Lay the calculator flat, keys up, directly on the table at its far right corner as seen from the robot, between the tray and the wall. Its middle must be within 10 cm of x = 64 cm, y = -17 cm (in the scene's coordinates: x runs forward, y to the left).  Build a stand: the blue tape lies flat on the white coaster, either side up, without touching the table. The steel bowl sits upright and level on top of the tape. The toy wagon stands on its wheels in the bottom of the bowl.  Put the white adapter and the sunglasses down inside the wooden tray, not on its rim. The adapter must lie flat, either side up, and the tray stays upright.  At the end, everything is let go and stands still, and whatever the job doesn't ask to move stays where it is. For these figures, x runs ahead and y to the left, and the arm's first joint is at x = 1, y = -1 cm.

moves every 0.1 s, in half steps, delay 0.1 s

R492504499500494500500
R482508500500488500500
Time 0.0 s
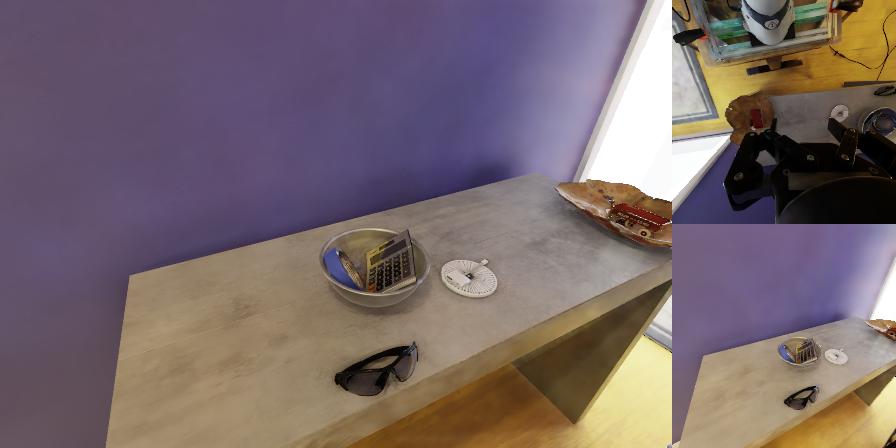C532 R642524374496600492406494468087e699441274

R460518499502474502500
R442528498504462503500
R424536498503452504494
R416542497503446504494
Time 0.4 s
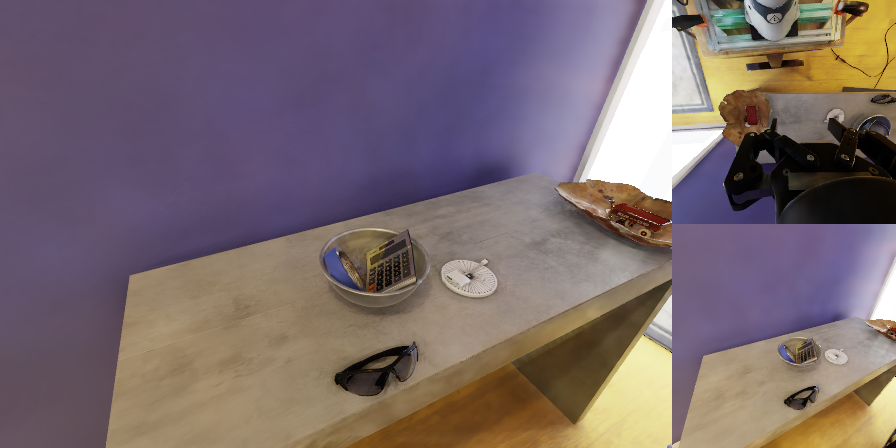C532 R636527374497600493412494453086e700439278

R412544496501442504494
R409544498501442504500
R409542498501442504500
R407542500501442504500
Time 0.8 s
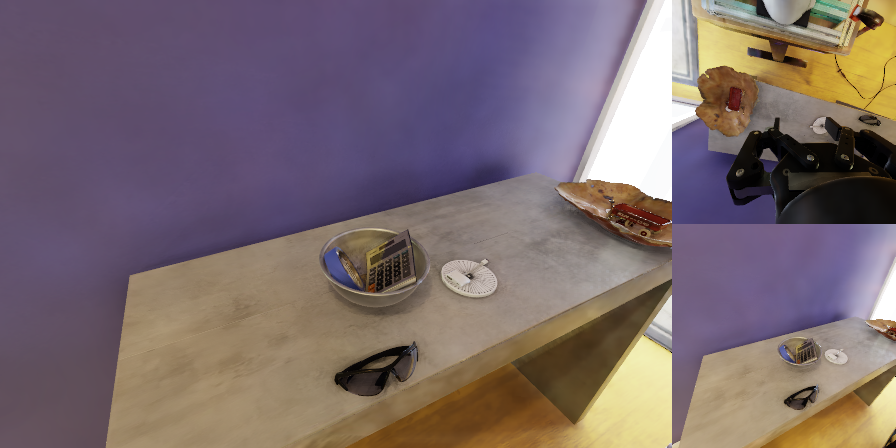C532 R624533373497600495429494430079e700435286

R407538500501442504495
R405536501501442504495
R403534503499442504493
R401536503499442504500
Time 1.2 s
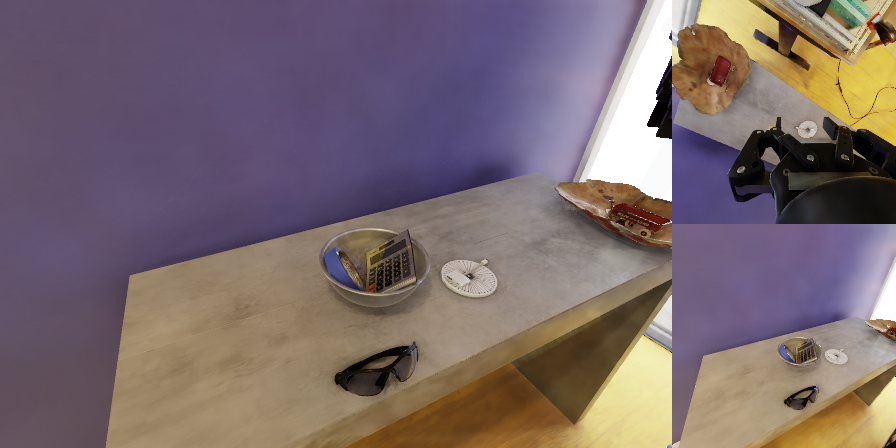C532 R613539371497600496452495412073e695430296

R400536505499442504495
R398538504501442504500
R399538502502442502500
R399538502502442502500
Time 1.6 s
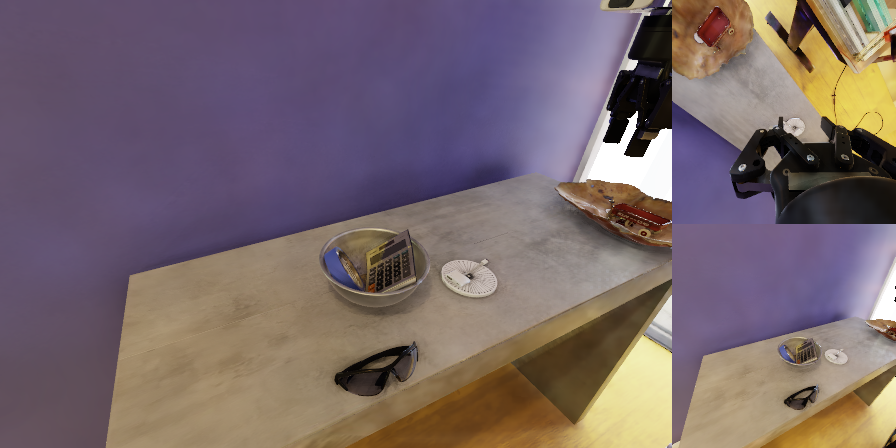C532 R600545371496600497480496402068e687427306

R399538502502442502495
R400540507502442502495
R400540507502442502494
R400540509502442502500
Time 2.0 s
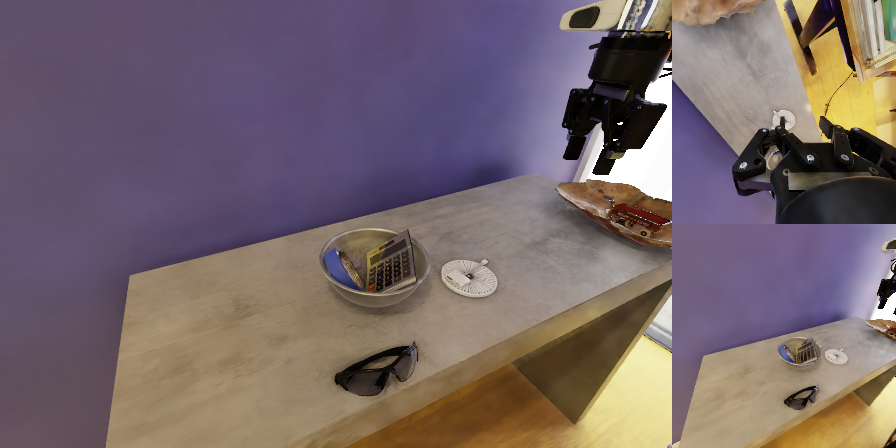C532 R588550369496600496508497400063e677426314

R400540509504442503500
R398540508504440501500
R400542507504440501495
R398542506504440501495
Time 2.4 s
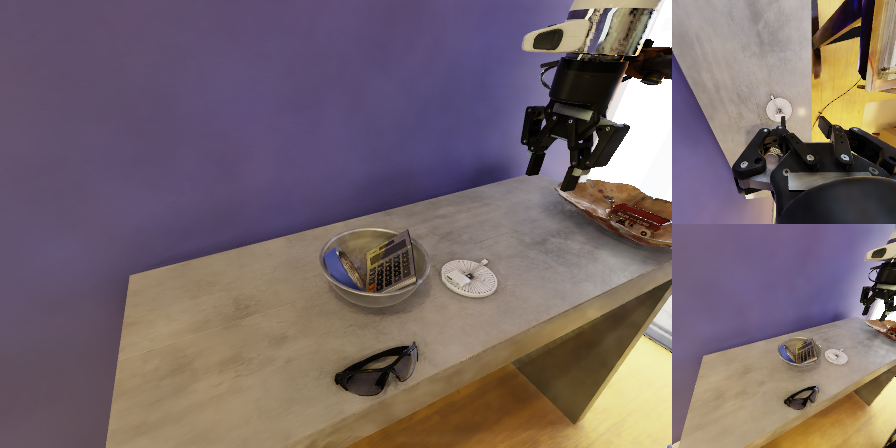C532 R576556368497600497537498407059e666427322

R398542508504440503494
R398542508506442503500
R398542508506442503495
R398542508506442503500
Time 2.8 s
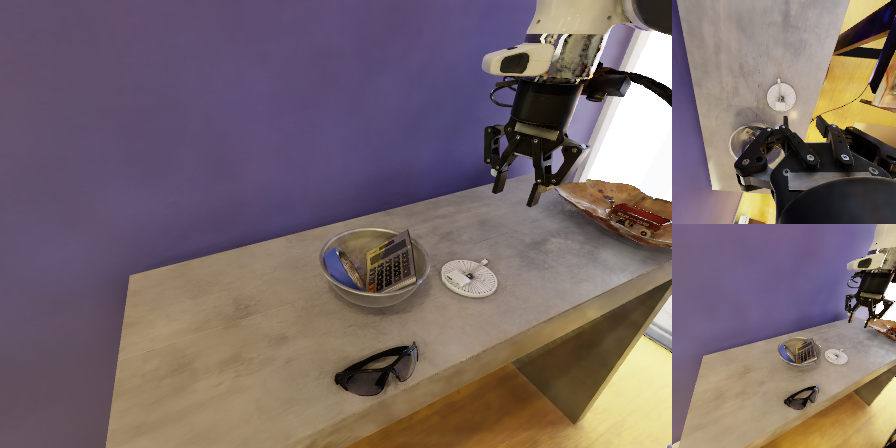C532 R563562368497600498562500421052e654431327

R396540506504440503495
R396540508504440503500
R394542508504440501500
R394542508504440503500
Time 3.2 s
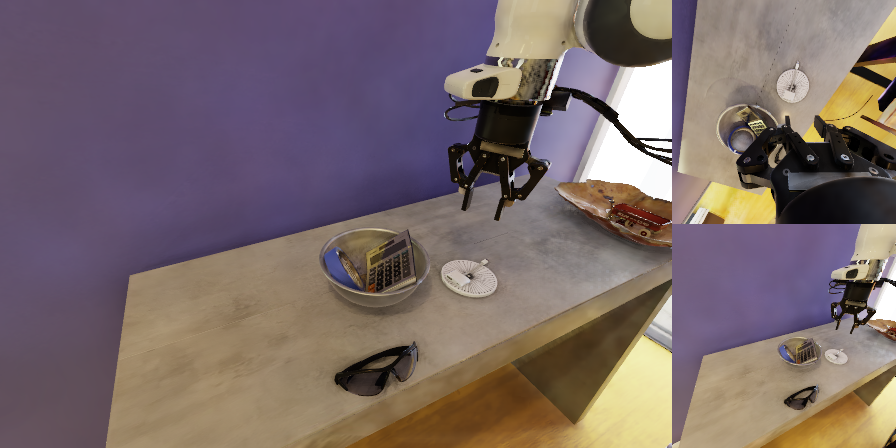C532 R551568367497600498582501443047e644436333

R398542506504444503495
R406538508504450503495
R420530507504458501500
R430524509504464501500
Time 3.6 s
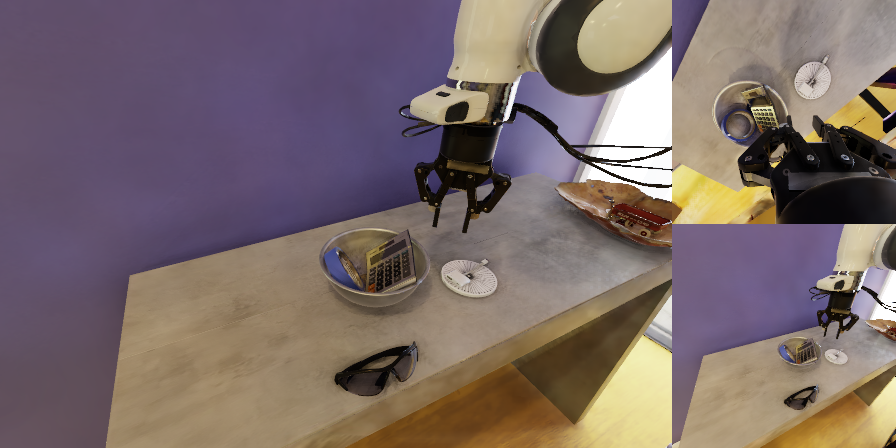C532 R540574367497600499594503466042e636441337

R440518508502470500500
R449512507502474500500
R459508507502478500500
R465506505502482500500
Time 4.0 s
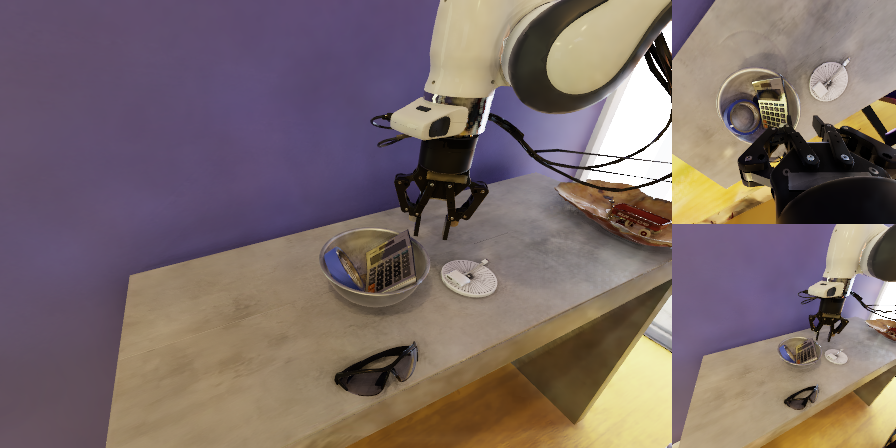C532 R534576367496600500597504477042e631445339

R469504504500484498500
R471504504500484498500
R471504504500484498500
R473504504502486498500
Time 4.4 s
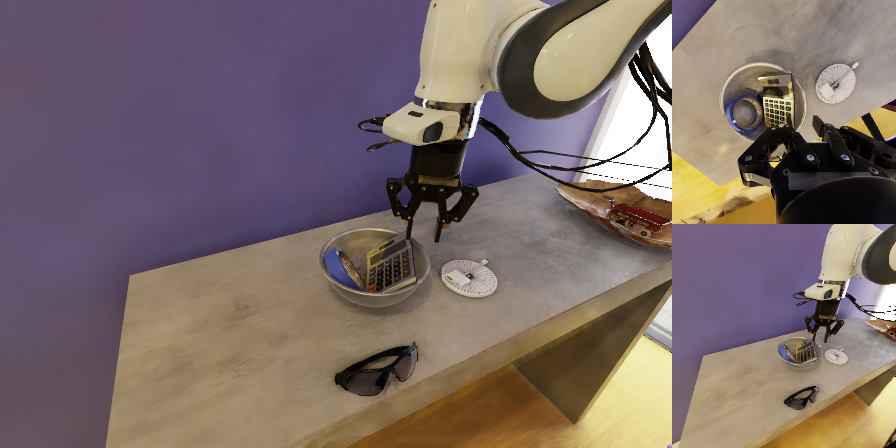C532 R531578367496600500599504485042e629447340

R479502505500490498500
R485500504500494498500
R489498505
R489496505
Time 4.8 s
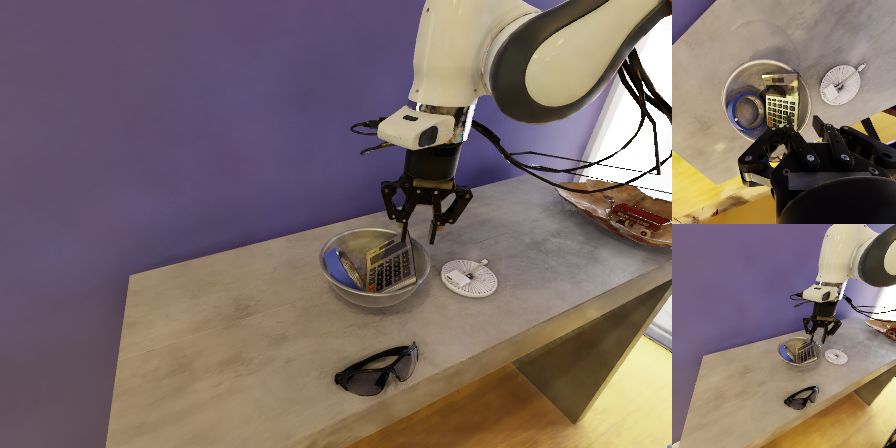C532 R529579367496600500599504487042e628449341

R491494505
R491494505
R491496505
R494498503
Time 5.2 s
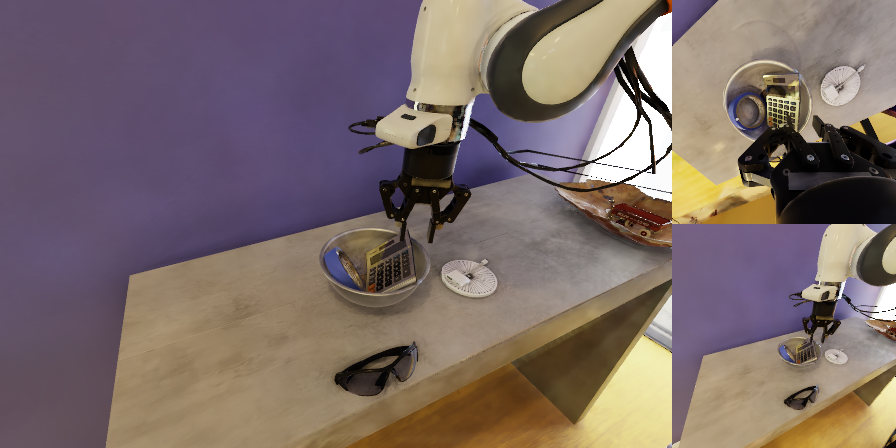C532 R528578367497600500599503488042e627449341

hold
hold
hold
hold
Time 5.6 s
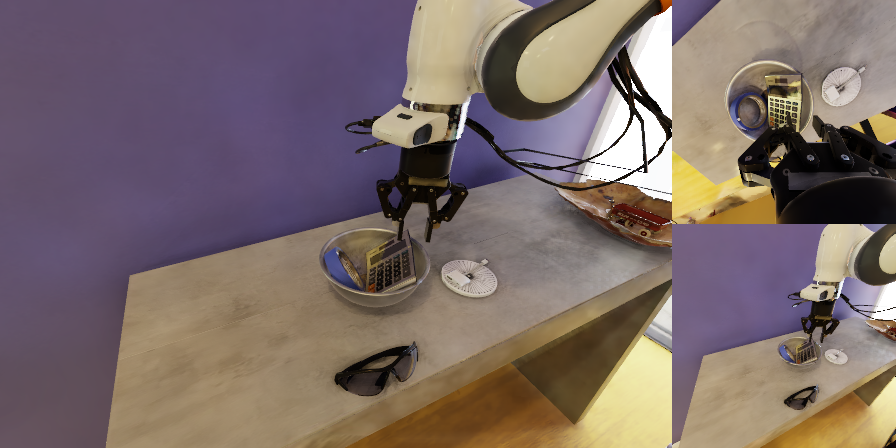C532 R528578367497600500599503489042e627449341

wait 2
R502504500501500506500
R502510500502500512500
R502526502502498527500
R503540504503496537500
R510548503503498537500
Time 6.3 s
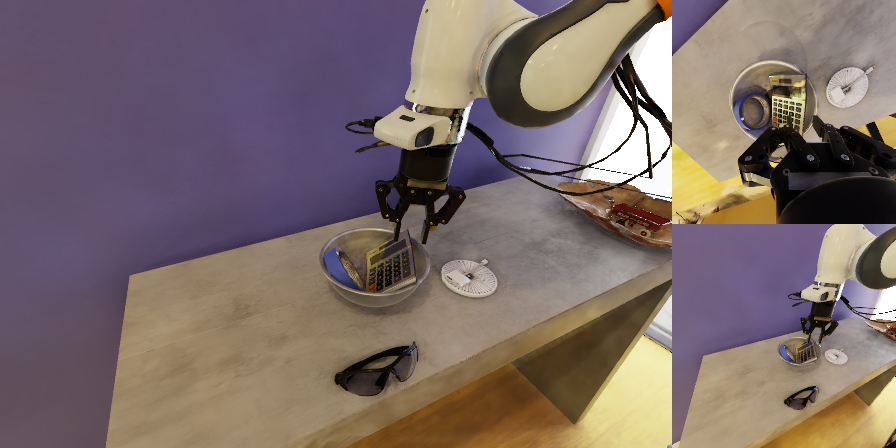C532 R526580368488599501599512490042e627450342

R512550502502498531500
R510534497501500520500
R503526496502500514500
R499522496501500508500
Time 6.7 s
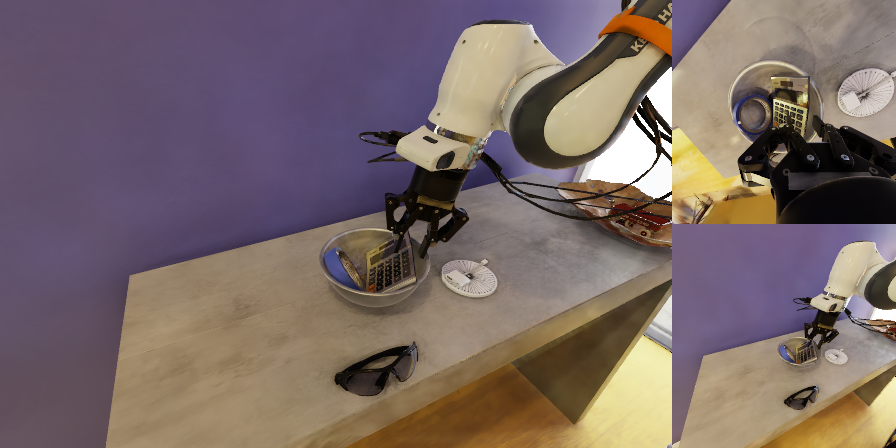C532 R527588368477597502597523491042e627451345

R496518497501500506500
R496518499
R492518501501500506500
R490518503501502506500
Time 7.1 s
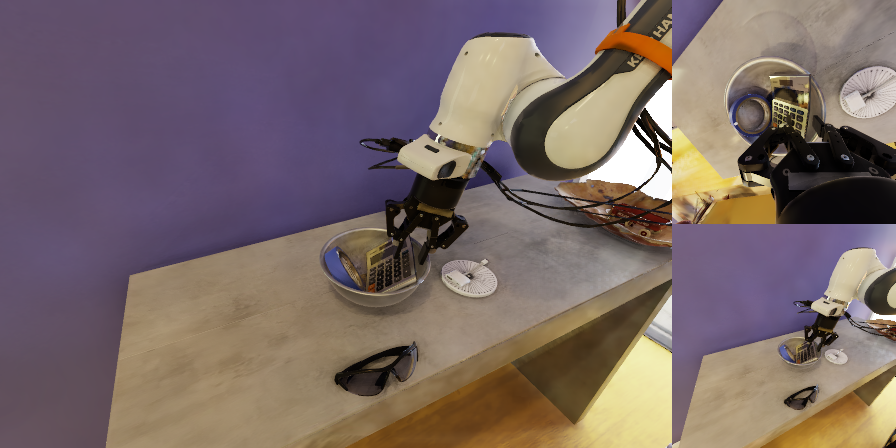C532 R526590368476597501597524491042e626453345

R492518503
R492520503
R492520503
R494516503
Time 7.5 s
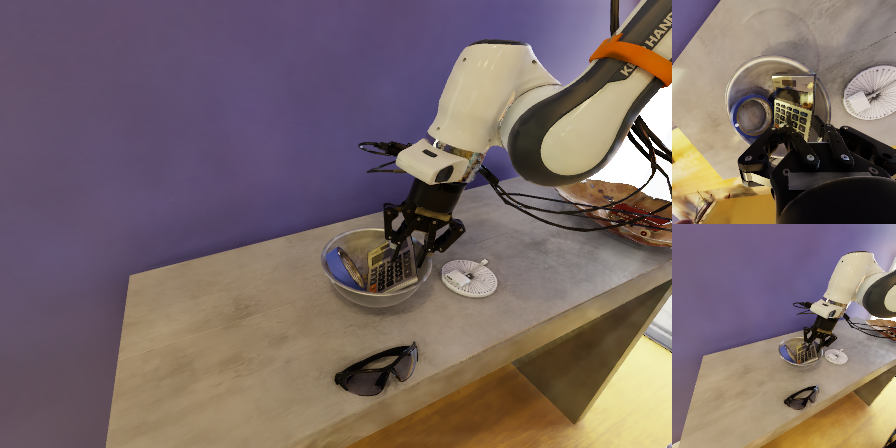C532 R526592368476597501597524491042e625454346

R494512503
R494508503
R496504503
R496502503503502504460
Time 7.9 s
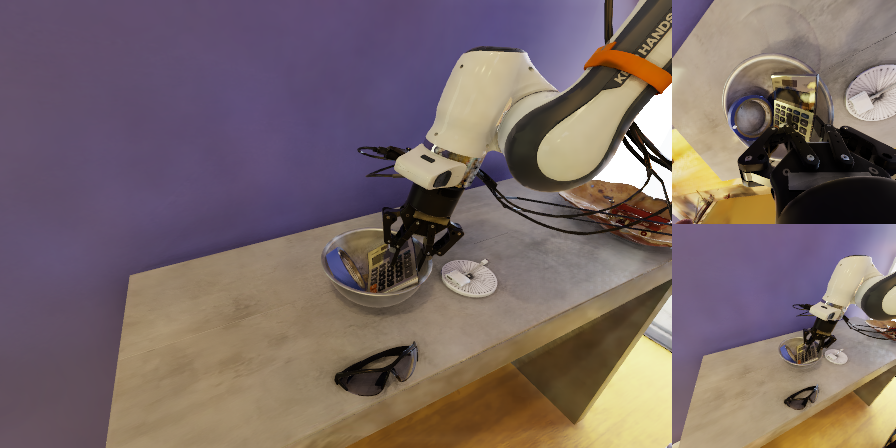C532 R525593368476597501597524491042e624455346

R496502503503502504460
R497502504504502503462
R504506499502502500466
R508508497500502498467
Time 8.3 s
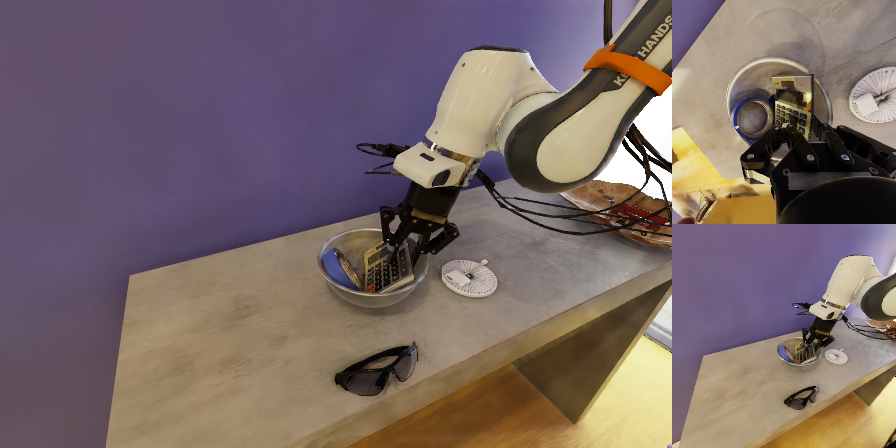C532 R524592369473596502596527492033e624455346

R510510497500502498467
R510510497
R510510497
R510510497
R510510497
R510510497
R510510497
R510510497
R510510497
R510510497
R510510497
R510510497
R510510497
R508504497
R506500497
R502486498
R496472497
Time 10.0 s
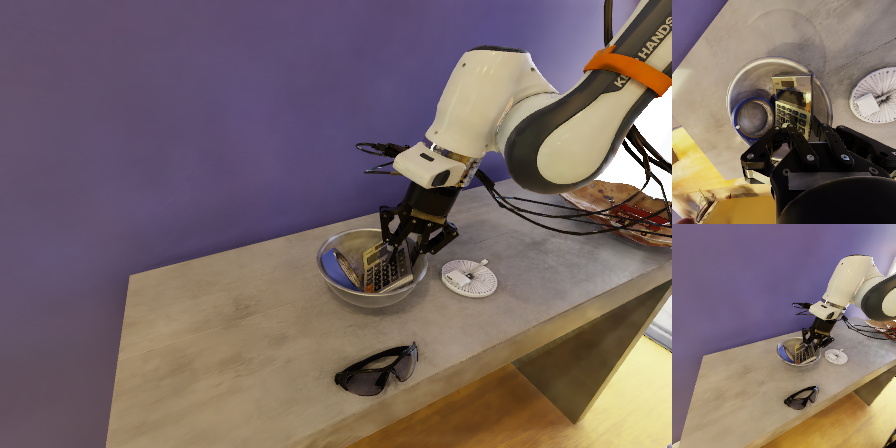C532 R523592369473596503596527492033e624455346

R496442497
R501416496499502496470
R513384492497502494473
R525358491497504494477
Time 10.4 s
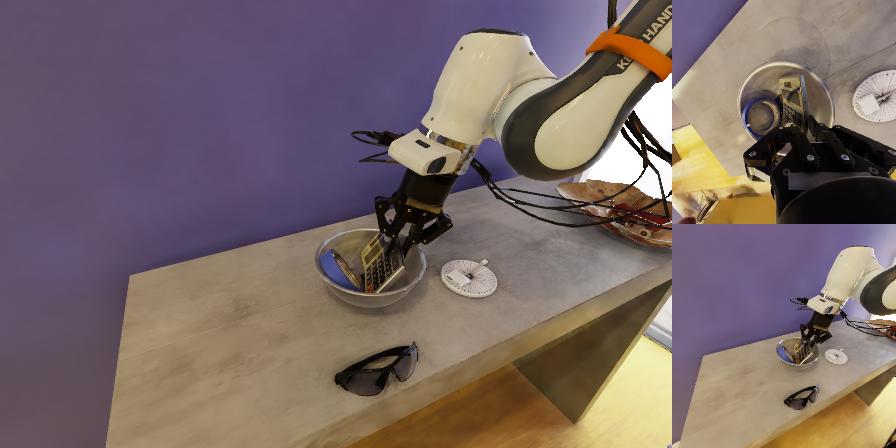C532 R520584369472596503596528493019e626451344

R542356504497520490482
R554362515500534488483
R575402528502544486483
R587440540504548486483
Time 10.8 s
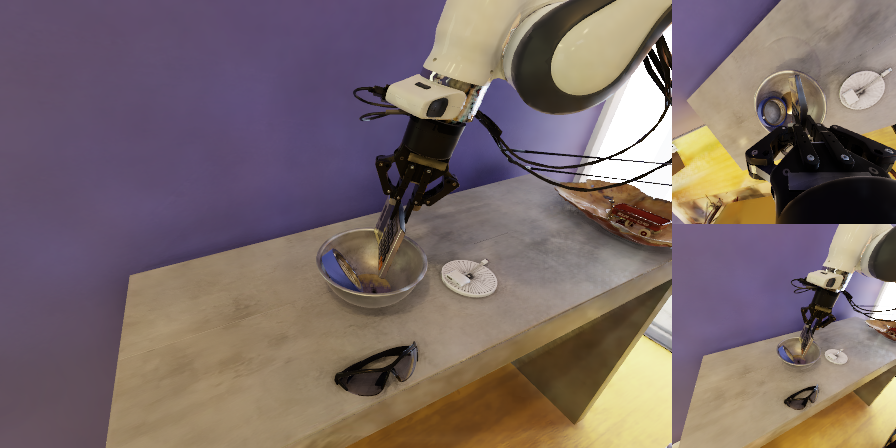C532 R523566372477597506595524481017e633444340

R598472552506548485490
R599488556506548485490
R597492556508548487490
R595492555510548489490
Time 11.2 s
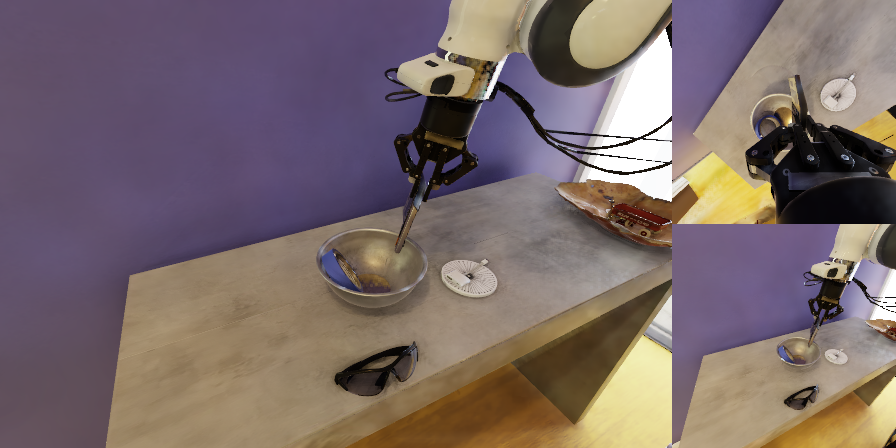C532 R534565382486598514590519460017e638440338

R594494553511548491490
R594496551511550491490
R594498551511550491490
R592498551513548492490
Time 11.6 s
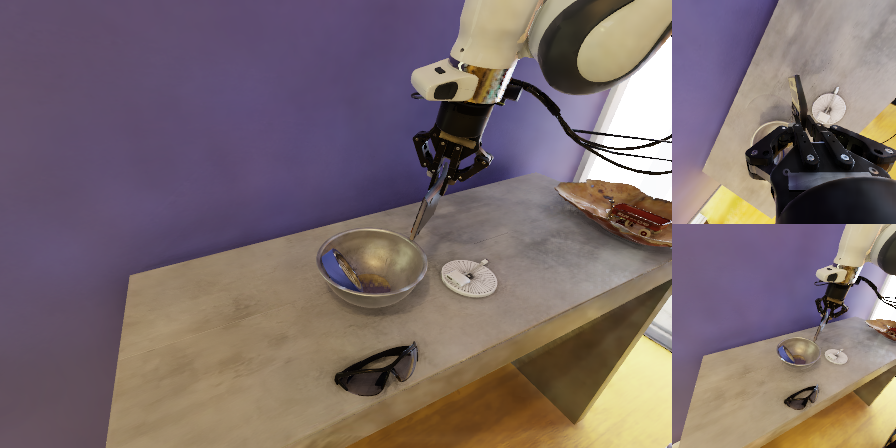C532 R545567392494597522579518441017e639439337

R592498553513548494490
R590498552515548496490
R590498552517548496490
R590498551517548496490
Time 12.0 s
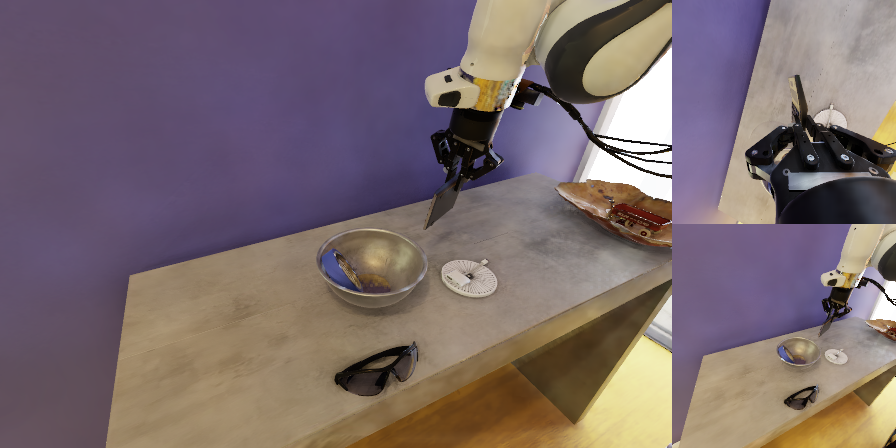C532 R556570402503595530564522426017e640439338

R588500550516548498490
R588500550518546498490
R586502552520546499490
R586506552520546501490
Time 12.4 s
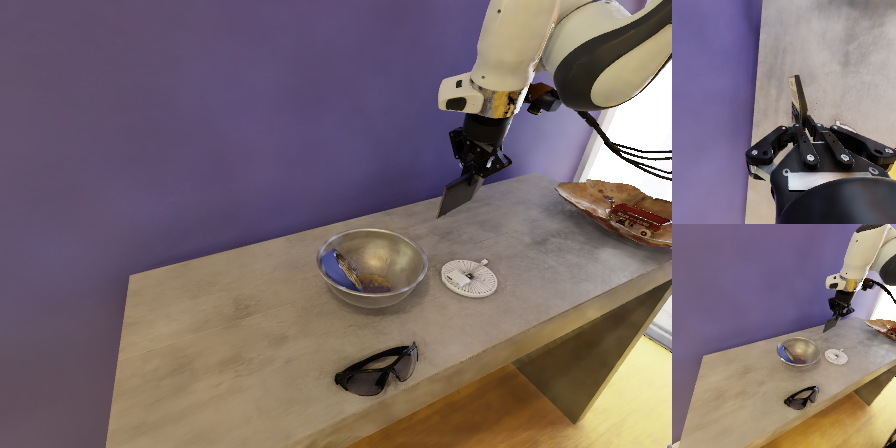C532 R568571412511592538546529416017e640439339

R584508552522546501490
R582512553522546501490
R582514553522546503490
R579514555524544503490
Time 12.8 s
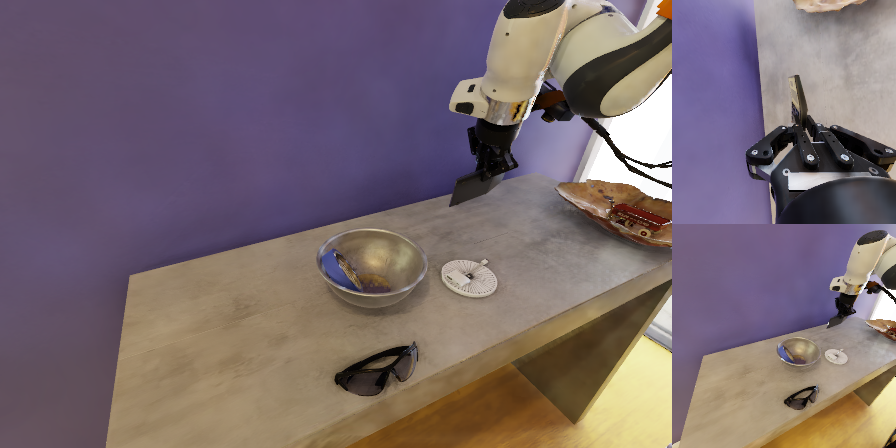C532 R579573421518588544526539412017e639440340

R579514555526544503490
R579514555526544503490
R579514555527542506490
R579512557527542506490
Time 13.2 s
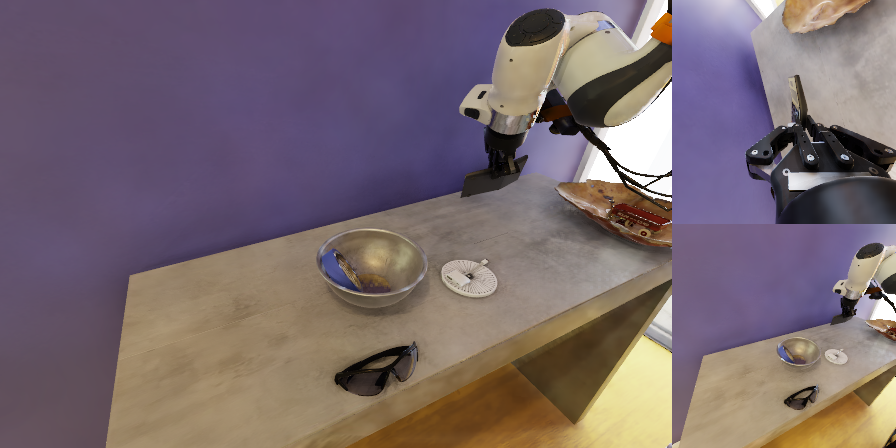C532 R590576430526582551507551414017e637442342

R577512559529540506490
R575512561531540508490
R572512562533540509490
R572514564533538509490
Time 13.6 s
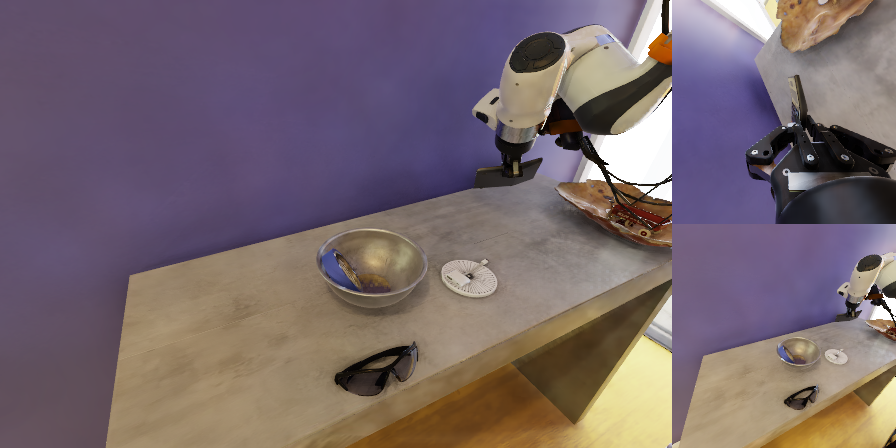C532 R602579439533576556488563423017e634445344

R570514568533538509490
R569514570535536511490
R563526569533532509490
R560538567529526508490
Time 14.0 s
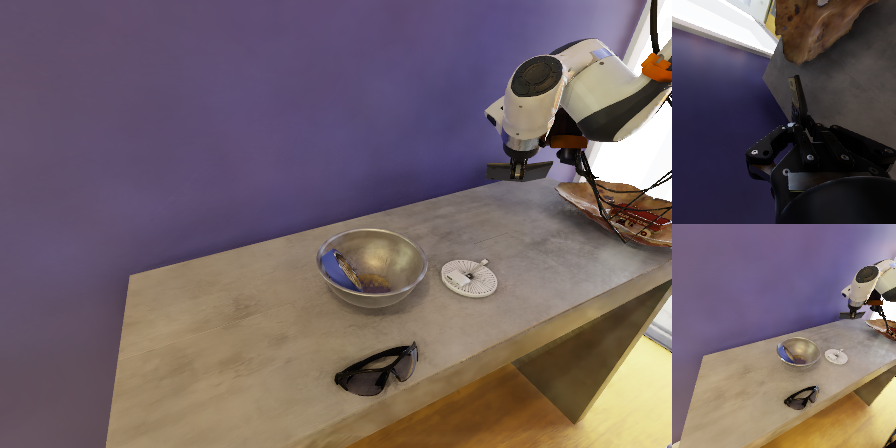C532 R613582449540568561472573437017e630449347

R549544559523520507490
R535558551515512506490
R524564544510508503490
R517564537504504503490
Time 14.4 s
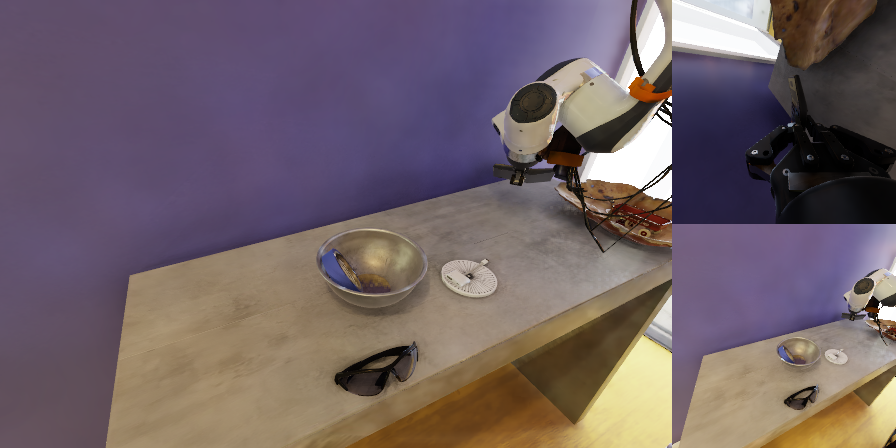C532 R620589455544563564466577447017e625456350

R512548530
R507538521
R502530514
R499524508
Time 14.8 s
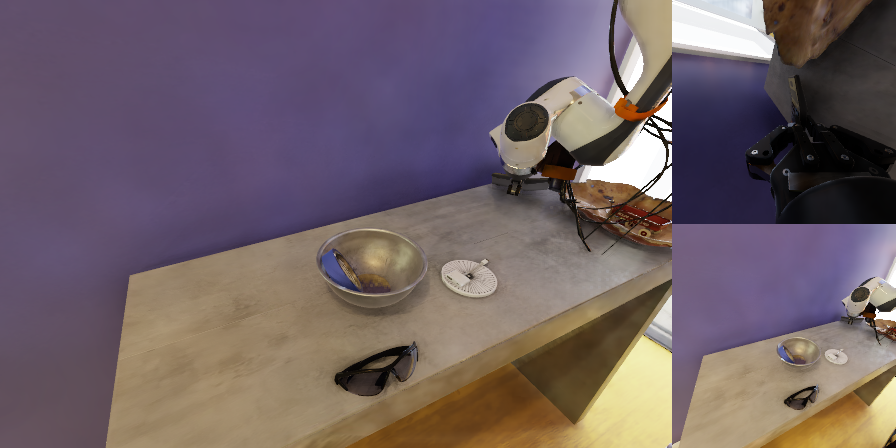C532 R621595458544563564466578447017e622462353

R499524504
R500528498499502504514
R501534494
R499538492499504504511
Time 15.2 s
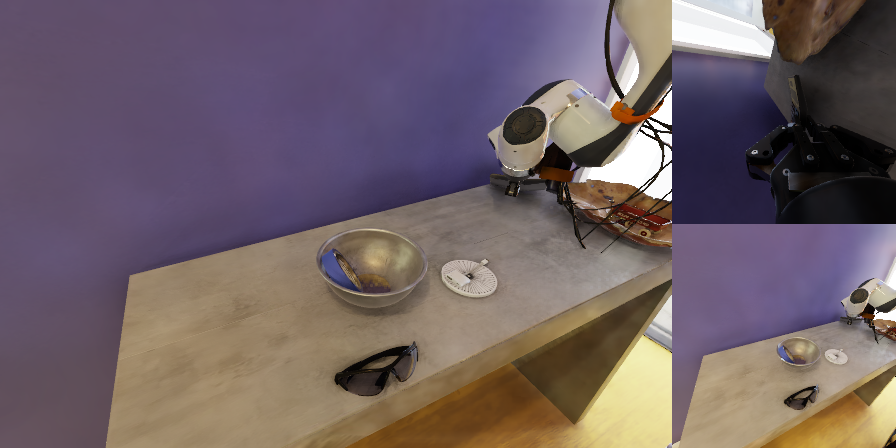C532 R620596459544562565466578448025e621464353

R499538492
R499526496
R498520498500502502507
R498518498500502502507
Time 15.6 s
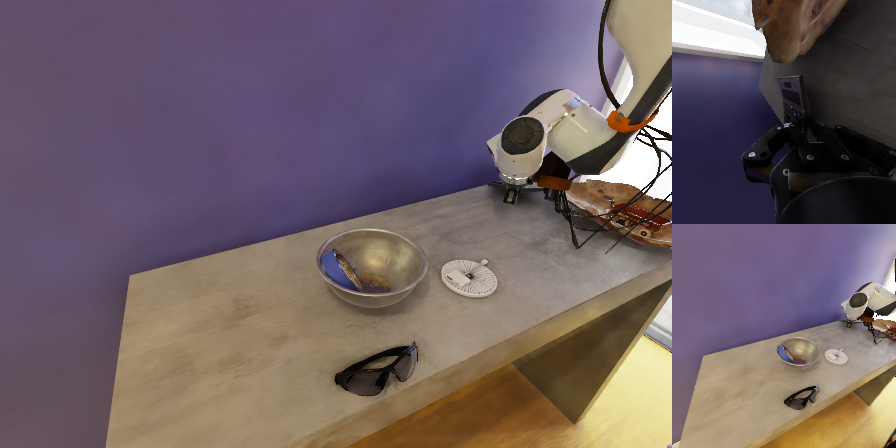C532 R620601458544562565466578448030e619466354

R498514498500502502507
R501514496
R500510498
R502508498
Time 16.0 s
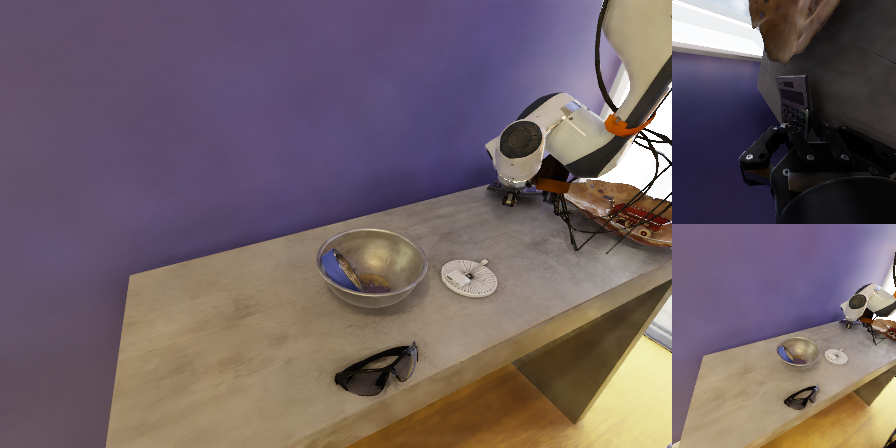C532 R620602457544562565467578448037e618467354

R502506498
R502506498
R502504498
R502504498
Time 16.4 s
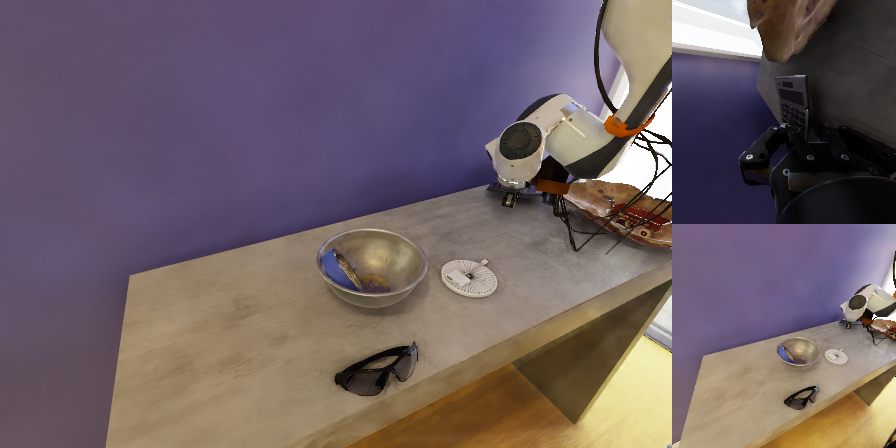C532 R620602457544562565466578448037e618468354

hold
hold
hold
hold
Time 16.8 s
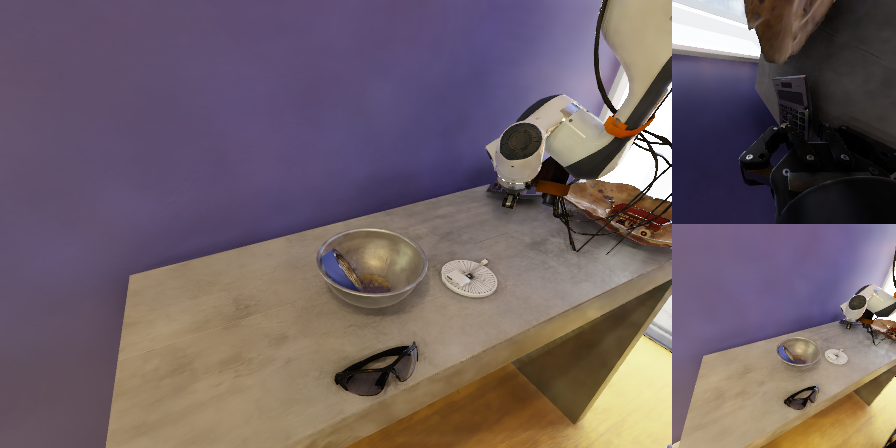C532 R620603457544563564465578448037e619468355

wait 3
R496496497
R495496493
R492496487
R489494480
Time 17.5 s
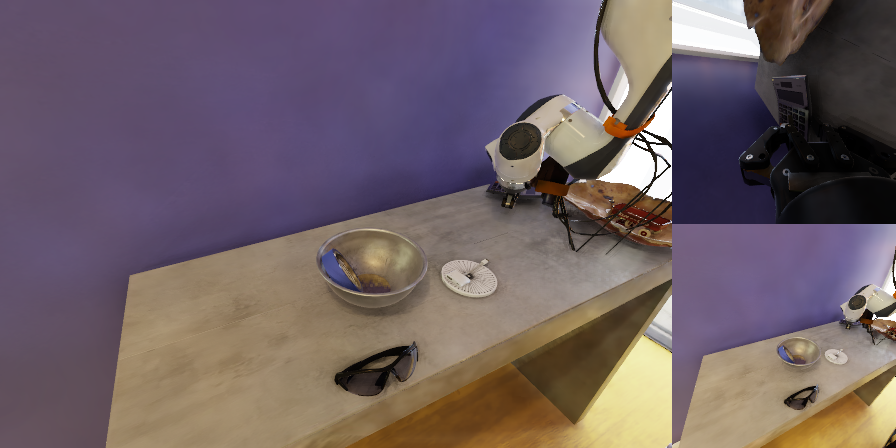C532 R619603457544563564465578448037e619468355

R485488474498502502500
R484482468
R478452455484502512500
R477424442471504520500
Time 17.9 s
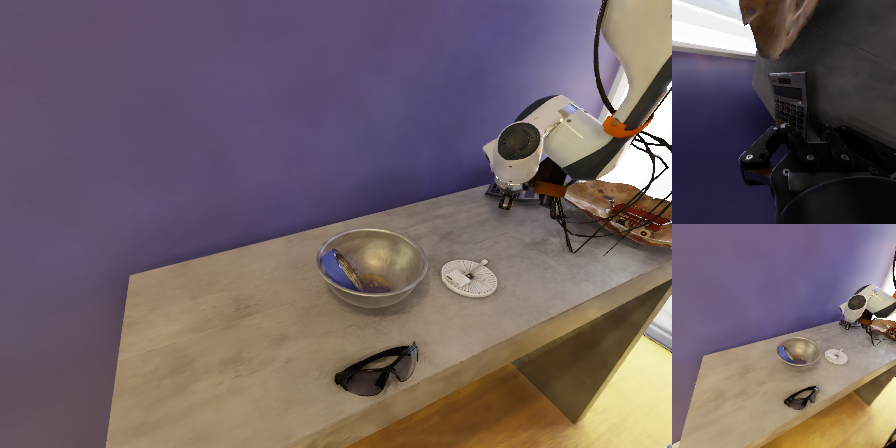C532 R615603455542565564464576447037e621465354

R475418430468512528500
R474424424471516532500
R471448413481526536500
R465476400487532537500
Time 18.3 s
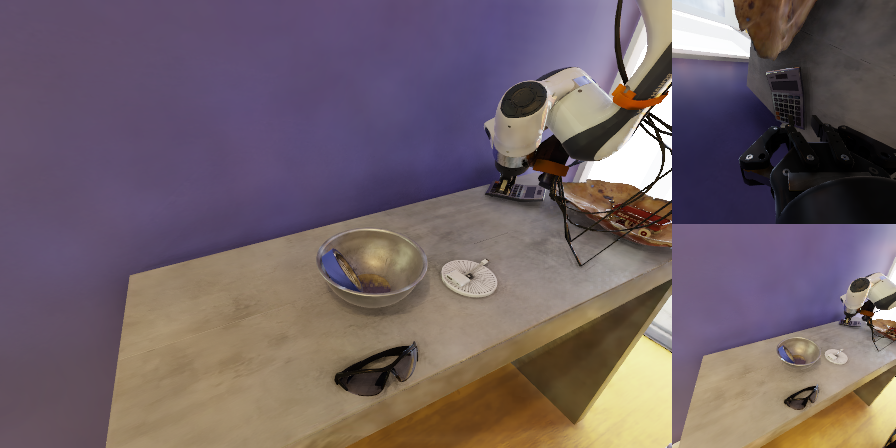C532 R610593450536575555451566443037e627456353

R460496394491538535500
R456506393493544535500
R455506397495546536506
R457504401495548534506
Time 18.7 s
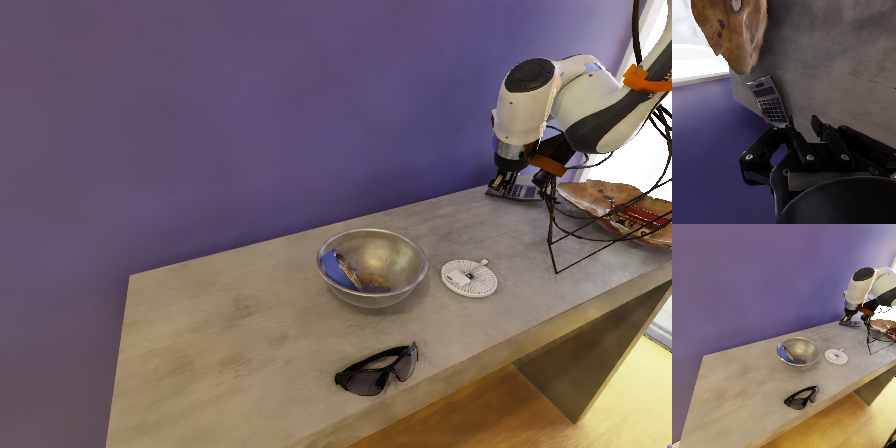C532 R601592437530584546428552454039e632450350

R457500403495548534506
R456498405496550532500
R458498406496550532500
R458498406496552530500
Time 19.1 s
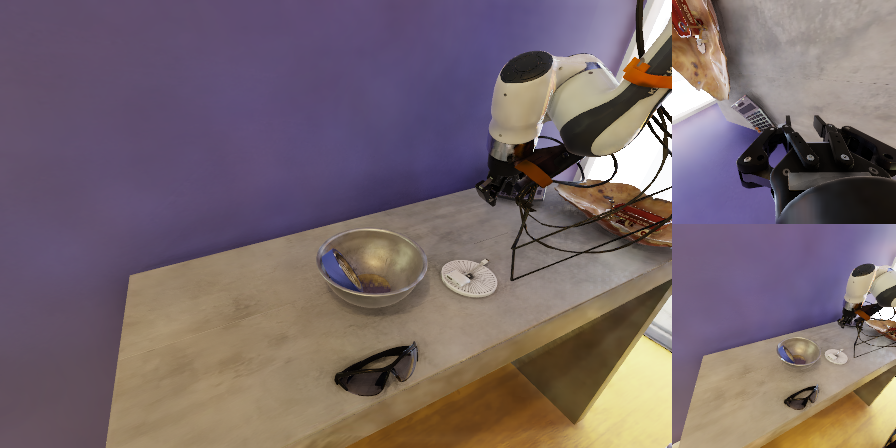C532 R592592426525589539411538473045e632448347

R458498406494552527500
R458498406494552527500
R460498406495552525505
R462500406493554525505
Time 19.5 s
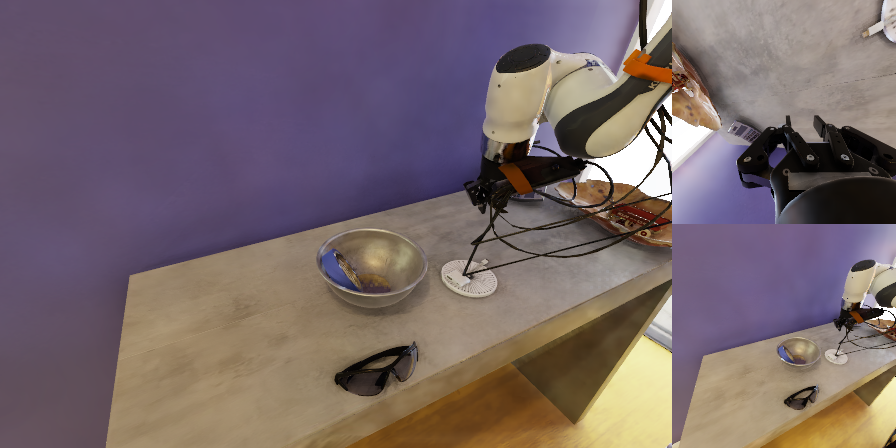C532 R583593415521592532403523496046e632447344

R462500406493554523505
R462500406491554523500
R462500408491554521500
R462498408489554521500
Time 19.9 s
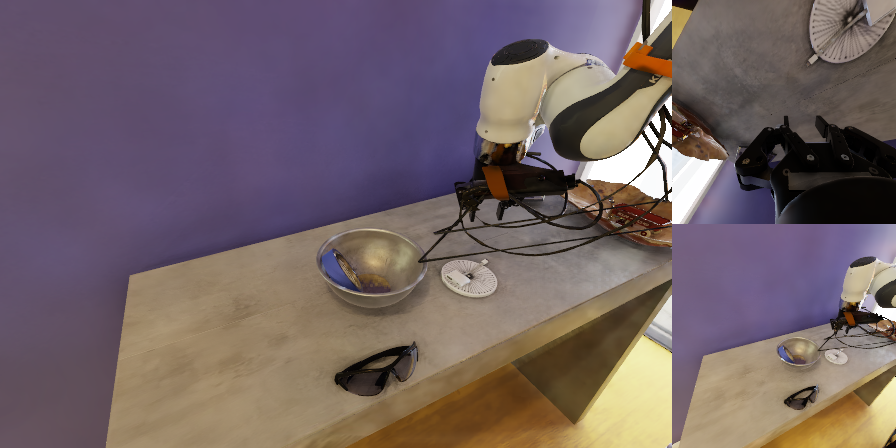C532 R575593403516596525403511521051e631446341

R462498408489556519500
R462498410489556519500
R462500410490556517500
R459500412488556516500
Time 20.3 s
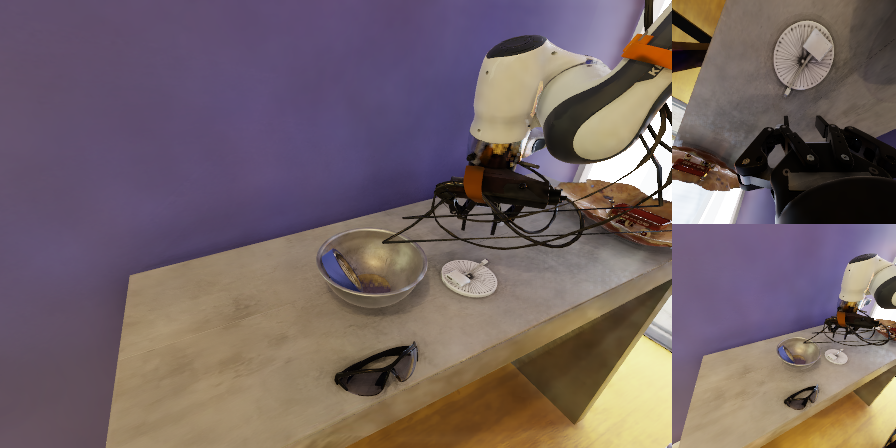C532 R568593393512598518410503543051e630446339

R459500414488554515506
R462500422488550513506
R470500439491540509500
R475500448491536507500
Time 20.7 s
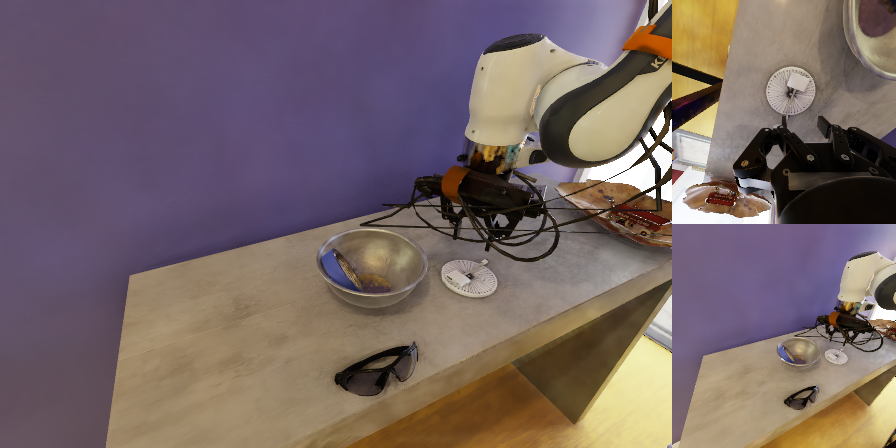C532 R560593381507599510425499566058e629446337

R480500455491532507500
R483502459491528505500
R485502464494524503500
R488504468494520503500
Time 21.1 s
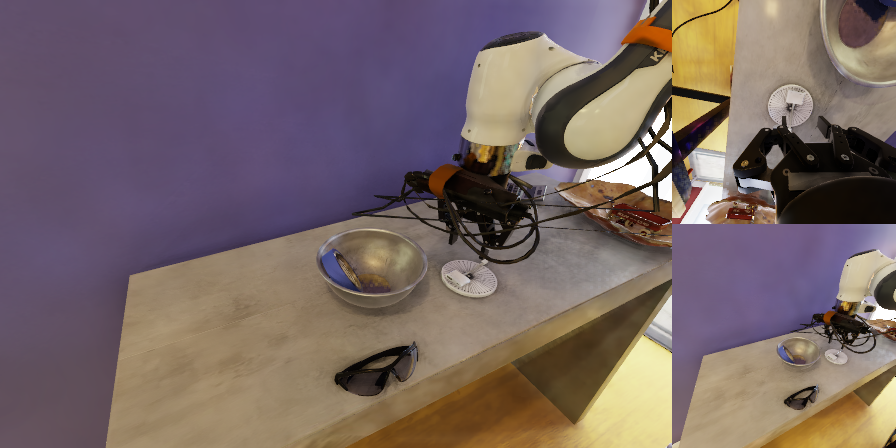C532 R557593377505600506435498576058e629446336

R492504473496516501500
R494506473496514501500
R493506475496514501500
R492506473494514501500
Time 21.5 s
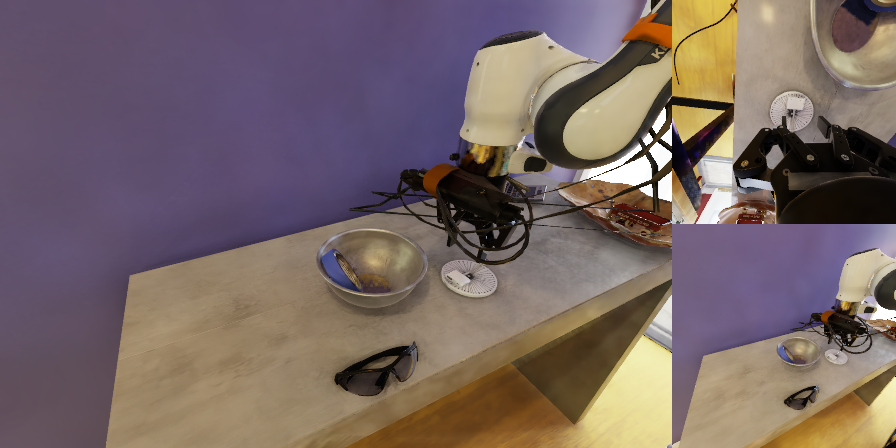C532 R555593374504600505439498579058e629446335

R491506475494514501500
R495506479496510501500
R498508484496508499500
R500508486496506499500
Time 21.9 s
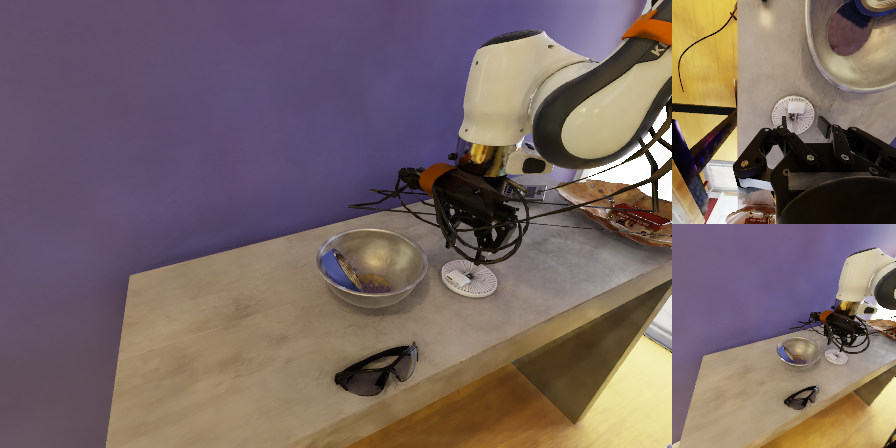C532 R554592373503600504443499582058e628446335

R500508486
R500508486
R502508488
R503508492
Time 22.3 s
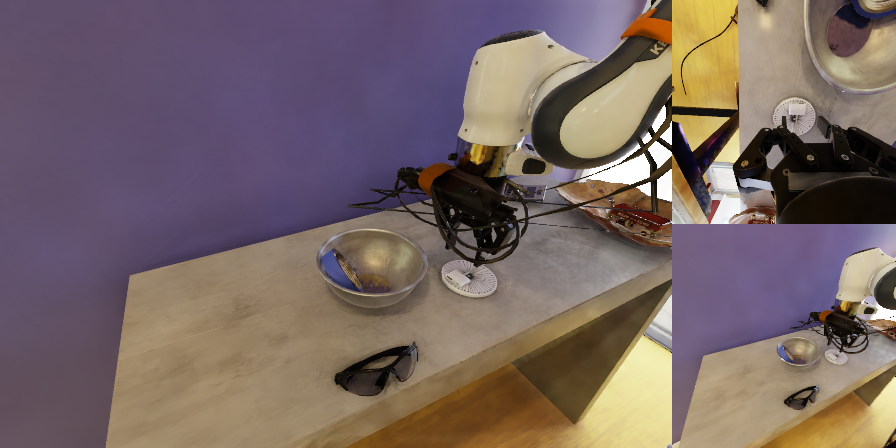C532 R553593371502600502445500583058e628446335

R504506499
R506504503
R503500504
R501498504
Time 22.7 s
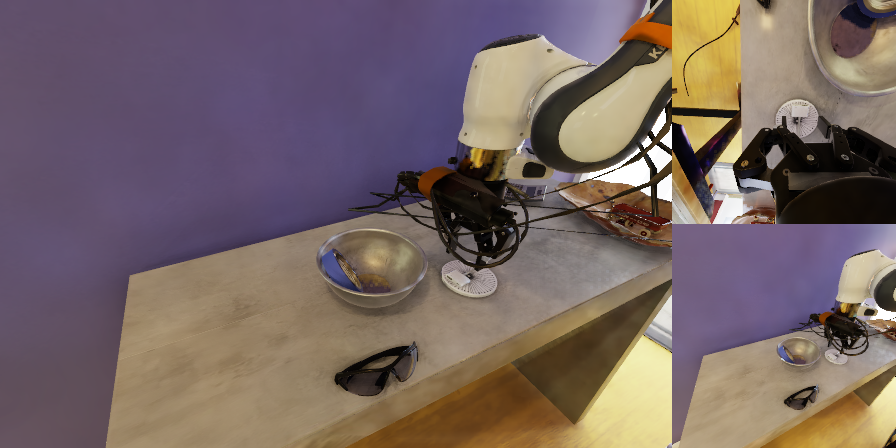C532 R554594371503600502445500584058e628446334

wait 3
R500506502
R500514502
R497534504500504500500
R497548506
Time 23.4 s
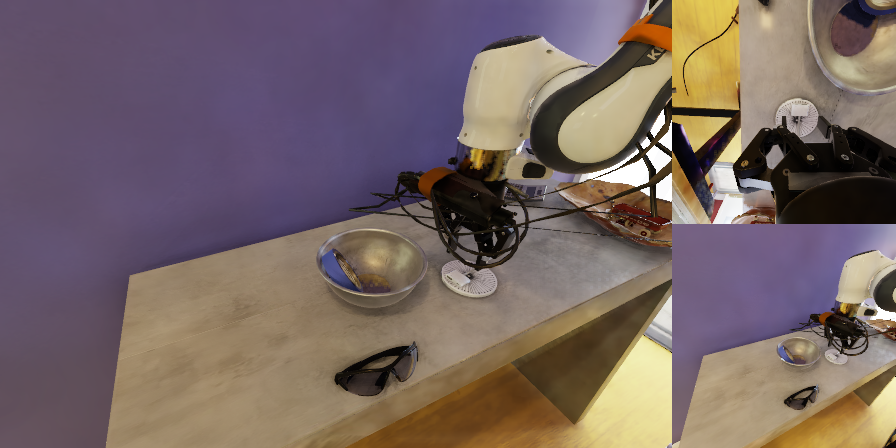C532 R554594371504600502445501584058e627447334

R493548507502506500500
R491548509
R489542509502506502500
R487536506501506504500
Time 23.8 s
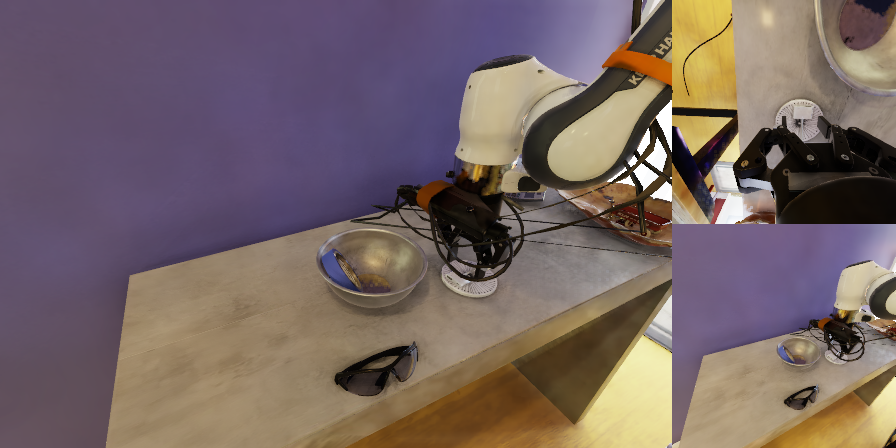C532 R555601371505600501446502584058e624450335

R487530506501506504500
R487524506501504504500
R489522505
R489522505
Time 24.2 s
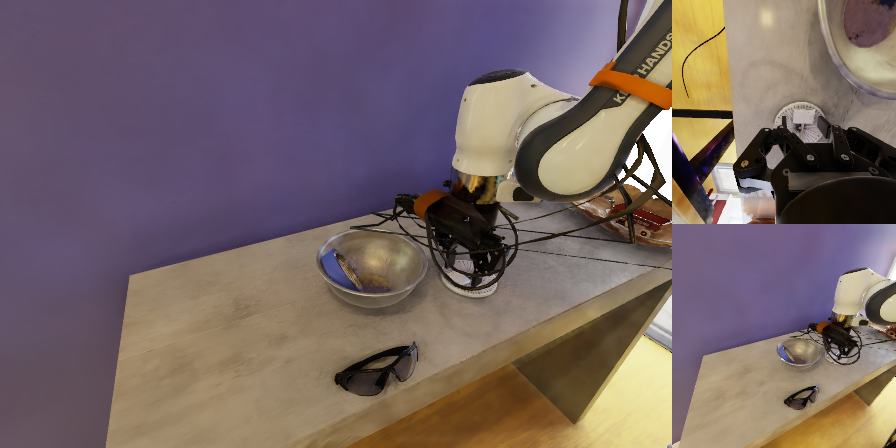C532 R555604371505600501447502585058e621453336

R492522503
R492518503
R492514503
R490510503
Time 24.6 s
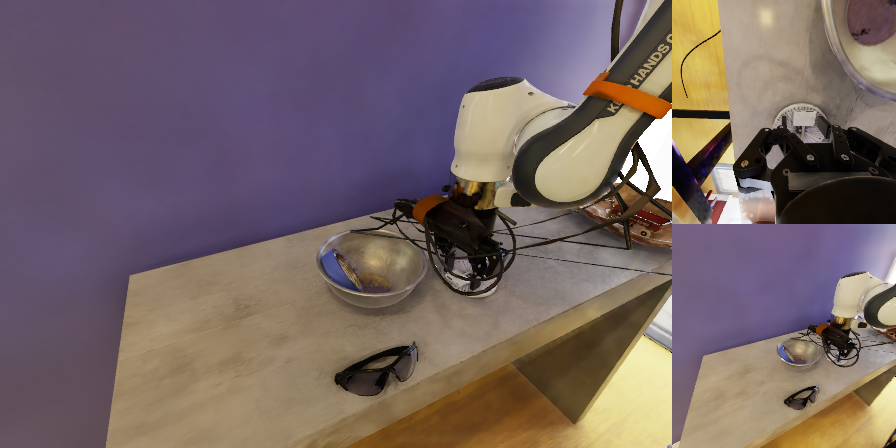C532 R555606372505600501447502585058e620454336

R490508503
R492506501501502504460
R496504499502502502460
R498500498500502502460
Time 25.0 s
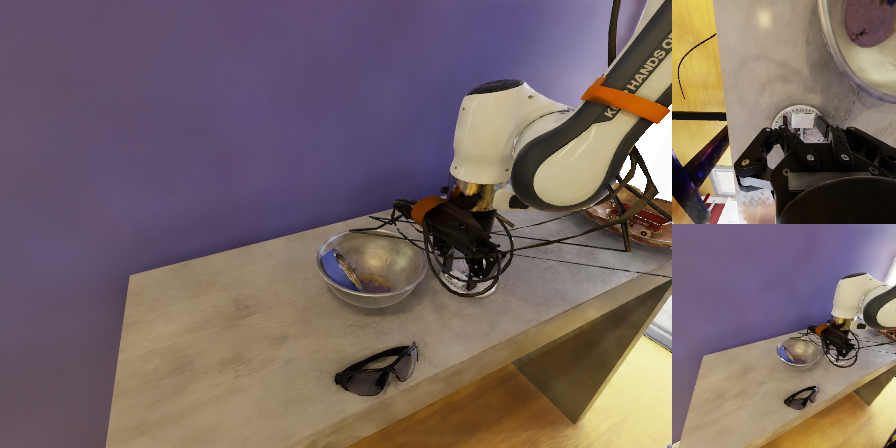C532 R554607372504600502447500585050e620454337

R503500496500502500460
R504502497500502500463
R504502497500502500463
R504502497500502500463
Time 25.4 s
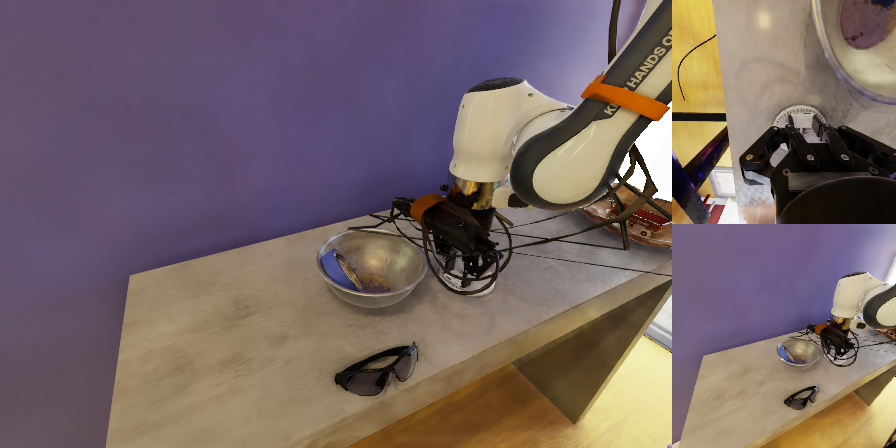C532 R553606372503600502448500585037e620454337

R504502497
R504502497
R504502497
R504502497
R504502497
R504502497
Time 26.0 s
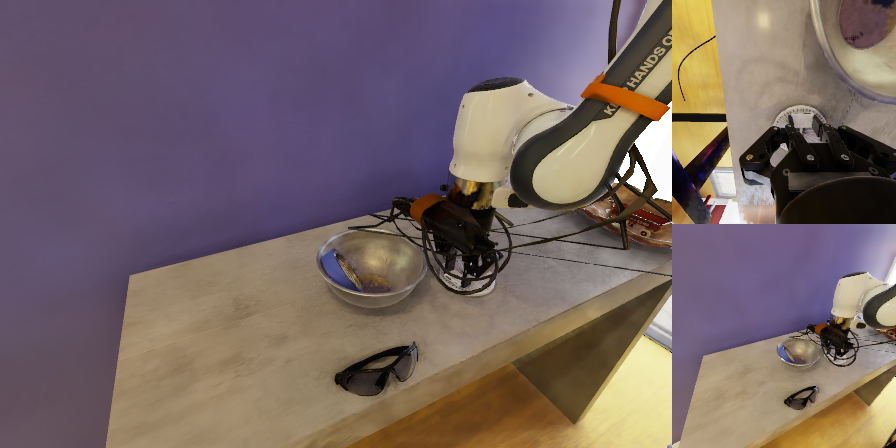C532 R553606372503600502449500586037e621454336

R504502497
R504502497
R504502497
R504502497
R504502497
R504502497
R504494497
R504486497
R508454497
R512424500500502500490
R536414515500512500490
R565414529500522498490
R577428531498526498490
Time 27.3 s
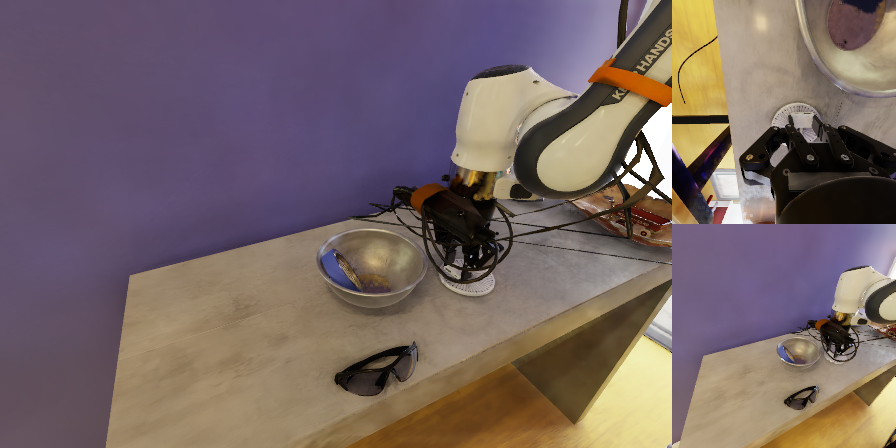C532 R554600375502600503453498588037e624450336

R588444534496530497490
R592454535496532497490
R596458537496534497490
R595458541496536497490
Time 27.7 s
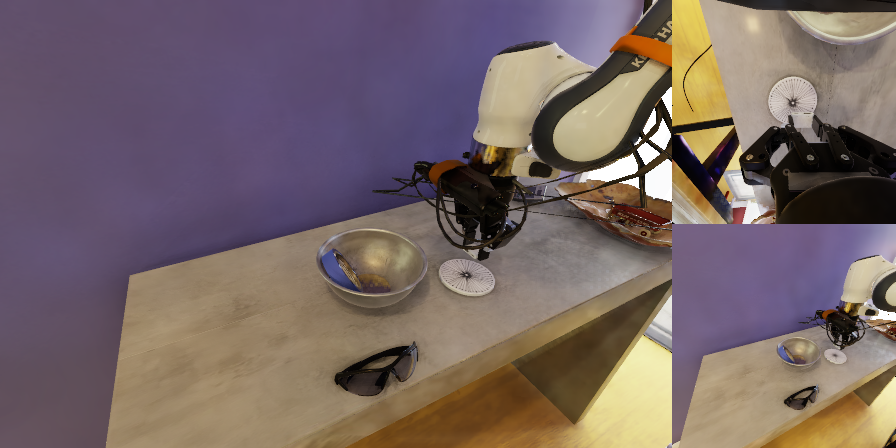C532 R566595382503600502468499595037e630445336

R593458541498536500490
R592458539498536502490
R590458538498536502490
R590458538498536502490
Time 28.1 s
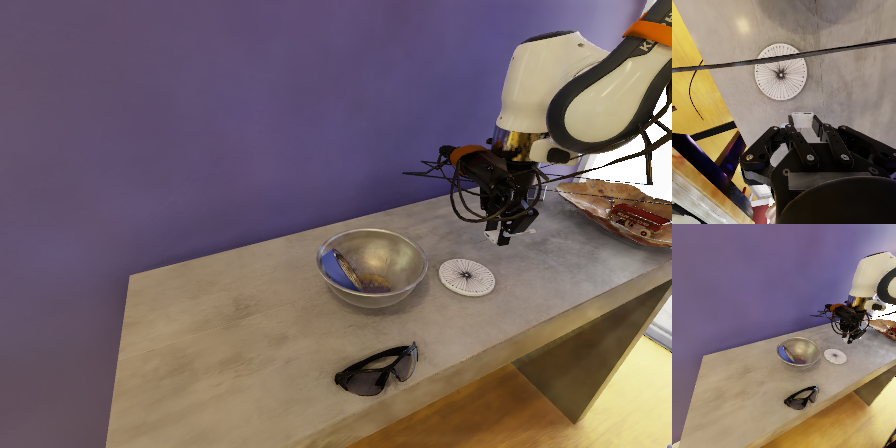C532 R579593389504600501486499599037e636442337

R587458540497536504490
R585458540497536504490
R585458540497536504490
R583460540498536502490
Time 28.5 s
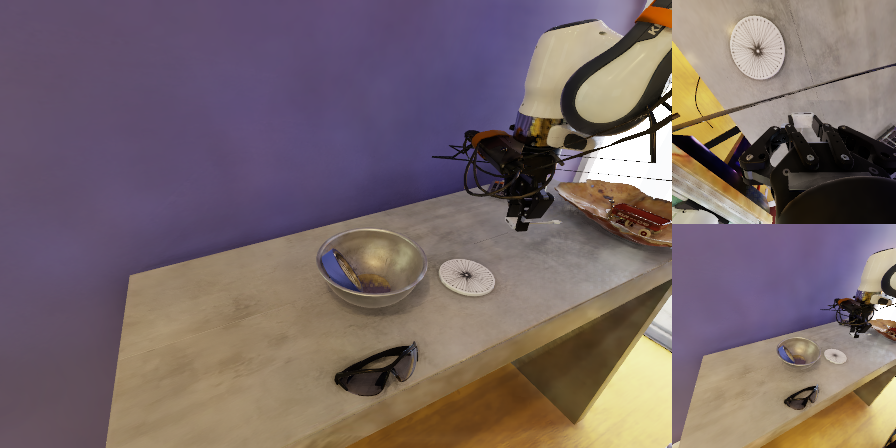C532 R591589397504600501505499600037e641439338

R583460540498536502490
R584462538498536502490
R584462536497536504490
R584464534496536503490
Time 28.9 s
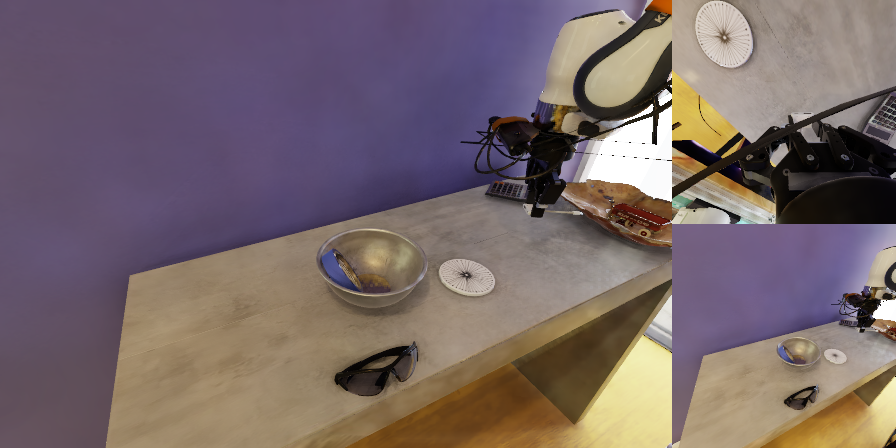C532 R604587405504600501524498597037e646436340

R584464534496536503490
R584464534496536501490
R585470532496536501490
R585474532494536501490
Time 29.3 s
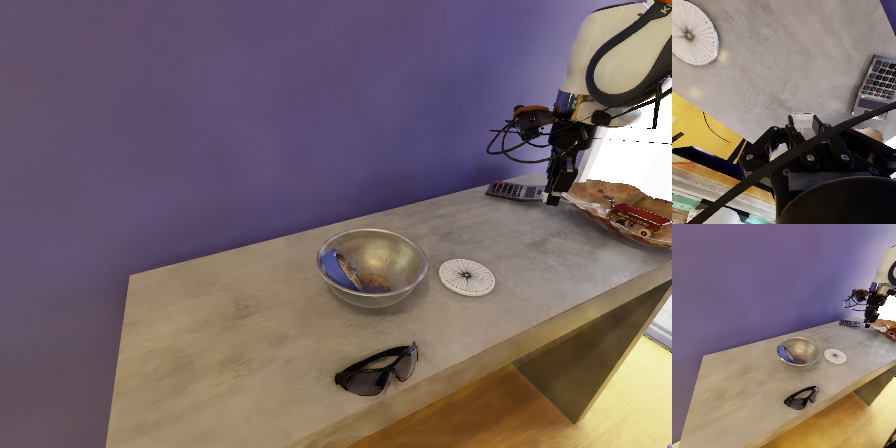C532 R616584413503600501542497591037e651435341

R583478529494536503490
R585480530494536503490
R585480530496536503490
R583482529496536501490
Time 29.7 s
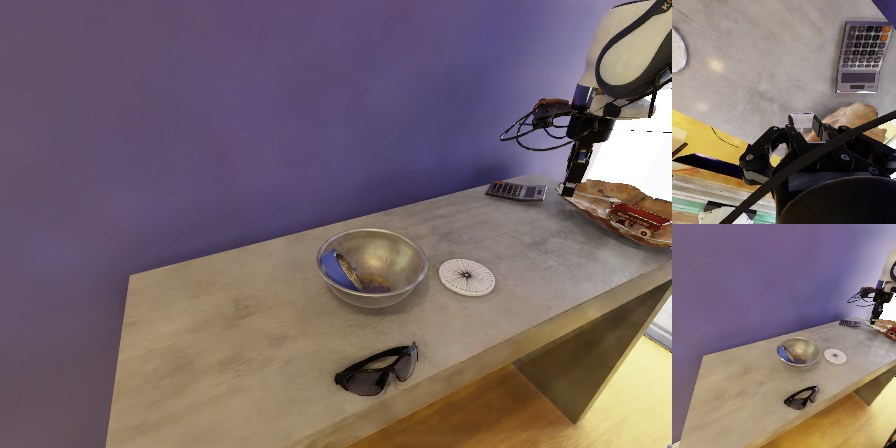C532 R630584420503600501558498581037e654435343

R583482529494536501490
R581484531494536503490
R580486535494536503490
R579486541496536503490
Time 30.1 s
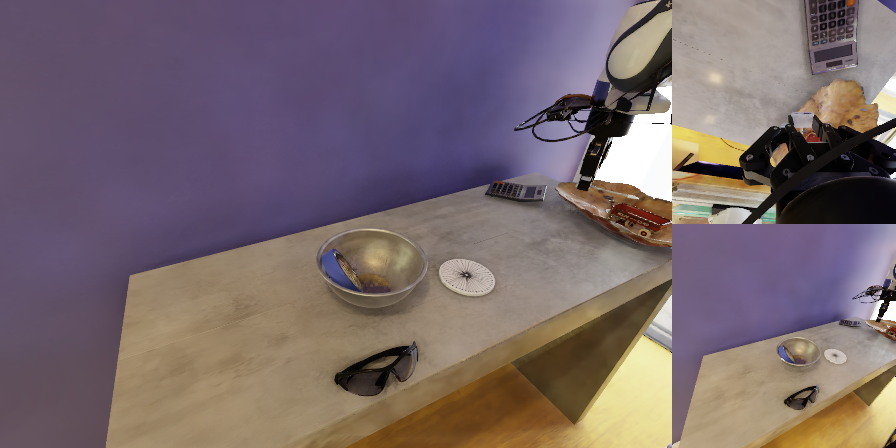C532 R643583425503600500573498569037e657435345

R581490545496536501490
R578492547494536499490
R575512544494528499490
R571530542494522499490
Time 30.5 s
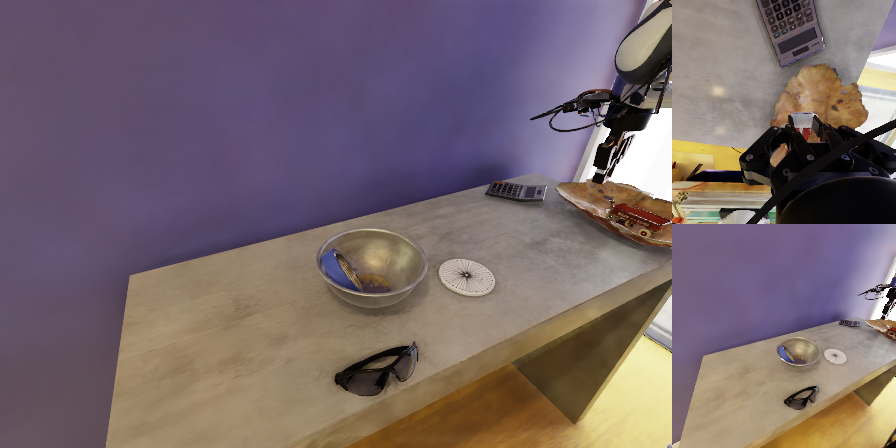C532 R656583431502600500584499554037e658436349

R564540537494514499490e468538554
R553554529494506499490e466542558
R541556528
R531554524
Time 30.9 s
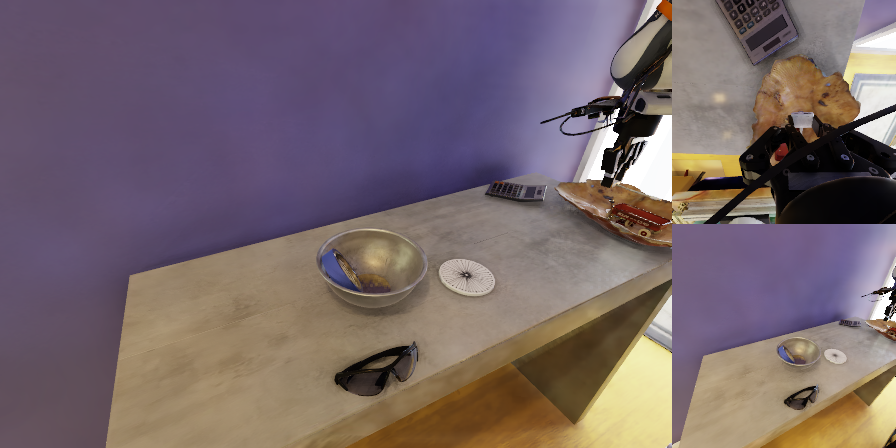C532 R665589433502600497589499547037e656440355

R525548524498494500490
R517536522500494502490
R509528519500494502490
R504522519499494504490
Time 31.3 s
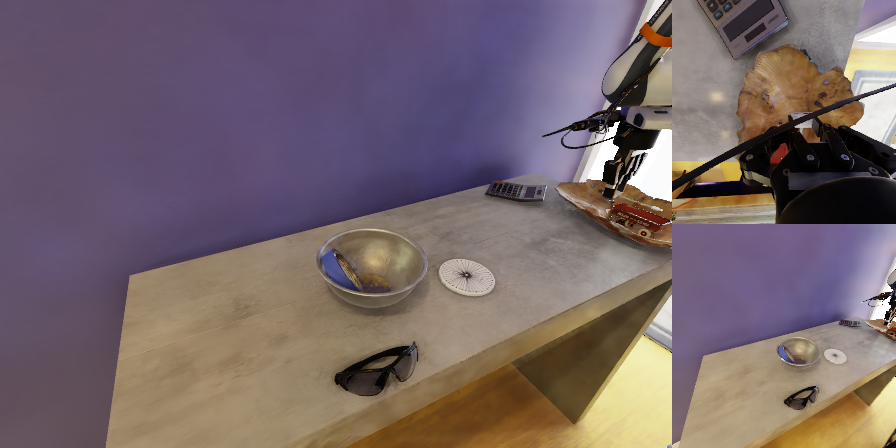C532 R669596434503600496589499547037e653444360

R498520516501494504490
R498518516501494504490
R498516514501494504490
R498514514500494502490
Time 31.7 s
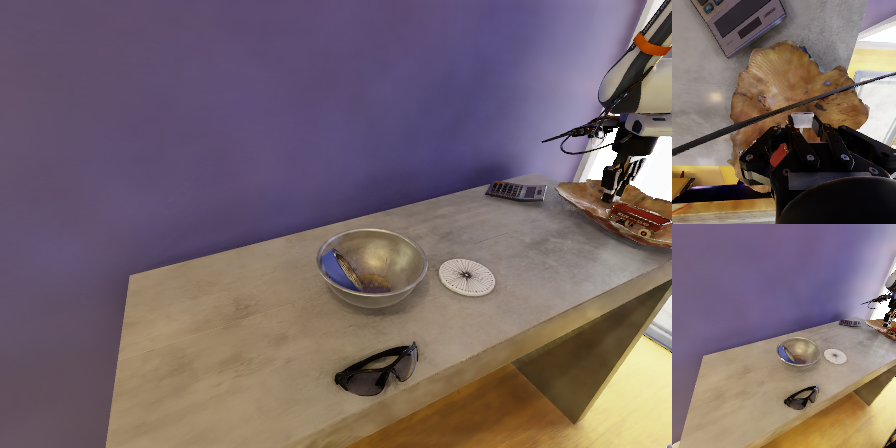C532 R669599434503600497588499547037e652446363

R496514514500494502490
R496510516499494504490
R494506515501496504490
R496500516501496504490
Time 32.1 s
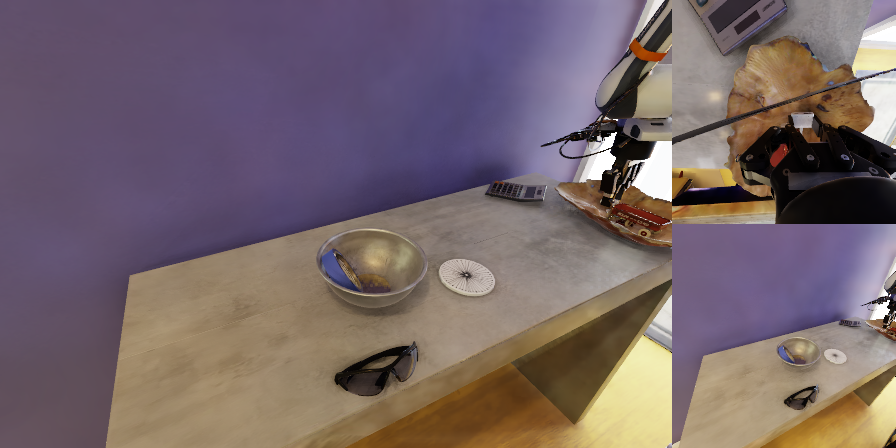C532 R669602434503600496588499547037e652448364

R496498516501496504490
R494496513501494504490
R494496513499494504490
R496496512
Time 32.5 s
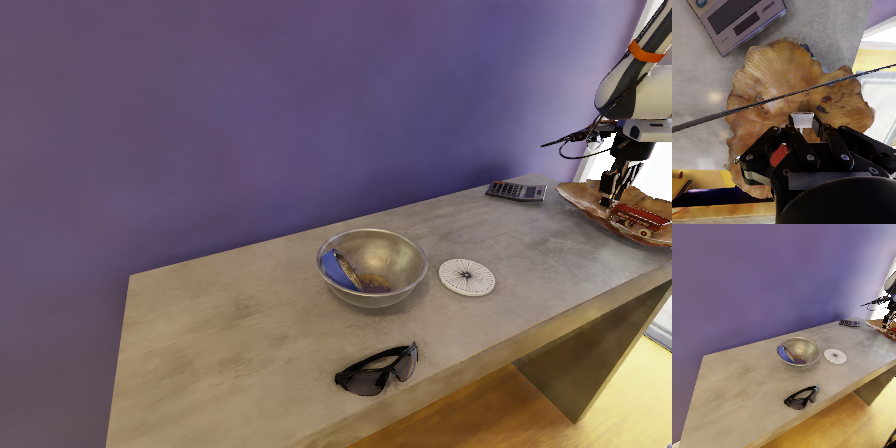C532 R669602435503600497588499548037e652448365

R497498508
hold
R497500496
R497502494
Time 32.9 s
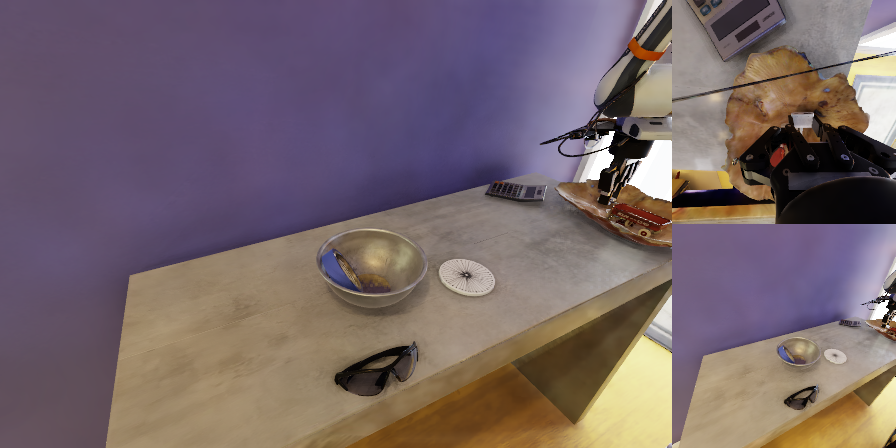C532 R669601437502600498587499549037e653448365

R499500496
hold
hold
hold
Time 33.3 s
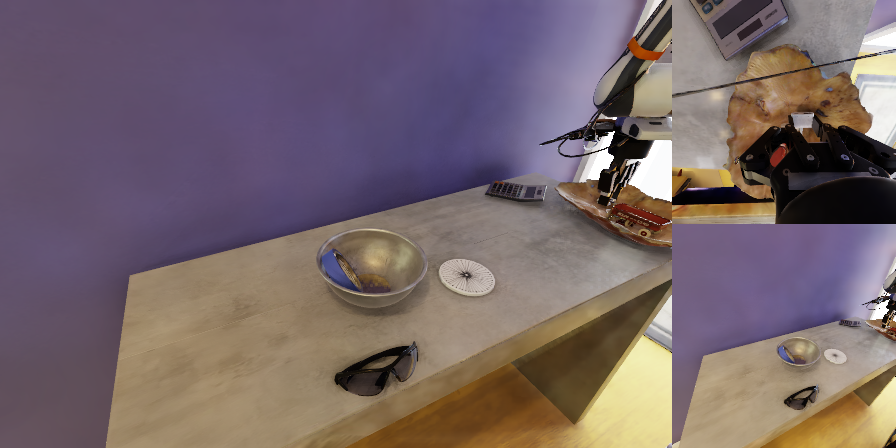C532 R669601436502600496587500549037e653448365

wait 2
R502504500
R502508500
R502506500500500500514
R502504500502500500512
R500494502502500500512
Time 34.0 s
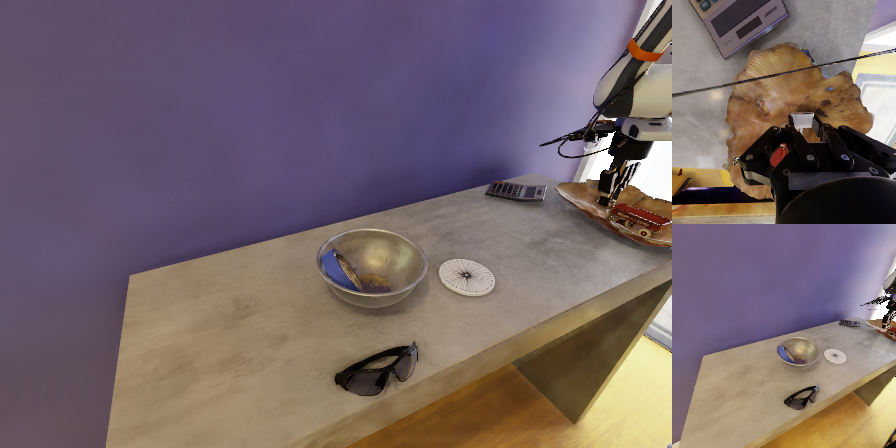C532 R669602436502600496587500549044e652448365

R497486504502500500506
R495470505
R493454507
R478424515
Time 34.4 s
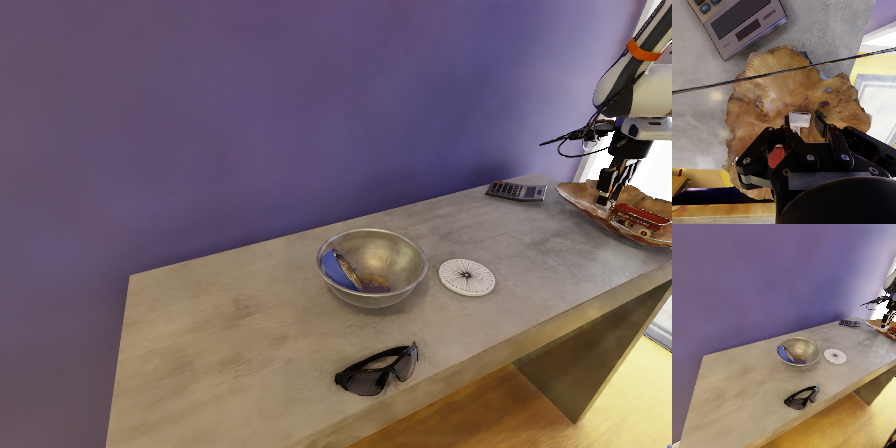C532 R669601437502600497587500549049e653448364

R463400521
R434406507499488504500
R415422490499478506500
R421446475499476506500
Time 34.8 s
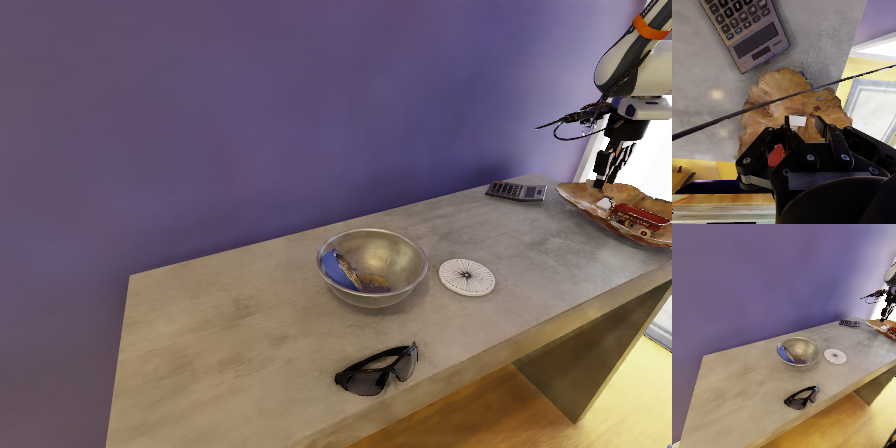C532 R664591441501600497585501553049e653444360

R422466461499470504500
R424478451499466504500
R417484442501460506500
R414484438501456508500
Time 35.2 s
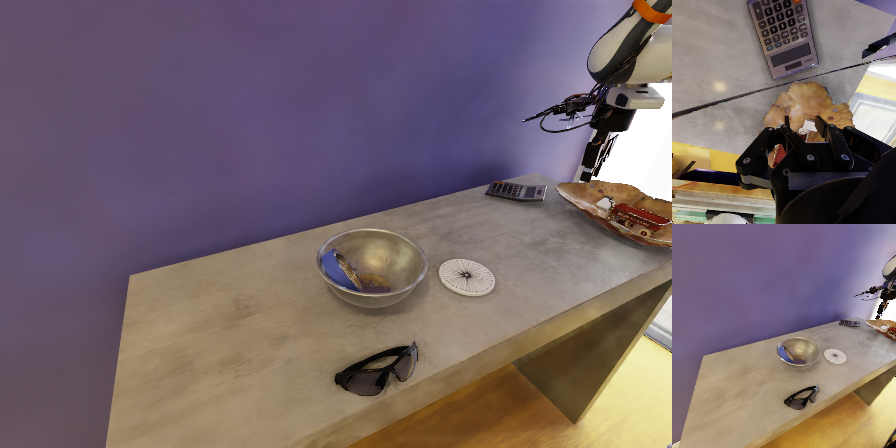C532 R650586438499600496574503567049e653441355

R411482440503454508500
R413480442505454509500
R415480444505454509500
R417480444507454509500
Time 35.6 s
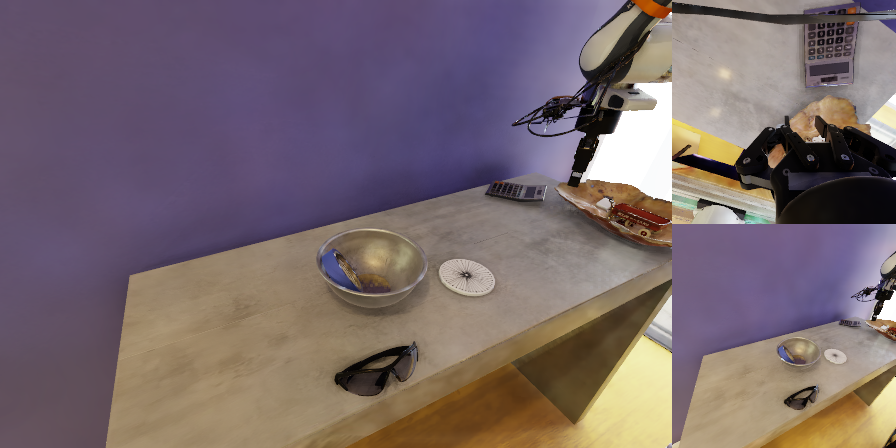C532 R636585431496600494557507582049e653439351

R416482446507454509500
R418482447509456509500
R416482448509456509500
R416482448509456509500
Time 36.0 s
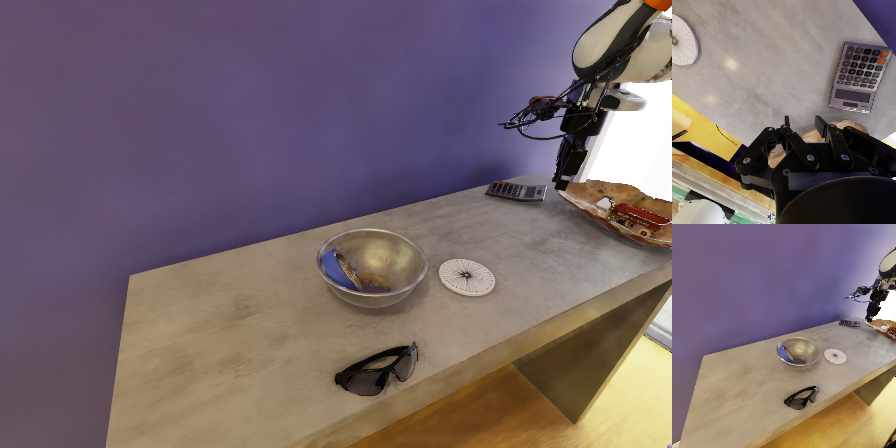C532 R623584425493600494537509593049e652438348

R416482448509456509500
R416484448509456509500
R418484449511456510500
R418484449511456512500
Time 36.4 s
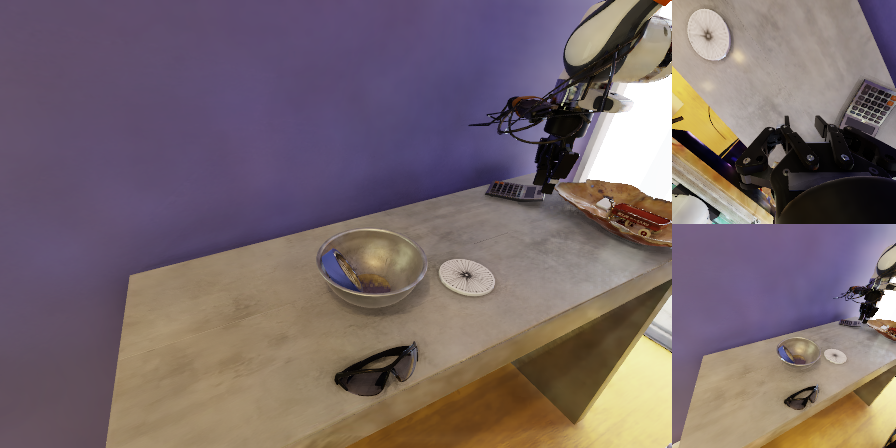C532 R609583419490599493514508599049e651437346

R416484448511456512500
R416484448511458512500
R416484450511458512496
R415484454511458512500
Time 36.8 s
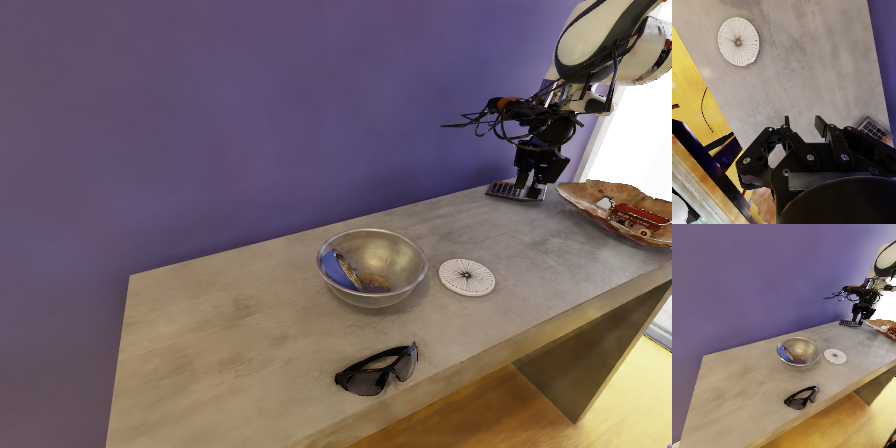C532 R596582412487599494491505599048e649437344

R413484456511458512500
R413484460511458512500
R411484460511458512500
R410486462513458510500
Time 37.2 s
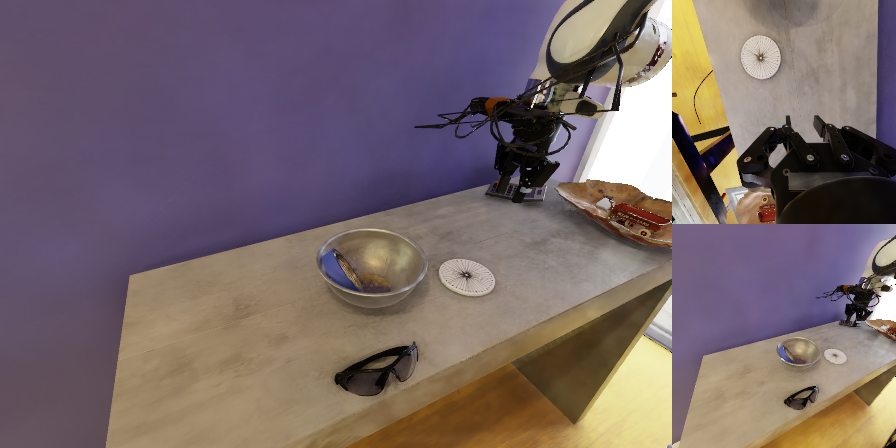C532 R583580405483598493469502595045e647437342

R408490461513458510500
R408494463513458510500
R408498463513458510500
R408500465513458510500
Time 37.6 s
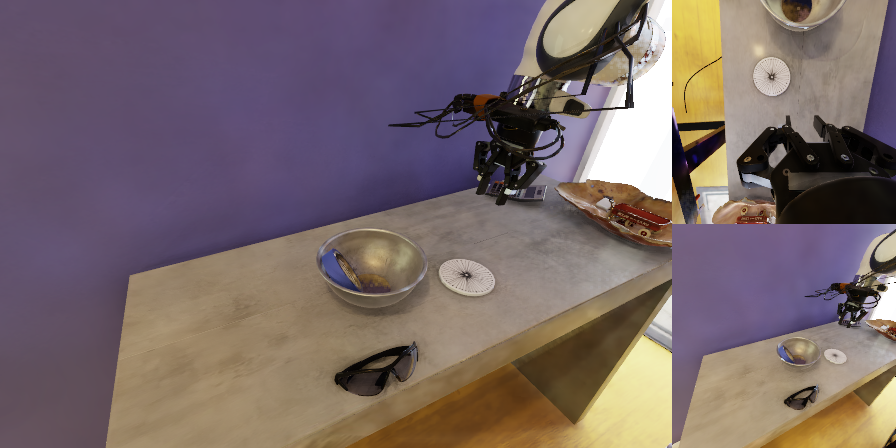C532 R570577398480598493449496586045e645437341

R406500467513458510500
R406500467515458510500
R404500467515458510500
R406502467515458510500
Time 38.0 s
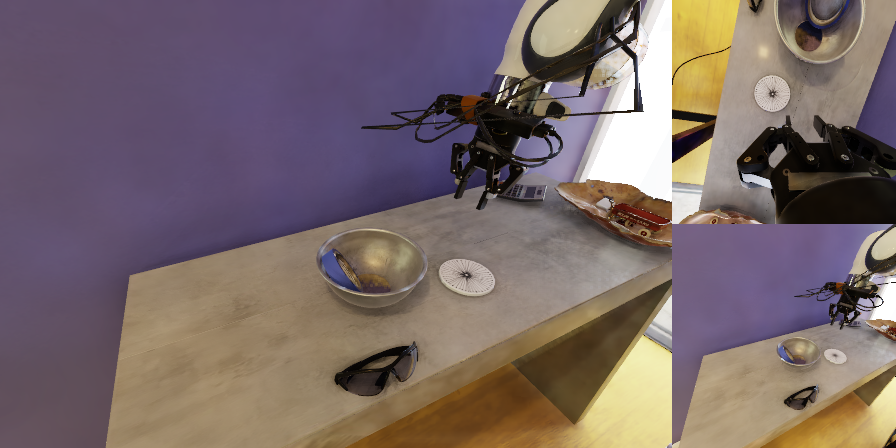C532 R557576392477597493432489573045e642439340

R406502467515458510500
R406504467517458510500
R404506467517458510500
R404508467517456508500
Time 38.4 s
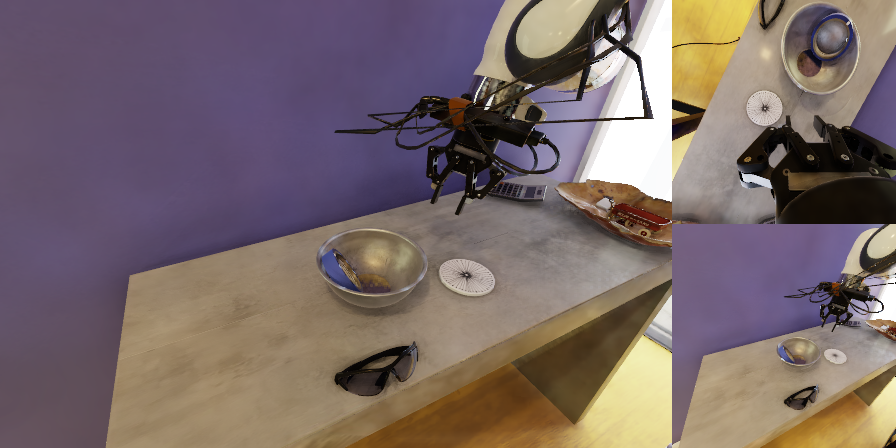C532 R546575387474596492421483558045e638441340

R402508467517456508500
R402508467519458511500
R400508466519458511500
R400508464519458511500
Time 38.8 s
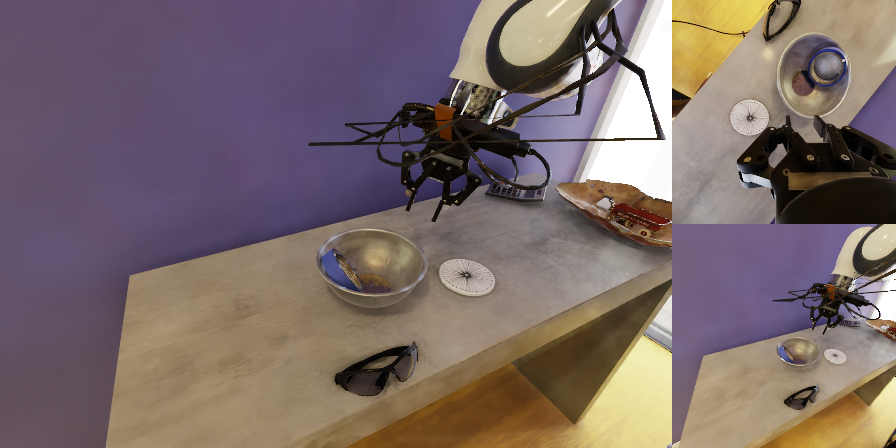C532 R531575380471595492410476536045e632445341

R400508464519458511496
R398508464518458513500
R402508467518460513500
R407508469517464510500
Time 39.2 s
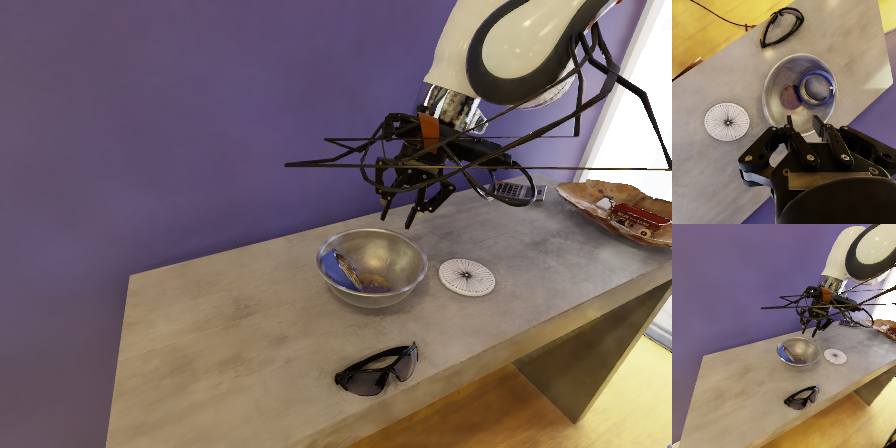C532 R518575375468594492406469515041e627449342

R423508475515470510500
R432510479513474508500
R442510482513476508500
R450510485511480508500
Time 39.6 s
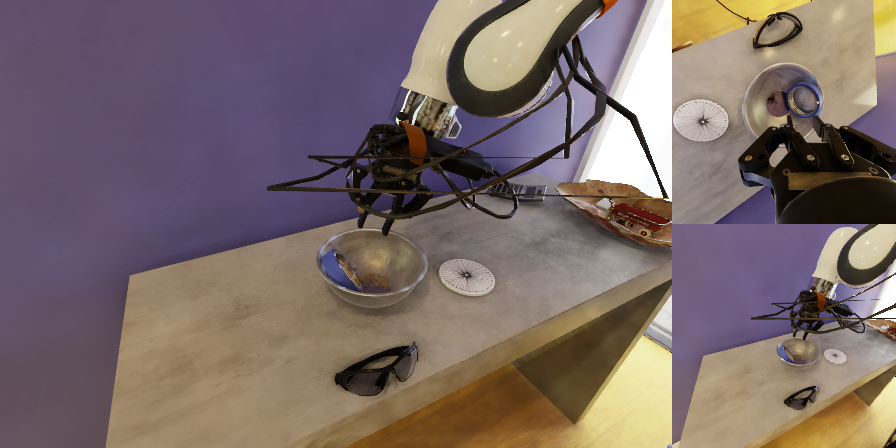C532 R509576371466594492406466500041e623453342

R456510484511482508500
R461508487509484507500
R463506487509486505500
R465506487509488505500
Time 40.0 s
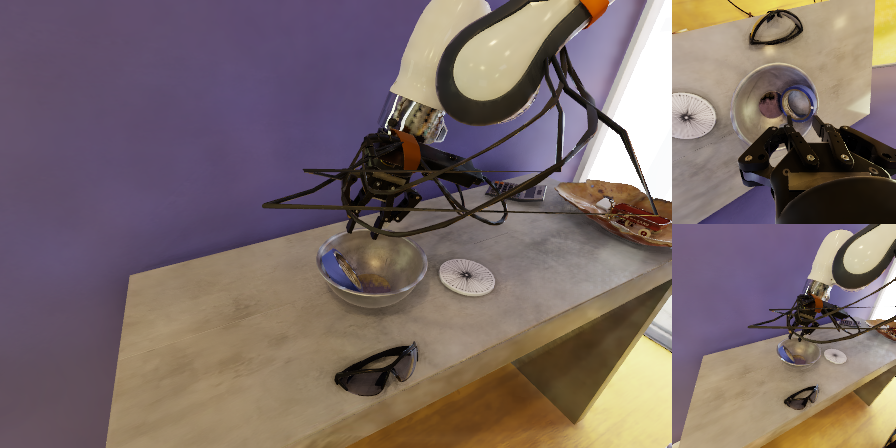C532 R505577370465593492407465492041e621456343

R470504486509490505500
R474508486507490505500
R477510489507490505500
R481508491507494505500
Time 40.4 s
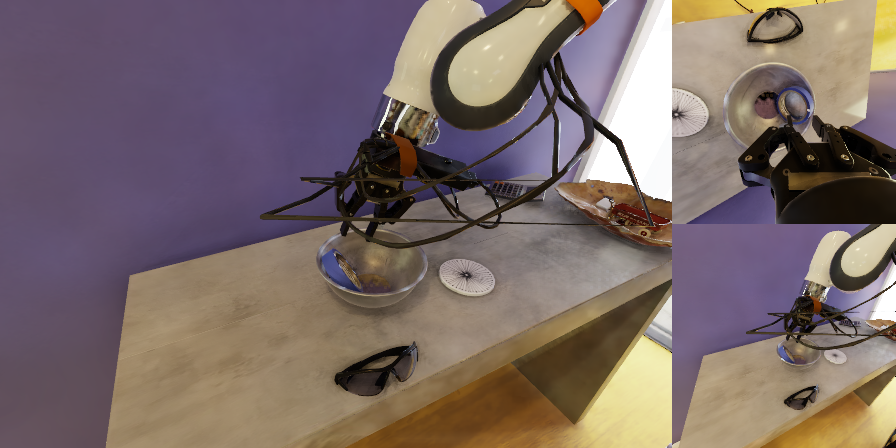C532 R503578369465593492407464487041e620457343

R483506494505496505500
R485502492505496505500
R485500492505496505500
R487500492505498505500
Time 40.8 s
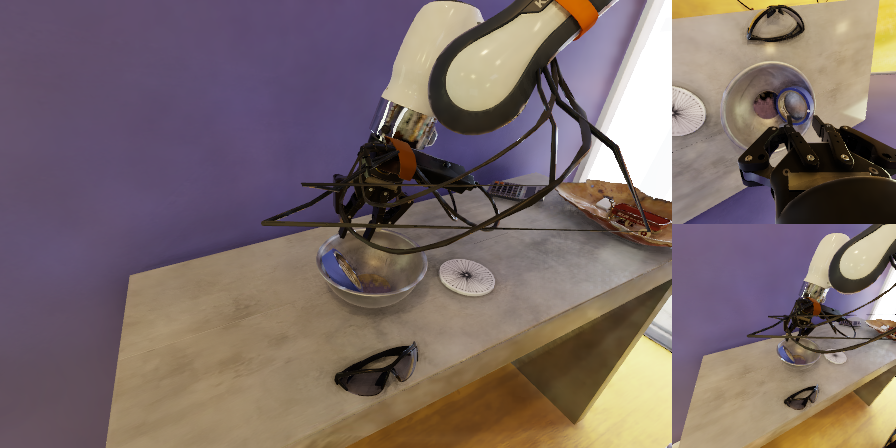C532 R502578369465593492408464486041e619458343

R487500492505498505500
R491502493
R495502493
R499502496
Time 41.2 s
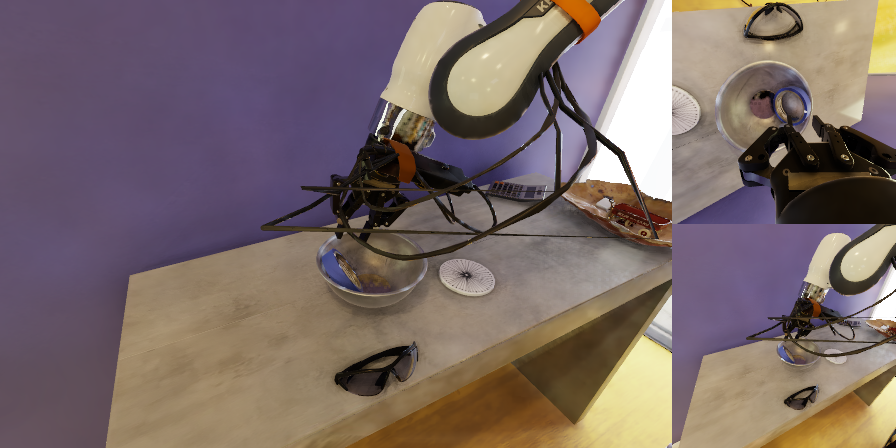C532 R501578368463593493409462484041e619458343

hold
hold
hold
hold
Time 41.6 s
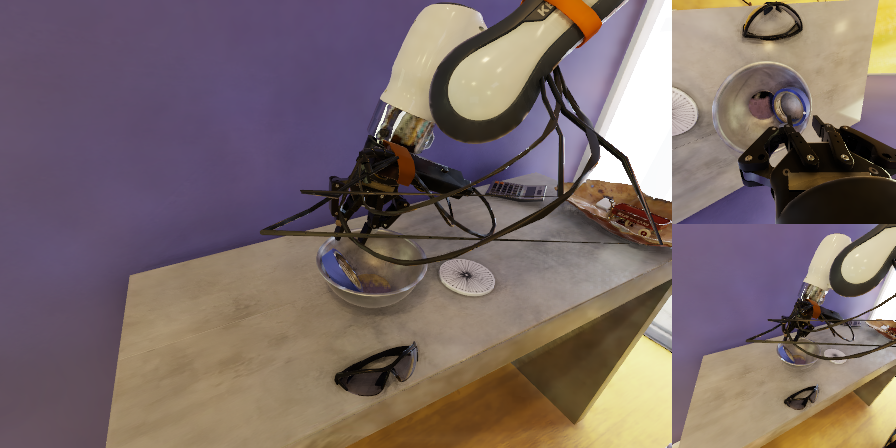C532 R500579368463593494409462484041e619459343

hold
hold
hold
hold
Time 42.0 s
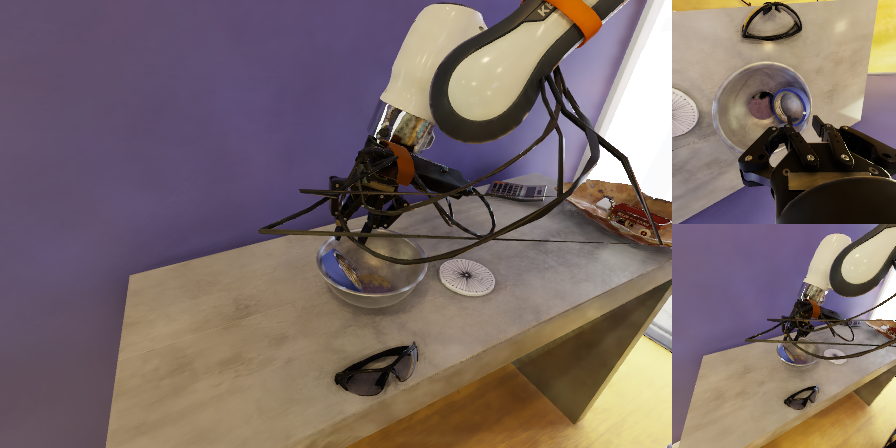C532 R501579368463593494409462484041e619459343

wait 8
R496502497497498506500
R492508497497498510500
R481522491495494524500
R470536486491490535500
R465546487490490533500
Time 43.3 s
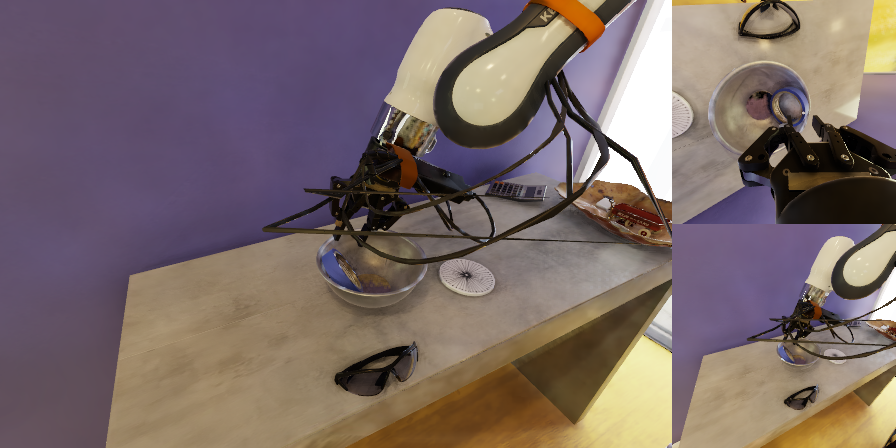C532 R499580367455589493412455483041e619460346

R467550493490492527500
R466542497493494521500
R464530497494496515500
R462520497496498512500
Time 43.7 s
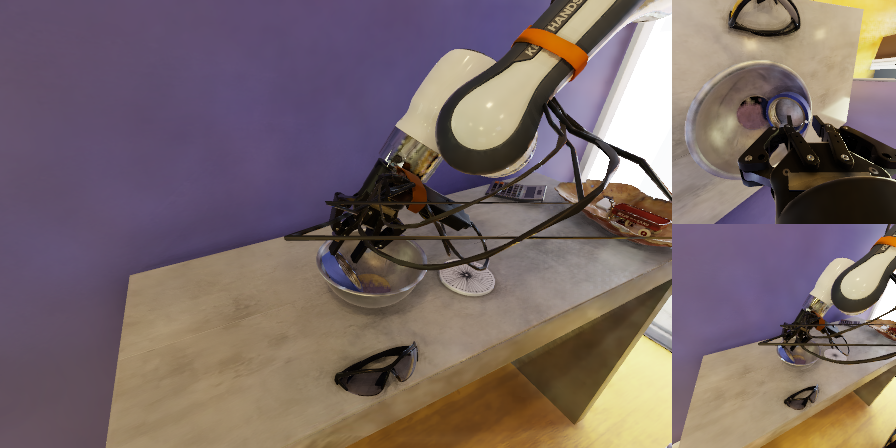C532 R497587365447584489418446482041e619466353

R462514499497500510500
R462514501497500508500
R465512503497500506500
R467514504
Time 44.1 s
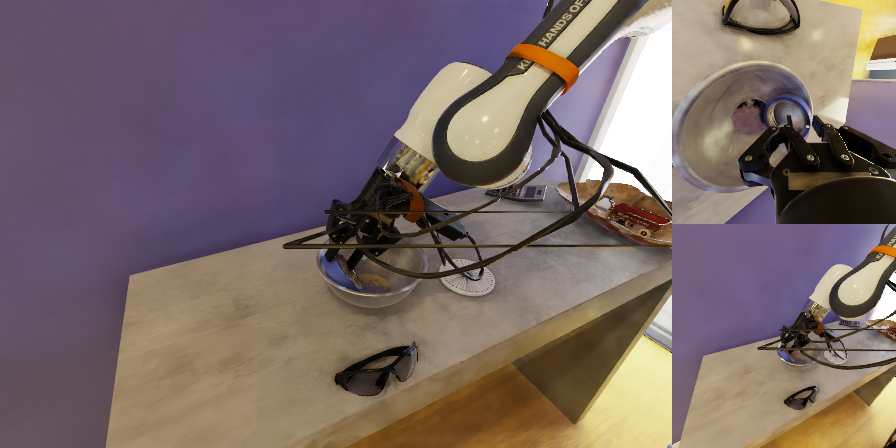C532 R495589365446583489419445482041e618469355

R467514504
R471512504
R473512504
R477510507
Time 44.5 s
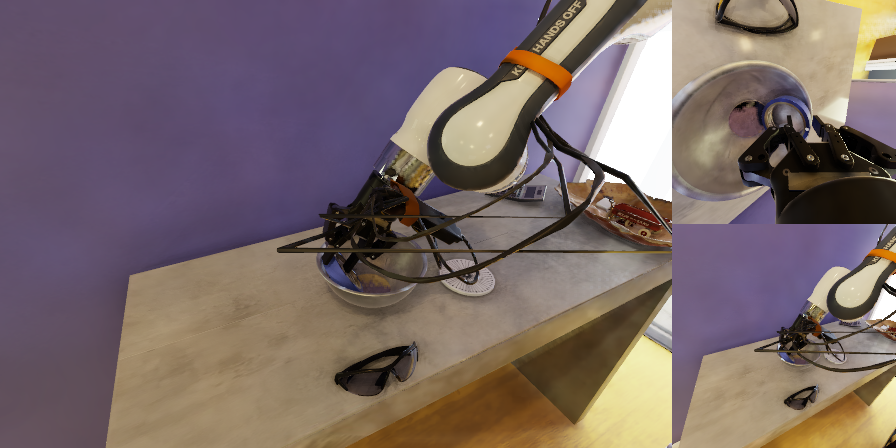C532 R494590364446583488419444482041e617470355

R477508509
R479506509499498504460
R479506509499498504460
R483506506497500504463
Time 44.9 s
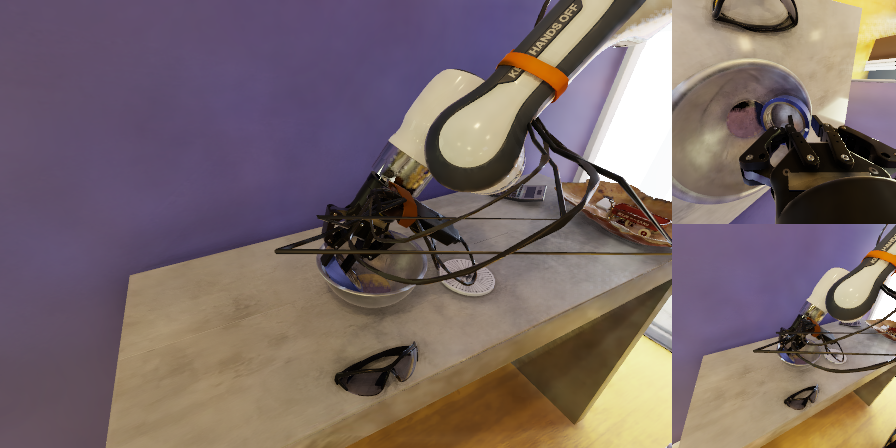C532 R493590365445583488419444482028e617471355

R488506502498500502472
R492504497498500502482
R495498495498500500489
R499494496498500500489
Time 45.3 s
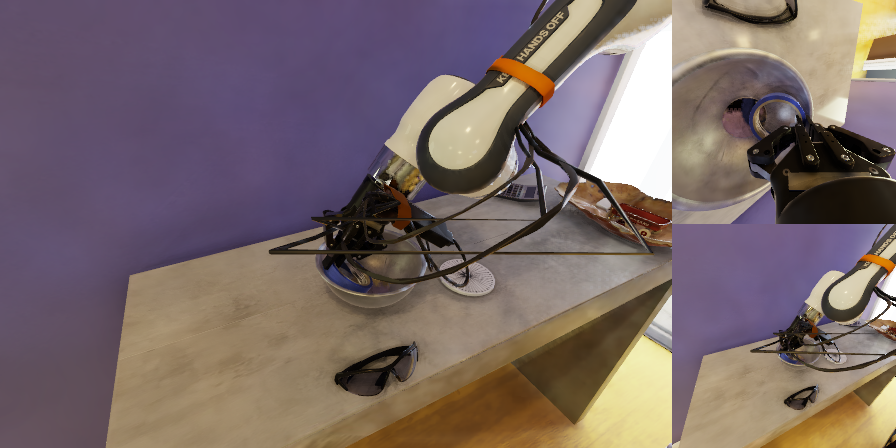C532 R491592365444582488420443482011e616473356

R500494498500500500489
R502494498
R504496499
R504496499
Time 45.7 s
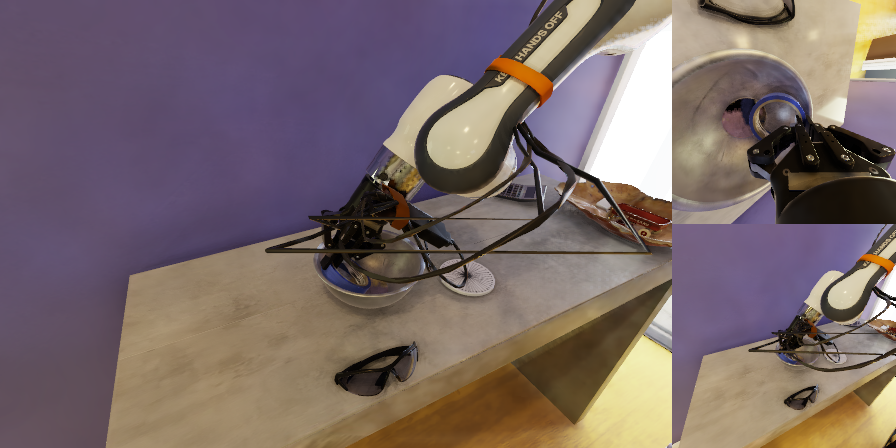C532 R490591365444582488420442482011e616474355

R504496499
R504498499
R504498499
R504498499
R504498499
R504498499
R504498501
R506498501
R506498501
R506500501
R506502499
R506502501
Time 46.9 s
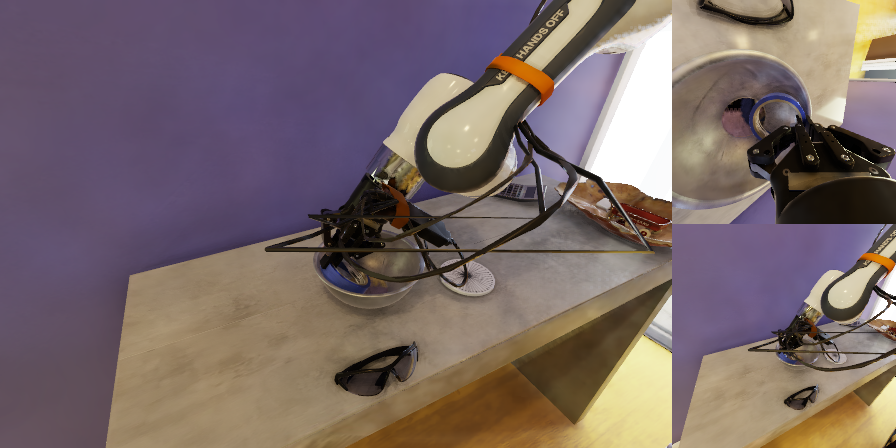C532 R491591365444582488420442482011e616473355

R506502501
R504500503
hold
hold
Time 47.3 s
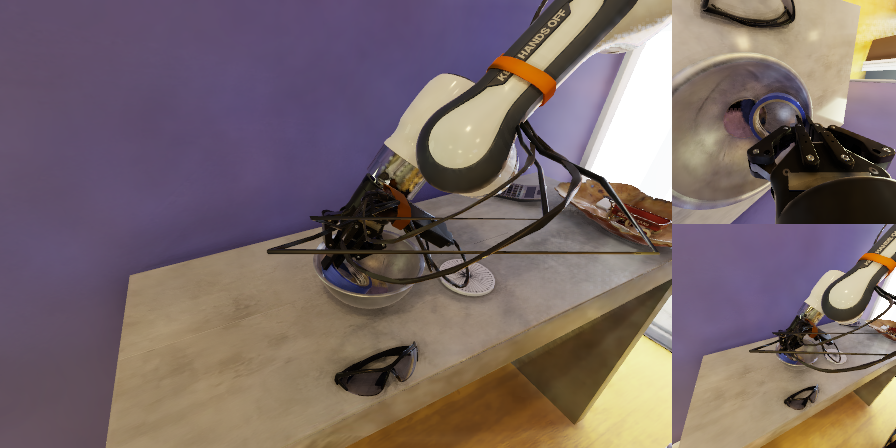C532 R491591365444582488420443482011e616473355

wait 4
R500492500
R500486498
R500466498
R500450498
R502438498501500492490
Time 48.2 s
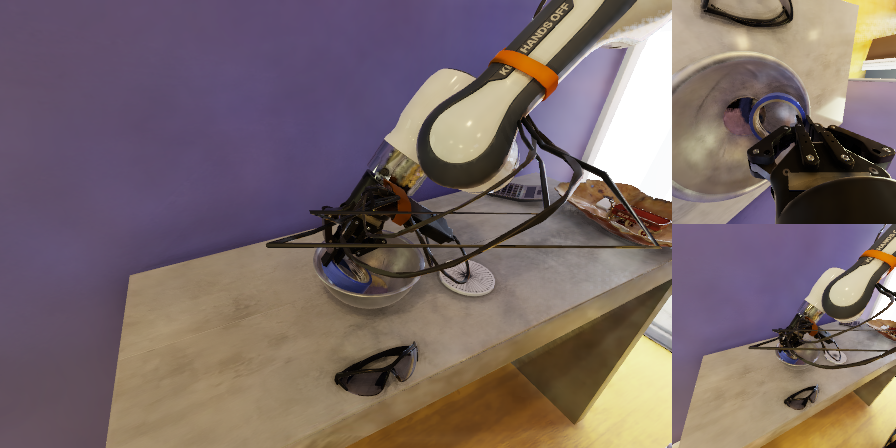C532 R491588365444582488420443482011e616471354

R506432499502500484490
R508432499506500469490
R506432497512500459490
R504436497514498455490
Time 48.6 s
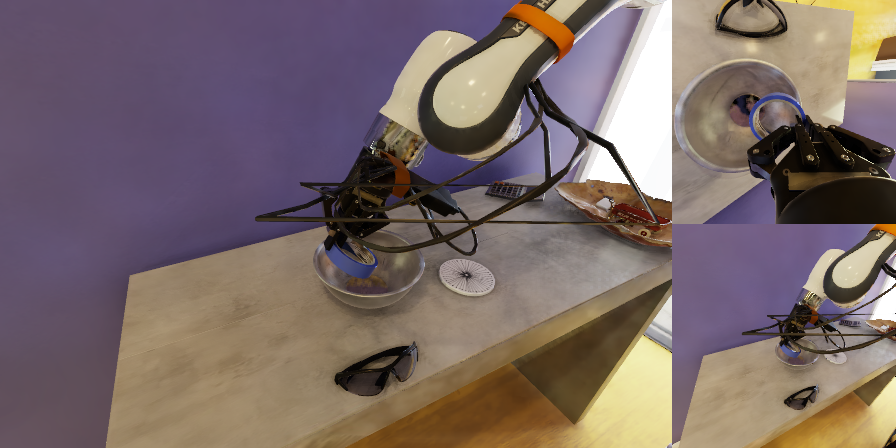C532 R494578366456589488413454482011e618463348

R504444497516496458490
R530470500516486468490
R554494505515476476490
R564510507514474484490
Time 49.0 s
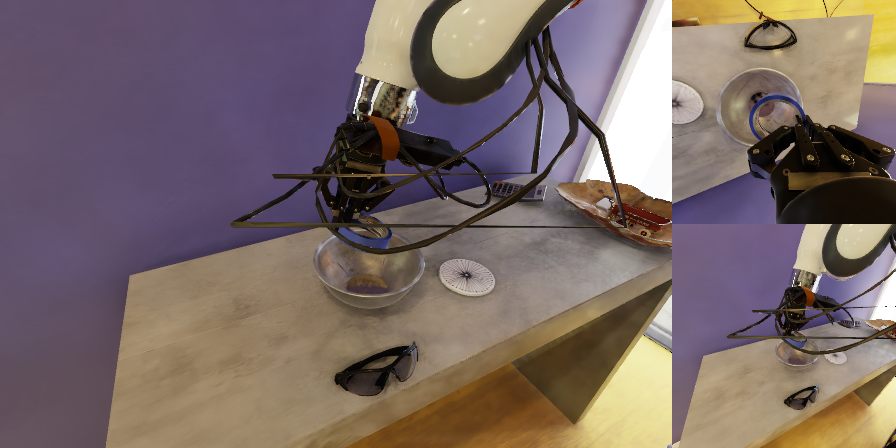C532 R498570365474596493407473475011e619457339

R578518504512470487490
R589516500512464489490
R596514495511462491490
R600508493511460491490
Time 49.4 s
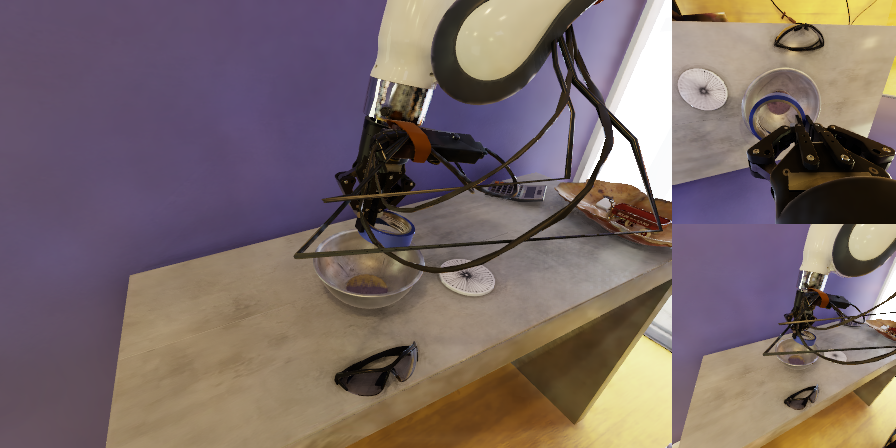C532 R510573367482598495409481462011e622453338

R600506491511458493490
R596506491511458495490
R594506489508458497490
R592506488508458497490
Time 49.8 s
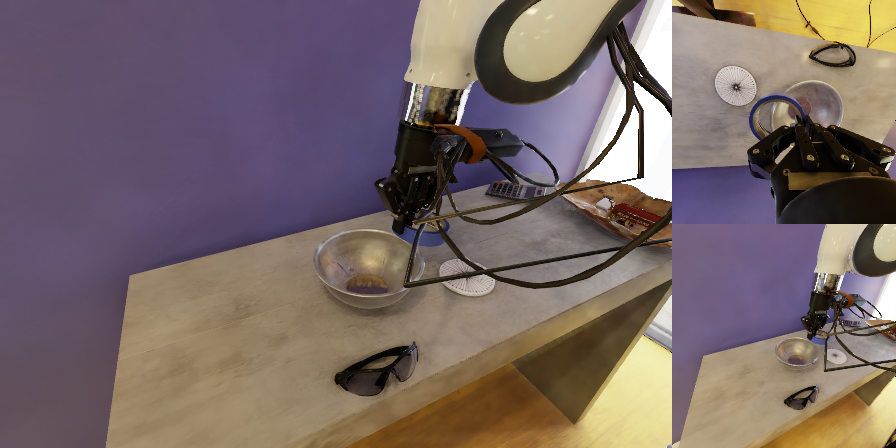C532 R524574367488599496415488449011e628447338

R588506490508458499490
R586508491508456499490
R586508491508456499490
R580510491508458499490
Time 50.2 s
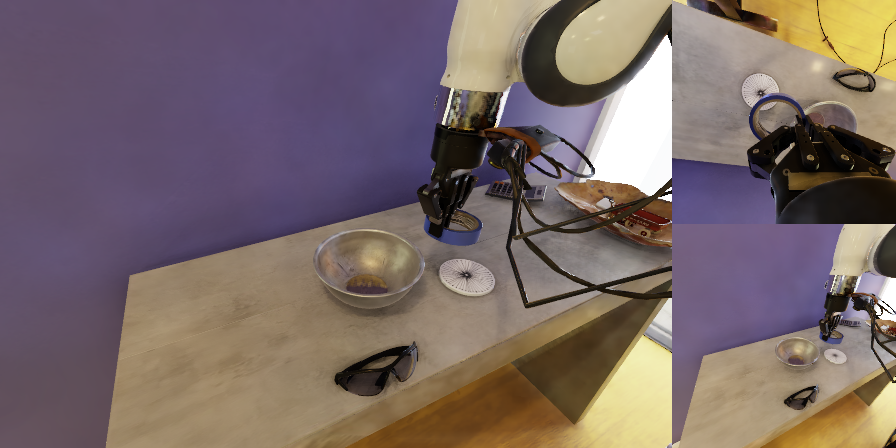C532 R542576367494600497426493433011e635442337

R560534492508456499490
R538556491508452497490
R515562492506456499490
R499576494504462501490
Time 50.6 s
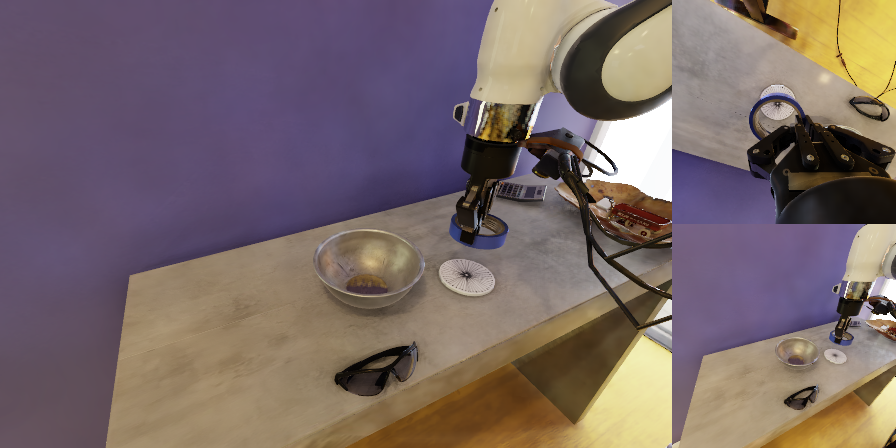C532 R553581366499600499439499421011e638440336

R488584498502468502490
R482588500502472502490
R477580503502476502490
R475570503501480504490
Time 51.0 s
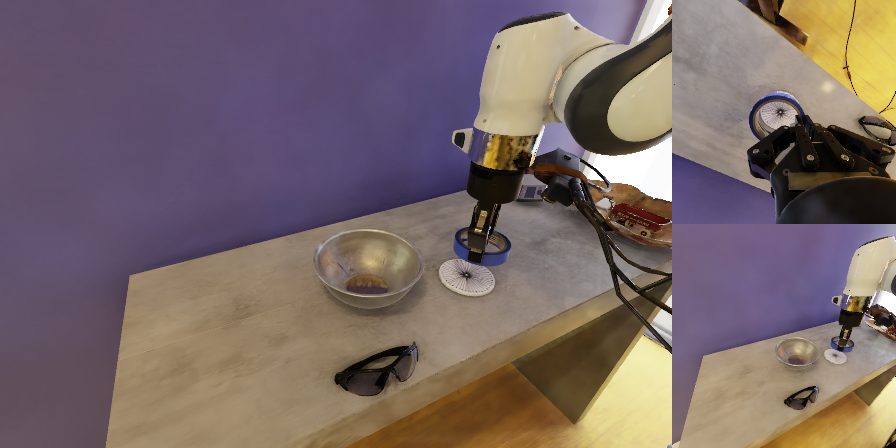C532 R557591365502600500448501415011e634443339

R471558504501484506490
R469548506501488506490
R467542506501490506490
R465534505501490506490
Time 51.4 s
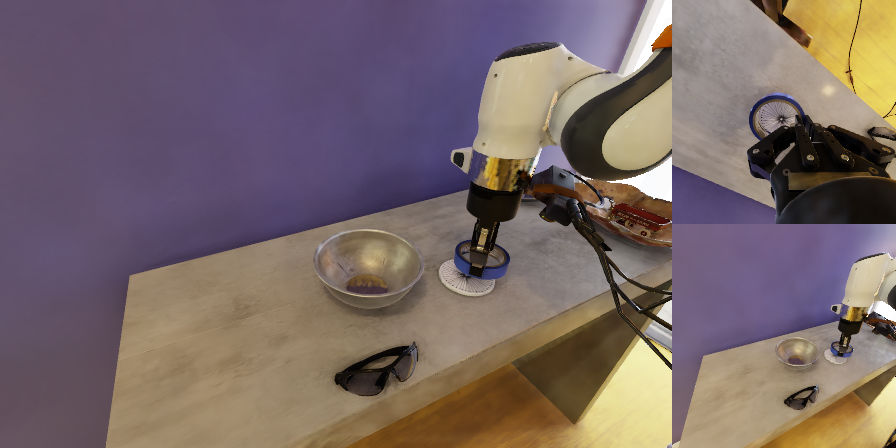C532 R558597365503600500450501414011e631446341

R463532503501490506490
R461532503503490506490
R461534503503490508490
R461532503503490508490
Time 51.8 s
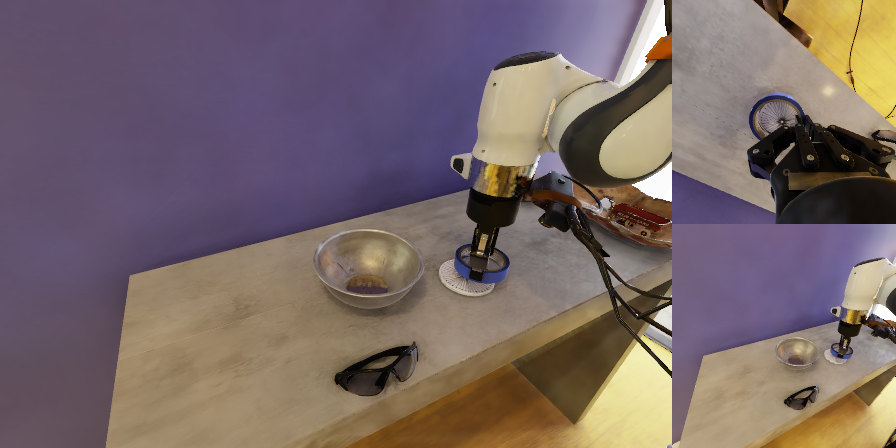C532 R558599366503600500450501413011e630447342

R461530503501492506490
R464528501501492506490
R462524501501492506490
R461522503501492506490
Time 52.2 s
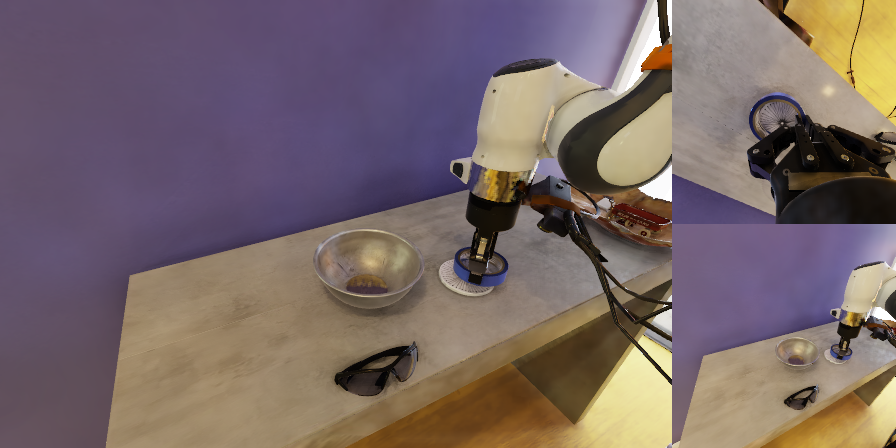C532 R558600366503600500450501413011e629448342

R461520503501492506490
R461518503503492506490
R462518501503492506490
R462518501501492506490
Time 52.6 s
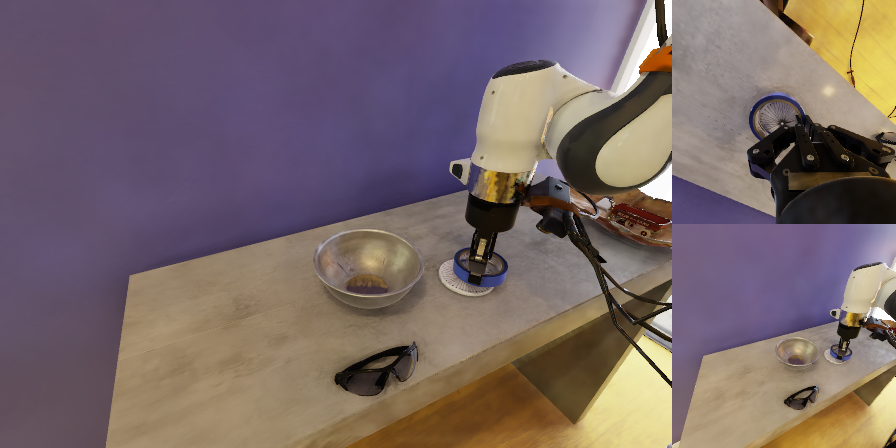C532 R558601366502600500451501413011e629449342

R468516500501492506490
R478514501501494504490
R488508500
R496502501
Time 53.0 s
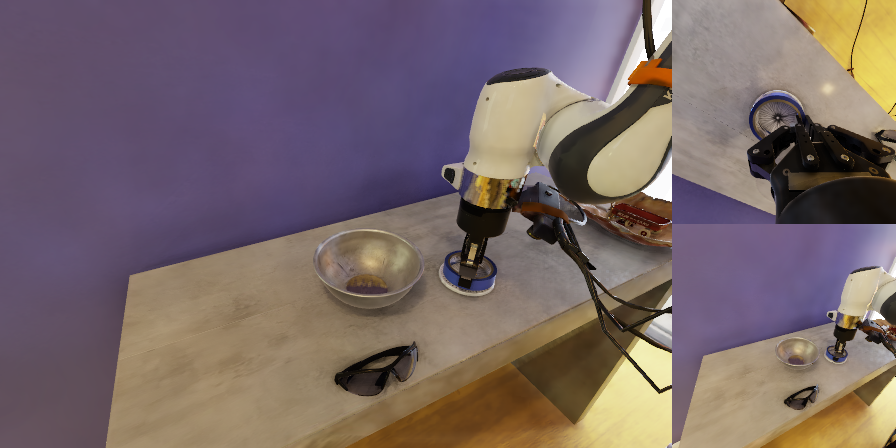C532 R554603366499600501453500412011e627451343

R500496502
R504496501
R504496501
R504496499
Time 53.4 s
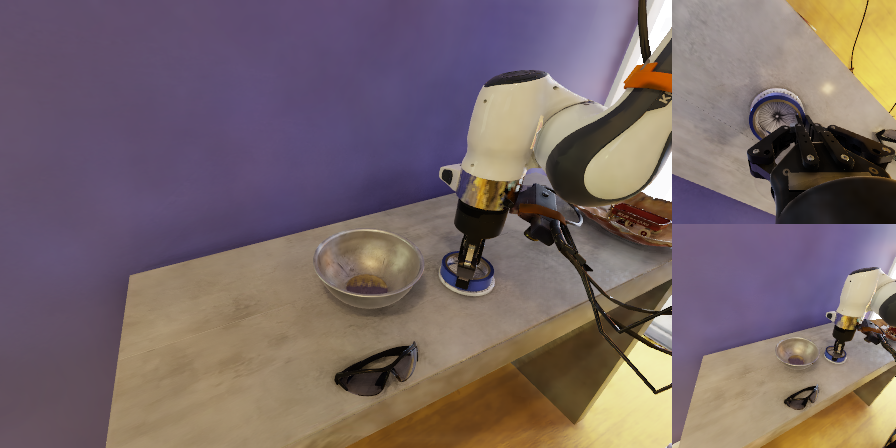C532 R553603366499600501454500411011e626451343

R504496499
R504496499
R504496499
R504496499
R504496499
R504496499
R504496499
R504496499
R504496499
R504496499
R502496498
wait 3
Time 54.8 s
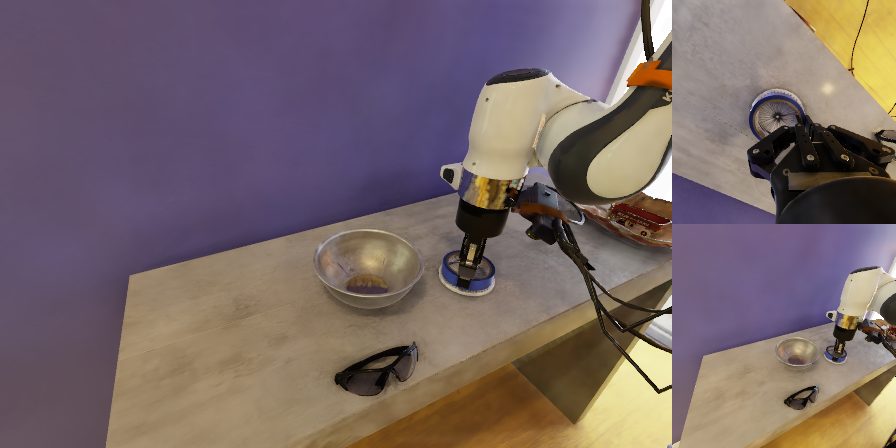C532 R554603366499600501454500411011e627451343

hold
hold
R500502500498500500521
R500500500498500500521
R500500500498500500520
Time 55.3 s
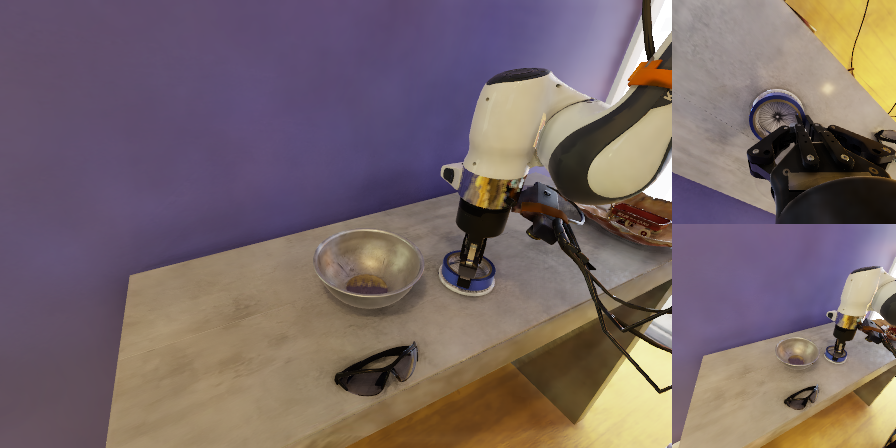C532 R554603366499600501454500411021e627450343

R500498500498500500511
R500492500
R500484500
R500466500
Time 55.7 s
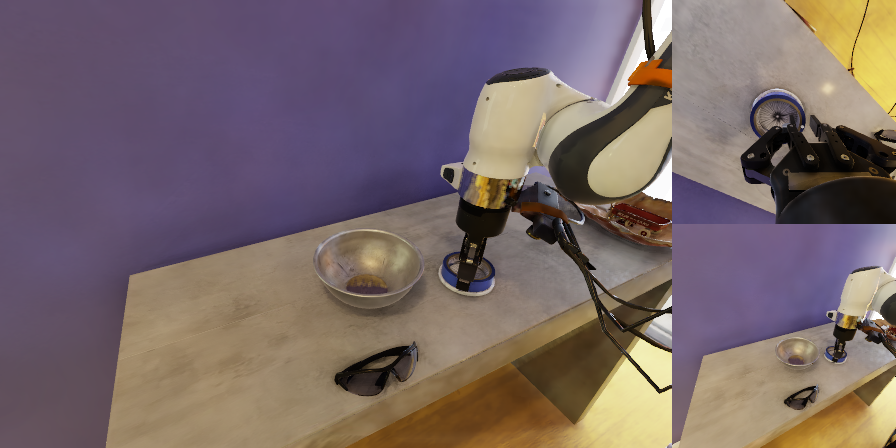C532 R553602366499600501454501411032e627450343

R502452498
R495422505492504501500
R488398511485508506500
R470394528478512511500
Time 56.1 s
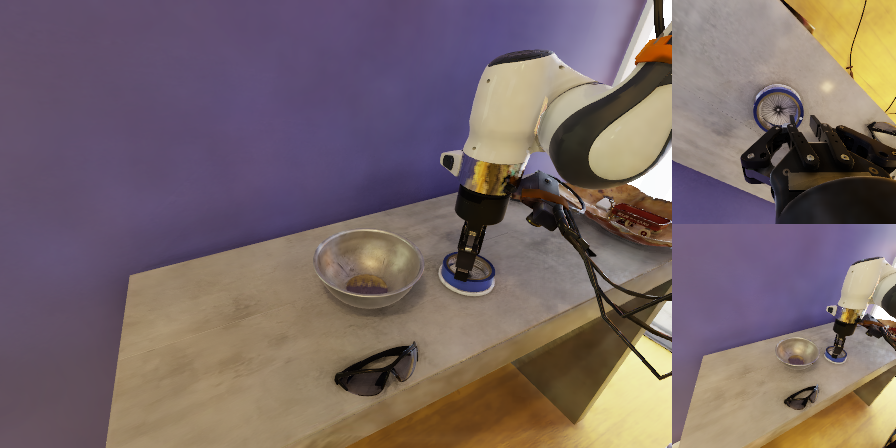C532 R551594367497600499452498412032e631447342

R453398546474514515500
R440434556472512514500
R427468561472512512500
R420494558472510512500
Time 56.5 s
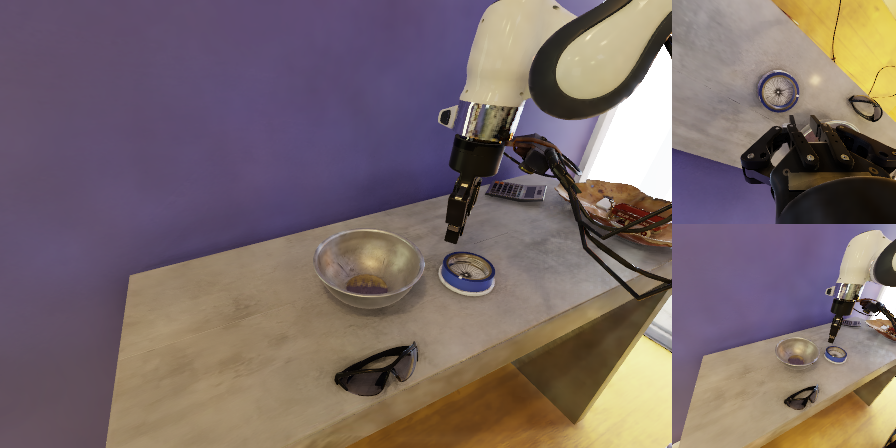C532 R546580375489599490446485417032e637444345

R414512553474508511506
R415520547474508511506
R422522542477506509500
R431520535479506509500
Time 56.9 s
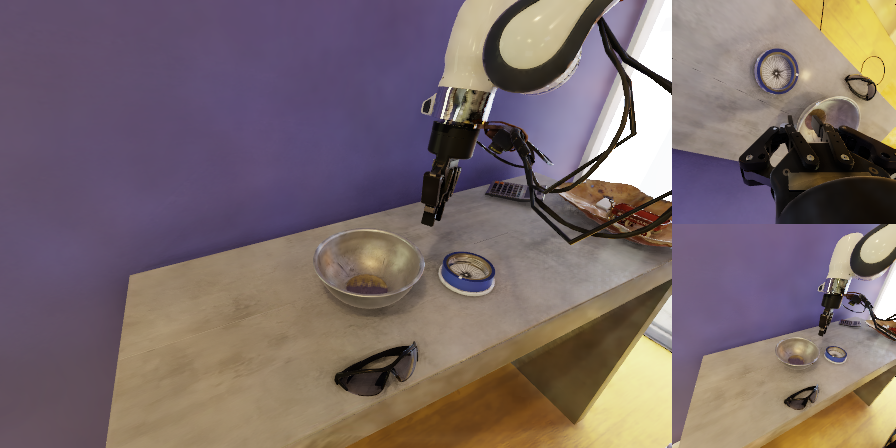C532 R537579383483597482444476421038e635448351

R439516530481504508500
R449512521483504506500
R455510516485502506500
R460508513487502504500
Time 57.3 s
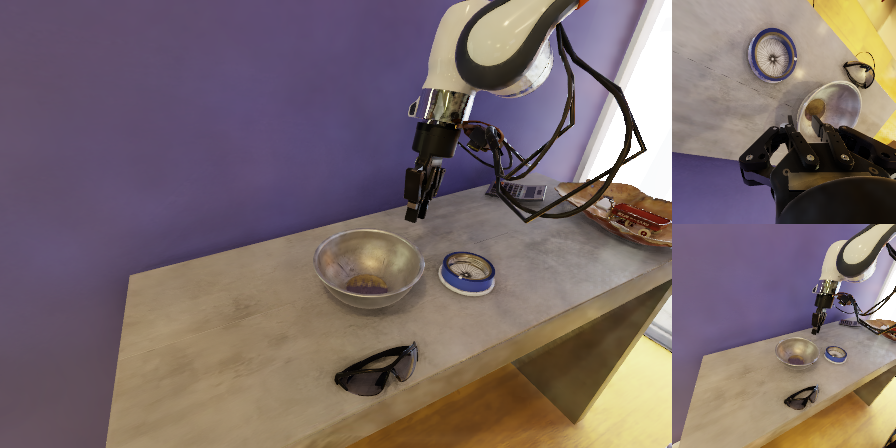C532 R532580387481595477442470424038e633453356

R464508513487502504500
R466508514487502504500
R468508514487502504500
R470508514487502504500
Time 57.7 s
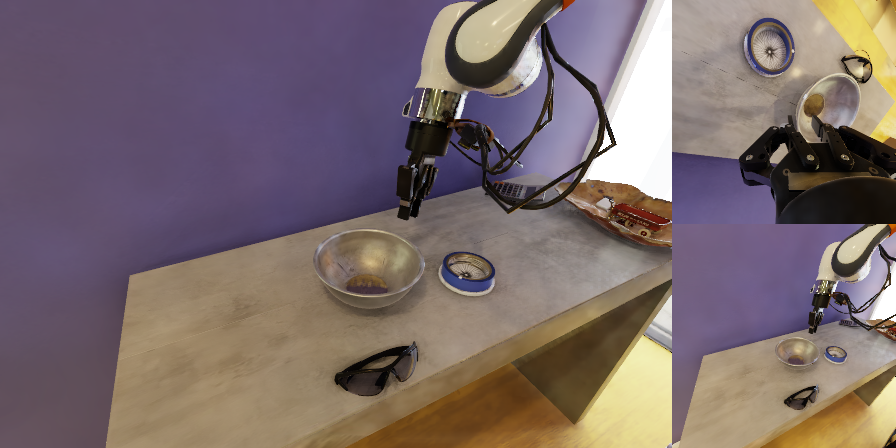C532 R529580389479595476442468425038e632455358

R474510511489502505500
R477510505490500503500
R482508502492500503500
R482508500492500503500
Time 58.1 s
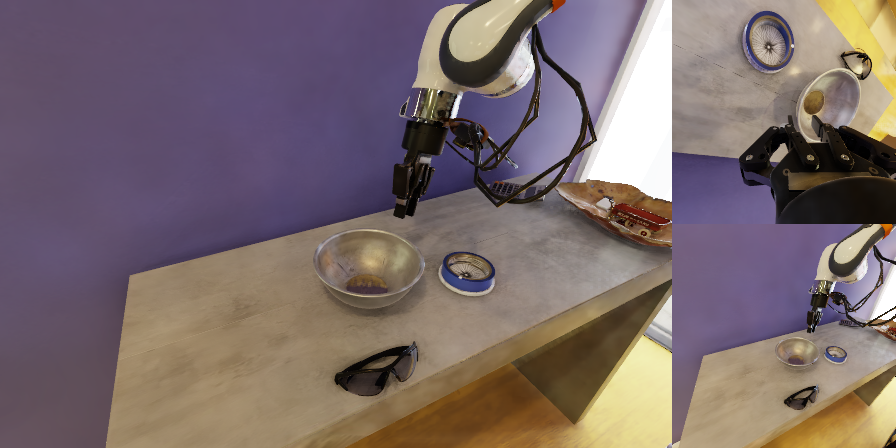C532 R528580390479594475442467426038e632457359

R484506500492500503500
R484506502492500503500
R488508502494500503500
R490506503
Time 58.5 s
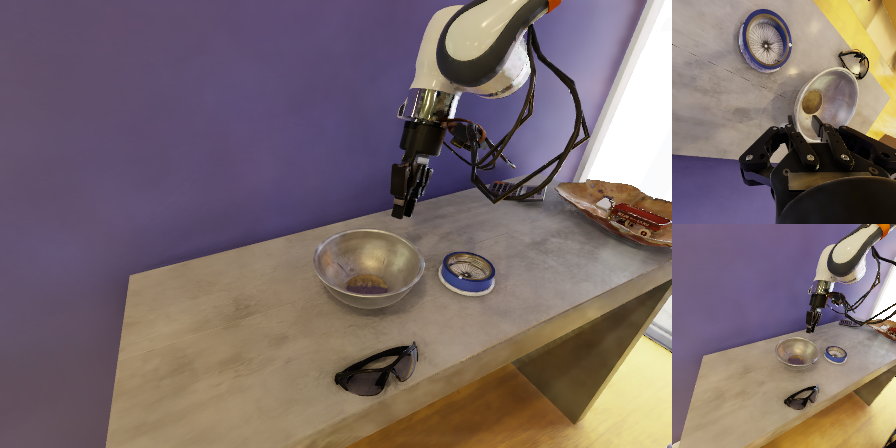C532 R527581390478593472442464427038e631458360

R494504501
hold
hold
R502496498
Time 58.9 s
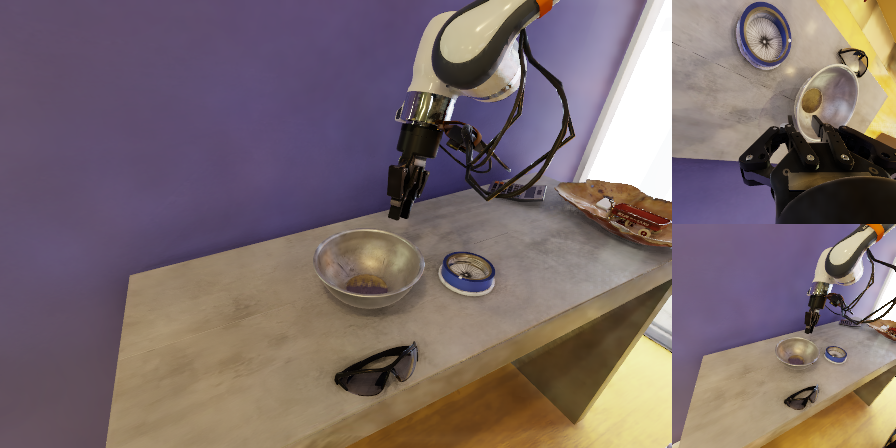C532 R526582390477593471442463427038e631459361

R504498499
R504498499
R504498499
R504498499
R504498499
R504498499
R504498499
R504498499
R504498499
R504498499
R504498499
R504498499
R504500499
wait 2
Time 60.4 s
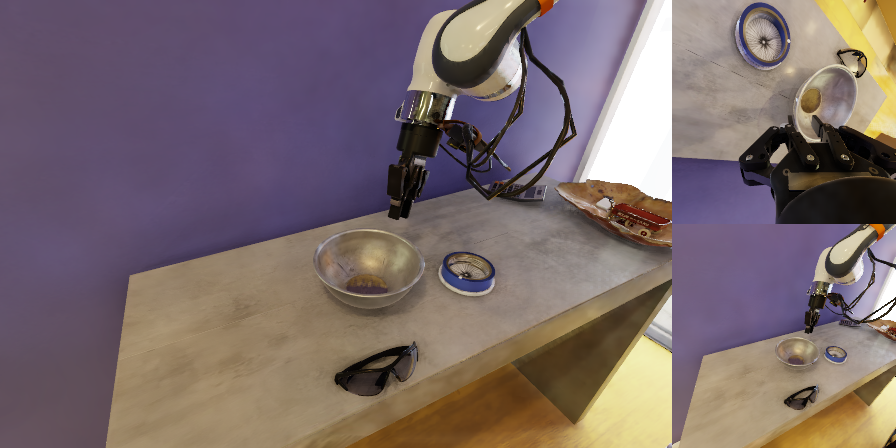C532 R526581390477593471442463427038e631459361

hold
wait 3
R498508500
R496516497
R493534493
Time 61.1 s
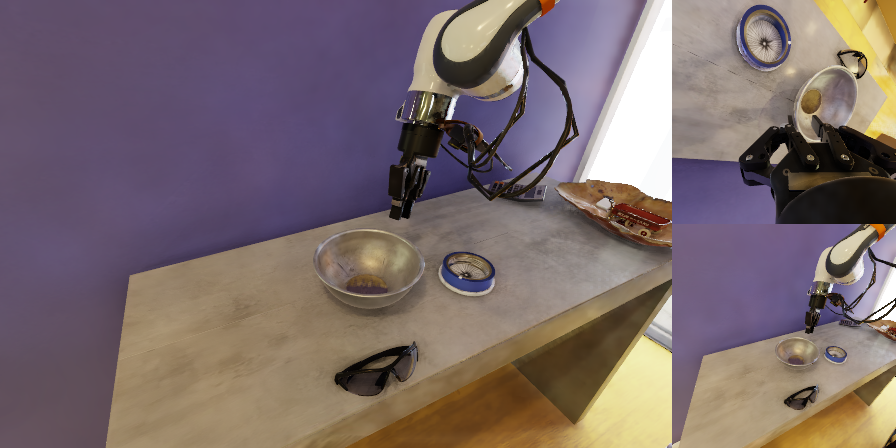C532 R526582390478593471442463427038e631459361

R487550488
R485548492
R481552493
R478550495
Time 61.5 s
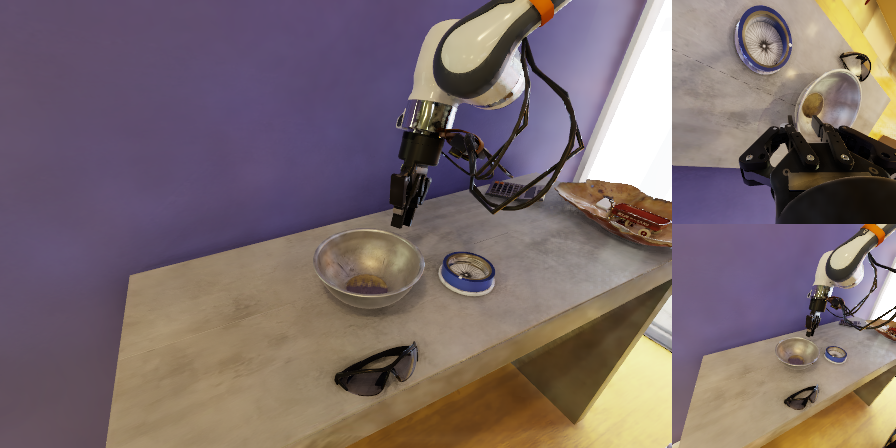C532 R527586387478593471442464427038e630460361

R478548497
R480538501
R478534501
R477532503
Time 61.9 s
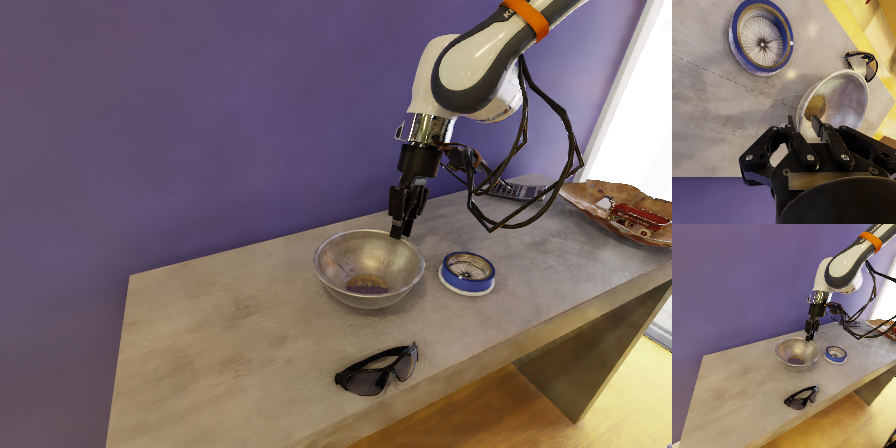C532 R526590386478593471442464427038e628463362

R477532503
R475534503
R477528505
R477528507
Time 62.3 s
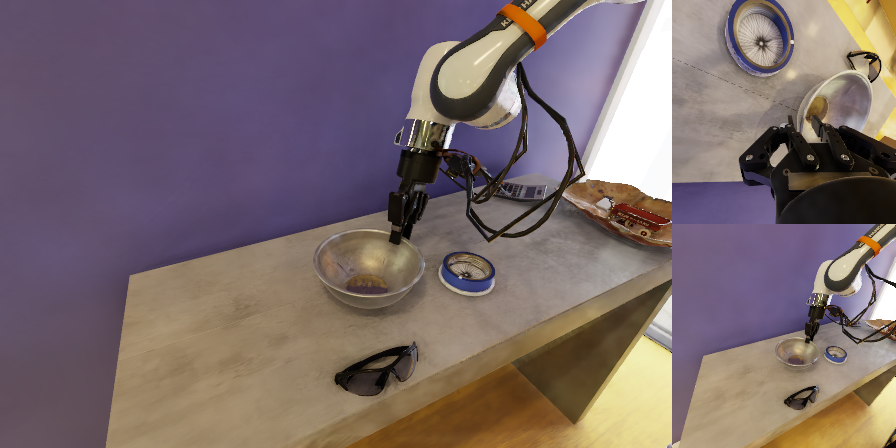C532 R526593385478593471442464427038e627464362

R475526507
R475524509
R475522509
R476520511502500502462
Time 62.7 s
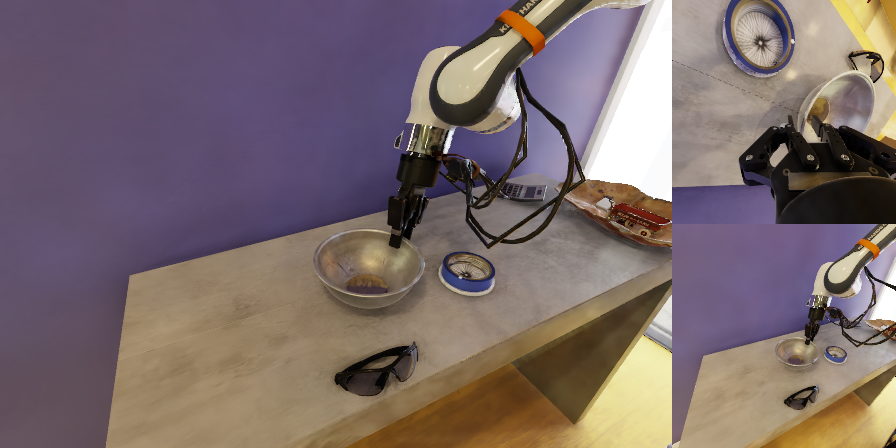C532 R526594384478593471442464427038e627465362

R476518511502500502462
R476516511502500502466
R481516509502500502475
R487512508502500500485
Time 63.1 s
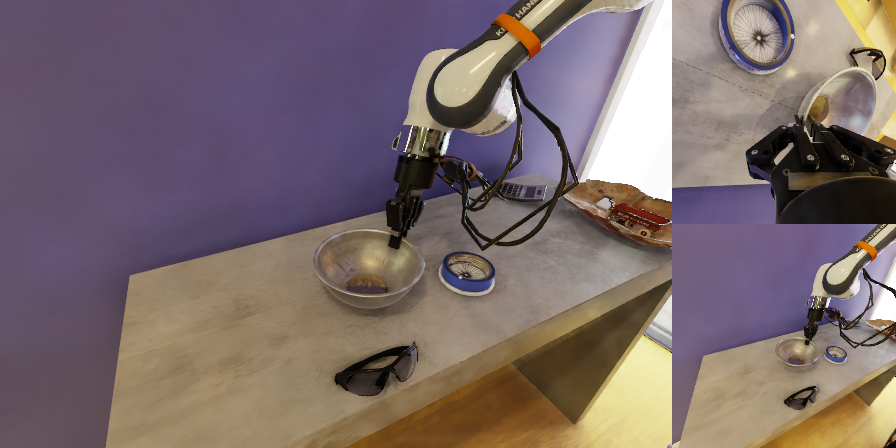C532 R524595385477593471442463427008e626466362

R494508503500500500493
R500506500500500498493
R502506498500502498493
R504506497
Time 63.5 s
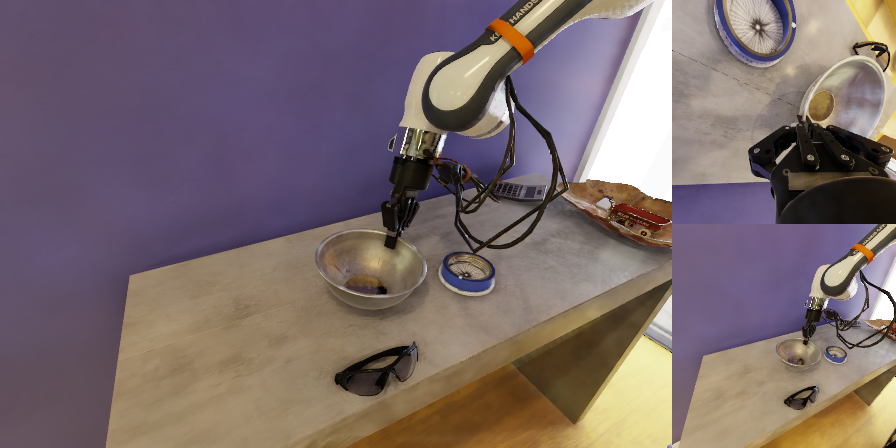C532 R522596386477593471443463427008e625467363

R504504497
R504504497
R504504497
R504504497
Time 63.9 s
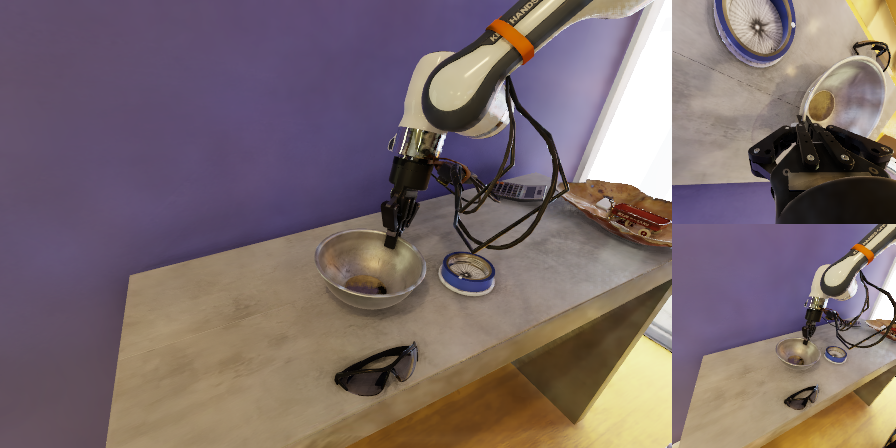C532 R522596386477593472442464427008e626467363

R504504497
R504504497
R504504497
R504504497
R504504497
R504504497
R504504497
R504498497
R504490497
R510470497
R514452498
R546426502
R576402506
R606400506
R623410500
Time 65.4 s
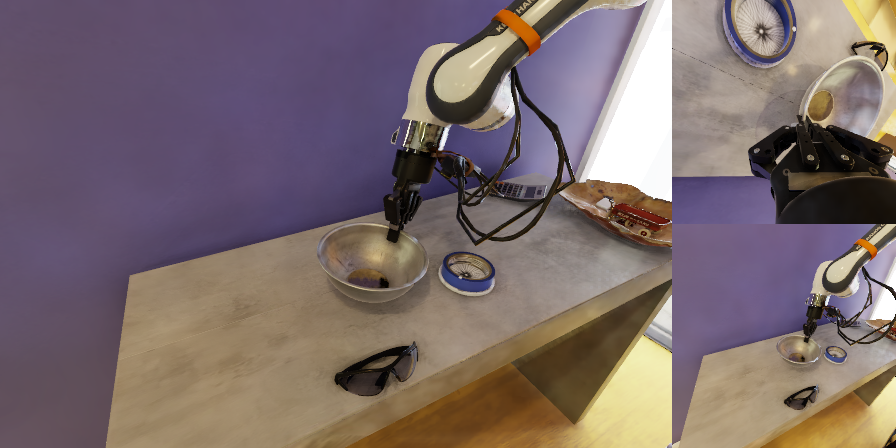C532 R526590389477594474441465427008e629463362

R626424493494496499493
R627444487494494499493
R625456485496494501493
R621462484496494501493
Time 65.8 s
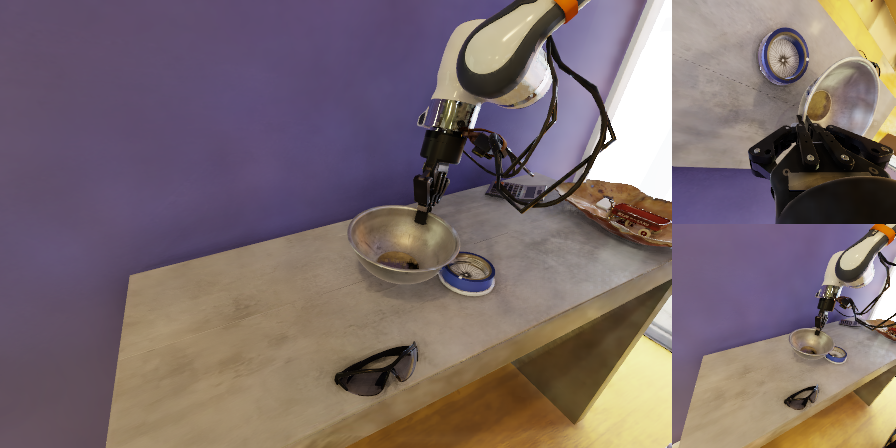C532 R540585392478594473441465427007e637454361

R621464486498494502493
R618464490497494504493
R612464491499496504493
R584466487
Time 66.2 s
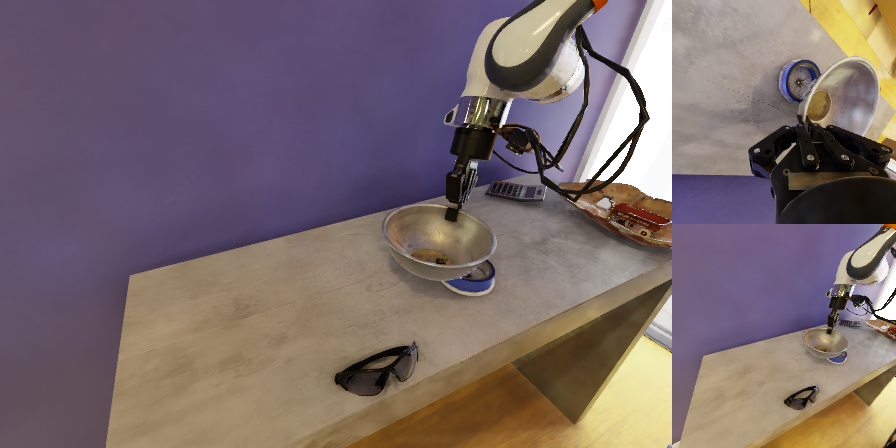C532 R557585393480593471442464427007e644448360

R575470486
R565474485
R558476486
R552484489
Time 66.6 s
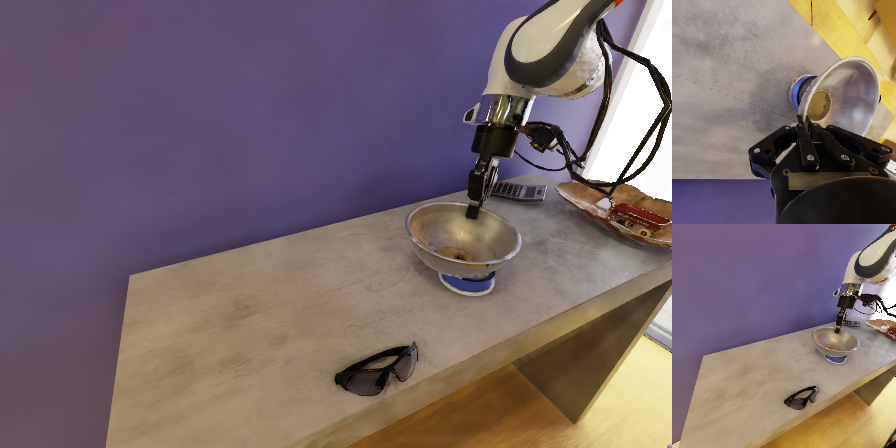C532 R566585394480593470442464427007e648445359

R544488490
R534490488
R526492487
R520492487
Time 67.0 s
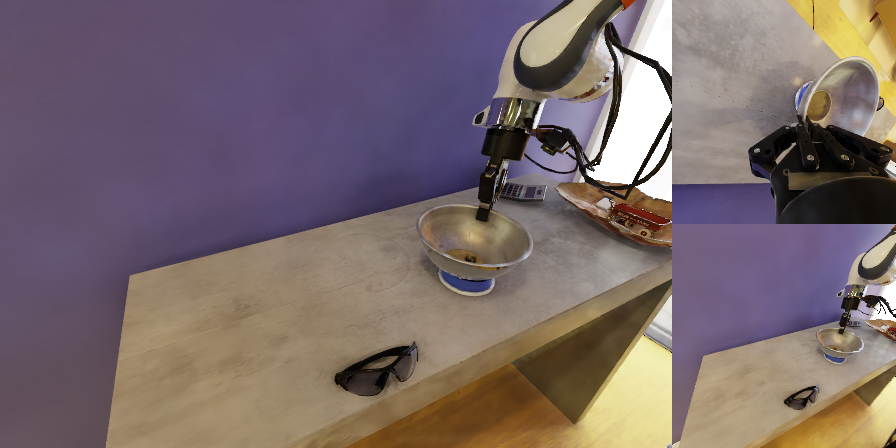C532 R570586394480594471442465427007e649445359

R514492488
R514494488
R512498487
R512500487
R512500487
R512500487
R512500487
R512500487
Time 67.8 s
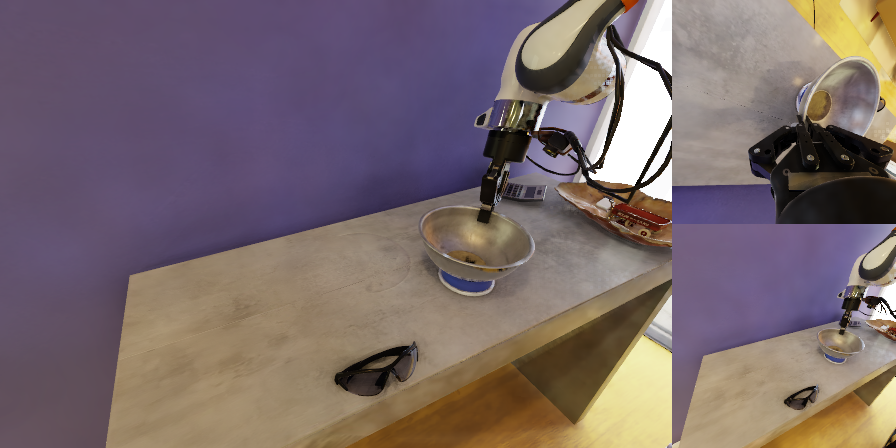C532 R570587394479593471442464426007e650445359

R512500487
R512500487
R512498487
R512498487
R512498487
R512498487500498502525
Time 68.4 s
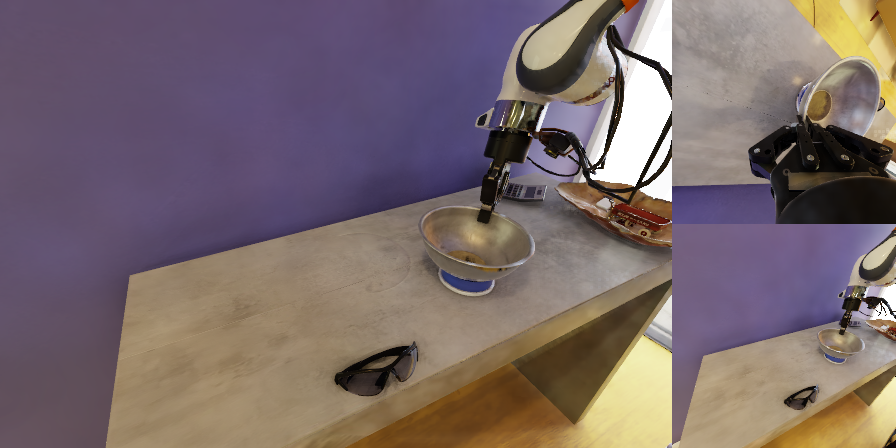C532 R570587394479593471443464426007e650445359

R512498487500498502524
R512496487500498502523
R507490493500498502513
R504480503
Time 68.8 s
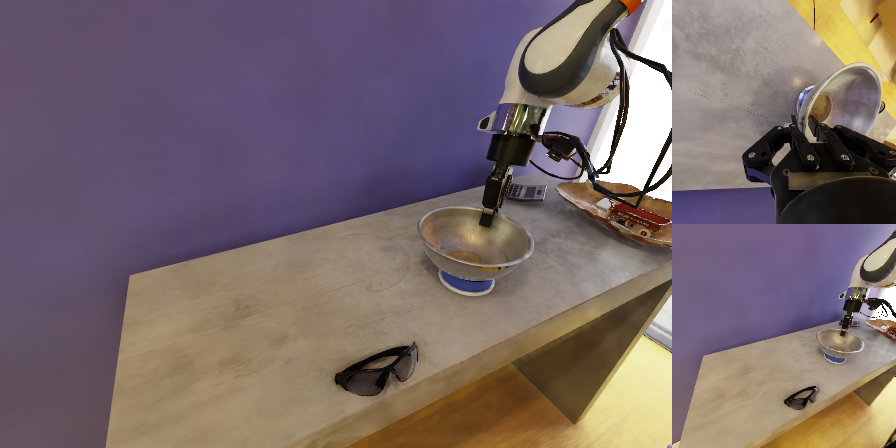C532 R572589392479593470443464426032e650444359

R505472507
R507458511
R511446512
R515434512
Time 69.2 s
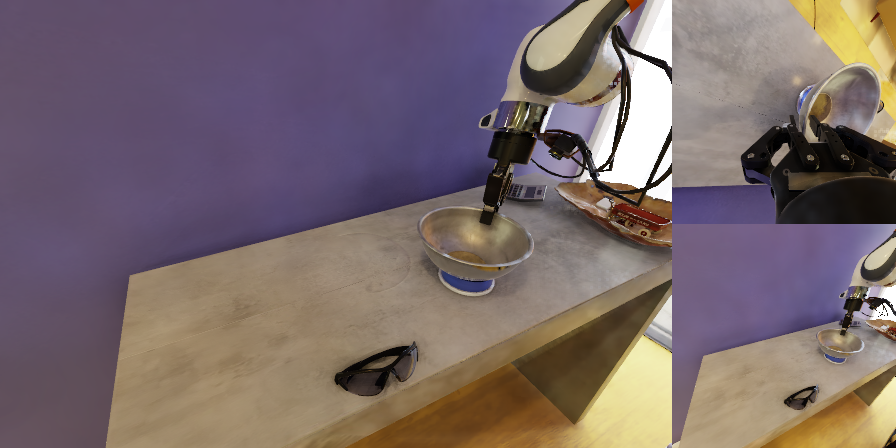C532 R572587394478593471444464426032e651444358

R519428511
R531432510498502498500
R541440510499504496500
R566458507499506492506
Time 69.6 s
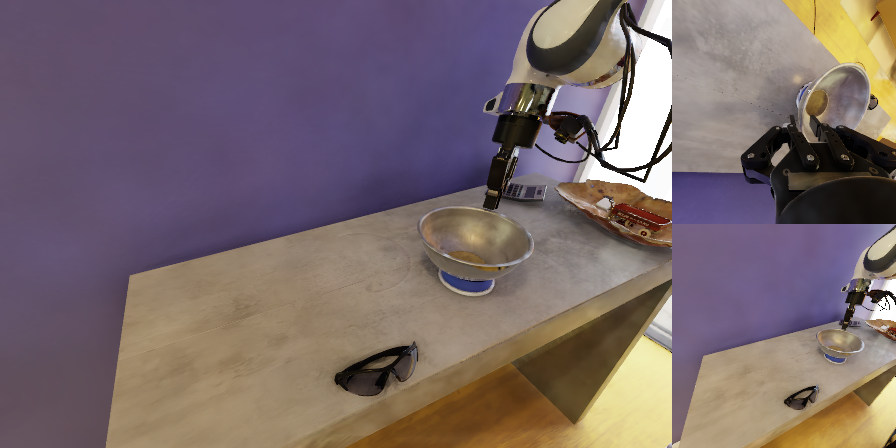C532 R574579397477594473443465426032e654440354

R586472506499510490506
R596482505502512488505
R604488504502514486505
R606488506504516486505
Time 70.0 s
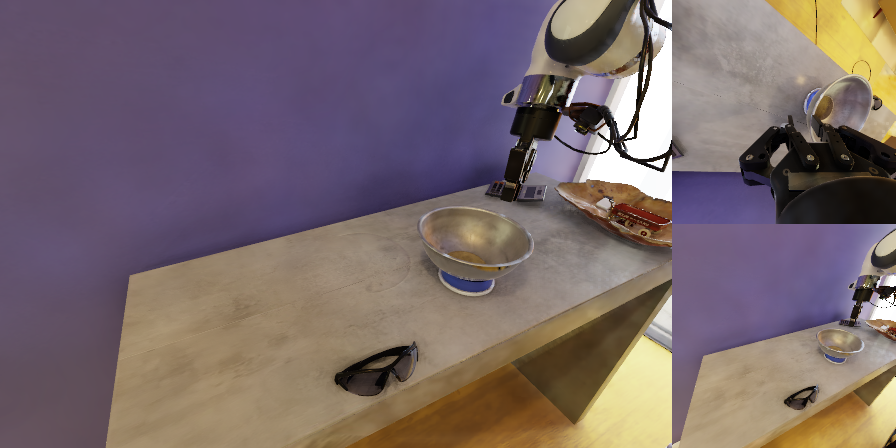C532 R586578399480595474438467429038e658437350

R604488508506516487505
R604490510508516487505
R603490512510518487505
R603492512510518487500
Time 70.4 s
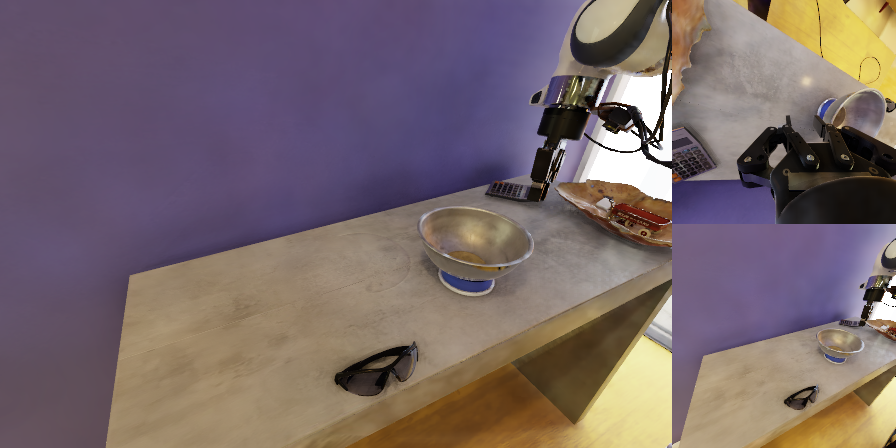C532 R601579400483596477431472434048e661434346

R605492514510518485505
R605492514510518485505
R603492514510518485500
R601490514510518487505
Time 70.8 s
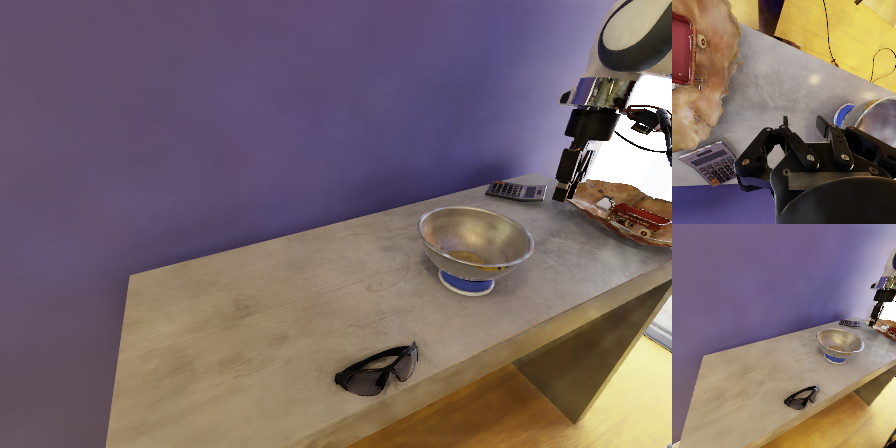C532 R616580402486597482424478438053e664432342

R601490516510518487505
R601490516510518487500
R601492516510520487505
R601492516510520487505
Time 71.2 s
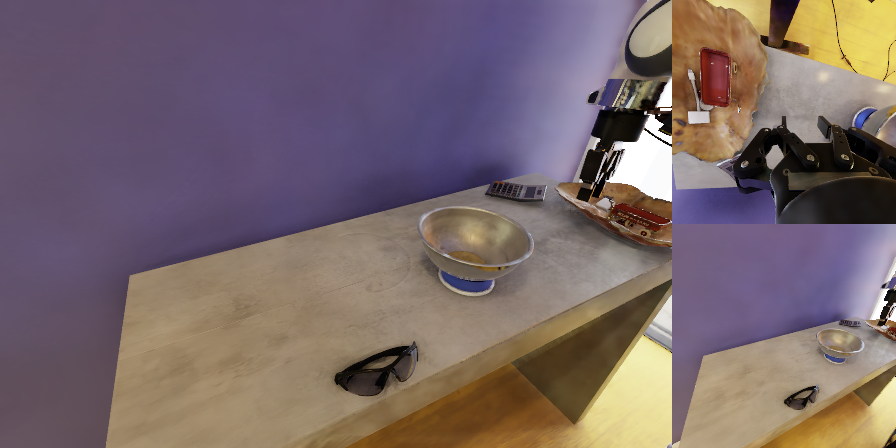C532 R631581404490599487419484444060e667430339

R599494515510520487500
R599492515510518489505
R599492515510518489505
R599492515510520489500
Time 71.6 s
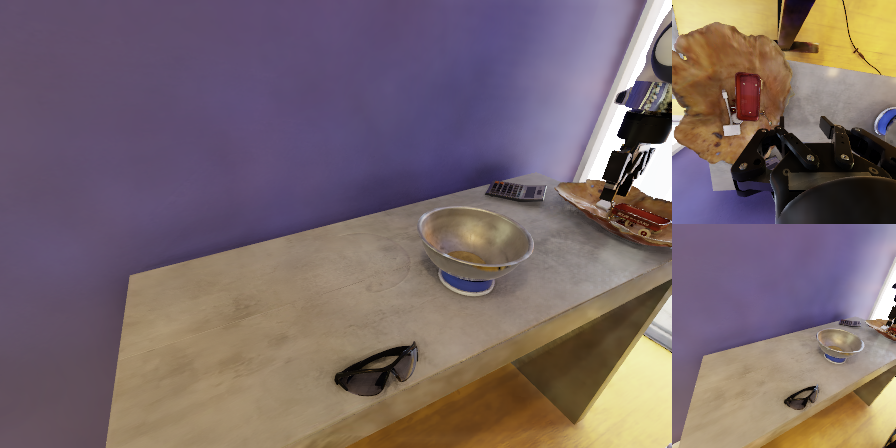C532 R645582405494599491414490450068e670430338

R593492517510518489505
R581492515509516491505
R567492513509514493500
R555490511507512493500
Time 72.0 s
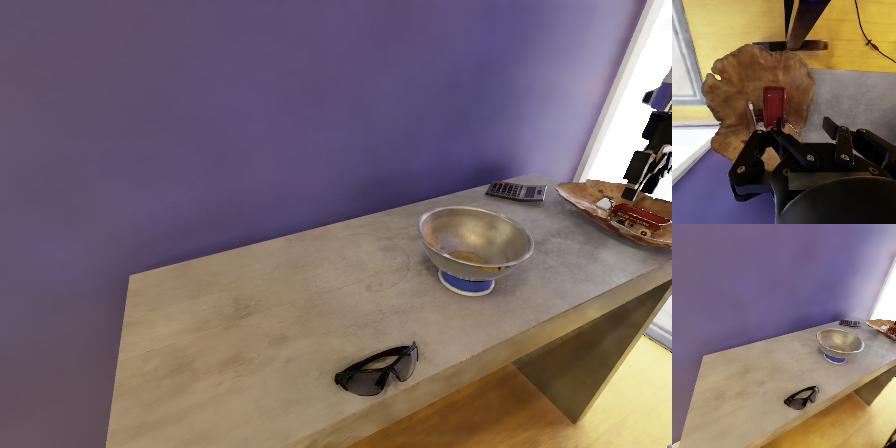C532 R658583407497600496410495457073e673429337

R545490510507512495500
R537490511505510495500
R525488509504508497500
R521488509504506497500
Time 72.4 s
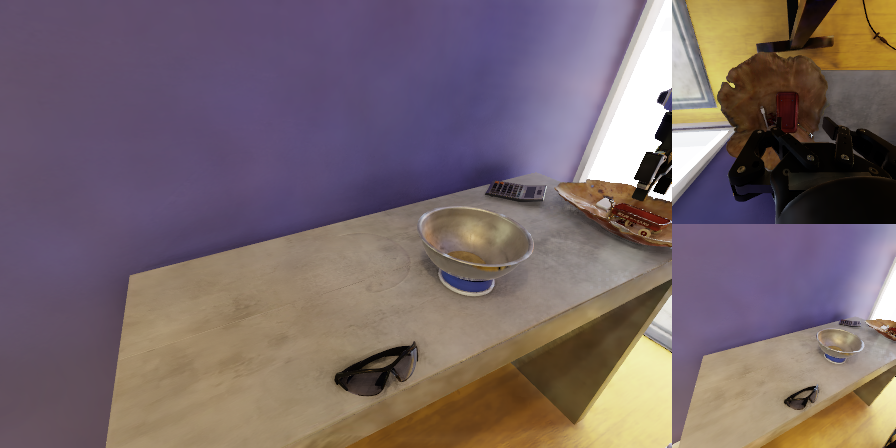C532 R664584407498600498408497460073e674429337

R521488509504506497500
R523488509503506496500
R527488510503506496500
R527488510503506496500
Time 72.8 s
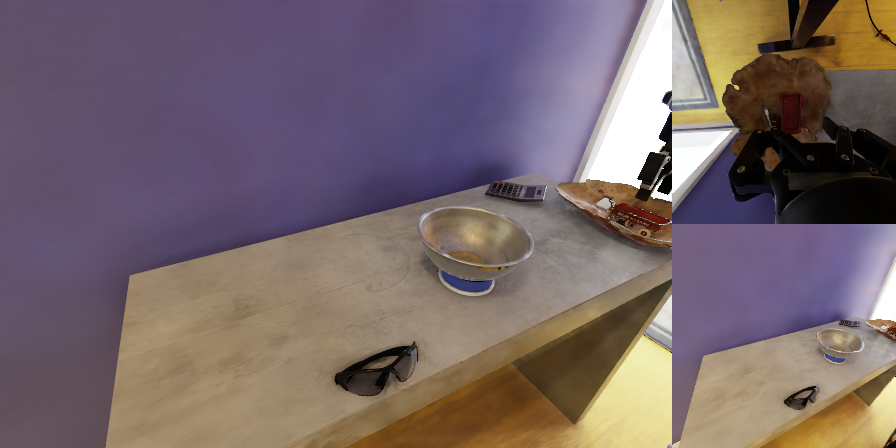C532 R666584408498600498408498461073e675429337

R521488509504506497500
R515488508503504496500
R509488507503504496500
R507488507
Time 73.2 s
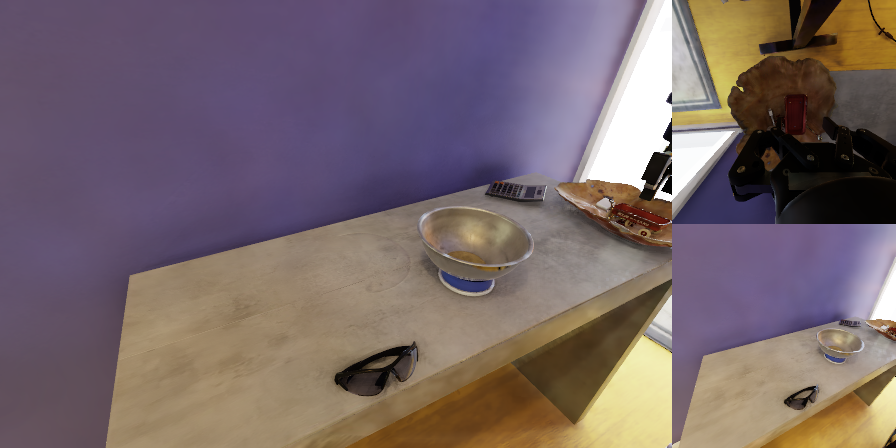C532 R668584408499600499408499462073e675429337

R507488507
R507488507
R505488507
R503492504
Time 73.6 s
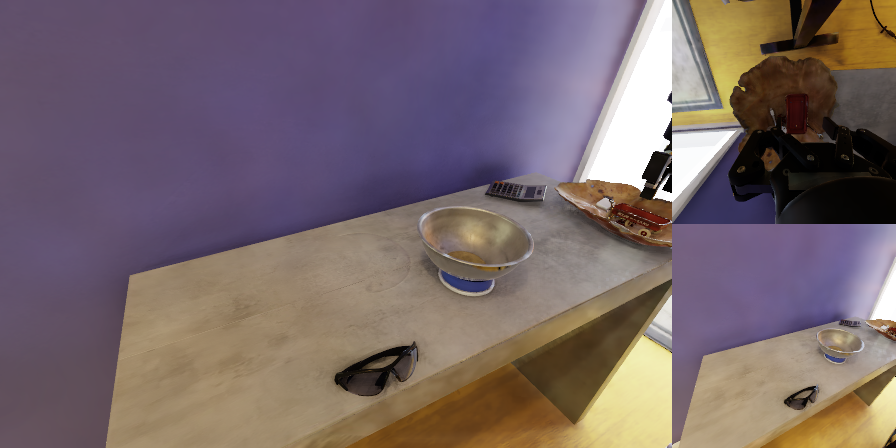C532 R668583409500600500407500463073e675429336

R502496500
R500498498
R499500496
R497502496
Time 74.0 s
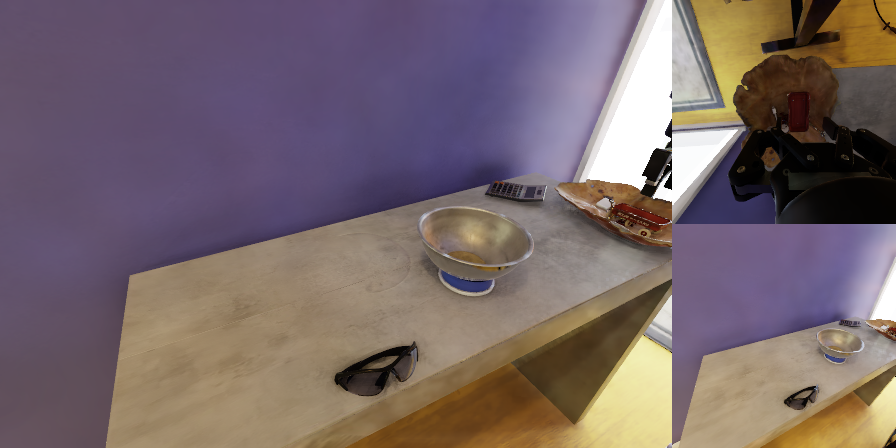C532 R669583409500600500407500464073e675429336

R497502496
R498500498
hold
hold
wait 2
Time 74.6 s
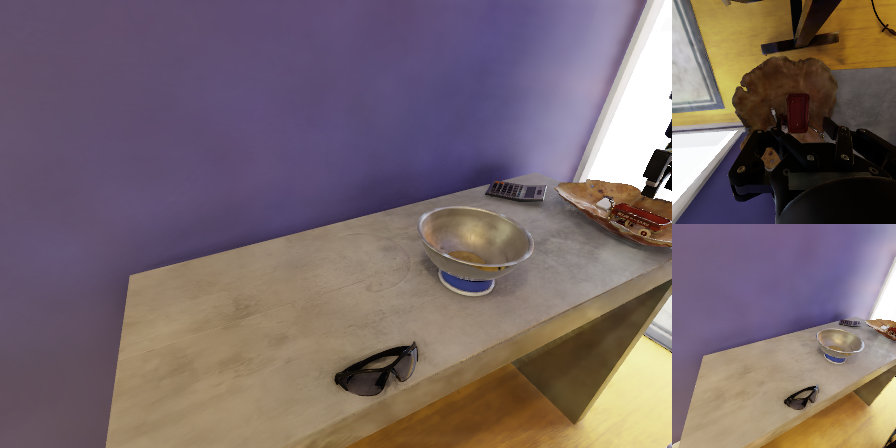C532 R669583409500600500407500463073e675429336

hold
R500508502
R498516502
R498538502500496500500
R498556500
R498568502500494500500
R499568504502494500500
R501562506502494500500
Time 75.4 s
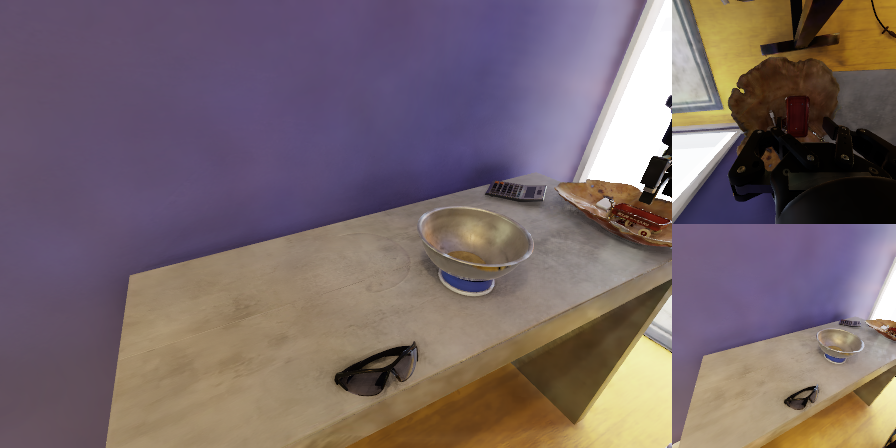C532 R668588407501600499407500462073e675430341

R501554508502494500500
R500546512
R500540514
R500534516
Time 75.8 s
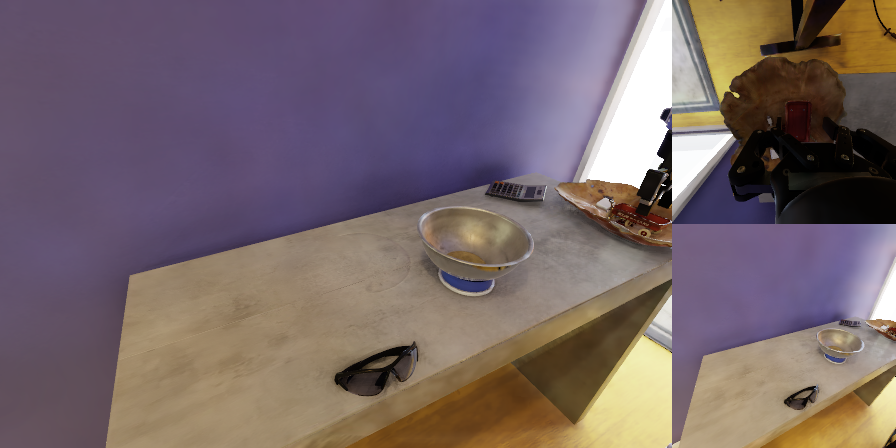C532 R668593406501600498408500461073e674432346

R502532516
R502534516
R502530514
R500528514
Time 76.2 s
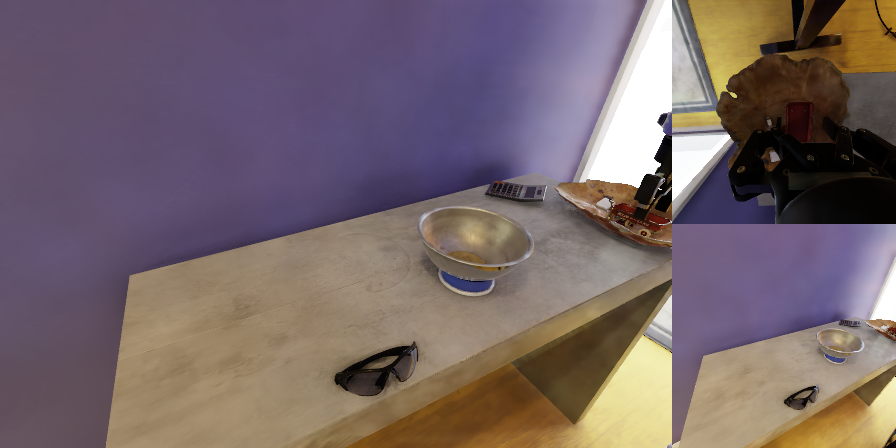C532 R668595407501600498408500461073e674434349

R500524514
R500520514
R500518514
R500518512504496501460
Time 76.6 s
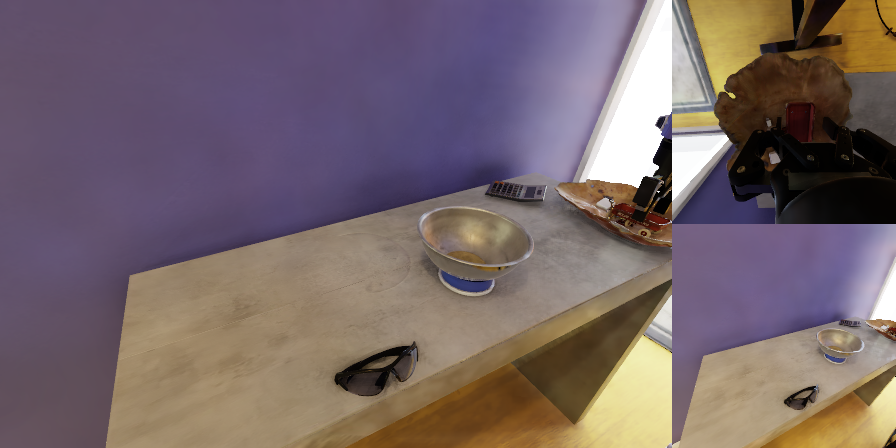C532 R668596407501600499408500461073e674434351

R501516510504496501460
R501512506502498500460
R501508504500498500460
R500502502500500500460
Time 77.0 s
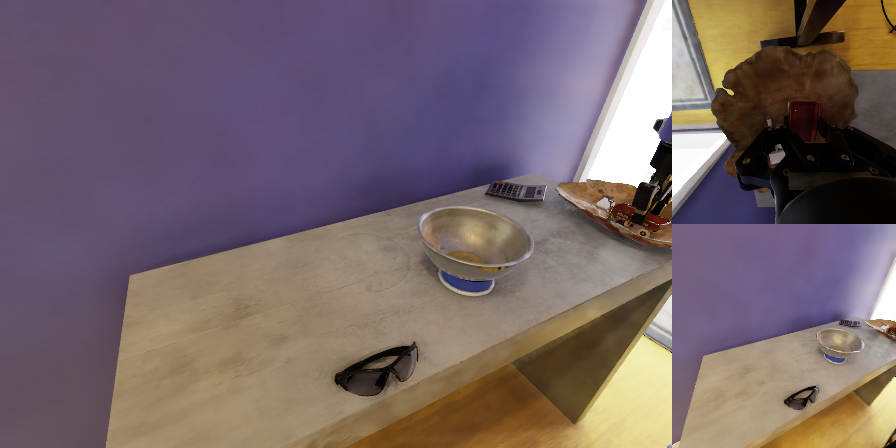C532 R668598409501600500408501460050e673436353

R500500498500500500460
R501500496500500500460
R503500496
R503500496
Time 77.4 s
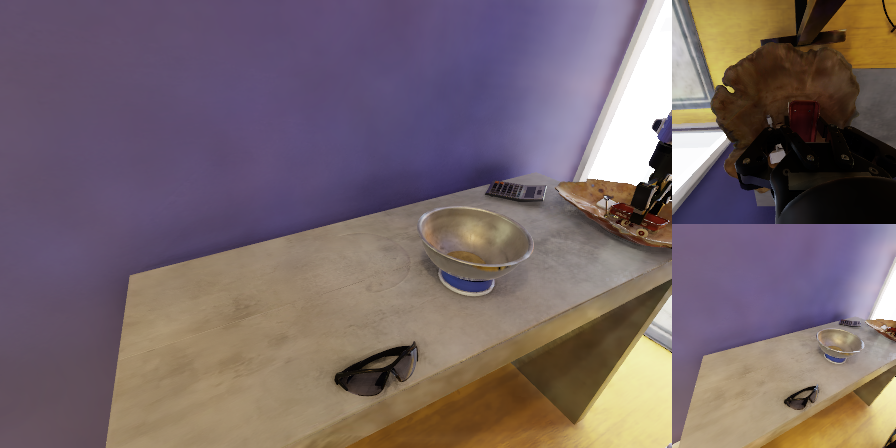C532 R668598409500600501408501460050e673436353

R501500496
R501500496
R501500496
R501500496
R501500496
R501500496
R501500496
R501500496
R501500496
R501500496
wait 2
R501492496
R501484496
R501450496
R499418496
R469402490498492500490
R440394482500484502490
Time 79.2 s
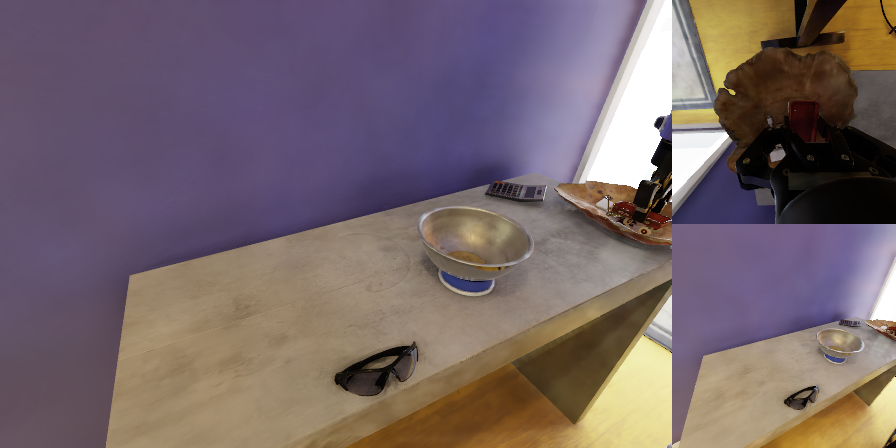C532 R668594408501600499409500459050e673434349

R415410474502478502490
R402428467502476502490
R400444462500476502490
R402452465500478500490
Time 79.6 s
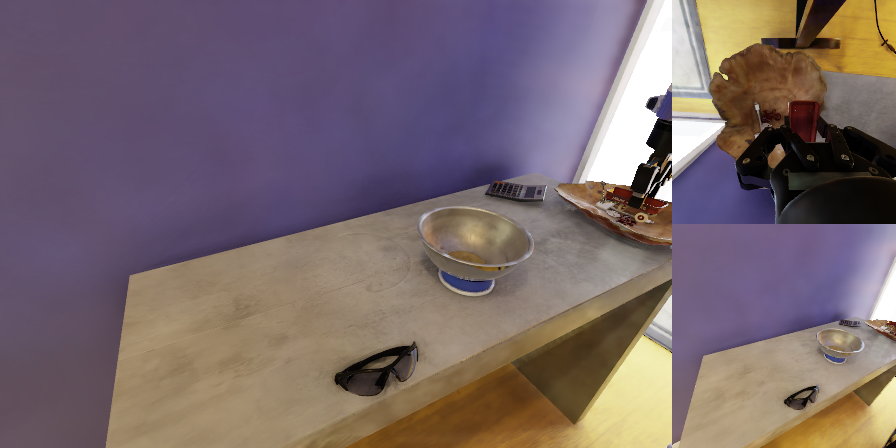C532 R656585405500600500415500448050e672429338

R404454467500480500490
R405456469500482500490
R405454469500482500490
R405454471500482500490
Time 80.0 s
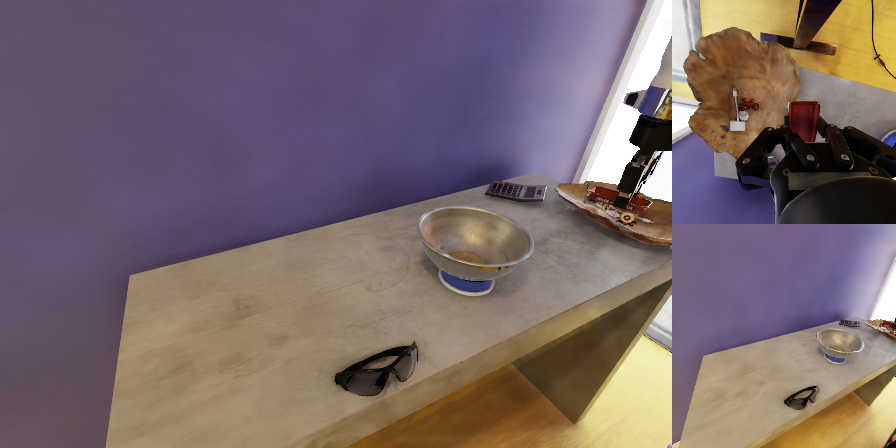C532 R642582400501600500423501437050e670428332

R405454473500482500490
R403454475500482502490
R398452476498482502490
R398454478498482500490
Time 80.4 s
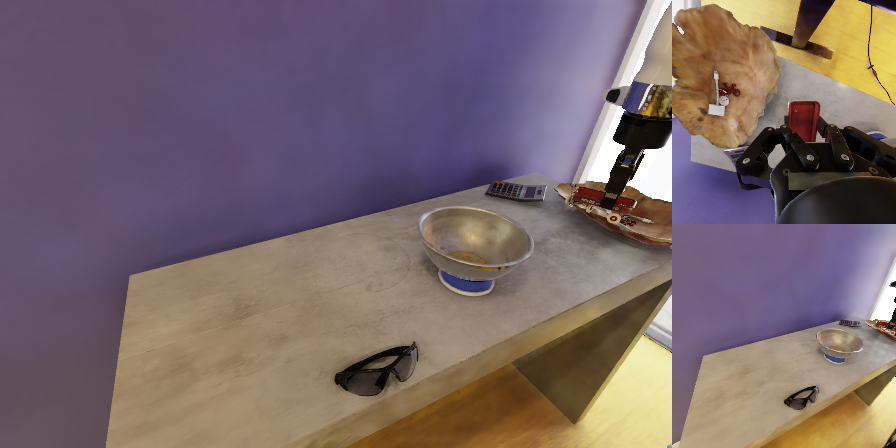C532 R629579395500600500431501428050e668428329

R398454478498480500490
R396454478500480500490
R398454476498482500490
R396456476498482500490
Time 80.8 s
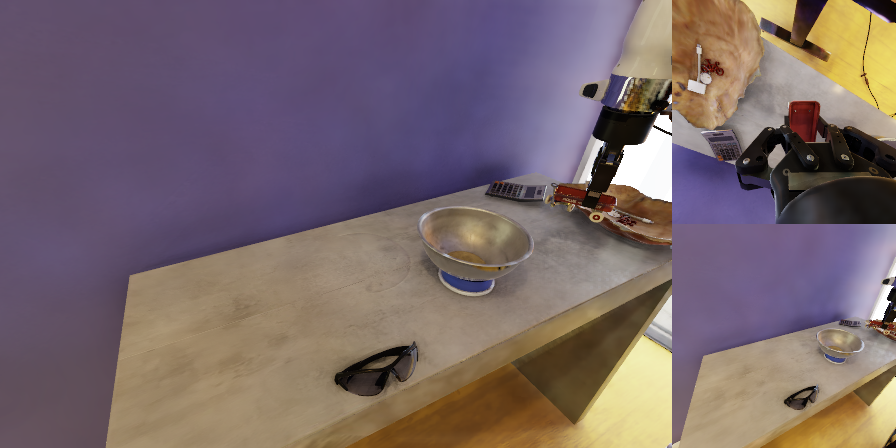C532 R615575391500600501441501419050e667428327

R394460476498482500490
R394462476498482500490
R395472474498480500490
R392480475498480500490
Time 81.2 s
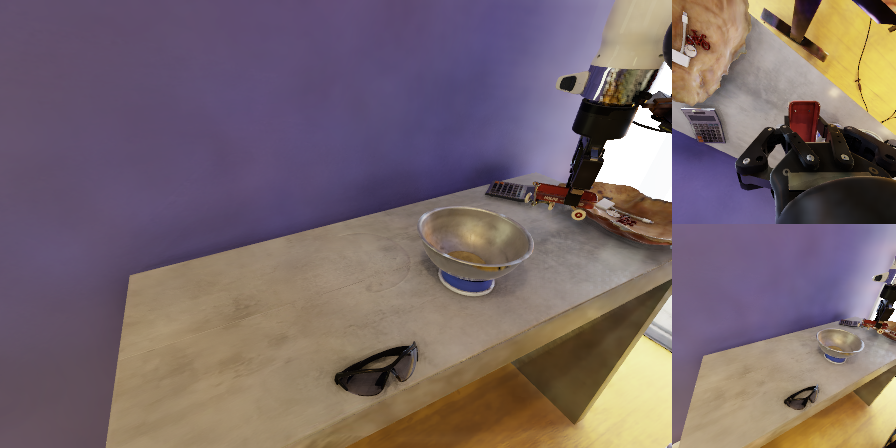C532 R602572387499600501451501413050e664428326

R392486475496480497490
R392488477496480497490
R390490477496480497490
R390490479498480498490
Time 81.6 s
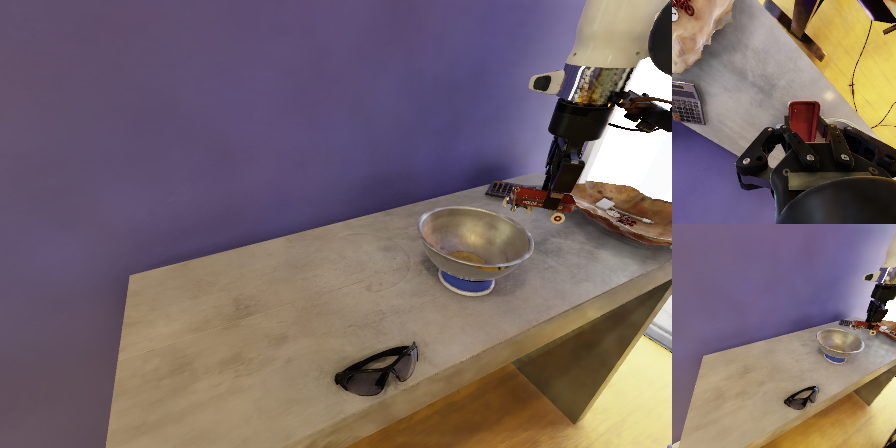C532 R588571382499600501463500407050e660429329

R388494477498480498490
R388498477498478498490
R396500478499480496490
R408524481499480496490
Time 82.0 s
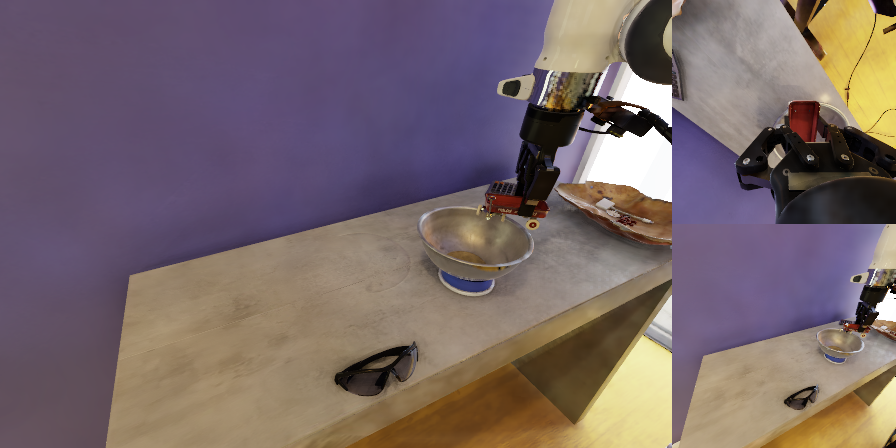C532 R575572378499600501475501403050e654432334

R419544487498480498490
R431556491496482497490
R440560496498488500490e451544566
R447552501500492502490e458542559
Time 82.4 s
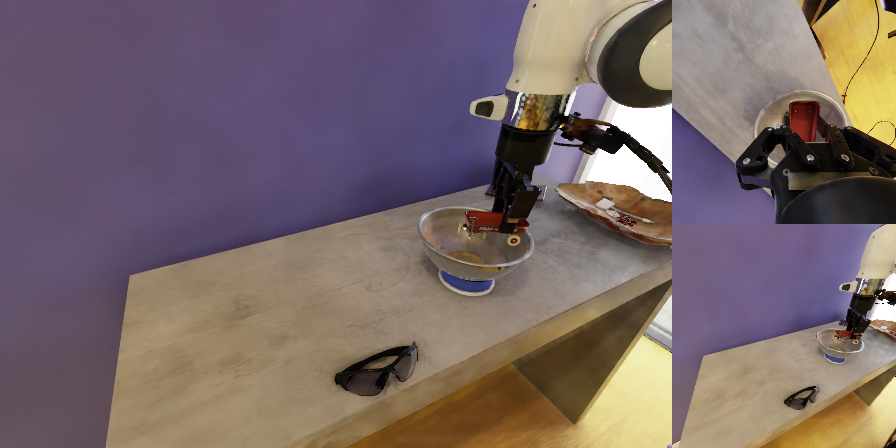C532 R568580375501600500487500401050e648436341

R453542504500496502490
R461530505
R465518507
R468510510
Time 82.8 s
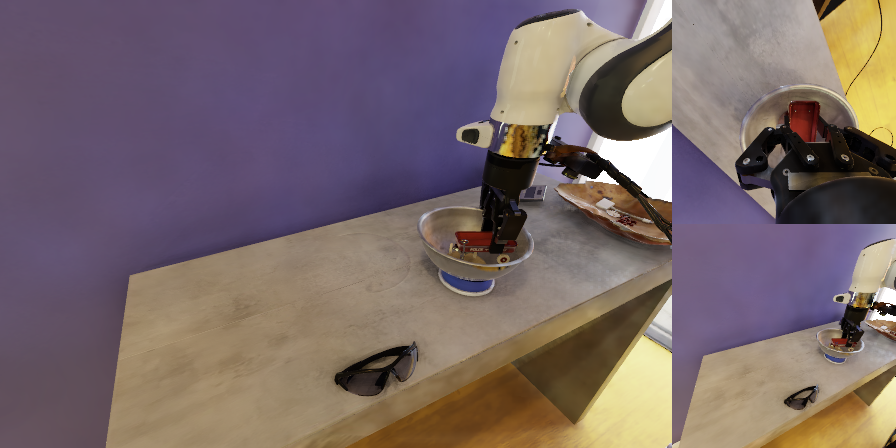C532 R565589374502600499490499400050e643441347

R472506510
R474504513
R476504513
R476504513
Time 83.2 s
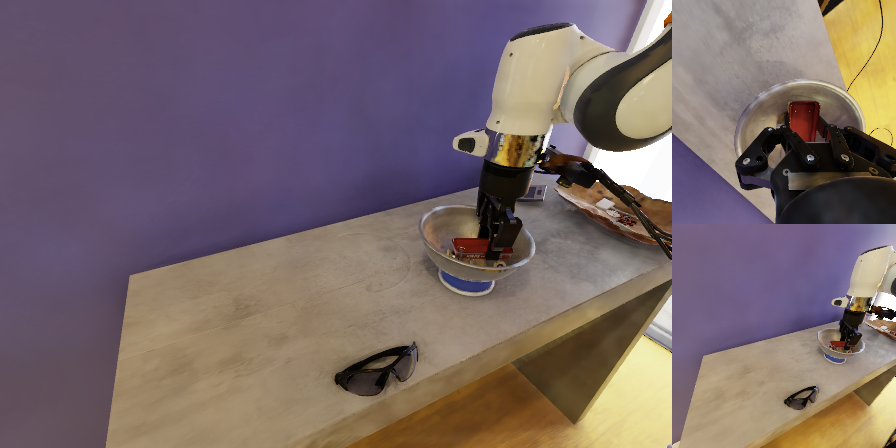C532 R565591374501600499491499400050e641443349

R478502511
R483502510
R485500510
R487500508
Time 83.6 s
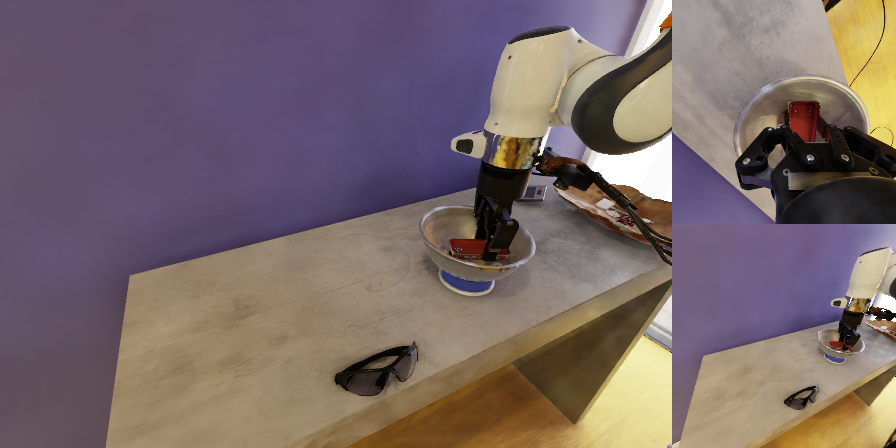C532 R564592375500600499491499400050e641443349

R487500508
R487500508
R489500509
R491500507
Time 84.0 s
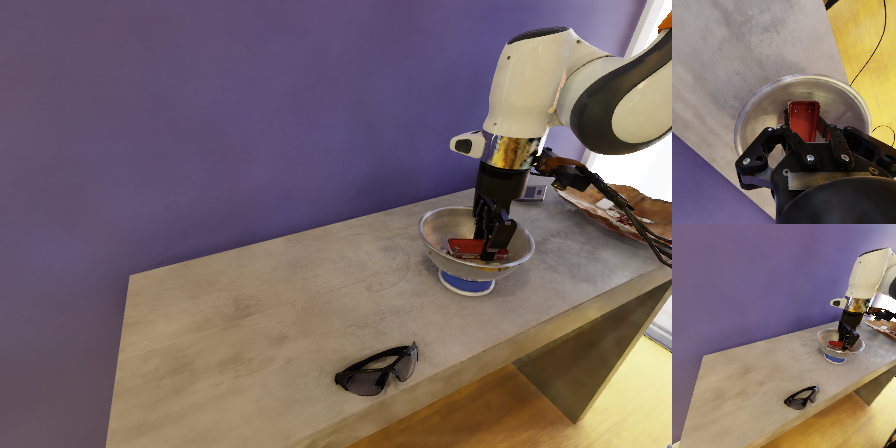C532 R563592375500600500489500401050e641444350

R494500503
R494500501
R494498501
R494498501
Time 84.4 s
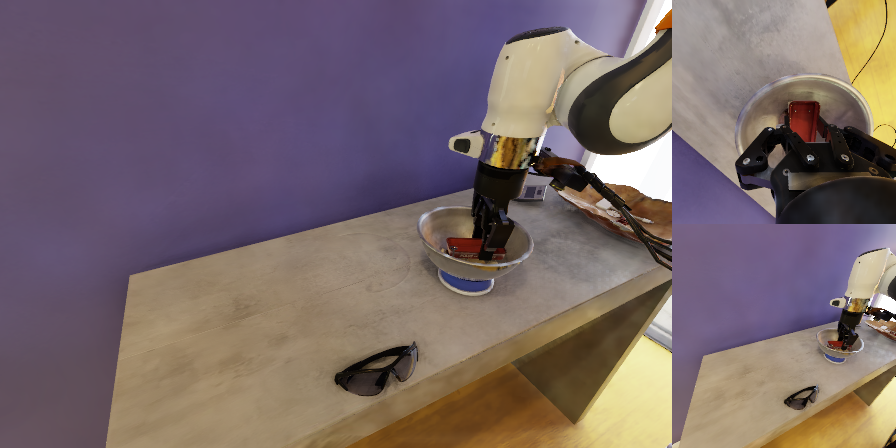C532 R562592376500600500489500401050e640444350

hold
hold
hold
hold
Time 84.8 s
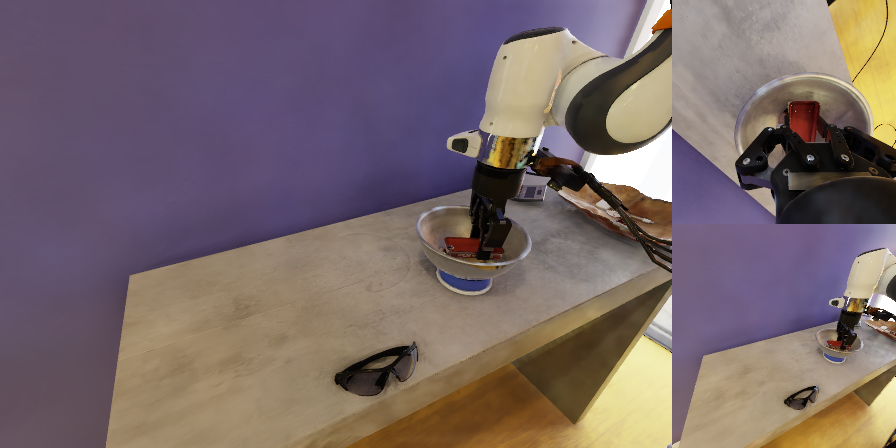C532 R562592376500600500488500401050e640444350

hold
hold
hold
R502498498500498500517
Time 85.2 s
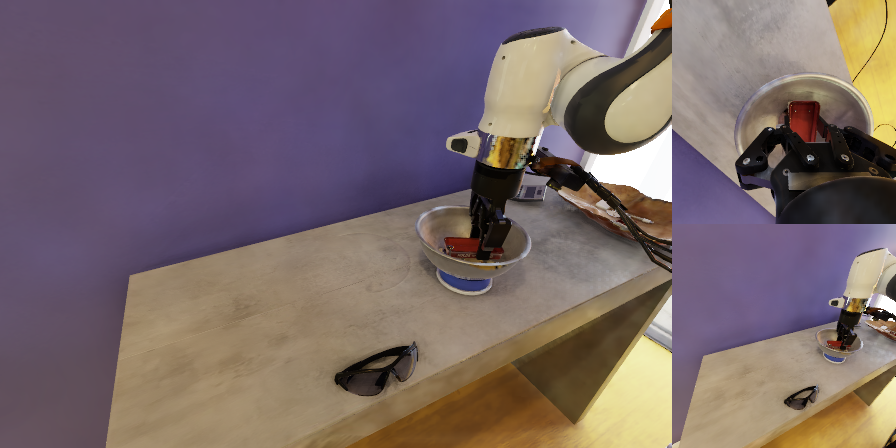C532 R562592376500600500488500401050e640444350

R502498498500498500517
R502496498500498500517
R502494498500500500510
R502484500
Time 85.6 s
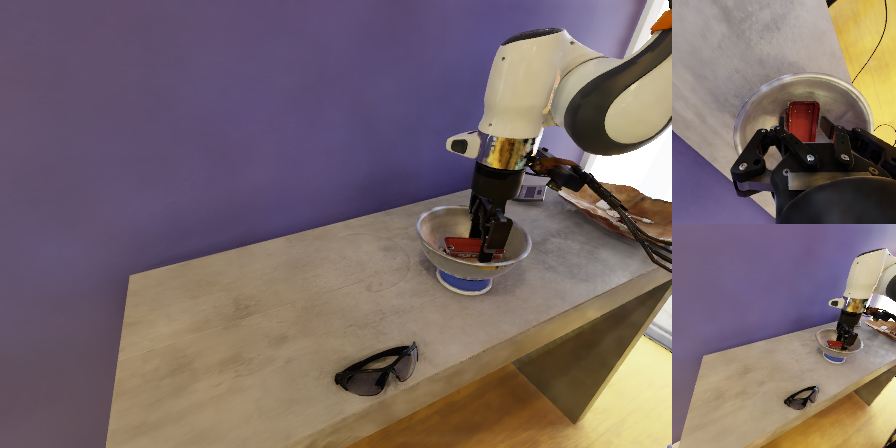C532 R562592376501600500488500401067e640444350

R502476500
R500442500
R500410498
R495400489500496502500
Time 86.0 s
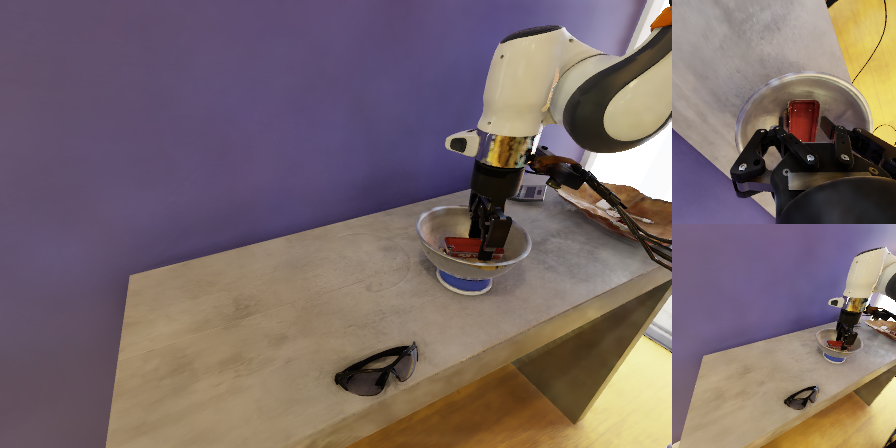C532 R561589376501600500488500401067e641443349

R492404481500494502500
R479430459500488502500
R466456441500484502500
R459474432498482502500
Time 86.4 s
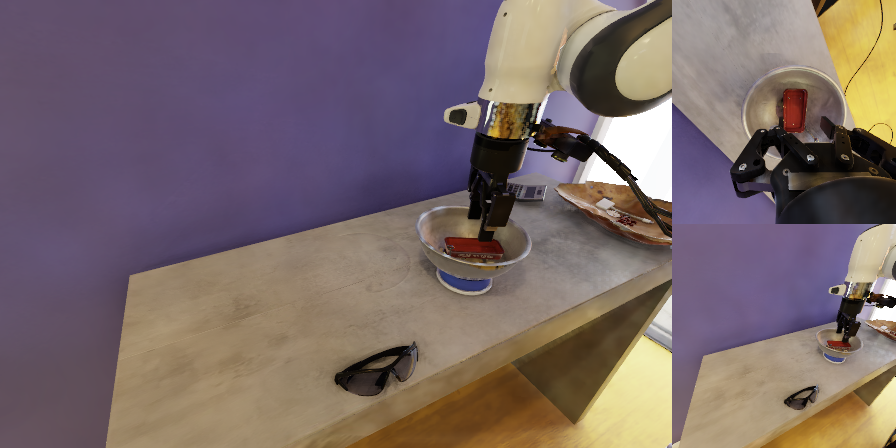C532 R558579373500600501491501400067e644439344

R451484427498480500492
R445488426498480500492
R439492429498480500495
R435494429498480500500
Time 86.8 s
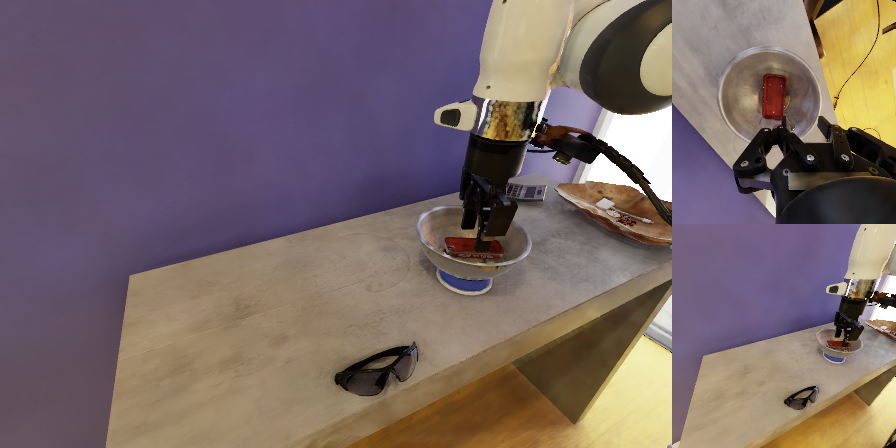C532 R550576360500600501502501400059e641440341

R433498430498480500500
R432498432498482500500
R432506432498482500493
R433510430498482502493
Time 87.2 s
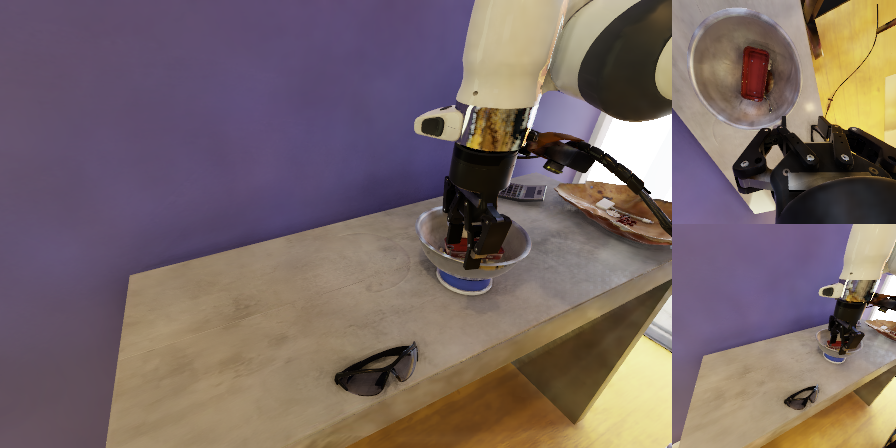C532 R541576349501600500513500401057e636442340

R432516432498482502500
R434524433498482500500
R432530432498482500500
R432534434498482500500
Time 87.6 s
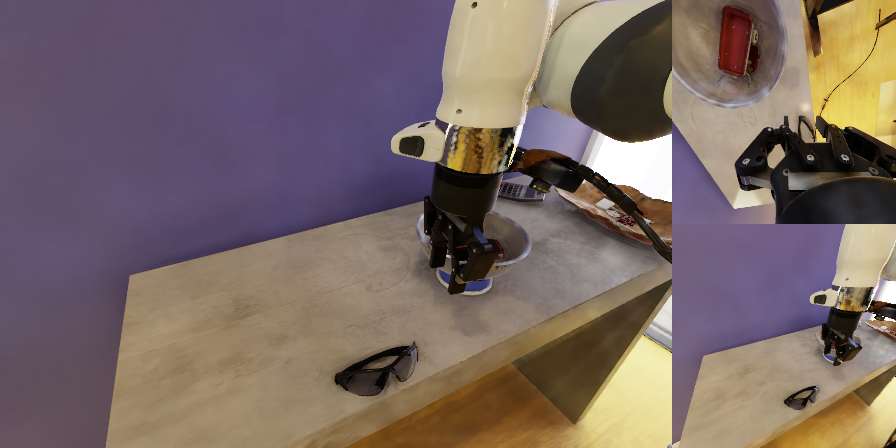C532 R532579338501600500523500403052e630447340

R430536434498482500494
R432536436498482500494
R437532443500484502495
R447524457500488502500
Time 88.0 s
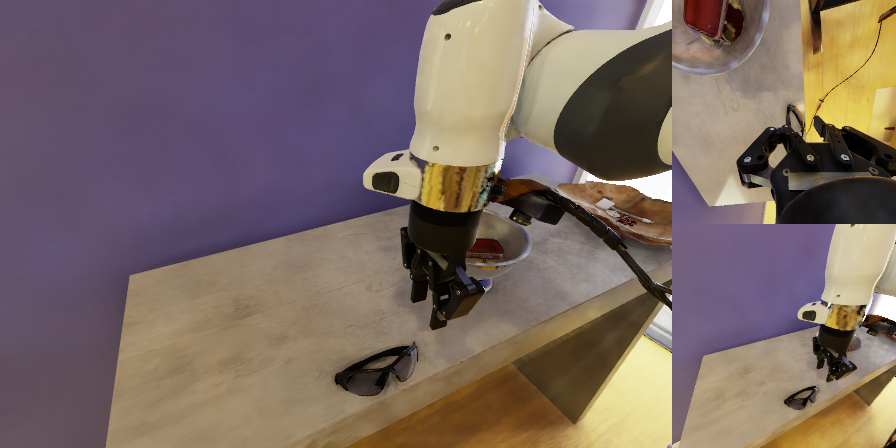C532 R523584328501600500532500405045e622453340

R454520468500490502500
R461514475500492500500
R464512479500494500500
R468508482500494500500
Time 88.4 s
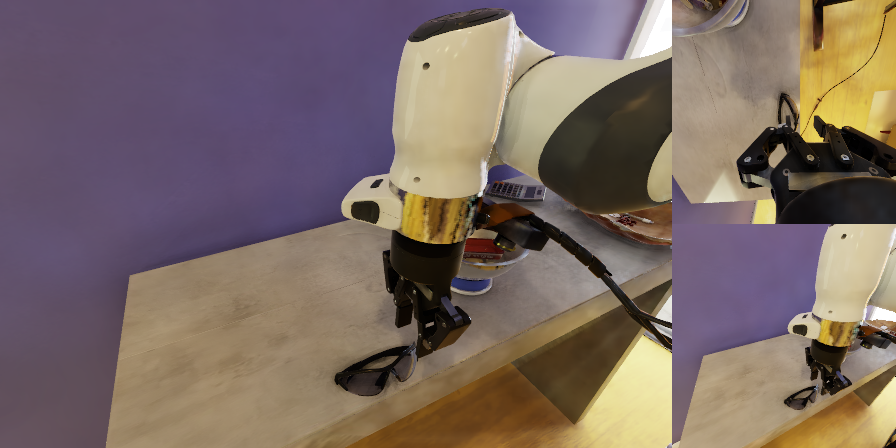C532 R519588322501600500536500407045e617458339

R472506484500494502500
R475504489500494502500
R479504489500494502500
R479504489500494500500
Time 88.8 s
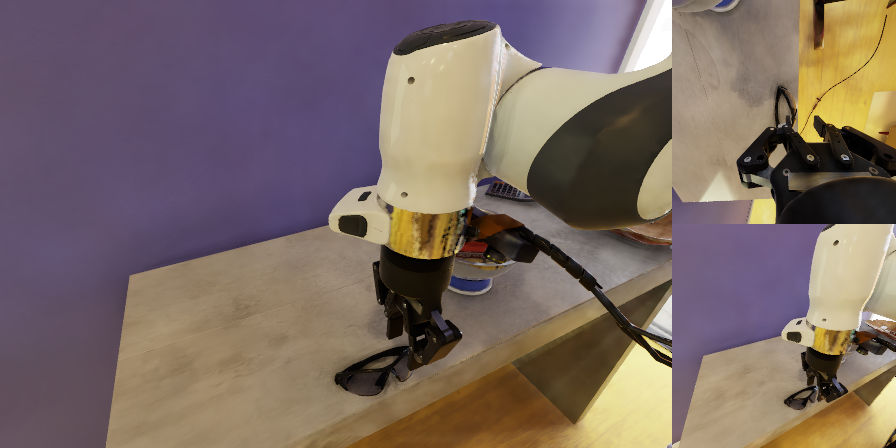C532 R516589320501600500538499407045e615461338

R483500494
R485500494
R484498496
R488498498
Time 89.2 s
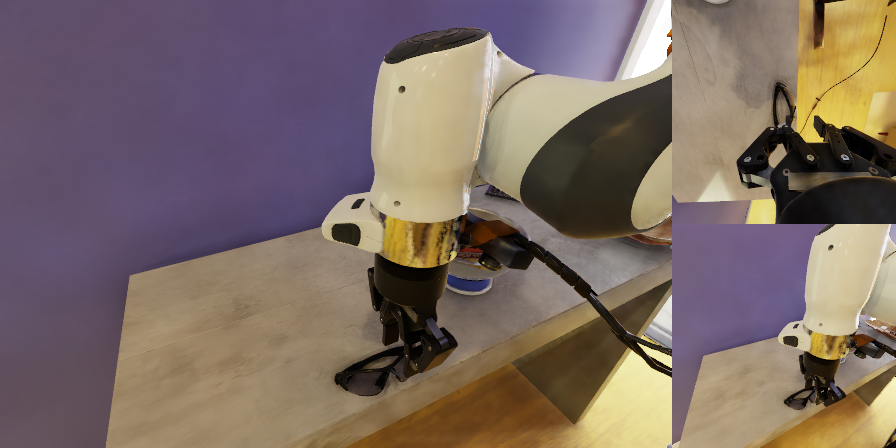C532 R515590318501600500539499408045e614462338

R490496501
R492496501
R492494501
R492494501
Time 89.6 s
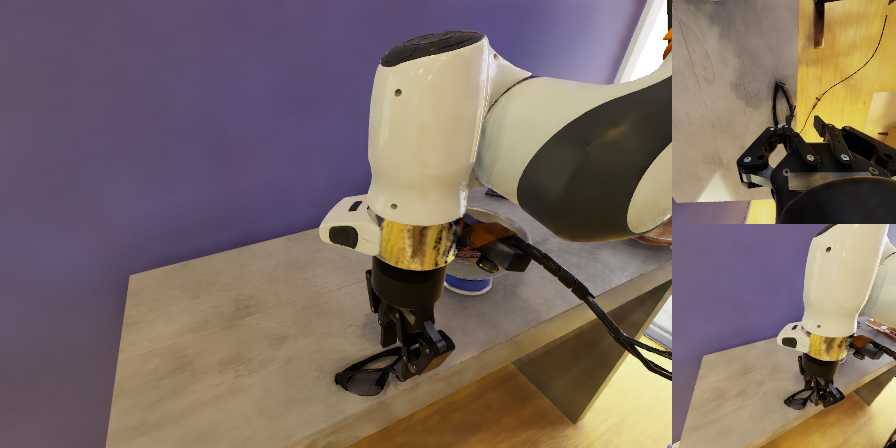C532 R514591318501600500539499408045e613463337

R494494501
R496496501
hold
hold
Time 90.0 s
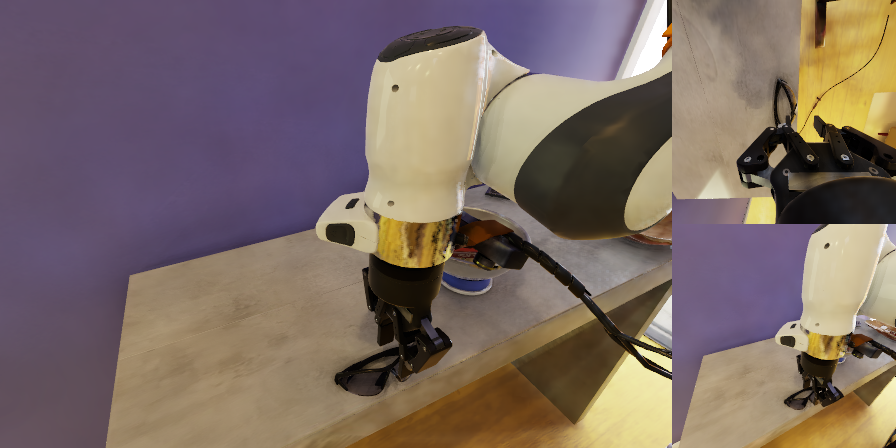C532 R513590318501600500540500408045e613463337

hold
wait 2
R500508498
R500516500
R496536501500504500494
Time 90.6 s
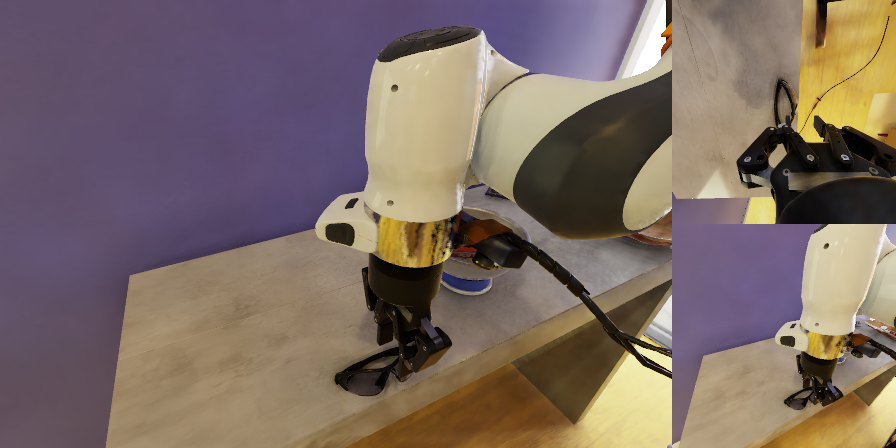C532 R513590319501600500540500408045e613464337

R492552503500506502494
R490560501500508502500
R486558498499508504500
R484546498499506506500
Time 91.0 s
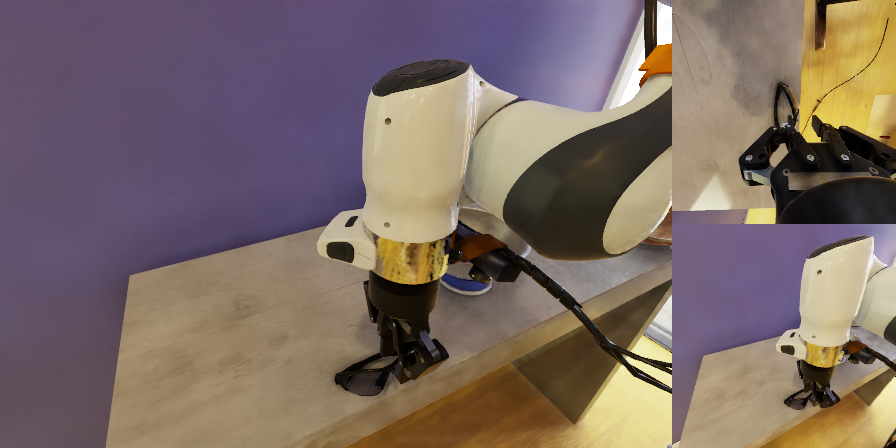C532 R514598319503600500539499408039e611467337

R484538498499506506500
R484530500499506506500
R486524500501504506500
R486522498501504506500
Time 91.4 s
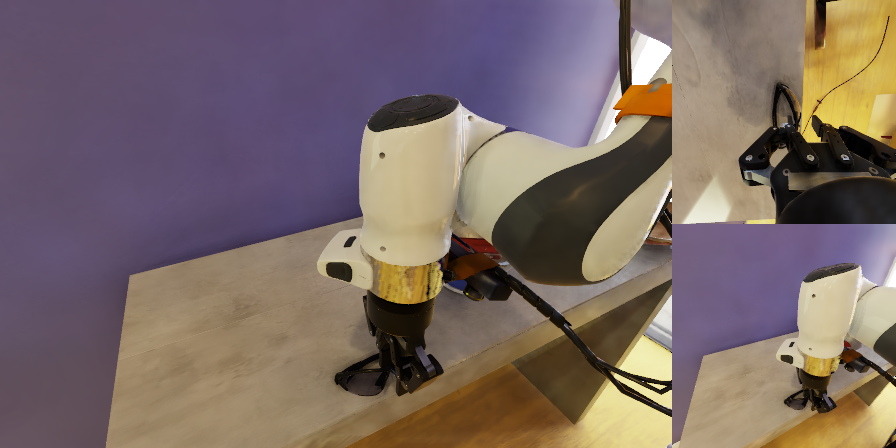C532 R514603319503600500539498408039e609470337

R486518498501504506500
R486518496501504506500
R486518498501504506500
R488516498501506508500
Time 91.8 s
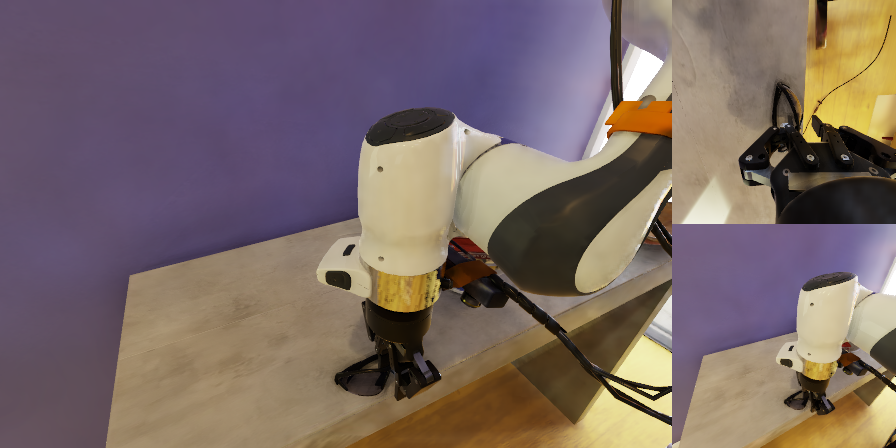C532 R514605319503600500539499408039e608472337

R488514498499506508500
R488510498499506506500
R490506499499504506500
R490504499501504506500
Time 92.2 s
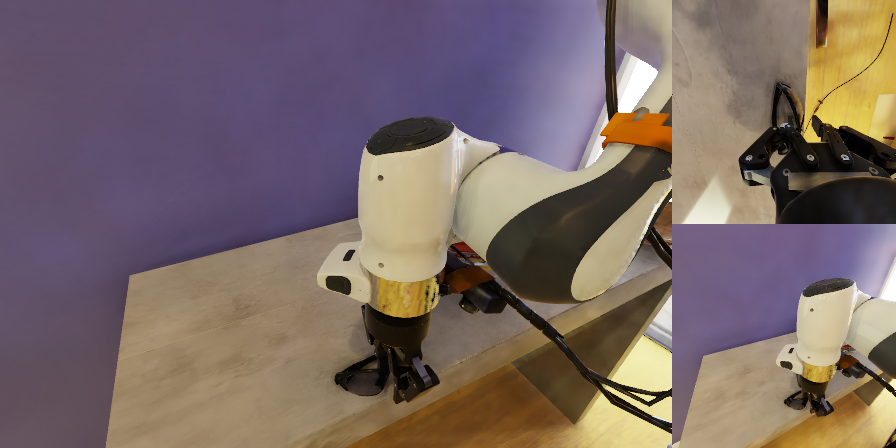C532 R514607319503600500539499408039e607473337

R490502499501504506462
R490502499501504506462
R492502497499504504465
R496502497499502504475
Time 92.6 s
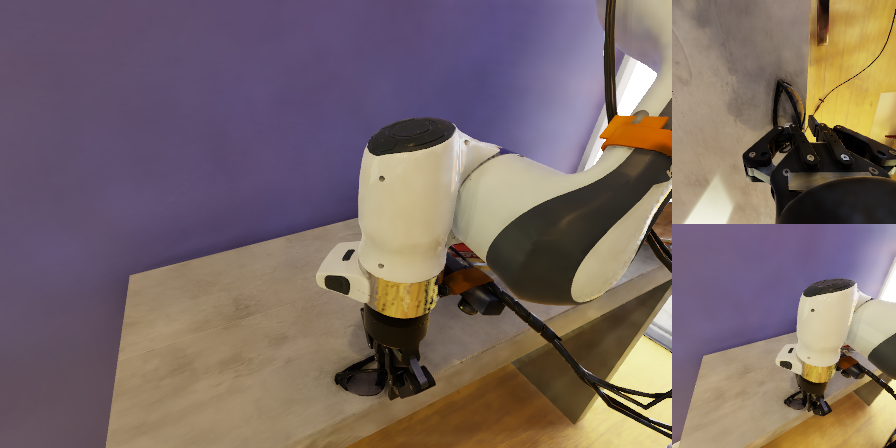C532 R513607319501600500538500407021e607473337

R500502500500502502484
R502502500500500500493
R504500501500500500495
R504500501500500500495
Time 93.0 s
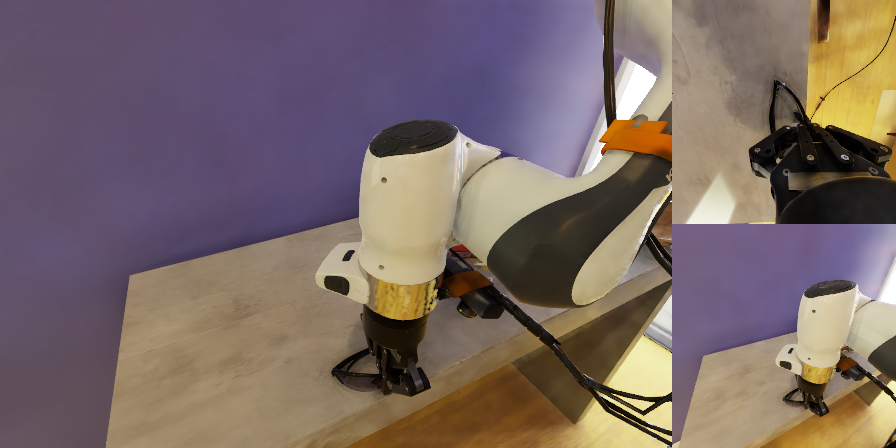C532 R512607319500600500537500407006e607474337

R504500501500500500495
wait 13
R504492501
R502484500
R506452503
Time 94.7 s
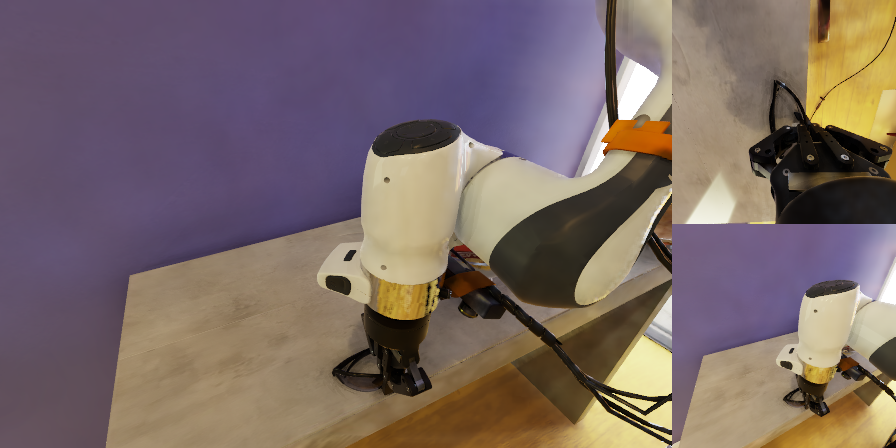C532 R512607319500600500537500407005e608472338

R505418505
R530396520500510500495
R556384534498518498495
R590386549499526496495
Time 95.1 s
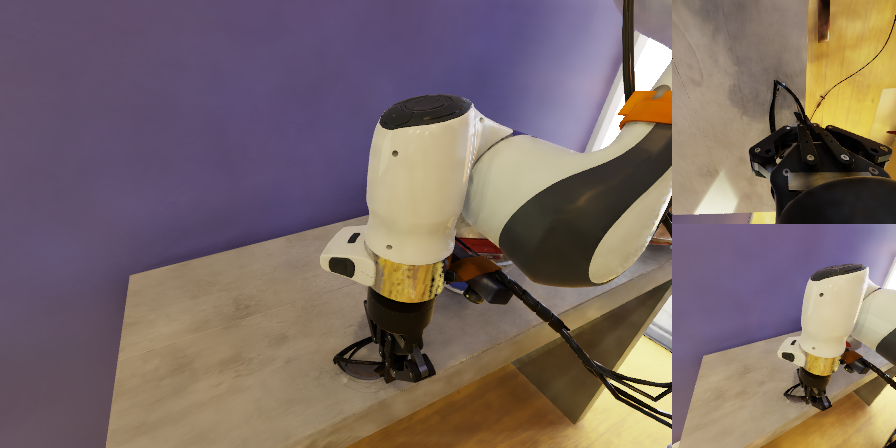C532 R514598321498600500534501406005e612466338

R611392557499530496495
R621396559501532496495
R621400557500534498495
R610412549500530500495
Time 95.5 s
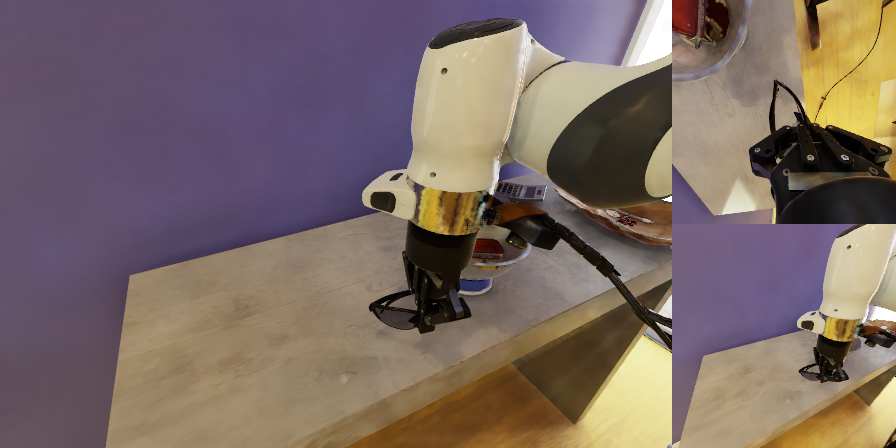C532 R529586332501600500519500402005e624452340

R599424542500528502495
R584436534499524504495
R580452533499522504495
R578464535499522504495
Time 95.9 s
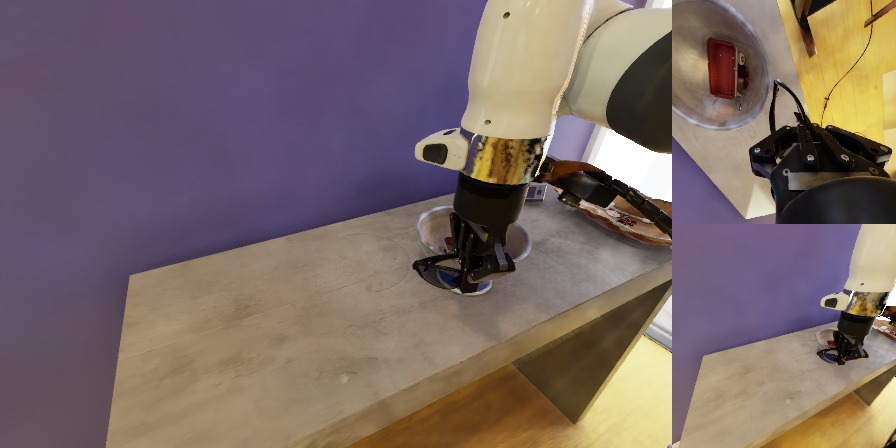C532 R544579340502600501505500400005e636441337

R576472536499522504495
R574474538499522504495
R572476538499522504495
R569476540499520504495
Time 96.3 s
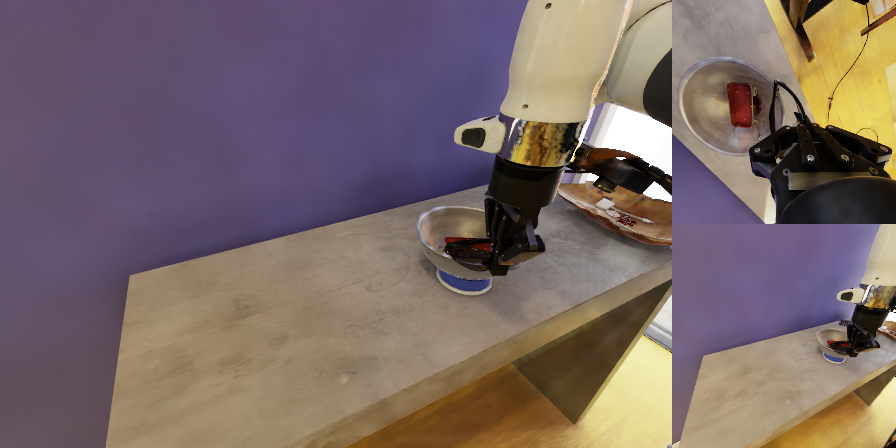C532 R558578347502600500493500400005e644436335

R569474542499520504495
R569474544499518504495
R569474546499516504495
R568476548501516504495
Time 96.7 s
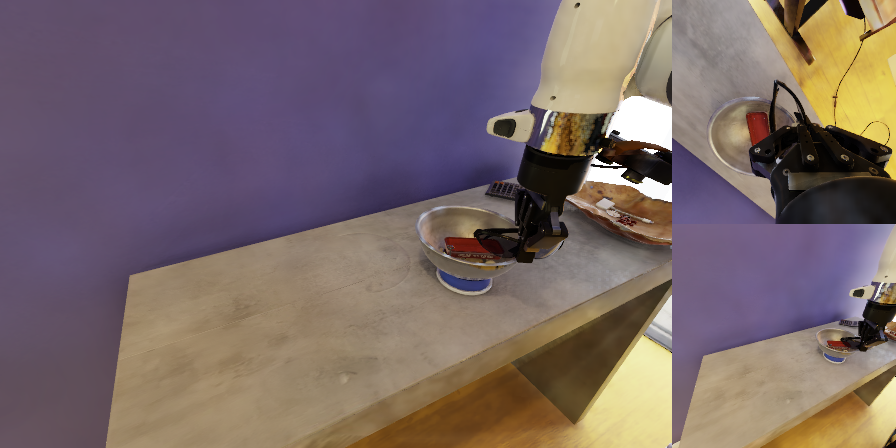C532 R570578354502600499480500402005e651432331

R568476548501516504495
R566478547501516504495
R564478549501516506495
R564478551501516506495
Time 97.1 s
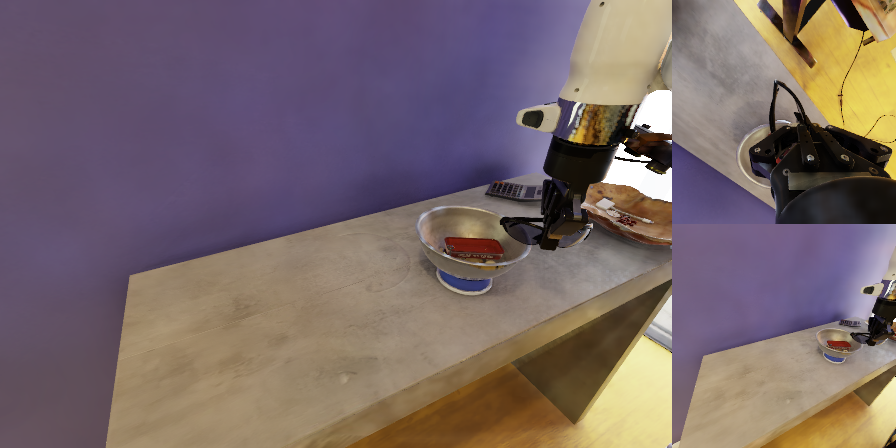C532 R583578361502600499469500405005e657430328

R564478551501516504495
R564480551501516504495
R562480551501516504495
R560482550501516504495
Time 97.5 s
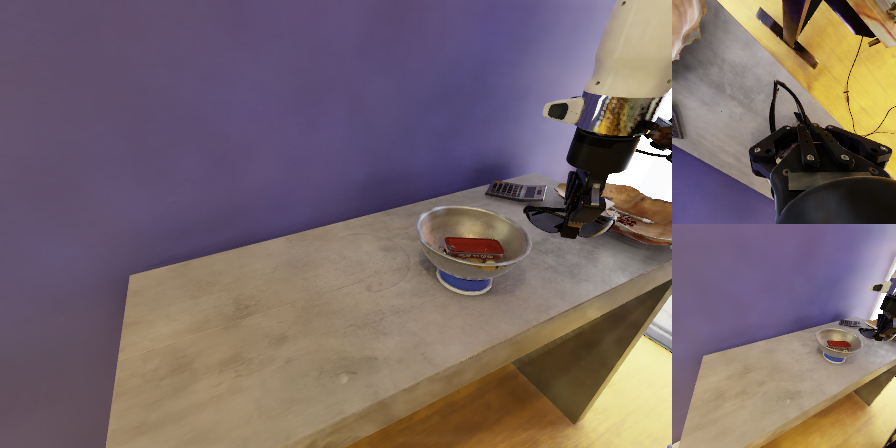C532 R595578367502600499459500409005e661428325

R561486553501516504495
R561492555501514506495
R559496554501514506495
R559498554501516504495
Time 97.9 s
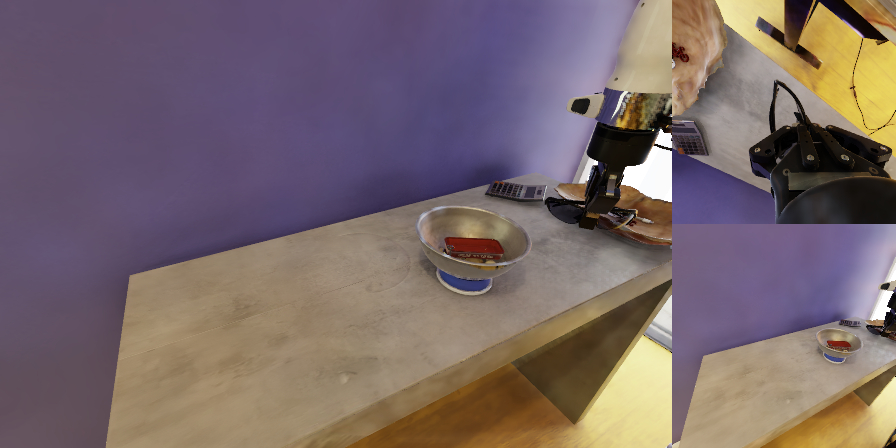C532 R609578376502600499448500415005e665427323

R559498556501516504495
R559498558501516504495
R560500561501514504495
R560500561501514504495
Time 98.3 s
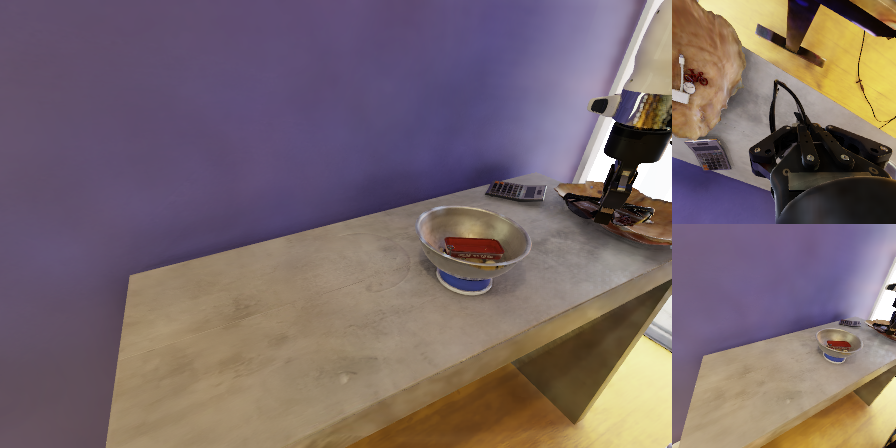C532 R619580381502600499439500421005e667427324

R560502563503514504495
R560504563504514503495
R562506565502514502495
R562508567502514502495
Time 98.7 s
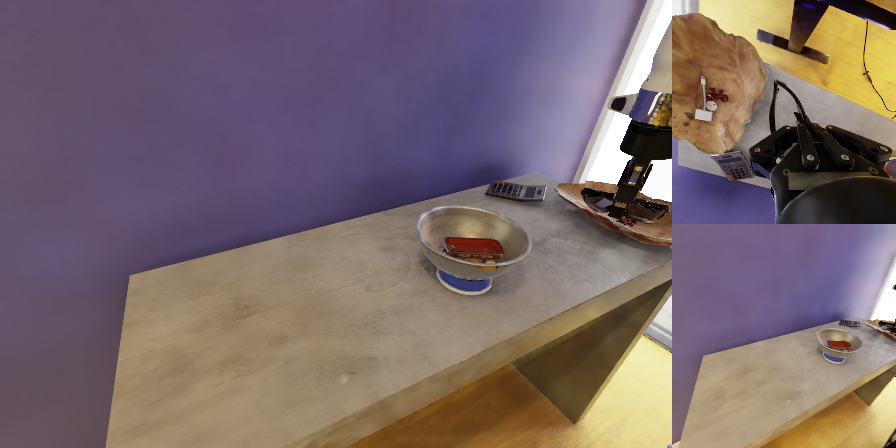C532 R633582389501600500429500429005e669427327

R563512569502514502495
R565514571502514502495
R565516571500514500495
R565520573500512500495
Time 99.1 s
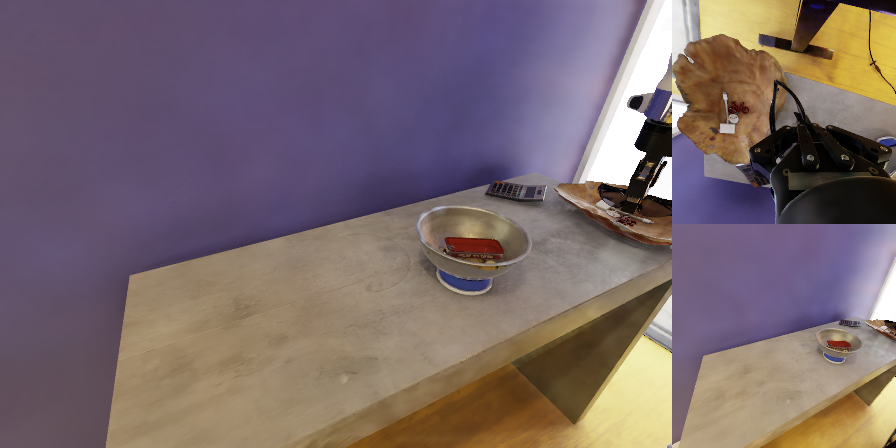C532 R645583395501600500421500438005e671428330

R564524577500512500495
R560528579500510502495
R551542573
R539552568
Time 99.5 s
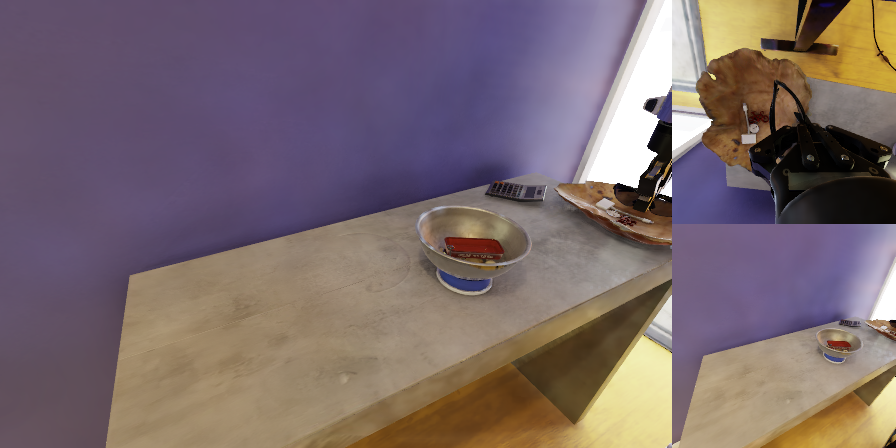C532 R657587401501600500416500445005e672429337

R528556560
R521554555
R509540550
R502534547
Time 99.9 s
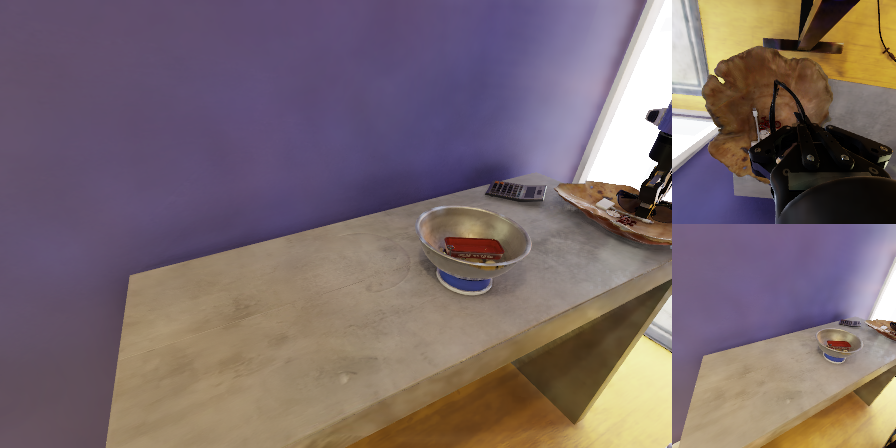C532 R662593404500600500416500446005e672432345

R496530542
R495528540
R497528540
R497524540
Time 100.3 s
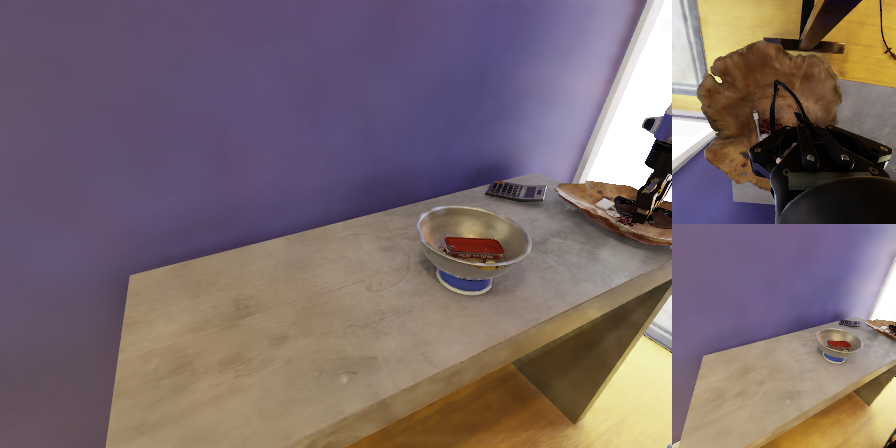C532 R662597405500600499416500446005e672434350

R497524540
R495524538
R495524538
R493520535
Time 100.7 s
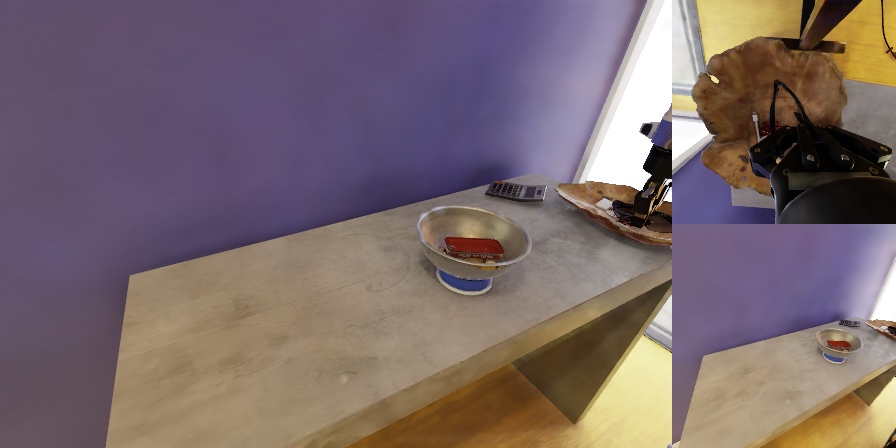C532 R663600405500600499416500446005e671436354

R493514535
R493510537
R493506537
R493504537
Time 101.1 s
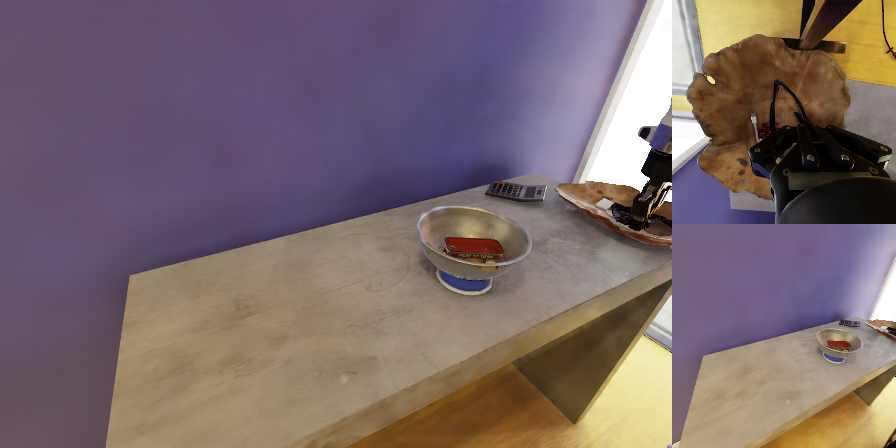C532 R663601405500600499416500446005e671437355

R493504535
R496506530
R497506520
R497504508
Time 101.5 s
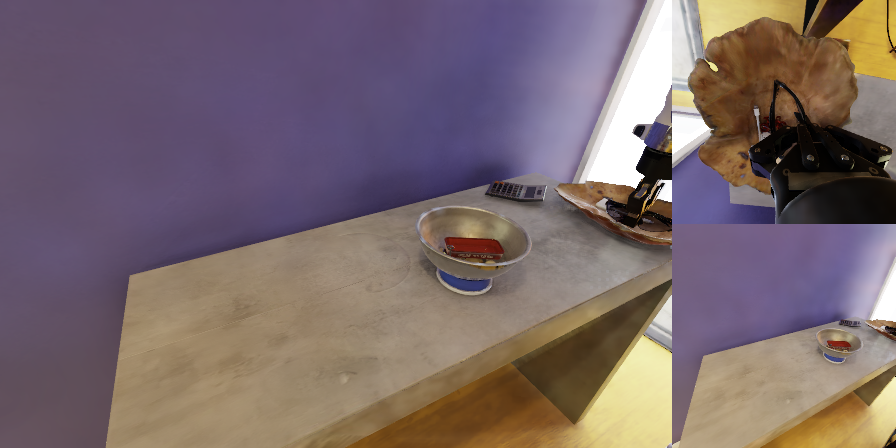C532 R662601410500600500417500444005e671438357

hold
R497498496
R497496494
R497496494
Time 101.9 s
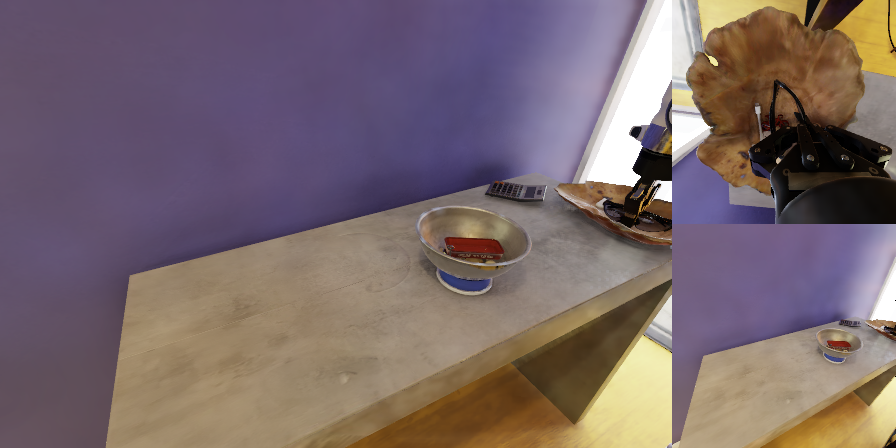C532 R662602410500600500417500444005e671439358

R499496494
R501496496
R501496496
R500494498
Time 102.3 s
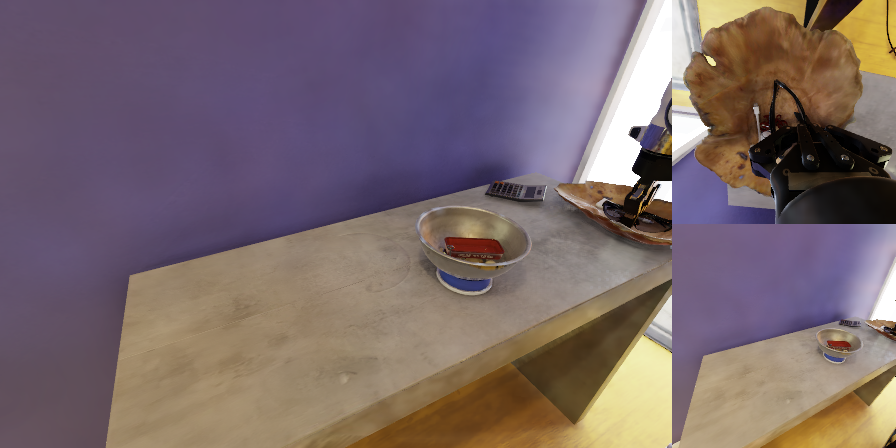C532 R662602410500600499417500444005e671438358

R500494498
R500494498
R500494500
R500496498
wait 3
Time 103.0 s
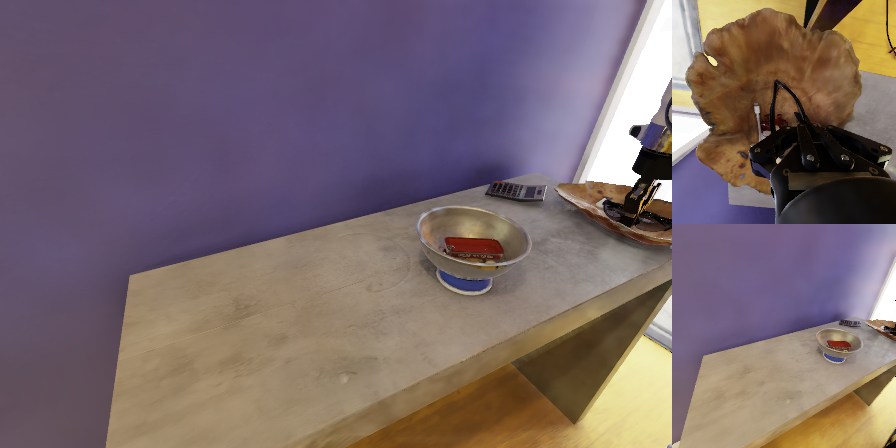C532 R662601410500600500417500444005e671438358

hold
hold
hold
hold
hold
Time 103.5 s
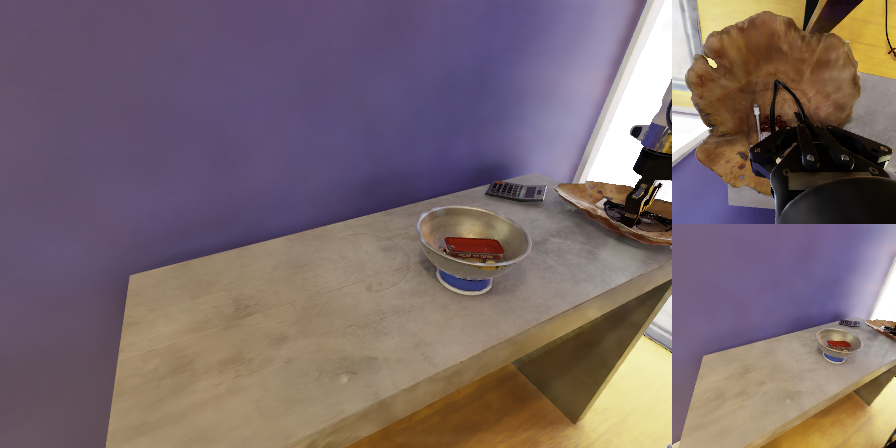C532 R662601410500600499417500444005e671438357

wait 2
R500502502
R500504502
R500506502
R500506502502502500527
R500504502502502500527
R500504502502502500524
R500502502502502500515
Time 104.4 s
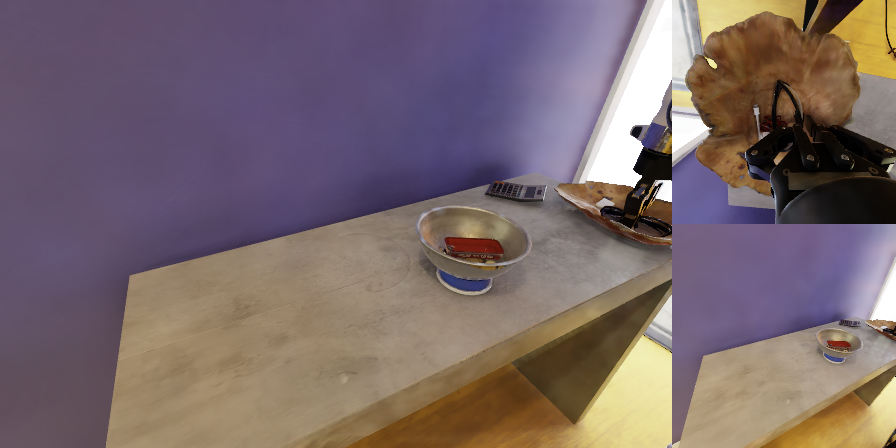C532 R662601409500600499417500444026e671438357

R500494502502502500506
R500486502
R500456502
R500426502
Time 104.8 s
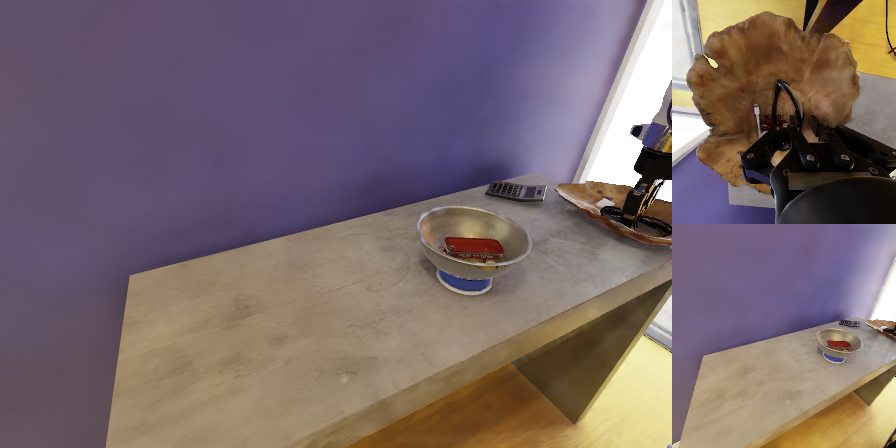C532 R662600410500600500417500444032e671437354

R500394498500502500519
R499370496500502500519
R499360492500502500540
R500358488500502500532
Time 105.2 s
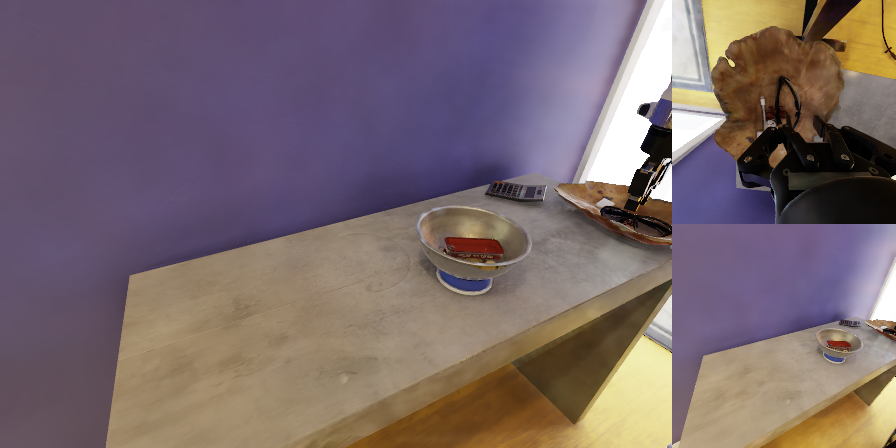C532 R662585411500600500417500444053e673431341

R502394486500502500526
R502432486500500500517
R502468488498500500509
R501492490
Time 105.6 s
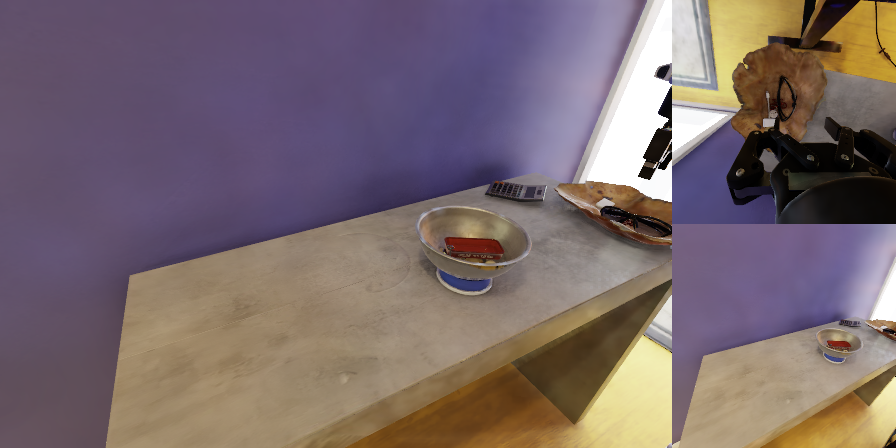C532 R662571411500600501417501444079e675427326

R501502494
R498504498
hold
hold
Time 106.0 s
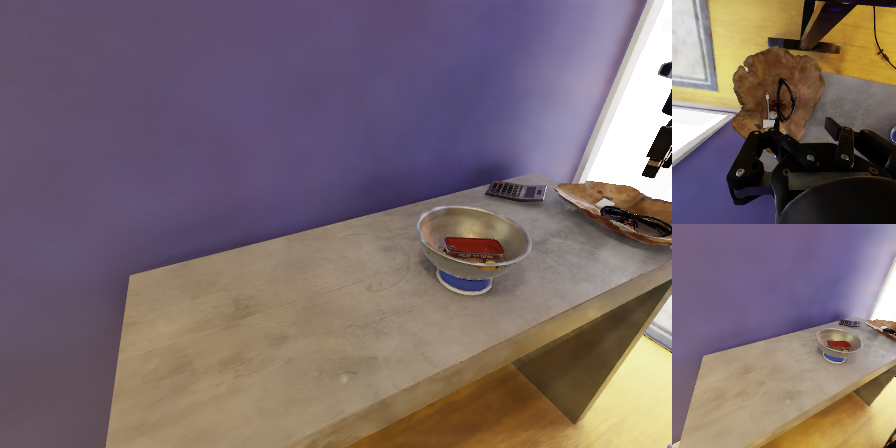C532 R662571410500600500417500444079e676427325

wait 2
R499502504
R499502504
R499502504
R499502504
R499502504
hold
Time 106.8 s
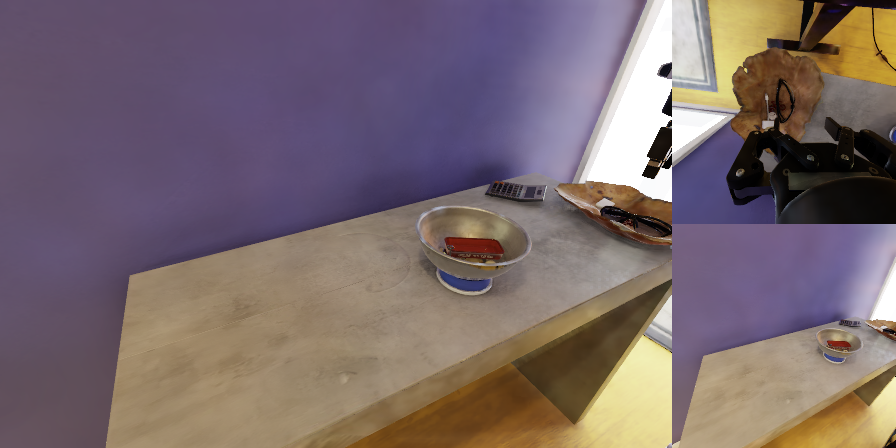C532 R662572410500600500417500444079e676427325

hold
hold
hold
hold
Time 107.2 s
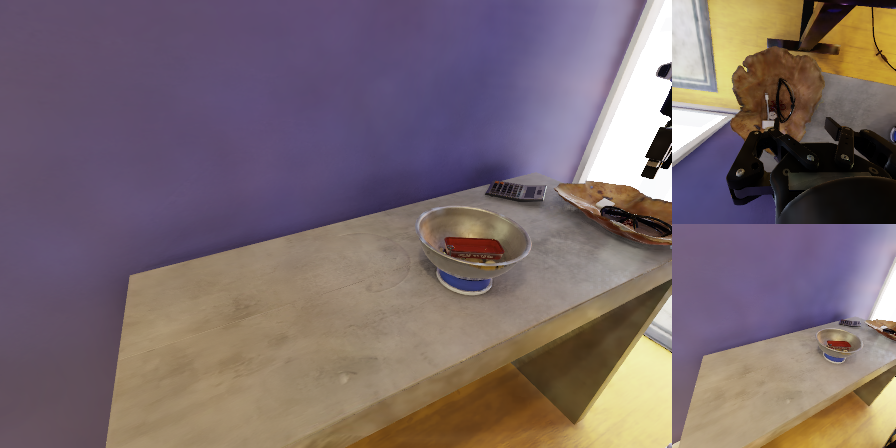C532 R662572410500600500417500444079e675427326

hold
hold
hold
hold
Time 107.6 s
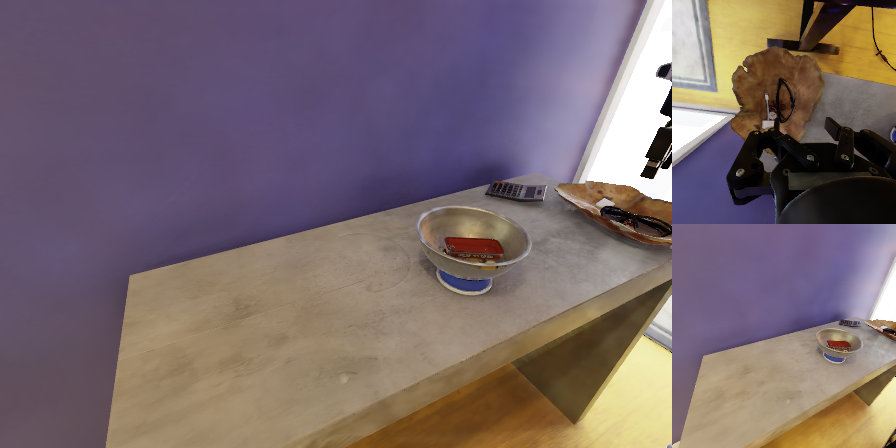C532 R662572410500600500417500444079e675427326

hold
hold
hold
hold
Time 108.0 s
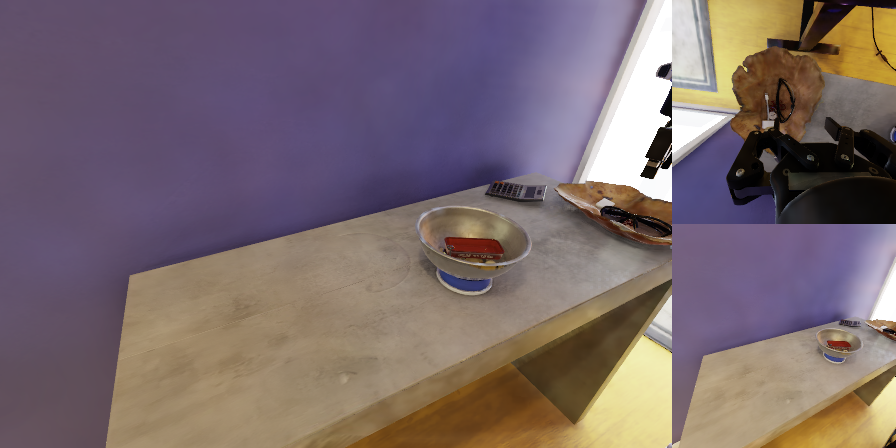C532 R662572410500600500417500444079e675427326

hold
hold
hold
hold
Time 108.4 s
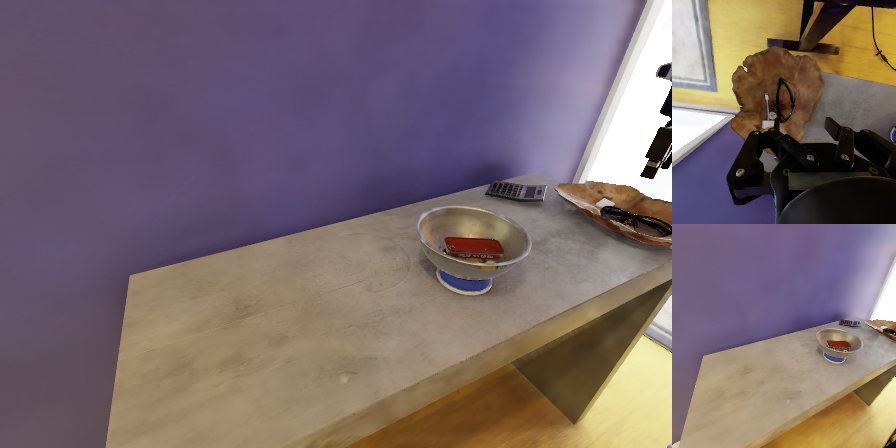C532 R662572410500600500417500444079e675427326

done
